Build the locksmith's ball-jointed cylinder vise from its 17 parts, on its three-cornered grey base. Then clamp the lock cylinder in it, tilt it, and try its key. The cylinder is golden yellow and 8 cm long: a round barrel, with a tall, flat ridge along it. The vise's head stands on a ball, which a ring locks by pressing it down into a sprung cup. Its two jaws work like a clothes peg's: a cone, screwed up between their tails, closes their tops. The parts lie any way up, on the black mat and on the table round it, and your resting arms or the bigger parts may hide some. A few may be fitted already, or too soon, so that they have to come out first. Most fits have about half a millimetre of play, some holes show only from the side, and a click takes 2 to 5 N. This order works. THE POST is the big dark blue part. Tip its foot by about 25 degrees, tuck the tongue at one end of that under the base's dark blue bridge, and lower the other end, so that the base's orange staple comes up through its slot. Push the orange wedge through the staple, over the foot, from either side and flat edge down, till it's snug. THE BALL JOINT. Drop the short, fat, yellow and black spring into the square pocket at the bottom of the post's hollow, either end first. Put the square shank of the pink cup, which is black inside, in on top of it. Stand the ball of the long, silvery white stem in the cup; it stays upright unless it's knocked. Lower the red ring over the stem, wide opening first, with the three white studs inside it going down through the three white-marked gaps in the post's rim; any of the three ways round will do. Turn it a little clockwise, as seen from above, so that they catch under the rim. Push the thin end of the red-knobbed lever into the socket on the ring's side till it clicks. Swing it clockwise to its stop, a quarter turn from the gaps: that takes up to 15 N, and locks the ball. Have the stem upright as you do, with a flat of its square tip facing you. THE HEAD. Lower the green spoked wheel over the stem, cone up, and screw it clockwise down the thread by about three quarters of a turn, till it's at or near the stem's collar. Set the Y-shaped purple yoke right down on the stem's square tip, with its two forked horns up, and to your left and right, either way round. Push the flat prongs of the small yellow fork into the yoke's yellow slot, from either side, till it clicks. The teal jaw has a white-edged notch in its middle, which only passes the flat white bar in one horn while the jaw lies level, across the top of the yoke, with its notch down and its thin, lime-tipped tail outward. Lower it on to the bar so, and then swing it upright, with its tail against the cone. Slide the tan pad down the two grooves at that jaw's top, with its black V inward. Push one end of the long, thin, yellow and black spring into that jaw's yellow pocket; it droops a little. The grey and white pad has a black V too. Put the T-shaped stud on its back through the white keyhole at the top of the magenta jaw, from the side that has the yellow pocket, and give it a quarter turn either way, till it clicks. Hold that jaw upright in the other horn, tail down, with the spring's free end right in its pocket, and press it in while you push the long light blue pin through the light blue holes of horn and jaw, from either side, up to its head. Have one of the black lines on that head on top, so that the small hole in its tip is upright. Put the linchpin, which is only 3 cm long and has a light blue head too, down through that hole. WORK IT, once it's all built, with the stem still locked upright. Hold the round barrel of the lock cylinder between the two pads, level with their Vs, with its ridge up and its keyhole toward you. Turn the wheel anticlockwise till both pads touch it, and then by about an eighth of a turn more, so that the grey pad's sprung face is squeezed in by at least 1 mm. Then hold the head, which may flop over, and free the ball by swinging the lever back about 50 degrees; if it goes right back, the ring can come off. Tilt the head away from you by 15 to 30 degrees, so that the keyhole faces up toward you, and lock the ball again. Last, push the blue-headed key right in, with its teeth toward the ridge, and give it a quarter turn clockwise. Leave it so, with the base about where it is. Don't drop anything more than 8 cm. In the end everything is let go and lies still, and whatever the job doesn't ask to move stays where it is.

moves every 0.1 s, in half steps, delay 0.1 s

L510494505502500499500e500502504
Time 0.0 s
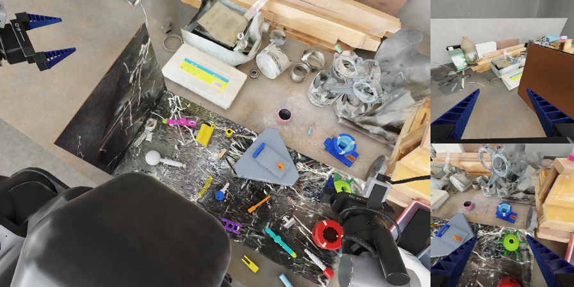C573 R590689282521560577596501473104e556660170 L405655373584525548549499413103e354613279

L536478520507500493500e503508512
L573454537515502483500e507516526
L604434548518504477500e514522541
L625418551520504476500e519522549
L635402545521504473500e523520552
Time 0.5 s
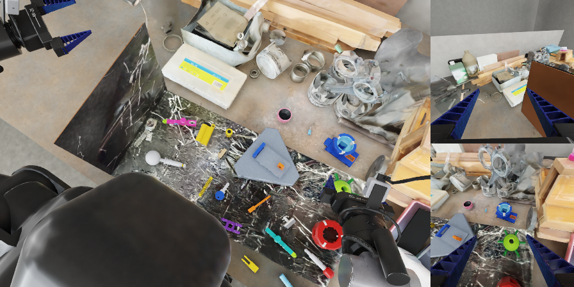C573 R590689282521560577596501473104e556660170 L420644382586509550550503413103e356616284

L637394534519506474500e527516554
L630396522514506477500e529508553
L618400511512506481500e527502547
L599416499509506485500e525498539
L575436495508504490500e518496529
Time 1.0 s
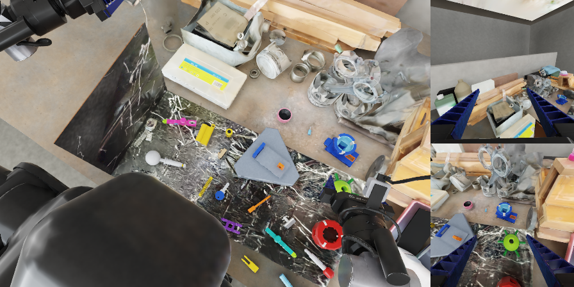C573 R590689282521560577596501473104e556660170 L451619389587485547548505412103e361619296

L546464494504502495500e511498517
L519486497e504500507
L504498500
hold
hold
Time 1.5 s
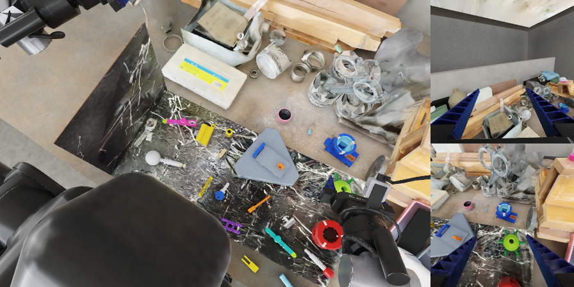C573 R590689282521560577596501473104e556660170 L459612389587480545547506412103e364618300

hold
L503500501e501498502
L508498502497500499500e503498505
L516494506495498496500e505502508
L526490507494498494500e510504512
L538490507493498493500e513504518
L545488507491498494500e517504520
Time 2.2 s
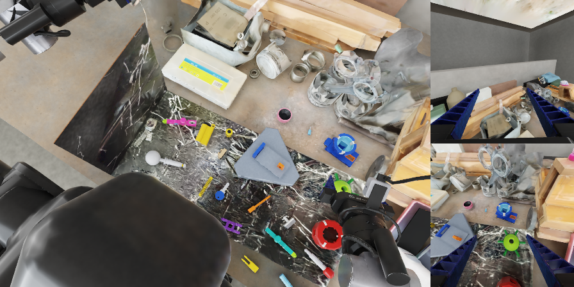C573 R590689282521560577596501473104e556660170 L463611391586480547549501413103e365618302

L554492504488500496500e519504523
L562490501487500494500e523502526
L571496496483500496500e527500528
L580504487482502502500e528498530
L585506477482506505500e532494532
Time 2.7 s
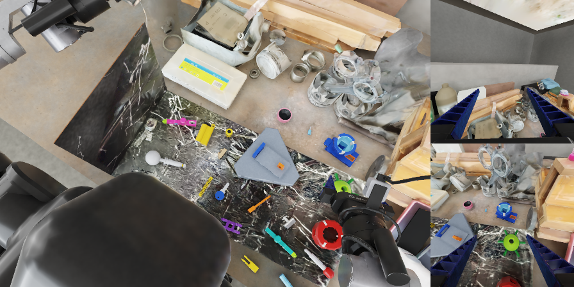C573 R590689282521560577596501473104e556660170 L478610392584483551550488414103e371618308

L590512467481508507500e534490531
L593518456480508513500e536486531
L593526441480512517500e538482530
L592532428483514522500e539478528
L583540419484516527500e539472525
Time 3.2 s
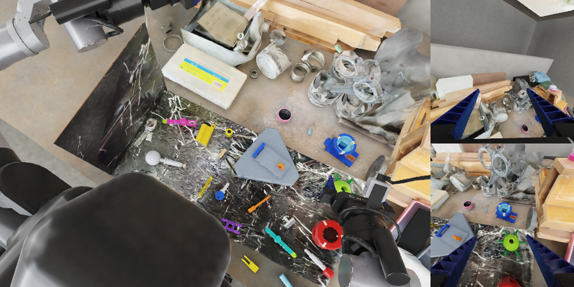C573 R590689282521560577596501473104e556660170 L500615382588503547547478414103e380615316

L573542406487518532500e537466521
L558548402487518536500e535464518
L545550398490520537500e536462515
L528552399494520539500e532460510
L512554400495520541500e530458507
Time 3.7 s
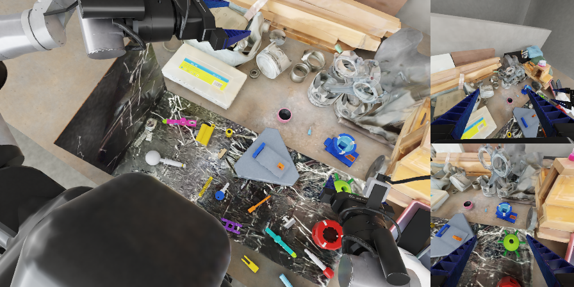C573 R590689282521560577596501473104e556660170 L514628359588535532540481410103e389606320

L498552404497520540500e527458505
L483550414500518540500e523460499
L471548421501516539500e521460499
L467540429502516537500e518462495
L462536439500514533500e516466495
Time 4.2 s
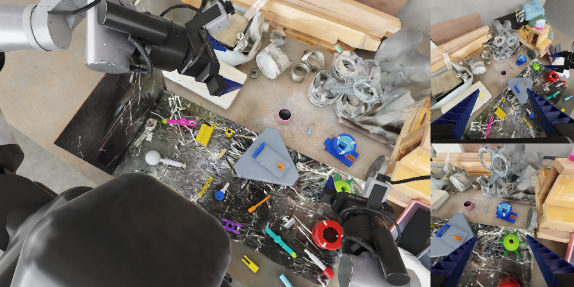C573 R590689282521560577596501473104e556660170 L510642337573566519531493405103e395596321

L462530451502512529500e512470493
L463524460502510525500e508476495
L467518466501510521500e507480496
L476512477502508515500e505486497
L487508487501504509500e503492498
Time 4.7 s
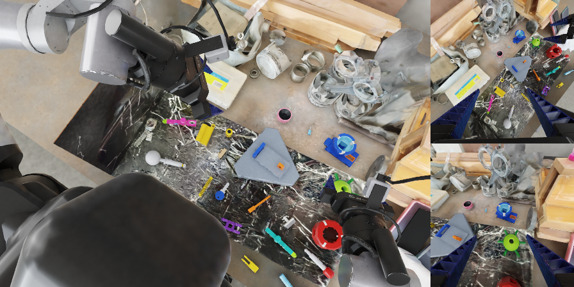C573 R590689282521560577596501473104e556660170 L501648327558581514523500403103e397589319

L495504492e502496499
L498502497
hold
hold
hold
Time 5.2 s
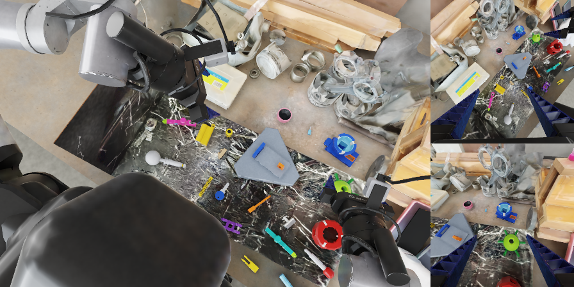C573 R590689282521560577596501473104e556660171 L499648326556582513522500403103e397588319

R496502505e502500503
R486504519500496504500e510498512
R468506539501490509500e520496525
R454512555499486510500e529494538
R441516564497484514500e537490550
R434520568494482516500e542484559
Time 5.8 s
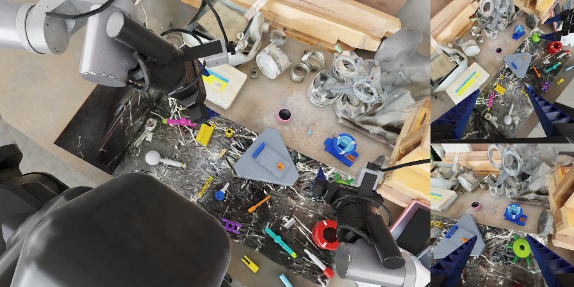C573 R583691291512561578598508479104e560659176 L499649325555582513522500402103e397588319

R434522568491482513500e544476567
R438526563489482512500e547468570
R444528554485484510500e545460571
R463530542480488506500e543452572
R480530532479492501500e539444570
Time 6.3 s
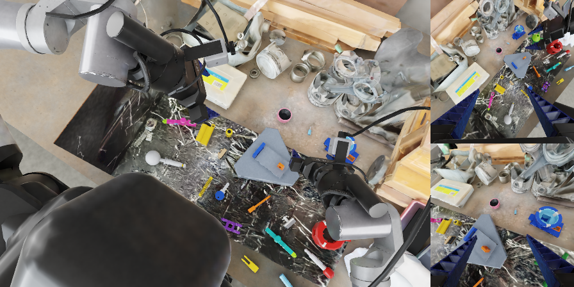C573 R567697306493570571598518492104e571651193 L499649325555582513522500402103e397588319

R505528523478498499500e535438563
R526524512478502495500e529432557
R551516506480508491500e525430551
R567506500481514488500e518430543
R581496496483518487500e514432536
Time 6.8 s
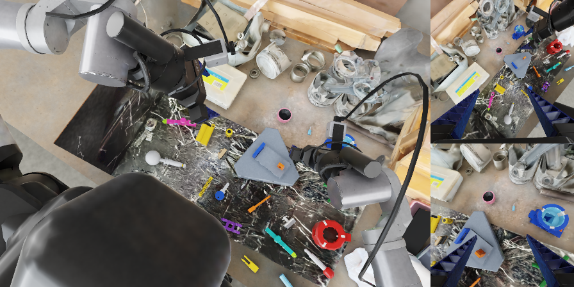C573 R572703310496582557598514487104e579635207 L499649325555582513522500402103e397588319

R588486494487518487500e511434529
R592480492490518488500e507440519
R583476490494518490500e504450514
R572476490496518490500e503460508
R556480491497514492500e502470506
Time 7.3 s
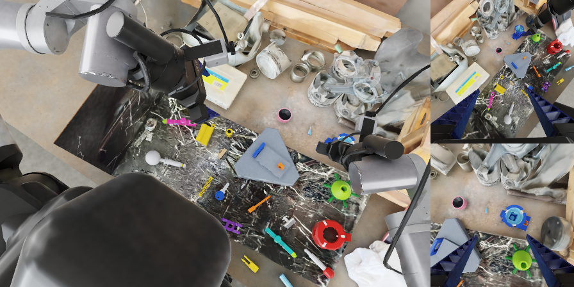C573 R593699308512587548596503471104e581621213 L499649325555582513522500402103e397588319

R531486497500506496500e500482504
R513494499e501492502
hold
hold
hold
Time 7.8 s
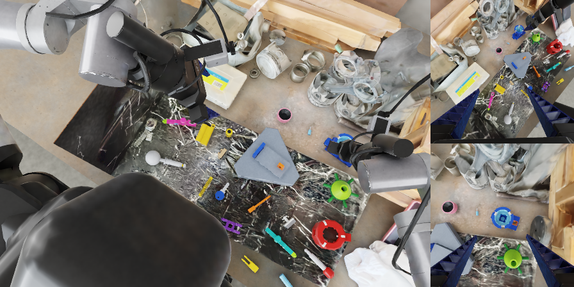C573 R598697307517587547594500467104e581618214 L499649325555582513522500402103e397588319

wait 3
R507526515500500500479
R511552529500502500479
R513564527498502501488
R512546516
R511536514
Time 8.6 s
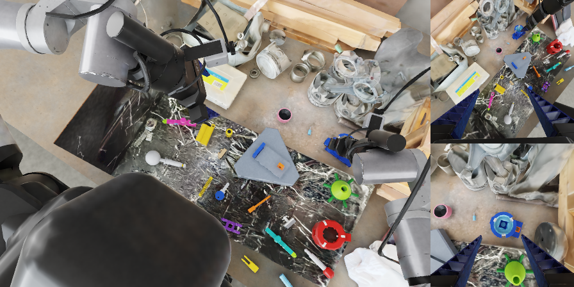C573 R600705312517586547594500467083e579623220 L499649325555582513522500402103e397588319

R509534514
R505534511
R507528507
R504524507
R503520505
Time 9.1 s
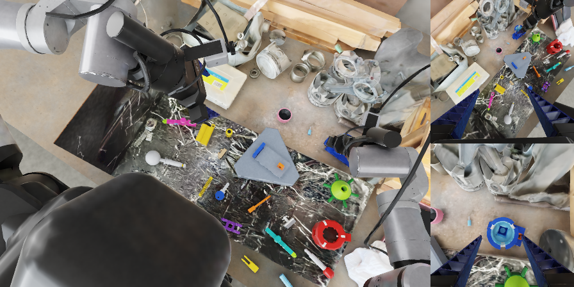C573 R602712316517586547594500466083e577627225 L499649325555582513522500402103e397588319

R502516503
R502514503
R501516502
R501516502
R501514502
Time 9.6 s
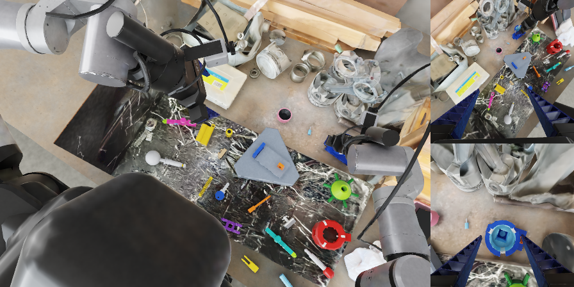C573 R603715318517586547594500466083e575629228 L499649325555582513522500402103e397588319

R500510500500502500460
R499506498500500500460
R498504497498500501460
R498506497498500501460
R498506497498500501460
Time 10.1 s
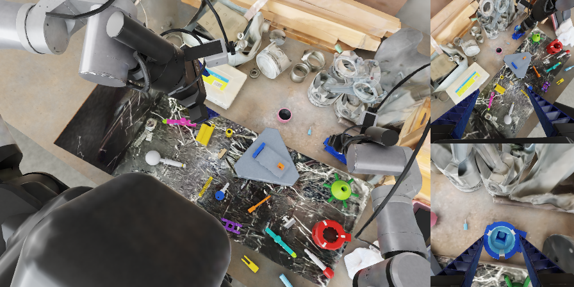C573 R603716318517586547594500466071e575630228 L499649325555582513522500402103e397588319

R498506497
R498504497
R498506497
R498506497
R498504497
R498504497
R498506497
R498506497
R498504497
R498504497
R498506497
R498506497
R498504497
R497482495 L500518507487490501500
R495458496499500498490 L500536514474482504500
R477444501497500492490 L499544517473480505500
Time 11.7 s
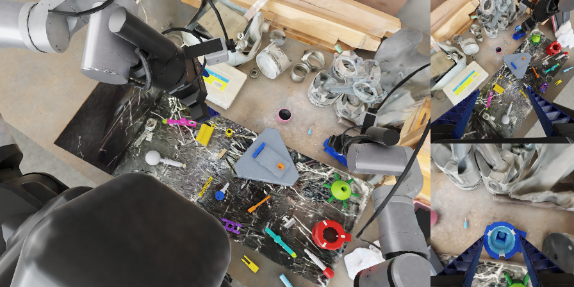C573 R603715317517587546594500466071e575629228 L499650326554583510526495404103e398589319

R452444502493500488490 L501538516475482506500
R443456500491496489490 L500532512480484506500
R443462500493496488490 L499530513482484505500
R440468495493498488490 L499530513480484506500
R428468498493498488490 L499532513480484506500
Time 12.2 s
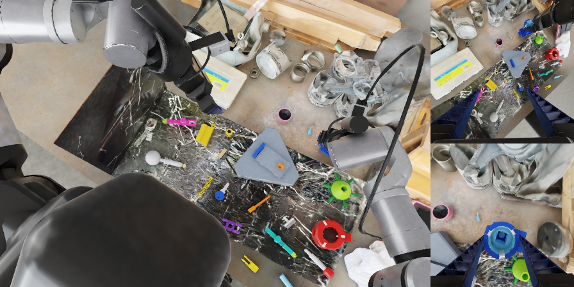C573 R592704315526588540593488465071e576621228 L499659329550587501541478412103e402593322

R456478502496498493490 L500520507489492505500
R453480501497496495490 L498520508489490505500
R446478494495500492490 L501524509484486505500
R426474499494498490490 L499532513481484507500
R456482502496498493490 L498520508489490505500
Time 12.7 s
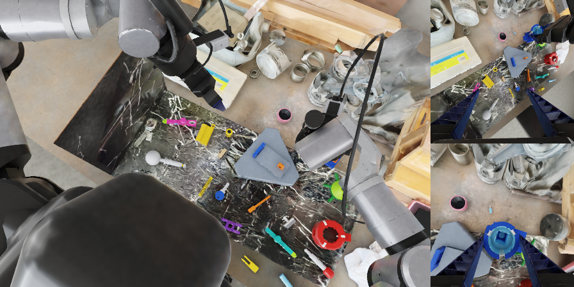C573 R577699314532588534592480466071e574618233 L499665332546589494552468420103e405595324

R457484499497496495490 L499520510489490505500
R445484492495500492490 L499526510484486508500
R425482498492498491490 L499534513482484509500
R456486502496498493490 L498520508489490505500
R458488501496498493490 L498520508489490505500
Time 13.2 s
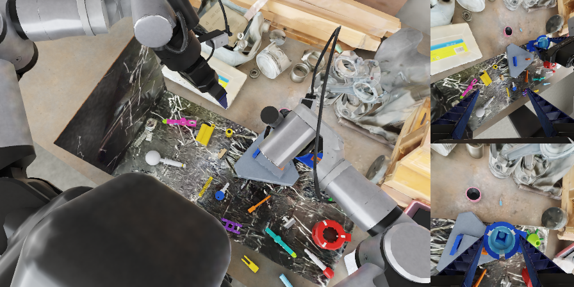C573 R564696312537588529591472468071e569617242 L499670334542590488561462431103e410599326

R445490492492500491490 L499526510484486508500
R422488497492498491490 L499534513483484511500
R457490499496498493490 L498520508490490506500
R462500500493498493490 L500518507490490506500
R461506494491502489490 L500522507488488507500
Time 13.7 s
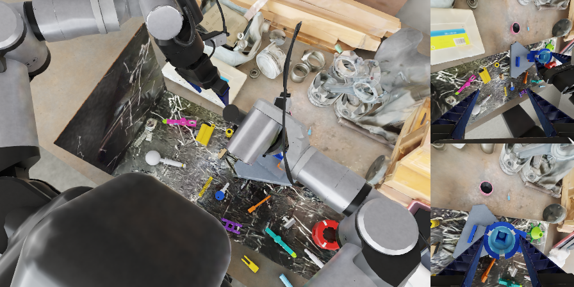C573 R551694311543587524589464470071e561617250 L499675337538591482570459442103e414602327

R451506498492500491490e450486541 L498526508488488507500
R468502499493500493490e459478533 L498520508490490506500
R479498504496500493490 L499514506492492505500
R488508503 L499508503497496502500
R495512503
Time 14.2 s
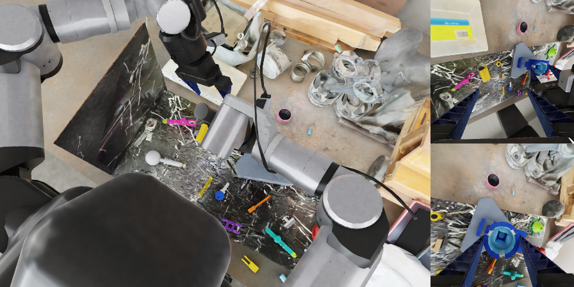C573 R542697309549586518586457473071e551616258 L499679338535591477577458451103e419605328

R499514503e492490505
R499514503e492488505
R500508504
R498508504
R498510504
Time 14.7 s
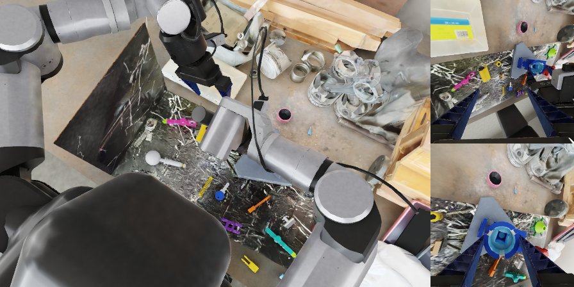C573 R541700310549585518586456473071e549615260 L499680338535591477577458451103e419605328

R499510503
R498506501
Re497492502
Re497490502
R502496503
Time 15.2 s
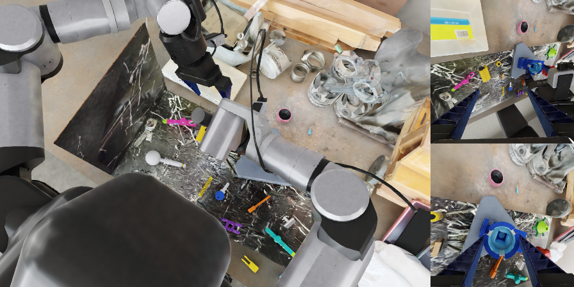C573 R541702310549586517586457473071e549616260 L499680338535591477577458451103e419605328

R502498503
R499498503
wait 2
R499502503502500499490
R498508504502500496490
R493510504
R492510505
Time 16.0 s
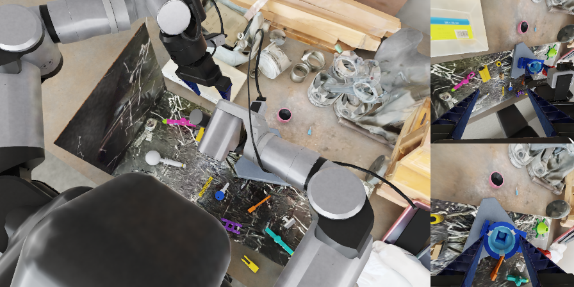C573 R540702311550584519585456472071e548616261 L499680338535591477577458451103e419605328

R494508506
R493508507
R497506502503500505490
R503506498508498509490
R507504493509500511490
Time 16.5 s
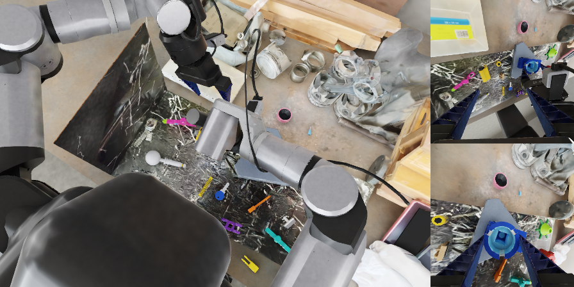C573 R539704312548585521586458472071e547617261 L499680338535591477577458451103e419605328

R506504494509500511490
R506504494509500511490
R506504494509500511490
R506502494510500512490
R506504494510500512490
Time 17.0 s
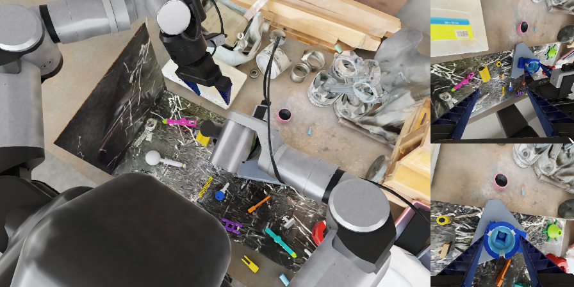C573 R540705311540587528590469468071e556616255 L499680338535591477577458451103e419605328

R504504495509500511490
R504504495509500511490
R504504495510500512490
R506504494510500512490
R506504494509500511490
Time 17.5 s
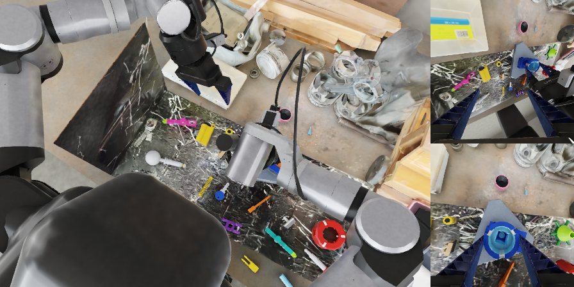C573 R541705310530588536592482466071e564616248 L499680338535591477577458451103e419605328

R504506495509500511490
R504506495510500512490
R504506495510500512490
R501504497506500506490
hold
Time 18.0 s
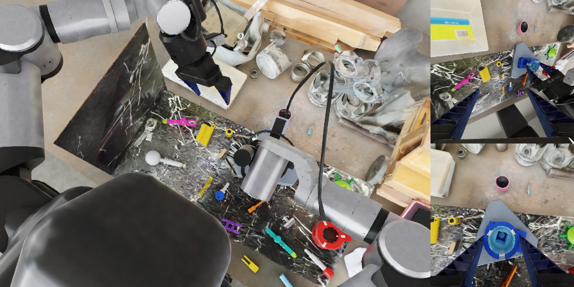C573 R543706309522587543593494465071e570617240 L499680338535591477577458451103e419605328

hold
hold
hold
R500502500501500502514
R500502500501500502511
R499502498498500501509
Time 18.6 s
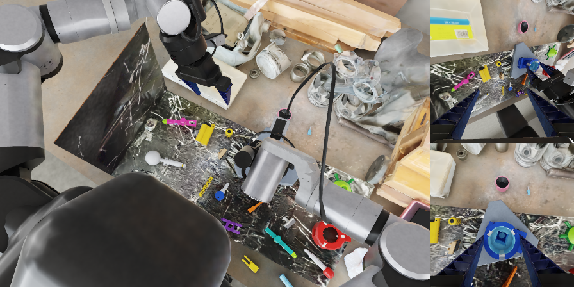C573 R543706309522587544593494465076e570617239 L499680338535591477577458451103e419605328

hold
hold
hold
R498488497
R495476492
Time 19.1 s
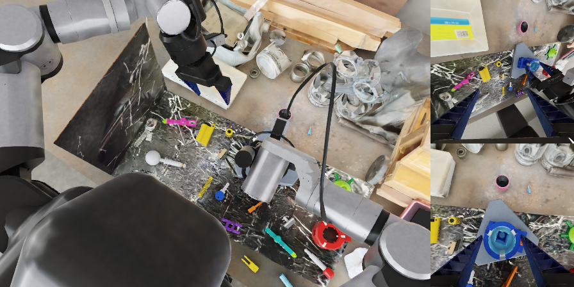C573 R542706308522587543593494465081e571616239 L499680338535591477577458451103e419605328

R489456483
R486444474502500499500
R490464485
R494490494
hold
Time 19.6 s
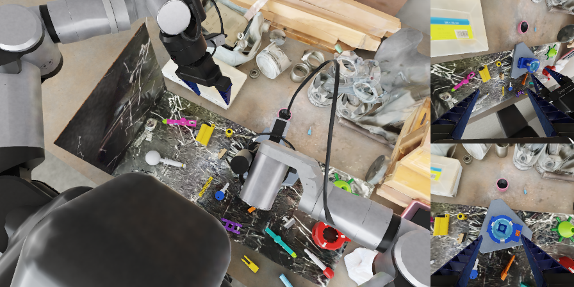C573 R540697305522587544593494465081e572612237 L499680338535591477577458451103e419605328

hold
R493514474492512510460
R484528449486522519460
R482534438484526520460
R479536437484526520479
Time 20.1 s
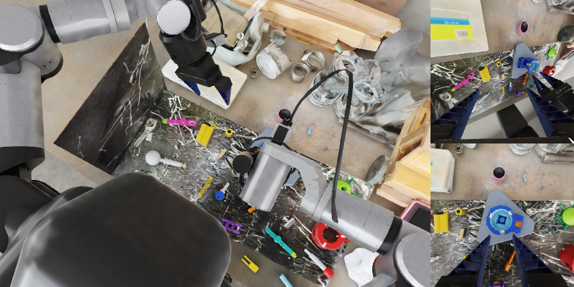C573 R538701298519591537590499455042e572613236 L499680338535591477577458451103e419605328

R479536437481526519491
R479534437481526519500
R481534441482528516500
R480534439482528516500
R486522464489516509500
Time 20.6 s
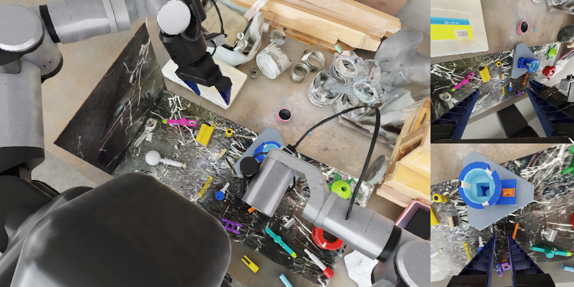C573 R533709282510598518576504435027e574617233 L499680338535591477577458451103e419605328

R490518469490514506500
R485520462486518509500
R486522459486518509500
R493514478493510504500
R494512480493508504500
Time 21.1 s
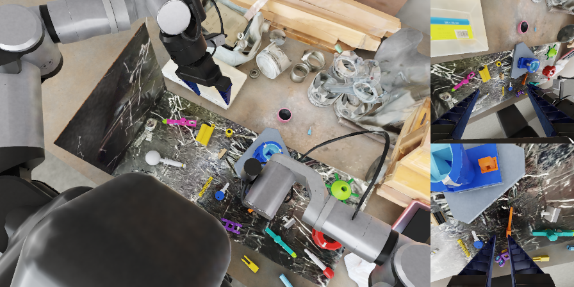C573 R530714274505600507565502424027e575620232 L499680338535591477577458451103e419605328

R493512478493510504500
R493514478493510504500
R495512482493506504500
R497510483494506502500
R496508486496506500500
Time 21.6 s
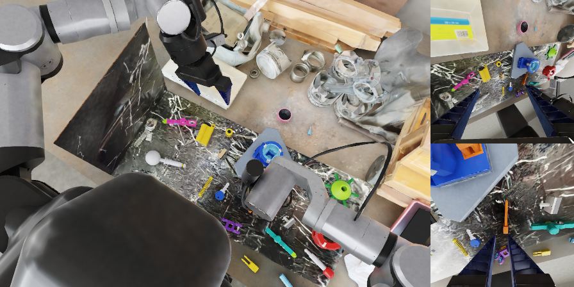C573 R529716270503600502560500420027e575622231 L499680338535591477577458451103e419605328

R495508484495506503500
R495508484495504503500
R497508488497504502500
R499504491
R498502494
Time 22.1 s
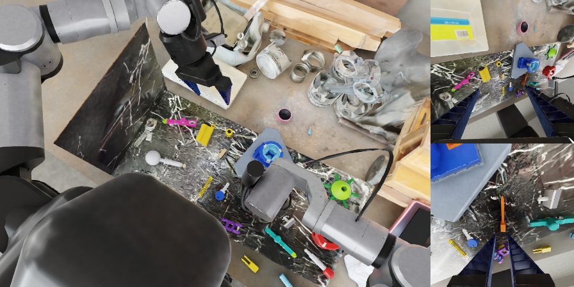C573 R528718268501600500557499418027e575623231 L499680338535591477577458451103e419605328

hold
hold
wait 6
R501518502
R501532502501500497500
R502532499
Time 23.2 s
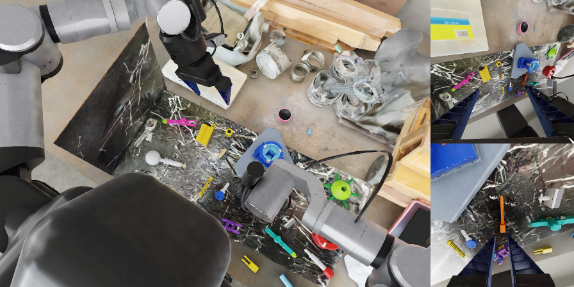C573 R528720267501600499557499418027e575624230 L499680338535591477577458451103e419605328

R502524499
R503520501
R501516502
R501514502
R503514501
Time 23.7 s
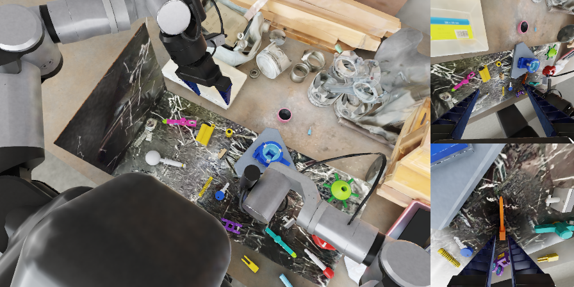C573 R528725267502600499556498417027e574627231 L499680338535591477577458451103e419605328

R503514501
R501512502
R501510502
R501506502501498497474
R501502502501498497474
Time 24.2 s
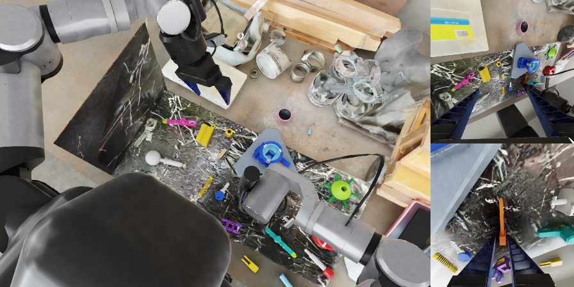C573 R528728267502600499557498418021e573629231 L499680338535591477577458451103e419605328

R500500500500500500487
R502500499500500500490
R503500501500500500490
R501500502500500500490
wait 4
R501474502
R501448502500498500490
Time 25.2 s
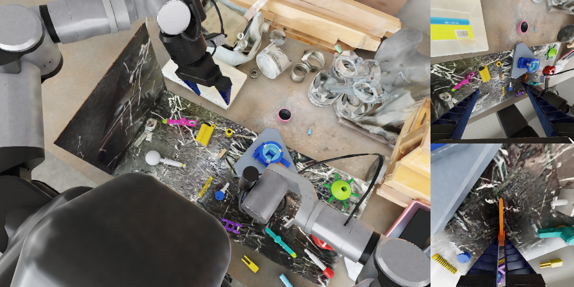C573 R528728267503600499557497418012e573628232 L499680338535591477577458451103e419605328

R510422527500486500490
R518410543497476499490
R529434560499476498490
R526466557500480500490
R521484544497484499490
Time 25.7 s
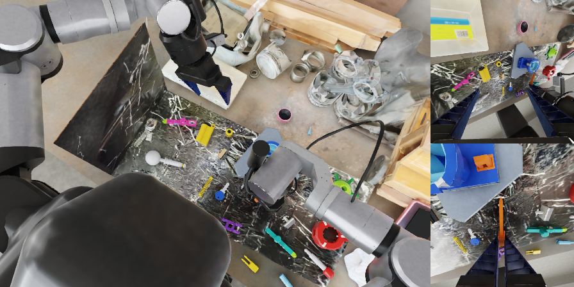C573 R532712275503600497569496428012e573619235 L499680338535591477577458451103e419605328

R516486537497488499490
R508490521500494500490
R506504513500498500490
R505516508
R504520507500498500490
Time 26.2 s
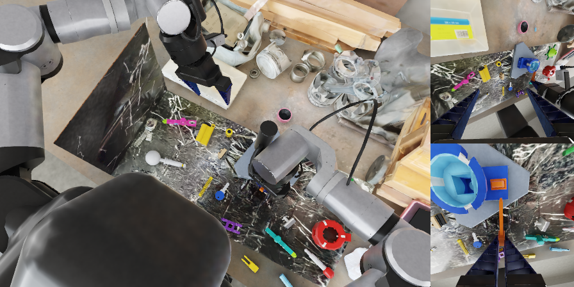C573 R536711281503600496574495433012e571619238 L499680338535591477577458451103e419605328

R504516502
R501512502498498501490
R502512503
R502514503
R503514501500498500490
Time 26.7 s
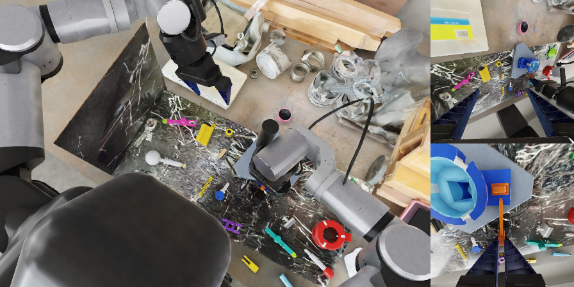C573 R537714282503600495575494434012e570621239 L499680338535591477577458451103e419605328

R502510499
R499504498
hold
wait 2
R502502506502500499490
R505502511505502497490
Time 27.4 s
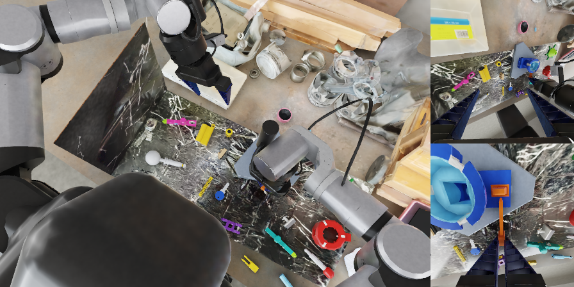C573 R537715283504600496576494435012e570622239 L499680338535591477577458451103e419605328

R509502514
R509500511
R513500513
R512500516
R516498521
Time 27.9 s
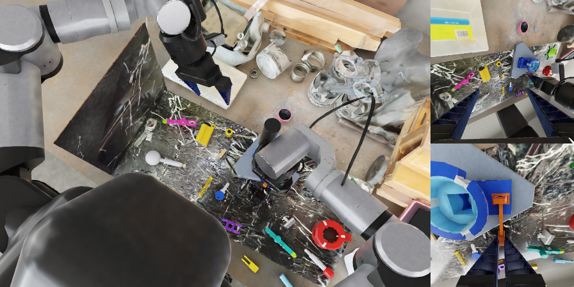C573 R539716286505600497575495434012e570622240 L499680338535591477577458451103e419605328

R517498523
R517498520
R515498519
R513496518
R513496518
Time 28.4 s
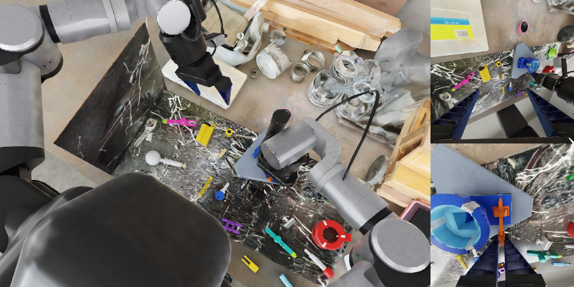C573 R543716289504600496575494434012e569622241 L499680338535591477577458451103e419605328

R511496514
R512496519
R514494522
R514494522
R514494522505502497490
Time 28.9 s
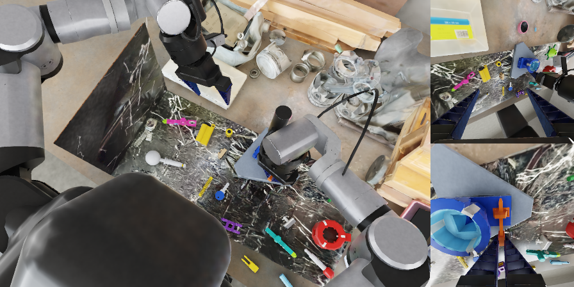C573 R543716290503600494575494434012e568623242 L499680338535591477577458451103e419605328

R516494518507500496490
R520494516508500497490
R516494518508500497490
R515494519505502497490
R515494519505502497490
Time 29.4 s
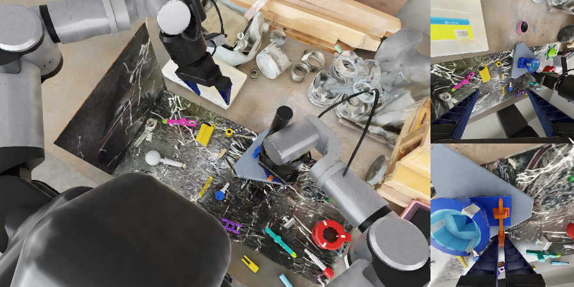C573 R543716290503600495576494435012e568623242 L499680338535591477577458451103e419605328

R515494519507502496490
R515494519507502496490
R515494519507500496490
R515494519505500497490
R515494519505500497490
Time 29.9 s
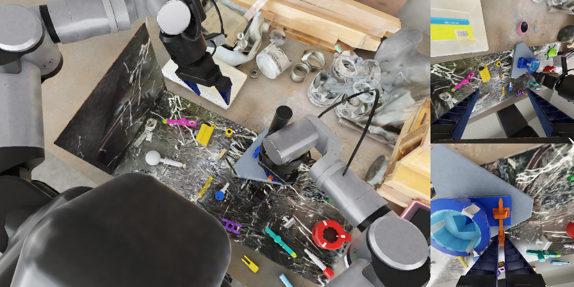C573 R543716290503600495575494434012e568623242 L499680338535591477577458451103e419605328

R515494519507502496490
R515494519507502496490
R515494519507500496490
R515494519505500497490
R515494519505500497490
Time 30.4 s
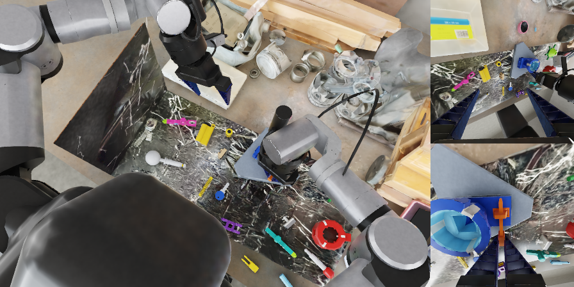C573 R543716290503600494575494434012e568623242 L499680338535591477577458451103e419605328

R515494519507502496490
R515494519507502496490
R515494519507500496490
R515494519506500498490
R506498510503500498490
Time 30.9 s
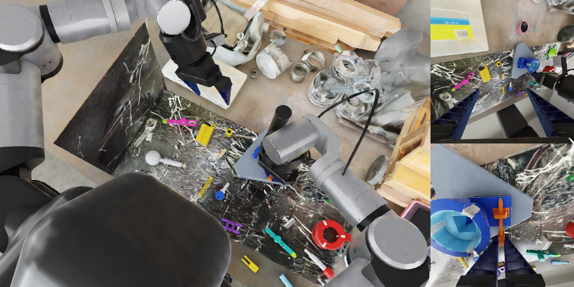C573 R543716290503600494575494434012e568623242 L499680338535591477577458451103e419605328

R498500501500502500490
R500500500500500500514
R501500502500500500509
R501500502500500500506
hold
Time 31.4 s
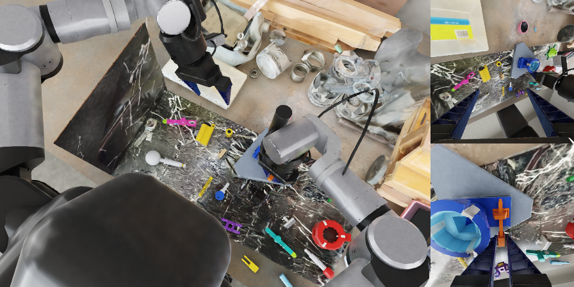C573 R543716290503600494575494434021e568623242 L499680338535591477577458451103e419605328

hold
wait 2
R498488501
R498474501
R499450506
R500436507
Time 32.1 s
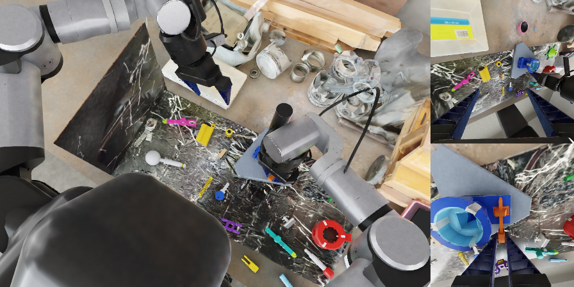C573 R543713290503600494575493434020e568621242 L499680338535591477577458451103e419605328

R500456507
R500484504
hold
hold
hold
R471502492504492500518 L496498509506508498500
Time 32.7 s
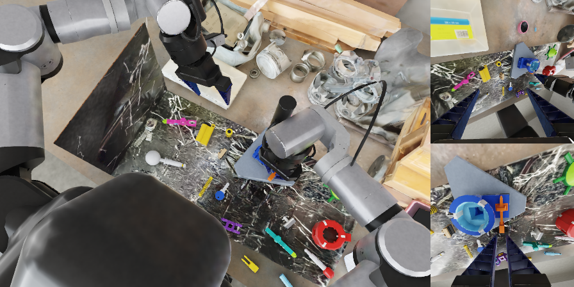C573 R543706290503600494575494434020e569618242 L499680338535591477577458451103e418605328

R443506481507482500518 L493498519515516498500
R439508479506480501511 L491496520515516498500
R443510500506480501500 L495494518514516496500
R437512521507478503500 L492496521517518497500
R440510524507480503500 L494496520515516498500
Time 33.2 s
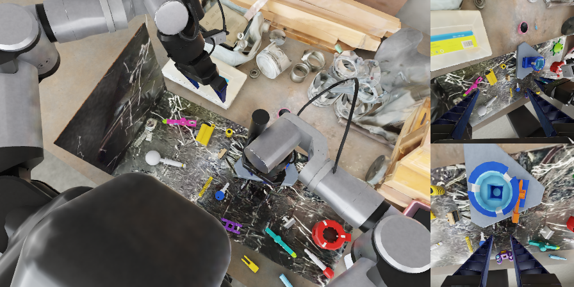C573 R530708289503600500584497445038e567618244 L497680342534592483569463437103e417604328

R449510535507482500500 L495496518514518496500
R452510547506482498500 L494496520517518497500
R454510548506484498500 L494496520515516498500
R463510554507484500500 L495496518513518499500
R467510561507482500500 L492496521516518499500
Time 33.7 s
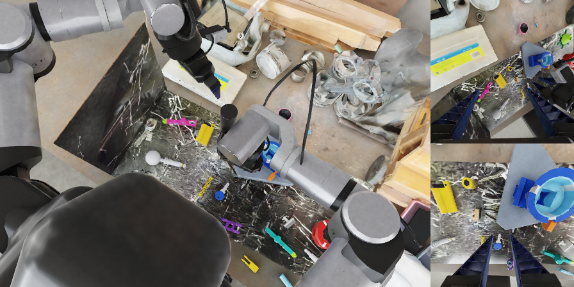C573 R517711299502600506592500460038e558621253 L495680347534594490557471423103e416603327

R472508560506486498500 L493496523516516499500
R479508563506486498500 L494496520516518499500
R483508570506484498500 L494496520516518499500
R488506567506486498500 L493496519513516499500
R495504560506490498500 L494498516512516500500
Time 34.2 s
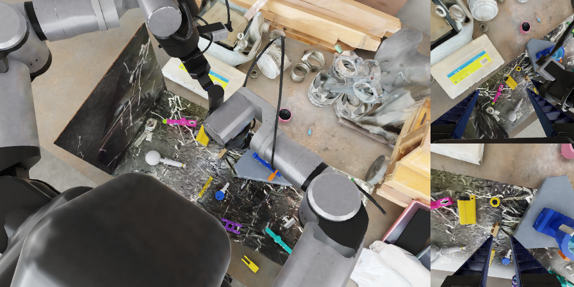C573 R511713315502599511597501475038e547624260 L493679353534594498543483411103e414602327

R504504552506492498500 L495498515510514501500
R503502543504492500500 L496498512510510501500
R504500536503494501500 L496498512508508502500
R504500528503496501500 L498498508507508500500
R503500524 L497500507504506500500
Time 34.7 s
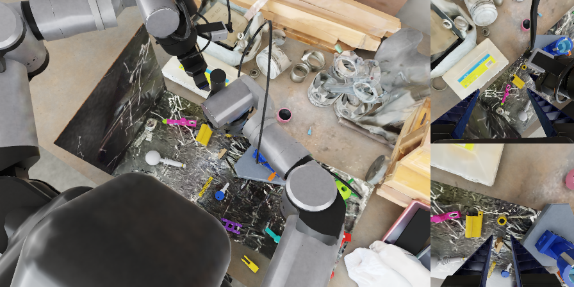C573 R511714325501599515598501482038e539626264 L492679356533594503534491406103e413602327

R501500516502498499500 L498500504
R498498508 L495500508506506501500
L495498510508508502500
L495498510508510502500
L496498512508510502500
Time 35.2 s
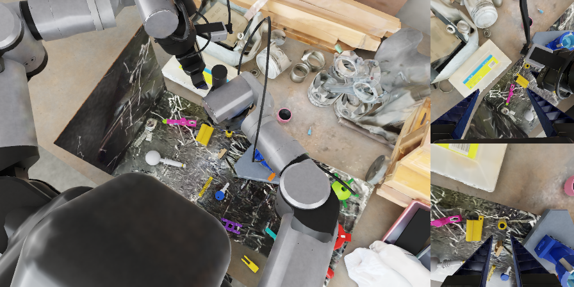C573 R511714328502599516599501483038e537626265 L491679358533594505528496404103e413602327

L494500513510510501500
L496500509507506500500
hold
hold
hold
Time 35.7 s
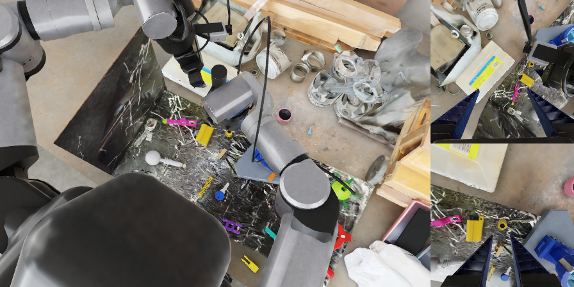C573 R511714328502599516599501483038e537626265 L490679360533594508523501403103e412601327

hold
R502516503
R502530506502500499500
R504536502
R504530500
R506524501501500497500
R503518501
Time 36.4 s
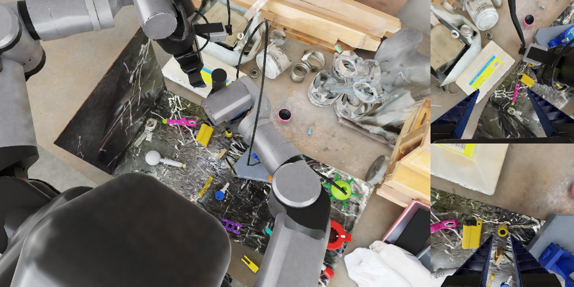C573 R511720330503598517599500484038e534629265 L490679360532594508523501403103e412601327

R499516498
R502516499
R503516498
R504516500
R502514499
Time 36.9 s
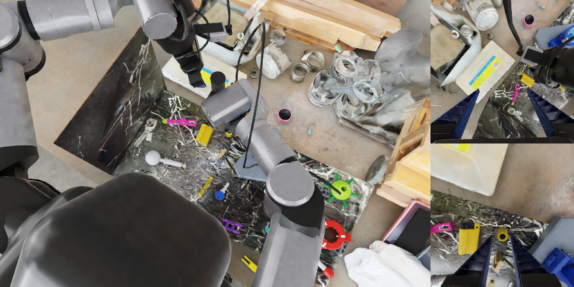C573 R511723330503598518599500484038e532631265 L490679360532594508523501403103e412601327

R501510497498502501463
R502506496498500501463
R502504496500500500477
R501504497500502500478
R501504497498502501478
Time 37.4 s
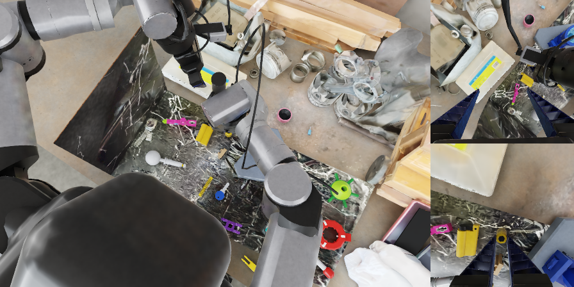C573 R512724331503598518599500484023e532632265 L490679360532594508523501403103e412601327

R501504497498502501478
R501504497
R501504497
R501504497
R501504497
R501504497
R501504497
R501504497
R501504497
R501504497
R501504497
R501504497
R501504497
R501504497
R502478496
R501454494
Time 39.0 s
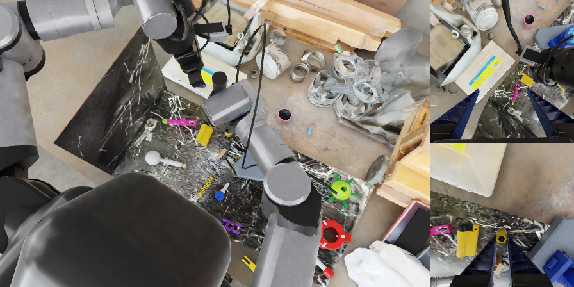C573 R512723330503598517599500484023e533631265 L490679360532594508523501403103e412601327

R520428487
R535416473499500498490
R555416460
R557420455497498499490
R568430447496500498490
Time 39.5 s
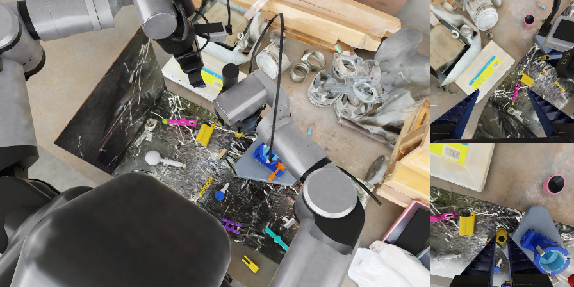C573 R521706324504599516598499483023e546621261 L490679360532594508523501403103e412601327

R568434447
R562454452498500497490
R549472462
R535482469
R532486475497500499490
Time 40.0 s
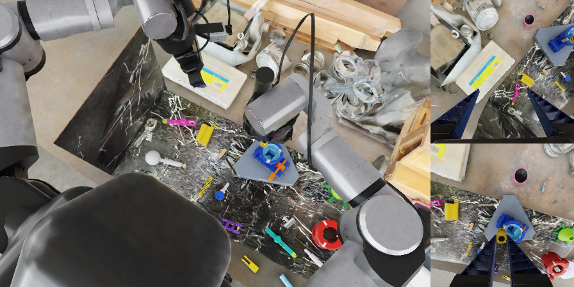C573 R536693312506599514598496482023e561612251 L490679360532594508523501403103e412601327

R520492480
R511506488
R507516493
R504520495
R504516495
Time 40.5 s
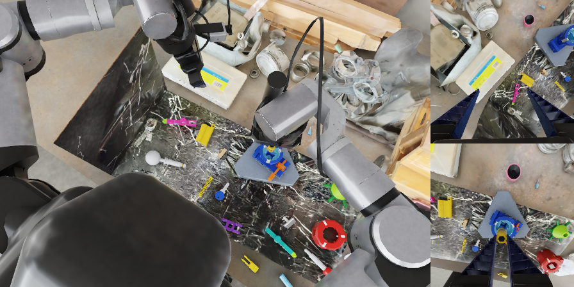C573 R540694309506599513598496483023e564612247 L490679360532594508523501403103e412601327

R504514495
R504514495
R503514493
R503514493
R502508496
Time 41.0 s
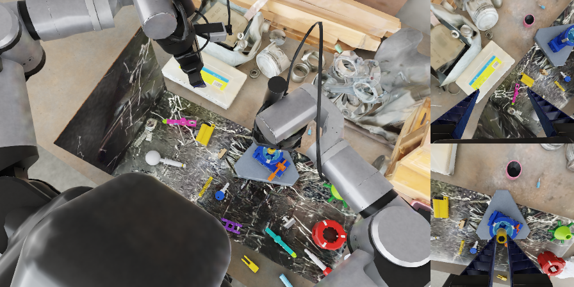C573 R541697309506599513598496483023e565613247 L490679360532594508523501403103e412601327

R502504496
hold
hold
R503514498
R503524498502500499490
R502520496
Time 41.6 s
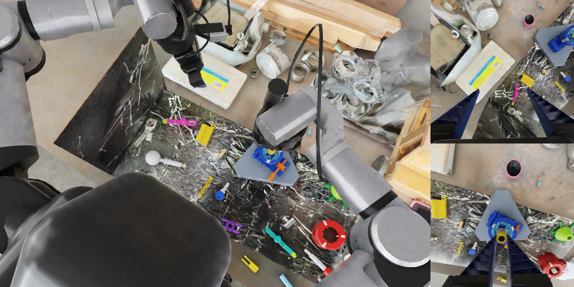C573 R542699308506599513598496483023e565614247 L490679360532594508523501403103e412601327

R500516496
R502516499502498499490
R502514496
R500512496
R501512497
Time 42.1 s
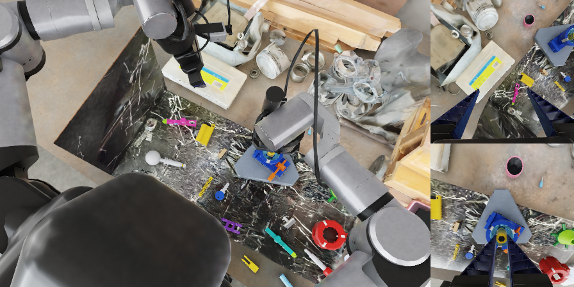C573 R542703308507599514599495484023e565616246 L490679360532594508523501403103e412601327

R501510497
R501510497
R502512499
R501510497
R500504500
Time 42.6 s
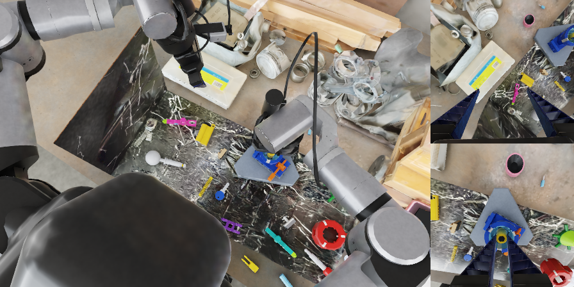C573 R542705308507599514599495484023e565617246 L490679360532594508523501403103e412601327

hold
hold
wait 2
R501502497500500500514
R501502497500500500506
hold
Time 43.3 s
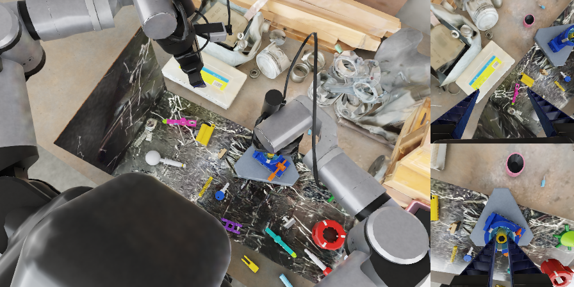C573 R542705308507599514599495484027e565617246 L490679360532594508523501403103e412601327

R500500500
hold
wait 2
R499486498
R498472497
R495444496
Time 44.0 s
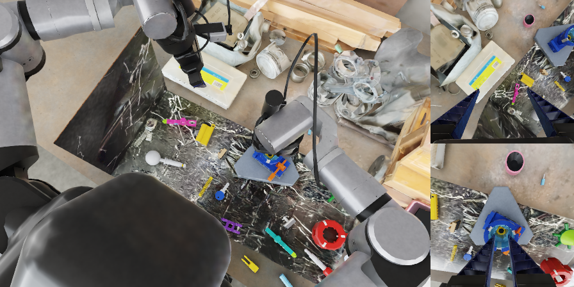C573 R542704307507599514599495484029e566617246 L490679360532594508523501403103e412601327

R494428494
R496450500
R497482502
hold
hold
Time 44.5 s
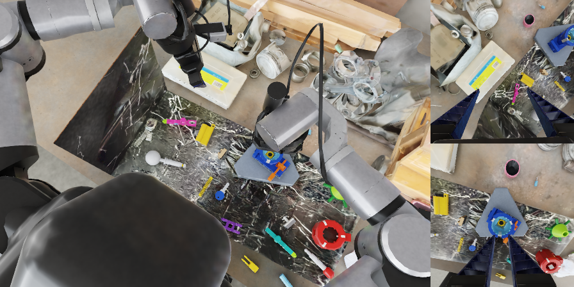C573 R541695306507599514599495484029e567612245 L490679360532594508523501403103e412601327

hold
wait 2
R510512527508502497533 L500500500489470498500
R523526552515506498533 L500500500477438493500
R525534551513506499521 L500500500475436494500
R527534549513506499500 L498500501478436495500
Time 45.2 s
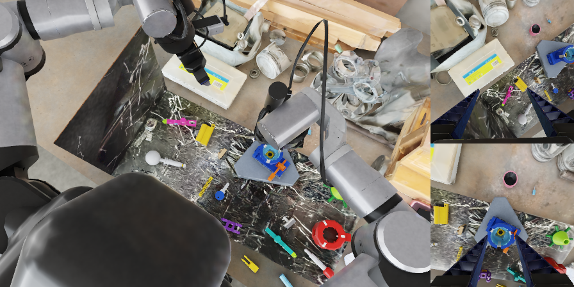C573 R544697313509597521598495481060e566614245 L490679360533594508549490413103e412601327

R525536555516506499500 L500500500475430494500
R527536549515506498500 L500500500475434494500
R527536549515506498500 L498500504478434495500
R527536554516506499500 L498500504475430494500
R527534549513506499500 L498500501478436495500
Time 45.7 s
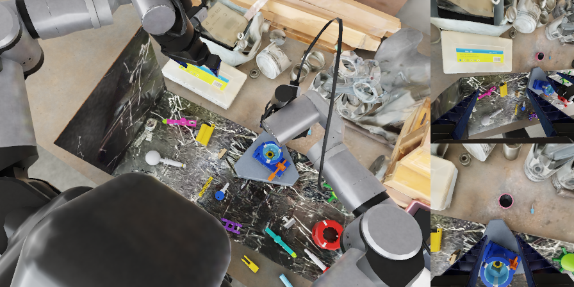C573 R551705327512593535597497476061e564620247 L491679360533594507588472463103e412601326

R527534549515506498500 L506506487483456496500
R527536554518506498500 L516514469485476495500
R527538547514506500500 L519518462488482496500
R515522524507504500500 L522522456486478497500
R508508505 L527526445482476497500
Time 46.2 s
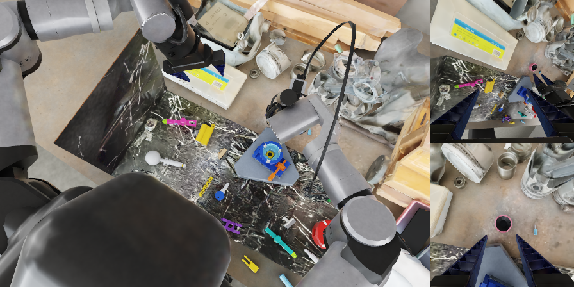C573 R557712340514587546596500471061e560627250 L494681354535594505594465499103e412601326

L529528441481474496500
R499504498 L529530441481472496500
R499504498 L529530441479474497500
R500504500 L529528441479474497500
L525526446480476498500
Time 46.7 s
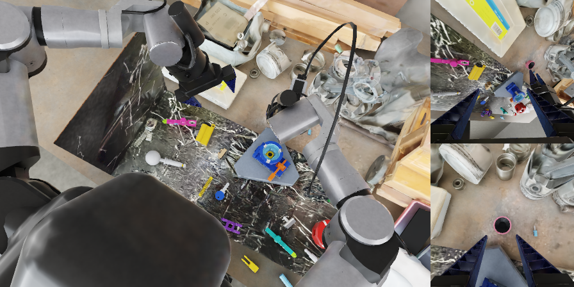C573 R557713340515587547596500471061e560627250 L502687340538592498589464529103e414602327

L521524454484482501500
L517520463487484499500
L509512477493492500500
L505510482494494502500
L508508483493490500500
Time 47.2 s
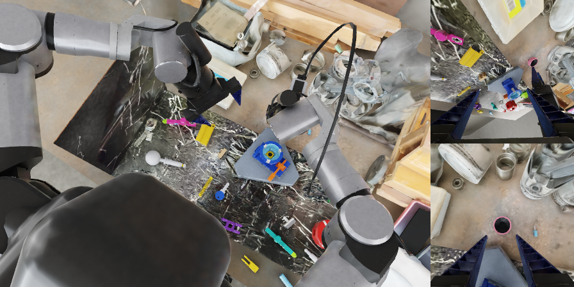C573 R557713340515587547596500471061e560627250 L507691331540591493583467545103e417604327

L510510482494492499500
L508510483496494500500
L505508485496494500500
L504506488496496500500
L505506490496496500500
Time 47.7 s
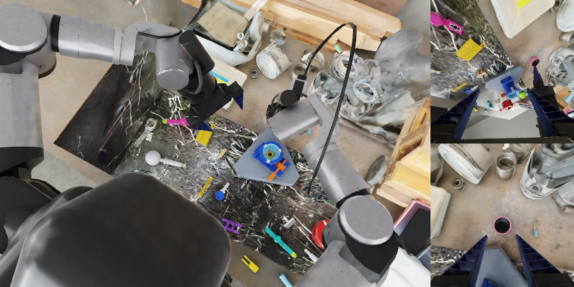C573 R557713340515587547596500471061e560627250 L509693328541591492580469552103e418604328

L507506489496494500500
L504506491496494500500
L500504493
hold
hold
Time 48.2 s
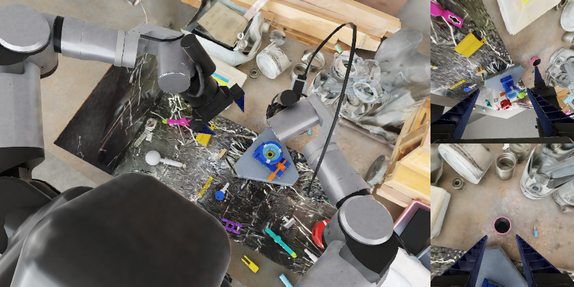C573 R557713340515587547596500471061e559628250 L510694326541591491578470555103e419605328

hold
R504516507
R506528513
R507530512
R507522512
R508518509
R504514507
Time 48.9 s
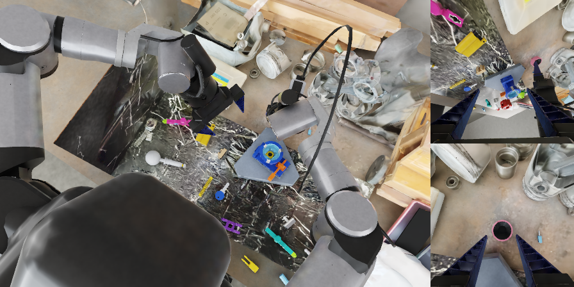C573 R558719343514587547596500471061e555631253 L510694326541591491578471556103e419605328

R503510505
R502508506
R504510507
R503510508
R502508506
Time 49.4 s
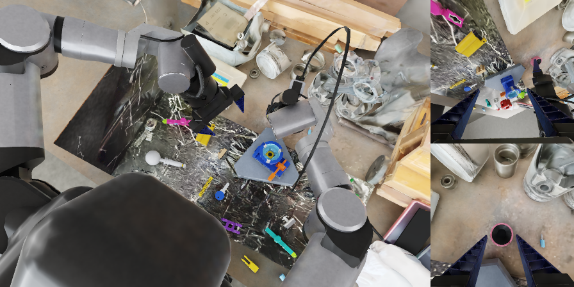C573 R559722345515587547596499471061e553633254 L510694326541591491578471556103e419605328

R502502503500500500460
R501500502500500500460
R501498502500500500460
R498498501501500502460
R498498501501500502460
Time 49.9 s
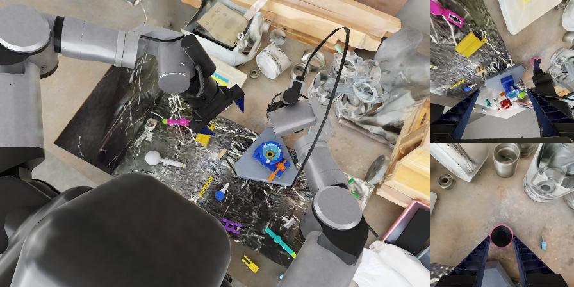C573 R559723345515587547596499471048e551634255 L510694326541591491578471556103e419605328

R500498500500500500460
hold
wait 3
R500476500
R498456501
R491434486502502499490
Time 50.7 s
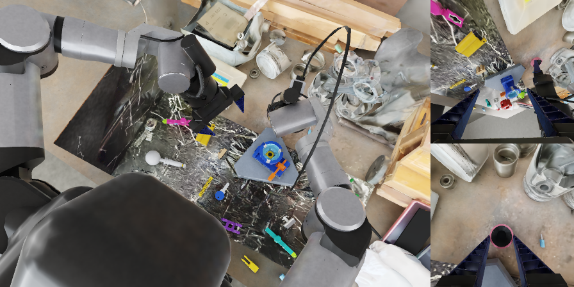C573 R559720345515588546596499471048e553632254 L510694326541591491578471556103e419605328

R480428468500504500490
R470430448499502498490
R463434438498502497490
R460440429496502498490
R458442427499502498490
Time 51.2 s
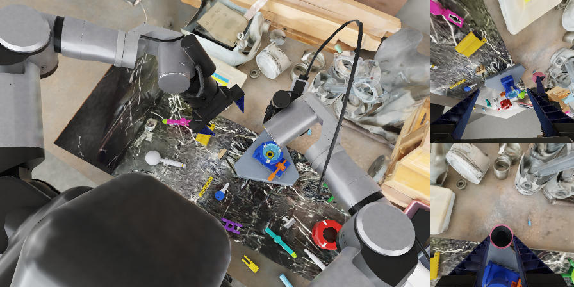C573 R554703333518588544594498465048e564620247 L510694326541591491578471556103e419605328

R462452432499500498490
R464460440499500498490
R470468448
R473478451499502498490
R476488454
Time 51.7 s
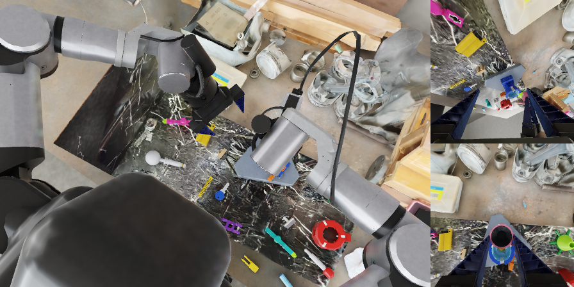C573 R546693317521588543593496462048e570612240 L510694326541591491578471556103e419605328

R478490462499502498490
R484492467
R486494478499502498490
R494506487
R497514495
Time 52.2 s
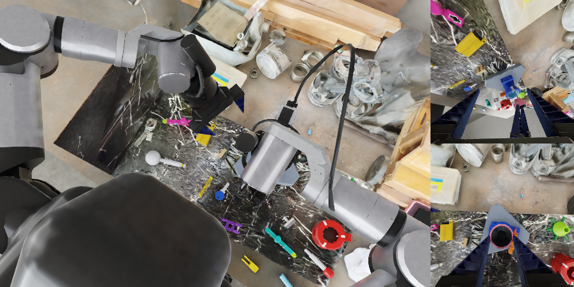C573 R542691309523588541591495460048e571611239 L510694326541591491578471556103e419605328

R498518494
R497516495
R497516495
R497516495
R498518494
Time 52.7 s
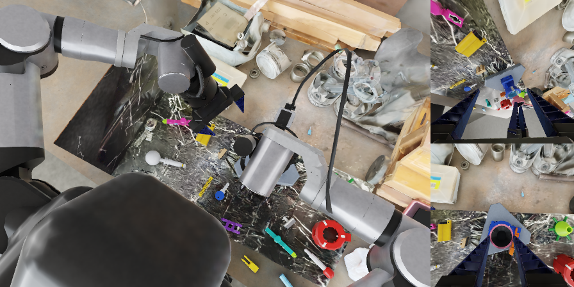C573 R542694308523588541591494460048e571612239 L510694326541591491578471556103e419605328

R498512497
R498508497
R499504498
R499504498
R499504498
R499504498
hold
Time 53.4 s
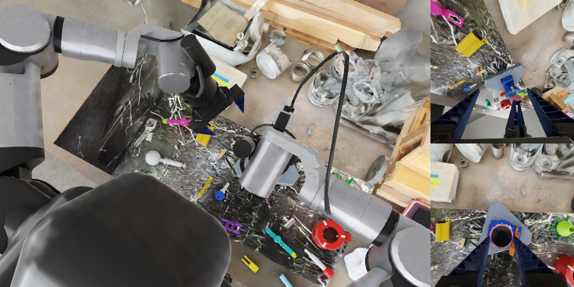C573 R542696308523588541592495460048e571613239 L510694326541591491578471556103e419605328

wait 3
R501508497502504499490
R501516497501510497490
R500520496501510497490
R502518499502508496490
R502512496501506497490
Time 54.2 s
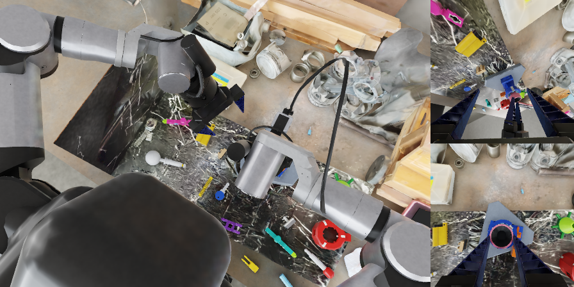C573 R542699308527587541589494455048e570615241 L510694326541591491578471556103e419605328

R501508497
R502508499
R502512499
R501512497
R501512497
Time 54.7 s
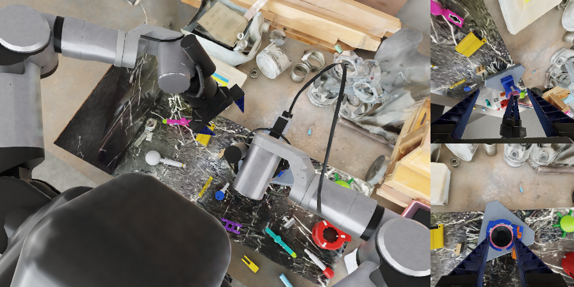C573 R542701307528587541588493453048e569617241 L510694326541591491578471556103e419605328

R499510498
R500506500
hold
hold
hold
R499502498500500500514
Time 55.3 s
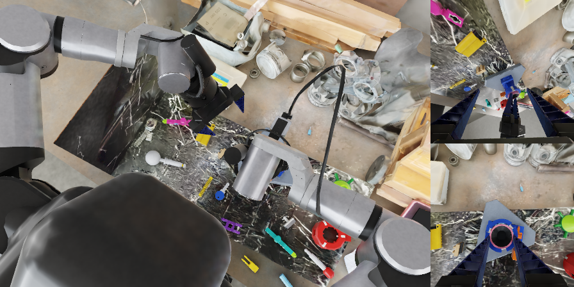C573 R542703307528587541588493453048e569618242 L510694326541591491578471556103e419605328

R499502498500500500509
R499502498500500500507
hold
hold
hold
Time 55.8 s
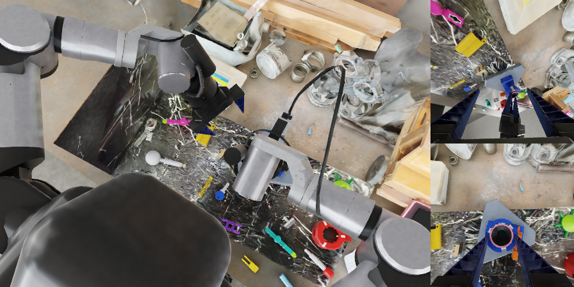C573 R542703307529587541588493453056e569618241 L510694326541591491578471556103e419605328

R497490495
R494478490
R490456485
R484440479
R488458489
R496482500
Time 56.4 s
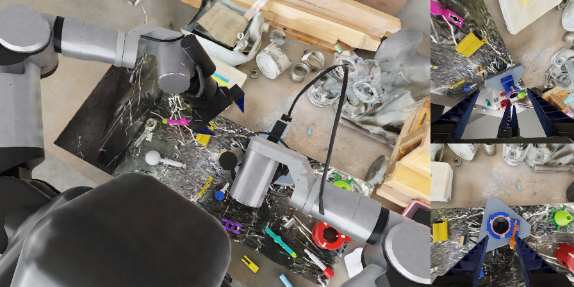C573 R539695303528587540588493453056e570614240 L510694326541591491578471556103e419605328

R501496502
R501496502
R502496503
R502496503
R501496502
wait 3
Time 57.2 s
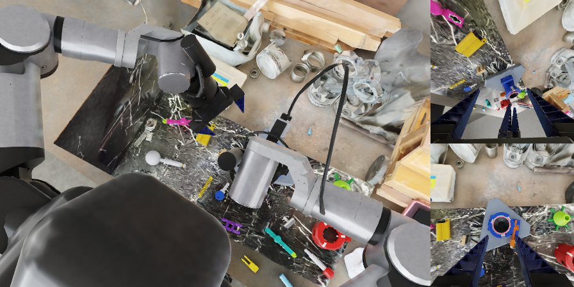C573 R539694303528587541588493453056e570613240 L510694326541591491578471556103e419605328

hold
L514480500491490496500
L526460500480478494500
L534450505476472492500
L534452505476472492500
L532452506475472494500
L532450506473472495500
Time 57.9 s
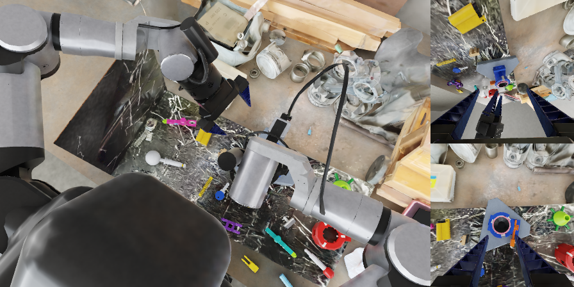C573 R539694303528587541588493453056e570613240 L516684325548586482563480575103e419605328

L534450505473474495500
L535450504473474495500
L535450504473474495500
L534450502473476495500
L534450502472478497500
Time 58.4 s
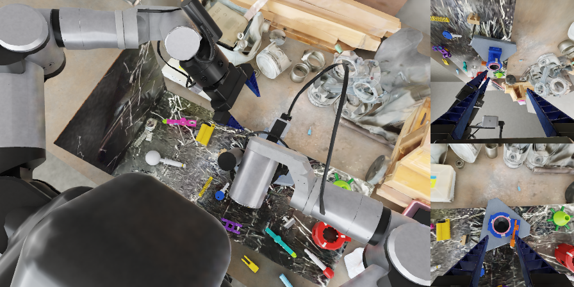C573 R539694303528587541588493453056e570613240 L525673325556579473543500591103e421605328

L534450502470478498500
L534450505470476498500
L534450505471476499500
L534450502469480500500
L534448502469480500500
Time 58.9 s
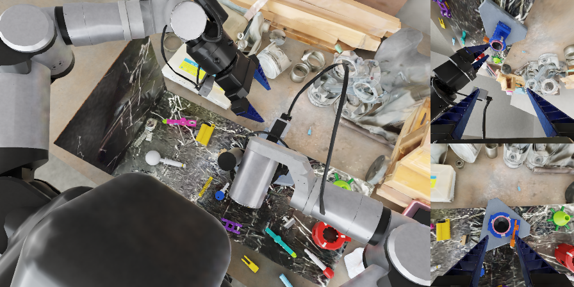C573 R539694303528587541588493453056e570613240 L533661325563570465523527594103e425605328

R481508500494486502475 L534450505469480500500
R461516499489470505475 L534448502469480500500
R452518502490466506486 L534450502468480501500
R453518501489466505500 L533448503468482501500
R452522499490466504500 L519468504482490502500
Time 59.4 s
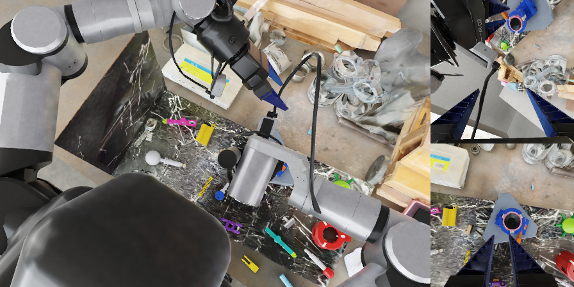C573 R531697303518590539596493472032e569613241 L541649325568559457506554584103e430604327

R453520501492466505500 L508486505
R454522498493464507500
R454522498494466506500
R455524496494466506500
R453524497494464506500
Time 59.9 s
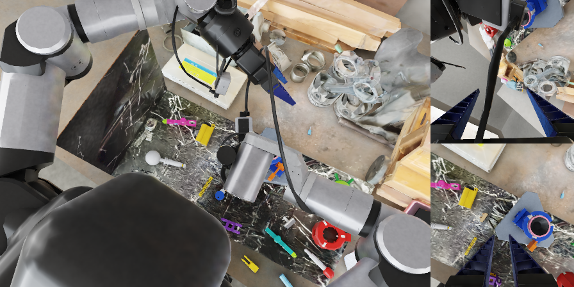C573 R519701303501593537600497505032e567615244 L543646325569557456503558581103e432604327

R456524497495466508500
R453522497497464507500
R454522498498464508500
R453524497498466508500
R456524497500466507500
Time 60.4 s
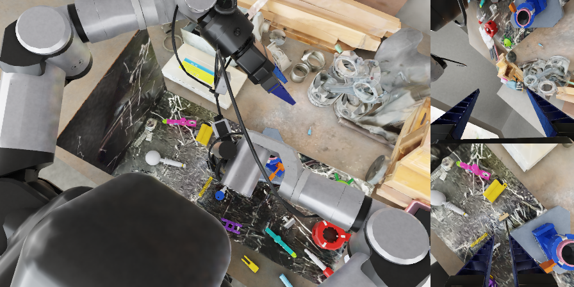C573 R507706303483593532592503539032e566618245 L543646325569557457503558582103e432604326

R453524497503466508500
R454522498504466510500
R453524497504466510500
R454522498504466510500
R455524496504466510500
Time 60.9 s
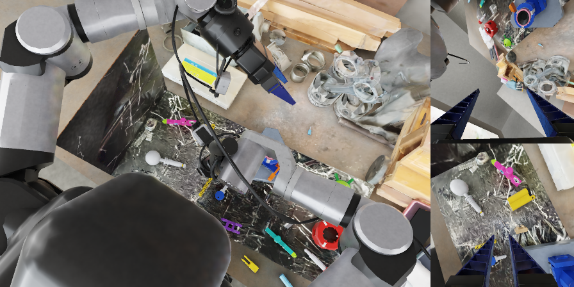C573 R494710303467590527574507567032e564623247 L543646325569557457503558582103e432604326

R456522497506468510500
R455524496508468509500
R453524497509468511500
R453524497509468511500
R460522500509472511500
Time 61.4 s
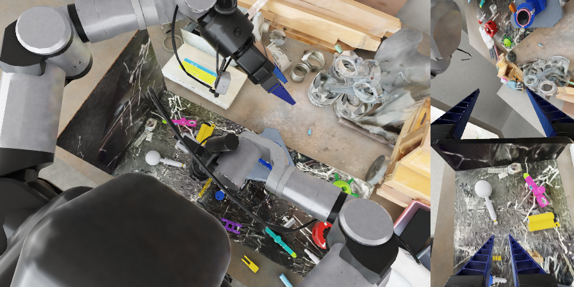C573 R482715302451585521548506587032e561629249 L543646325569557457503558582103e432604326

R466518498508478509500
R473514498507482507500
R483508499503490505500
R487508501502494503500
R484508501503490505500
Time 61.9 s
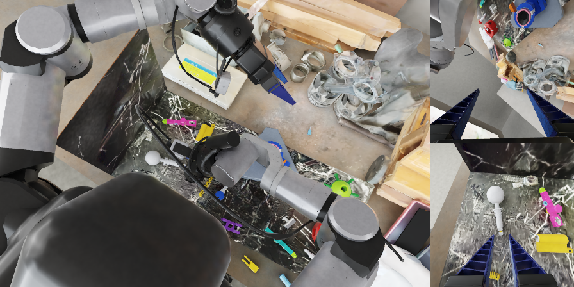C573 R475718302443580517532503595032e558634249 L543646325569557457503558582103e432604326

R485508498503490505500
R488508500502494503500
R486506500502494503500
R486506500503494505500
R488506500505494504500
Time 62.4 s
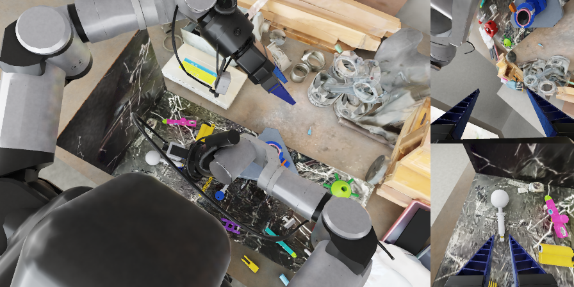C573 R472719302439578515524500597032e557637250 L543646325569557457503558582103e432604326

R492506498
R494502499
R499502498
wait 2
R499502498
hold
R489514502498498501500
R482524505
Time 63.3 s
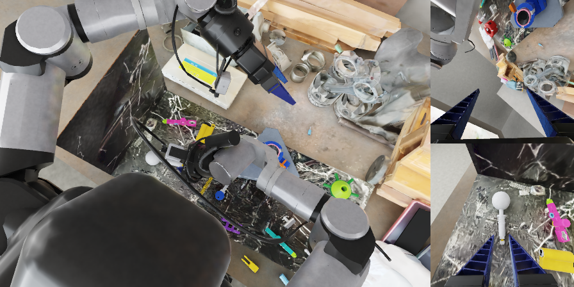C573 R470720302438577515522499598032e556639249 L543646325569557457503558582103e432604326

R482526505
R488522503501500497500
R489518502
R492512503
R495510503
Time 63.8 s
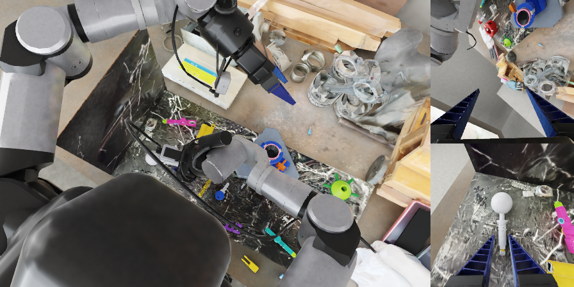C573 R466725303438577514521499598032e551642251 L543646325569557457503558582103e432604326

R496512500
R494512502
R494512502
R494510502
R498506501499500498469
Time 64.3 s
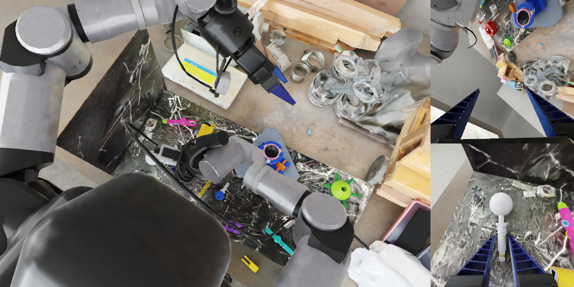C573 R464728304438577514521499598032e549643252 L543646325569557457503558582103e432604326

R500502500499500498469
R503500501500500500483
R503500501500500500485
R503500501500500500485
R500500500500500500485
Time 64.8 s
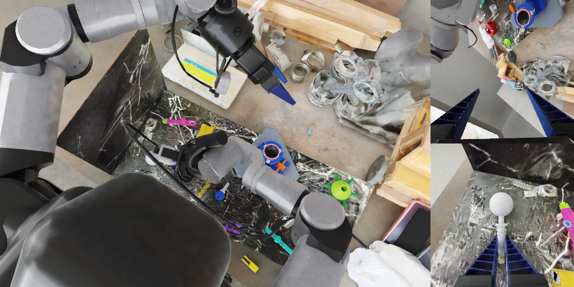C573 R464728304438577514521500598016e549643252 L543646325569557457503558582103e432604326

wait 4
R500476500
R501454502
R509442506499506503490
R519446504496512505490
R541452505493522507490
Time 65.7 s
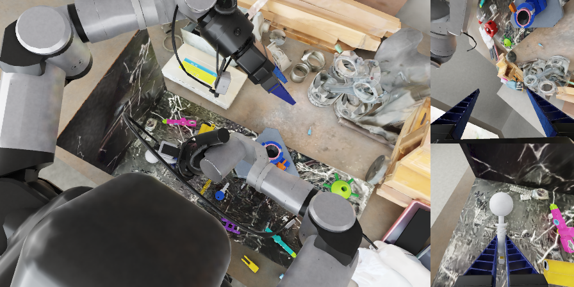C573 R466720303438577514524502597016e553639251 L543646325569557457503558582103e432604326

R554454506490530511490
R561456506489532512490
R557458504487530513490
R558458506487530513490
R561458506487532513490
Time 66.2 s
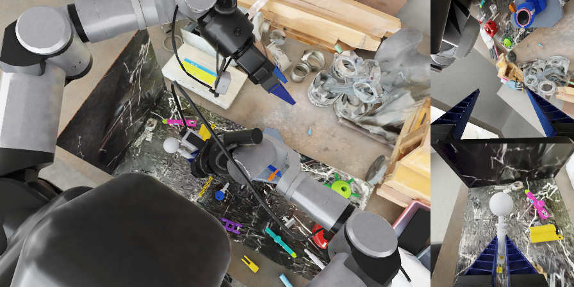C573 R481710305436574523548515586016e565634242 L543646325569557457503558582103e432604326

R561458506488532515490
R558458506488532515490
R560458505489532516490
R559456508489530516490
R562458508487530517490
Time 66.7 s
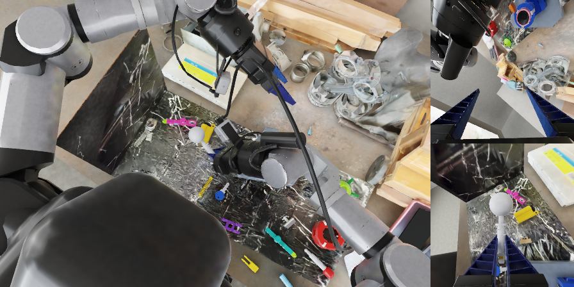C573 R497700306435569533567532566016e574629230 L543646325569557457503558582103e432604326

R562458508487530517490
R565460506487530517490
R564460507486528519490
R565460509487528520490
R565458509488530519490
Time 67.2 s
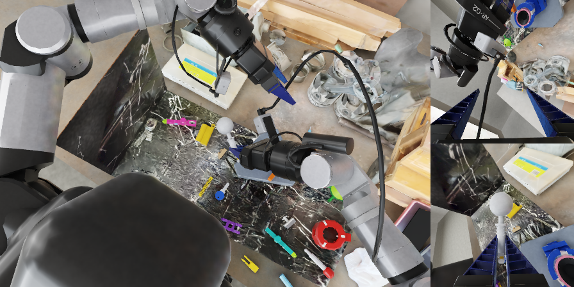C573 R513689307434562541575551542016e579626220 L543646325569557457503558582103e432604326

R565460506487530520490
R564460507487528520490
R566460508487528520490
R566458508488526522490
R566460508488526522490
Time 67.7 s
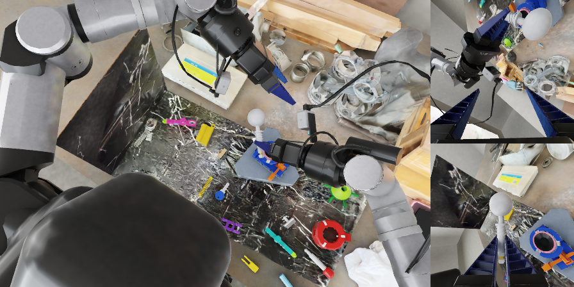C573 R529679308434556551571569516016e581623212 L543646325569557457503558582103e432604326

R566460508486526523490
R539474506462540538490
R515492505440554555490
R501500502433554559490
R504500502433554559490
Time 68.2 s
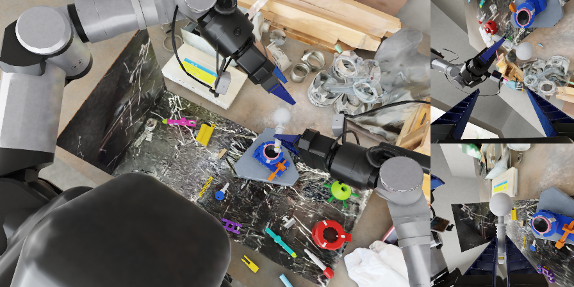C573 R539673309435551556538586465016e582621209 L543646325569557457503558582103e432604326

R502498503433556559490
R501500502432556557490
R500498500433554559490
R498496501433554559490
R500500500431554560490
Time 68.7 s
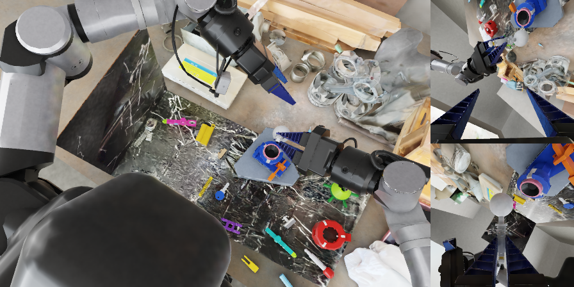C573 R540674309436551557464546419016e582619208 L543646325569557457503558582103e432604326

R497498499433554559490
R499510498462530533490
R497518499493506507490
R500520500
R500512500
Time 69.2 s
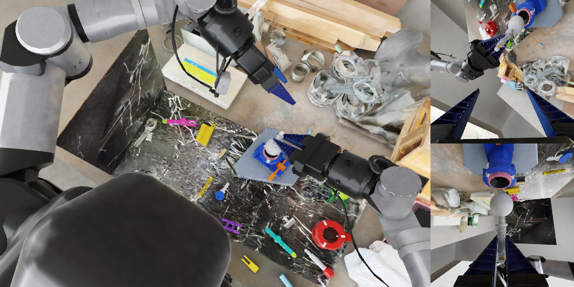C573 R540676309436551557434500425016e582617207 L543646325569557457503558582103e432604326

R500508500e500520496
R500510500e498522497
R501510502
R501510502
R498510501
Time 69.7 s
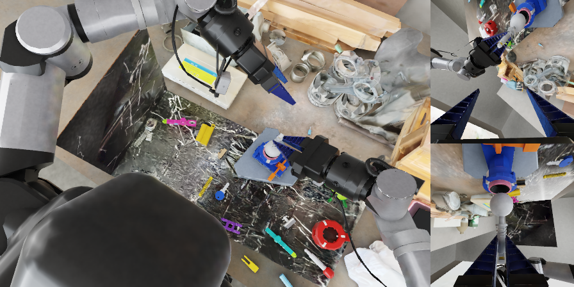C573 R540679308436551557433500425016e582620207 L543646325569557457503558582103e432604326

R498506501
hold
hold
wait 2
R498504501502494499490
R500510500502488499490
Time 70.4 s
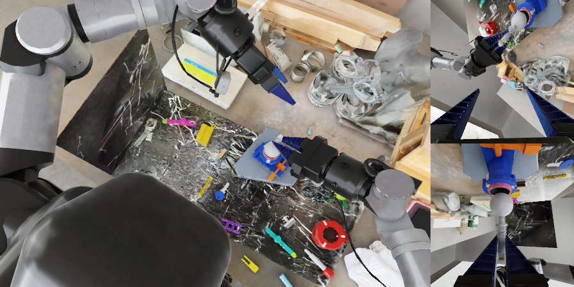C573 R540681308436551557434500425016e582622208 L543646325569557457503558582103e432604326

R501508502502490499490
R503506505501494497490
R499506503501492497490
R500508500
R503508501
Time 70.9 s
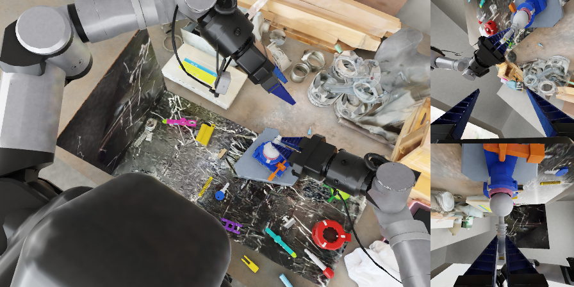C573 R540683309432552552440502420016e581624212 L543646325569557457503558582103e432604326

R500504500
hold
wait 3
R499502498500500500515
R502502499500500500515
R502502499500500500513
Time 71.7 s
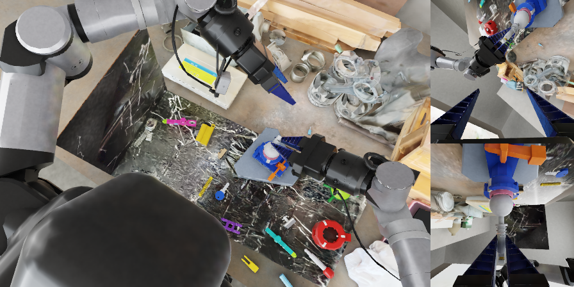C573 R540684309432552552441502419023e581625212 L543646325569557457503558582103e432604326

hold
hold
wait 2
R508492495
R516486488
R532474480
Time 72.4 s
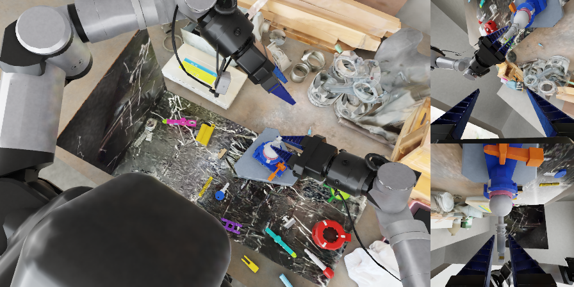C573 R541683308432552551441502419030e581624211 L543646325569557457503558582103e432604326

R541466472
R530478481
R511492495
hold
hold
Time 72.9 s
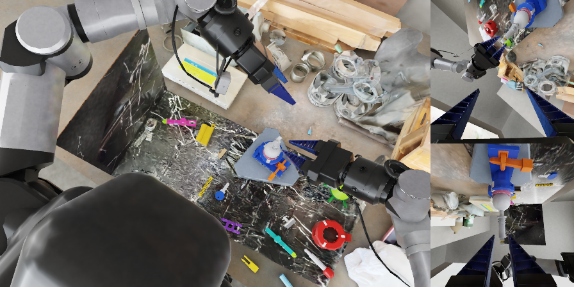C573 R547679303432552552441502420030e582621207 L543646325569557457503558582103e432604327

hold
R505504490505498490540 L471494502
R512510481510496479540 L441488504
R513514475509494477540 L434486508
R513514475508494479533 L436488503
R514514474509494477521 L430486502
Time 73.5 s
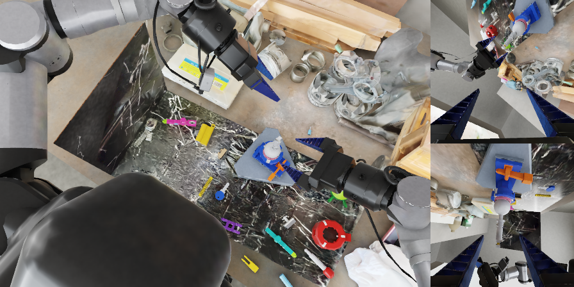C573 R549681300437557553444515418082e582618203 L533644326569558457503558582103e422602327

R513514475510494479508 L432486505
R510514475508494479500 L434486504
R513514475508492476500 L431488503
R513512475508492479500 L434488504
R512514474508494479500 L434488504
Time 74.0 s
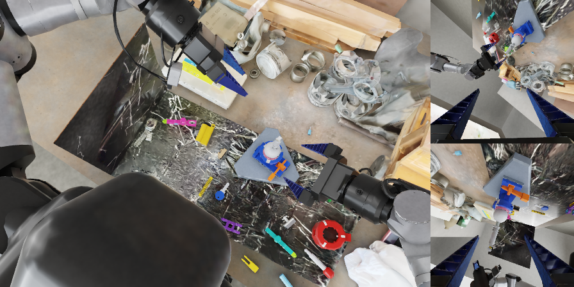C573 R553684294447565555455532417096e582614196 L515640328569558457503558582103e407599325

R513516473507492477500 L432486505
R512516474506492480500 L435486506
R515516472507490474500 L463492502
R517520463509488469500 L488498500
R518520460507486467500
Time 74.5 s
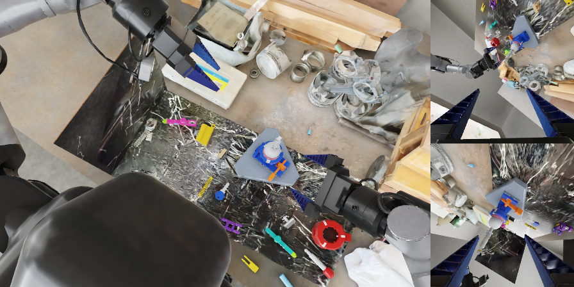C573 R557688287458572556470547417096e581609190 L502638329569558457503558582103e397597322

R518522460505486466500
R519522462505486466500
R517518463506486468500
R517518463503484467500
R517520463503484467500
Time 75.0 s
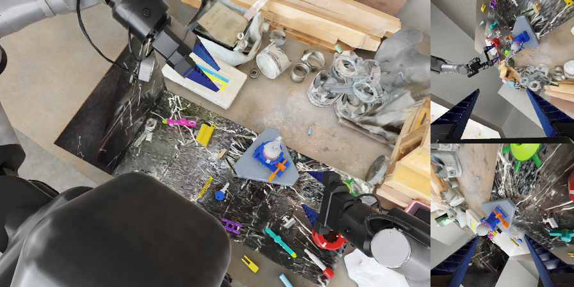C573 R562693277475579555498556418096e579603183 L502638329569557457503558582103e396597322

R516516466501484468500
R517518463499484468500
R518516465500482467500
R517518463500482469500
R517518463497484469500
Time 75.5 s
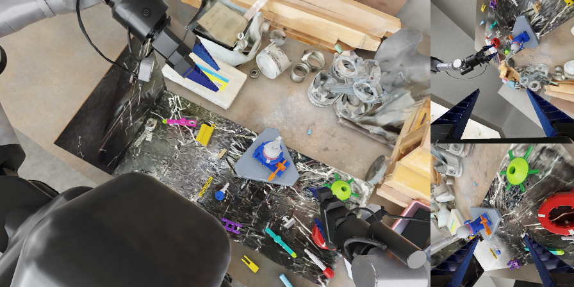C573 R568698268492584553528553420096e577599178 L502638329569557457503558582103e396597322

R516520462497484469500
R513520461495482470500
R515522460492482469500
R516522462491482470500
R515522460491484470500 Le499510503
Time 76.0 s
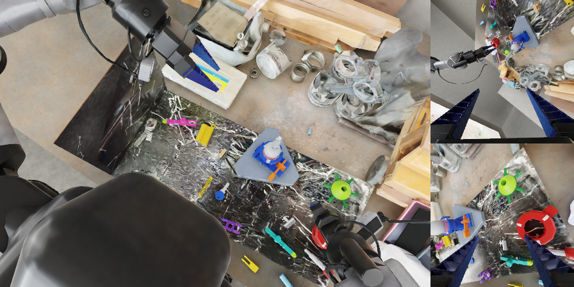C573 R573703259509586550554537425096e576597176 L502638329569557457503558582103e396597322

R517520459491484470500 Le499510503
R514522458489482471500
R514520463488484474500
R509518469489488479500
R508514476491490482500
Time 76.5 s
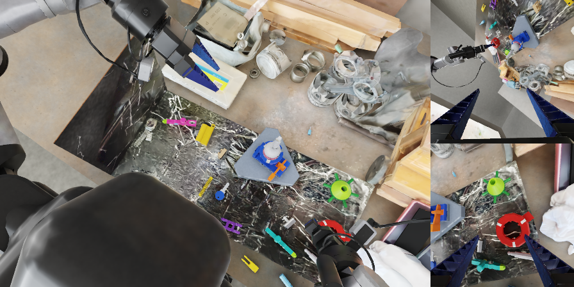C573 R578707250525586544572514432096e576599175 L502637329569557457503558582103e396598322

R502508485495494492500
R501508487496496493500
R506508487495494492500
R503508486495494492500
R504506488495496492500
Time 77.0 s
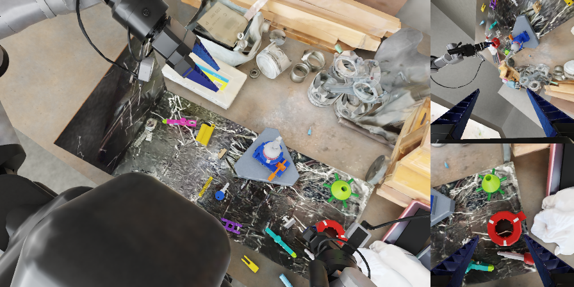C573 R580709246532585542577503436096e576600176 L502637329569557457503558582103e396599322

R500508488496496493500
R502506489496496493500
R501506487496496493500
R500504493
R498504497
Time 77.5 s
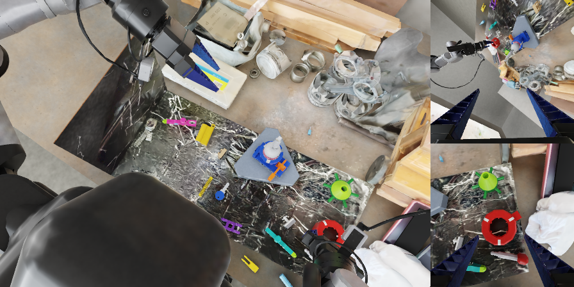C573 R581710244536584540579495439096e577602176 L502637329569557457503558582103e396599322

hold
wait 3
R504512510
R506522517
R509522518
R510516515
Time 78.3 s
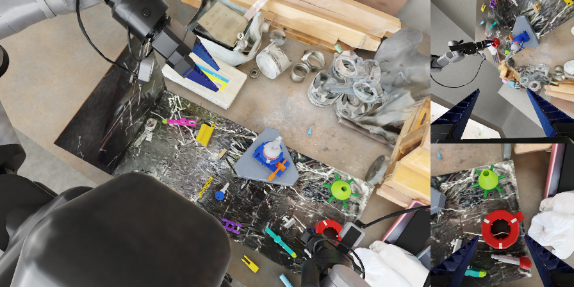C573 R582714246536584540579495439096e578605178 L502637329569557457503558582103e396599322

R507512512499500498500
R505508511
R504508510
R507508507
R507508507
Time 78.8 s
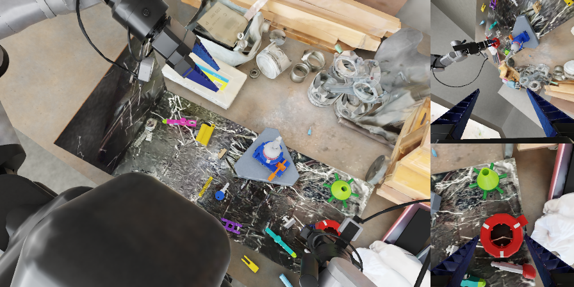C573 R583717248536584539579494439096e579609181 L502637329569557457503558582103e396599322

R506510506
R503508505
R501504502500500500460
R500502500500500500460
R500500500500500500460
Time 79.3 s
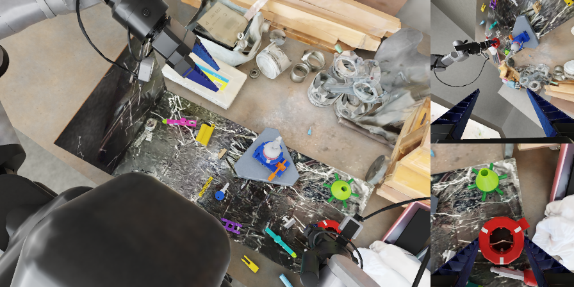C573 R584718249536584540579494439082e580610182 L502637329569557457503558582103e396599322

R500500500500500500460
R500500500500500500460
R500500500500500500460
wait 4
R500474500
R498450501
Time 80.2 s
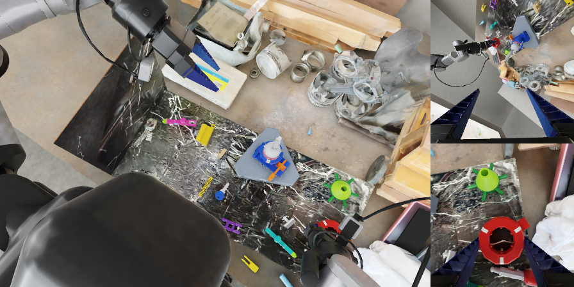C573 R584718248536585539579494439082e580609182 L502637329569557457503558582103e396599322

R492416521500496500490
R484400534500494500490
R475390554503490501490
R466394559503490501490
R463396568503490498490
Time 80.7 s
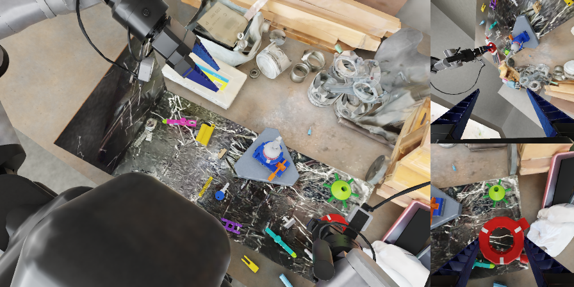C573 R579698254533586538581494442082e577599180 L502637329569557457503558582103e396599322

R459402571502490499490
R454406574502488499490
R457408577503490498490
R453412579502490499490
R453416582502490499490
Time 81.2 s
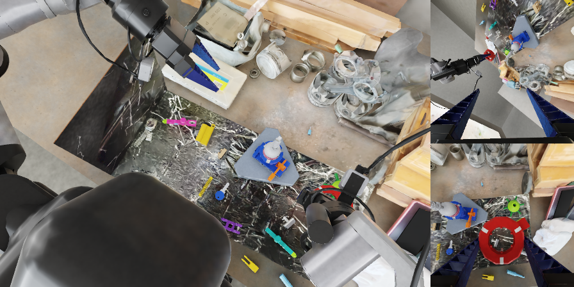C573 R568675270529587539586494448082e579597191 L502637329569557457503558582103e396599322

R450422586502490499490
R446426586503490501490
R453442575503492501490
R461456565502494499490
R463466557500494500490
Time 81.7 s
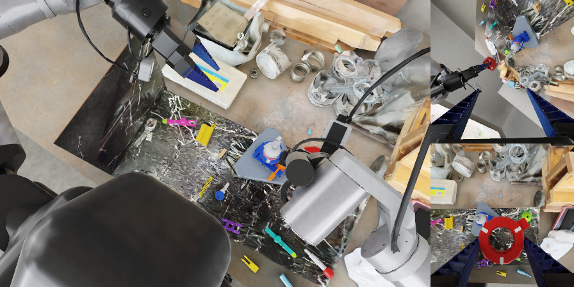C573 R555659289526587541589495455082e579596213 L502637329569557457503558582103e396599322

R475474539
R474484540500494500490
R465490553500490500490
R458490560500490500490
R475492539
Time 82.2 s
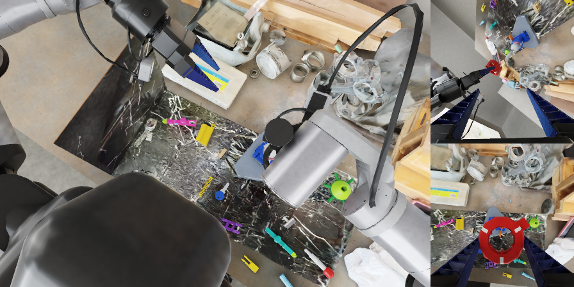C573 R546655301522588542592495461082e574596227 L502637329569557457503558582103e396599322

R483518530500496500490
R483546530500494500490
R482546521498494501490
R494552506
R503562501
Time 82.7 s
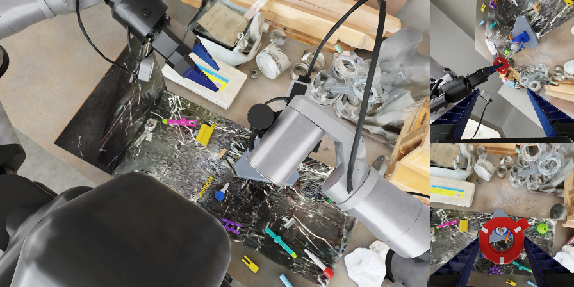C573 R541662309520588543594495465082e571599235 L502637329569557457503558582103e396599322

R501556494
R498552497
R500562500
R498550494
R500544496
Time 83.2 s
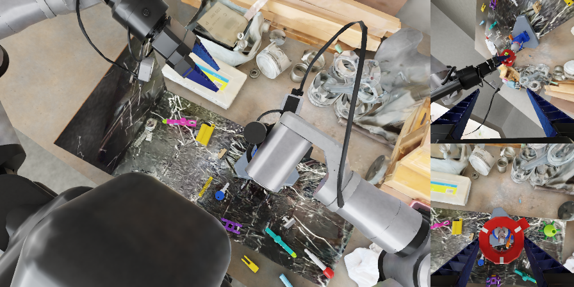C573 R542677308520588543594495465082e572606236 L502637329569557457503558582103e396599322

R499546503
R498552497
R500530500
R500524500
R501522502
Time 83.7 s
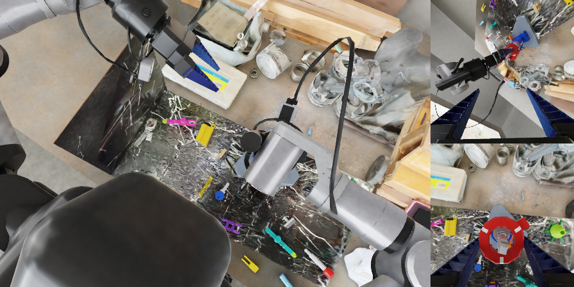C573 R542687308520588543594495466082e572611236 L502637329569557457503558582103e396599322

R501524497
R502518499
R500514500
R498512501
R500512500
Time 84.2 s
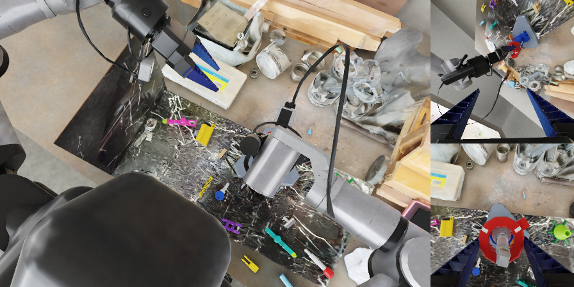C573 R542692308520588543594495466082e572614237 L502637329569557457503558582103e396599322

R500512500
R500512500
R500506500
hold
hold
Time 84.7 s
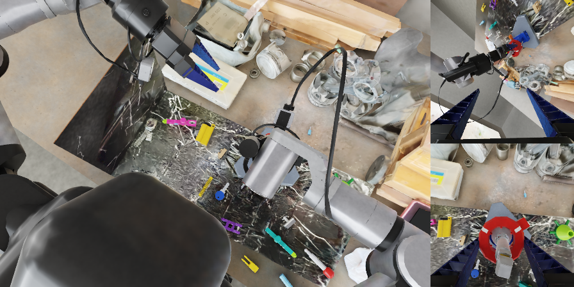C573 R542694308520588542594495466082e572615237 L502637329569557457503558582103e396599322

hold
R501504502
R501510502
R502514499
R500514500
R500514500
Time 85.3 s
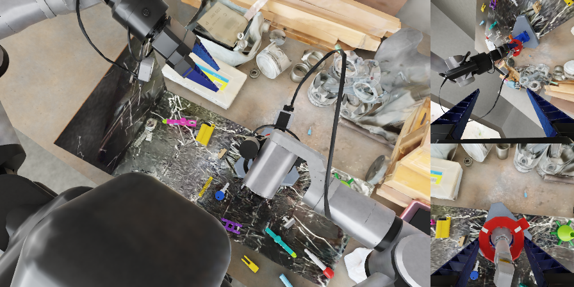C573 R542696308520588543594495466082e572616237 L502637329569557457503558582103e396599322

R500514500
R502510499
R502508499
R500510500
R500510500
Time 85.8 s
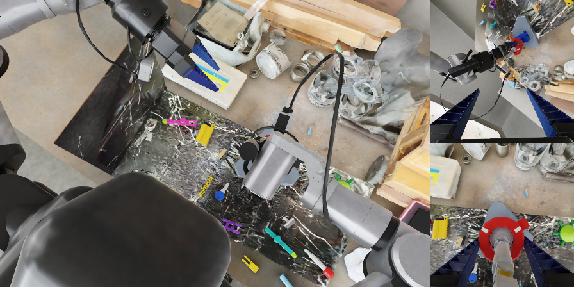C573 R542699308520588543594495466082e572617237 L502637329569557457503558582103e396599322

R500504500
hold
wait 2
R500500500500506500490
R502500499502516499490
R502500499502520499490
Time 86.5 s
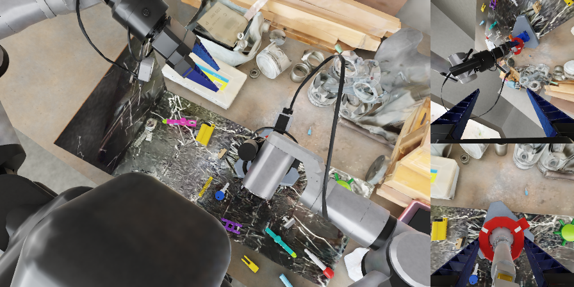C573 R542700308522588542592495462082e572618238 L502637329569557457503558582103e396599322

R500500500500518500490
R500500500499518498490
R502500499501520497490
R502500499502520499490
R502500499500518500490
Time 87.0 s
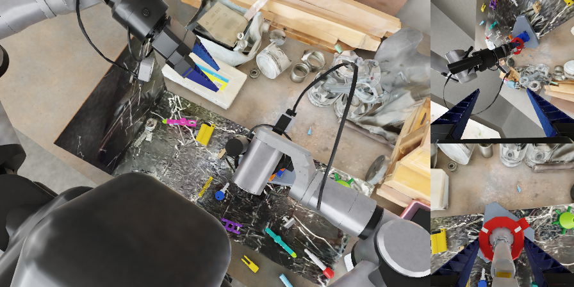C573 R542700308530587539584495446082e569620242 L502637329569557457503558582103e396599322

R502500499499518498490
R502500499499520498490
R502500499502520499490
R502500499502520499490
R500500500499512498490
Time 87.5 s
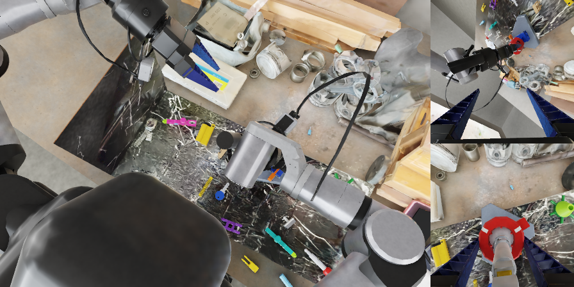C573 R543700308537587533573495432082e565621245 L502637329569557457503558582103e396599322

hold
hold
hold
hold
R500500500500500500514
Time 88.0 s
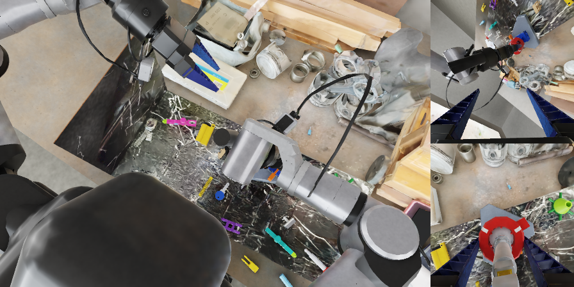C573 R543700308538587532571494430082e564621247 L502637329569557457503558582103e396599322

R500500500500500500511
R500500500500500500509
hold
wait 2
R495490496
R490480492
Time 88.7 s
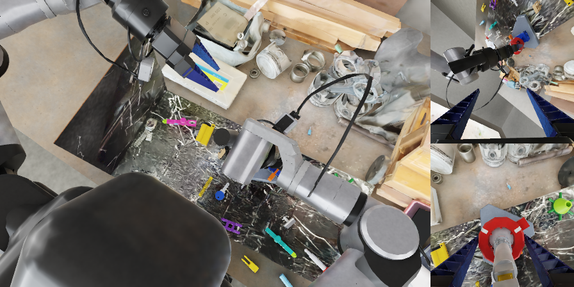C573 R542700308538587531571494429092e564621247 L502637329569557457503558582103e396599322

R481458488
R476442484
R484460494
R496484500e500482500
Re500488500
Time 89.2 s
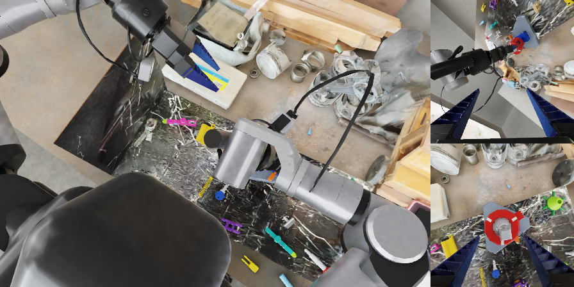C573 R538691305538587531571494429092e564617248 L502637329569557457503558582103e396599322

hold
hold
hold
R498496471502512506460 L518514491512508500460
R496492441502524511460 L536530482521516499460
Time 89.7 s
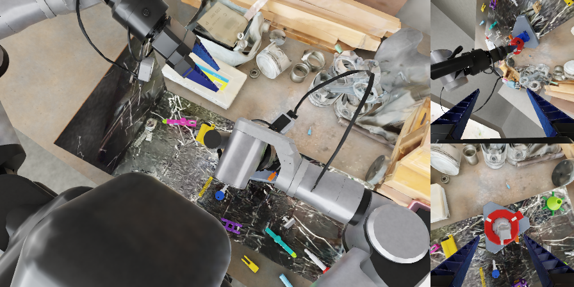C573 R539691304538587531569495428086e564615247 L503638329569558457504556583097e397599322

R495496447499518510460 L533524477518516498460
R497500447499520510480e518478477 L532526480519516500460
R506502435500528512492e523474469 L541532479524518501467
R508500452500518507500 L530524481517514501483
R508504452500518507500 L527522483517514501500
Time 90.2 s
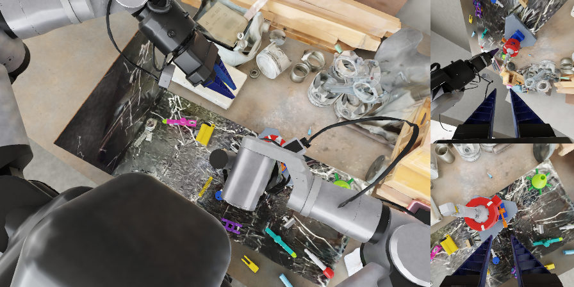C573 R539690289536590524553501415040e570612241 L512645324563566459517541590028e406600325

R513508438499526510500 L536530482522518501500
R512506445500522507500e520484464 L533526481517516501500
R513508447500520507500e519480462 L529524486517516501500
R517510437500524507500 L535528485520518502500
R518512439498522508500 L533526481517516501500
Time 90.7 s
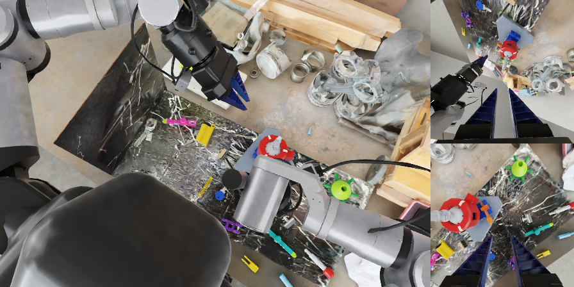C573 R542692275533593517534505406040e575609232 L520652319556573461530525592026e415600327

R518514439498520508500 L531524485516516499500
R523514436500524507500 L534528486517520501500
R521514439499524506500 L534526483515518502500
R524516440497524507500 L533526484515518502500
R526518436497524507500 L534528483518520503500
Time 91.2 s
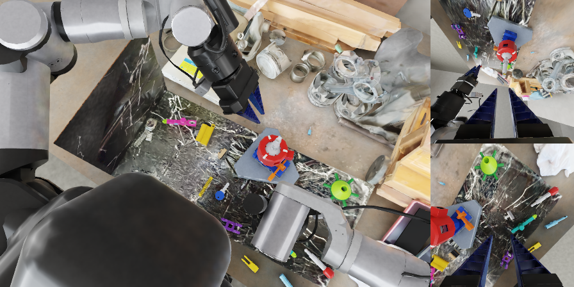C573 R548695260530595510513506401040e580608217 L528659314550579464545512589026e427601327

R525518439498524504500 L533526484517518504500
R526520441498524504500 L533526484515518502500
R530520439497526507500 L535530485517520501500
R529518444496524505500 L531526485515518502500
R530520446498526504500 L516512495508510502500
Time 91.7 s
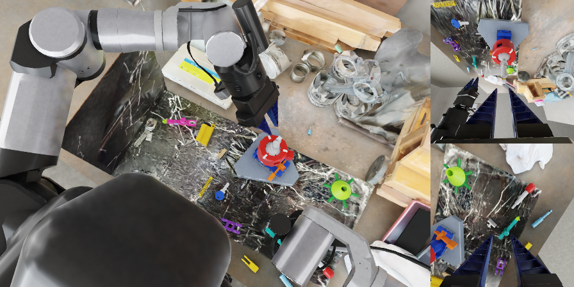C573 R556699245527596502490505401040e582606201 L537667309542585468560501580026e440602324

R533524444498528504500 L504502502
R530522450497524502500
R532522454497526502500
R539526449496532505500
R531520459497524502500
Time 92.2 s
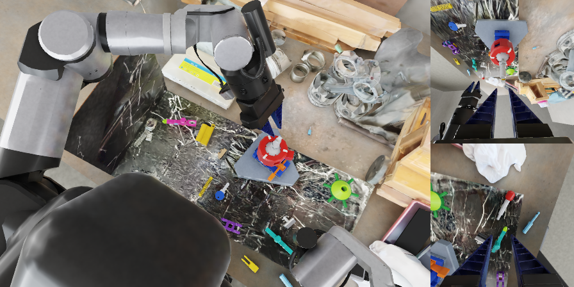C573 R564704233524597494467503406040e581603189 L538667309541586469562499578026e443603323

R531522464496526500500
R536526463496532500500
R531518471496522500500
R527518478496520500500
R528520480496524500500
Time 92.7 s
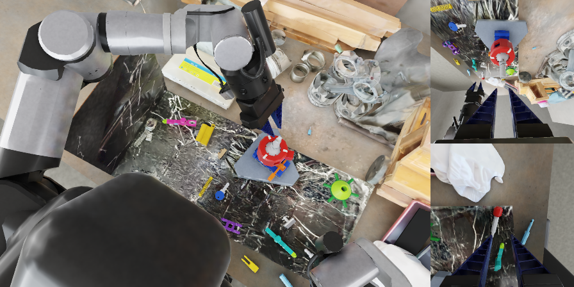C573 R572709225521597486447500415040e579602183 L538667309541586469562499578026e443603323

R528520480496524500500
R514512489498514501500
R512510497500510500500
R513512499497512499500
R513512499497512499500
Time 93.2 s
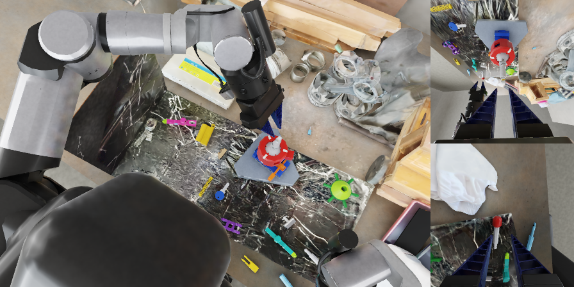C573 R577713223519596481435498424040e579603183 L538667309541586469562499578026e443603323

R513510499497510499500
R511510498498510501500
R509510499498508501500
R509508499499508498500
R509508499499508498500
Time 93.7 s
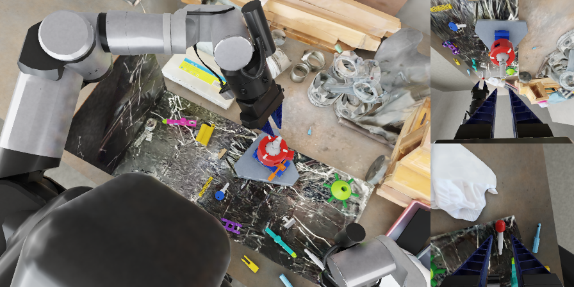C573 R580715223517596479429497430040e580605185 L538667309541586469562499578026e443603323

R507506496
R502504496
hold
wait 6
R502514496501500497500
R505526492501500494500
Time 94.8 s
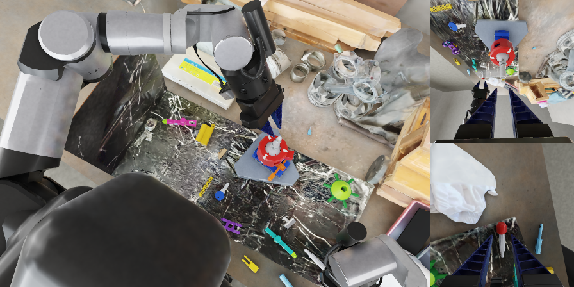C573 R581716223518596478427498432040e580606186 L538667309541586469562499578026e443603323

R504528491501498494500
R501524494
R500518496501500497500
R502512496
R502510496
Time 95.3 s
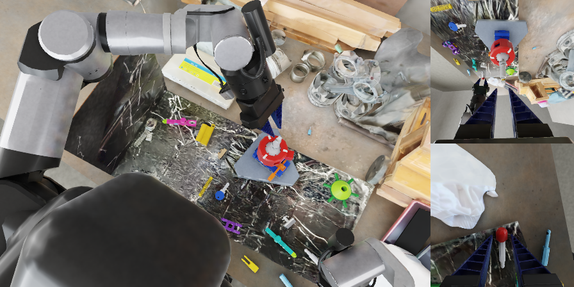C573 R582722221522595479427501431040e581609187 L538667309541586469562499578026e443603323

R503510498
R503512498
R503512498
R502510496
R502504499502500499461
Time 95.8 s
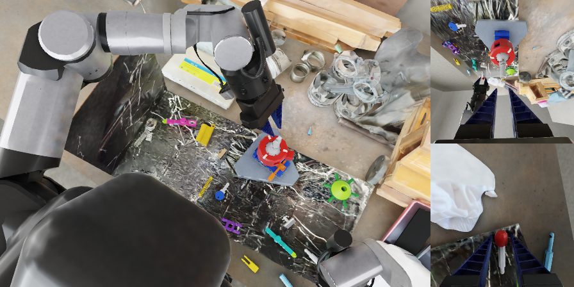C573 R583725221522595479427501431040e581610187 L538667309541586469562499578026e443603323

R500500500502500499461
R500500500500500500475
R502500499500500500478
R502500499499498498478
R500500500500498500478
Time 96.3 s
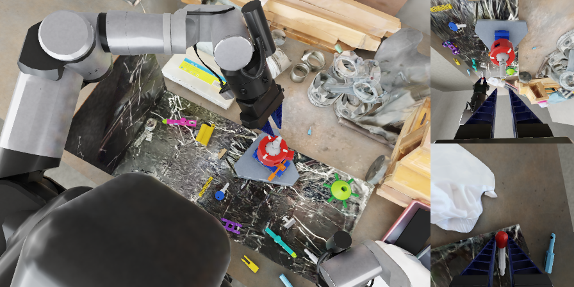C573 R583725221522595480427502431024e581610187 L538667309541586469562499578026e443603323

hold
hold
hold
hold
R501478502
R502456503
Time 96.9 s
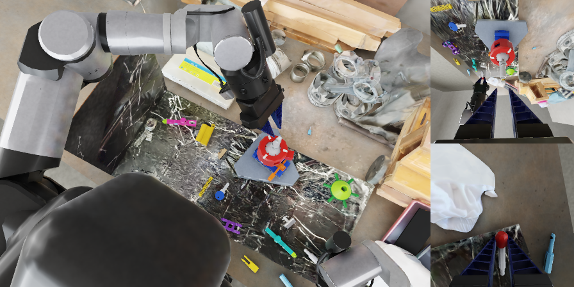C573 R583724220522595479428502431024e581610187 L538667309541586469562499578026e443603323

R503456538502494499490
R501466566501488502490
R499478562502488503490
R504480562503488501490
R502482567501486502490
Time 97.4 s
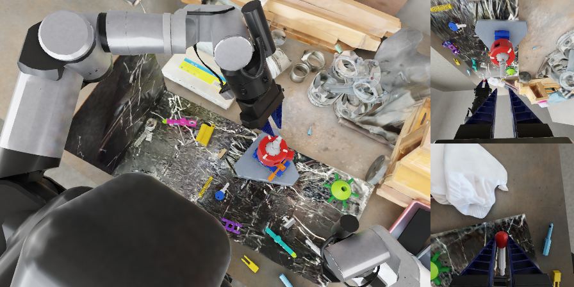C573 R583717229522596480433500426024e581608191 L538667309541586469562499578026e443603323

R503480579502486503490
R505480575502486503490
R504478578502486503490
R502478574501486502490
R503478576503486501490
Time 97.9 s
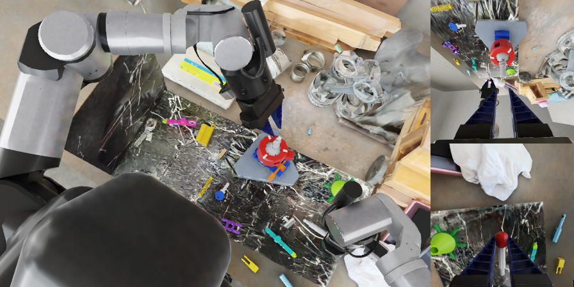C573 R583712247521596483443498418024e582611202 L538667309541586469562499578026e443603323

R503478576502486503490
R502478574502486503490
R502478574503488501490
R500478575501486502490
R502478574502486503490
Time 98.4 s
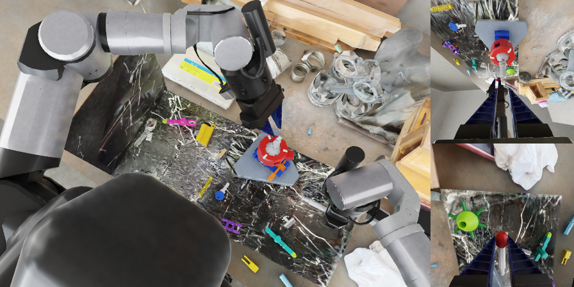C573 R583708264521597486454497411024e581613214 L538667309541586469562499578026e443603323

R502478574504488502490
R502478574501486502490
R499478574501486502490
R502480570503488501490
R502482560501490502490
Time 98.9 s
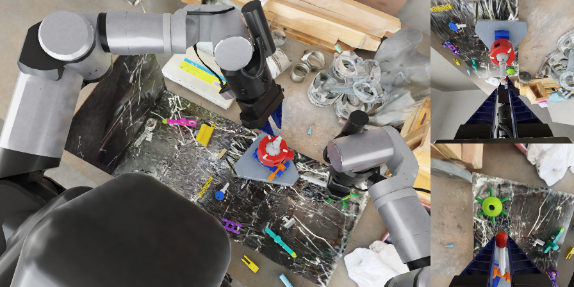C573 R583703282520597489466496406024e577615227 L538667309541586469562499578026e443603323

R500484549501492502490
R501486542503494501490
R500488533503494501490
R498490523
R494498516
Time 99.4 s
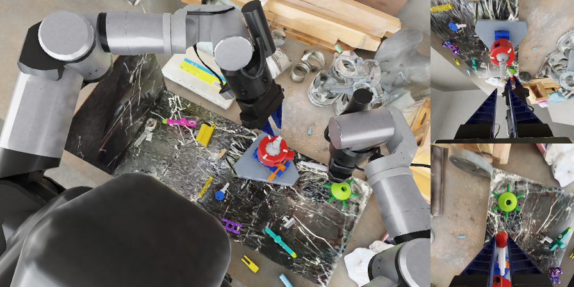C573 R584701292520597491473497404024e573616235 L538667309541586469562499578026e443603323

R491502515501498502490
R491504515
R492502514
R492504514500498500490
R492504514
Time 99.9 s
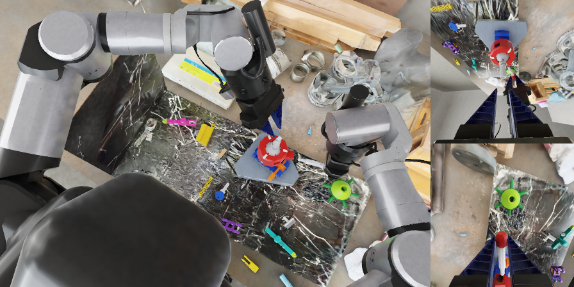C573 R582702294520598491473496404024e571617238 L538667309541586469562499578026e443603323

R493502511500496500490
R497500507
R499498506
R499498506
R498498504
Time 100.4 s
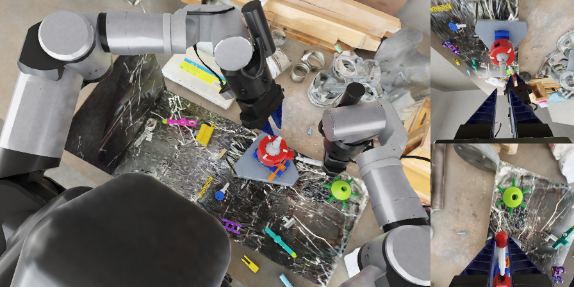C573 R581703296520598491475496403024e570617240 L538667309541586469562499578026e443603323

R499496503
R498496504
R499498503
hold
hold
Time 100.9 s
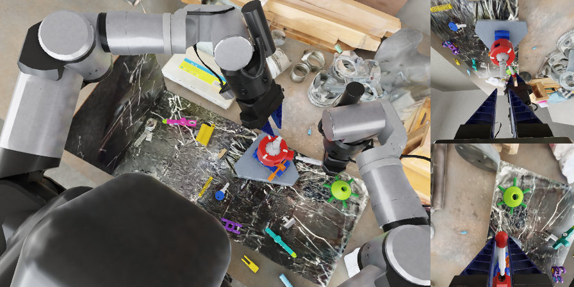C573 R581703296520598491475496403024e570617240 L538667309541586469562499578026e443603323

R495500503
R489500505
R484500505
R484500505
R484500505
R486500504
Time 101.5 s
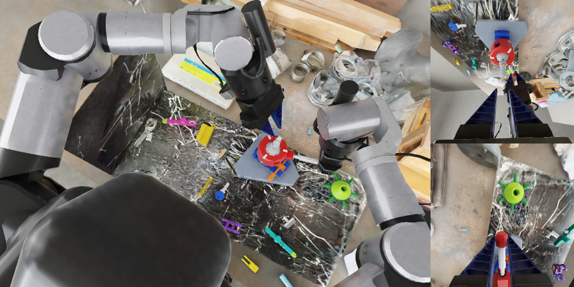C573 R578703297520598491475496403024e570617241 L538667309541586469562499578026e443603323

R487500501
R487500501
R489500502
R489500502
R488502503
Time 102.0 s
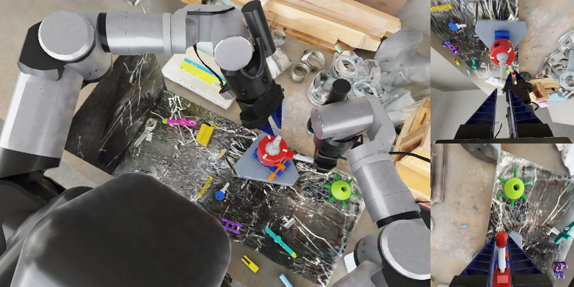C573 R575703298520598491475496403024e569617242 L538667309541586469562499578026e443603323

R488502503
R492500503
hold
hold
hold
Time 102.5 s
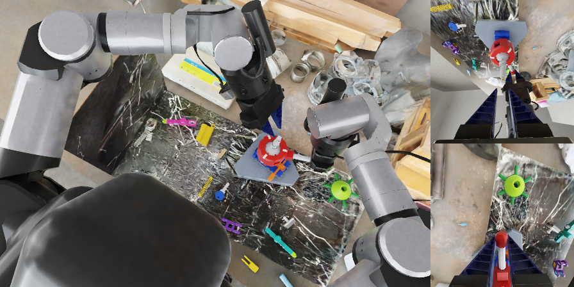C573 R574703299520598491476496403024e568617242 L538667309541586469562499578026e443603323

hold
L507514496
L512526493498500501500
L512532493
L511524498
L508518497
L504516500
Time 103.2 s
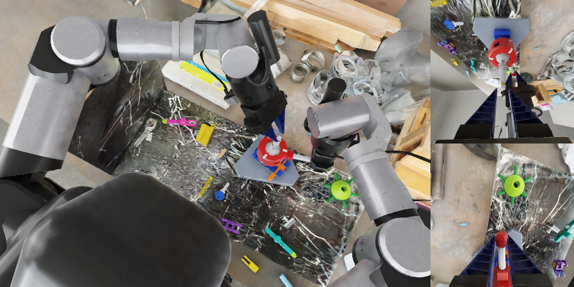C573 R574703299520598491475496403024e568617242 L541672307540586468562500578026e446605323

L503514498
L503514498
L503514498
L503514498
L504510500
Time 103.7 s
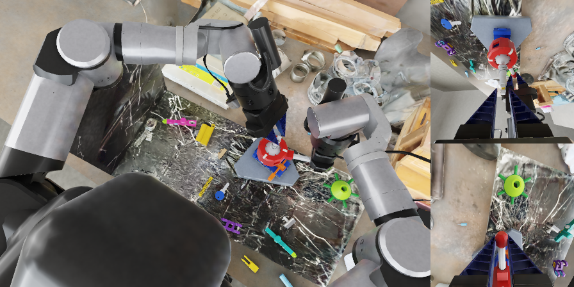C573 R574703299520598491475496403024e568617242 L542675306540586468562500578026e447607322

L501506502497498499474
L499504503499498498474
L498502501500500500488
L498500501500500500490
L498500501500500500490
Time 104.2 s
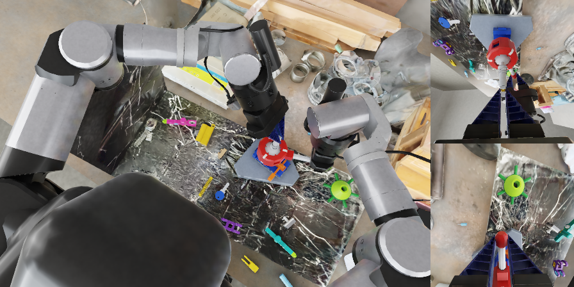C573 R574703299520598491475496403024e569617242 L543676306541585468562500579011e447608322

L498500501500500500490
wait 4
R498500485502512499490
R493500471502526499490 L500500500
R490502466502528499490
R489500467501526497490
R487500468499526498490 L500500500498502501490
R484502467500526500490 L502500499
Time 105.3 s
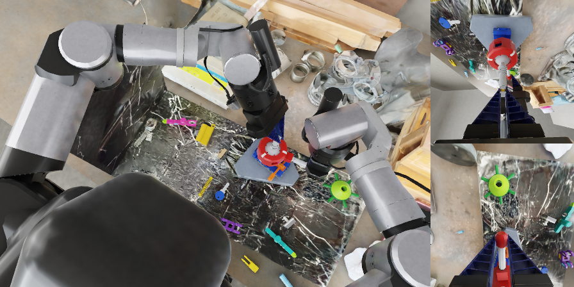C573 R571702292519597488454498411024e572616238 L542676306541585467562500578011e447608323

R482502469500526500490 L502500499
R481502470500526500490 L502502499
R479502471500526500490
R478502473500526500490
R478502473500524500490
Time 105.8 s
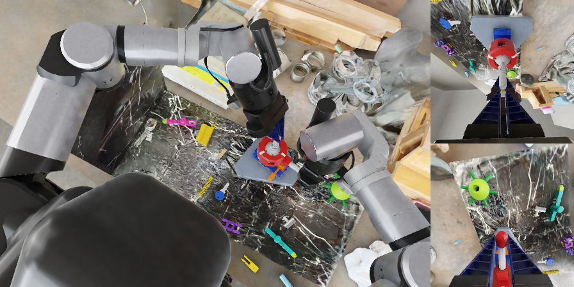C573 R567702286517597485434500425024e574615234 L543676306540585467562501578011e448608322

R477502474500524500490
R475502476500524500490
R473502477500524500490
R473502479500524500490
R473504479498524501490 L500502500
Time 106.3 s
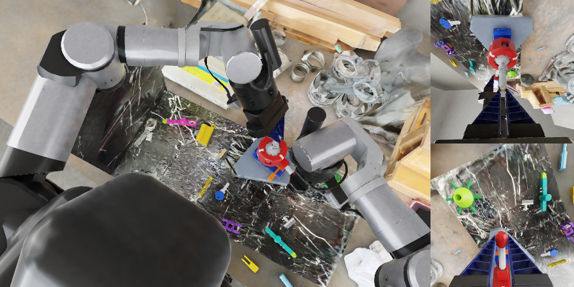C573 R562703280515597482418502442024e575615231 L543677306540585467563501578011e448608322

R471504480498522501490
R472504482500522500490
R470504483501522502490
R469502484499522503490
R467502485499522503490
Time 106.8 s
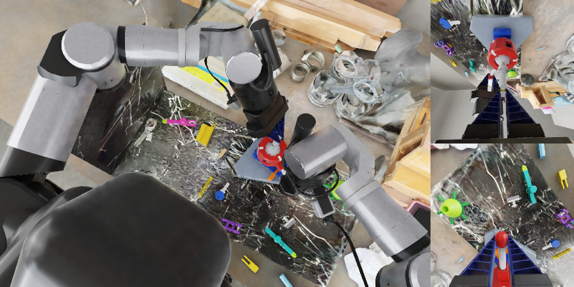C573 R556703277511597480408503461024e576615230 L543677306540585467563501578011e448608322

R468504487500520500490
R469504489500520500490
R468504490499520503490 L500502500
R476502492499512503490
R477502493499510503490
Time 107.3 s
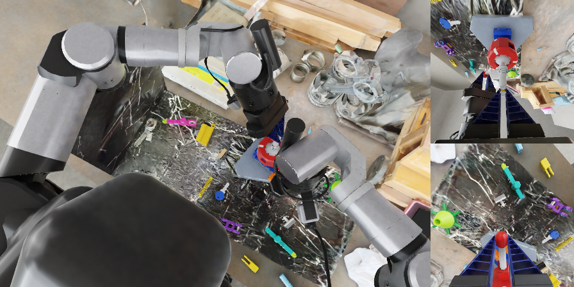C573 R550703275509597479402504479024e575616231 L543677306540585467563501578011e448608322

R475502494499510503490
R475502494499510503490
R481502496499506503490
R481502496499506503490
R476502496499508503490
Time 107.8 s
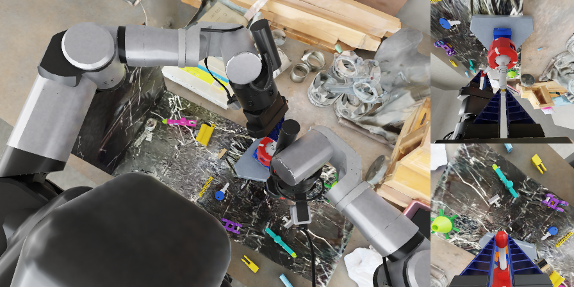C573 R548703274508597479401505488024e575616231 L543677306540585467563501578011e448609322

R476502496499510503490
R476502496500510504490
R482502497500504504490
R485502498
R486502497
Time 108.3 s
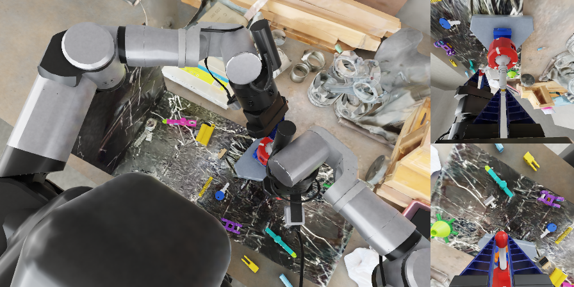C573 R546703274506597479400505495024e575616232 L543677306540585467563501578011e448609322

R486502497
R486502497
R486502497
R486502497
R486502497
R486502497
R487502499
R487502499
R486502497
R486502497
R493500500499500503490 L500500500500500500514
R500500500500500500490 L500500500500500500513
R500500500500500500514 L495490503500500500510
R498500501500500500513 L488478507
R497490502500500500511 L484462512
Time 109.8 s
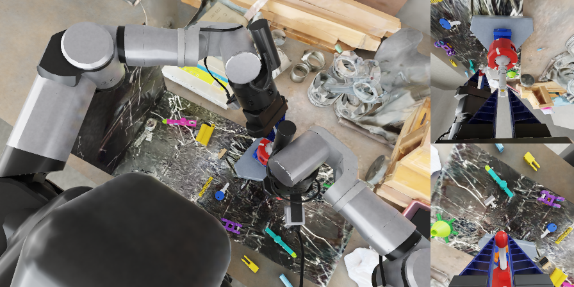C573 R546703274506597479400505495030e575616232 L542676307540585467562501578022e447608323

R500482504 L483454511
R500480504 L486458511
R502490503 L493474504
R500486504 L499488498
R500480504 L501494497
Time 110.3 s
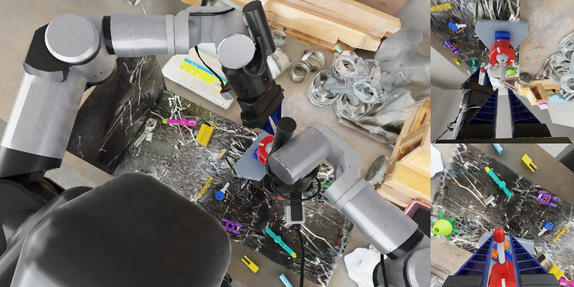C573 R545700274506597478400505495035e575615232 L539669310540585467562501578022e444605323

R500478507 L501494497
R502482506 L501494497
R503484505 L501494497
R503486505 L499496498
R502486503
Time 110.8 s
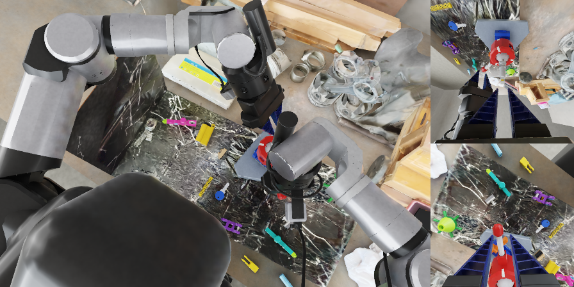C573 R545696275506597478400505495035e574613233 L539669310540585467562501578022e444604323

R500488504
R502490503e498480501
R502494503e498482501
R506498501
hold
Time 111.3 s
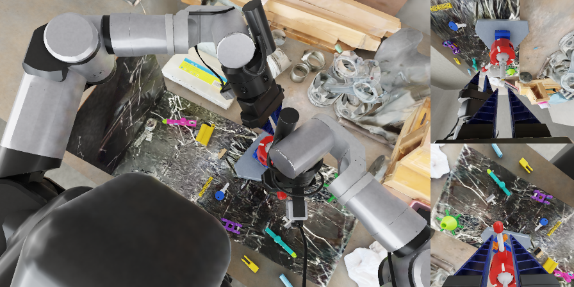C573 R545694276506597479400505495035e574610233 L539669309540585467562501578022e443604324

hold
R502500499498456511540 L484496501506514494500
R502500499494410520540 L466490503510526486500
R503502501495400522527 L457492503514528484500
R500502500493398523508 L458494501514528484500
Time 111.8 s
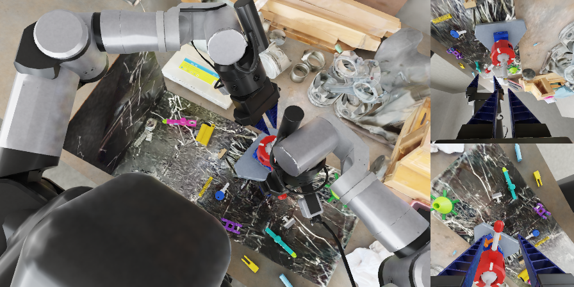C573 R545694276506598479412496453072e574611233 L534667310542584466571493570022e439604325

R500502500493398523500 L458492498514530484500
R500500500493400523500 L458492501515528486500
R502500499493400523500 L458492501515528486500
R500502500493398523500 L458492501514530484500
R500502500493398523500e489494516 L459494502514528484500
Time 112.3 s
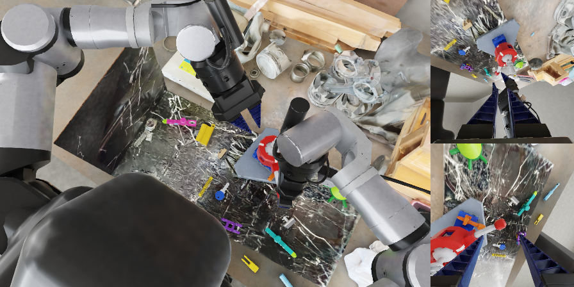C573 R545693276506598479482481404076e573613235 L524664310544583466584475548022e428604327

R499502498493398523500e488490519 L458494501515528486500
R503500501494400520500 L460492500516528485500
R502500499492400521500 L459492502515528483500
R523496502498428515500 L459492502515528483500
R544490505505460508500 L458492501516526485500
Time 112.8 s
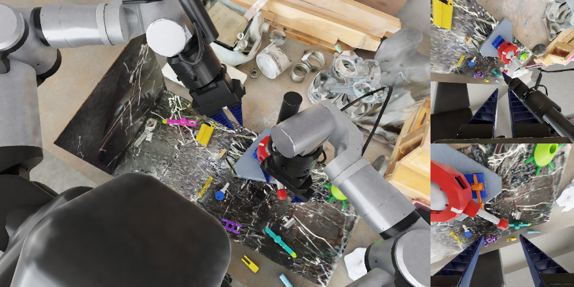C573 R545694276505598478577482438076e571612238 L513662311548581466588455517022e415604327

R563498505508470505500e517480470 L458492498516526485500
R568510507508468505500e515484472 L460492500516528485500
R546508502503484501500 L477496501509516492500
R544510503503486501500 L479498501507512493500
R557518504502478503500 L471496499510518489500
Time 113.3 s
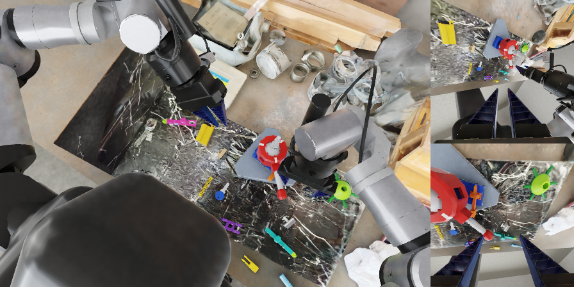C573 R558694278506599485591488460076e574610233 L504660311550580466583444492022e405604326

R559518500502482503500 L472496501511516491500
R558522501504482502500 L474496500511516491500
R564528504506480501500 L472494501512518490500
R564528500504482502500 L472496501511516491500
R562530501503480501500 L474496500511518491500
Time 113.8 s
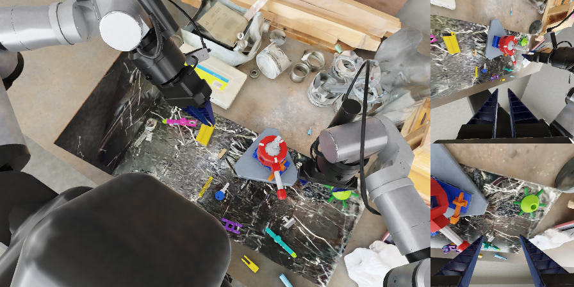C573 R573699280506599490597492479076e576612229 L497658311552578466574439473022e398603324

R565532502503478501500 L469496500511520488500
R558532499503482501500 L472494501510516489500
R555534501503482501500 L487498501504506495500
R550532501503480501500
R542530499503484501500
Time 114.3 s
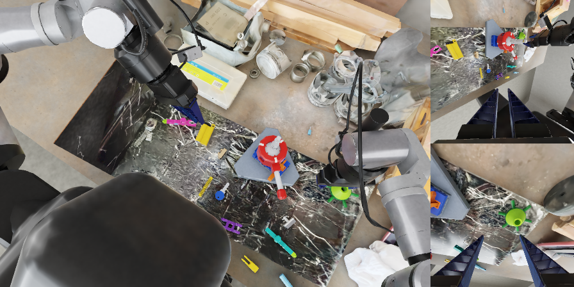C573 R588706281506600495600493499076e577616228 L491657311554577465565436459022e392603321

R529520498503490501500
R522520498500490500500
R519520497500490500500
R517520497502492499500
R514516496502492499500
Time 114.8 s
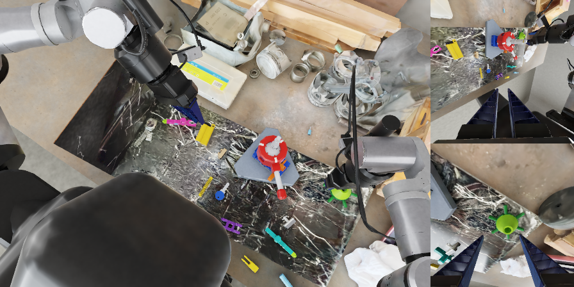C573 R594711282507600498599494509076e577618228 L491657311554577465565436459022e392603321

R512512497500494500500
R512512497500494500500
R510512496
R510512496500494500500
R508512497500494500500
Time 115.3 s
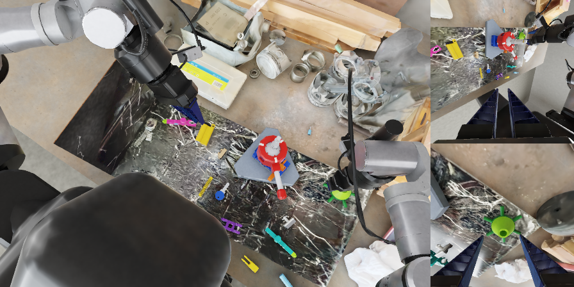C573 R597714282507600499599493515076e577620227 L491657311554577465565436459022e392603321

R505508497
R502504496
R502504496
R501504497
R501504497
hold
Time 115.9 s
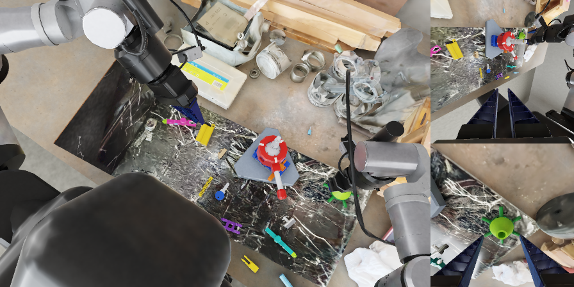C573 R598715282507600500598493517076e577621227 L491657311554577465565436459022e392603321

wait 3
R502516499
R502528499
R501530497
R503522501
R503518501
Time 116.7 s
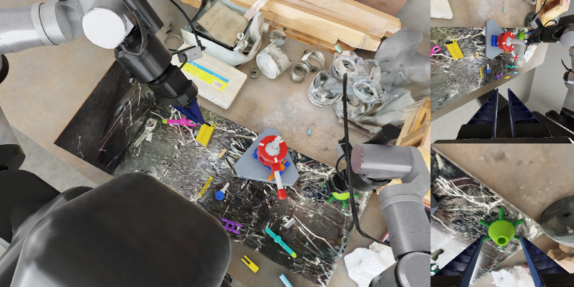C573 R598720282507600499598493517076e576623228 L491657311554577465565436459022e392603321

R502512499
R502512499
R502512499
R502512499
R500512500
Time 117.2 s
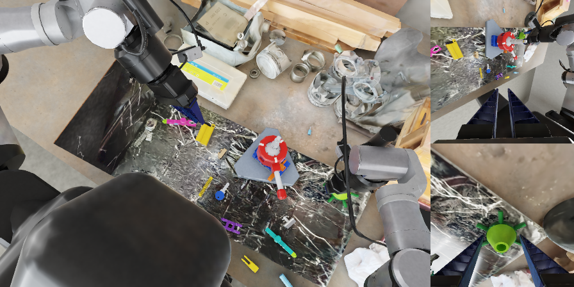C573 R598723282507600499598493517076e575625229 L491657311554577465565436459022e392603321

R500508500
R500504500501500502460
R502502499501500502460
R499502498500500500460
R499502498500500500460
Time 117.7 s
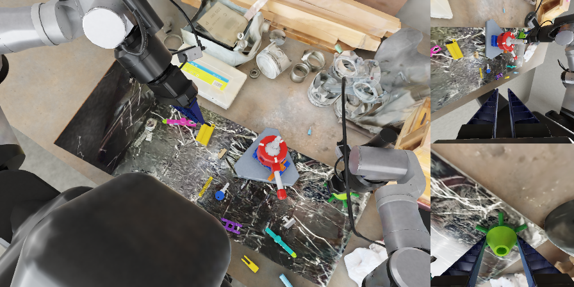C573 R599724282506600500598494517062e575626229 L491657311554577465565436459022e392603321

R499502498500500500460
R499502498500500500460
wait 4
R499476498
R497452499
R487424513500484500490
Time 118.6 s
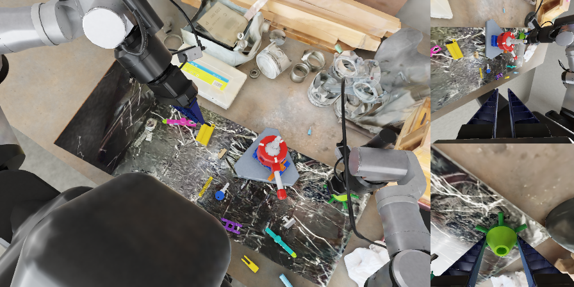C573 R598722281506600499598494517062e576624228 L491657311554577465565436459022e392603321

R470412524500470500490
R455408531501464502490
R449410532499462503490
R443410536498462501490
R436408538500462500490
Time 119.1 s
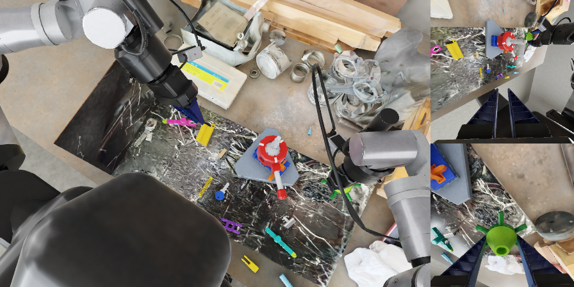C573 R589702285505600498590496543062e577614228 L491657311554577465565436459022e392603321

R430410542500462500490
R427412542500462500490
R422416542501462502490
R422418542501462502490
R422424542500462500490
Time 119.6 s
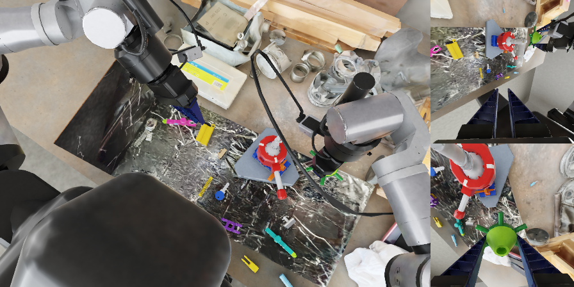C573 R571682293504600498571499570062e573605234 L491657311554577465565436459022e392603321

R422428542500462500490
R432440538501464502490
R440450536501468502490
R458464524500476500490e472464523
R454470524501474502490e471464521
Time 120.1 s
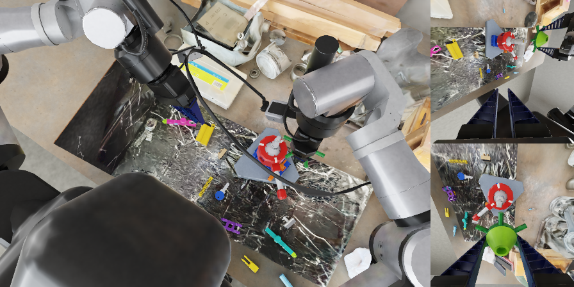C573 R553668301503600497546501589062e566599243 L491657311554577465565436459022e392603321

R458474524502470499490
R465480520500478500490
R473488517500478500490
R473496517501476502490
R472496515501478502490
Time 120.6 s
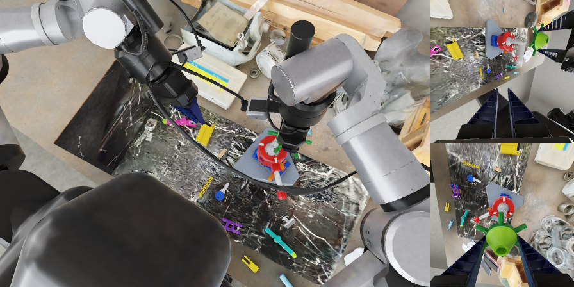C573 R544665306502600497525503597062e560595248 L491657311554577465565436459022e392603321

R483504511502486499490e489488505
R493508507502494499490e494488502
R501510502
R499508503502498499490
R497510502
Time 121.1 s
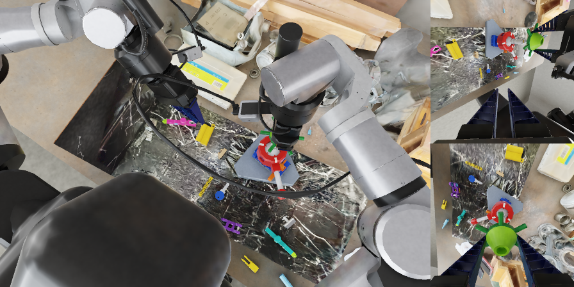C573 R541668307502600497516502599062e559595249 L491657311554577465565436459022e392603321

R498510501500496500490
R498510501
R499506503
hold
hold
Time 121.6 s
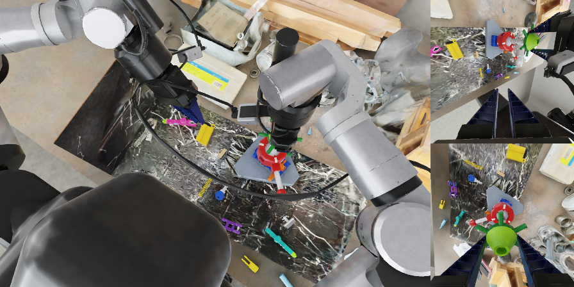C573 R540671307502600497514503599062e559596249 L491657311554577465565436459022e392603321

R501496502
R501496502
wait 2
R499504503
R499510503
R500514500502498499490
R501518497
R501522497
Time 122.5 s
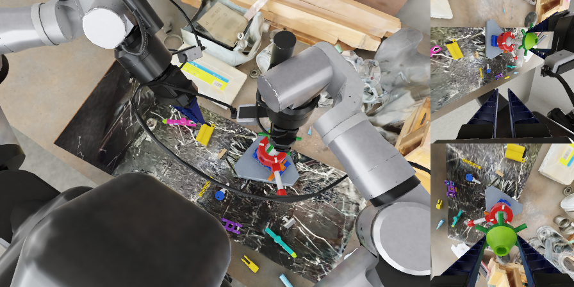C573 R540672308503600498513501599062e559597249 L491657311554577465565436459022e392603321

R501526497
R501528497
R499530498
R499532498
R500532496
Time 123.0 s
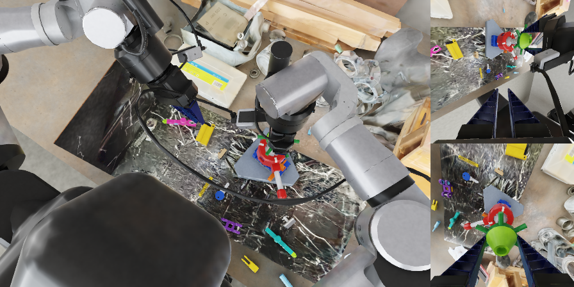C573 R541678308503600499513501599062e560599250 L491657311554577465565436459022e392603321

R501526497
R501522497
R501520497
R501518497
R502516499
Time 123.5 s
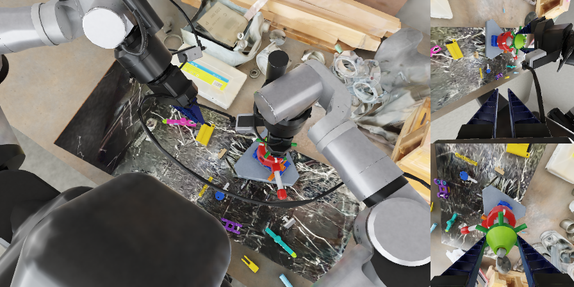C573 R541683307503600498513501599062e560602250 L491657311554577465565436459022e392603321

R500512500
R502512499
R502514499
R500512500
R500510500
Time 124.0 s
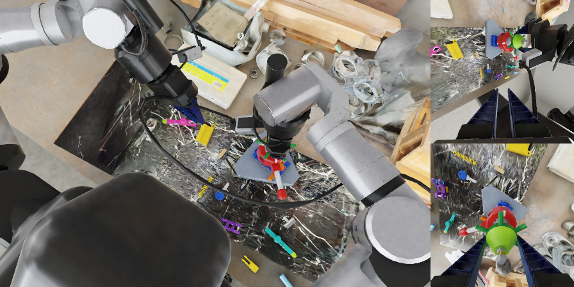C573 R541685307503600498513501599062e560603250 L491657311554577465565436459022e392603321

R502510499e503516501
R501510497e503514501
R499510498
R500510500
R502510499
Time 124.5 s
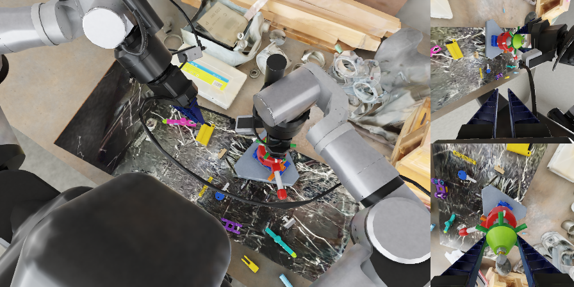C573 R541685307503600498513501599062e560604250 L491657311554577465565436459022e392603321

R501510497
R499510498
R500510500
R502510499
R501510497
R499510498
R500510500
R500510500500530500490
R500510500500558500490
R500510500502566499490
R500510500502566499490
R500512500500566500490
R500512500500566500490
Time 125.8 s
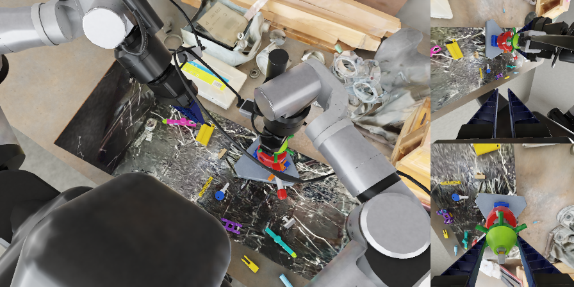C573 R541685308503600498562500579062e559604252 L491657311554577465565436459022e392603321

R500512500502566499490
R502512499502566499490
R502512499500566500490
R502512499500566500490
R502510499501566497490
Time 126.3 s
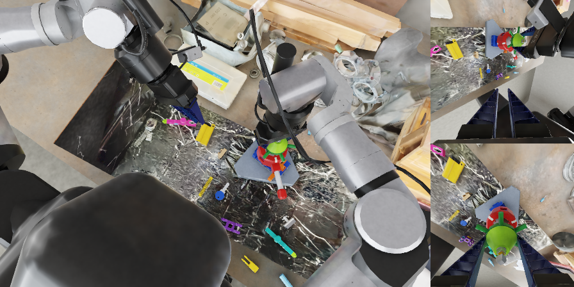C573 R541686308502600498596499528062e558604253 L491657311554577465565436459022e392603321

R503510501501566497490
R503510501502566499490
R503510501502566499490
R503510501502566499490
R503510501502566499490
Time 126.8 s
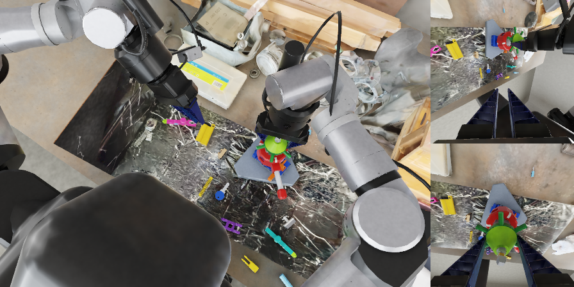C573 R542686308502600498594497466062e558604253 L491657311554577465565436459022e392603321

R502510499502566499490
R502510499502568499490
R502508499502566499490
R502508499502566499490
R502508499502566499490
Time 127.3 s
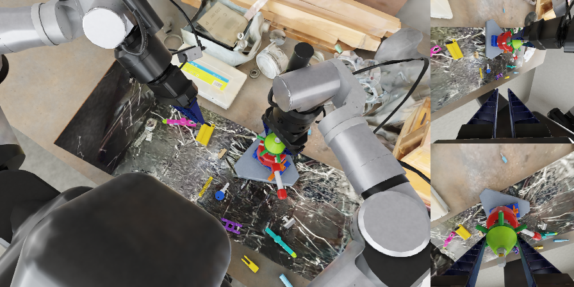C573 R542686308502600498556497417062e559603251 L491657311554577465565436459022e392603321

R502508499502566499490e514506489
R502508499502566499490e514506489
R502508499502566499490
R502508499503566498490
R502508499503564498490
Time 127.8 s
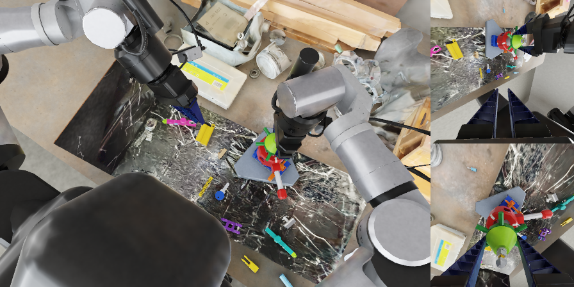C573 R542687307502600498495498400062e562603249 L491657311554577465565436459022e392603321

R502508499502564499490
R502508499502566499490
R501506497502566499490
R501506497502564499490
R502506499501564497490
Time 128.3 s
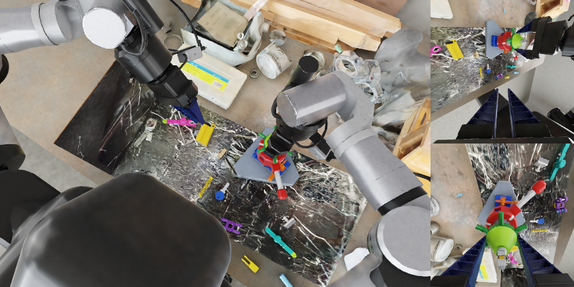C573 R542687307502600499438500422062e563600246 L491657311554577465565436459022e392603321

R502506499501566497490
R501506497503566498490
R501506497503564498490
R501506497501564497490
R502506499501566497490
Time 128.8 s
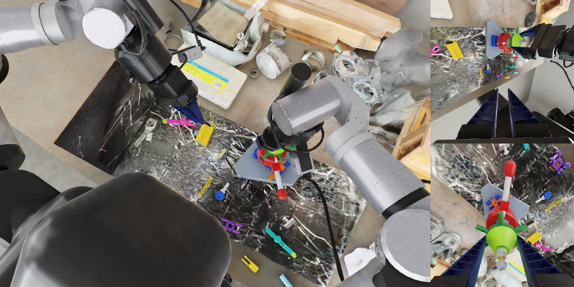C573 R542687307502600499404502473062e563597245 L491657311554577465565436459022e392603321

R502506499502566499490
R499506498502564499490
R499506498502566499490
R500504500501566497490
R502504499499536498490
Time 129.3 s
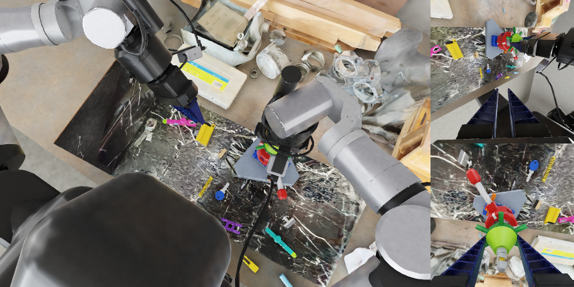C573 R541687307503600499406503535062e562595246 L491657311554577465565436459022e392603321

R502504499500508500490e503508501
R502504499e506510498
R501504497
R502504499
R502504499
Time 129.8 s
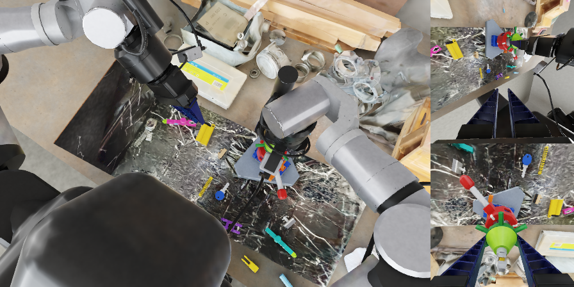C573 R541688307503600499410503544062e561595246 L491657311554577465565436459022e392603321

R502504499
hold
hold
R502504499
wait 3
R502504499500500500514
R502504499500500500508
R501504497500500500506
hold
hold
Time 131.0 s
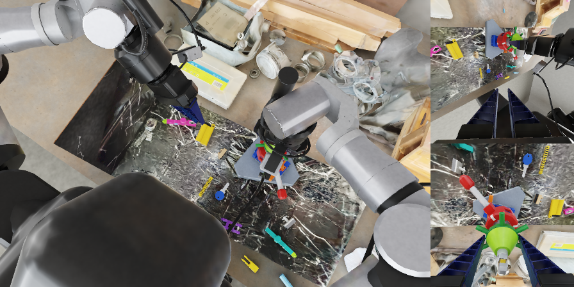C573 R541688307503600499410503544070e562595246 L491657311554577465565436459022e392603321

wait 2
R498490501
R499482503
R499476503
R500474504
R499484503500454500500
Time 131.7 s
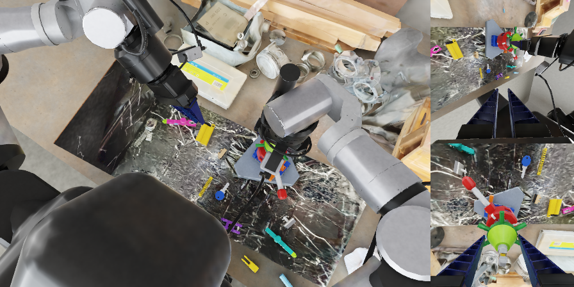C573 R541685306503600499410503544070e562594246 L491657311554577465565436459022e392603321

R499492503498410501500
R500500500497398502500
R501500502498398501500
R501500502498398501500
R500500500497398502500
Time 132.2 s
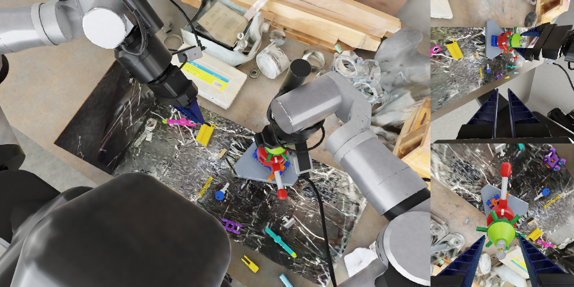C573 R542684307503600500407503463070e563596245 L491657311554577465565436459022e392603321

R498500501497398502500
R498500501497398502500
R498500501497398502500
R498500501498400504500
R498500501498400504500
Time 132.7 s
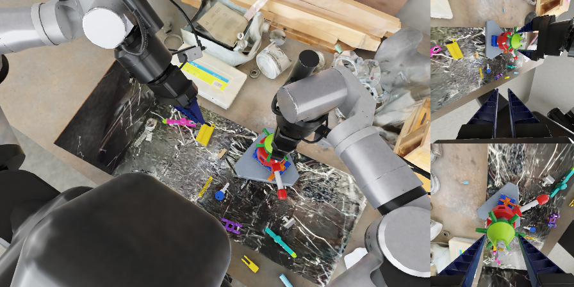C573 R542684307502600499479500402070e563601247 L491657311554577465565436459022e392603321

R498500501498398501500
R498500501498398501500
R498498501497396502500
R500500500497396502500
R498500501498398501500
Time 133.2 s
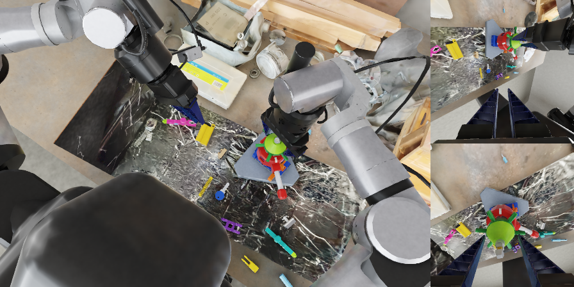C573 R542684307502600499570498428070e560604250 L491657311554577465565436459022e392603321

R498506501500444500500
R498510501500486500500
R500512500
R500512500
R500514500
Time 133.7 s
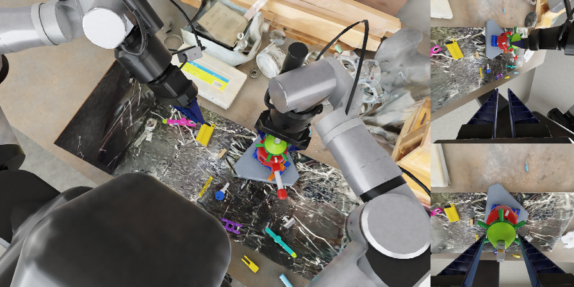C573 R541685307502600499590498456070e560605251 L491657311554577465565436459022e392603321

R499514498
R501508497500500500460
R502504499499500498460
R500502500499500498460
R500502500500500500460
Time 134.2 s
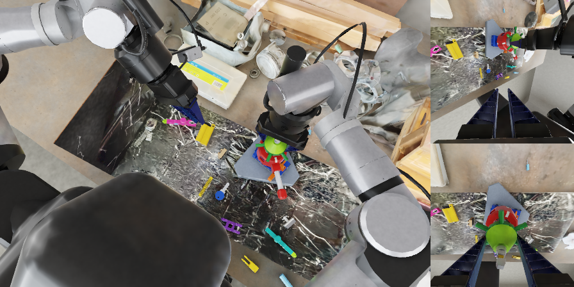C573 R541687307502600499590498456062e560606251 L491657311554577465565436459022e392603321

R502502499500500500460
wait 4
R500502500500530500490
R500502500502560499490
R500502500502568499490
R500502500502566499490
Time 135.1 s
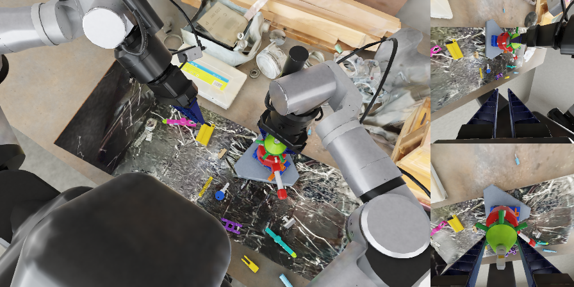C573 R541687307502600499574498432062e560606251 L491657311554577465565436459022e392603321

R500502500502566499490
R500502500502566499490
R500502500502568499490
R501502502502568499490
R501502502502566499490
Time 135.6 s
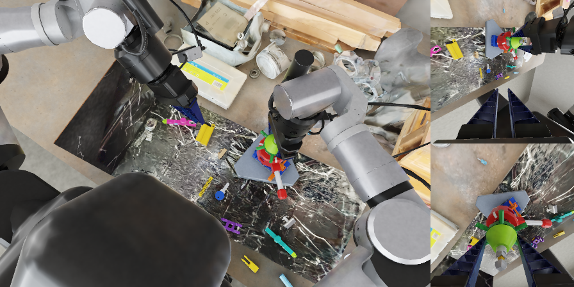C573 R541688307502600499518499402062e562604249 L491657311554577465565436459022e392603321

R501502502502566499490
R500502500503566501490
R502502499503566501490
R502504499502568499490
R503502501502566499490
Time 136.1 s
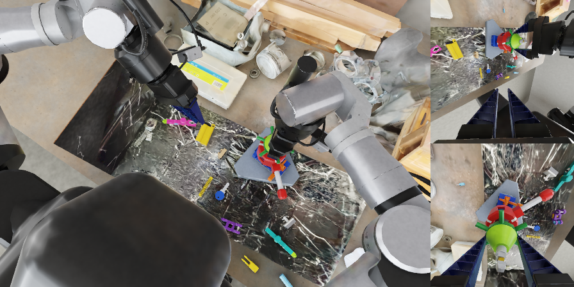C573 R541688308502600500456500410062e564602247 L491657311554577465565436459022e392603321

R503502501502566499490
R503504501502568499490
R503502501501566497490
R503502501501566497490
R502502499502536499490
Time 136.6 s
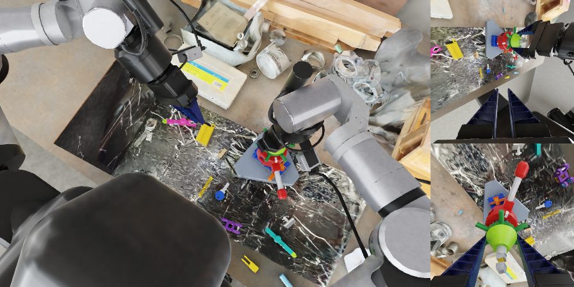C573 R541688308502600499411501454062e564600246 L491657311554577465565436459022e392603321

R502502499502508499490e505506497
hold
hold
hold
hold
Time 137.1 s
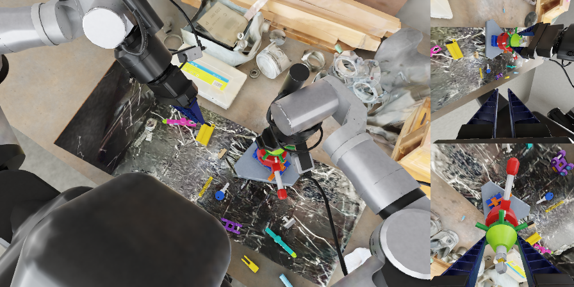C573 R541688308503600500407502463062e564600245 L491657311554577465565436459022e392603321

R502502499500500500514
R502502499500500500511
R502502499500500500509
hold
hold
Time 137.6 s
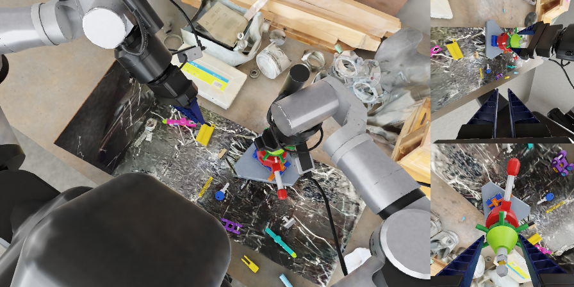C573 R542689307503600500407502463072e564600245 L491657311554577465565436459022e392603321

hold
R498486501
R497474502
R498452504
R498438504
R499424506
R499420506
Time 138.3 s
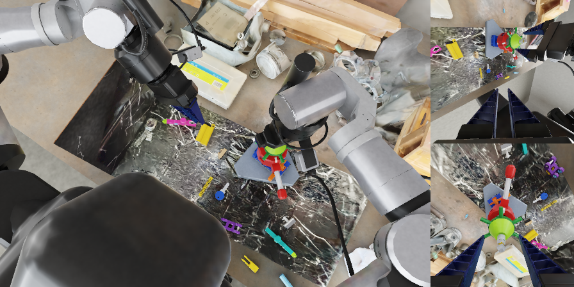C573 R541679307502600499407502463072e564596244 L491657311554577465565436459022e392603321

R499448506
R500482504
hold
hold
R491474478502486506470
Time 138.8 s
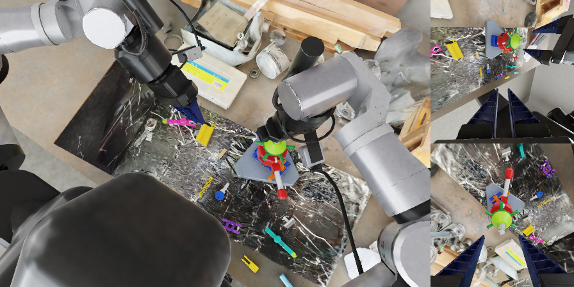C573 R541671308502600500407502463072e564592242 L491657311554577465565436459022e392603321

R479450456506472513470
R472466444506468513482
R466496439505470511500
R470512445504476510500
R474520448505480508500
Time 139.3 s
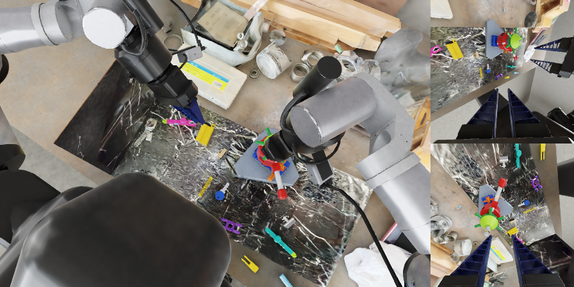C573 R536666296493600503418496443043e570591232 L491657311554577465565436459022e392603321

R470530445505480508500
R469534439503478508500
R479522459502486506500
R481528462503488505500
R478538457506484506500
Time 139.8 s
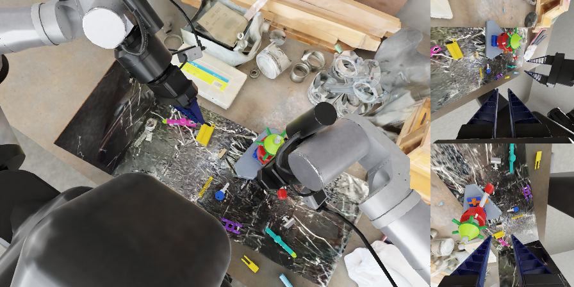C573 R530672284486599505428493431043e575593222 L491657311554577465565436459022e392603321

R474548443504482507500
R483532461500488504500
R484536463500488504500
R480546461505486504500
R476556447503484505500
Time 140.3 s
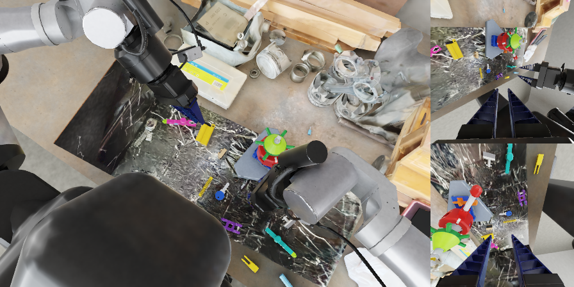C573 R525682274481598508437494422043e578597215 L491657311554577465565436459022e392603321

R482536464500488504500
R486538466502490506500
R483550466506488506500
R479560452503486505500
R483540466500488504500
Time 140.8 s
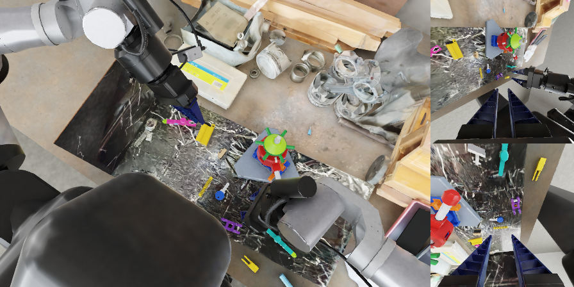C573 R520694265476597509447495415043e581602211 L491657311554577465565436459022e392603321

R485542469502488506500
R485554472506486506500
R483562461503486505500
R486542471503490505500
R489536479502492503500
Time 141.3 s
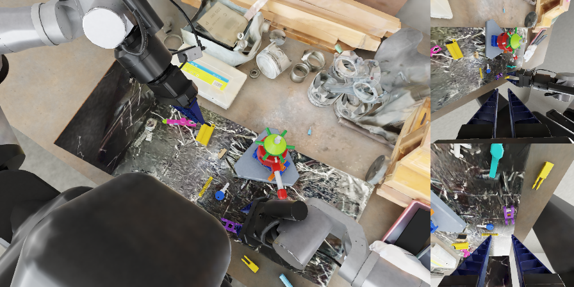C573 R517706258471595510458497409043e582608208 L491657311554577465565436459022e392603321

R493536485502494503500
R493536485502494503500
R495530489
R495522492501496502500
R496518493
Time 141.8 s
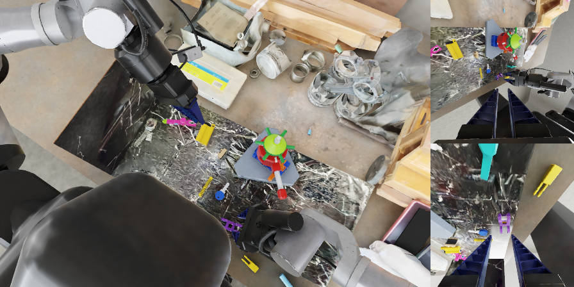C573 R515714255468594511463498407043e582613208 L491657311554577465565436459022e392603321

R498516494501496502500
R498514494
R498514494
R497514495500498500500
R497512495
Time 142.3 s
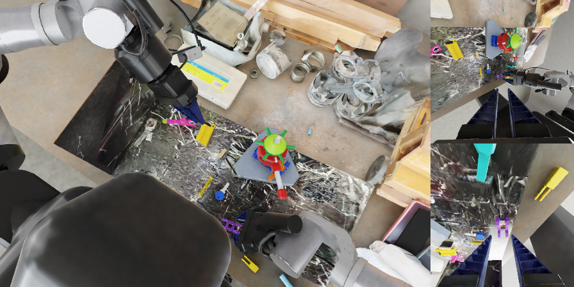C573 R515717254467594511465499406043e582615207 L491657311554577465565436459022e392603321

R499508498
Re500510493
Re500508493
hold
hold
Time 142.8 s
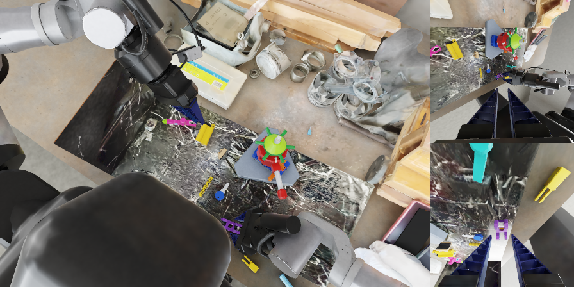C573 R514719253467594511466499406043e582618207 L491657311554577465565436459022e392603321

hold
R496514500501498502500
R490526504
R488530500
R490524499
R492520498499500498500
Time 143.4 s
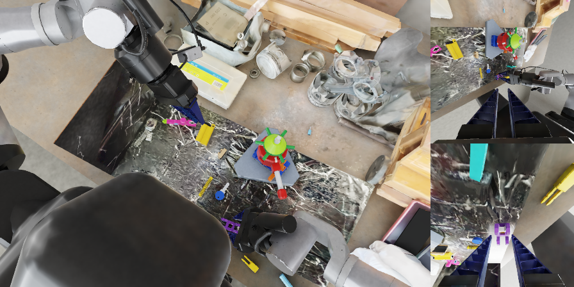C573 R513723254467594511467499406043e582621209 L491657311554577465565436459022e392603321

R494514499
R494512499
R497512499
R494514499
R494514499
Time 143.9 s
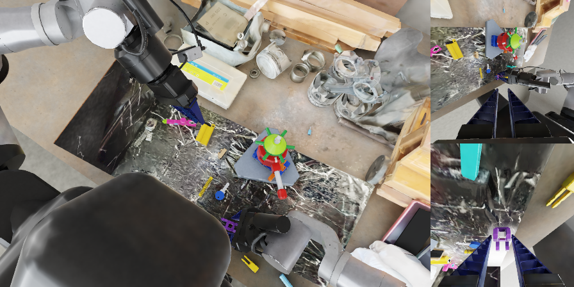C573 R512726254468594511467500406043e581624211 L491657311554577465565436459022e392603321

R494510499
R497504499500500500460
R499502498500500500460
R499502498500500500472
R498502497500500500473
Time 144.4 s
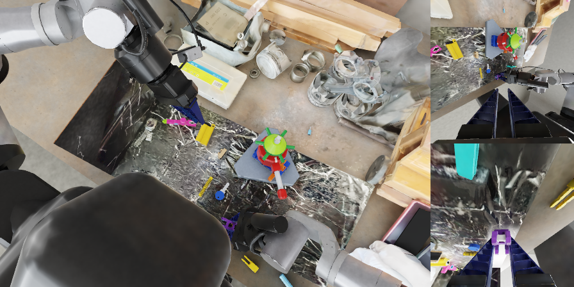C573 R512728255468594511467500406028e581625211 L491657311554577465565436459022e392603321

R498500497498500501473
R498500497498500501473
hold
hold
hold
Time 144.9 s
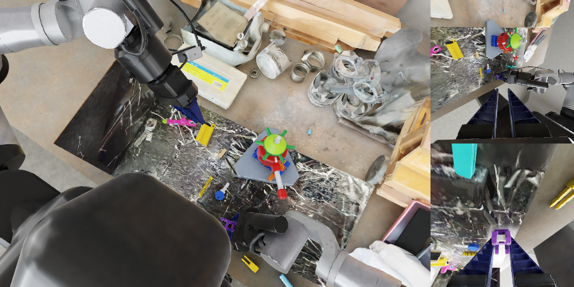C573 R511728254467594511467500406028e581625211 L491657311554577465565436459022e392603321

hold
R500476500
R501452502
R514424529502506499490
R524410549502510499490
R532406570503510498490
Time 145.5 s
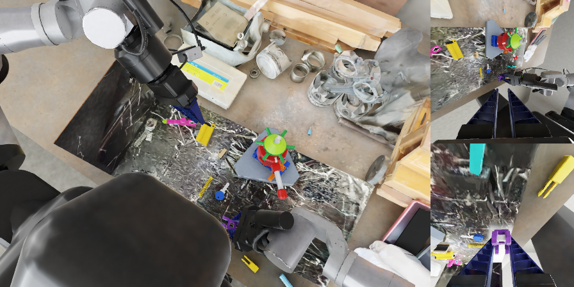C573 R513717256468594510463497407028e582618211 L491657311554577465565436459022e392603321

R535408575503510498490
R541410580505510497490
R544412581503510498490
R542414582503510498490
R544414584503510498490
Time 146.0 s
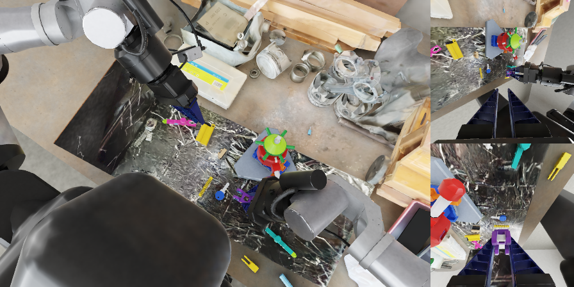C573 R522695273470594512455497411028e581606212 L491657311554577465565436459022e392603321

R542416585503510498490
R545416585503510498490
R545418585503510498490
R544420588503512498490
R545426590502516499490
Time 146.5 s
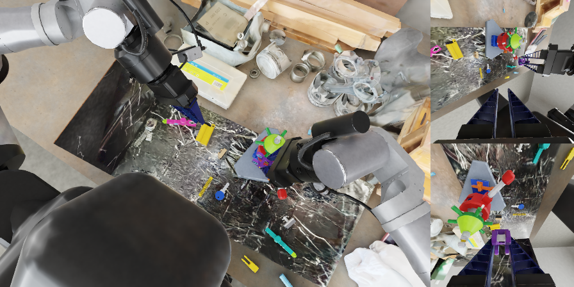C573 R533676293472595515447498415028e578600220 L491657311554577465565436459022e392603321

R547430593502518499490
R531466561502512499490
R512496526
R503512505
R503512505
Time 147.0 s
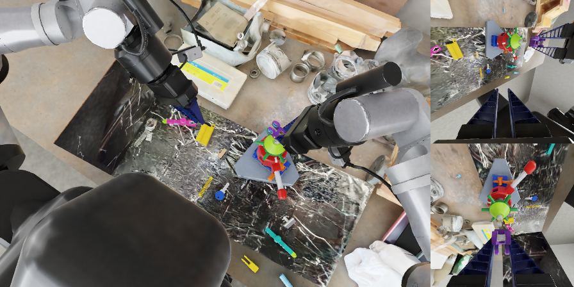C573 R540667307475595518439499420028e574598229 L491657311554577465565436459022e392603321

R503512505
R503512505502502499490
R502512503
R499506503
hold
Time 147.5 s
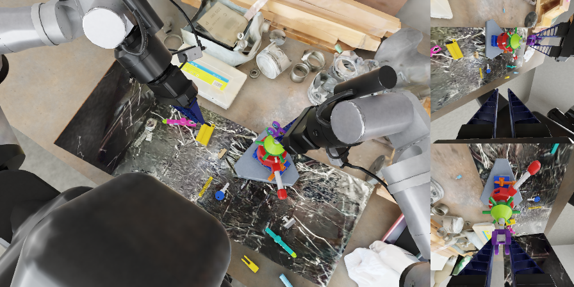C573 R541670308476595518439500421028e574599229 L491657311554577465565436459022e392603321

hold
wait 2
R498504501
R498510501
R499514498
R499516498
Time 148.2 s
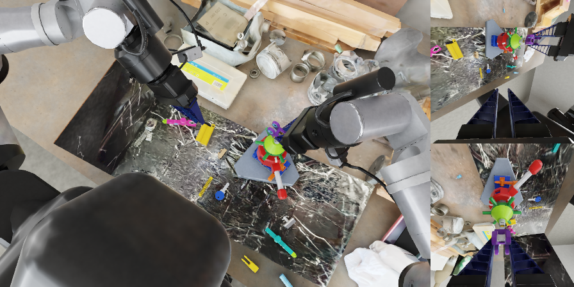C573 R541671308476595519439500421028e575600229 L491657311554577465565436459022e392603321

R499516498
R499516498
R502514499
R500514500
R500514500
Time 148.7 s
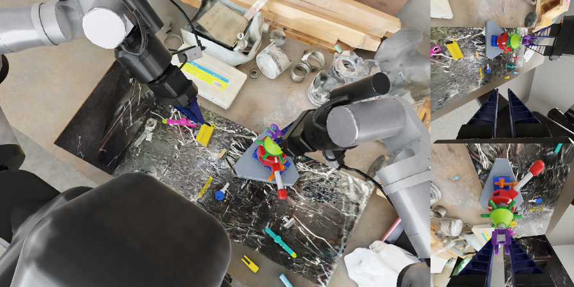C573 R541674308475595519439500421028e575601229 L491657311554577465565436459022e392603321

R500514500
R502512499
R500506500
hold
hold
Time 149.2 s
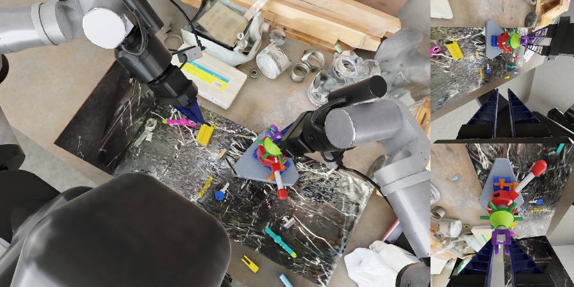C573 R541676308475595519439500421028e575602230 L491657311554577465565436459022e392603321

hold
hold
R500500500
R500500500500500500514
R500500500500500500511
R500500500500500500509
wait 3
R503486498
R507474496
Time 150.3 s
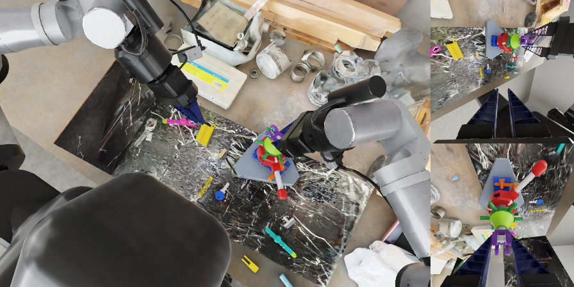C573 R541676308475595518439499421038e575602229 L491657311554577465565436459022e392603321

R511452495
R515438493
R511456498
R504482502
hold
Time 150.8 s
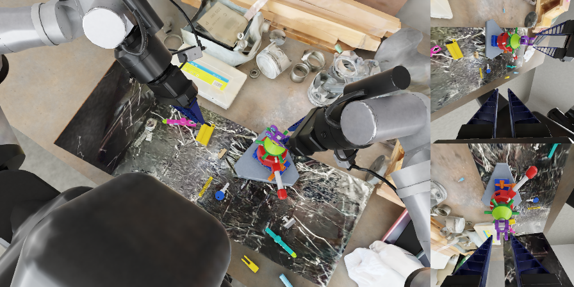C573 R543667306475595519439500421038e575598227 L491657311554577465565436459022e392603321

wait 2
R510480501506484498494
R522462501512470497494
R522468491514470496500
R514484477511470495500
R504504457508466495500
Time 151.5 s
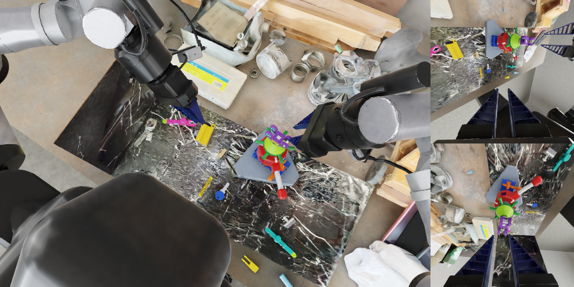C573 R547661305474594521456508411033e576598224 L491657311554577465565436459022e392603321

R503514448511466495500
R499524439511468495500
R496530434511470495500
R496522456507480496500
R496524456505482497500
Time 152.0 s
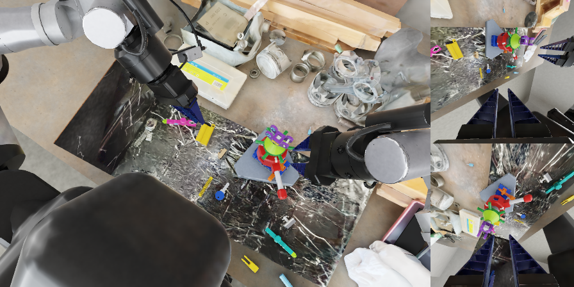C573 R547665291473594523483519403033e580598211 L491657311554577465565436459022e392603321

R492530446508478497500
R493536440507480496500
R490536443507480496500
R490538440507478496500
R490542435507478496500
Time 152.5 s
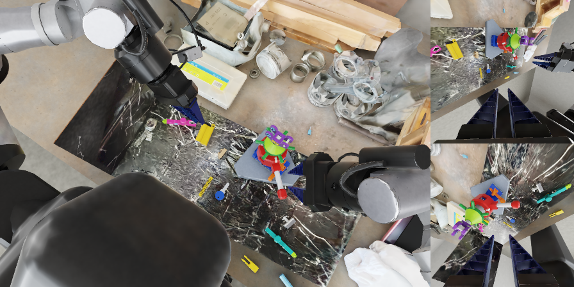C573 R546673279472593524503526403033e581599199 L491657311554577465565436459022e392603321

R488546436505480497500
R487546438505482497500
R487546438505482497500
R490528459502488499500
R492528460502490499500
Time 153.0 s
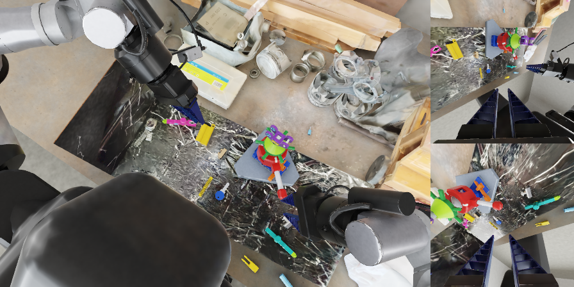C573 R543683264471592525520531407033e579598187 L491657311554577465565436459022e392603321

R489538453506484498500
R485548436505482497500
R490530461502490499500
R487528461502490499500
R487538454508486497500
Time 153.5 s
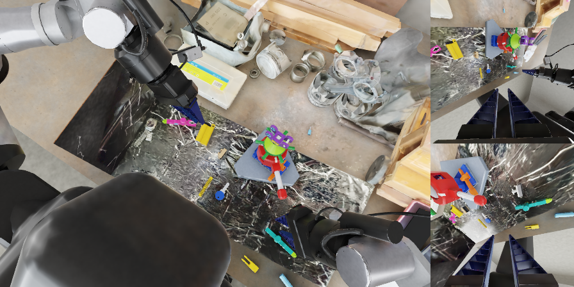C573 R541691254470592526533535412033e577597180 L491657311554577465565436459022e392603321

R482548438505484497500
R487530461502490499500
R486530464502490499500
R488540455505486497500
R480550439505482497500
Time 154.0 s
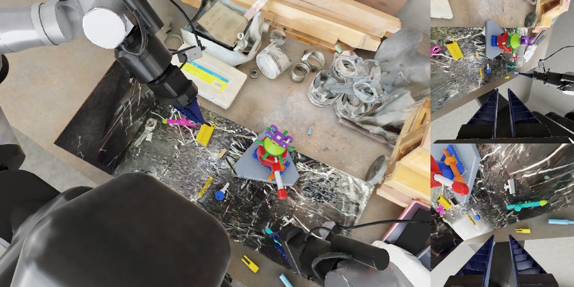C573 R539700244470592527545538419033e575596176 L491657311554577465565436459022e392603321

R487530461503490501500
R485530462503490501500
R488542458507486496500
R480546446503484498500
R484530463502490499500
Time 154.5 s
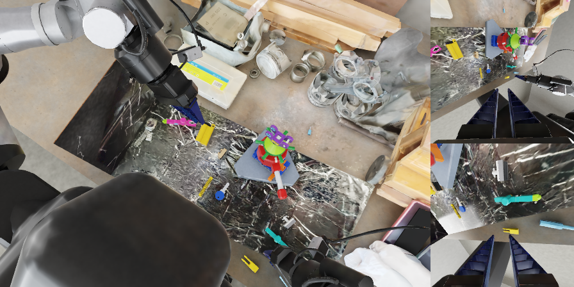C573 R536710233469591528557541428033e575597173 L491657311554577465565436459022e392603321

R487526473502494499500
R487526475503492501500
R487524475501494502500
R492520479502496499500
R491518482
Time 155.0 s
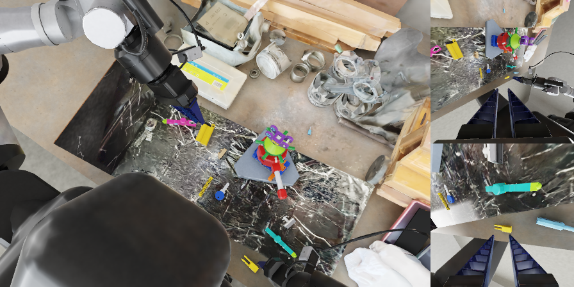C573 R533716227469591528562542434033e575599173 L491657311554577465565436459022e392603321

R490514485500498500500
R493512488500496500500
R495510489
R496510490
R496510490500498500500
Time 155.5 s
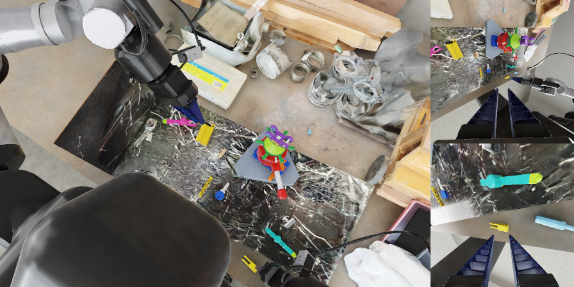C573 R532719224469591528564542436033e576601173 L491657311554577465565436459022e392603321

R495508492
R496506493516458488500
R497502495529416475500
R495500496531404471500
R496498500533404470500
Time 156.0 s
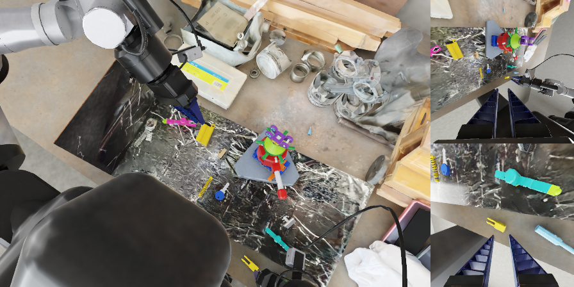C573 R532721223469591528589538474033e576602173 L491657311554577465565436459022e392603321

R496498500532404472500
R494498499532404472500
R497500499533406470500
R496500498531406471500
R495500496516446485500
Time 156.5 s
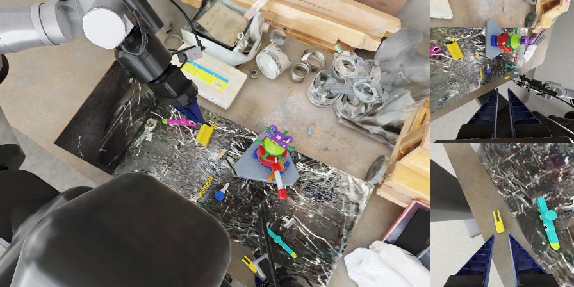C573 R532721223469591528577506564033e576602173 L491657311554577465565436459022e392603321

R498500497503488498500
hold
hold
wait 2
R496512505
R493522507
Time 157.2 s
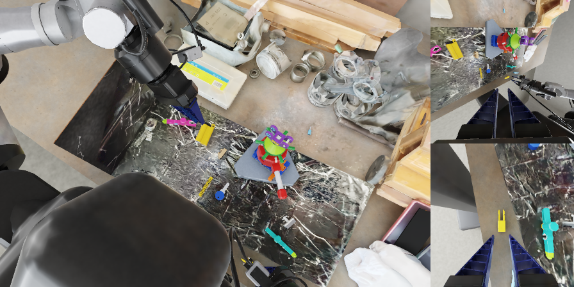C573 R531721223469591528567500574033e576602173 L491657311554577465565436459022e392603321

R490522504
R493518504
R495516503
R497510502
R497508499
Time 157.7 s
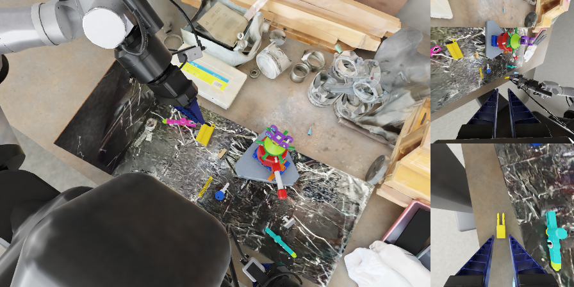C573 R529725224469591528567500575033e578608176 L491657311554577465565436459022e392603321

R497510502
R495512503
R495512503e500522496
R497508499499500498468e497514492
R499502498499500498468
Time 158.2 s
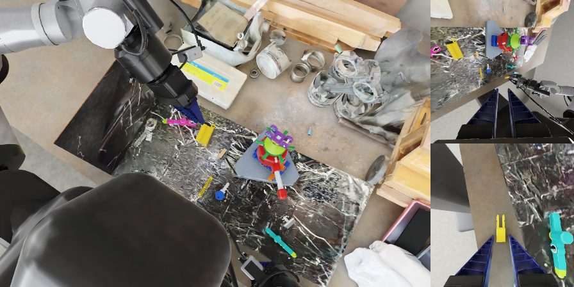C573 R529728225469591528566500575026e578611177 L491657311554577465565436459022e392603321

R497500499500500500482
R497500499500500500484
R497500499498500501484
R497500499499500503484
R499500503
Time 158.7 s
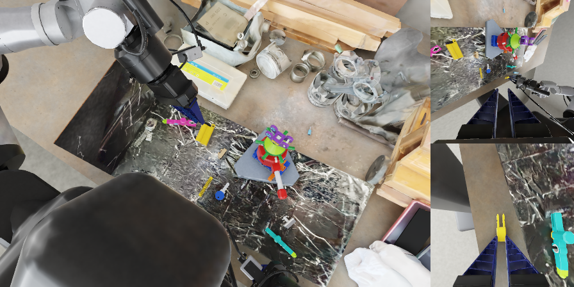C573 R528728225469591527567500575017e578612176 L491657311554577465565436459022e392603321

hold
hold
hold
hold
hold
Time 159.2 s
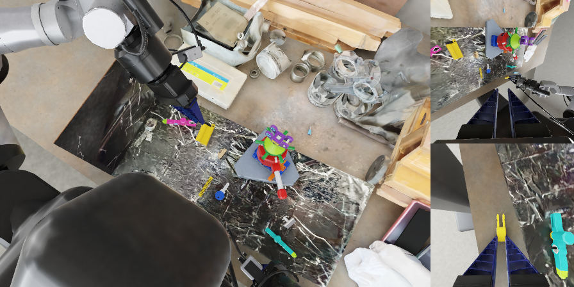C573 R529728225469591527567501575017e578611176 L491657311554577465565436459022e392603321

hold
R501476502
R502452503500502500490
R513442532498514497490
R522444557493526497490
R525454574496528498490
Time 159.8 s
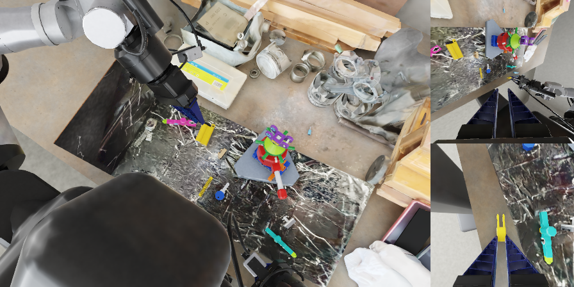C573 R530720228471592527572503569017e577606176 L491657311554577465565436459022e392603321

R527466573497528495490
R516478556498522497490
R515476557500522496490
R515474561496526498490
R512476556499520498490
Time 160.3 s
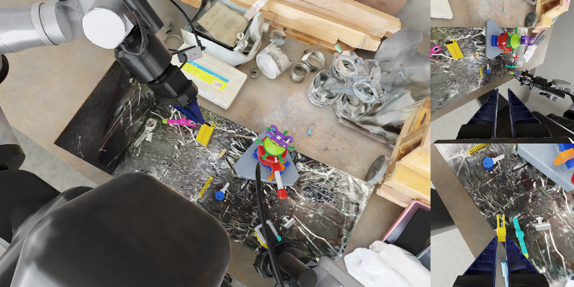C573 R535712243480594528587504549017e580607183 L491657311554577465565436459022e392603321

R515476557500522496490
R512472561498528497490
R509474556499522498490
R510472553499522498490
R510468560499528498490
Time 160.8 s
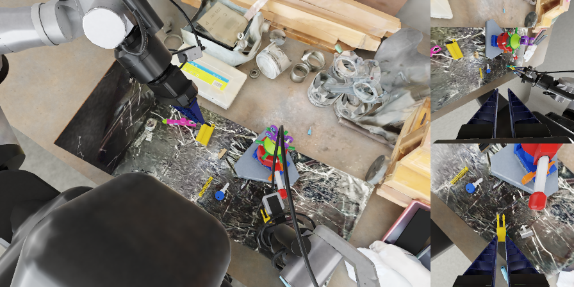C573 R538706256488595529596504529017e582610193 L491657311554577465565436459022e392603321

R505472553501522497490
R503466553501524497490
R501458561501534497490
R498448572502536496490
R492448566502536496490
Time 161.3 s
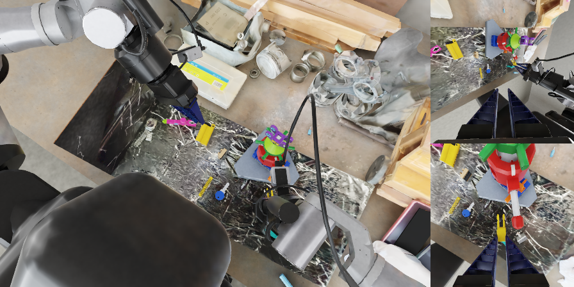C573 R539698270498595530600502502017e582611207 L491657311554577465565436459022e392603321

R490446563504536495490
R487446558505536497490
R483444551505536497490
R479444546504536495490
R476446541506534494490
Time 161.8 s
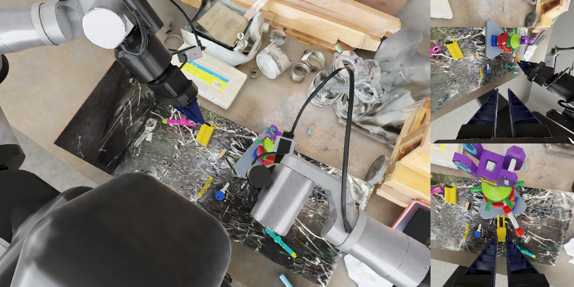C573 R535685284511595530595499468017e577609226 L491657311554577465565436459022e392603321

R476448537508534495490
R474462526510534494490
R473472522509534492490
R488488519504520495490
R503496517502506499490e488472507
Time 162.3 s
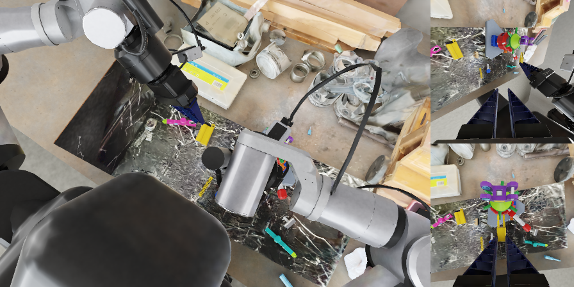C573 R529675291525592531581498441017e569605241 L491657311554577465565436459022e392603321

R512502511e498470497
R512498511
R509500511
R509500511502502499490
R509502511
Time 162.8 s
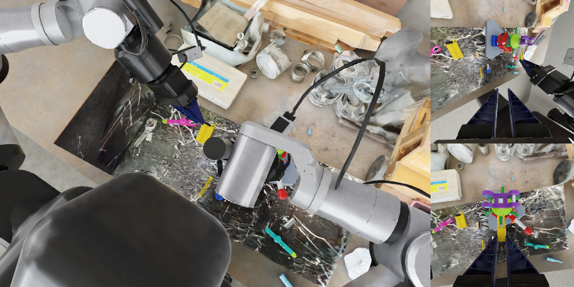C573 R531675294526592531580498440017e568601241 L491657311554577465565436459022e392603321

R504502507e496486500
Re496486500
hold
hold
hold
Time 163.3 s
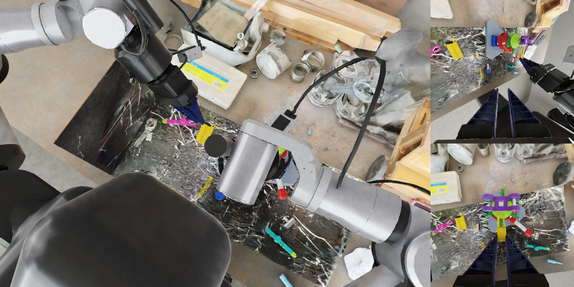C573 R531675295526591531579498439017e567600242 L491657311554577465565436459022e392603321

R504500502501502497490
R506500506
R504500507501502497490
R505498508502502496490
R506500510
R508500509
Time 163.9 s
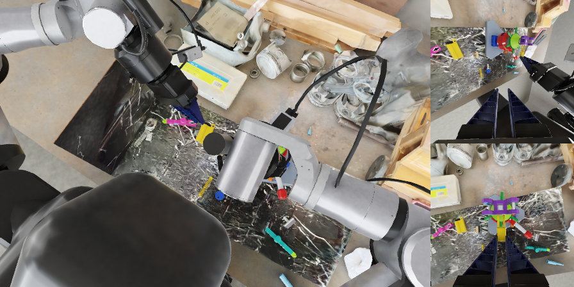C573 R533675297529590532578497438017e567600242 L491657311554577465565436459022e392603321

R509500511e497490499
R509500511e497488499
R512500511
R510500512
R507500507
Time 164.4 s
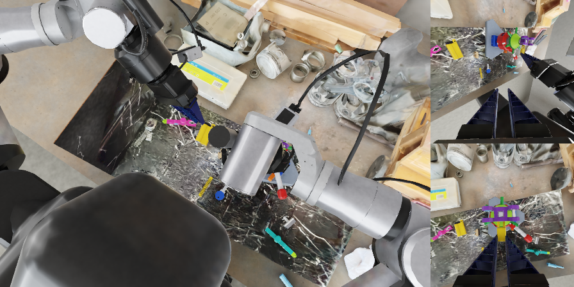C573 R535675300529590532578497438017e566599242 L491657311554577465565436459022e392603321

R507500507
R508500509
R508500509
R508500509
R509500511
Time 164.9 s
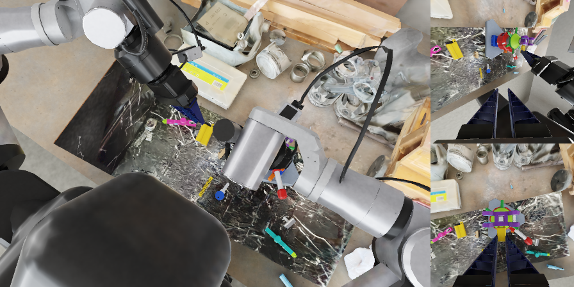C573 R536675301529590531578497438017e566599242 L491657311554577465565436459022e392603321

R508500509
R505500504
R503500505
R503500505
R505500504
R505500504
R505500504
R505500504
R505500504
R505500504
R505500504
R505500504
R505500504
R505500504
R501500502
R500498500500500500490
R500498500500500500514
R503498501500500500509
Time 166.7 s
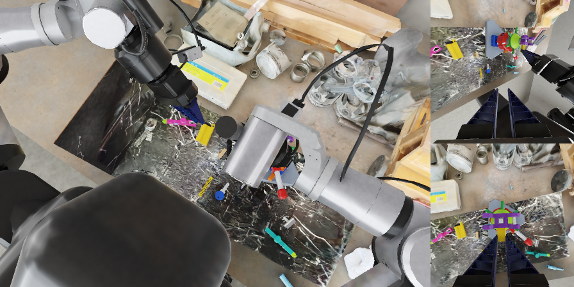C573 R536675302529591531578496438018e566599242 L491657311554577465565436459022e392603321

R503500501500500500507
hold
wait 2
R495490496
R491478494
R485456488
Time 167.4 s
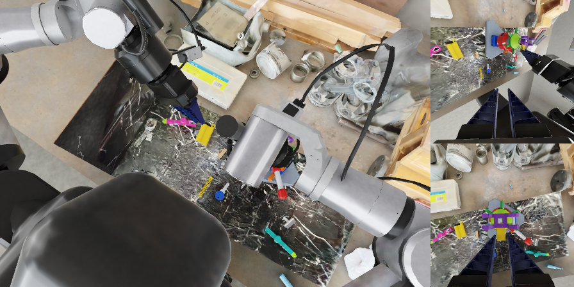C573 R536674301528591531578496438026e566598242 L491657311554577465565436459022e392603321

R482442483
R489460490
R497484499
hold
hold
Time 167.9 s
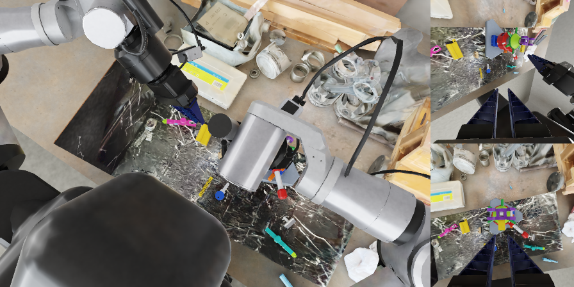C573 R534666299528591531578497438026e566594241 L491657311554577465565436459022e392603321

hold
R504514481500516504507
R508532464499532510507
R511544453498536511505
R509544454498536511500
R509544454498534508500
R510544456498536508500
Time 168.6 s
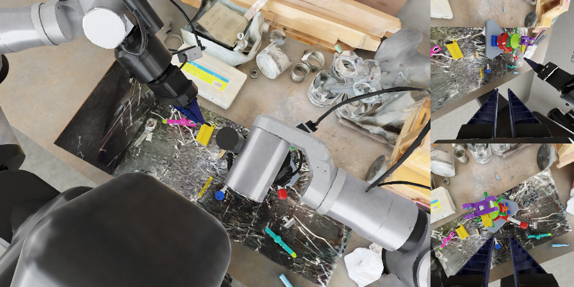C573 R536674290529593523558502418033e569597238 L491657311554577465565436459022e392603321

R509544454498536508500
R509542454498536508500e513510483
R509542454498536508500e513510483
R509542454497538507500
R509542454499538506500
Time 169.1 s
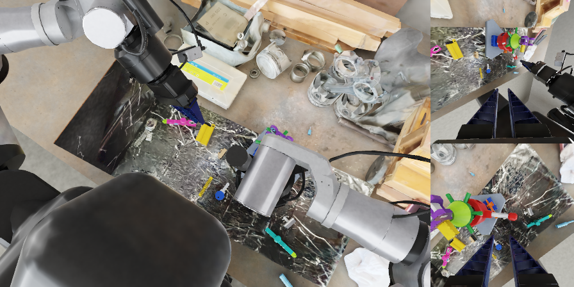C573 R538684279528595513526505404033e572601234 L491657311554577465565436459022e392603321

R509542454499536506500
R508542452498536504500
R508542452497536502500
R508542452497536502500
R508542452498538504500
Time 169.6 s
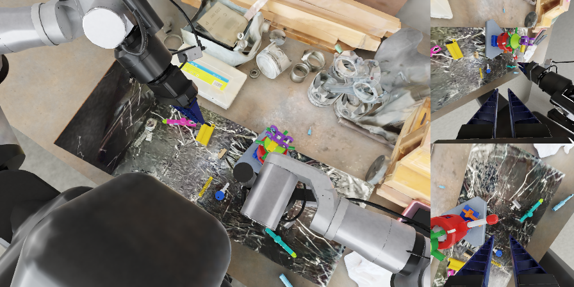C573 R541694268527596503492505400033e575606230 L491657311554577465565436459022e392603321

R508542452497538502500
R508542452497538499500
R508542452497538499500
R508542452497536499500
R508538457497534499500
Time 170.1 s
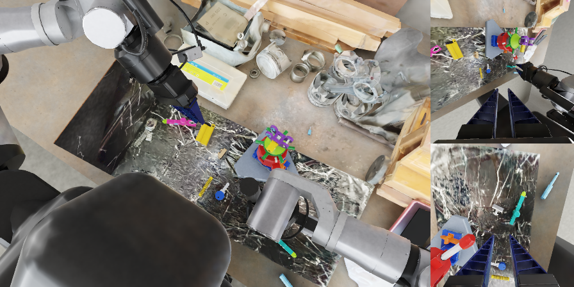C573 R543704257526596492458504410033e577612226 L491657311554577465565436459022e392603321

R504534462497528499500
R504526469497522499500
R502516480497512499500
R502512485499512498500
R502514485499512498500
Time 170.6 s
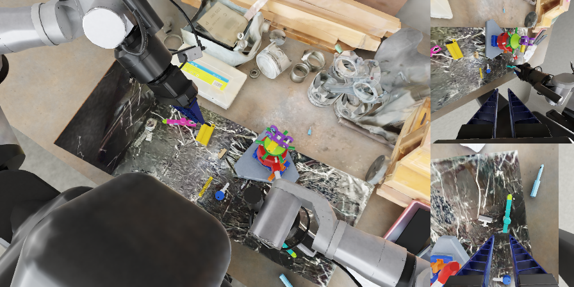C573 R544710250525596486440504420033e579616223 L491657311554577465565436459022e392603321

R501514483497510499500
R502512485499510498500
R502512489499510498500
R501510487497508499500
R501510487498508501500
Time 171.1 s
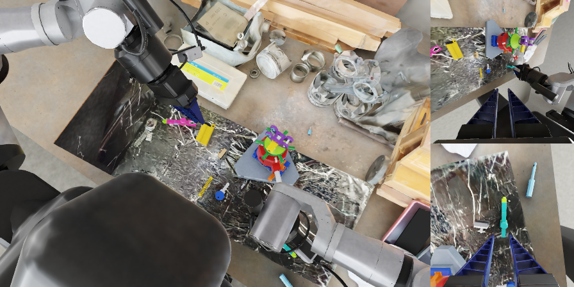C573 R545713248525595483433504426033e579617223 L491657311554577465565436459022e392603321

R501510487500508500500
R502506492
R498504494
R498502497
R498502497
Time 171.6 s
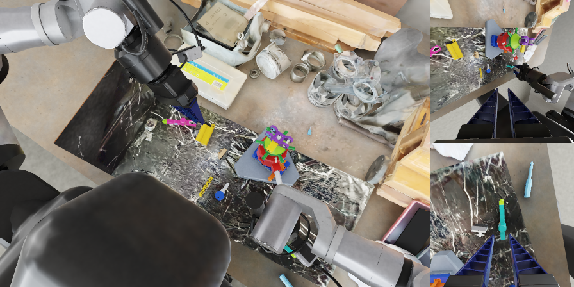C573 R545714246524595482430505429033e579618222 L491657311554577465565436459022e392603321

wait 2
R501516494
R506528494
R507530493497500499500
R506524494
R504520495
R504516495
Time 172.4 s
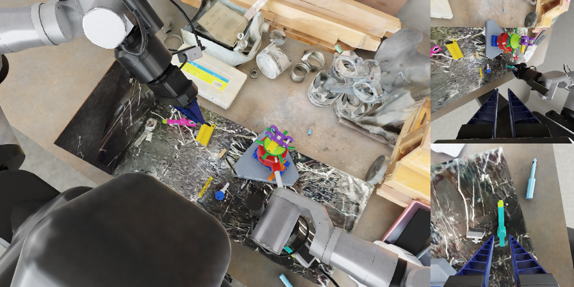C573 R546720245525595481430504429033e579621221 L491657311554577465565436459022e392603321

R505512497
R503512498
R503512498
R503512498
R503510498
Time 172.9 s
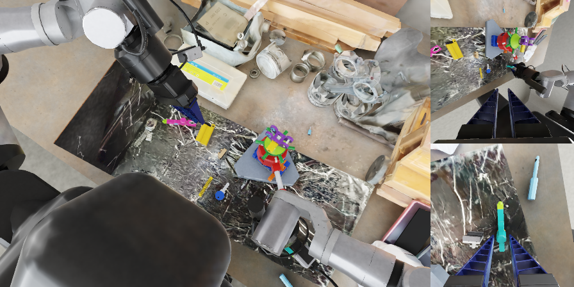C573 R547723244524595481430504429033e579623221 L491657311554577465565436459022e392603321

R502506499500498500467
R500502500500498500467
R500500500500500500481
R500500500500500500482
R500500500500500500482
R500500500500500500482
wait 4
R500476500
R499452503
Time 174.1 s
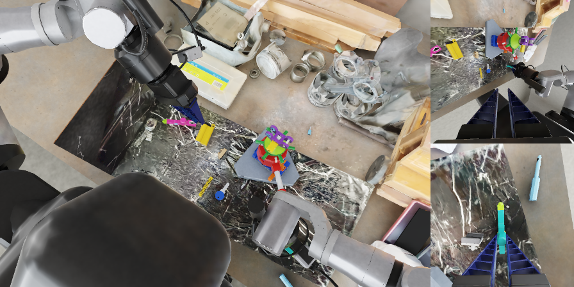C573 R547723243524595481430504429019e579622221 L491657311554577465565436459022e392603321

R502424525503498501490
R500410540
R498404560506496501490
R496404569506494501490
R499406577506496501490
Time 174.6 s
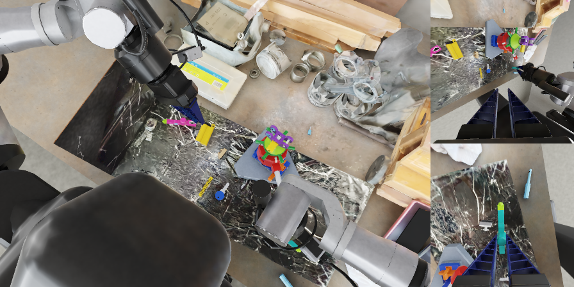C573 R546704250523595481432502427019e579612222 L491657311554577465565436459022e392603321

R497410578
R496412580506498501490
R496412583
R495414586504498502490
R493416587
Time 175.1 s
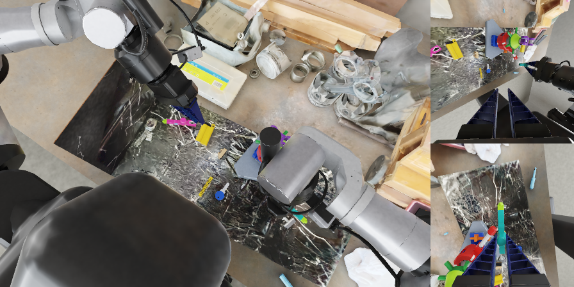C573 R545682269522596483434502425019e574601230 L491657311554577465565436459022e392603321

R495420589504498502490e458446546
R493422590e451442545
R498426594504498500490
R493432594504498502490
R493452583504498502490
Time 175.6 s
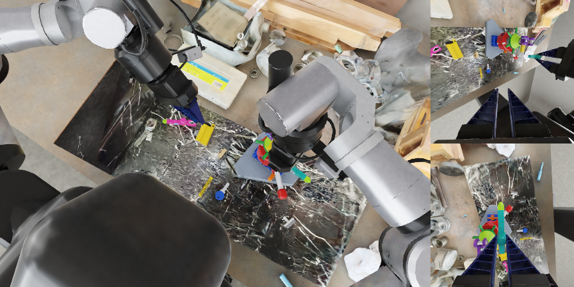C573 R543663291520597485436501423019e563592243 L491657311554577465565436459022e392603321

R493470568504500502490e453480537
R497482552502500503490e459482528
R501484542
R499490529
R500502514502498499490
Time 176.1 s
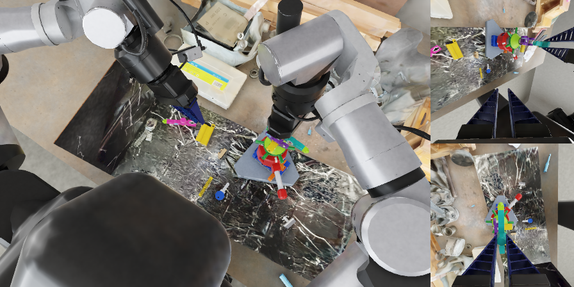C573 R541658305518598487437501422019e553589251 L491657311554577465565436459022e392603321

R504512507
R502516503
R501514502
R499514503
R501512502
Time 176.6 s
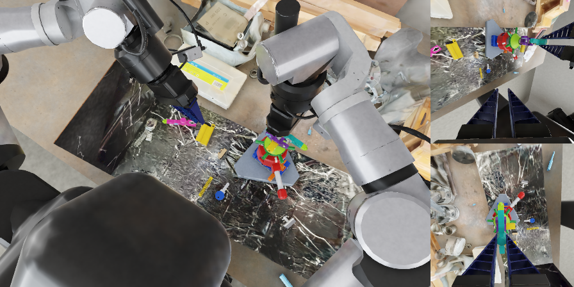C573 R541660307518598488438502421019e552591253 L491657311554577465565436459022e392603321

R501512502e497494499
R501512502e497494499
R502504503
hold
hold
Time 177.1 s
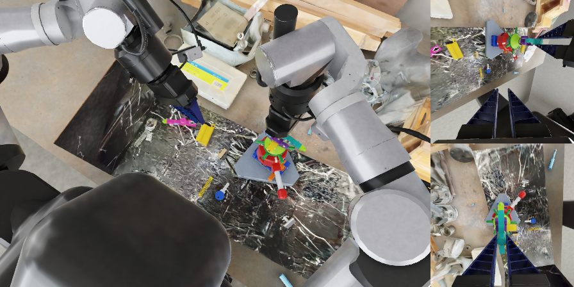C573 R541663307518598487438501422019e552591253 L491657311554577465565436459022e392603321

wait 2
R503502501502500503490
R503506501503500505490
R501510497
R496512498
R499508498
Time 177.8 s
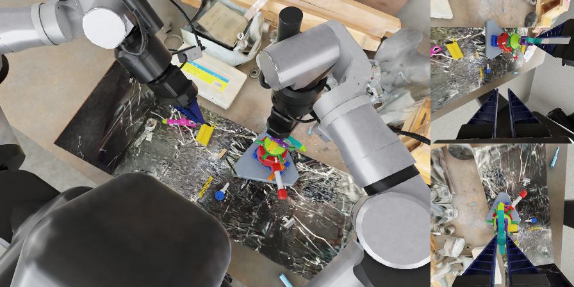C573 R542664307516598489438502421019e553591252 L491657311554577465565436459022e392603321

hold
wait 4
R500504500
R500506500
R500508500
R500510500
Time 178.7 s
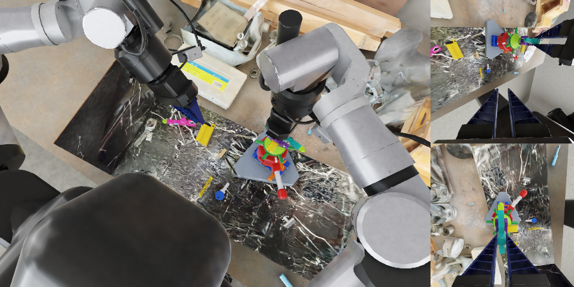C573 R542666307516598489438501421019e554592252 L491657311554577465565436459022e392603321

R500508500
hold
hold
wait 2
R500506500
R500512500
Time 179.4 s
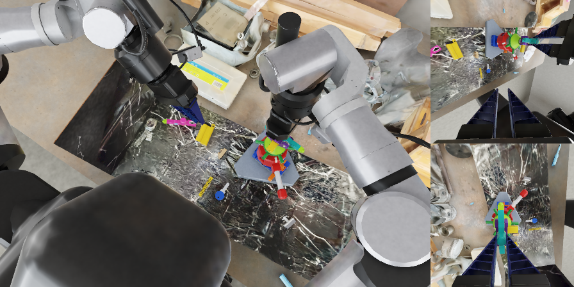C573 R542667307516598489438501422019e555592252 L491657311554577465565436459022e392603321

R501512497503500505490
R501508497508500509490
R502500499516500518490
R501494497522498527490
R502494496524498530490
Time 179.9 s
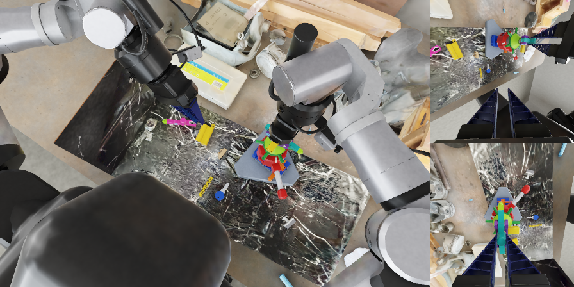C573 R542668307506600497438502422019e561593246 L491657311554577465565436459022e392603321

R502494496524498530490
R502494496524498530490
R502494496524500530490
R502496496523500528490
R502496496523500528490
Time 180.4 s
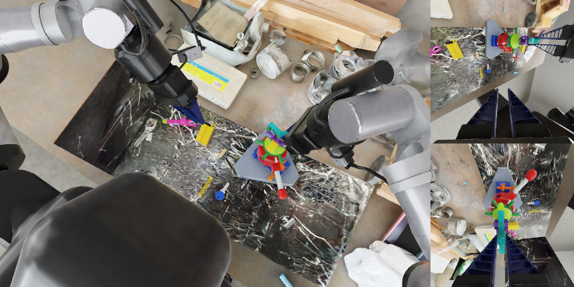C573 R543667306480596519438502422019e574598228 L491657311554577465565436459022e392603321

R504496495524500530490
R504496495524500530490
R506498494522500531490
R506498494522500531490
R507498496524500530490
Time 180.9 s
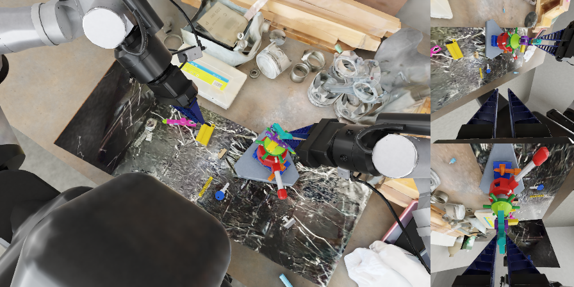C573 R544666305455581537438502421019e581605212 L491657311554577465565436459022e392603321

R507498496523500528490
R507498496523502528490
R507498496524502530490
R507500496522500531490
R508500497522500531490
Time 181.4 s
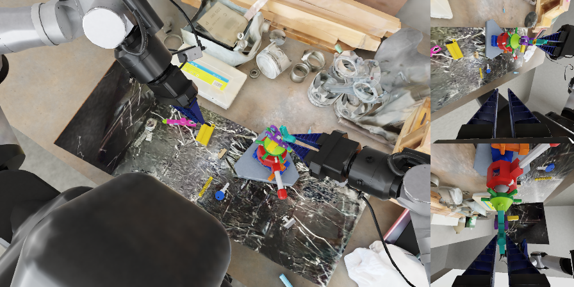C573 R545666304436557552438503421019e582616203 L491657311554577465565436459022e392603321

R508500497522500531490
R507500496522502531490
R507502496524502530490
R508502495524500530490
R506502498513500518490
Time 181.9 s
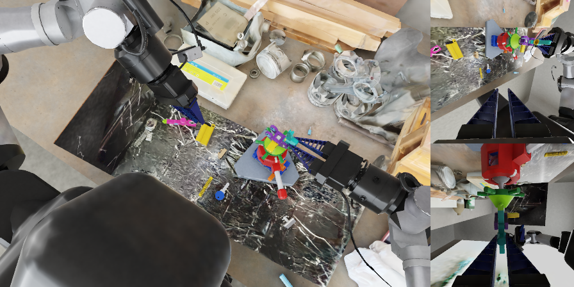C573 R547666303425526561438503422019e581630202 L491657311554577465565436459022e392603321

R503500501503500505490e493524500
Re496512498
hold
hold
hold
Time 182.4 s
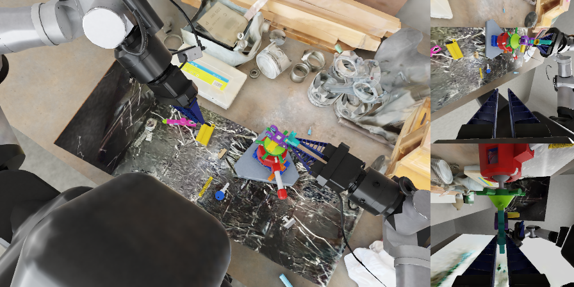C573 R547666303423520561438502422019e579636203 L491657311554577465565436459022e392603321

R500498500500500500514
R500498500500500500513
R500498500500500500511
hold
hold
hold
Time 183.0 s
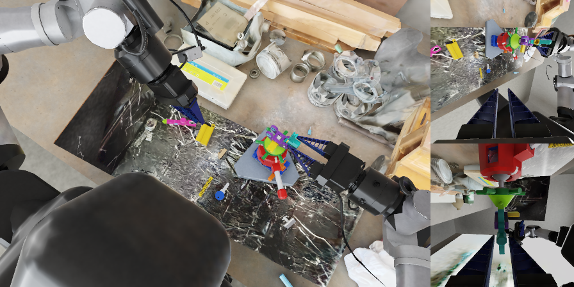C573 R547666303423520561438502422031e579636202 L491657311554577465565436459022e392603321

R509498492
R519496485
R525496484
R522496486
R518496487e496512493
R514496489e494516494
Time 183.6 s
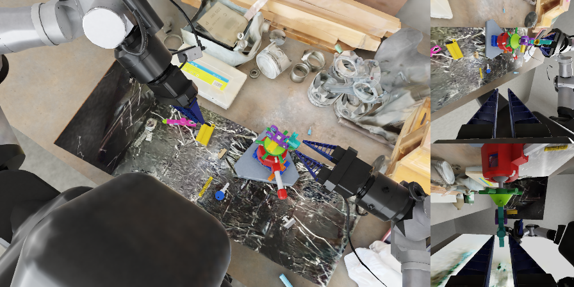C573 R551665299423520561438502421031e579635201 L491657311554577465565436459022e392603321

R512496493
R511496495
R510498494
R510498494
R508498495
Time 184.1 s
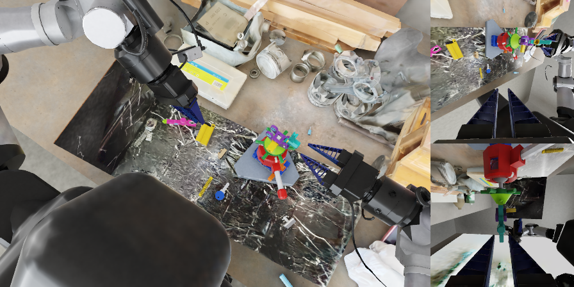C573 R554664297423520561438502422031e579637200 L491657311554577465565436459022e392603321

R505498497
hold
hold
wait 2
R487478487502496489495 L503498508510508496500
R471456473503492479495 L507496515516516492500
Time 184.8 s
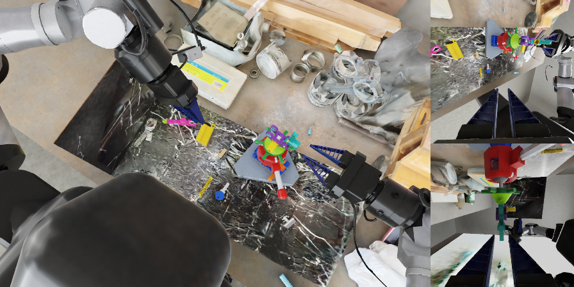C573 R554663296424521561438503421030e579635199 L491657312554577466565436458022e392603321

R468454473503492479500 L510494515515516490500
R461468472503490475500 L509494518517516489500
R454474472503486467500 L509492522523520488500
R449474471506484465500 L513492525525522487500
R446480475506482465500 L513492525523524488500
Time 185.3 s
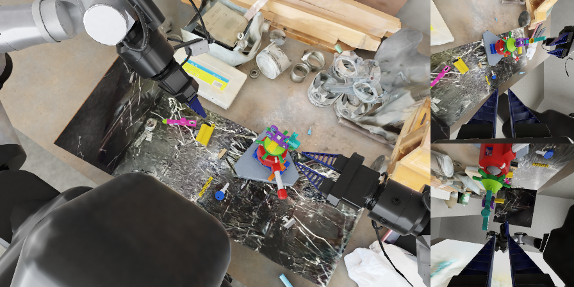C573 R546655289426538555448520417026e581622190 L493656316556578470550440437022e394603322

R445488476505480466500 L513492525524524489500
R445492476505480466500 L513490525526522488500
R443502477503480467500 L513490525526522488500
R441506478504478469500 L513490525526522488500
R439514479502476470500 L513490525524524489500
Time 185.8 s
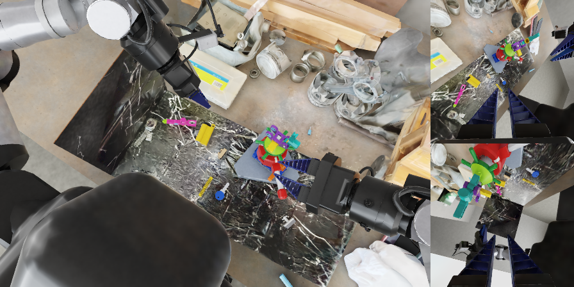C573 R533653283432558545471535411026e581611188 L496654323557578476528453416022e396604323

R441518481502476470500 L513490525524524489500
R440524484502476470500 L513490525524522489500
R441530485502474470500 L515490524525522491500
R439538486502472473500 L515492524527522490500
R442542487500472474500 L513490525527524490500
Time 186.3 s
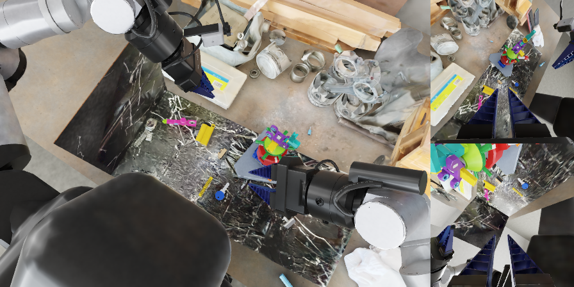C573 R519660279442575532501540409026e582610196 L500653329560578481505473404022e398605324

R446548489498472475500 L512492523525524491500
R448550493498472475500 L513492525523522492500
R466530495498482485500 L510494515514512496500
R469532496498482485500 L507494515514512496500
R467550500497476481500 L509492518522518493500
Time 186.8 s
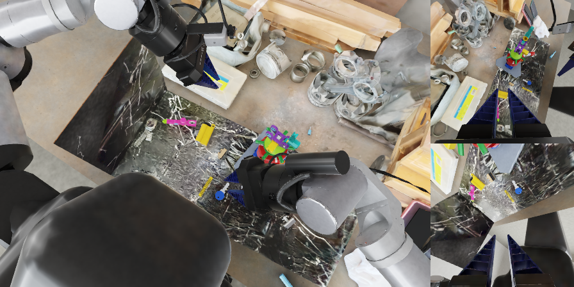C573 R507671277452586520528536411026e581615212 L502651334561578485486492401022e400605325

R470538498499480487500 L508494516516512495500
R475540502496484486500 L505498504505504497500
R472554504495478482500
R474542500496480486500
R481544503496480486500
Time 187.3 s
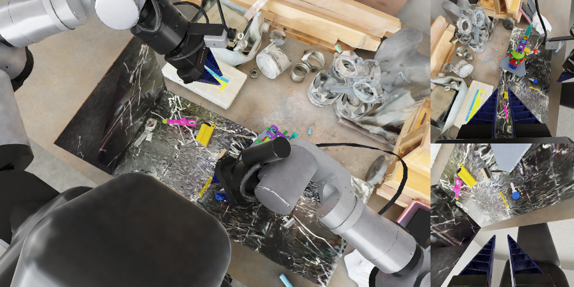C573 R500683277462592509548528417026e576620229 L503651336563577487479500402022e401605325

R478556509495476484500
R482546505494482487500
R485546507494482487500
R483560511493476485500
R485548507494480487500
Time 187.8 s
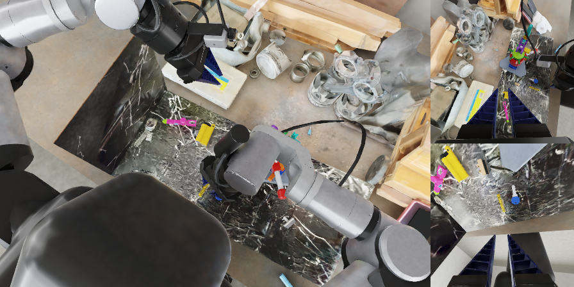C573 R495696279473596499566518427026e567624242 L503650336563577487479501402022e400605325

R493548511494482487500
R494556516494478487500
R493554511493482488500
R500542512495488492500
R503536512496490493500
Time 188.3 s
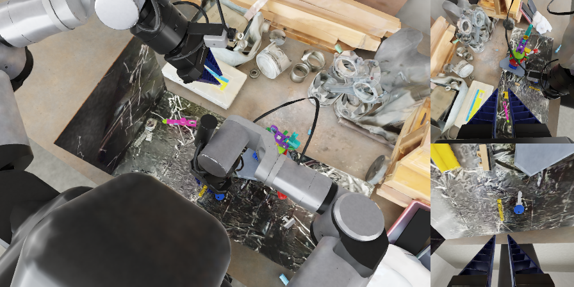C573 R492709281484598490579507439026e556630253 L503650336563577487479501402022e400605325

R505532511497492495500
R503526508497494495500
R502522506498496497500
R500518504498496497500
R502514503499496498500
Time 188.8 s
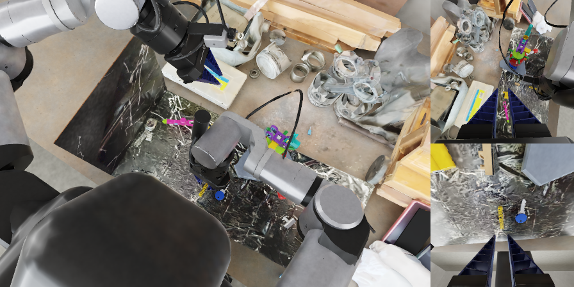C573 R492715284488598486583502444026e550632256 L503650336563577487479501402022e400605325

R502512503499496498500
R502514503499496498500
R499514503
R501512502499498498500
R501506502
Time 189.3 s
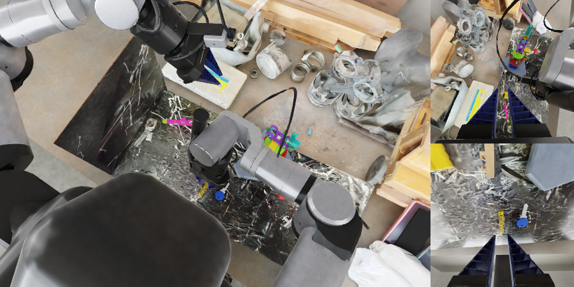C573 R493718284490598485585501447026e548634257 L503650336563577487479501402022e400605325

hold
hold
hold
R498518497
R497530495
R496530493
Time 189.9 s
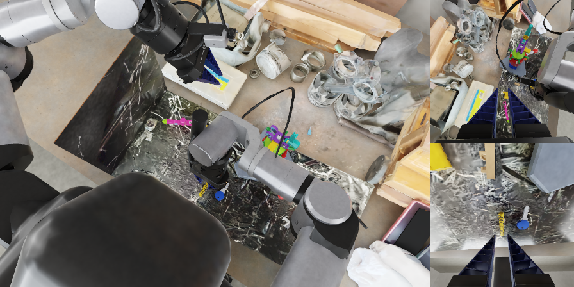C573 R493721284490598485585500447026e547635257 L503650336563577487479501402022e400605325

R498524497
R498520497
R498516497
R498512497
R499512498
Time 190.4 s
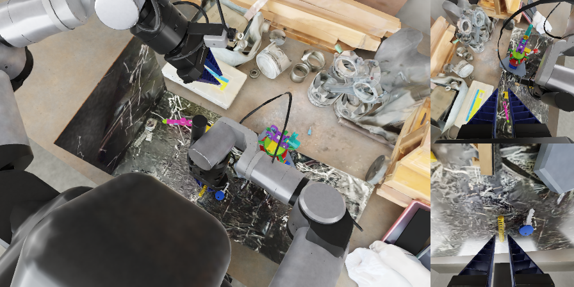C573 R492726283490598485585500447026e546638257 L503650336563577487479501402022e400605325

R499514498
R499514498
R499510498
R497506499500500500474
R497502499500500500474
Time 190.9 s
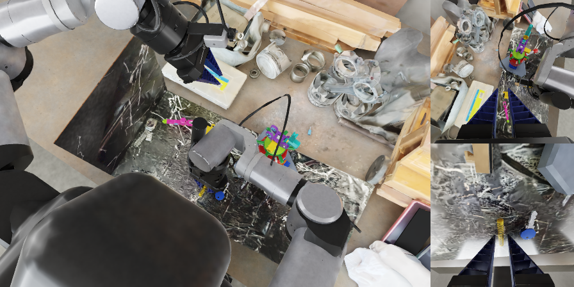C573 R492728283490598485585500447020e546639256 L503650336563577487479501402022e400605325

R500500500500500500487
R500500500500500500491
R500500500500500500491
R500500500500500500491
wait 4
R499476498
R499452498500502500491
R496432493503514498491
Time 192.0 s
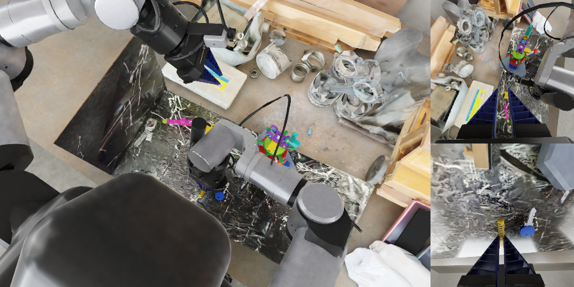C573 R492726282490598484585500447010e547638256 L503650336563577487479501402022e400605325

R494428483502526496491
R497428483502532496491
R504430491505534497491
R511430498505534497491
R514430503503536498491
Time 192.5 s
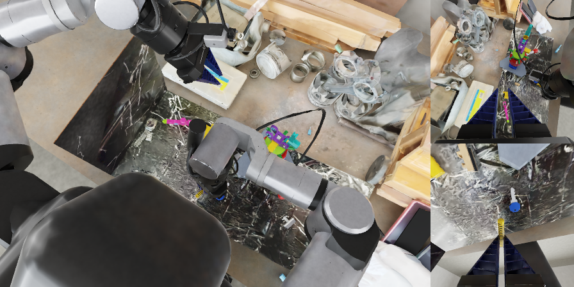C573 R492709279490599488567498426010e554629254 L503650336563577487479501402022e400605325

R521428510503536498491
R525428513503536498491
R528428518504536500491
R531428523504536500491
R536430527503536498491
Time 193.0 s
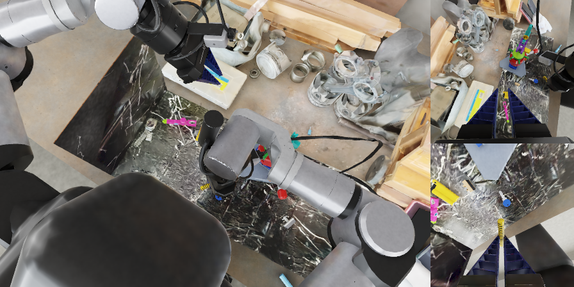C573 R498691281488599494538499407010e562619250 L503650336563577487479501402022e400605325

R538430530504536500491
R541434535504538500491
R542436537504538500491
R545440540503538501491
R547444541503538501491
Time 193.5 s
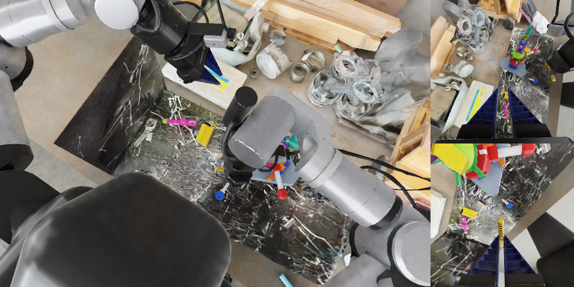C573 R508675289488599500505501400010e567610244 L503650336563577487479501402022e400605325

R548450546504538502491
R548454546504538502491
R549460547504538502491
R546466547502538503491e500472493
R544474548502538503491e498476497
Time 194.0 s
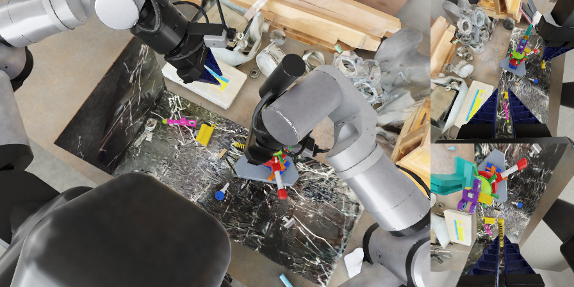C573 R520664300487599506471502404010e568605241 L503650336563577487479501402022e400605325

R545480549502538503491
R528488530501522502491
R523498526501518502491
R523504528501520502491
R525504532501520502491
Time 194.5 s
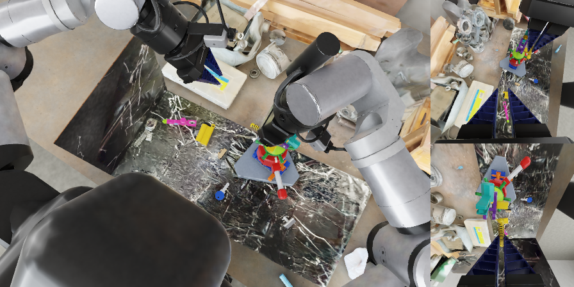C573 R529661309486598511448502415010e568602241 L503650336563577487479501402022e400605325

R518504524501516502491
R515508512501510502491
R513512501
R512514497
R509512499500502500491
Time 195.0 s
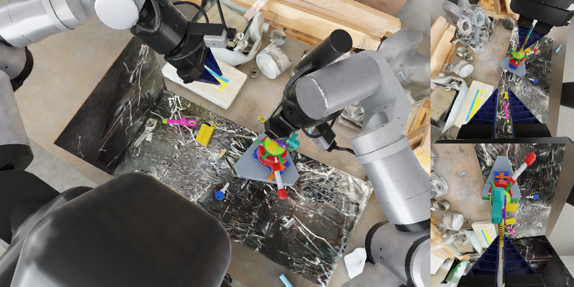C573 R533663313486598513440502420010e568603241 L503650336563577487479501402022e400605325

R508510497
R508510497
R509510499500502500491
R506510498
R504504500
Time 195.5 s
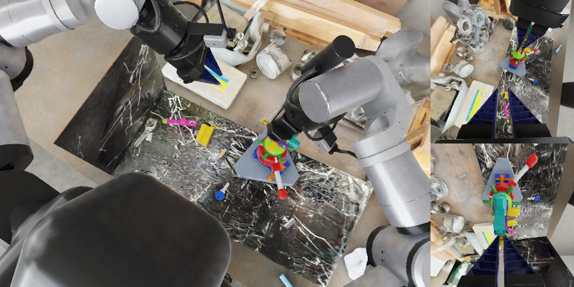C573 R535666312486598513439502421010e569604240 L503650336563577487479501402022e400605325

hold
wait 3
R502500496
R507500493501502502491
R509500492
R507500493
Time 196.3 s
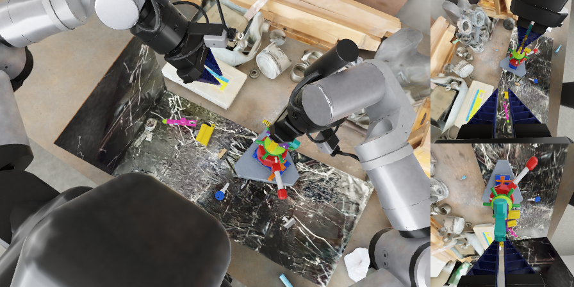C573 R536666311486598513438502421010e570604239 L503650336563577487479501402022e400605325

R504500495
R506500494
R507500493
R507500493
R507500493
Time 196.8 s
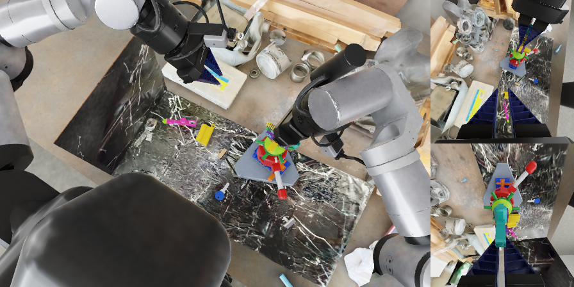C573 R538666310486598514438502422010e571605237 L503650336563577487479501402022e400605325

R507500493
R504500495
hold
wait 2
R502500499500500500514
R502500499500500500513
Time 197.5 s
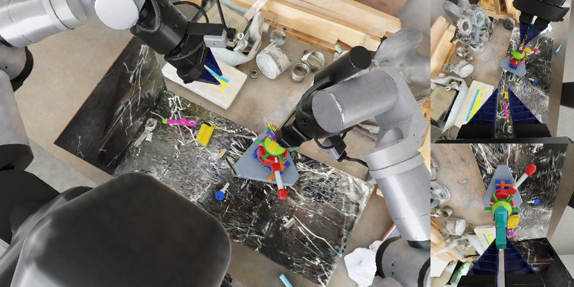C573 R539666309486598514438502422011e572605236 L503650336563577487479501402022e400605325

R500500500500500500510
hold
hold
hold
R500488500
R502476499
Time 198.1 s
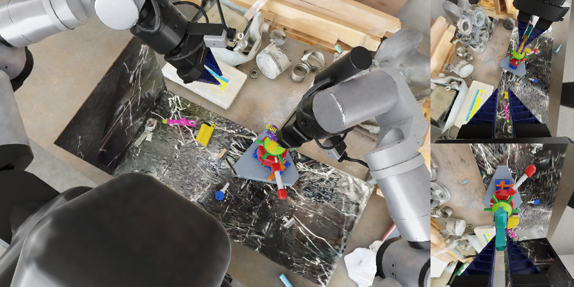C573 R539666309486598513438502422022e572604236 L503650336563577487479501402022e400605325

R505450497
R510436494
R506456498
R504484502
hold
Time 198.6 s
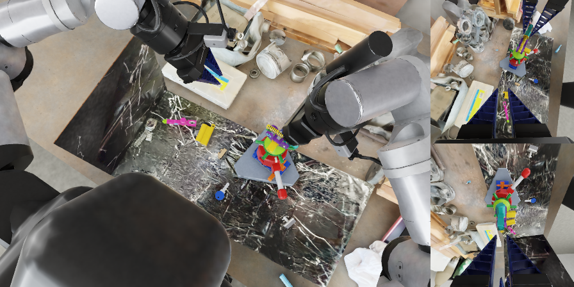C573 R541656308486598514438502422022e571600235 L503650336563577487479501402022e400605325

hold
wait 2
R473504495496486493507 L500500500471464507510
R448510493490472488507 L500500500442430513510
R446522478489464486500 L499500503434420516506
R463532464489466486500 L499500503434420516500
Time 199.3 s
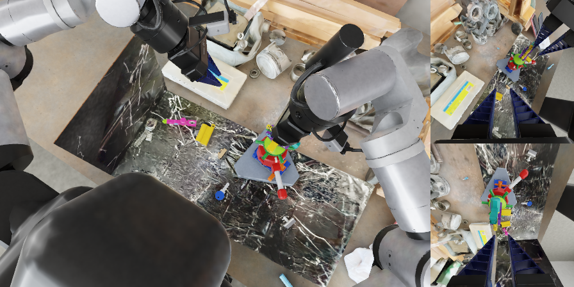C573 R534658306490599508449501414028e568600240 L503650336562577487513473405032e401605325

R475540449488468489500 L499500503438424513500
R477542446486470490500e497494502 L499500503442430513500
R488536458489478493500e497488499 L499500503460450508500
R493534459491480494500 L501500502465456508500
R494540449491478494500 L499500498456448509500
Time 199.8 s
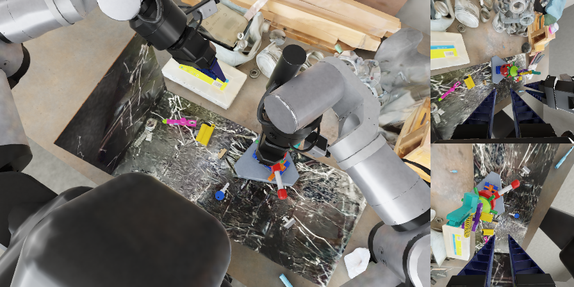C573 R528667295498600496473496404028e567600242 L504650336562577486564440453032e401603325

R492544443490478495500 L500500500456446509500
R496546441490480495500 L499502503459448510500
R499546439490480495500 L500502500459450510500
R499548439488478496500e506504491 L499502498459450510500
R500532460493486497500e504496495 L499500498473468505500
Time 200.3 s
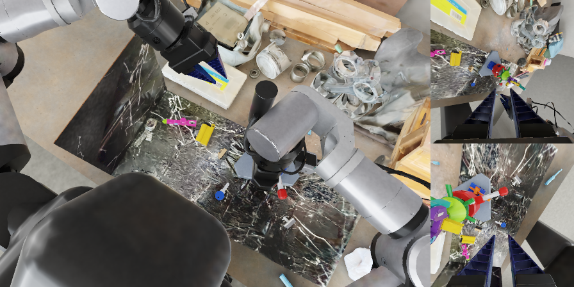C573 R527678281504599487491488401028e568602241 L504650336562577486578439514032e400601324

R505530459493488497500 L499500498473468505500
R507536451491484496500 L500500500462454507500
R505546437489482498500 L500500500459448510500
R504530457492488498500 L499502498474468507500
R505530456492488498500 L494516499489486509500
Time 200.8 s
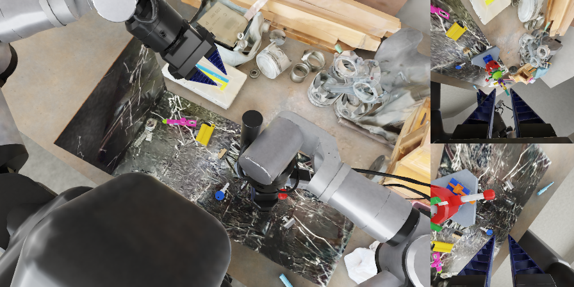C573 R528686269509598481504481402028e570604239 L504650336563577486567456559032e398600323

R508538450492484498500 L491532501494490516500
R510546437487482499500 L490542499494490520500
R507530458493488500500 L494526499497494514500
R508530457493488500500 L494526499497494514500
R515538448490484499500 L491534501495490518500
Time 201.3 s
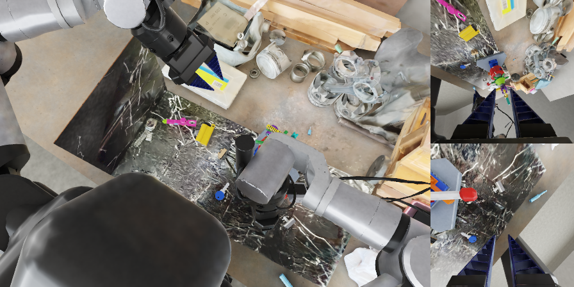C573 R530695258513596476516474405028e572608237 L502657336554583487566468567032e401599324

R516544435486482500500 L490542499494488520500
R509530459490490499500 L494526502499492513500
R511528458491490501500 L494526499499494513500
R517536449490484499500 L491534501496490517500
R520542435486482500500 L490540499496488519500
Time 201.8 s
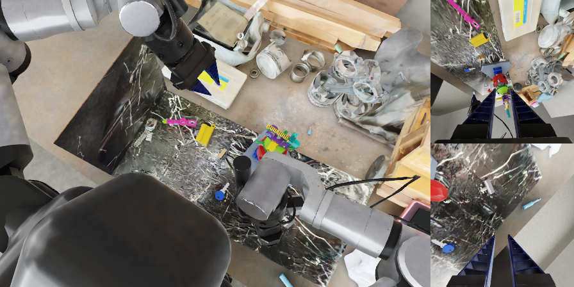C573 R534703247518594470528466410028e573613235 L499665337543590489564479574032e406600325

R513528456491488501500 L494526502499492513500
R515528457491488501500 L494526499499492513500
R523534450487484501500 L491534501497488518500
R525540439484482501500 L488540500498488520500
R518526460490490499500 L494526502499492513500
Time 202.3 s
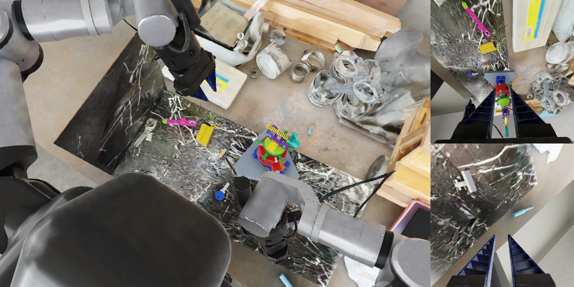C573 R539712234523590464541458419028e575618232 L497673337530595490558490581032e411600326

R521524458488490500500 L493526500499492513500
R534530453487486501500 L491534501499488517500
R539536442485486502500 L488540500500488519500
R526524462491492501500 L494526502500492512500
R508508483484458520500 L489536502500488519500
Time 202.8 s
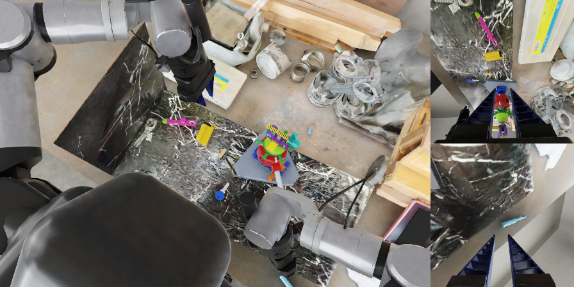C573 R546719224527587458551450430028e576622229 L495681337518598492551498586032e418602327

R501502497475420539500e495520503 L485552502501482528500
R500500500471410544500e494522506 L484562501502480529500
R496502498471412544500 L482560505505478530500
R497502499471410544500 L482560505505478530500
R502500499471408544500 L483560503507480529500
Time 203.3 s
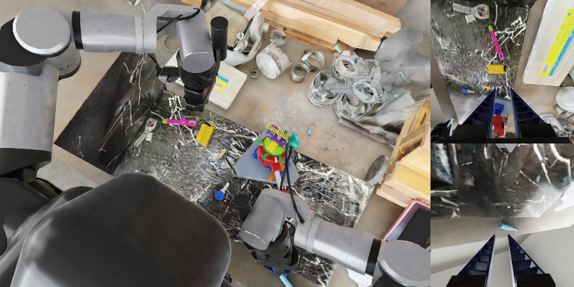C573 R547720222527586457595469497028e575626230 L491695338496600495535507594032e430606327

R502500499471408544500 L482562505509478530500
R500500500471410544500 L481564503509478530500
R500500500484450524500e501510494 L482556505508482528500
R500500500497488507500e505514485 L483548503508484523500
R496502498 L488538503506486517500
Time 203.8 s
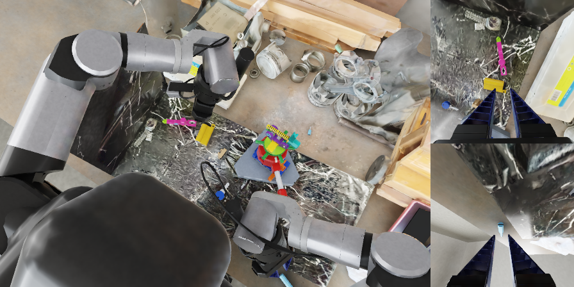C573 R547720223528586457580504560028e573626233 L487709338472596499516506599032e446614323

L492522503504492510500
L493518504505494508500
L492518503506494510500
L492520498504494510500
L494516502503494508500e511528491
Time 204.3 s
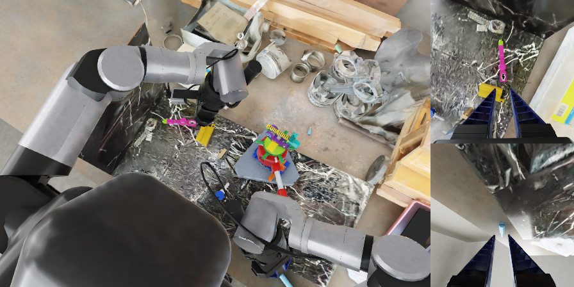C573 R546720222527586457580505560028e574627232 L485715339463593500508503600032e453620320

L496514500504496507500e509528492
L500514496502496503500
L499512498500496504500
L497512499502494506500
L499508498503496505500
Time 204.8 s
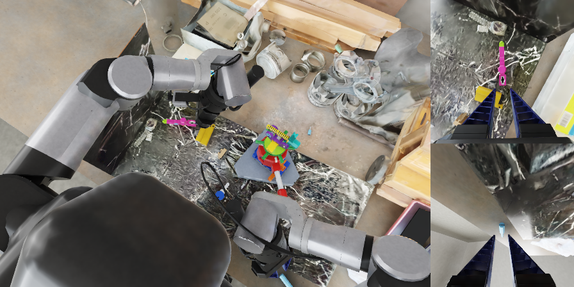C573 R546720222527586457580505560028e574627232 L484719339458591501504501600032e456625318

L497504499
hold
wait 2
L494516502
L488528500498500501500
L486530500
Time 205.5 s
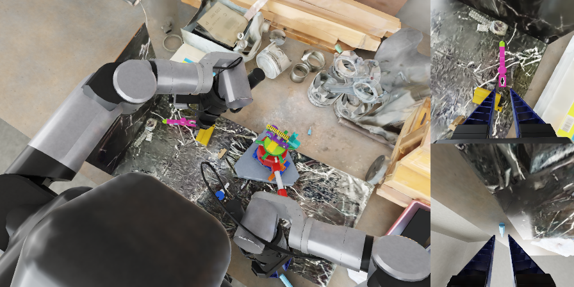C573 R546720222527586457580505560028e574627232 L483721339457590501503500600032e457627317

L488522500
L491518501
L493514500
L494512502
L496512500
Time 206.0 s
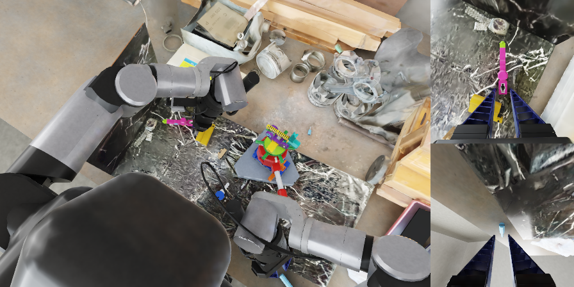C573 R546720222527586457580505560028e574627232 L480726339456590501503501600032e456630317

L493512500
L494512499
L496510500
L498504501500500500468
L500502500500502500468
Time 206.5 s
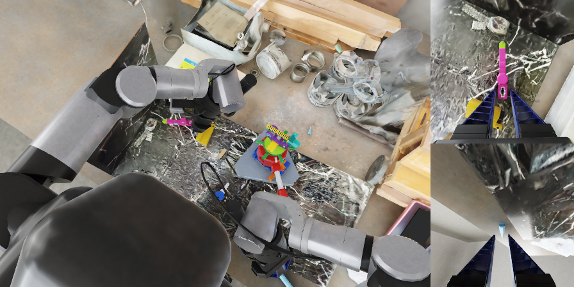C573 R546720222527586457580505560028e574627232 L479729339456590501503501600025e456631317

L500500500500502500482e494508502
L500500500499500498484e494508502
L501502494497498499483
L502500499500500500483
hold
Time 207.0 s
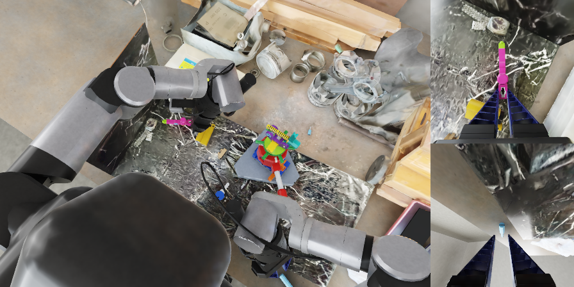C573 R546720222527586457580505560028e574627232 L479729339456590500503501600018e455632317

hold
hold
hold
hold
L501476502
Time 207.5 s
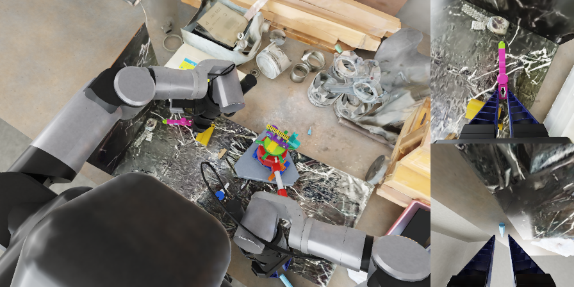C573 R546720222527586457580505560028e574627232 L479729339456590501503501600018e455631317

L501452502499502498490
L517424515498514497490
L529412524496524493490
L540416526496530490490
L538426523496534490490
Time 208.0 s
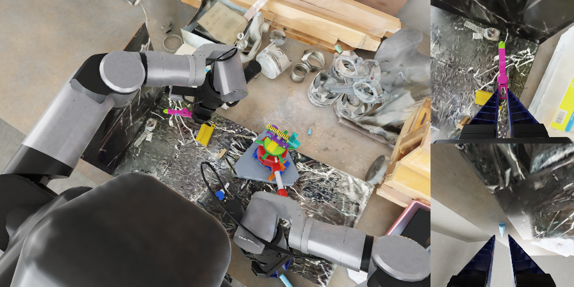C573 R546720222527586457580505560028e574627232 L483714342460591503515503599018e453623320

L540438515496538490490
L539442513497536492490
L540448510498538494490
L540452510498538494490
L538458504498536494490
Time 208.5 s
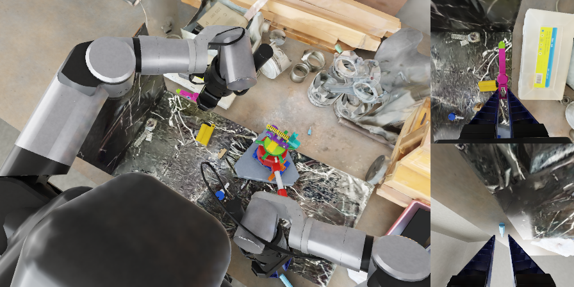C573 R546720222527586457580505560028e574627232 L492700346469594512547505588018e453614320

L539464501500536493490
L539472499501538494490
L537476495501538494490
L536484489502538496490
L535490488502538496490
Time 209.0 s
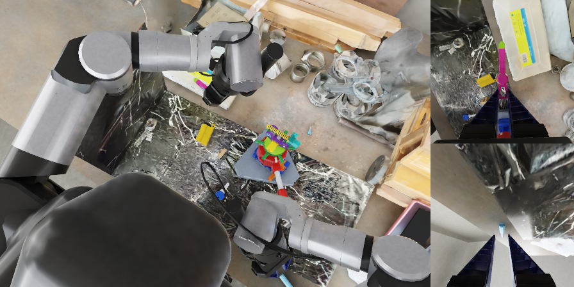C573 R546720222527586457580505560028e574627232 L502693345479596520574502568018e453609320

L533500484503540498490
L531506482503540498490
L528514477504538500490
L524520475504538500490
L520530471506540501490
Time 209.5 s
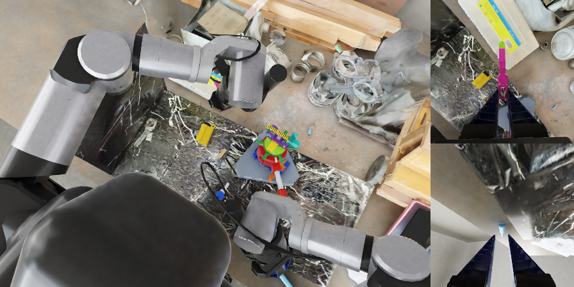C573 R546720222527586457580505560028e574627232 L510694340490595528592498539018e454609320

L515536472508538502490
L511544469508538502490
L509548466507540503490
L504554465508538505490e511512495
L503560463509538504490e513518494
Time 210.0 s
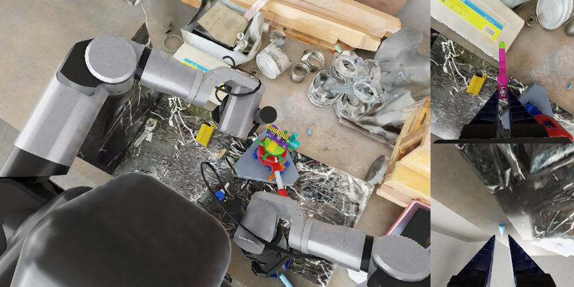C573 R546720222527586457580505560028e574627232 L514705333500593536600497505018e454612319

L496560467509532504490
L491556470505522504490
L492546477505516504490
L494536483506514501490
L495520489503508501490e496526500
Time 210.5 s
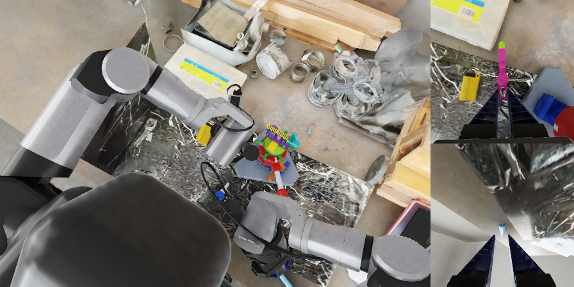C573 R546720222527586457580505560028e574627232 L514718326507591541599499483018e456617318

L497518495501504502490e494528502
L502518496
L499518498
L499516498501502502490
L498514501
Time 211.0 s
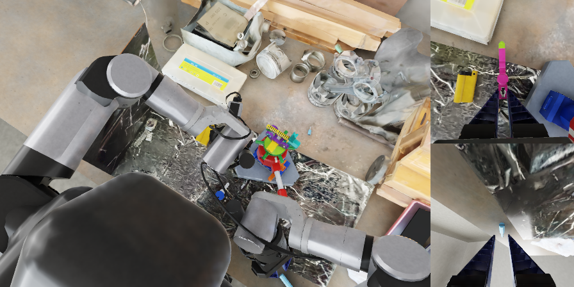C573 R546720222527586457580505560028e574627232 L513723324508591541598500480018e456622318

L500512500e496522500
L499512503e493524500
L501512497500502500490
L502506499
hold
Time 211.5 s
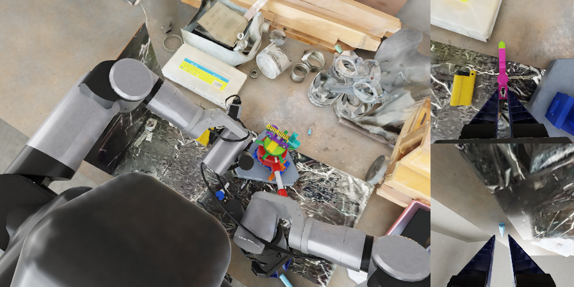C573 R546720222527586457580505560028e574627232 L513726324508591541598501480018e455626318

hold
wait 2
L501506502
L501510502
L499514503500502500490
L499512503
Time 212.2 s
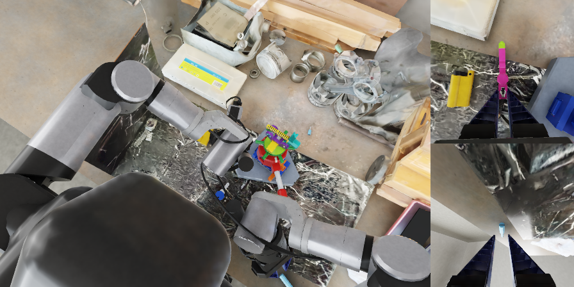C573 R546720222527586457580505560028e574627232 L513727324509591541598501479018e456627317

L498506501
hold
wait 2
L498500501502500499514
L498500501502500499513
L497502499501500502511
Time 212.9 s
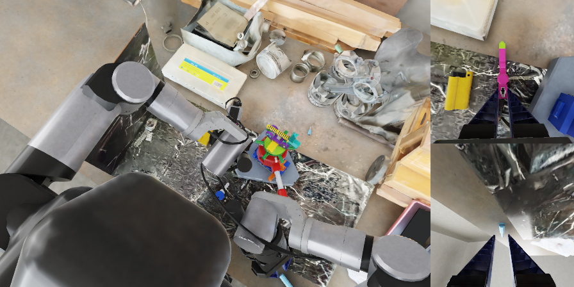C573 R546720222527586457580505560028e574627232 L513728324509590542598500478024e456628317

hold
hold
hold
hold
L500488496
L499478491
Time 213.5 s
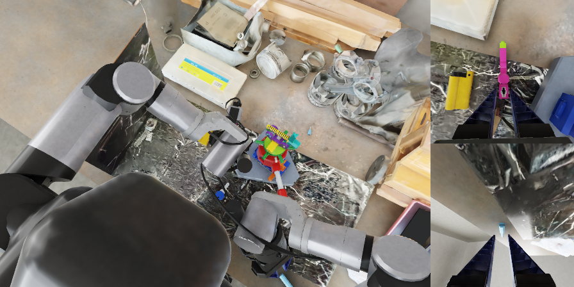C573 R546720222527586457580505560028e574627232 L512728324508590542598501478030e456627317

L500456481
L498440475
L503458482
L503486493
hold
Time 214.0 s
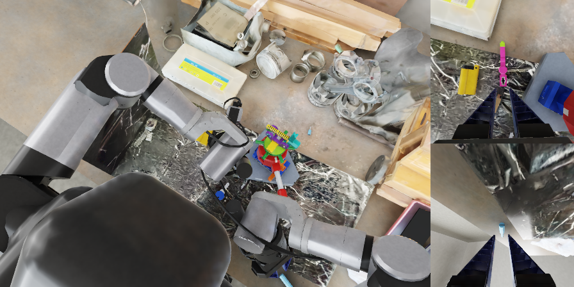C573 R546720222527586457580505560028e574627232 L512720320509590542597501478030e456623318

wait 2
L503500512511500498500
L506502525525500494500
L507506522530502495500
L504504510518502498500
L501502502e501512497
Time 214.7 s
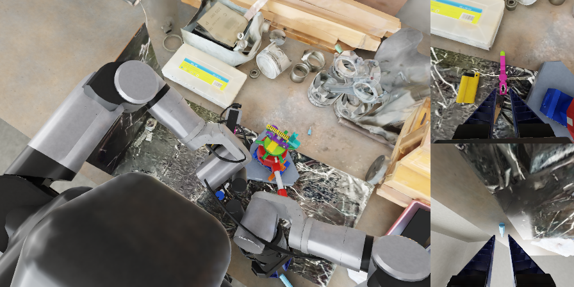C573 R546720222527586457580505560028e574627232 L513720324511583555598501478030e458624316

Le496508500
hold
hold
hold
R505514492
R509524487
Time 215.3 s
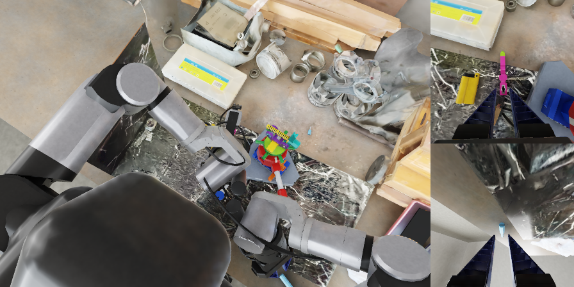C573 R547720222527586457580505560028e574627232 L513720324511582556598501478030e459626316

R510524482
R508520486
R505518490e503522482
R504514491e503522482
R502510492
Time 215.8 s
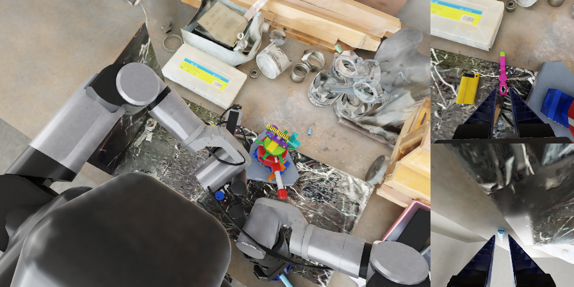C573 R549725219527586457580505560028e574630229 L513720324512582556598501478030e459626316

R502510496
R502510496
R503512493
R503510493e501514487
R500504496500500500472e501512490
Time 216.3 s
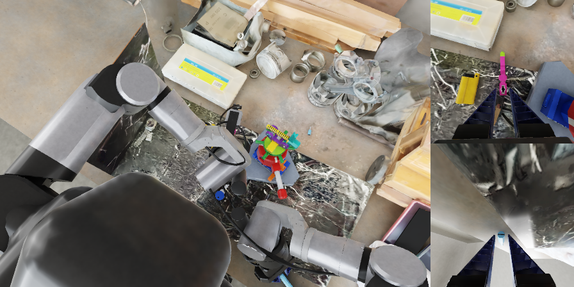C573 R549728218527586457580505560028e575632227 L513720324512582556598501478030e459626316

R499500498500500500472
R498500501500500500485
R500500500500500500488
R500500500500500500488
R500500500500500500488
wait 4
R506476498
R512452497502500499490
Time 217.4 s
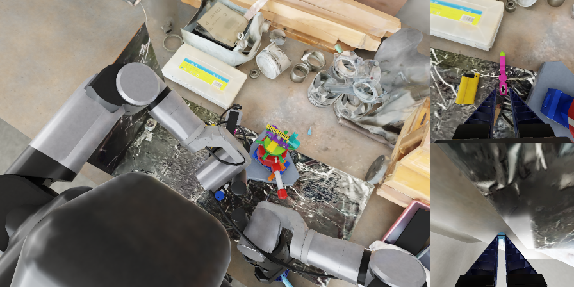C573 R550728217527586457580505560014e575632225 L513720324512582556598501478030e459626316

R528448518518502498490
R537454536529504498490
R535468551537506498490
R528482563539508499490
R524486568537508498490
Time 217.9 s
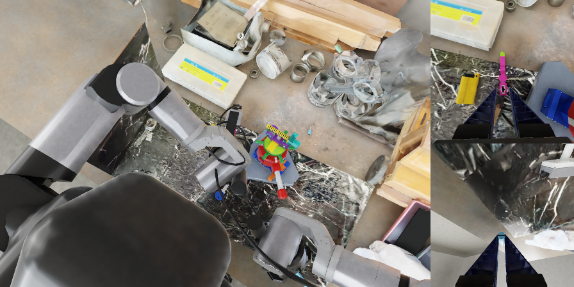C573 R557718225527593475582491557014e581621215 L513720324512582556598501478030e459626316

R523486570537508498490
R522484572538506497490
R522482569537508498490
R512490542522504501490
R516488540523504499490
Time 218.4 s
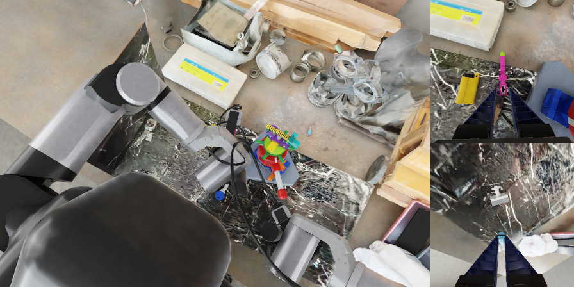C573 R563714242529596503585473545013e582614206 L513720324512582556598501478030e459626316

R518482555531506500490
R514484541521506499490
R514480541522504498490
R521474555529506498490
R516480540523506499490
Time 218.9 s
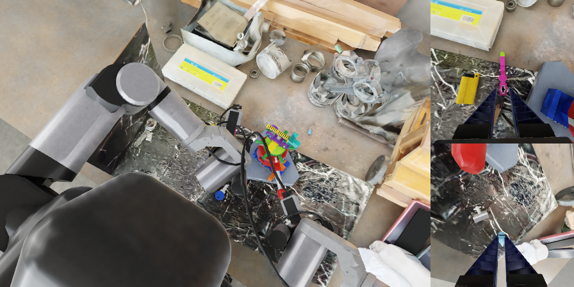C573 R568709254531592524586463534013e582611200 L513720324512582556598501478030e459626316

R518474543525504498490
R525462558532506499490
R532450565538506497490
R531448561538506497490
R530446555537504495490
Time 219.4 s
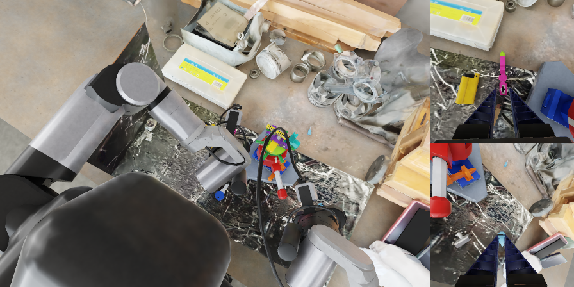C573 R574699268534581547587453517013e582608194 L513720324512582556598501478030e459626316

R531440553537504495490
R531436549537504495490
R532432546536502494490
R530428540535500492490
R530424536537500491490
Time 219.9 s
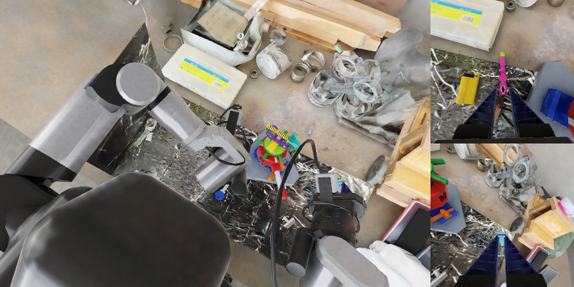C573 R583682282540558571584446497013e580605187 L513720324512582556598501478030e459626316

R528422530537500491490
R525420524536498489490
R522418519534496486490
R519418514534494486490
R513418509533492484490
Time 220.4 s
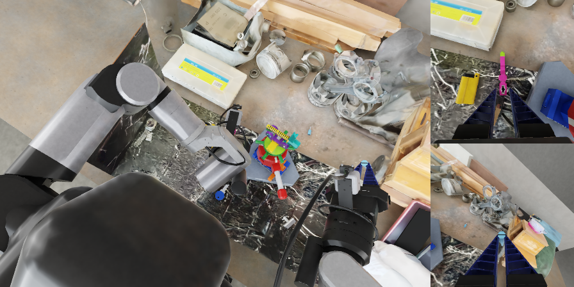C573 R589660289542527587578441480013e578602181 L513720324512582556598501478030e459626316

R508418502530492481490
R500422496528490480490
R493428493527488478490
R483436487523486476490
R476444484520486476490
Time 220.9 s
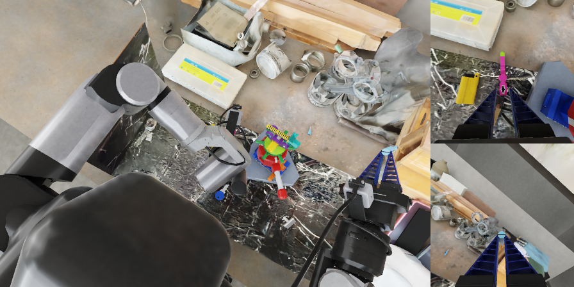C573 R588639290534494594569434470013e576599176 L513720324512582556598501478030e459626316

R468454483517484475490
R459464481515482472490
R453480478510482470490
R447490479508482471490
R442504480504482469490
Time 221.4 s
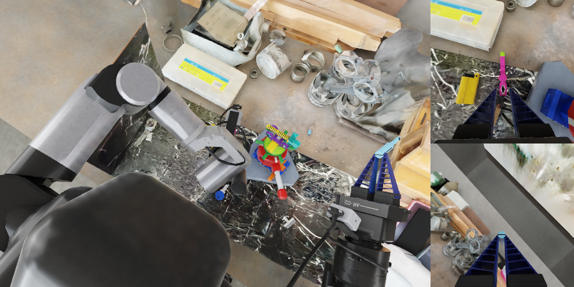C573 R576628285513473595556422471013e575598174 L513720324512582556598501478030e459626316

R439516479501482468490
R439532479498482471490
R442540483495484473490
R462532489494490480490
R465536489494490483490
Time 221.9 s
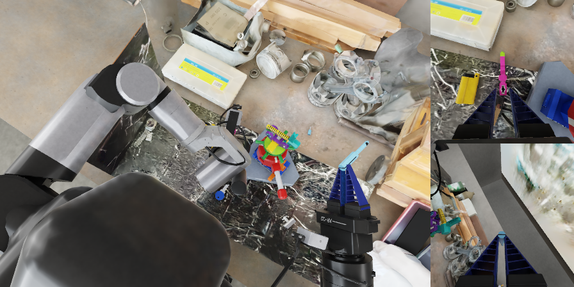C573 R561633280490472596537410478013e576601173 L513720324512582556598501478030e459626316

R456548487493488478490
R461548487492490479490
R464552487491490482490
R462558489490490480490
R459566488489490479490
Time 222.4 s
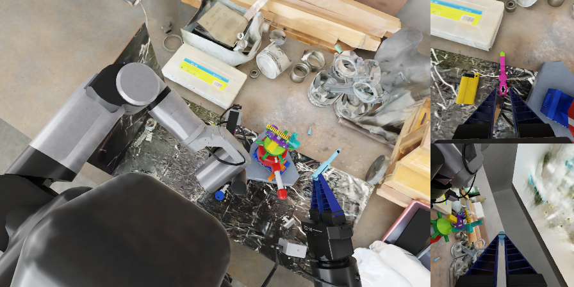C573 R550644277476481595521403486013e576604174 L513720324512582556598501478030e459626316

R477538493494494487490
R480542494494496490490
R472556494493494485490
R469566491490492485490
R480546494494494490490
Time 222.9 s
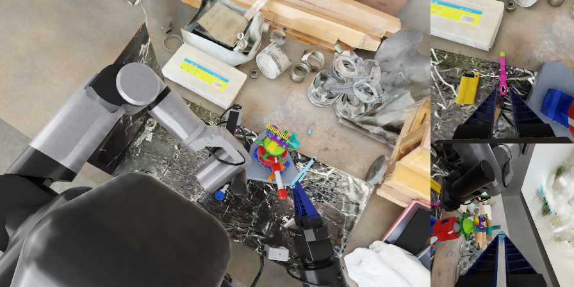C573 R542656276468491594508401493013e578609176 L513720324512582556598501478030e459626316

R482538497496498493490
R483538499496498493490
R486536500494498494490e499522498
R488528500495498496490e500518496
R491520501498498497490
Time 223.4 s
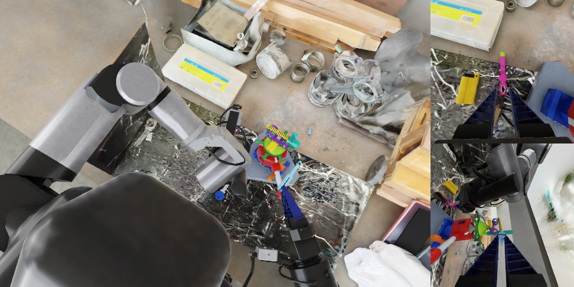C573 R538666275465497594502400498013e579614178 L513720324512582556598501478030e459626316

R491518501
R493516500
R494514499499500498490
R496514500498500497490
R496514500
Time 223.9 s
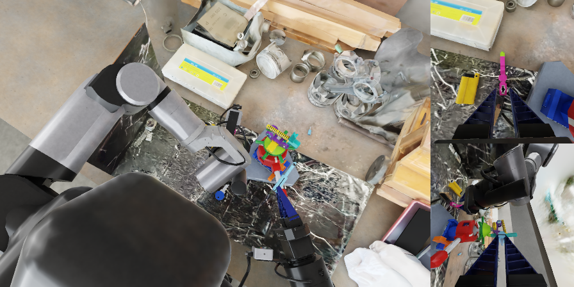C573 R536669275465498594500400498013e579617178 L513720324512582556598501478030e459626316

R494514499497498499490
R497510499
R497506499
hold
hold
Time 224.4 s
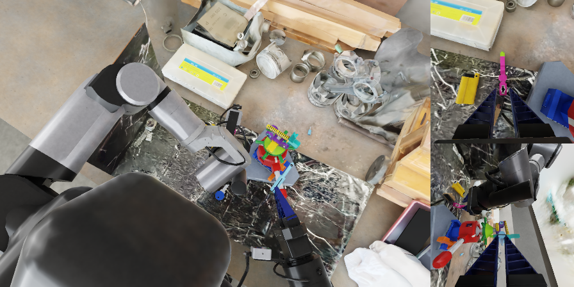C573 R535671275464500593499400499013e579618178 L513720324512582556598501478030e459626316

hold
L504502514515500498500
L507504526529498493500
L501508513519500497500
L499512513510500501500e495532496
L503510517507500500500e489536498
L501516509504500500500
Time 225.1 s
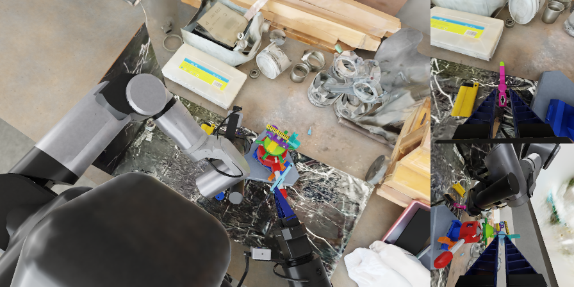C573 R535672275464500593499400499013e579618179 L514721330514572568598502479030e461630313

L503508508
L500510507
L501510509e490524499
L500512507e489528498
L499512506
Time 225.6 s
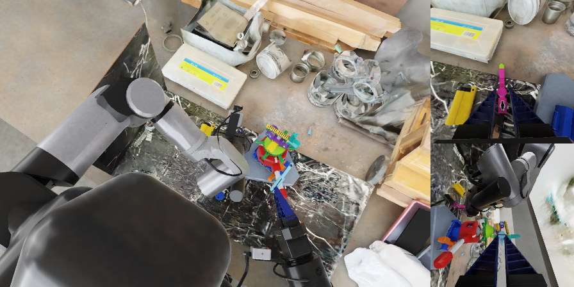C573 R535672275464500593499400499013e579618179 L515723332514570570598502478030e459635313

L502506506
L501502502502500499471
L502502499502500499471
L500504496500500500483
L500504496498500501483
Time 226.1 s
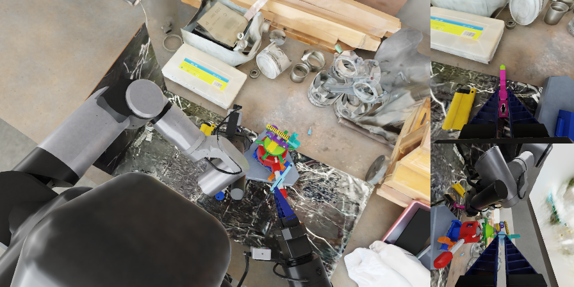C573 R535672275464500593499400499013e579618179 L515724333514570570598501479019e459636313

L500504496498500501483
L500504496
L500502496
L500502496
L500502496
L500502496
L500502496
L500502496
L498502497
L499502498
L501502497
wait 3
Le518478495
Le536454489
Le543444482
Le544446477
Le543450471
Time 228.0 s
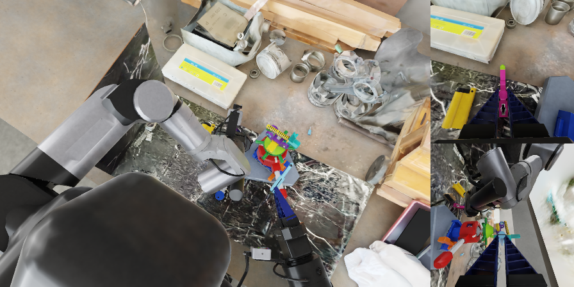C573 R535672275464500593499400499013e579618179 L515724333514570570598501480019e465628311

Le528468477
hold
hold
hold
hold
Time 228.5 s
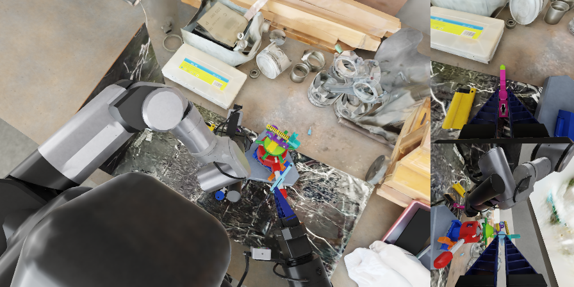C573 R535672275464500593499400499013e579618179 L515724333514570570598502479019e469622308

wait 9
L497478499
L496452500
L492428514502498499490e466466533
L484424520502496499490e453470542
L478434518497496499490
L476436518497496502490
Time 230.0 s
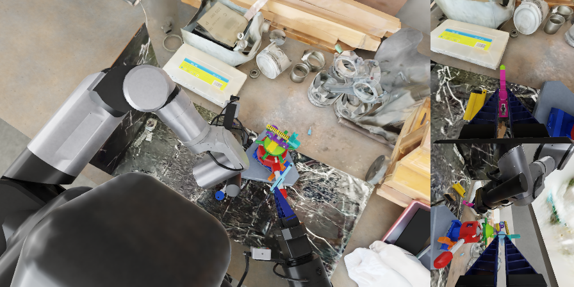C573 R535672275464500593499400499013e579618179 L511712334511571569598503481019e463615313

L474432523498492501490e451472531
L473430524498492501490e445480533
L482456516
L480456517497494499490
L469446522495490503490
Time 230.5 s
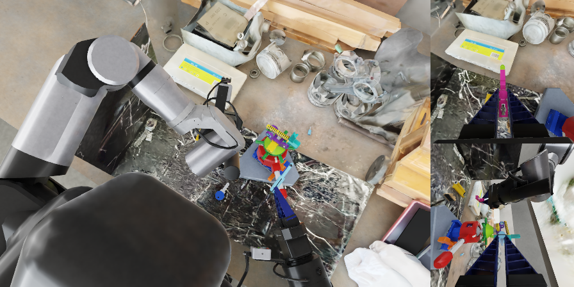C573 R535672275464500593499400499013e579618179 L504699338506574567599505486019e453608320

L467432530495488503490e452468518
L482454521497492499490e465486512
L478456518494490499490
L464448518492488503490
L463432528494484502490
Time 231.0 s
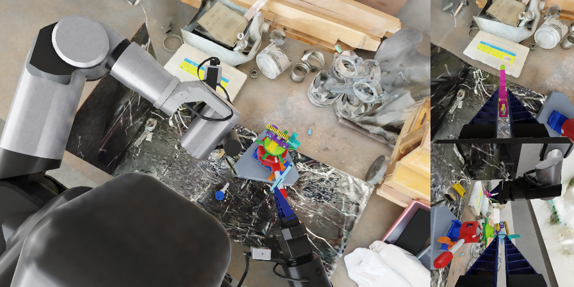C573 R535672275464500593499400499013e579618179 L495688342497579561599508494019e444602323

L477456517496490500490
L478454518494488499490
L465444515489484502490
L460430523488480500490
L479456516494488499490
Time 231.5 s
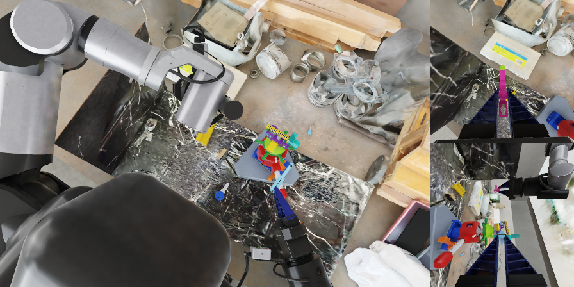C573 R535672275464500593499400499013e579618179 L486676345487584552599511505019e435595324

L480454513493484497490e480470494
L467444507486480500490e473466491
L473442517489480498490
L478446507485478495490
L476438499478474495490
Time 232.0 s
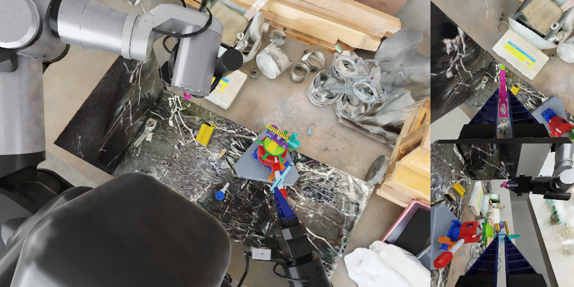C573 R535672275464500593499400499013e579618179 L479665346480590539597513519019e429589323

L482432497479472492490
L490436492477472491490
L499440487476474489490
L506442487477472486490
L515446483476474484490
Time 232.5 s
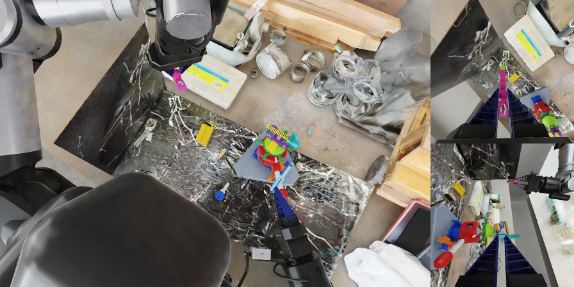C573 R535672275464500593499400499013e579618179 L476651341480597512592514538019e427585321

L522446482476474484490e505482490
L530448481477476482490e510482489
L533448484478476481490
L538452481477478482490
L545452478477480479490
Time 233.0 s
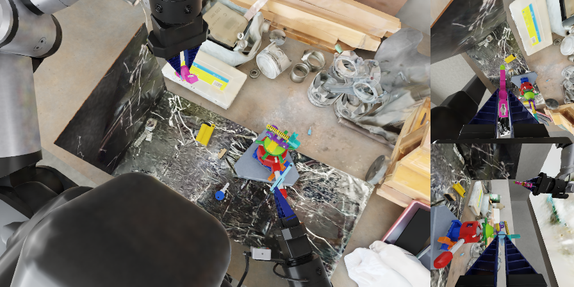C573 R535672275464500593499400499013e579618179 L483639335496599486584511553019e428583320

L549454481478480476490
L551454484478480476490
L554456485477480474490
L557456485478482473490
L558460487478482473490
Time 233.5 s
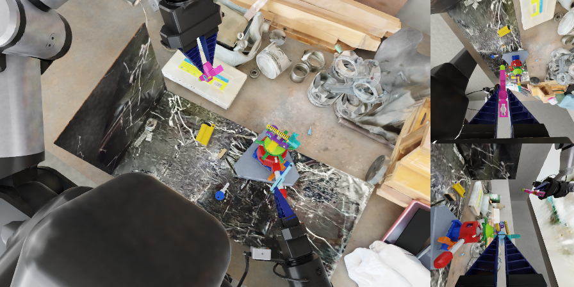C573 R535672275464500593499400499013e579618179 L497628329521592466576507565019e431584320

L560464486478484473490
L558472487480484472490
L559478489481484470490
L559498484482488471490
L559518481483490473490
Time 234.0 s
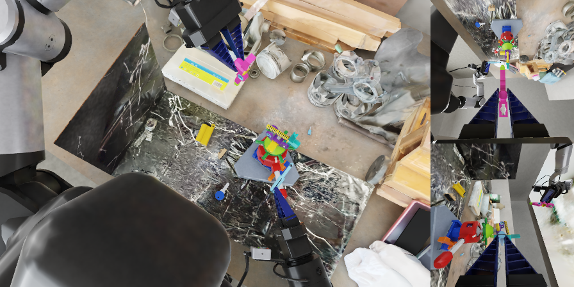C573 R535672275464500593499400499013e579618179 L514621325549575455567502574019e428589323

L535518488489494483490
R486500511 L517534494496496493490
R471500521 L521550492497496495490
R461496525502500499490 L520566490497498495490
R465496522 L508568495
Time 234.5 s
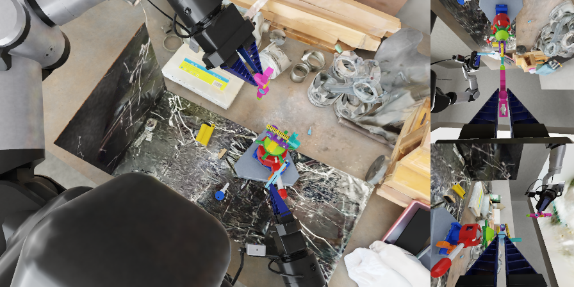C573 R532672278464500593498400500013e579621180 L523630322560565452563500578019e423597326

R463496521 L500570500
R465498520 L497574502
R475498513 L497552502
R476500515 L498552501
R471502518 L499560503
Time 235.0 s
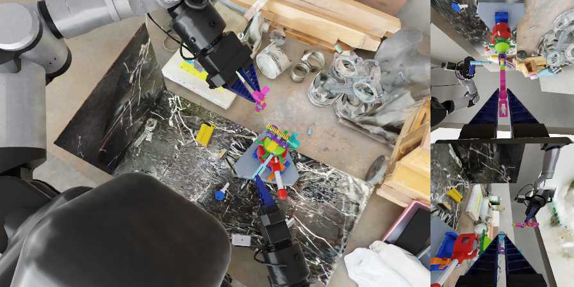C573 R524672283464500593498400499013e579626183 L524646321561564452562500578019e421604328

R463498521498502501490 L496576500
R478498514 L496548500
R489496512 L499544498
R497500514 L504544500
R498498515 L501550497
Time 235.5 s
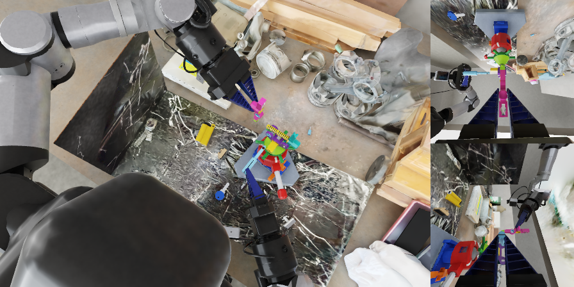C573 R519672287465501594498400500013e579631186 L525660321561563452562499578019e421610328

R499498513 L500538500
R498498508 L498526501
R504498510 L506516498
R506498510 L510512496
R508498509 L510510494
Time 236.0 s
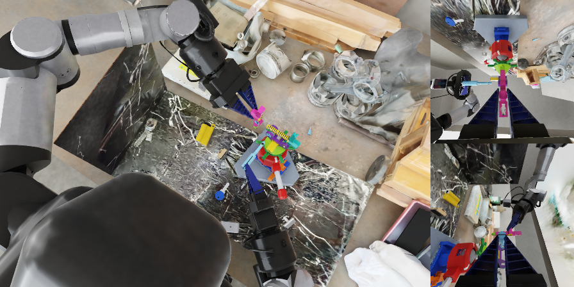C573 R519672290465501594498400500013e579632187 L526667320560563452563500578019e423614328

R507500507 L507510496
R507500507 L506508494
R505500508 L505508497
R505498508 L507508496
R504498507 L505508497
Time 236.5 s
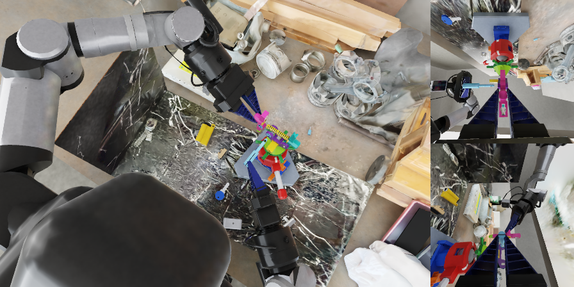C573 R520672292465501594498400500013e579632188 L528669318560563452563500578019e424615328

R504498502 L501504502
hold
hold
hold
L502500499500502500490
L505500497500504500490
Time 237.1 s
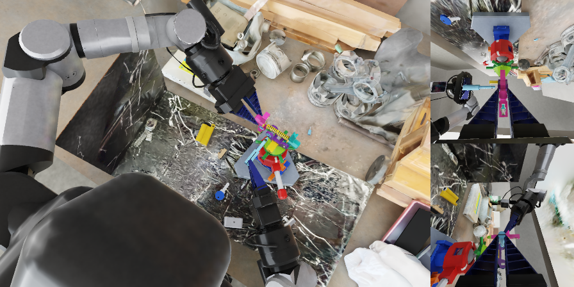C573 R520672292465501594498400500013e579632188 L529670317560564452563500578019e425615328

L507498496
L508494497
L508494497
L508494497
L508494497
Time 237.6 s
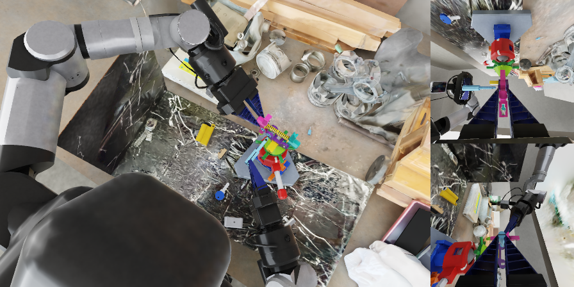C573 R520672292465501594498400500013e579632188 L530670316559564451564500577019e427616328

L508494497
L507496496
L507496496
L505496497
hold
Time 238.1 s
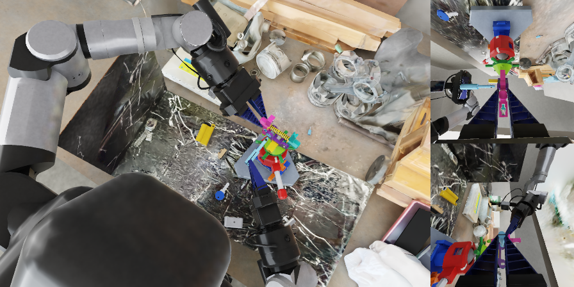C573 R520672292465501594498400500013e579632188 L532670315560563451564500577019e428615328

hold
hold
R500500504 L502494499
R503498508 L505490497
R502500506 L508490495
L509494492
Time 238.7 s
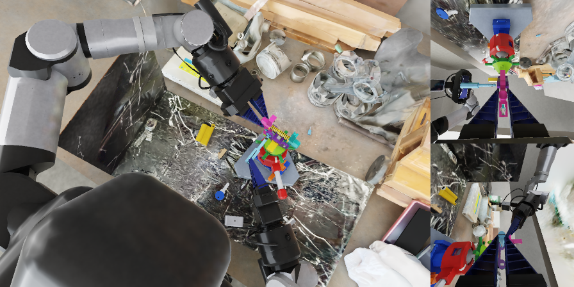C573 R521671293465501594498400500013e579632189 L532668315559564451564500577019e428615328

L507496493
L507496493
L509496492
L509498492
L506498494
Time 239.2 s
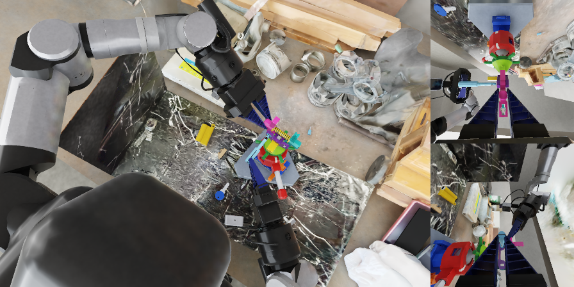C573 R521671293465501594498400500013e579632189 L534668314559564451564500577019e429614328

L503498498
L503498498
L502498499
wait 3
R503498501498500504490 L500496500
R505496504499500506490 L500496500
R504494507 L500496500
R505496508
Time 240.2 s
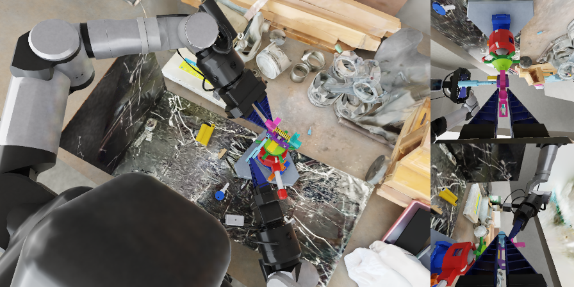C573 R521671293465501594500400501013e579631189 L534668313559564451564500577019e430614328

R507496507
R508498509
R508498509
R508498509
R508498509
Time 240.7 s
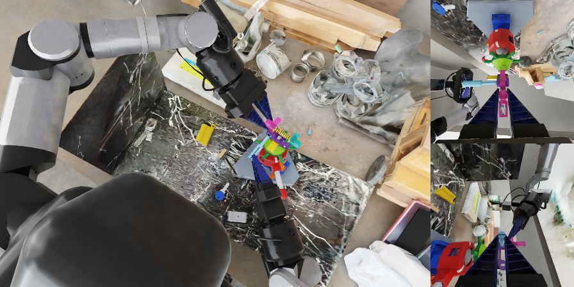C573 R523671295465501594500400501014e580631190 L534668313559564451564500577019e430614328

R508500509
R504500507
R502500503
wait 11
R506500506
R510500508
R512500511
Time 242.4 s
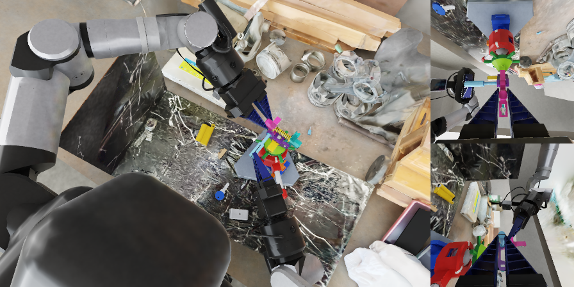C573 R523671297464501593500400501013e580631191 L534668313560564451564499577019e430614328

R516500514
R519498514
R516500514
R517500515
R517498515
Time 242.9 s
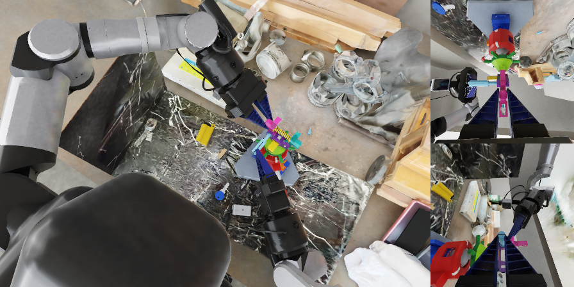C573 R525671299464501593501400501013e580631192 L534668313560564451564500577019e430614328

R519498514
R515498512
R515498512
R515498512
R510498508
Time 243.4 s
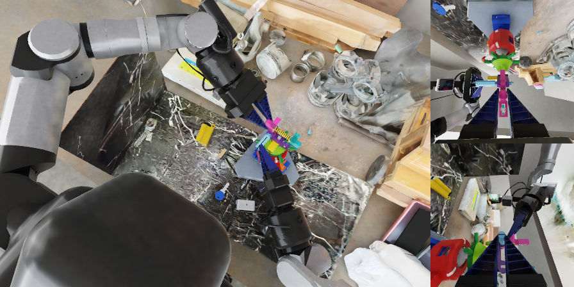C573 R528671302464501593501400501013e580631193 L534668313559564451564500577019e430614328

R508500505
R507498503
R506498501
R506498501
R506498501
R506498501
R506500501
R504500502
R504500502
R503500501
R503500501
R503500501
R503500501
R503500501 L500500500498502501514
R503500501 L500500500498502501513
R503498501 L501502502501500502510
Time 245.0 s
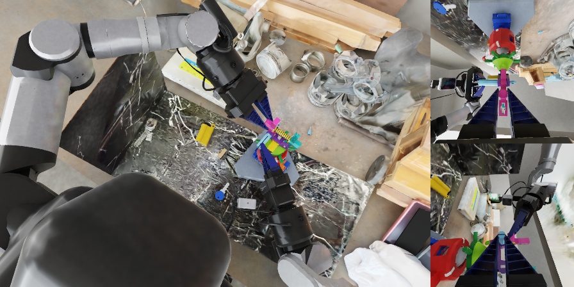C573 R528671303465501594500400501013e580631194 L535666312559563449565500576025e430614328

R503498501 L495516510
L494512509
L495508508
L490498511
L484490515500498500500
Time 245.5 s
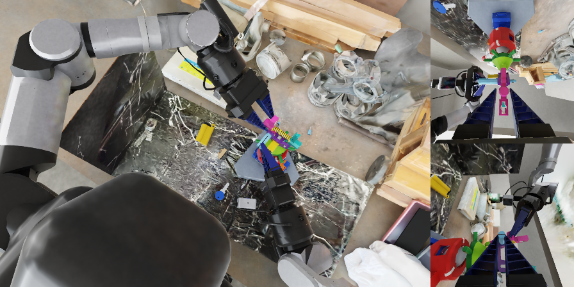C573 R528671303465501594500400501013e580631194 L534667313559564450565500576030e430614328

R500500500 L474472526
L469464526
R497500499 L478470521
R497500499500500500514 L492484510
R497500499500498500513 L500494500
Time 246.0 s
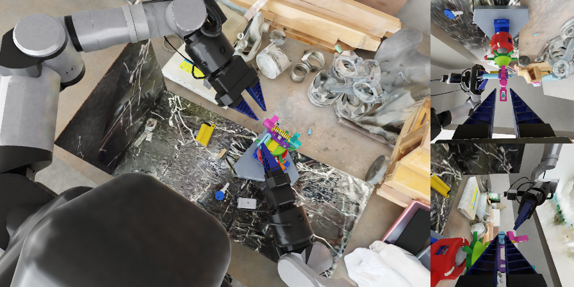C573 R529671303465501594500400501014e580631193 L528662318559564451564500577030e426611328

R497500499500498500510 L502496499
R492502498 L502496499
R492502498 L503496501
R494502499 L503496501
R501502487
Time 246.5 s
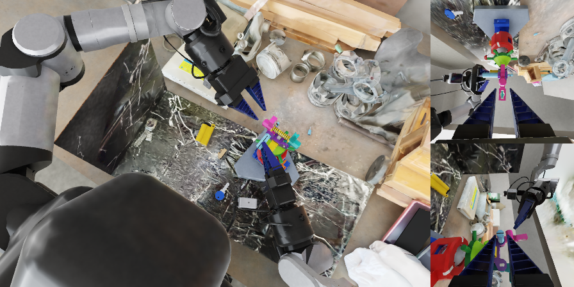C573 R529671303465500594500400500025e580630193 L528661318559564451564500577030e426611328

R507502477
R511502472
R509502473
R508502479
R506504484
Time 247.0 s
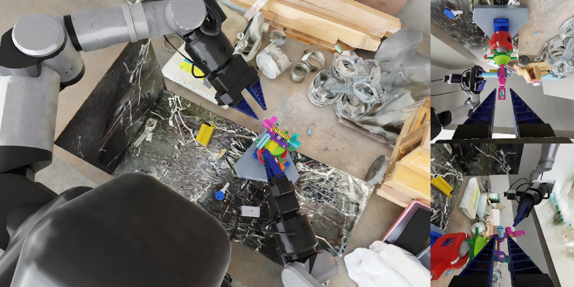C573 R530671298464500593500400500025e580628190 L529661318559564451564500577030e426611328

R505502485
R505502485
R506502487
R506502487
R505502490
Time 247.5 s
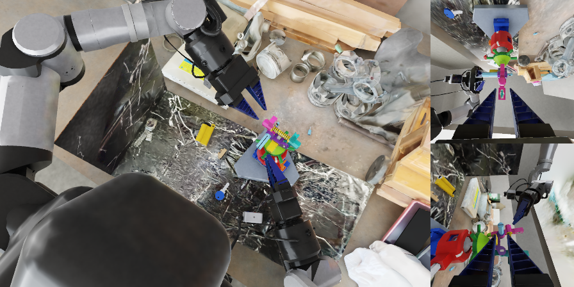C573 R532671295464500593500400500025e580626188 L529661318559564451564500577030e426611328

R503502493
hold
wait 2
R525508491492504510500 L495472489511502502500
R550514485484508520500 L491446478521506508500
R548514486486508516500 L492444477521508508500
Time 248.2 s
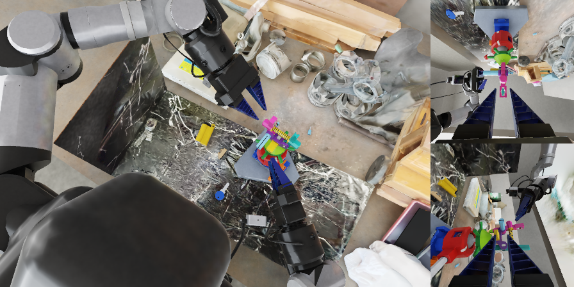C573 R535672292466502594506400504025e580624186 L528657317558567453564498576030e425608328

R546518494485510517500 L486470464524510511500
R553524497480512524500 L480486453528510515500
R558530501479514527500 L481508441531514516500
R559532503478514526500 L481534444532514517500
R533518503488508515500 L485532465519508512500
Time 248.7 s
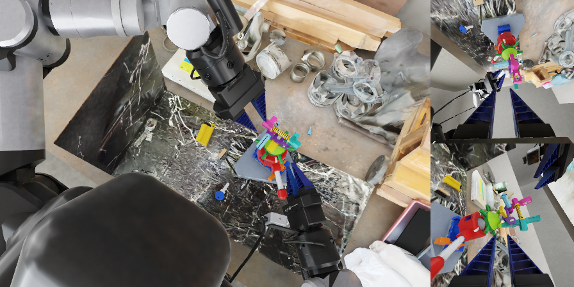C573 R549678291475512596529406519025e580619184 L525653306546583467571488569030e426594325

R529514505492508510500 L491538475514508508500
R533522507489510516500 L490562485516506511500
R537524510487510517500 L489566476516510514500
R542528514487512520500 L491536486526548496500
R551534517484516524500 L497512495535584480500
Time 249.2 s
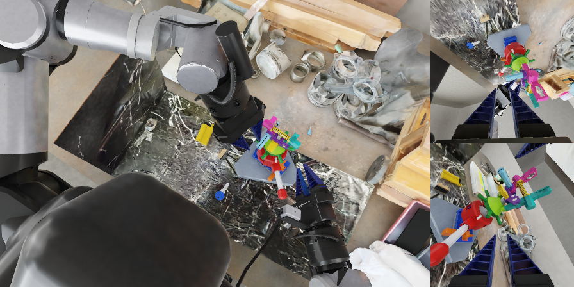C573 R557684292481520596545415527025e580618184 L523664300536590477581483556030e431592323

R553540521486518526500 L500502500537594476500
R551540525486518526500 L501500502537596476500
R549542528486518526500 L501500502537594476500
R548538531486520526500 L501502502537594476500
R542540533487522527500 L500502500520554487500
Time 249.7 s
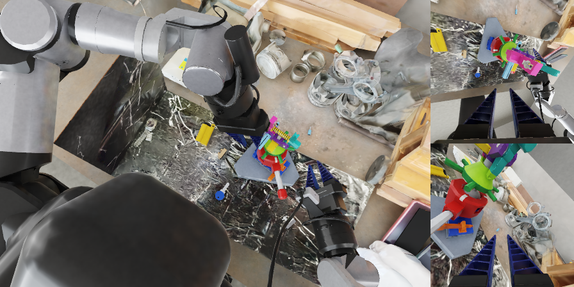C573 R570696297491531595569433528025e581621189 L522665300535591478584459465030e434596324

R539540535488522526500 L500502500503512498500
R535540537488522526500
R533538538490522525500
R527536539490522525500
R525538539490524525500
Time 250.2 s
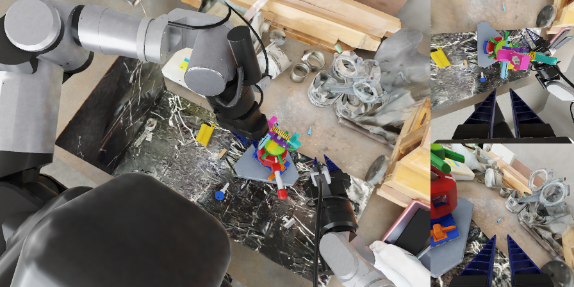C573 R579707305501541591588457518025e581627197 L522665300535591477577459452030e435597324

R518534540492524524500
R516536540491524523500
R510532541491526523500
R505530542493526523500
R499526539495524522500
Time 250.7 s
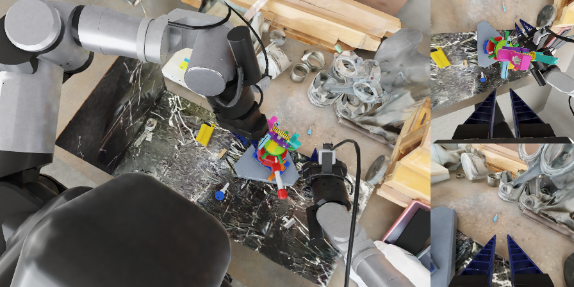C573 R583717315512550586598480498025e580631210 L522665299535591477577459451030e435597324

R498520534496524519500
R498510527496516512500
R493506523498510508500
R493504519499510506500
R487504517499508506500
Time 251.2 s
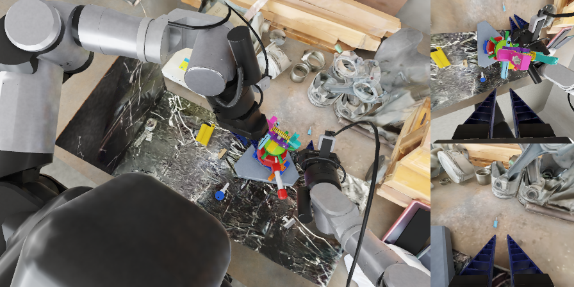C573 R582722321518556581598493482025e577632220 L522665299535591477577459451030e435597325

R491502515500506504500
R494502513500506504500
R496502512499506506500
R494500513500506504500
R494500513499506503500e494510506
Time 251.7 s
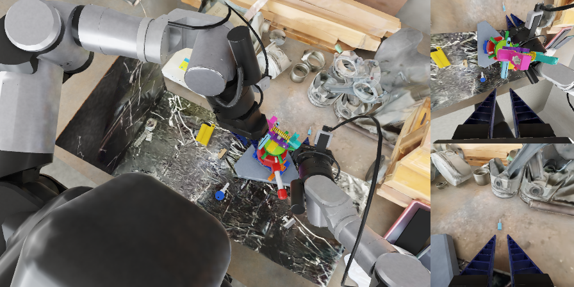C573 R580723324521557579597498476025e576633224 L522665299535591477577459451030e435597325

R495500508
R499498506
hold
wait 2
R504506510
R505512518
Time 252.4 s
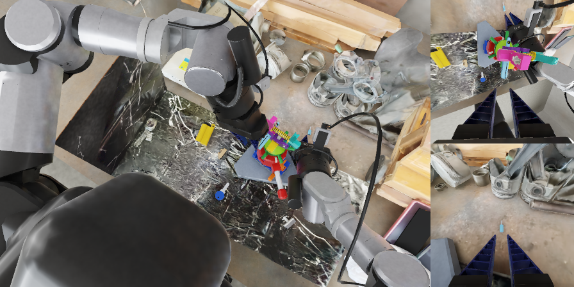C573 R579724326522558579597499474025e575634225 L522665299535591477577459451030e435597325

R505512518
R505510516
R505508511
R503506508
R503504508
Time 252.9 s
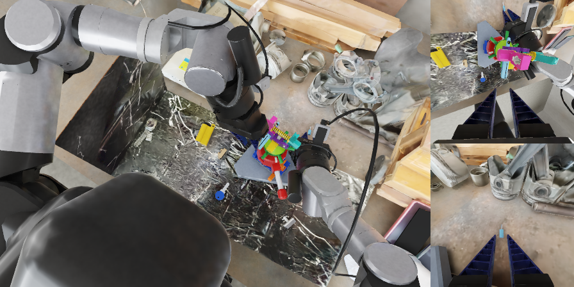C573 R580726330522558579597499474025e573637228 L522665299535591477577459451030e435597325

R501506509
R502506511
R503506508
R503504505500502500476
R501502502500500500476
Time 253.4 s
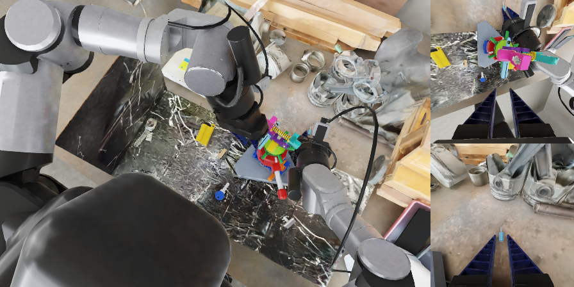C573 R581728332522558579597499474019e571638230 L522665299535591477577459451030e435597325

R498500501500500500488
R500500500500500500493
R500498500500500500493
R498498501500500500493
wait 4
R505476497
R512452493501500502493
R507420496499502513493
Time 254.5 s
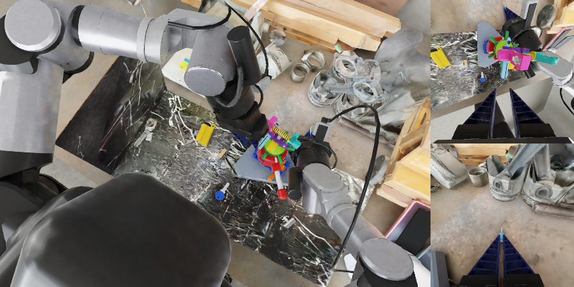C573 R581725331522558578596499473008e572634230 L522665299535591477577459451030e435597325

R492408495496504524493
R484398501495506529493
R481410496493508533493
R479410497491508531493e497402499
R480412494490510532493e487402501
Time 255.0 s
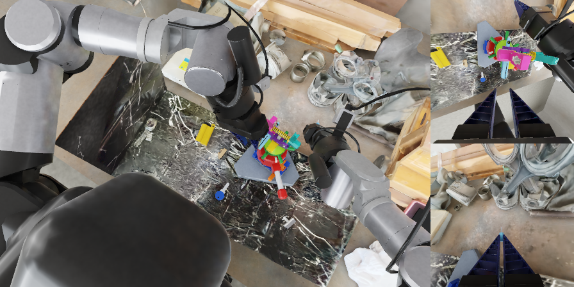C573 R579703329512567574592521466008e576611228 L522665299535591477577459451030e435597325

R473410495489512535493
R473402495489514538493e496438479
R467394493486516542493e505464464
R455382493485518547493e510478460
R445376495484516550493e509482469
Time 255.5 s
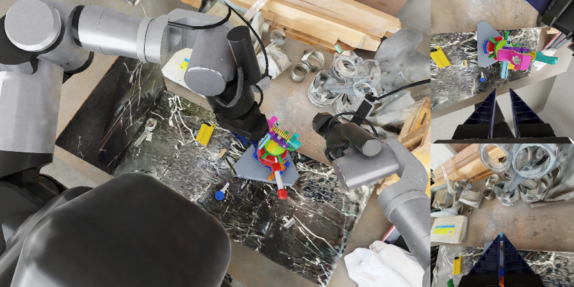C573 R576687326503576565580537453008e575598226 L522665299535591477577459451030e435597325

R447390495487516546493
R465418494486516535493
R470434490483516530493
R471434495482516528493
R471440495482516528493
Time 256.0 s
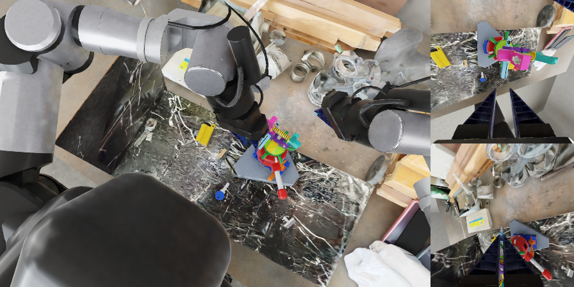C573 R564665323483583553555553436008e575593224 L522665299535591477577459451030e435597325

R472446494481518526493
R471452492481518526493
R470458493480516524493
R471464492477518524493
R471472492477518524493
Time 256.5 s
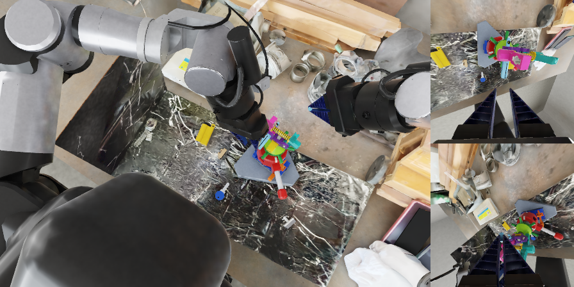C573 R556654320470586540531549419008e571591230 L522665299535591477577459451030e435597325

R474478493477518524493
R477486493476518522493
R477490493475518520493
R479500492474518519493
R480506494471518518493
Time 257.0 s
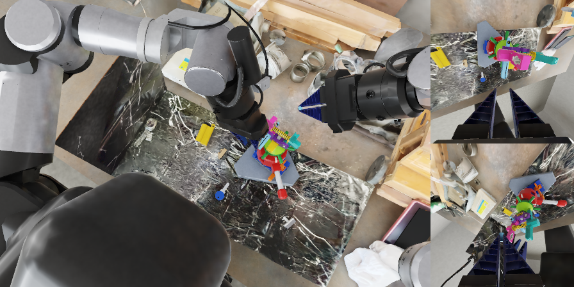C573 R549650318457586527508533406008e567592238 L522665299535591477577459451030e435597325

R483518492471518518493
R484526494470520516493
R490538495474516514493
R492540498480512510493
R498538497484510508493
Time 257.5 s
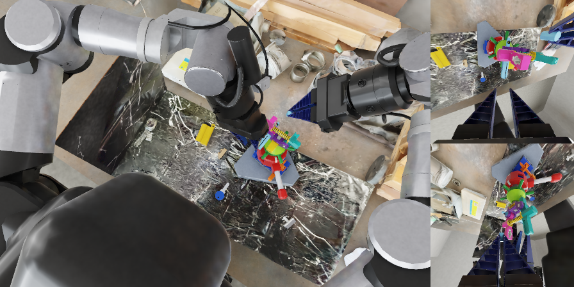C573 R544655316447584512491509401008e561599248 L522665299535591477577459451030e435597325

R496528498489508505493
R496522500495504503493
R493518500
R493518500498502501493
R493514500
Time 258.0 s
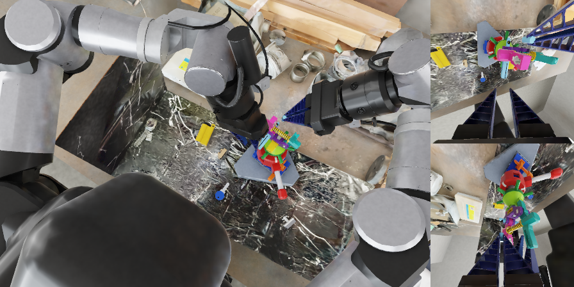C573 R542661316445583509487502401008e559603251 L522665299535591477577459451030e435597325

R494512499
R494514499
R494514499498500501493e498508504
R497512499e496508505
R497506499
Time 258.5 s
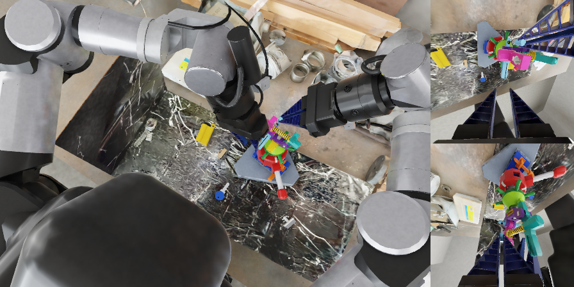C573 R541664316445583509486501401008e560603250 L522665299535591477577459451030e435597325

hold
hold
hold
hold
R503504501497502499493
R503508501
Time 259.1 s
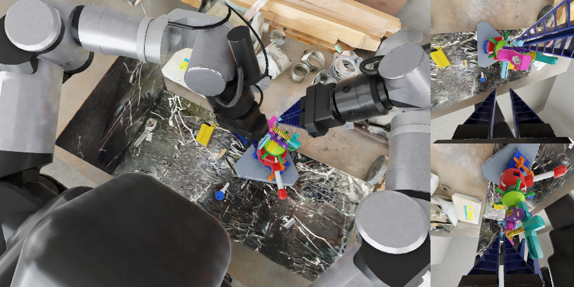C573 R540664316445583508486501401008e560604250 L522665299535591477577459451030e435597325

R500510500
R500508500
R500508500
R500510500
R502510499
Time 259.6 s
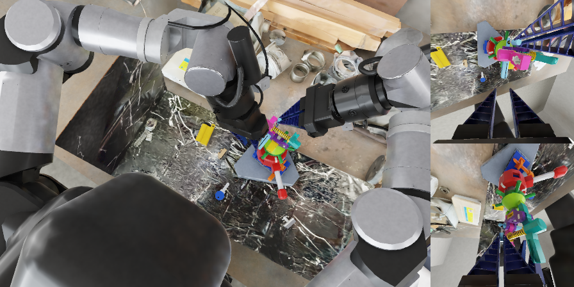C573 R540666316445583508485500401008e560605251 L522665299535591477577459451030e435597325

R499510498
R499510498
R501510497
R502508499
R502508499
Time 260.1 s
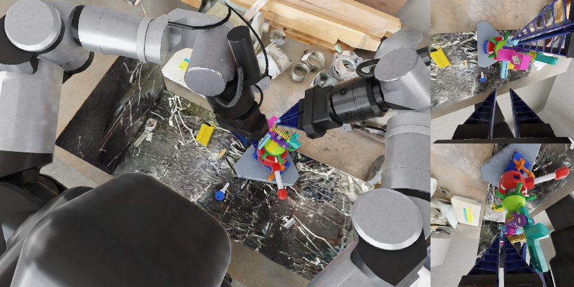C573 R540668316445583508485500401008e560606251 L522665299535591477577459451030e435597325

R500506500
R500504500
hold
hold
hold
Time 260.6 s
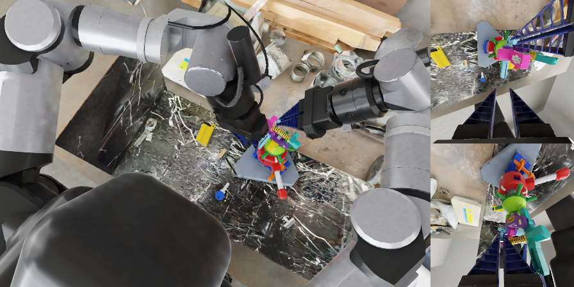C573 R541668316445583508485500401008e560606251 L522665299535591477577459451030e435597325

R499502498499500498514
R500502500499500498506
hold
hold
hold
hold
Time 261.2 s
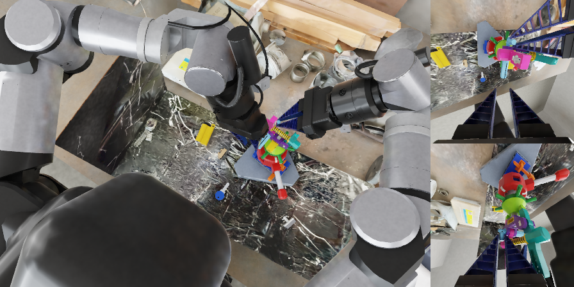C573 R541669316446584508485499401014e559606252 L522665299535591477577459451030e435597325

hold
R506490498
R512480500
R523464499501502502500
R531454500
R521468503
R506490506
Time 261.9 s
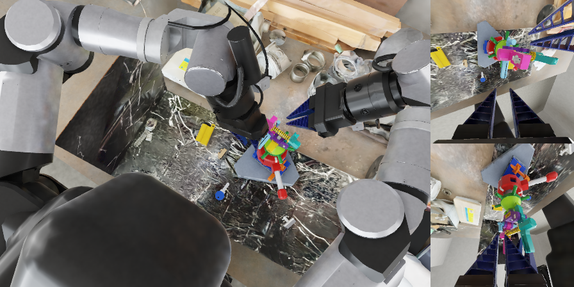C573 R545662315445583507485499401014e556607255 L522665299535591477577459451030e435597325

hold
hold
hold
hold
hold
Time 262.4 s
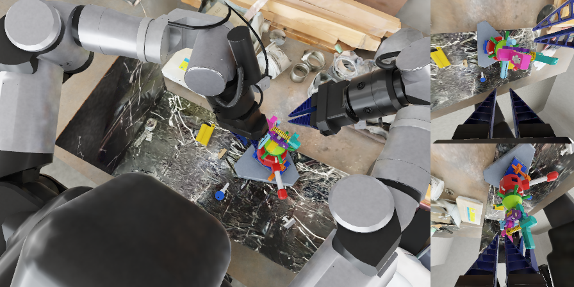C573 R546661315445583508485500401014e554607256 L522665299535591477577459451030e435597325

hold
hold
hold
R519482485500506500500 L493496500507508496500
R541466472501512502500 L487492501512514493500
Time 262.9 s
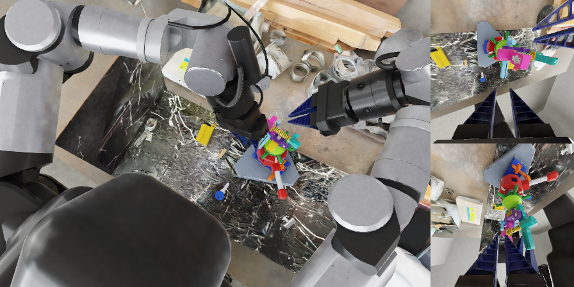C573 R546661315445583508484499401014e555607254 L522665300535591478576459450030e434597325

R546458468504514500500 L484488501514516491500
R538484459503512501535 L484486501515518493500
R539506454503514501535 L483486499515518493500
R539516454501514502522 L486488500513516494500
R534528453499512503500 L486488500513516494500
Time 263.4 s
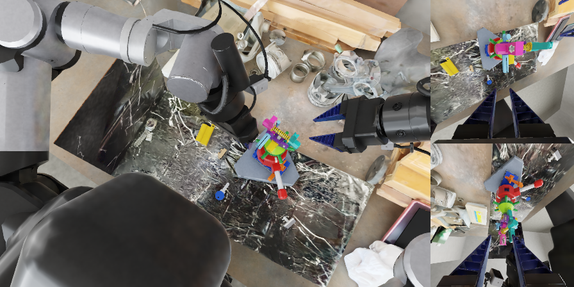C573 R558656305446582518471502404046e570598236 L518663300537591483566461435030e429595325

R535536454500514500500 L485488502515516493500
R539542449500516500500 L485488502515516493500
R520524468498508501500 L492492498510510496500
R514530465499510503500 L490490499510512496500
R514540458503514501500 L487488501513516494500
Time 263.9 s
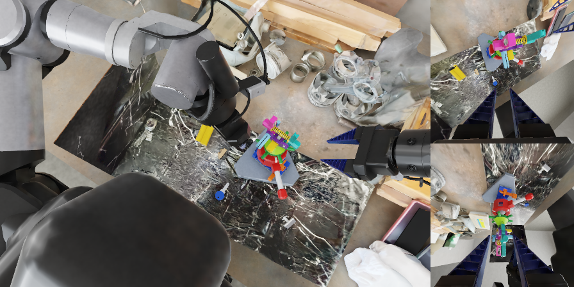C573 R566664295448582524461502408048e577598220 L514662300539591488555466424030e425593325

R519550448500516500500 L485488502514516496500
R501550450499514503500 L492492498508510497500
R494552449501514502500e510514430 L497494499
R492556446499514503500
R491532470501508502500
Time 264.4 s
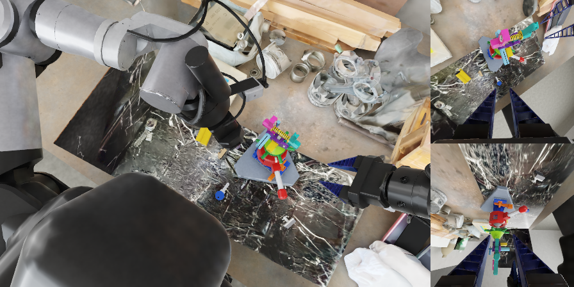C573 R568676283452581533449504414048e581599204 L512660300540591491548471417030e423592324

R492532469501508502500
R492544460501512502500
R489558445499516503500
R490536466501510502500
R490536466498508501500
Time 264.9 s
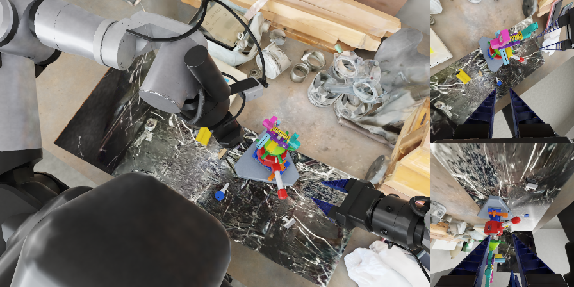C573 R567686274454580539440505420048e581601192 L512660300540591491548471417030e423591324

R490544461501512502500
R487556446501516502500
R490536466498510501500
R485536469499508503500
R484548467503512501500
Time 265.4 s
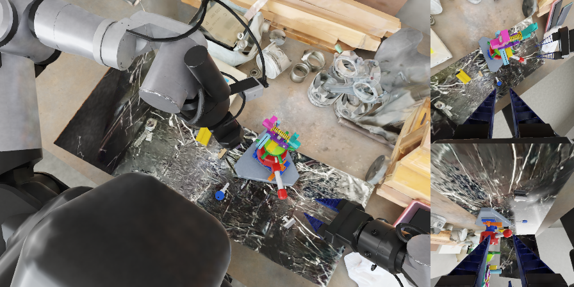C573 R564696266458579544433505426048e579601185 L512660300540591491548471417030e423591324

R483558454498516501500
R485536469499510503500
R488530477499508503500
R492530479500508500500
R489528479498508501500
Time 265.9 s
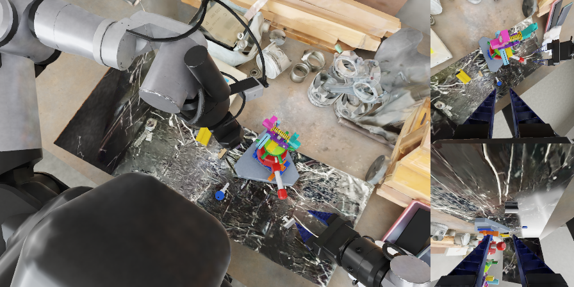C573 R561706259462579549426506433048e579603181 L512660300540591491548471417030e423591324

R491524482498506501500
R493520485500504500500e499514487
R494516490501504502500e499514487
R496510493
R497510492500504500500
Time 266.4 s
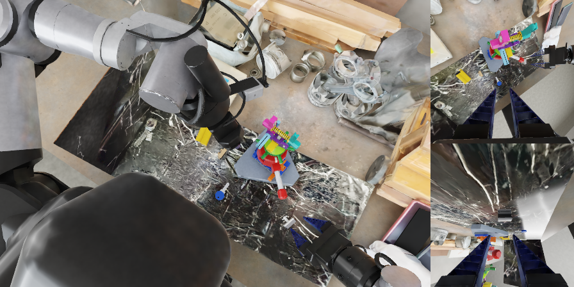C573 R559711255463578550424505436048e579605179 L512660300540591491548471417030e423591324

R498510494
R496510493
R497510495500504500500
R498506497
hold
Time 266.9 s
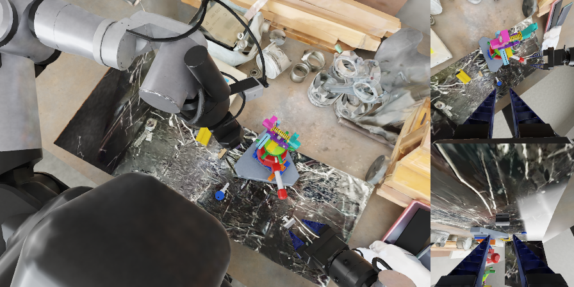C573 R558714254465578551422506438048e579607179 L512660300540591491548471417030e423591324

hold
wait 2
R499516503
R499530506
R498530504501498502500
R500522504
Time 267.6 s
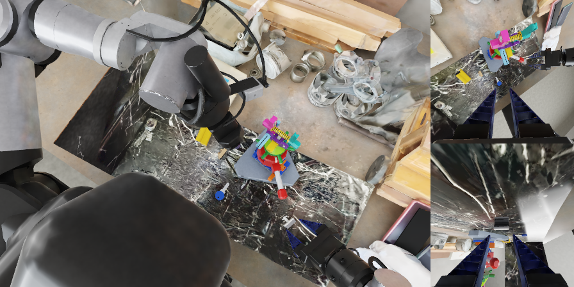C573 R558717254464578552422506438048e579609179 L512660300540591491548471417030e423591324

R499520503
R498518504e497524492
R499516503e497524488
R500508504
R498508504
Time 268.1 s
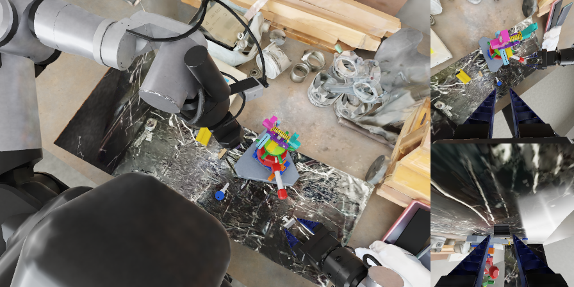C573 R558722255464578552422506437048e579615180 L512660300540591491548471417030e423591324

R496510505
R496512505
R498510504
R500506500500500500460
R501502497500500500460e497506492
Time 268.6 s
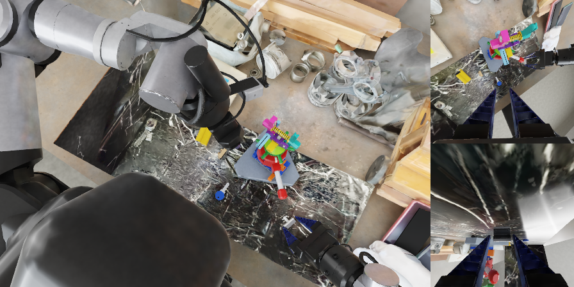C573 R557724256464578552422506437042e579617180 L512660300540591491548471417030e423591324

R499502498500502500466
R498500501500502500468
R498500501500500500468
R500500500500500500468
hold
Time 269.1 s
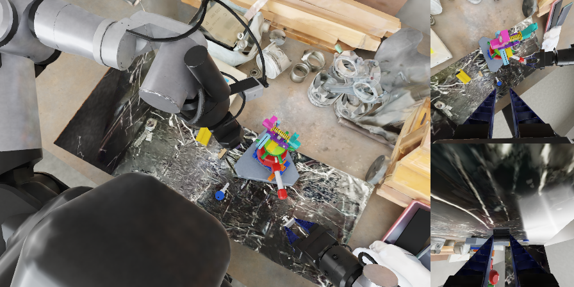C573 R557724256464578552422506438034e579617179 L512660300540591491548471417030e423591324

hold
hold
hold
R502476503499498498490
R505452508498498497490
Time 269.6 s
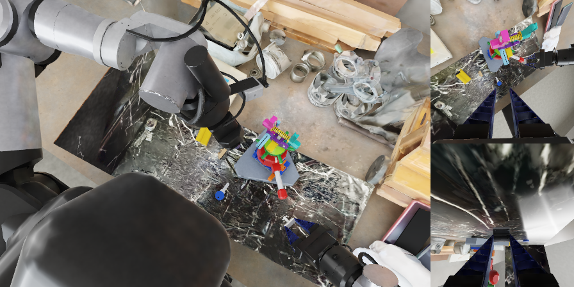C573 R557723256464578552422506438034e579616180 L512660300540591491548471417030e423591324

R520432535493494485490
R526432552487488480490
R521448548495490484490
R528448551493490481490
R535438559483488473490
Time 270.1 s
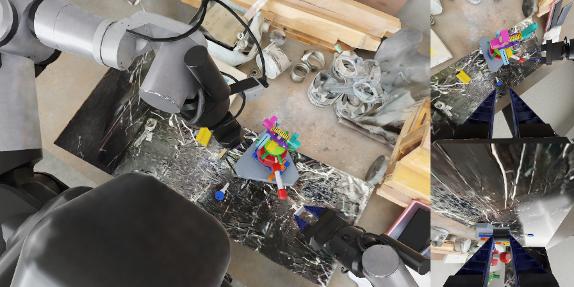C573 R562710264471585543426509433034e580606184 L512660300540591491548471417030e423591324

R540422581490484469490
R533432571493486471490
R529450553502492473490
R518458543513492475490
R510472527518494477490
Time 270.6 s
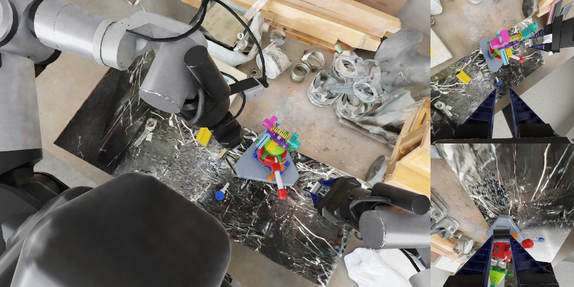C573 R570696279490593536437522426034e581600193 L512660300540591491548471417030e423591324

R507478522521496477490
R499488513518496484490
R495492508516498488490
R499496503516500488490
R497496502517498489490
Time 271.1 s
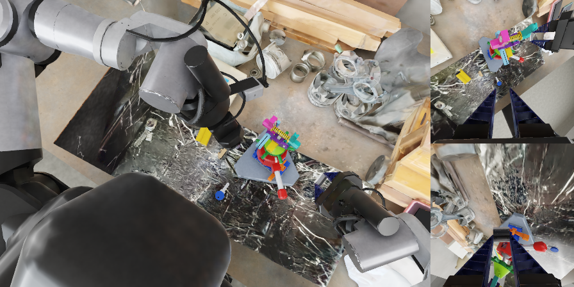C573 R572691284505586551445545430034e580598189 L512660300540591491548471417030e423591324

R496496500517498489490
R496496500517498489490
R495496503517498489490
R497496502517498489490
R494490506522496486490
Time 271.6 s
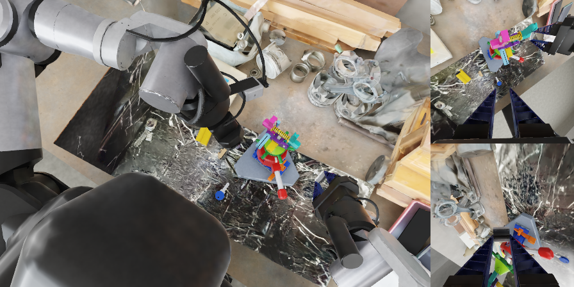C573 R572689286513575565451562438034e579600184 L512660300540591491548471417030e423591324

R494484509526496481490
R489478509529496482490
R486474511529494482490
R484462515529494482490
R480450520530492484490
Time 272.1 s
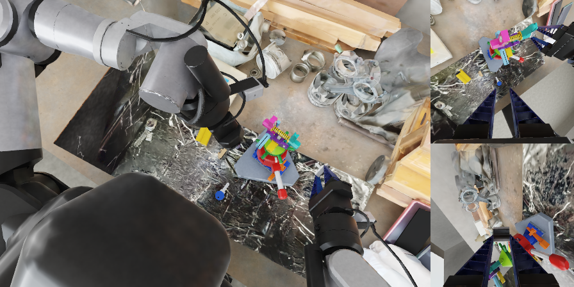C573 R570683289521553582467583455034e579604181 L512660300540591491548471417030e423591324

R474436526530488484490
R472428527530488484490
R470420531531488482490
R470420531531488482490
R476436525525490487490
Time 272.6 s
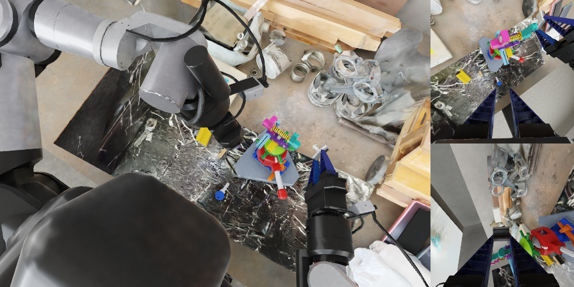C573 R563665296518524596485597479034e579607181 L512660300540591491548471417030e423591324

R481452519517492489490
R484458515515494490490
R485456517517494489490
R471448521522490486490
R459440526527488483490
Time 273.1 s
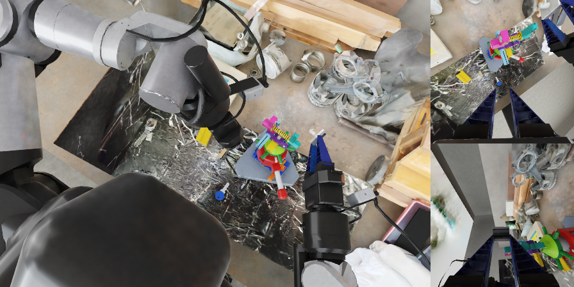C573 R557652301511505599497600495034e580610183 L512660300540591491548471417030e423591324

R446456523523490483490
R440474517518492484490
R436482512515492486490
R458508508502494492490
R473530505491496496490
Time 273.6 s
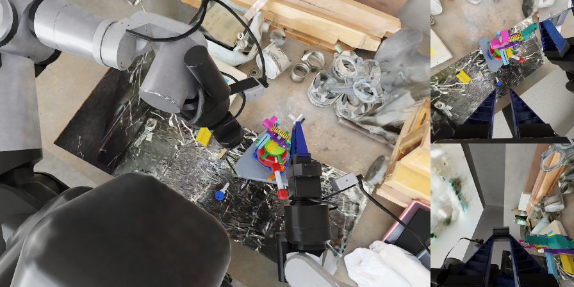C573 R544643306502488599511599512034e581619189 L512660300540591491548471417030e423591324

R488538503486498497490
R494534502487498499490
R501528502488500500490
R503516501494502499490
R501510502496500498490
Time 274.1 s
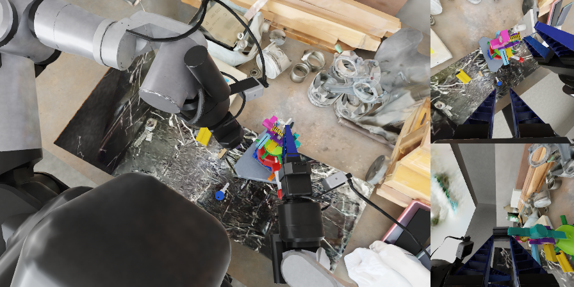C573 R541652307501498600511599502034e581621190 L512660300540591491548471417030e423591324

R498514501496500500490
R501514502493500500490
R501514502494500499490
R500510500497500499490
R500512500496500500490
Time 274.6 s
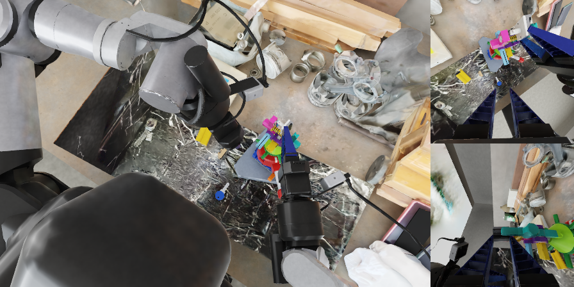C573 R541655307501502600512599498034e582621191 L512660300540591491548471417030e423591324

R502514499493500500490
R500508500
hold
hold
hold
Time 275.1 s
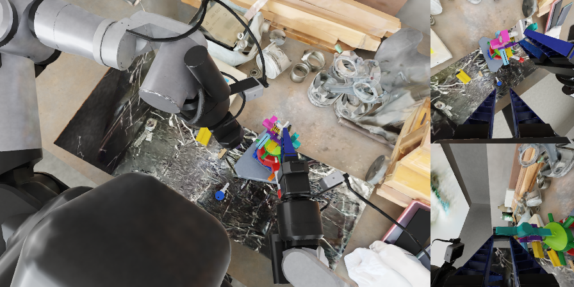C573 R541657307501505600511599495034e582621191 L512660300540591491548471417030e423591324

R497500502502498499490
R492502503502496499490
R493504504
R494504506
R493502507
R494500509
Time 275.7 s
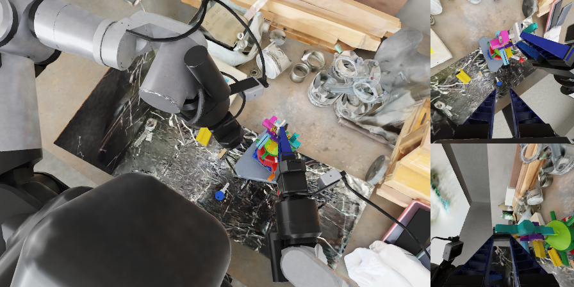C573 R539657308499505600512599495034e582622192 L512660300540591491548471417030e423591324

R494502509
R494502509
R493500507
R493500507
R496500505
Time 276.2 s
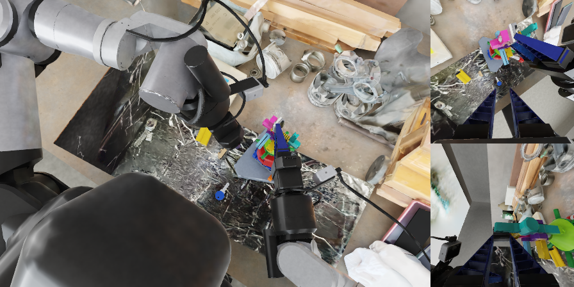C573 R537658310499505600512599495034e582624195 L512660300540591491548471417030e423591324

hold
hold
hold
R499500503
R496500505
R497500502
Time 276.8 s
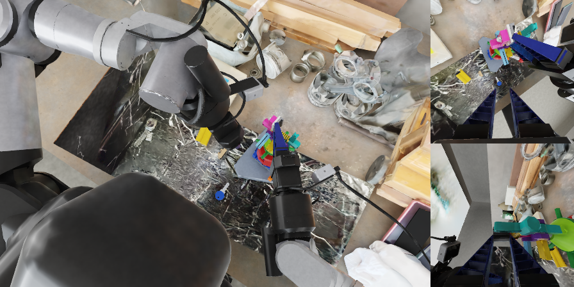C573 R537658310499505600512599495034e582624195 L512660300540591491548471417030e423591324

hold
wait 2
R498500501493500507490
R498500501485502514490
R497498499484502515490
R497498499484502515490
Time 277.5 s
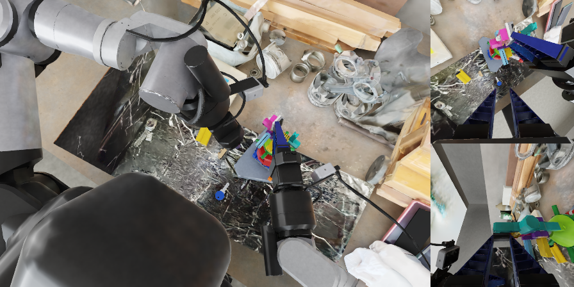C573 R537658311500511599505599489034e582622196 L512660300540591491548471417030e423591324

R497498499484502515490
R497498499482502516490
R497498499489500509490
hold
hold
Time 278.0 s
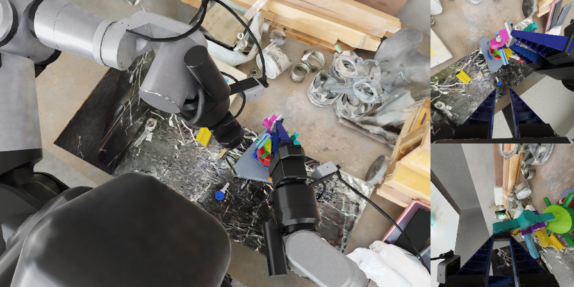C573 R537658311500524597494597476034e582615197 L512660300540591491548471417030e423591324

hold
R498498501492500510490
R498498501483502518490
R498498501480504520490
R498498501478504518490
R498496501477502519490
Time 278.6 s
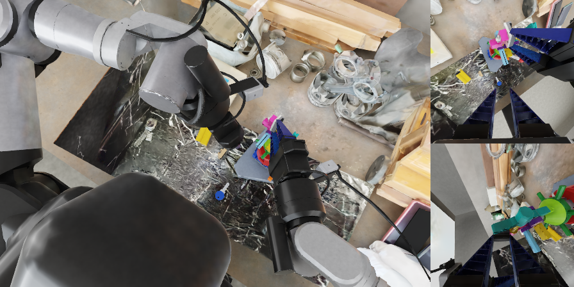C573 R537658311499535593482592465034e582610197 L512660300540591491548471417030e423591324

R500496500478502521490
R501496502480504520490
R501496502478504518490
R501496502478504518490
R502496503480504520490
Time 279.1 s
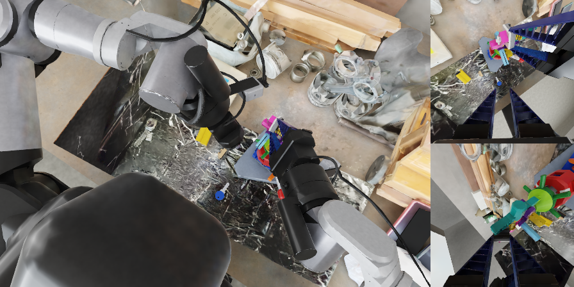C573 R536658311493554584465577447034e581600198 L512660300540591491548471417030e423591324

R502496503480504520490
R502498503480504520490
R502498503480504520490
R503498505480504520490
R503496505480504520490
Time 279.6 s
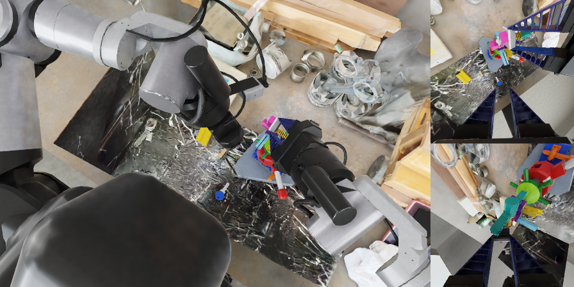C573 R536658311484567572450558435034e580594201 L512660300540591491548471417030e423591324

R504498502477504519490
R502498503477504519490
R503498505480506520490
R503498505480506520490
R502498503478504521490
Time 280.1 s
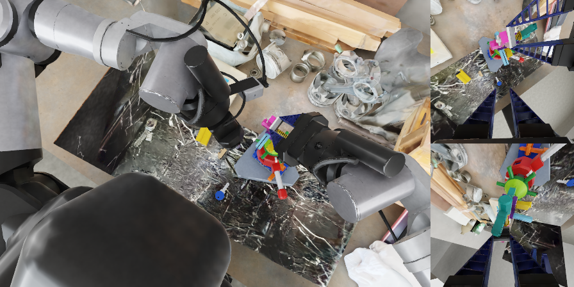C573 R536657311473577558439533428034e579594207 L512660300540591491548471417030e423591324

R502498503478504521490
R505498504478506521490
R503498505478506521490
R503498505478504521490
R503498505489502512490
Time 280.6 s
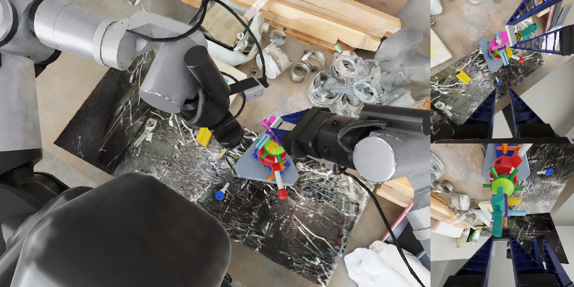C573 R536657311460581542433506426034e579596214 L512660300540591491548471417030e423591324

R502498503
hold
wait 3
R500498500500500500514
R500498500500500500507
R500500500500500500505
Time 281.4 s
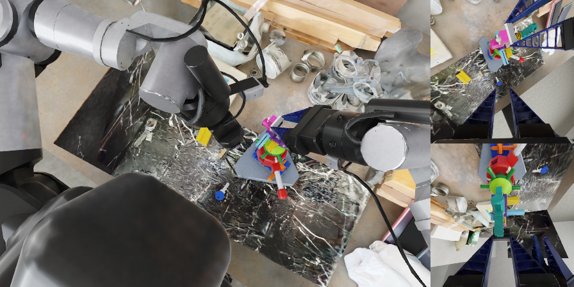C573 R537657311457581540433502426034e578597216 L512660300540591491548471417030e423591324

hold
hold
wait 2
R507492493
R512482490
R521460484
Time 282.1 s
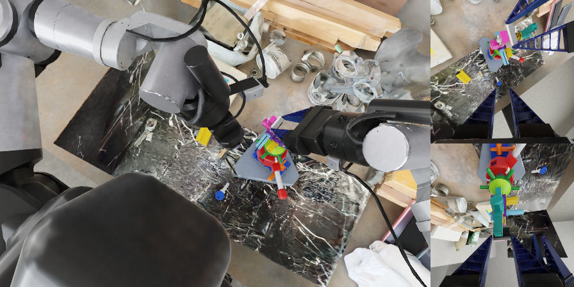C573 R537656310457581540433501426040e579597215 L512660300540591491548471417030e423591324

R527446478
R519462488
R506486498
hold
hold
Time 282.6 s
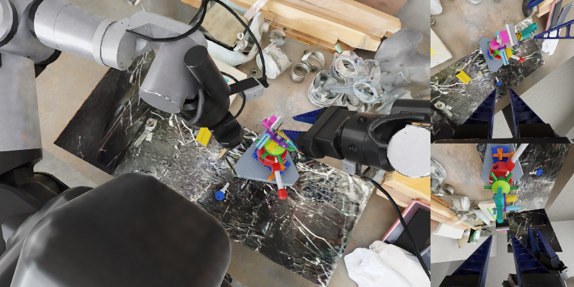C573 R541649307457581540433501426040e579594212 L512660300540591491548471417030e422592324

R472490497501496494508 L496492524493494497500
R444480490502492492508 L489484547486488497500
R428474487502488492505 L489478561483486496500
R454484491501492494500 L494486539491492496500
R452492495502488492500 L494486539491490496500
R441496492501486487500 L491482546486490497500
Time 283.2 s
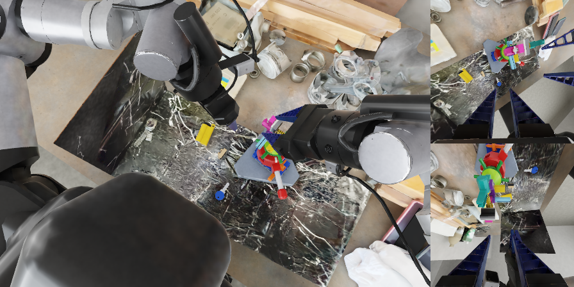C573 R530646305460583538438506422047e577591213 L510656310544589485553462424030e416594325

R424496489502482485500 L489478561483486496500
R452498492501488490500 L494486539489490498500
R452506492501486490500 L492486540489490498500
R442514494500482486500 L489480547485490498500
R425514490499478484500 L487478565482486497500
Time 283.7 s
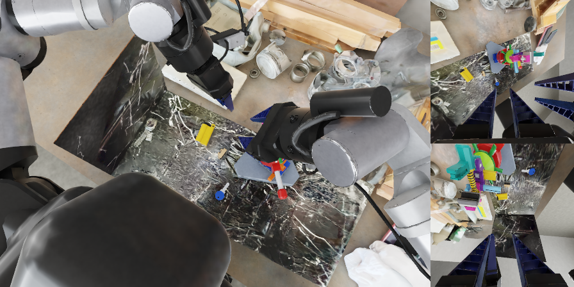C573 R515646303465587534449513415047e574587220 L507652321547586479558452434030e413596325

R456508495499488491500 L494486539489492498500
R462516496501486490500 L494486539489492498500
R450528496500482486500 L492480548483490499500
R436530493499480487500e474510559 L490478563482486497500
R444538498499478487500e474518559 L491478560482488497500
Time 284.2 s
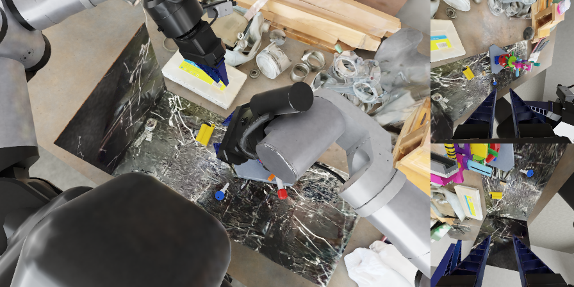C573 R501651302470591529465517408047e568585231 L505647334550582472562443446030e415598326

R447548498499476487500 L488476564480488498500
R457546499499480487500 L491478560480488498500
R463550502498480485500 L498484534490492499500
R465558505498478485500e464532556 L502494511
R472558504497478488500e470538550
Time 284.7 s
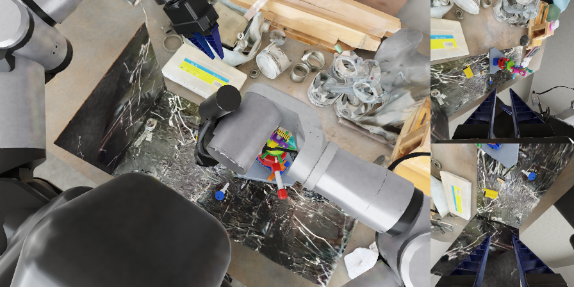C573 R490663302478595522486519403047e560588245 L502642346554577466565436459030e423600327

R479560504495478492500
R489566509495478489500
R493568507494482487500
R501568509495482489500
R509570511495478489500
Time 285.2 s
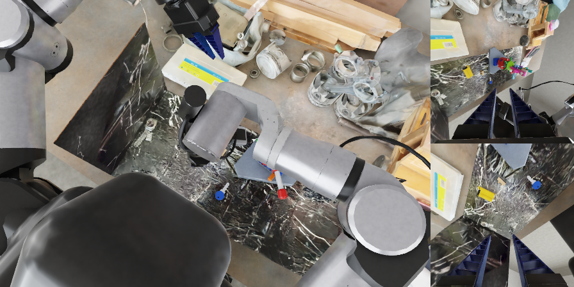C573 R485679303484598515508516402047e552597255 L502642345554577466565436459030e423600327

R512574511495480489500
R516572511494480490500
R524570511494480490500
R530568514494482490500
R519544507496490493500
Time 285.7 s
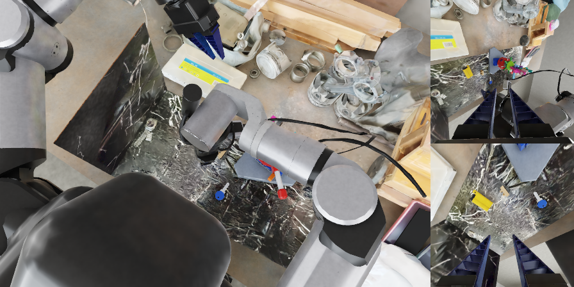C573 R489697306491599508529510405047e546607261 L503642345554577466565436459030e423600327

R524542508495490496500
R534552512494484494500
R541560512493486493500
R527540509497490495500
R526530507498494497500
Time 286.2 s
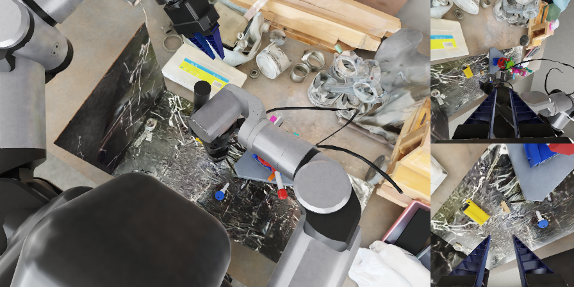C573 R496709309496600503541505409047e542615263 L502642345553577466565436459030e423600327

R528526506498494497500
R529526505498496497500
R522520505499496498500
R517518504497498499500
R514514503497498499500
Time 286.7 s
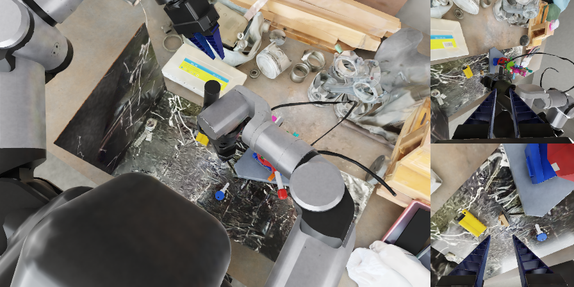C573 R502715311498600502546502411047e542618263 L502642345553577466565436459030e423600327

R510512501
R510510501499498498500
R510510501 Le496490498
R510510501 Le498490497
R510512501499498498500 L498498504
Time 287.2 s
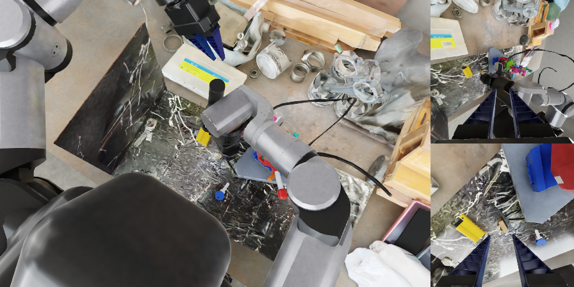C573 R505717312499600501547501412047e541620264 L503642345553577465566436459030e423599327

R506508501500452500500
R502504499500408500500
R498500501500396500500
R498500501500396500500
R498500501500396500500
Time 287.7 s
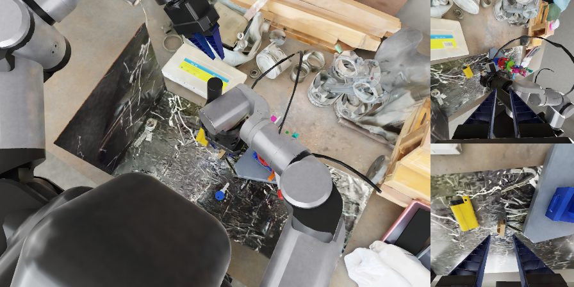C573 R506718312499600500591501459047e539622264 L502642345553577466566437459030e423599326

R498500501500394500500
R498500501500394500500
R498498501500396500500
R497498499500396500500
R497500499500394500500
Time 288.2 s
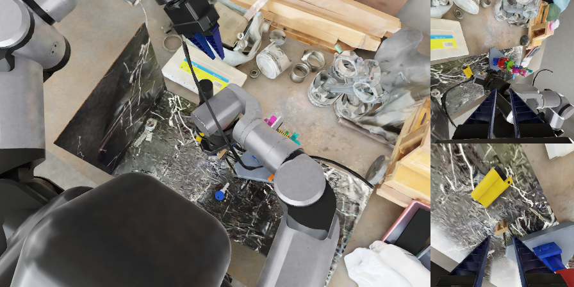C573 R506718312499600499584501554047e537622265 L502642345553577466566437459030e423598326

R500500500500440500500
R501500502502486499500
hold
hold
hold
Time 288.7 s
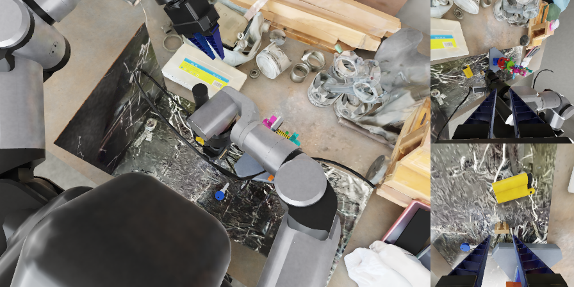C573 R505718311500600500559500581047e537622265 L502642345553577466566437459030e423598326

hold
R500514500
R500528500
R498534497497500499500
R501528497
R501522497
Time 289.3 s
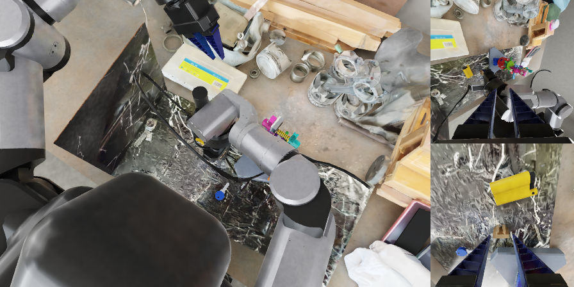C573 R505723312501600500559500581047e535624265 L502642345553577466566437459030e423598326

R501516497499502498500
R499514498
R499514498
R501516497
R498516497
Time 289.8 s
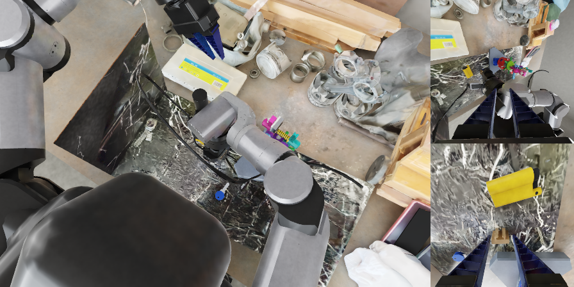C573 R506726312501600499560500580047e534627266 L502642345553577466566437459030e423598326

R499512498
R499506498500498500460
R499504498500498500460
R498502497498500501466
R499502498498500501468
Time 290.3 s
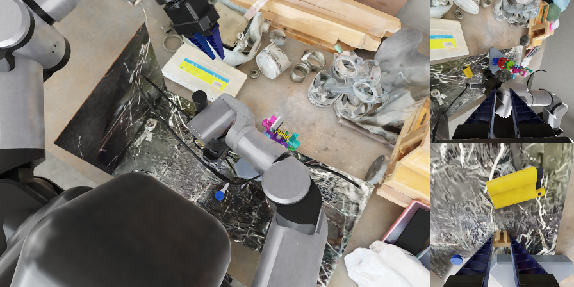C573 R506728312502600499559500581034e533628265 L502642345553577466566437459030e423598326

R499502498500500500468
R499502498500500500468
R498502497
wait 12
R498478497
R500454496
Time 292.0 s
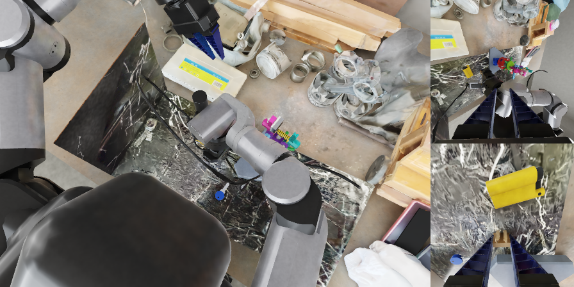C573 R505727311501600499559500581034e534627265 L502642345553577466566437459030e423598326

R497422488502510499490
R493406474503518501490
R494396468503522501490
R503392467503526501490
R511390472503526501490
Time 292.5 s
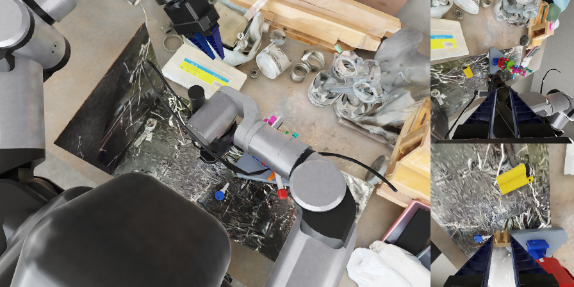C573 R505708304501600498571501570034e542614263 L502642345553577466566437459030e423598326

R517390475503526501490
R522390479504528500490
R526390481504528500490
R533390484504528500490
R536392486503530501490
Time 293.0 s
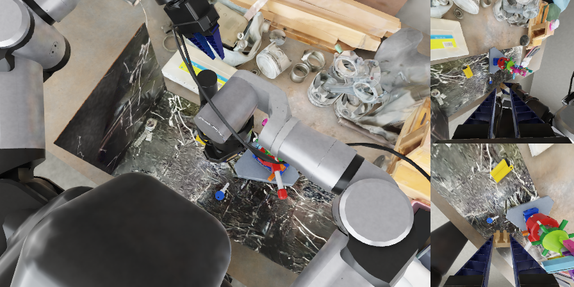C573 R511681297500600499587501549034e552598255 L502642345553577466566437459030e423598326

R544394491503530501490
R549396495504532500490
R556402502504536500490e518466465
R559406508503536501490e514472470
R560420512503536501490
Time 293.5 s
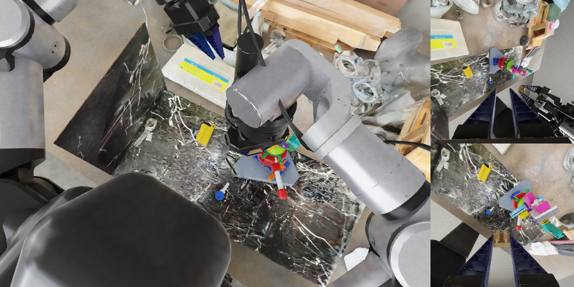C573 R523656294499600500598501521034e558587246 L502642345553577466566437459030e423598326

R561432518504538500490
R562452523503538501490
R559468526503538501490
R537484517503524501490
R529500520503516501490
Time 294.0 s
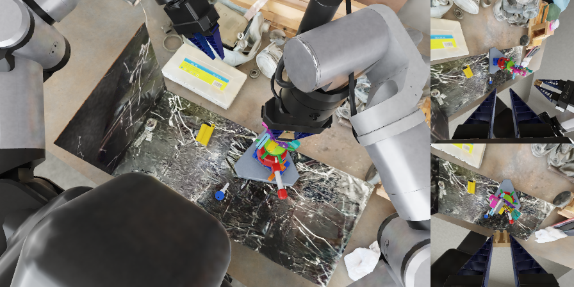C573 R538644299498600502599502489034e559584243 L502642345553577466566437459030e423598326

R529510524500516500490
R529514524500518500490
R523512518500514500490
R519508514500510500490
R510502508500550500490
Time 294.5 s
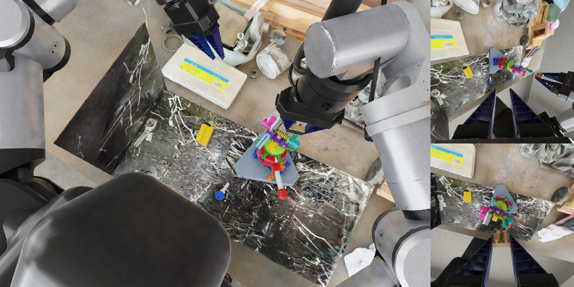C573 R544647304498600502597503477034e559586244 L502642345553577466566437459030e423598326

R504498502499594503490
R503496501499606503490
R504494502498606501490
R501494502500604500490
R501494502501604502490
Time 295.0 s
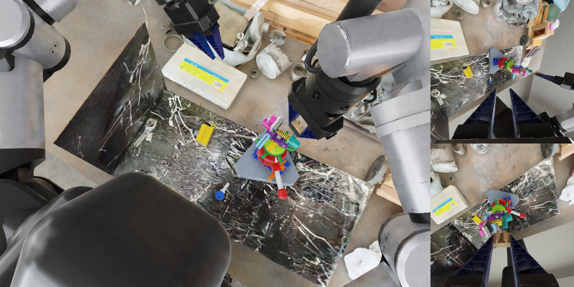C573 R545647304498600502545503411034e560585243 L502642345553577466566437459030e423598326

R500496500499604503490
R502496499498604501490
R502494499498606501490
R500494500498606501490
R501502502500558500490e512510493
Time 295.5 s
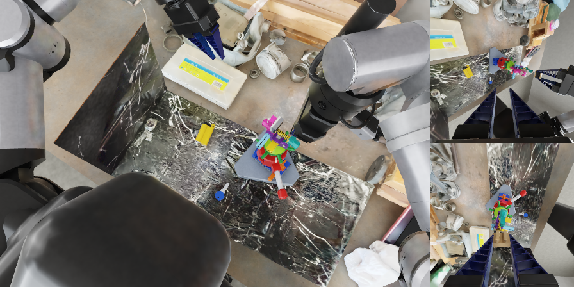C573 R545647304498600503449501414034e562582238 L502642345553577466566437459030e423598326

R501508502502510499490e516522499
R497512499
R499508498
R500508500
R501510502
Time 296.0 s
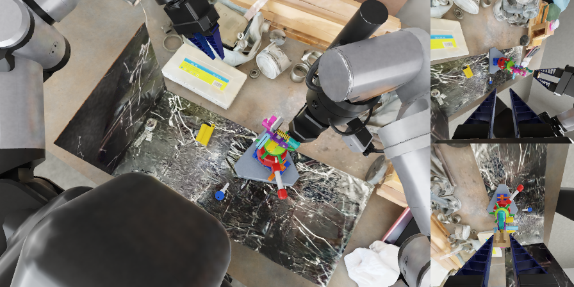C573 R545650304498600503437501422034e564584237 L502642345553577466566437459030e423598326

R501508502
Re507514503
Re504512502
R497496502
R498496501
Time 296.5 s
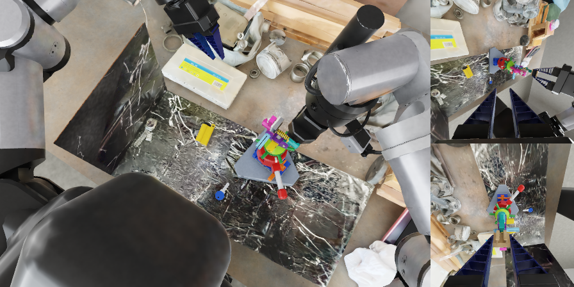C573 R545652304498600503437501423034e565586237 L502642345553577466566437459030e423598326

R498496501
hold
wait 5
R500502500499500498490
R498506501498498497490
R498508501
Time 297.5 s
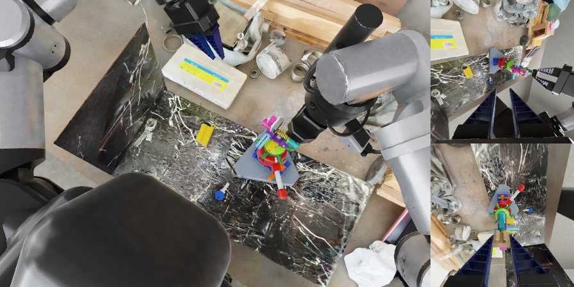C573 R545652304499600503437502422034e564586238 L502642345553577466566437459030e423598326

R500510500
R502510499
R502512499
R502510499
R502506499
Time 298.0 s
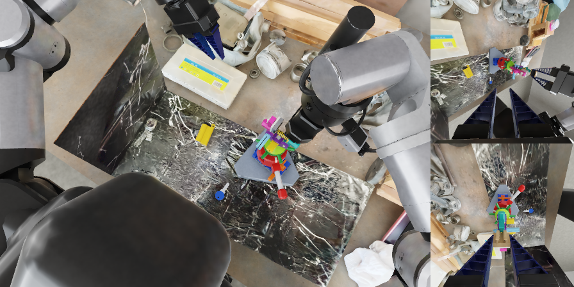C573 R545653305500600503438502422034e564586238 L502642345553577466566437459030e423598326

R502504499
R502504499
R502504499
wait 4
R500506500
R500512500
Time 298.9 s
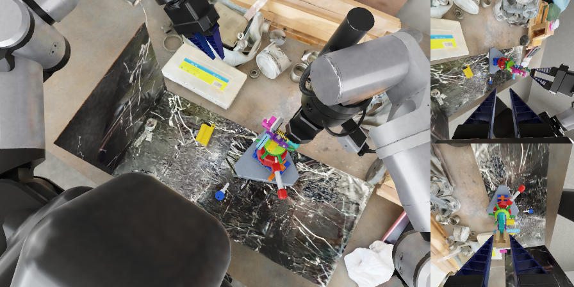C573 R545654304500600502438502422034e564587238 L502642345553577466566437459030e423598326

R500516500
R498516501
R498514501
R499514498
R499510498
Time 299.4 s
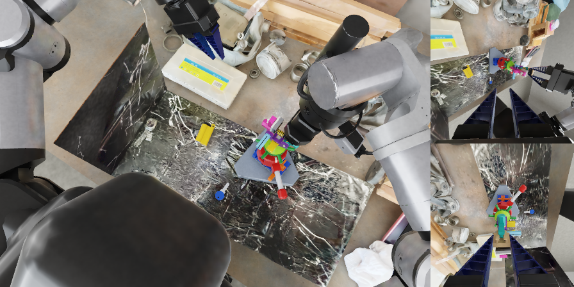C573 R545657305500600503438502422034e565588239 L502642345553577466566437459030e423598326

R498510501
R498512501e505516504
R498510501e505516504
R496504498
hold
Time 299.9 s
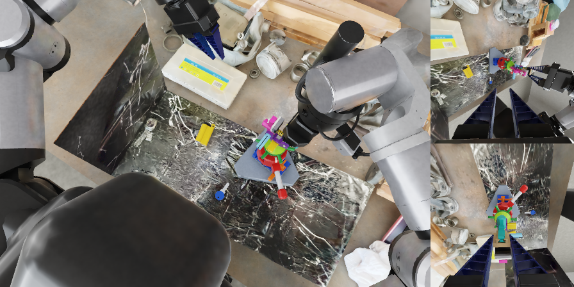C573 R545660305500600503438502422034e566590239 L502642345553577466566437459030e423598326

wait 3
R500500500
R501498502
R501498502500500500514
R500498500500500500509
R500498500502500499507
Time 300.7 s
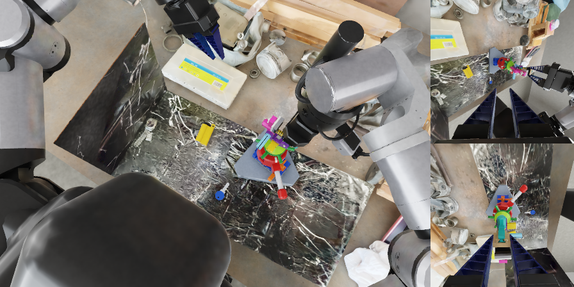C573 R545660305500600502437502422038e566590239 L502642345553577466566437459030e423598326

hold
hold
hold
R501486502
R500474500
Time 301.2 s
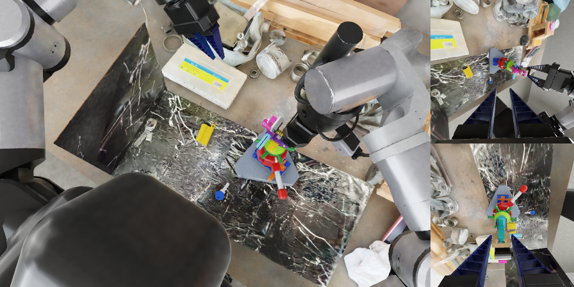C573 R545659305500600503437502422042e566590239 L502642345553577466566437459030e423598326

R498452501
R500436500
R499456503
R498486501
hold
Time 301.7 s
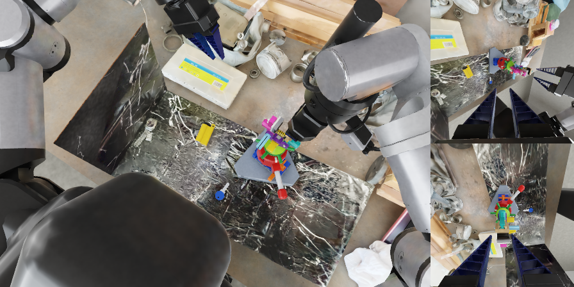C573 R545649305500600503437503422042e564586239 L502642345553577466566437459030e423598326

hold
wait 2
R492486505502486499515
R485470510506470498515
R475474516509464499509
R472488515508464497500
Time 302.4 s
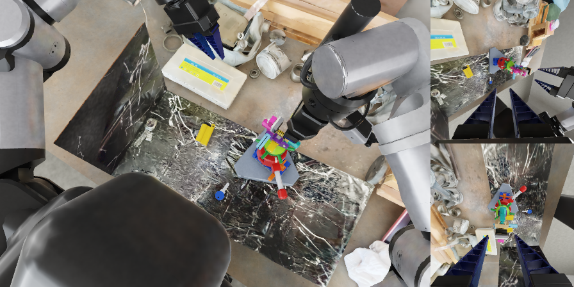C573 R543646306500600506449505414056e563586239 L502642345553577466566437459030e423598326

R467504516507464496500
R466508517508464497500
R464518518508464497500
R462524519507464496500
R458532520506464494500
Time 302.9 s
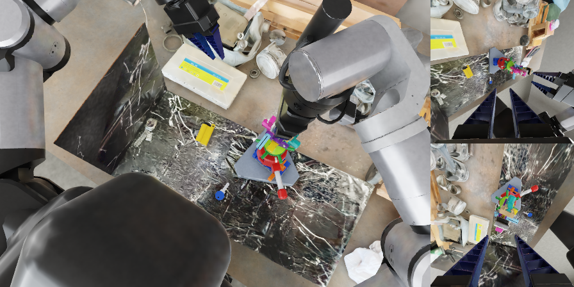C573 R535648310500599513479512403056e561587242 L502642345553577466566437459030e423598326

R459536521507464493500
R456544521507464493500
R453548520506464494500e493534526
R455554519506464494500e489536528
R455554519506466494500
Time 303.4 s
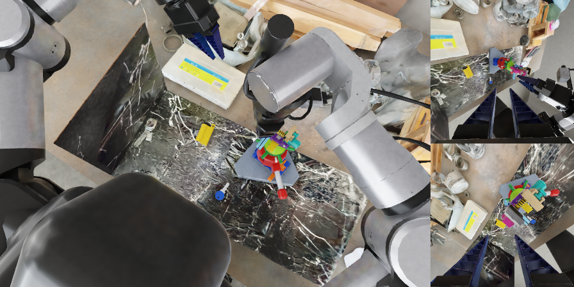C573 R524658316502598520513519403056e559592248 L502642345553577466566437459030e423598326

R471536511502478496500
R473538510502480496500
R467550519506474494500
R469546510504478495500
R473544510503480493500
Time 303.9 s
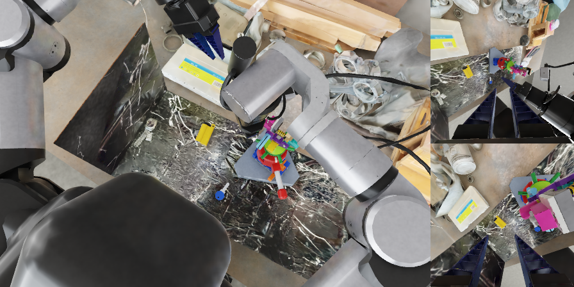C573 R515669320501597524536522409056e555598253 L502642345553577466566437459030e423598326

R470552516505474492500
R471548511501478494500
R476548511503478493500
R470556516505474492500
R473552510503478493500
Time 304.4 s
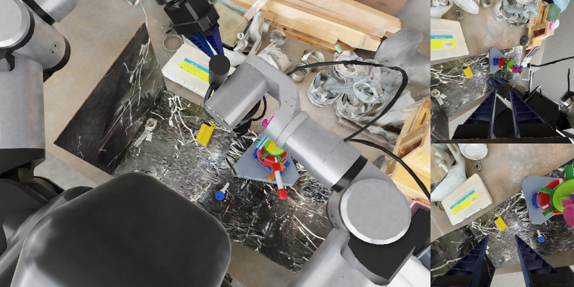C573 R508681324502596529555523420056e551603257 L502642345553577466566437459030e423598326

R477550512503478493500
R474558514505474492500
R477552508503480493500
R479552508504480491500
R475560513505474490500
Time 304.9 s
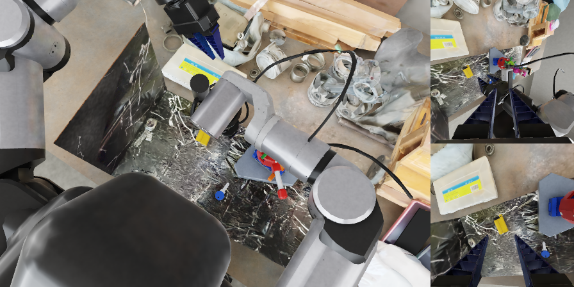C573 R502694328502595533572522434056e546610261 L502642345553577466566437459030e423598326

R478552507503478493500
R485550507502480492500
R483552511504476491500
R482550505503480493500
R492540505503486493500
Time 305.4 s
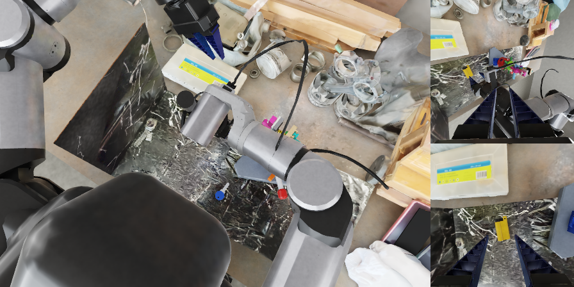C573 R496707330501593536586518451056e540617264 L502642345553577466566437459030e423598326

R495536503503488493500
R494532502501490494500
R496526500501492497500
R497520502501494497500
R498518501501494497500
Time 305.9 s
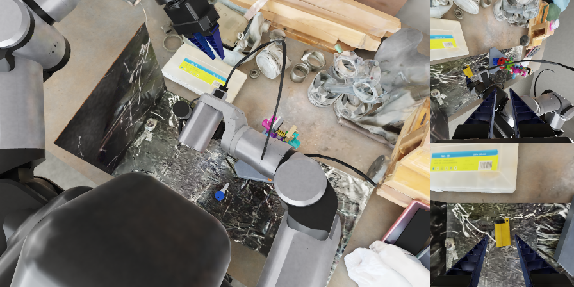C573 R494714331502592538590515460056e536621265 L502642345553577466566437459030e423598326

R496514500501494497500
R498514501
R498514501502496499500
R498514501502494499500
R499510498
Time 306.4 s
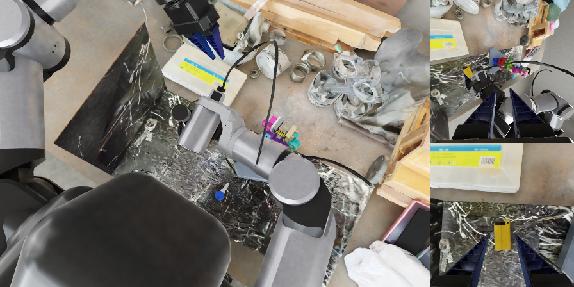C573 R494717332502592539592514464056e535623266 L502642345553577466566437459030e423598326

R499506498
hold
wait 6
R500514507
R500526512
R502528511499500498500
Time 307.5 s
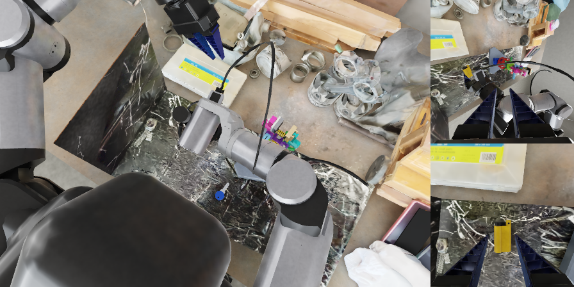C573 R493720332501592540593514465056e534625266 L502642345553577466566437459030e423598326

R504522510
R503516508
R503512505
R500512504
R500512504
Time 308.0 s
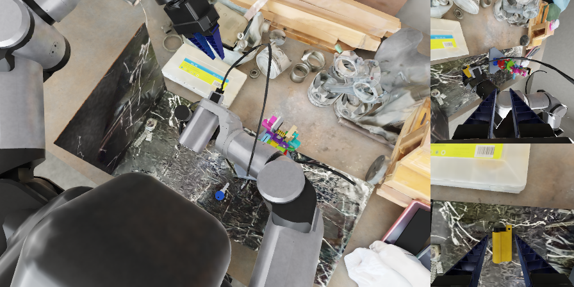C573 R493725334502592539593513465056e531628266 L502642345553577466566437459030e423598326

R502512503
R503512505
R502508503
R501504502498502501460
R500500500498500501460
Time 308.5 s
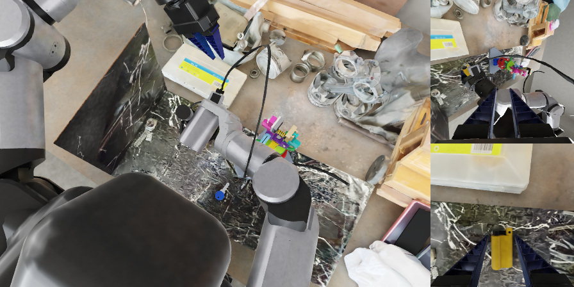C573 R494727335502592539593513465050e530630266 L502642345553577466566437459030e423598326

R498500501500500500460
R498500501500500500460
R500498500500500500460
R500498500500500500460
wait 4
R501478502
R501458502501498497490
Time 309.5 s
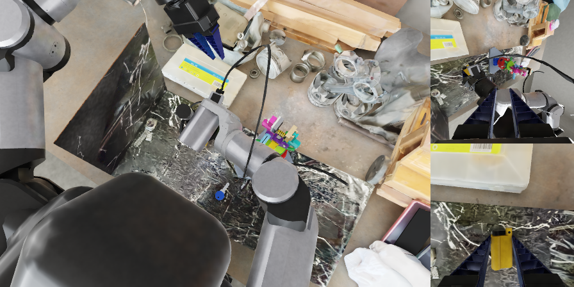C573 R494727335502592538593513465043e530630266 L502642345553577466566437459030e423598326

R504452510506488491490
R504462510511478488490
R511470510514474481490
R511474510515472479490
R508476509515470479490
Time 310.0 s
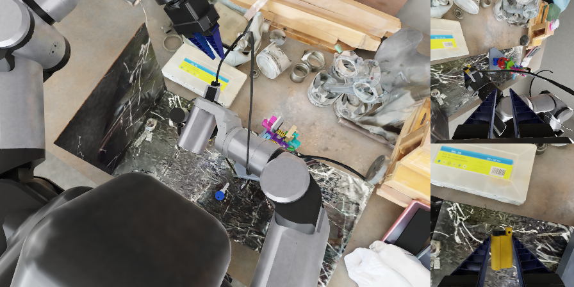C573 R495717337505588547598505480043e533623266 L502642345553577466566437459030e423598326

R511476510515472479490
R511476510514472477490
R509474511514474477490e511496498
R511474510513474475490e512502497
R507478507511476476490
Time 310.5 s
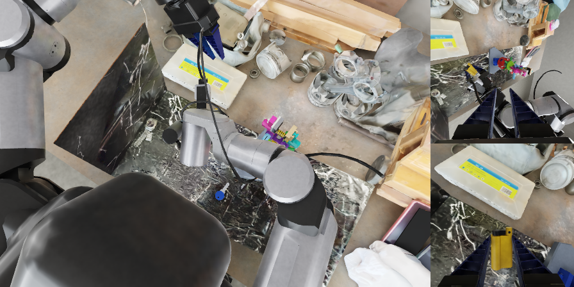C573 R498710341510579560599485504043e534619266 L502642345553577466566437459030e423598326

R510478508513476475490
R512476511513476473490
R513476509511476472490e506504498
R511474510512476471490e510510496
R510478508512480474490 L506506501500486504500
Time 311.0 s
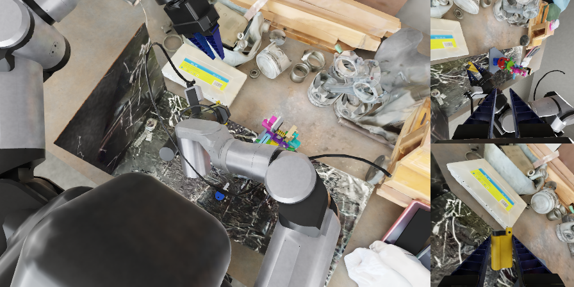C573 R500704344513569571589461522043e535617266 L502642345553577466566437459030e422598326

R509478506510480470490 L511510502498470508500
R511476510511480469490 L510514501498468511500
R509474511511480469490e507516496 L509516499499468513500
R511476510510482468490e511526495 L510514501499468513500
R510480508510484470490 L512514500499468513500
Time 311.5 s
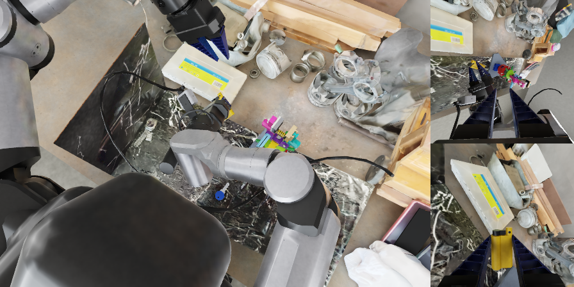C573 R503697346517557581570436531043e535618266 L505645347554581479579442480030e417596326

R508478509510484468490 L512514500499466513500
R511476510511484465490 L509514499499468513500
R509474511511484465490e507524496 L510512501499468513500
R511474510509486466490e515532493 L511512502499466513500
R513482506508490471490 L513514499499468513500
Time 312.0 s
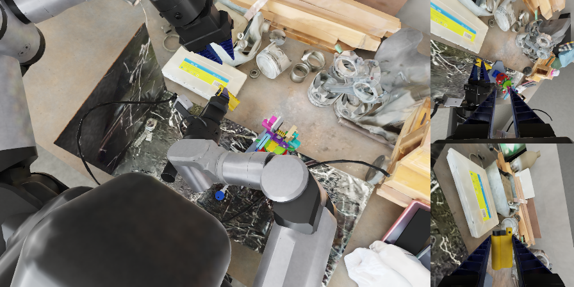C573 R505691349520543588543415532043e534620266 L508648348549587494587451509030e416592324

R511478510510488468490 L512516497499468513500
R511476510510490463490 L512514500499468513500
R512472511510490463490e504524495 L512514500499468513500
R510472512510490463490e512532493 L513514501499468513500
R517482508507496467490 L512514500499468513500
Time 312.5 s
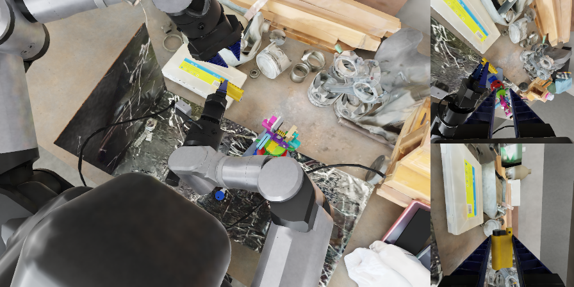C573 R507684352522528593511404527043e534623266 L511651348539592506584462538030e422587323

R511478510508494464490 L511512502499466513500
R512474511510494463490e498520497 L511512502499466513500
R512472511511496462490e503528493 L511512502499466513500
R515480509509500466490 L512514504499466513500e547512496
R508488505503498479490 L507508503500482507500e528518503
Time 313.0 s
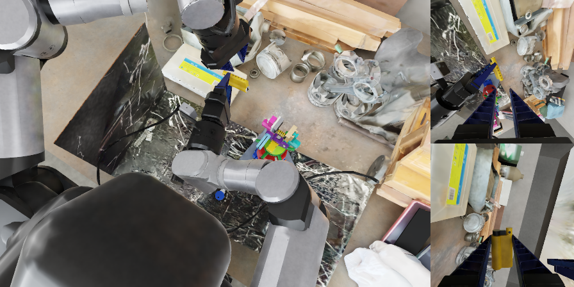C573 R510678354524513596479404518043e533628265 L514654349525596515572471563030e432585320

R506486506504498481490e509518492 L509508499496484505500
R507482507507500477490e511528491 L507506503497478507500
R512490504506502480490 L509508499498480508500
R507492503501500487490 L506504501500488504500
R504494502501500487490 L503504501500490504500
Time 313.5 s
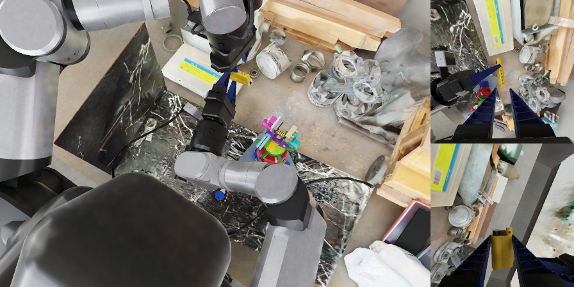C573 R512675356525505597462408514043e534632264 L516656349517597517562477575030e440587319

R503488505505500485490e511528488 L504504502499486506500e521514499
R503488505504500483490e516534485 L506506501499486506500e525518498
R513496501501502487490 L508508497498486504500
R507492503503500486490 L506506498500488504500
R504496502502500492490 L503502501499494503500
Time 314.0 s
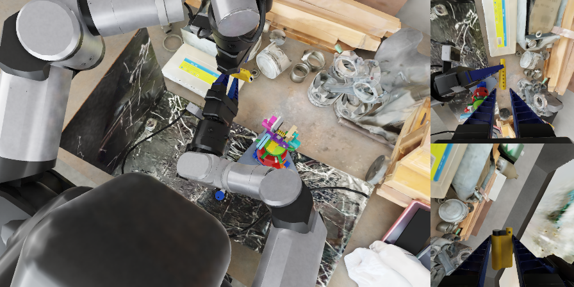C573 R513672357525499597451414512043e535636263 L517657349510598517553480582030e445589319

Re506514494
Re507514493
R504504500
hold
hold
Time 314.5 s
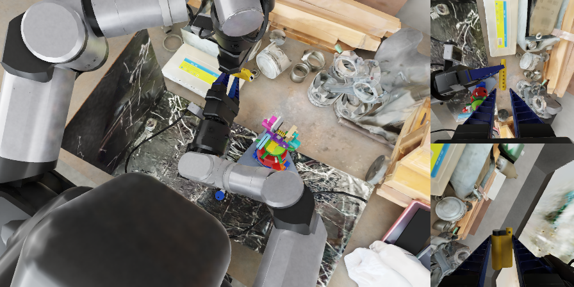C573 R513672357525498597449415511043e536637262 L517657350509598518552480583030e446590318

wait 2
L500516504501502502495
L503526508500504504495
L501526509500504504500
L500520507
L500518507
L500516504
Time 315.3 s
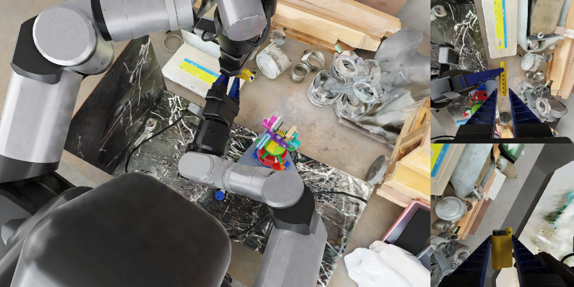C573 R513672357525498597449415511043e536637262 L517662351508598517554481582026e448592318

L500514504
L500512504
L500512504
L500512504e503516505
L499510503e500516504
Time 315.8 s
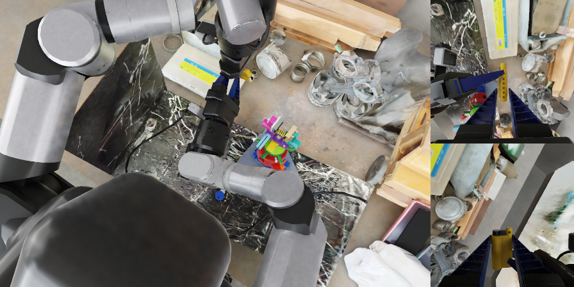C573 R513672357525498597449415511043e536637262 L518665352508598518555481582026e449594319

L502504496498500501475
L502500499500502500475
L502498499500502500488
L502498499500500500488
L502498499500500500488
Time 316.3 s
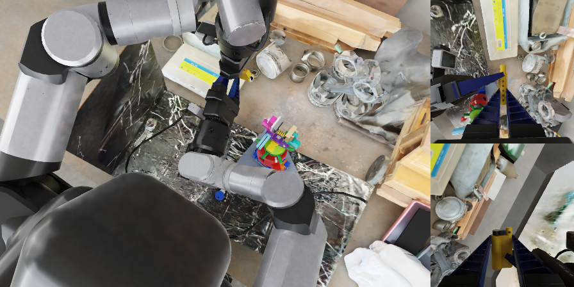C573 R513672357525498597449415511043e536637262 L517666352507598518555481581013e449596319

hold
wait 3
R500500500500500500514
R500500500500500500513
R500500500500500500512
hold
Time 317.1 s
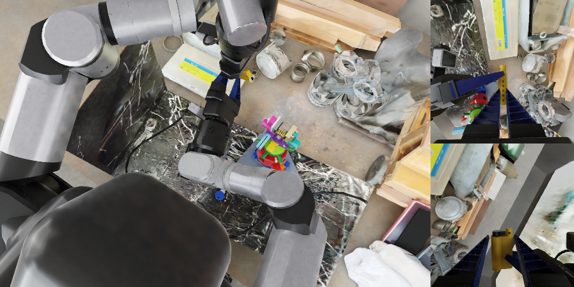C573 R513672357525498597449415511054e536637262 L518666352507598517555482581013e449596319

hold
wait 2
R495500482
R490502461
R488516451488498507500
R490528450477498517500e546520471
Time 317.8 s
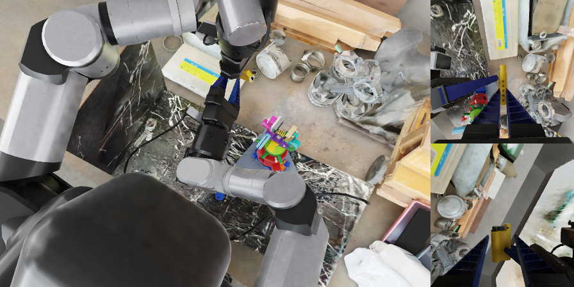C573 R512672352526499597450414512055e538638261 L518666352507598518555482581013e449596319

R492528453473498522500e552520467
R493534455471498525500
R491530456470496524500
R491530456470496524500
R493530455470498524500 L505488492503514501490
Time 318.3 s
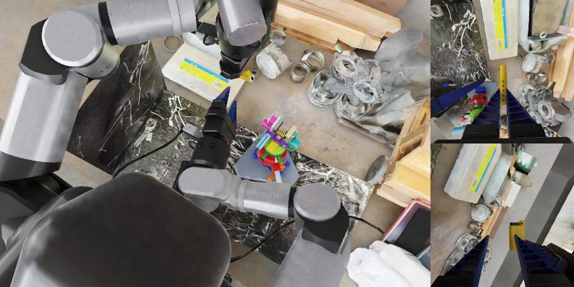C573 R511680341522528594465412534055e548638255 L518666352507598518555482581013e449595319

R491530456469500522500 L508474483507530500490
R491528456471500521500 L513466475509536499490
R491528456471500521500 L515468472507536500490
R493530452469502522500 L517470468508538502490
R495528451469504522500 L517468468510536501490
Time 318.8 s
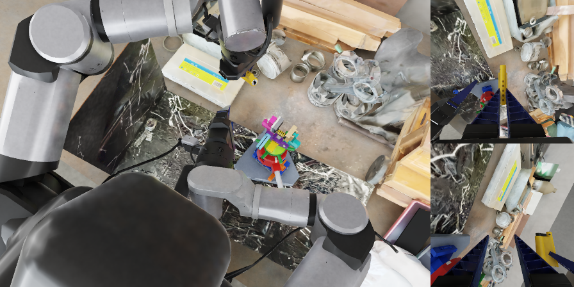C573 R510687330515554583481419556055e555635252 L520661347511597521573478565013e447592319

R498528444470506519500 L520468464510536501490
R499528439470506519500 L520468461510536501490e501496497
R503524434473506517500 L520472461508532502490e503500498
R507520432476508515500 L520478461507530503490
R505518440481506512500 L517484470507524503490
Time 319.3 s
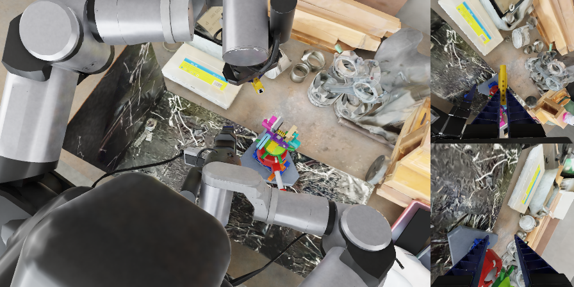C573 R511695313507578562499438578055e562633246 L525653338517595525590475535013e447589317

R505518440482506509500 L517480470507522500490
R506520435479508511500 L516482469508524502490
R506520435479508511500 L517480468508524502490e510504496
R509520435480508510500 L517482468508524502490e512508497
R508522431479510508500 L517486463507524503490
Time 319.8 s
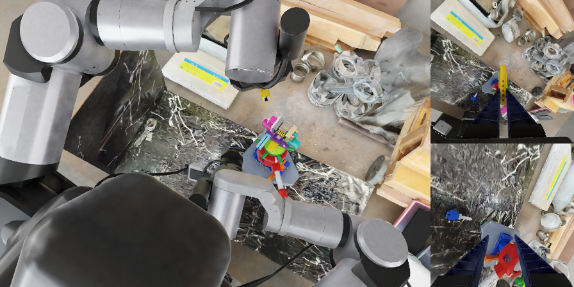C573 R512700297503588546509453588055e566633241 L529648331520594529596475514013e449588316

R508520434479510508500 L515486467507524503490
R506518435479508508500e516488480 L516484469508524502490
R508520431478510509500e518486479 L516484469509524504490
R508520434478508507500 L517486468509524504490e517506494
R508520434478508507500 L517488470509524504490e516510495
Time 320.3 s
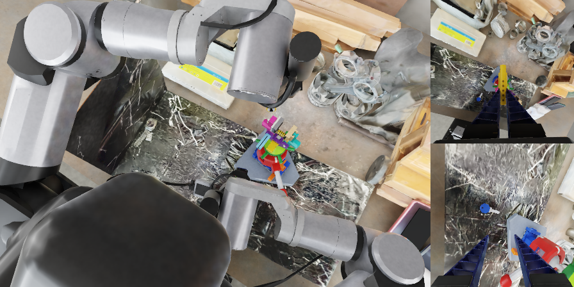C573 R515705280499596528520473594055e571632235 L532645323524592531597478491013e452587314

R508522431477510508500 L515492467508524502490
R508520434479510508500 L514492470509522504490
R503510463489552512460 L517488468512528504490
R498504489492592514460 L518488465513532506490
R497500502495604515460 L518492465515534505490
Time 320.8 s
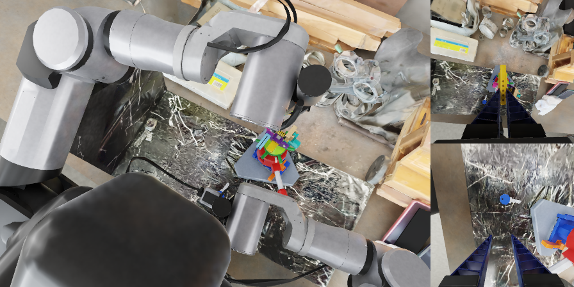C573 R517709266496599513550490586032e573633229 L536643316527590534593484468013e456587312

R498500501495606515479 L517494468516534506490e516508492
R499502498494604516495e502508489 L514500470516532506490e517514494
R499502498494604516500e506502487 L512508471513532506490
R502500503497604514500 L507524481510524505490
R498500501495604515500 L507538489507512503490
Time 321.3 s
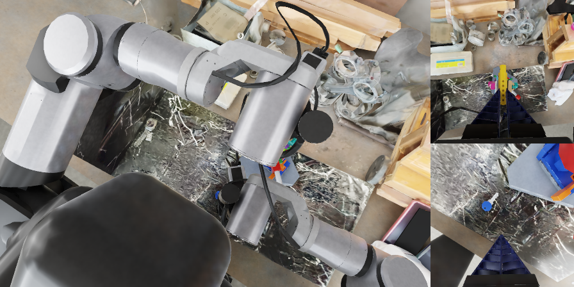C573 R517709266495599513600504505000e573638226 L540643309533587537581494441013e459588310

R499502498495604515500 L501530494502506503490
R499502498495606515500 L498512497
R501500497495604515500e506506475
R502500499495604515500e508502476 Le503514505
R499500498495604515500 Le503514505
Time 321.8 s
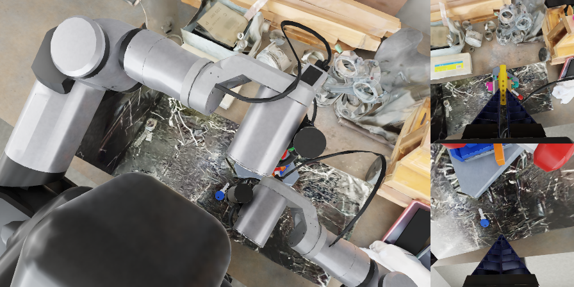C573 R517709267495599514557514419000e573643220 L540647308533586538578497438013e460590310

R496502498496604517500 L501502497
R498502497495604515500
R498500497494604516500e496516479
R496500498496602517500e498510482
R500500500495604515500
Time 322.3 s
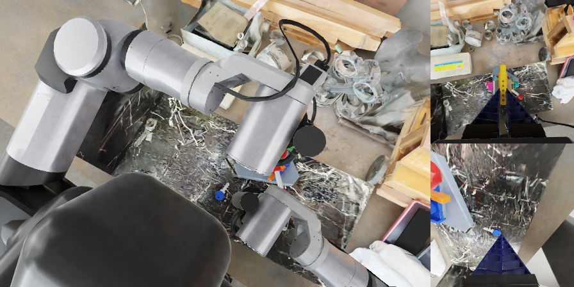C573 R517709266495599514461511408000e573647213 L540647308533587537578497438013e460591311

R513482513505566516500
R529462531517532515500
R528470522513516509500e521468463
R527470523513514509500e518468465
R533460534517518513500
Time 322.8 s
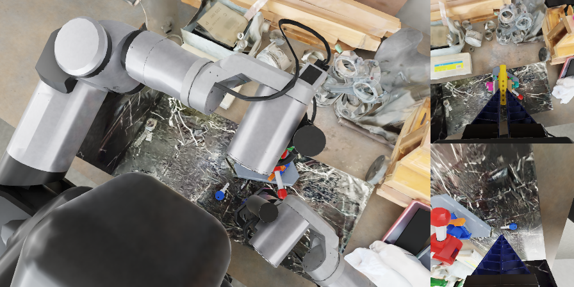C573 R522704271491597524424509435000e575645204 L540647308533586537578497438013e460591311

R529470524513514509500
R528470522514514510500
R532460532517518515500
R529472524512514511500
R529472524512514511500
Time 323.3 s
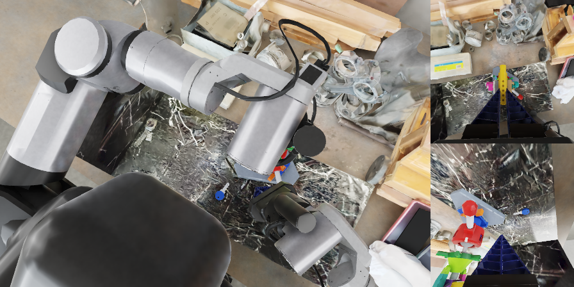C573 R529695278485591538415508448000e578638194 L540647308533586537578497438013e460591311

R533464529514518515500
R531470523512514511500
R523478521509512511500
R522480524508512509500
R522482524508510509500
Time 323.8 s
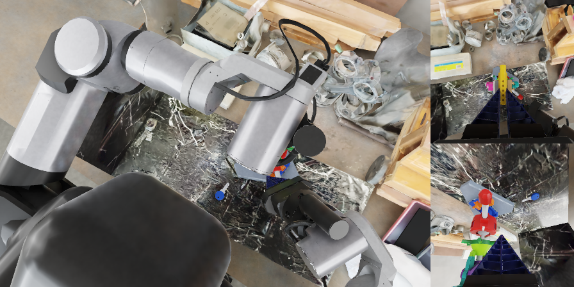C573 R536687285481585549409503459000e578635187 L540647308533586537578497438013e460591311

R515486516506506506500
R510494515
R506498517501502502500
R503500517
R501500513
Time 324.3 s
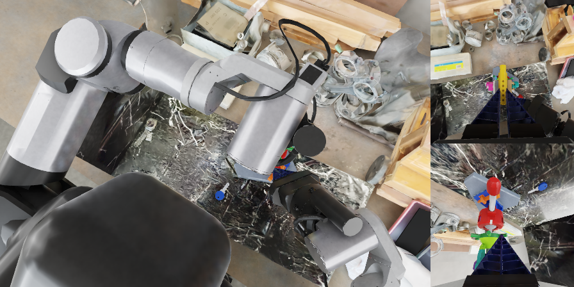C573 R539685289480582553407501463000e578635187 L540647308533586537578497438013e460591311

R500500512
R500500512
R500502512501500502500
R501502509
R500500504
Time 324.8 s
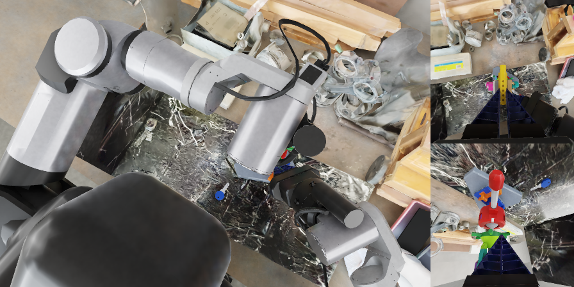C573 R539685292479582554407501463000e578637190 L540647308533586537578497438013e460591311

hold
hold
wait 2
L500504500492500503490
L499510498485500507490
L500512500489498505490
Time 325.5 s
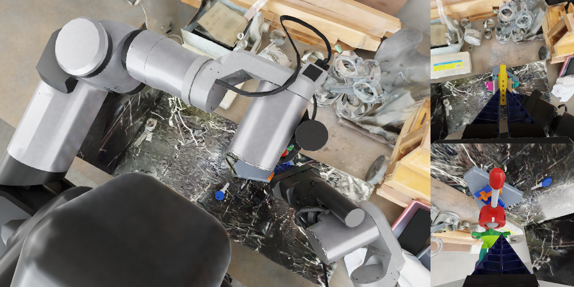C573 R539685293479582554407500463000e578637190 L540648308532588534578496437013e460592311

L502512499
L502508499
L500510500
L500514500
L499512498
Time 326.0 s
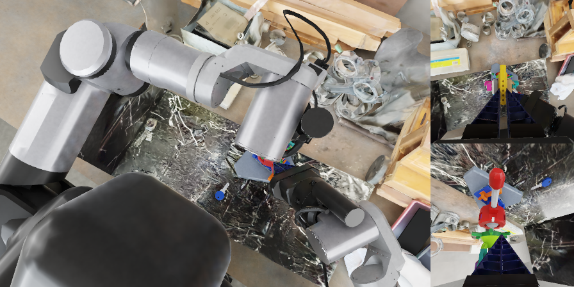C573 R539685293479582554407500463000e578637190 L540650308531590532578495438013e461593311

L499506498
hold
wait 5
L500506500
L500510500
L500510500
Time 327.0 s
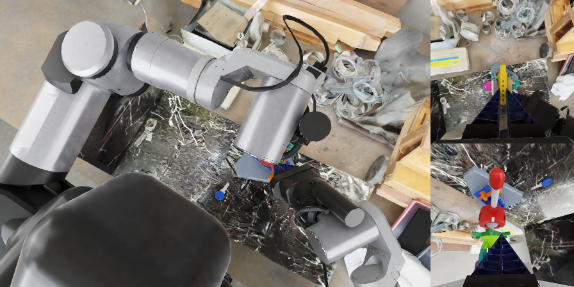C573 R539685293479582554407500463000e578637190 L540651308531590532578495438013e461594311

L500510500
L500512500
L500512500
L500506500
hold
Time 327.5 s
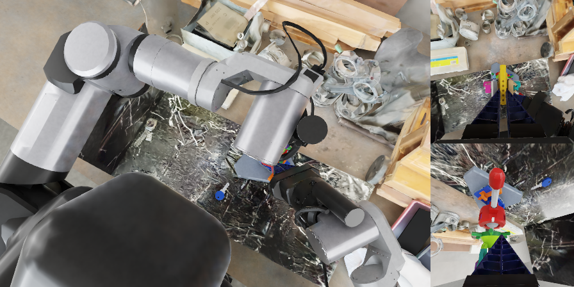C573 R539685293479582554407500463000e578637191 L540654308531590532578495438013e461595312

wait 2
R496514512 L500500500502498499490
R493528526 L500500500504498495490
R499524522500492500500
R510516512500482500500
R523506507500474500500
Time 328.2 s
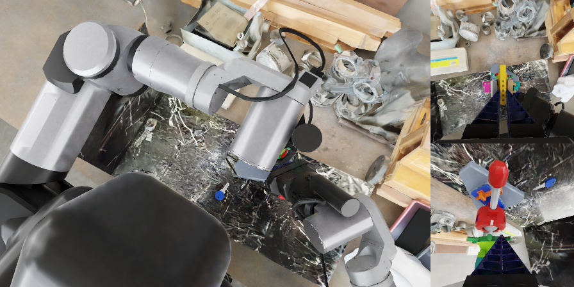C573 R539689296476582553409500458000e577640194 L540654307532589533579494438013e460595312

R533502503500468500500
R539498509500468500500
R540498510499468498500
R534496516500468500500
R532498517500468500500
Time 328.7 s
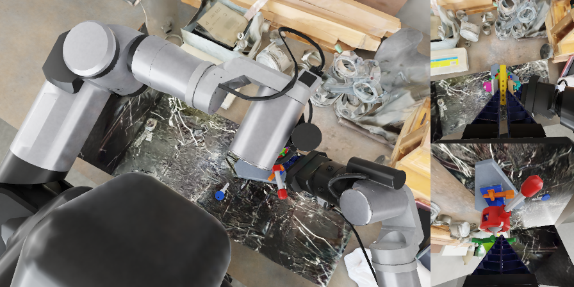C573 R545689297461582542427501432000e578638201 L540654308532589533579494439013e460595312

R530500521500468500500
R527500523500466500500
R522498527500468500500
R518498529500470500500
R514498529498470501500
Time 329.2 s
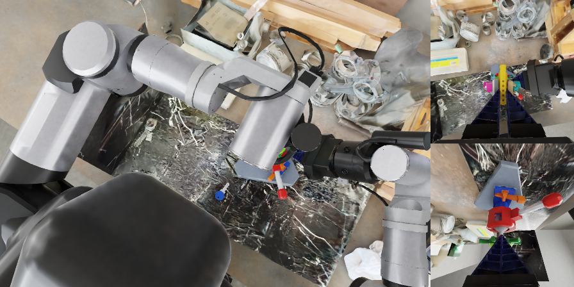C573 R550689302450582528453501412000e575638219 L540654308532589533579494439013e460595312

R511498529498470501500
R508498531500470500500
R505500530499472498500
R503498519497486499500
R504496510
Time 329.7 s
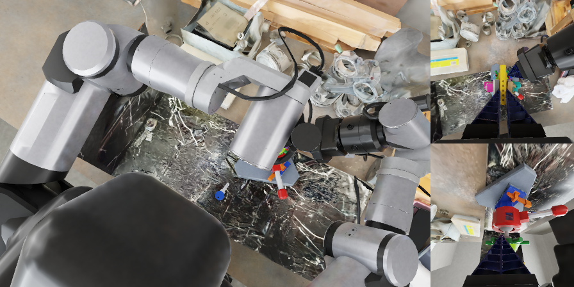C573 R552689309444582512479501402000e566631242 L540654308532588534579494439013e460595312

R512492497500508500500
R516484488502512499500
R525480480502514499500
R527478478501514502500e538490448
R518486472501524502500e548498415
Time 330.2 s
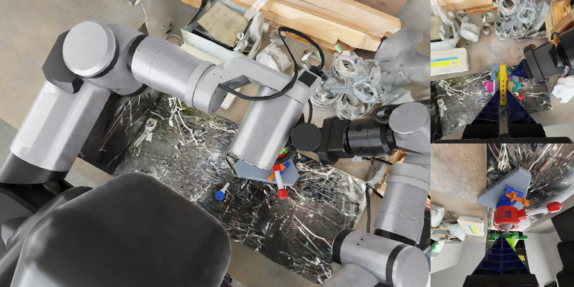C573 R555685307445582517471501404000e570630236 L540654308532588534579494439013e460595312

R512502459498534497500
R489506453499534498500
R479502456500534500500
R473502461500534500500
R469502463502534499500
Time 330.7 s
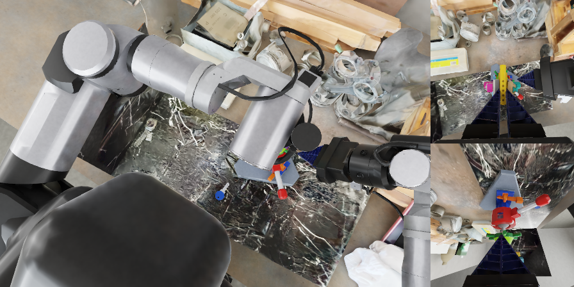C573 R556684298453582533442500418000e580630211 L540654308532588534579494439013e460595312

R464502466502534499500
R461502468500534500500
R458500475500534500500
R457500480500534500500
R453502485500534500500
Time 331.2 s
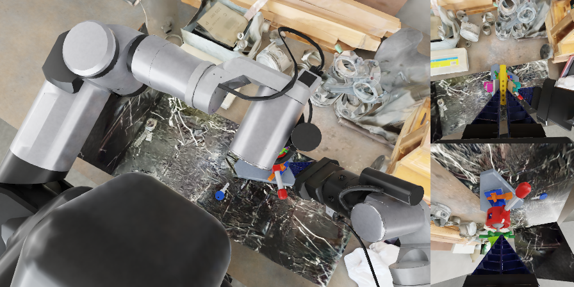C573 R548683292468582548418501443000e581625192 L540654308532588533579494439013e460595312

R449504487500532500500
R450504499500532500500
R452502509500534500500
R461506520501524502500
R470512528503516501500
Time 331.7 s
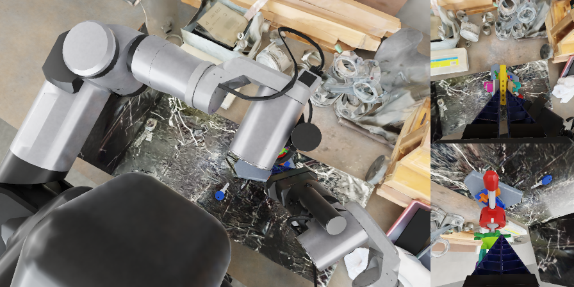C573 R538685292485582555404501472000e581626192 L540654308532588533579494439013e460595312

R490520530500508500500
R494524528500498500500
R516514514500482500500
R521504496500468500500
R540496496502468499500
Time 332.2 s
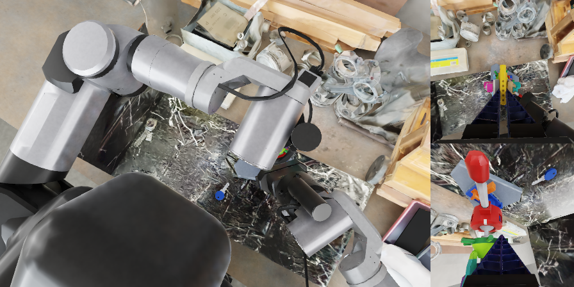C573 R535689297481582554406500467000e580632198 L540654308532588533579494439013e460595312

R541498498500468500500
R549500502499470498500
R552502507501470497500
R550502511501468497500
R553502516498470497500
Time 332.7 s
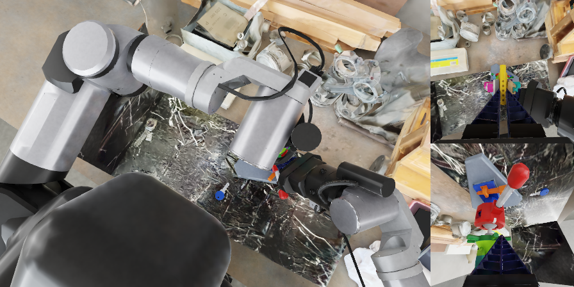C573 R541687297462581545423500436000e581628198 L540654308533588533579494439013e460595312

R552504522500470496500
R549504526501470497500
R545504530501472497500
R543504534502474496500
R537504536502474496500
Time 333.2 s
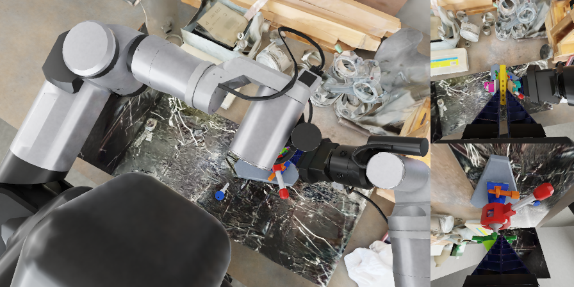C573 R547687300449581529449499414000e578631214 L540654308533588534579494439013e460595312

R532504536501474497500
R526504541501474497500
R522504543502476496500
R517504534504490495500
R512502523
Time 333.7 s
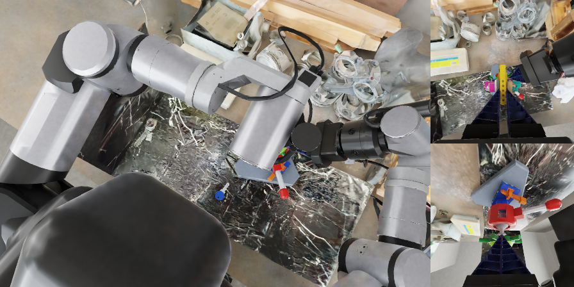C573 R551687305443581513476499403000e571630235 L540654308532588534579494439013e460595312

R516498514503512498500
R517492508505518497500
R518488505505514497500
R512488504
R509488504
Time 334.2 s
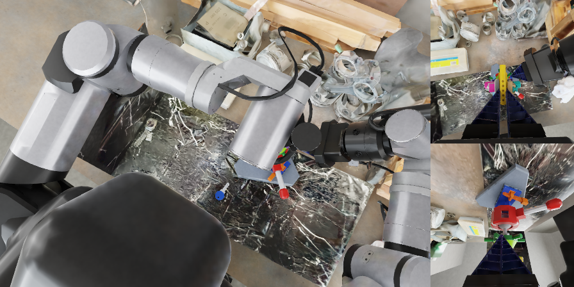C573 R554686306446582518469500405000e573629233 L540654308532588534579494439013e460595312

R510488501
R509488499
R511488498
R507490500e504482500
R504494500e503486498
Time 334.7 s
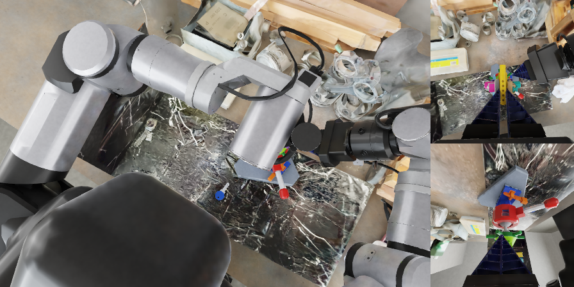C573 R555684306446582518468500405000e573628233 L540654308532588533579494439013e460595312

R506502498
hold
hold
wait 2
L500500500500500500517
L500500500500500500517
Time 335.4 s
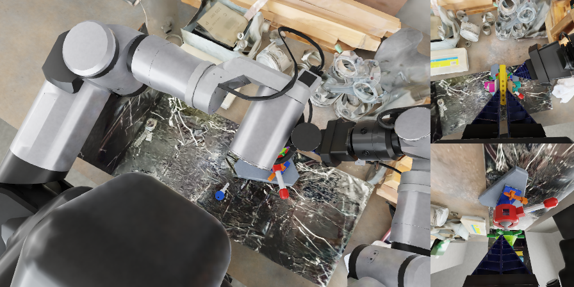C573 R556683306446582519468501405000e573626233 L540654308532589533579494439014e460595312

L499498503501500502514
L498498504
L498500504
hold
hold
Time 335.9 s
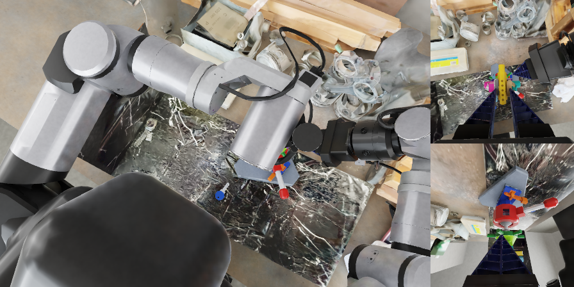C573 R556683306446582519468501405000e573626233 L540654307532589533579495438029e460595312

L493478493
L485456484501500497500
L493462488
L500484496
hold
hold
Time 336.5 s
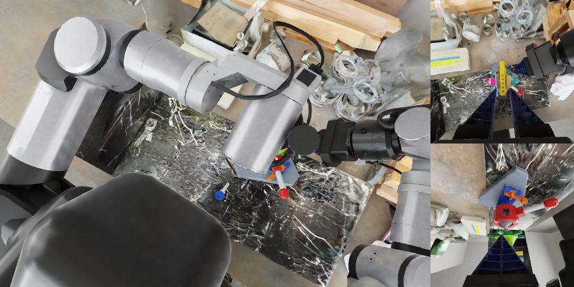C573 R556683306446582519468501405000e573626233 L538649306533588534579494439029e459592312

Le495472492
Le487444480
L500494507e486434474
L499498506
L499498503
hold
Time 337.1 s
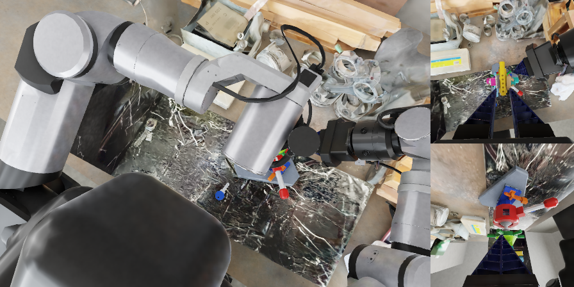C573 R556683306446582519468501405000e573626233 L538649306533588534578495438029e457584309

hold
hold
hold
hold
hold
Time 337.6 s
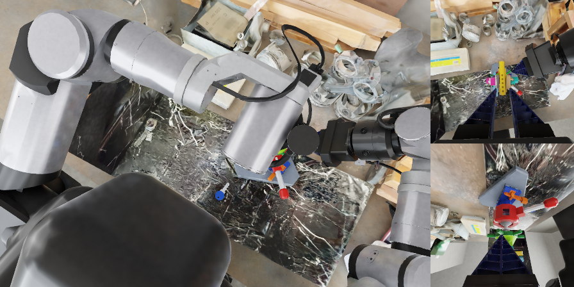C573 R556683306446582519468501405000e573626233 L538649305533588534579494438029e456583309

R519494478501496494500 L494494502494490494500
R540490455501490487500 L488490503488482489500
R547488454502490485500 L488488503487484487500
R534492450501488483500 L486488500486482485500e474528533
R531496437501484478500 L484488501485480484500e471534537
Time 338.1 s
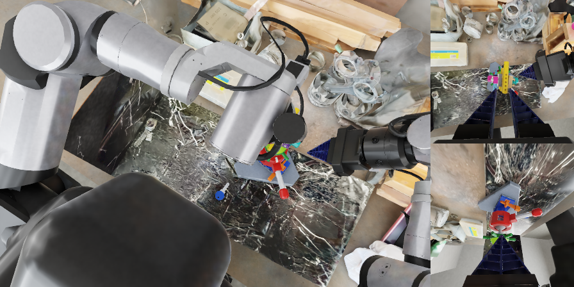C573 R563681298452586516474504403000e576623227 L536647307536588531584484449029e452582311

R520500449501486483500 L486492497488486489500
R507506448503486482500 L487492501489484486500
R503510437502482477500e518470434 L485492502485478481500
R501506457499486484500e509474459 L488496503491486489500e480522520
R486514459497484483500 L488500500491486489500e481526519
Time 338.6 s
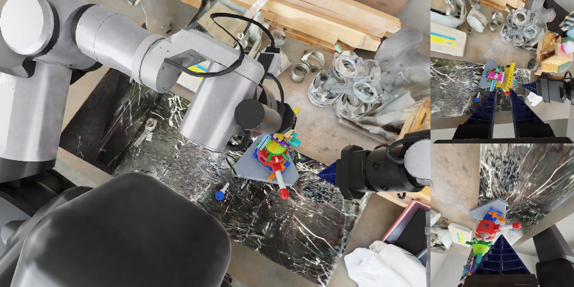C573 R567682284466593512488509401000e581618213 L532644308543586528589467467029e443587318

R479518452499480477500 L487502499484478482500
R460528447498478475500 L483506506482474478500
R446534456497478476500 L483510506483474480500
R462520474496484486500 L489508502491486489500
R461520487497486488500 L493510500491488489500
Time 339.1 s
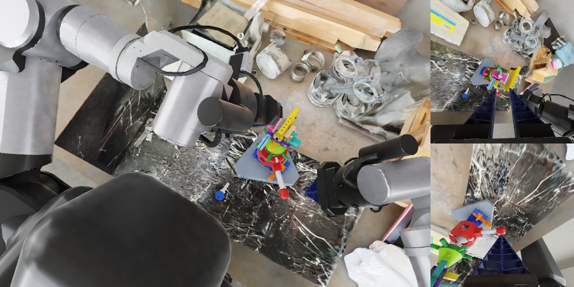C573 R560688274483598506506507400000e582615207 L529646309550583527587451491029e435592322

R449526494495484482500 L490512504485482484500
R446522494496482486500 L489514505488486489500
R450520503497486488500 L492514503491486489500
R446522513497488488500 L494514502489482486500
R440522514495486489500 L492516503490484488500
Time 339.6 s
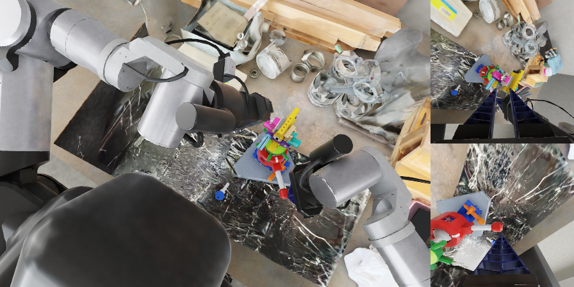C573 R548694273496600502518502402000e581618214 L527648310555579527580441509029e430595325

R469512508497492492500 L496510500494492494500
R489502502 L497514502491488489500
L496520505484478482500
L494530502481474481500
L497530499484474482500
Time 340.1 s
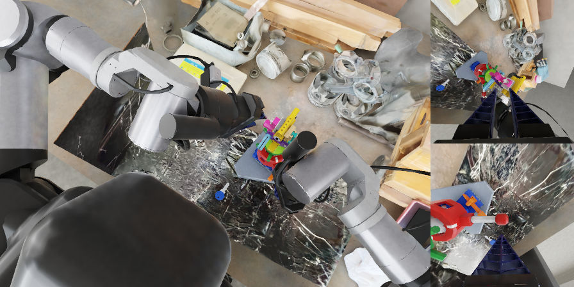C573 R543696275500600500523500403000e579620221 L526652311561574528569433528029e425599326

L502528499485478484500
L502526496487482487500
L502522496488486489500
L501514494494494494500
L501512497495494496500
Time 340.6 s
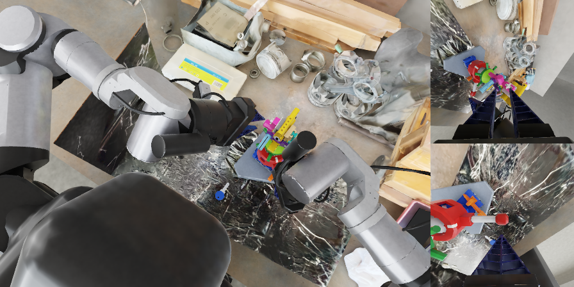C573 R542696275500600500523500403000e579620221 L527657312565569531552429547029e424606328

L503512498493490493500
L503516498490488492500
L502516496491490494500
L501514497494492494500
L501510497
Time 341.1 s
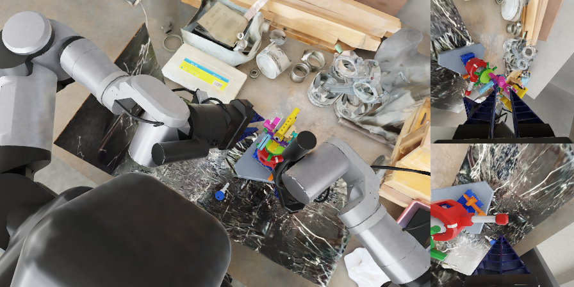C573 R542696275500600500523500403000e579620221 L527659312567567533543429556029e424610328

L500506496
hold
hold
Le501472497
Le503442493
Le502436492
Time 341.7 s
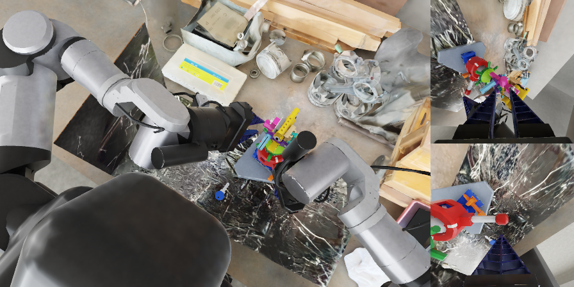C573 R542696275500600500523500403000e579620221 L527660311567566532542430557029e424609328

hold
hold
hold
hold
hold
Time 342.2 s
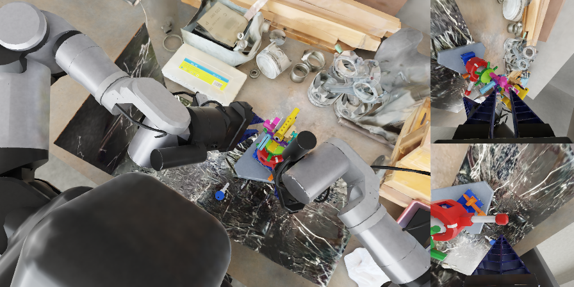C573 R542696275500600500523500403000e579620221 L527660311567566533542429557029e425603327

hold
hold
L511510507
L521520510
L523522509
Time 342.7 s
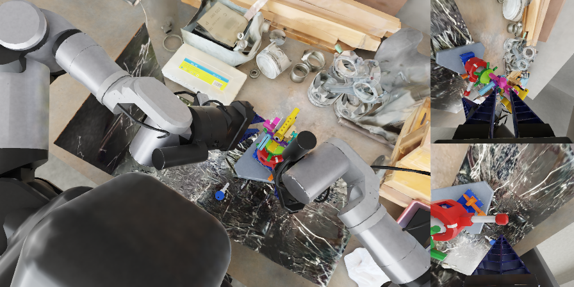C573 R542696275500600500523500403000e579620221 L529661312567566533542429557029e425602327

L519518507
L516514506
L512512504
L509510504
L509510504
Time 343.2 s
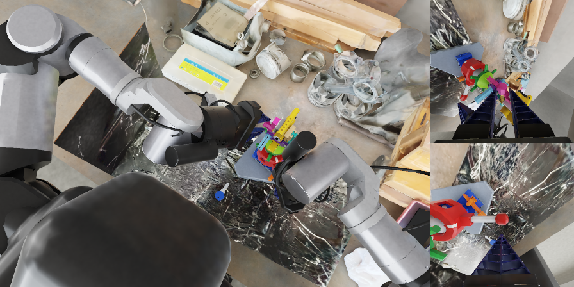C573 R542696275500600500523500403000e579620221 L533665314567566533542429557029e429605327

L509510504
L509510504
L508508502
L504506500500500500471
L502504499500502500471
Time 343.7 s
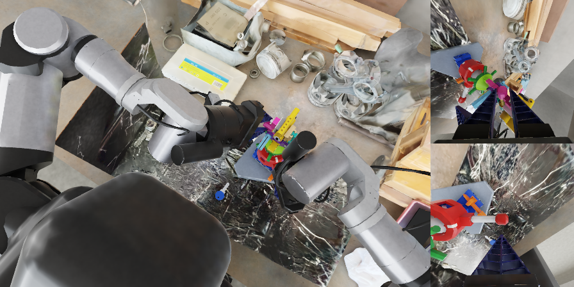C573 R542696275500600500523500403000e579620221 L534667315567566533542429557024e430606327

L500500500500500500483
L500500500500500500483
L500500500500500500483
L502502499
L502502499
L500500500
hold
R502522499
R503544501
R508542497
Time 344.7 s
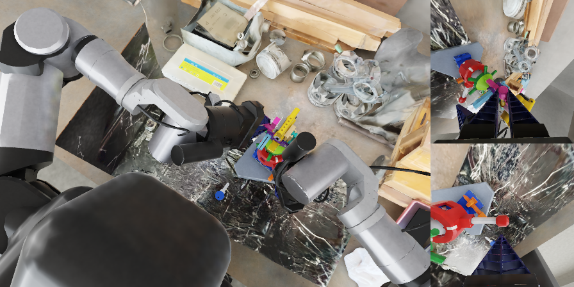C573 R543698275501600501523501403000e579621221 L534667315567566533542429557019e430606327

R514528500
R524514504
R528506503
R532500506
R540500508
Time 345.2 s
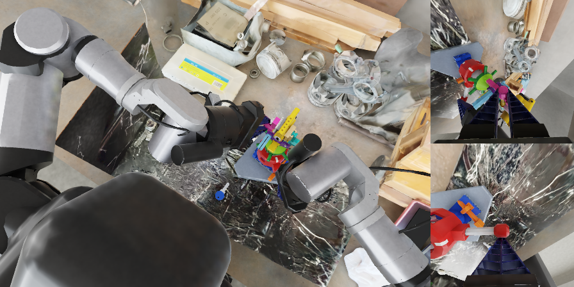C573 R546703275499600500524500403000e579623220 L534667315567566533542429557019e430606327

R552500515 L501500502
R554500518 L500498500
R557498523
R557496526
R548498527
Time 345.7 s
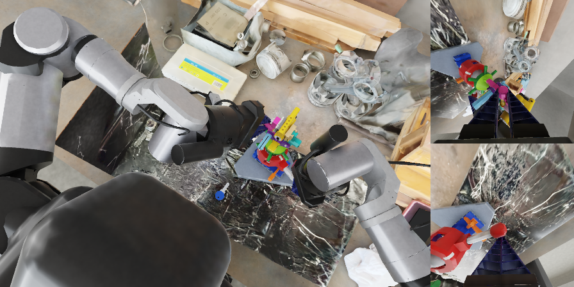C573 R557703279499600500524500403000e579622220 L535666315567566533542429557019e430606327

R540498526
R533498522 L500500500
R520498513
R515498512
R512498516
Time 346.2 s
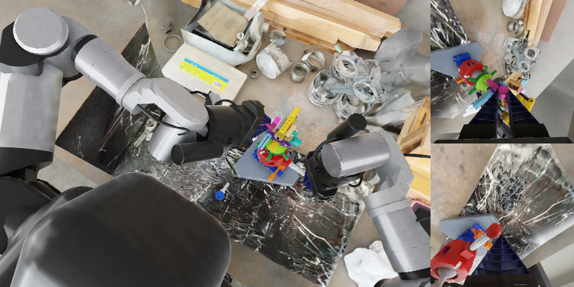C573 R565703283500600500523500403000e578623222 L535666315567566533542429557019e430606327

R512498516
R511500514 L500500500
R510500512
R510500512
R510498512
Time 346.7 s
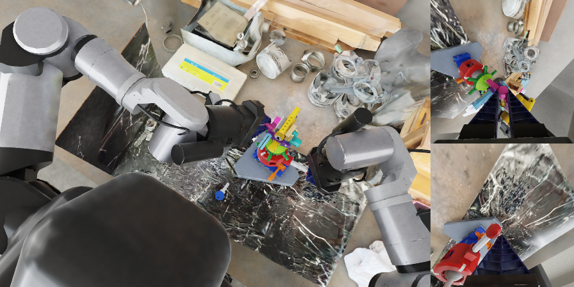C573 R567702286500600500523500403000e578623225 L535666315567566533542429557019e430606327

R506500510
R503500505
hold
hold
hold
R498480497 L508500505495498508490
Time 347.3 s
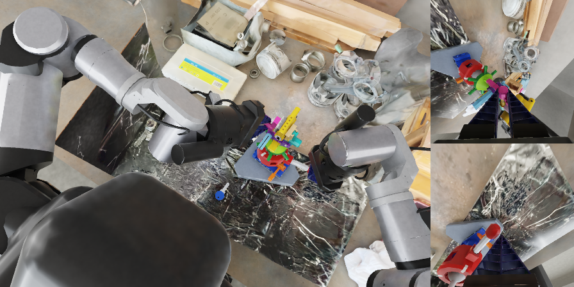C573 R568702287500600500522500403000e577623226 L535666315567566533542429557019e430605327

R495460492 L514500510491496515490
R502452506 L518502517486498516490
R509458522 L516504521484498512490
R521476544 L514504522484498512490
R527494558 L516506521484498512490
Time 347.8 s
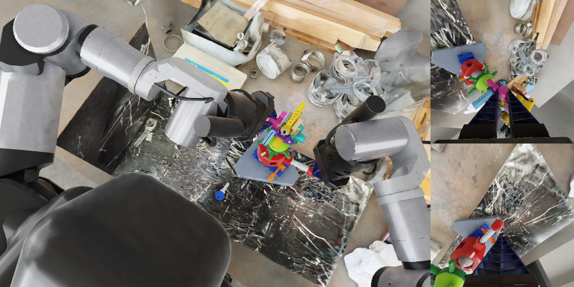C573 R569694290500600500523500403000e577619227 L538667318559577525549441564019e434602326

R528510551 L516506521484498512490
R524518537 L515508519486498511490
R513534518 L515508519486498511490
R504544507 L515510519484498512490
R495540484 L509506514490498506490
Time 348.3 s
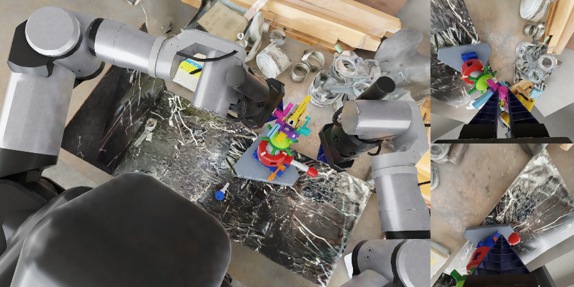C573 R574698300500600501523501403000e572621236 L541668323550585514554456572019e439602325

R488528470 L503502505
R482514457
R475506449
R470504448
R464506447 L500502500
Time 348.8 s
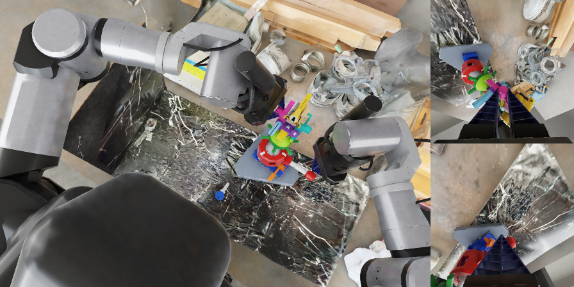C573 R571702292501600501522501402000e576623229 L542669324548587512554459573019e441603324

R460506452e516488462
R458508456e511490469
R460508464
R464510469
R463512471 L500502500
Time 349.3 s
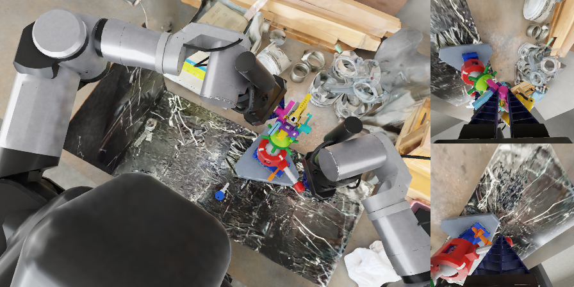C573 R563702283501600502522501402000e579621221 L542669324548587512555459573019e441603324

R461512472
R460512474
R459512476
R460512478 L500502500
R462510481
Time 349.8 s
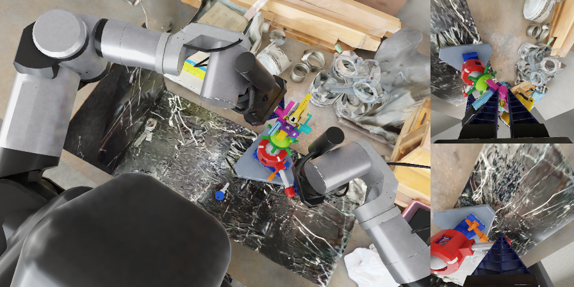C573 R557703279502600502522501402000e580621219 L542669324548587512555459573019e441603324

R469510484
R472510485
R473510487
R470510486496498505500
R470510486496498505500
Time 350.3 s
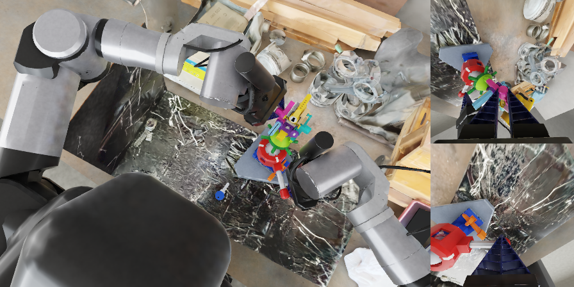C573 R553704277502600502522501402000e580621219 L542669324548587512555459573019e441603324

R468510487497498507500
R468510487
R474508488
R476508489
R479508490
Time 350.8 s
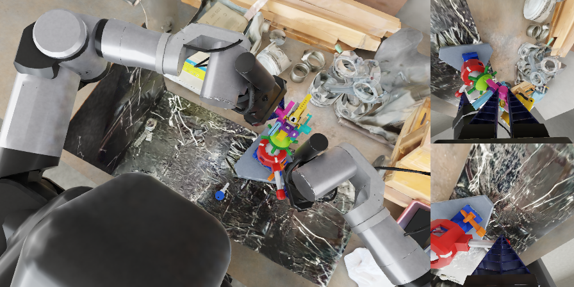C573 R551704277502600502522501402000e579622219 L542669324548587512555459573019e441603324

R482508490
R482508490
R482508490
R482508490
R482508490
R482508490
R482508490
R482508490
R482508490
R482508490
R482508490
R482508490
R482508490
R494504494 L500500500500500500514
R505500497 L500500500500500500513
R516494499 L493490497500500500511
R523490502 L490478495
R519474504 L480456494
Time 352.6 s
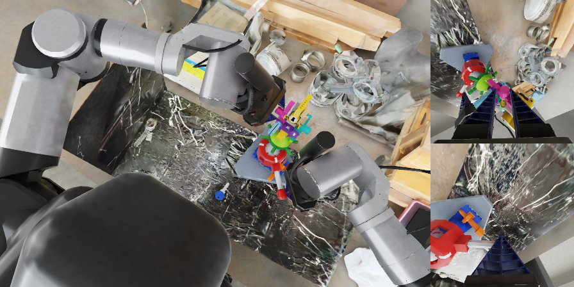C573 R552704276499600500523500403000e580621219 L541669324548587512554459573031e440603324

R509458504 L473440491
R503462505 L484458494
R501476502 L497484495
R500486500 L501498497
R501486502
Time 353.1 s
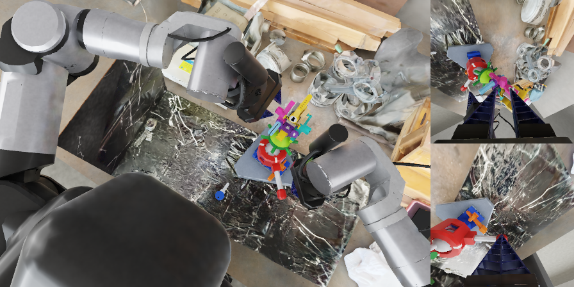C573 R554697277499600500523500403000e580618218 L538661323548587512554459573031e436599325

R500486500
R503486501
R500486500
R500492500
hold
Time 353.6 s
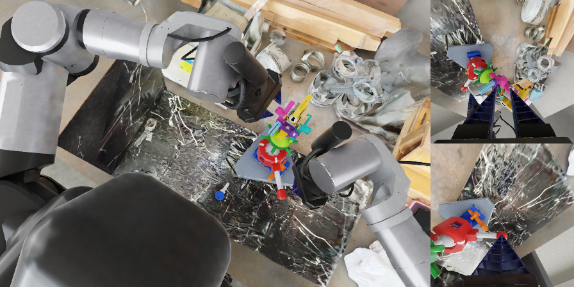C573 R554694277499600500523500403000e580617218 L537661323548587512554459573031e436599325

hold
hold
L487480482504510510512
L473462465506520520512
L470474453506524520506
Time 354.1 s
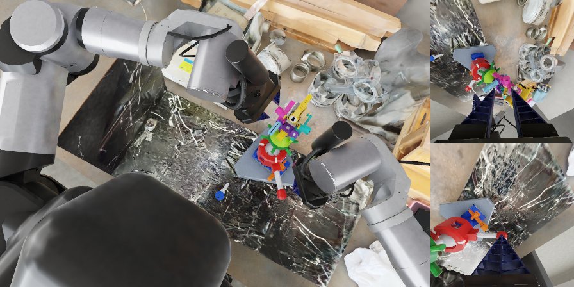C573 R554693277499600500523500403000e580617218 L535659320544589511560462570039e437598324

L465504449506522520500
L474514462504514514500
L478524465503514512500
L467538459502516515500
L465544451502516515500
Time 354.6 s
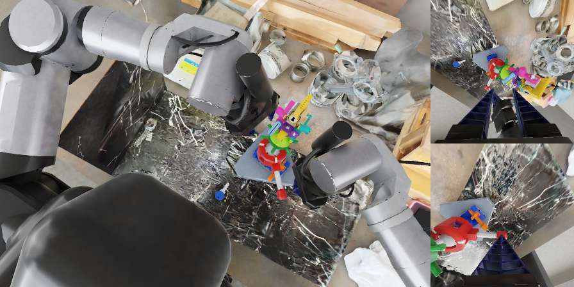C573 R554693277499600500523500403000e580617218 L528660309533594508576469558042e440594322

L465548456502514515500
L466554458501514513500
L468554461501514513500
L468556461500514512500
L471558462500514512500
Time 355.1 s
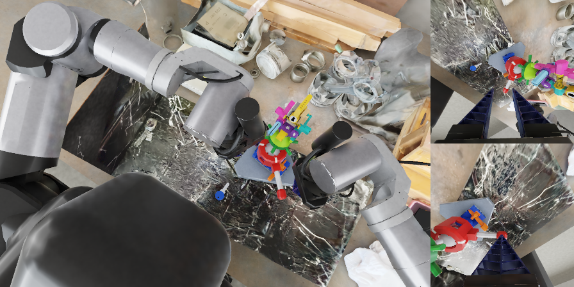C573 R554693277499600500523500403000e580617218 L520672298522597506586477546042e443597322

L470560464500512512500
L473560465500512512500
L473562465500512512500
L474562467499512510500
L474564469499512510500
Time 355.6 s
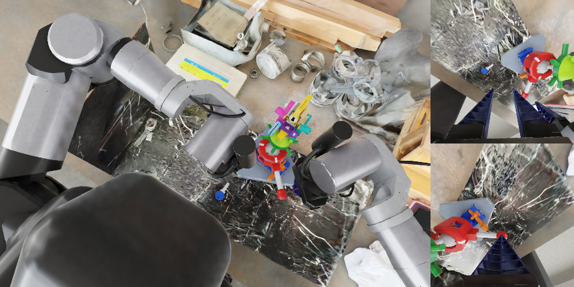C573 R554693277499600500523500403000e580617218 L513687289514599504592486536042e448603321

L474566469499512513500
L475564468498512511500
L480564475499512510500
L478566476499512510500
L482562478498512511500
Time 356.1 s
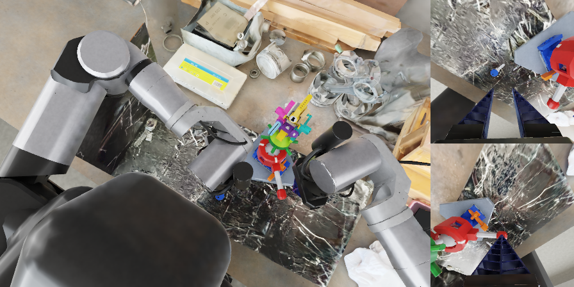C573 R554693277499600500523500403000e580617218 L508702281505600502597494526042e453611320

L487540487498508508500
L491534494500504504500
L494536494499504503500
L491536494499504506500
L493528497500504504500
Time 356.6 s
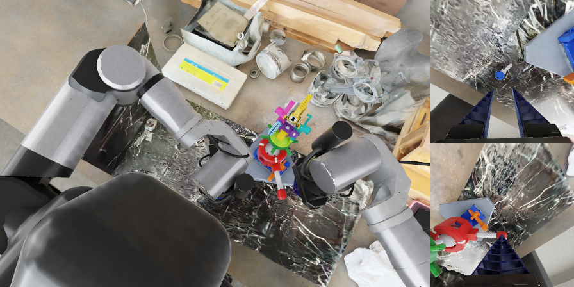C573 R554693277499600500523500403000e580617218 L505712278500600501598500519042e457617318

L496522498
L496520498499502503500
L496516498
L496516498499502503500
L496516498
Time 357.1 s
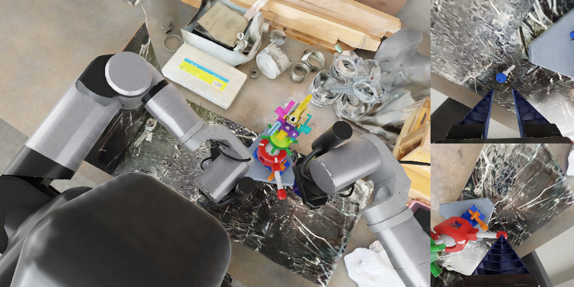C573 R554693277499600500523500403000e580617218 L505717277498600501599502517042e458620317

L496516498
L496512500498502501500
L497508499
L498504501
hold
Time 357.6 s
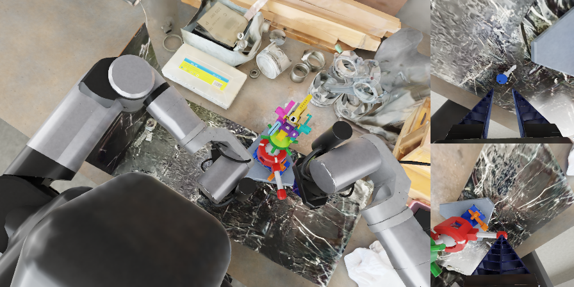C573 R554693277499600500523500403000e580617218 L504719277497600500599503515042e459622316

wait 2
L497518502
L497530502
L496532500
L499524498
L500520500
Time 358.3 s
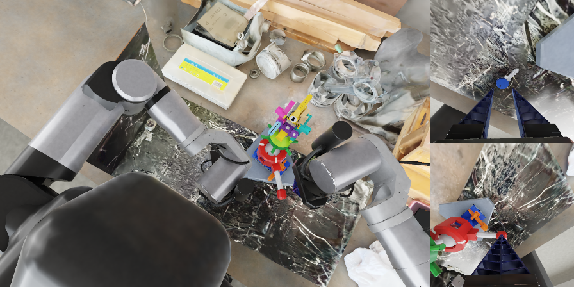C573 R554693277499600500523500403000e580617218 L504724277497600500599503515042e459625316

L498514501
L498512501
L500512500
L500514500
L500514500
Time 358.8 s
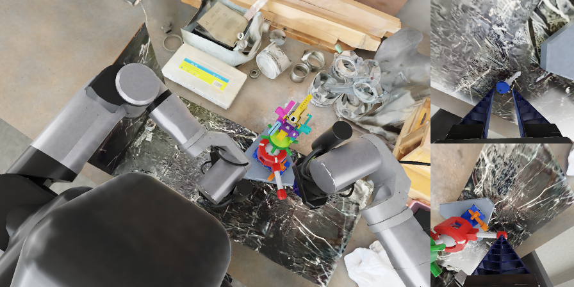C573 R554693277499600500523500403000e580617218 L503728277497600500599503515042e459627315

L500510500
L500506500502500499460
L500504500502500499460
L500500500500500500473
L500500500500500500474
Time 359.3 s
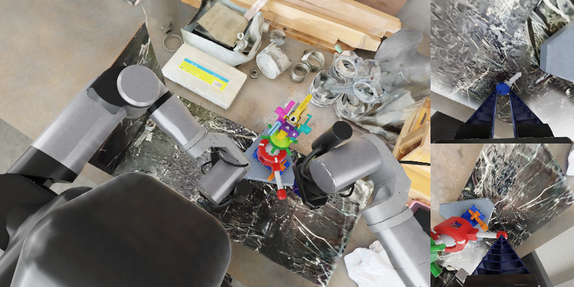C573 R554693277499600500523500403000e580617218 L504729277497600500599502516027e459627315

L500500500500500500474
L500500500500500500474
L506474506
L512448511499498498490
L521430518498496494490
L518428517496496493490
L518430517496496493490
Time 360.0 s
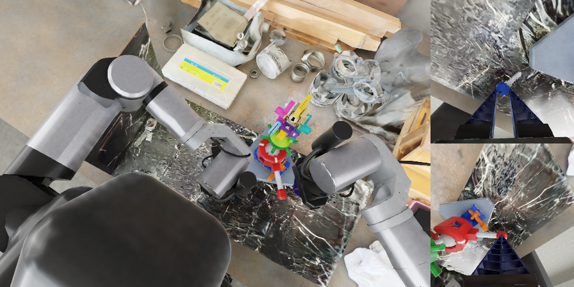C573 R554693277499600500523500403000e580617218 L506719279499600499598502518027e457622317

L519432519496494493490
L517430520495494492490
L516434518495494492490
R485482510509488504521 L516434518491490489490
R468464520518476510521 L517432520488486484490
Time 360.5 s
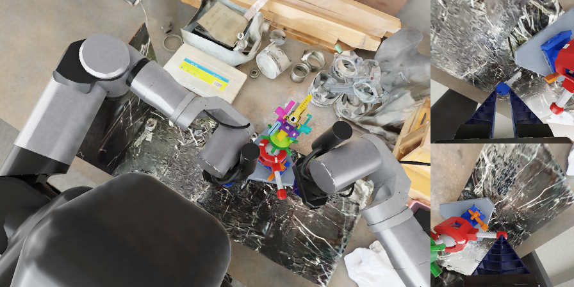C573 R554693277499600501524501403003e580616218 L509702284505600493597497524027e450614322

R459456526522472512516 L518436522485482481490
R461458525524474511500 L515444516483482480490
R461456525525474510500 L513450518481480477490
R463456524524472508500 L513450518480478475490
R463456524524472508500 L511454517481476477490
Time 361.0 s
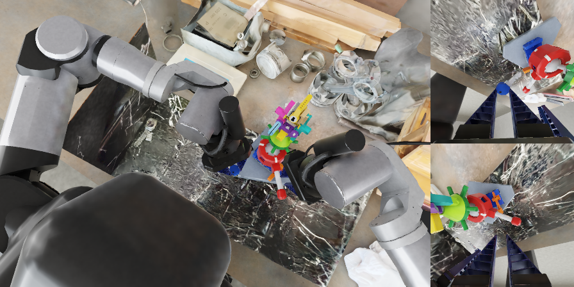C573 R544682283487597519546523414021e581613212 L514688289525595481590485541027e434611327

R461456525526474507500 L512456519481476477490
R461456525527476505500 L510458515481478477490
R460456523527474505500 L511456517481478477490
R462458522528474503500 L510456515481478477490
R462458522528476503500 L511456517481478477490
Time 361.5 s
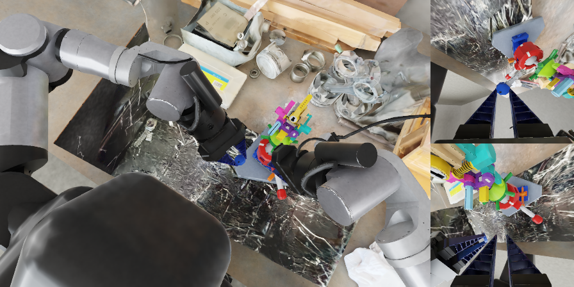C573 R534671289475590537562544435021e582612208 L517676294549583472575477562027e417612328

R462456522528476503500 L511456517480478480490
R462456522530476502500 L512456519480478480490
R462456522531478500500 L511456517481478477490
R460456523531478500500 L508458516481478477490
R476474515519488500500 L504474510490488488490
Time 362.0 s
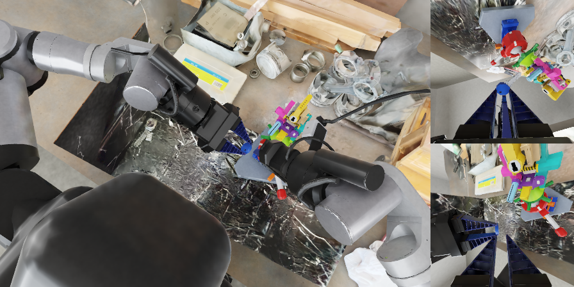C573 R524660295464577553572559464021e582611204 L520665298570566471556476580027e405613327

R495494503 L499492503
hold
hold
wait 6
R493510507
R488518515
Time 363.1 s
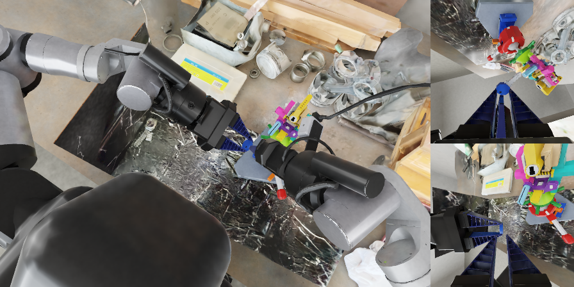C573 R523658296463574556573560469021e582612204 L520663299573562471552477582027e402614326

R486518511
R492512510
R494512509
R494512509
R495508508
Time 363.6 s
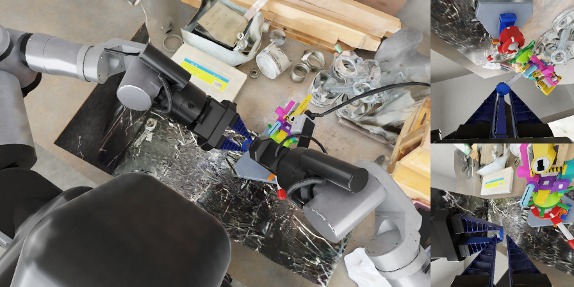C573 R520662299463574556574560469021e582615207 L520663299573562471552477582027e402614326

R495508508
R495508508
R493508507
R496504505
R499502503500500500479
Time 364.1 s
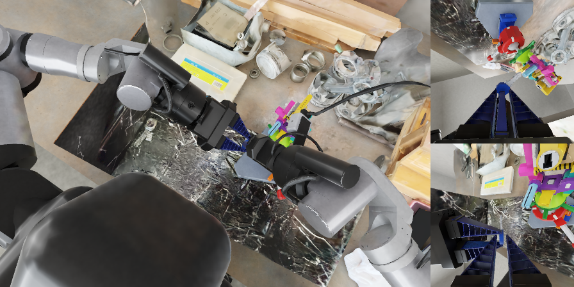C573 R519664301462574556574560469021e582616209 L520663299573562471552477582027e402614326

R501500502502500499479
R500500500500500500491
R498500501500500500494
R498500501500500500494
R498500501500500500494
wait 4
L502500499499500498514
L502500499499500498511
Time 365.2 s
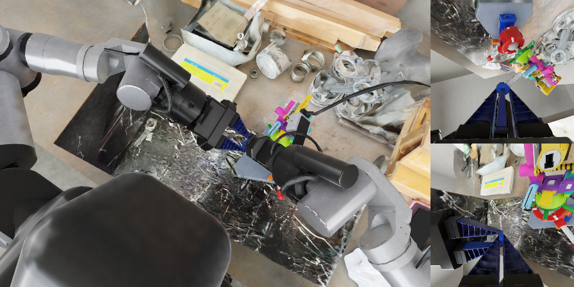C573 R519664301463574556574560469007e582616210 L520663299573562472552477582027e402614326

L502500499500500500509
hold
hold
hold
L489492505
L479482508
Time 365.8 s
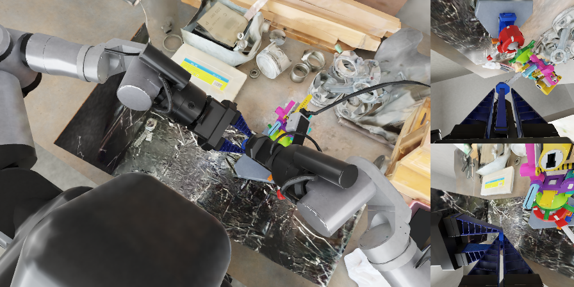C573 R519664301462574556574560470007e582616210 L520663299573562471552477582037e401614326

L471484533
L468490551
R512478500494506487494 L482498542
R522456501486512474494 L496498519
R525442506486510466494
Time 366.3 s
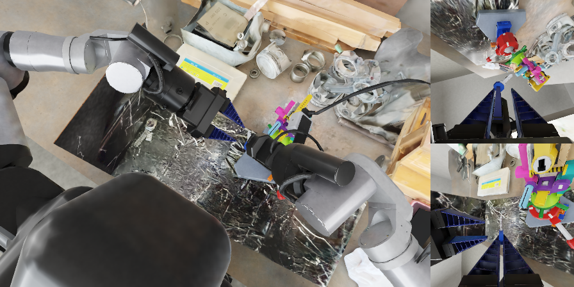C573 R521662300469579554576554464007e581613213 L515660306573562471552477582037e396613324

R529446505486510466494
R535454506486512466494
R536460505485512469494
R536472505485512469494
R534480505484514467494
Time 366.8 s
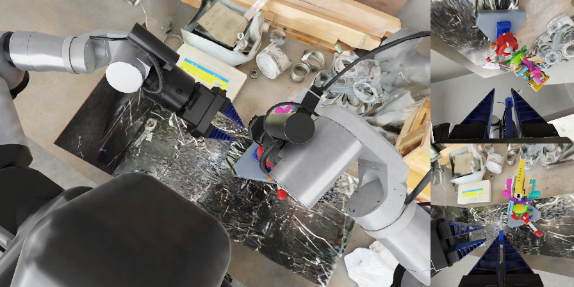C573 R529650301500590543583524450007e575600229 L515660306573562471552477582037e396613324

R518490503490508480494
R517500504491508482494e473462524
R524508501486510474494e463456531
R515504502490506480494
R511506507497504492494
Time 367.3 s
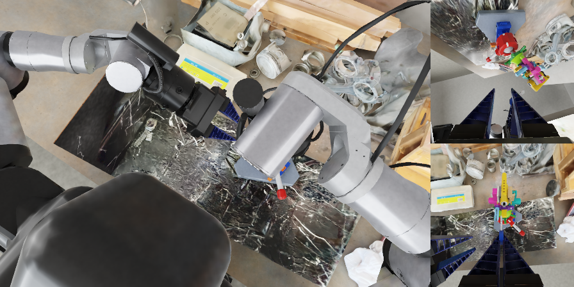C573 R535649301522592532581500441007e567591238 L515660306573562471552477582037e396613324

R513508509500502496494
R510510508e491480501
R508508509498502497494e490478499
R511504510
R507506507498500497494
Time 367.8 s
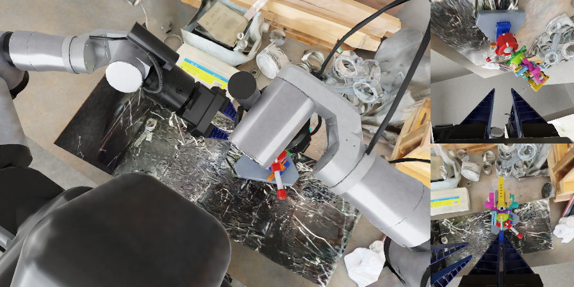C573 R537651303527592530580497440007e565588239 L515660306573562471552477582037e396613324

R507508507
R505506504
R503504501
R501502502
hold
hold
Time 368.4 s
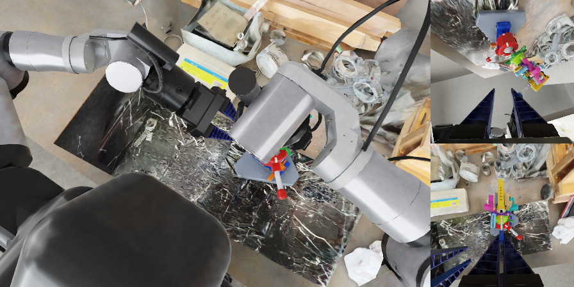C573 R539651304528591530580495440008e564588240 L515660306573562471552477582037e396613324

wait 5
R504504502
R506504506
R507506507499500498494
R508504509
R507506507
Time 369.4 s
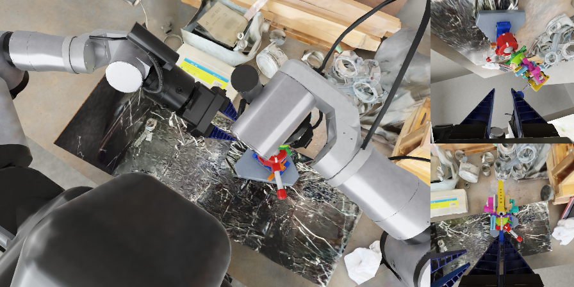C573 R540652306528591529580495440008e564589240 L515660306573562471552477582037e396613324

R507504507
R503504505e497490499
Re496490498
hold
hold
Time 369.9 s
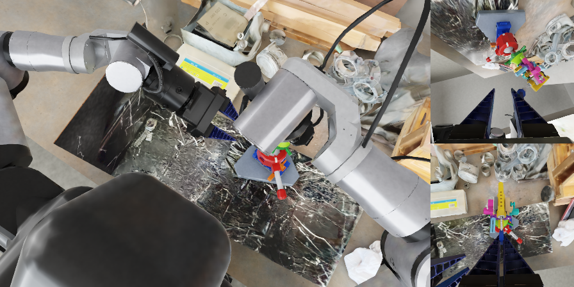C573 R541654307528591529580494440008e563588241 L515660306573562471552477582037e396613324

hold
R505500504
R508504509
R510506512
R510508512
R507506507
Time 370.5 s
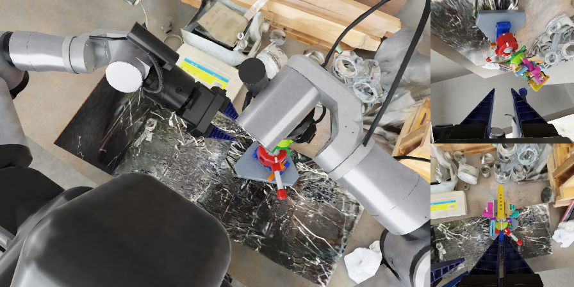C573 R542654309528591529580494440008e563589241 L515660306573562471552477582037e396613324

R505506508
R505506508
R507506507
R507506507
R508506509
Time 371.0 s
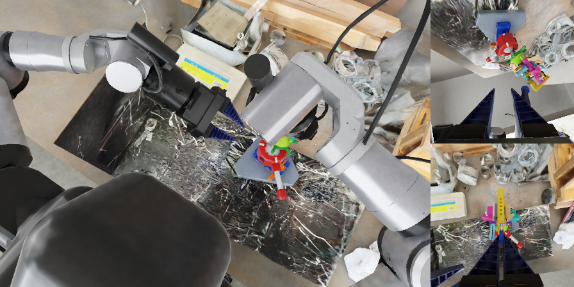C573 R544655311528591529580494440008e563590242 L515660306573562471552477582037e396613324

R508506509
R503504505
hold
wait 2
R502504503
R505504504
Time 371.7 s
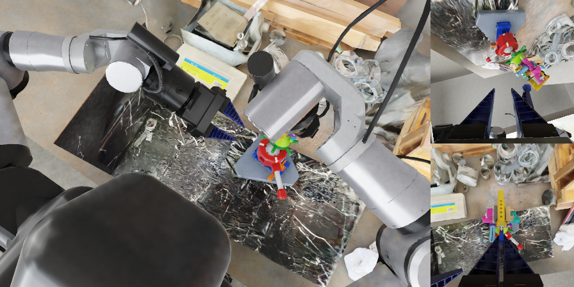C573 R545656312528591529580494440008e563590242 L515660306573562471552477582037e396613324

R504502502
hold
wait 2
R501502502504506507494
R500502500511510514494
R499500498515512519494
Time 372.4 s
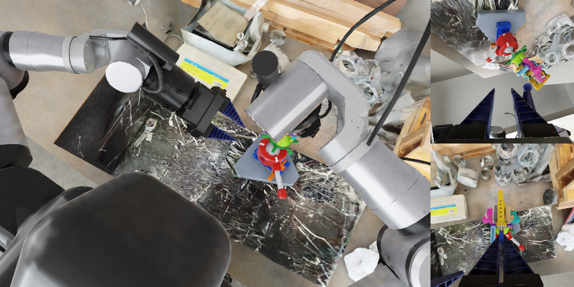C573 R545657313526591531578498438008e564591241 L515660306573562471552477582037e396613324

R499500498515510519494
R497500499513510518494
R497500499513512518494
R499500498507506512494
hold
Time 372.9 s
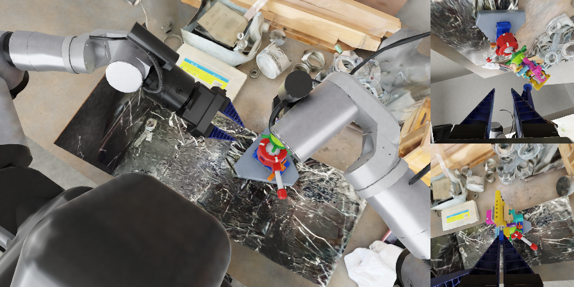C573 R545657313516590540571518432008e571593233 L515660306573562471552477582037e396613324

hold
hold
hold
R497500499509508511494
R497500499517516520494
R499500498520516525494
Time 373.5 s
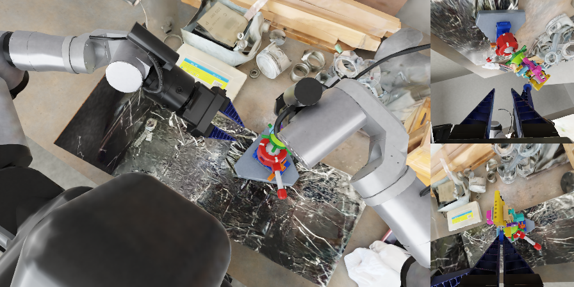C573 R545656313512589544566526430008e573594229 L515660306573562471552477582037e396613324

R499500498520516525494
R499500498520516525494
R499500498520516525494
R499500498522518527494
R499500498522516527494
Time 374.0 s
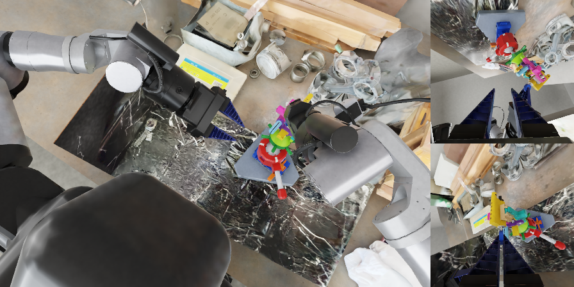C573 R545656313500580560546553429008e579598215 L515660306573562471552477582037e396613324

R499500498520516525494
R499500498519516526494
R499500498519516526494
R500502500520518525494
R499502498520516525494
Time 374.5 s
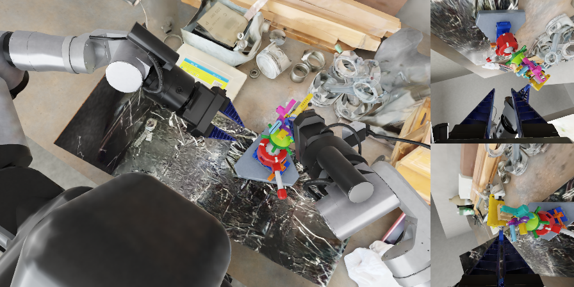C573 R545656313492566574519574436008e581601202 L515660306573562471552477582037e396613324

R498500497520516525494
R499500498520516525494
R499502498519516526494
R499502498519516526494
R499500498520516525494
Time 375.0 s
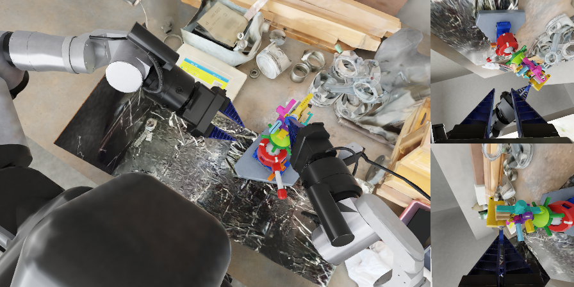C573 R545656313491549587491586451008e582607193 L515660306573562471552477582037e396613324

R499500498520518525494
R499500498520518528494
R502502499511510517494
R502502499503502505494
hold
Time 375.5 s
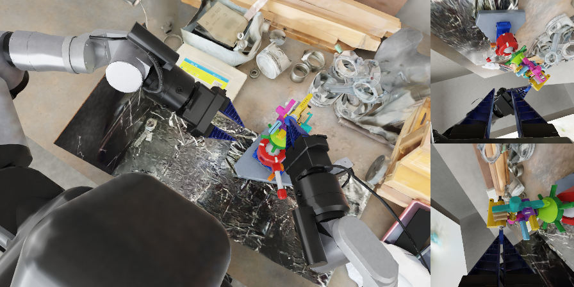C573 R545656313494534594470589466008e581620187 L515660306573562471552477582037e396613324

hold
hold
hold
R500502500498502501514
R500502500498502501513
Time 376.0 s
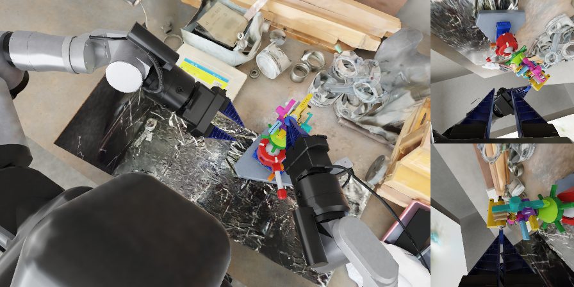C573 R545656313494534594470589466009e581620187 L515660306573562471552477582037e396613324

R500498500500500500510
R497492502
R499494503
hold
R500492481
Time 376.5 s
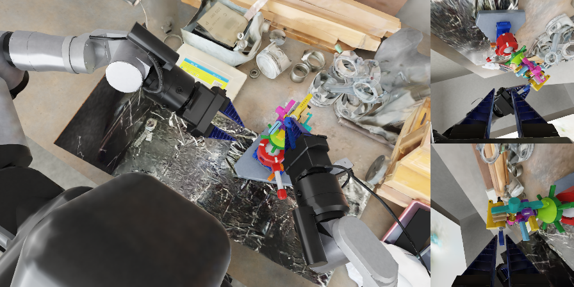C573 R545656313495534594470589466019e581620187 L515660306573562471552477582037e396613324

R500486462502498499500
R499486458
R501490464
R500492469
R498494475
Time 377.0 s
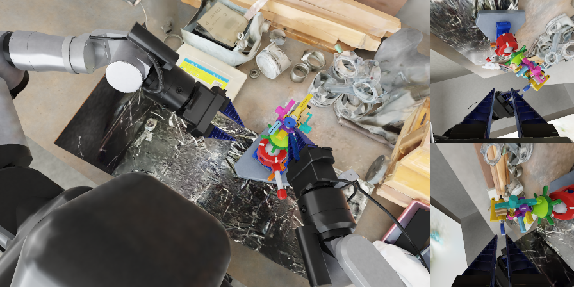C573 R545653305494533594470589466019e579613179 L515660306573562471552477582037e396613324

R499496479
R499498484
R499498487
R499498487
R499498487
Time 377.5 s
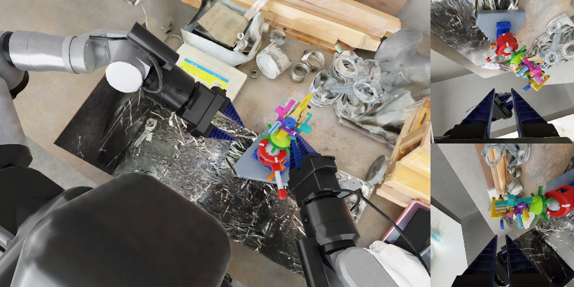C573 R545652301494534594470589466019e577609175 L515660306573562471552477582037e396613324

R500498488
R499498491
R500500496
hold
hold
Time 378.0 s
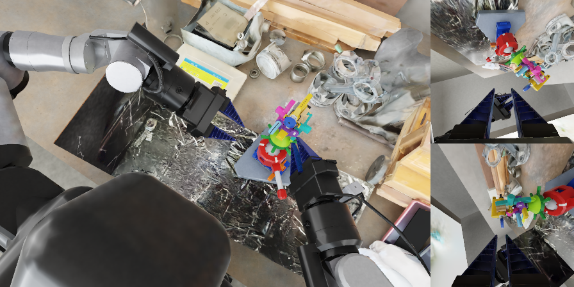C573 R546651299494534594470589466019e576606173 L515660306573562471552477582037e396613324

hold
hold
hold
hold
hold
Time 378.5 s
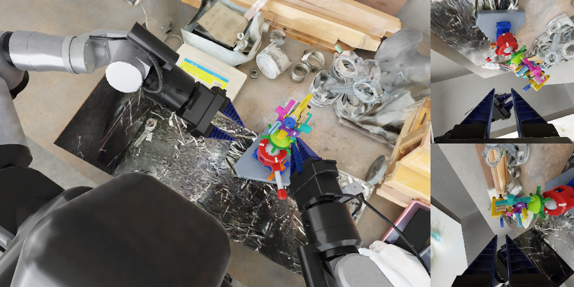C573 R545651299494534594470589466019e576606173 L515660306573562471552477582037e396613324

hold
hold
hold
hold
hold
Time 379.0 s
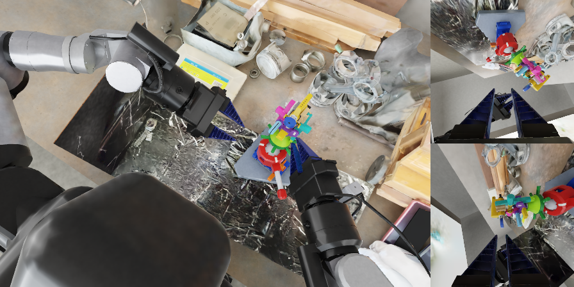C573 R545651299494534594470589466019e576606173 L515660306573562471552477582037e396613324

hold
hold
hold
hold
hold
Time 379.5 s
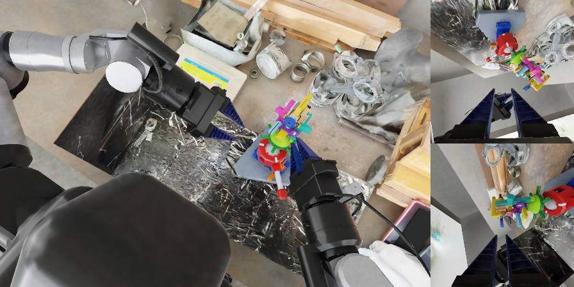C573 R545651299494534594470589466019e576606173 L515660306573562471552477582037e396613324

done
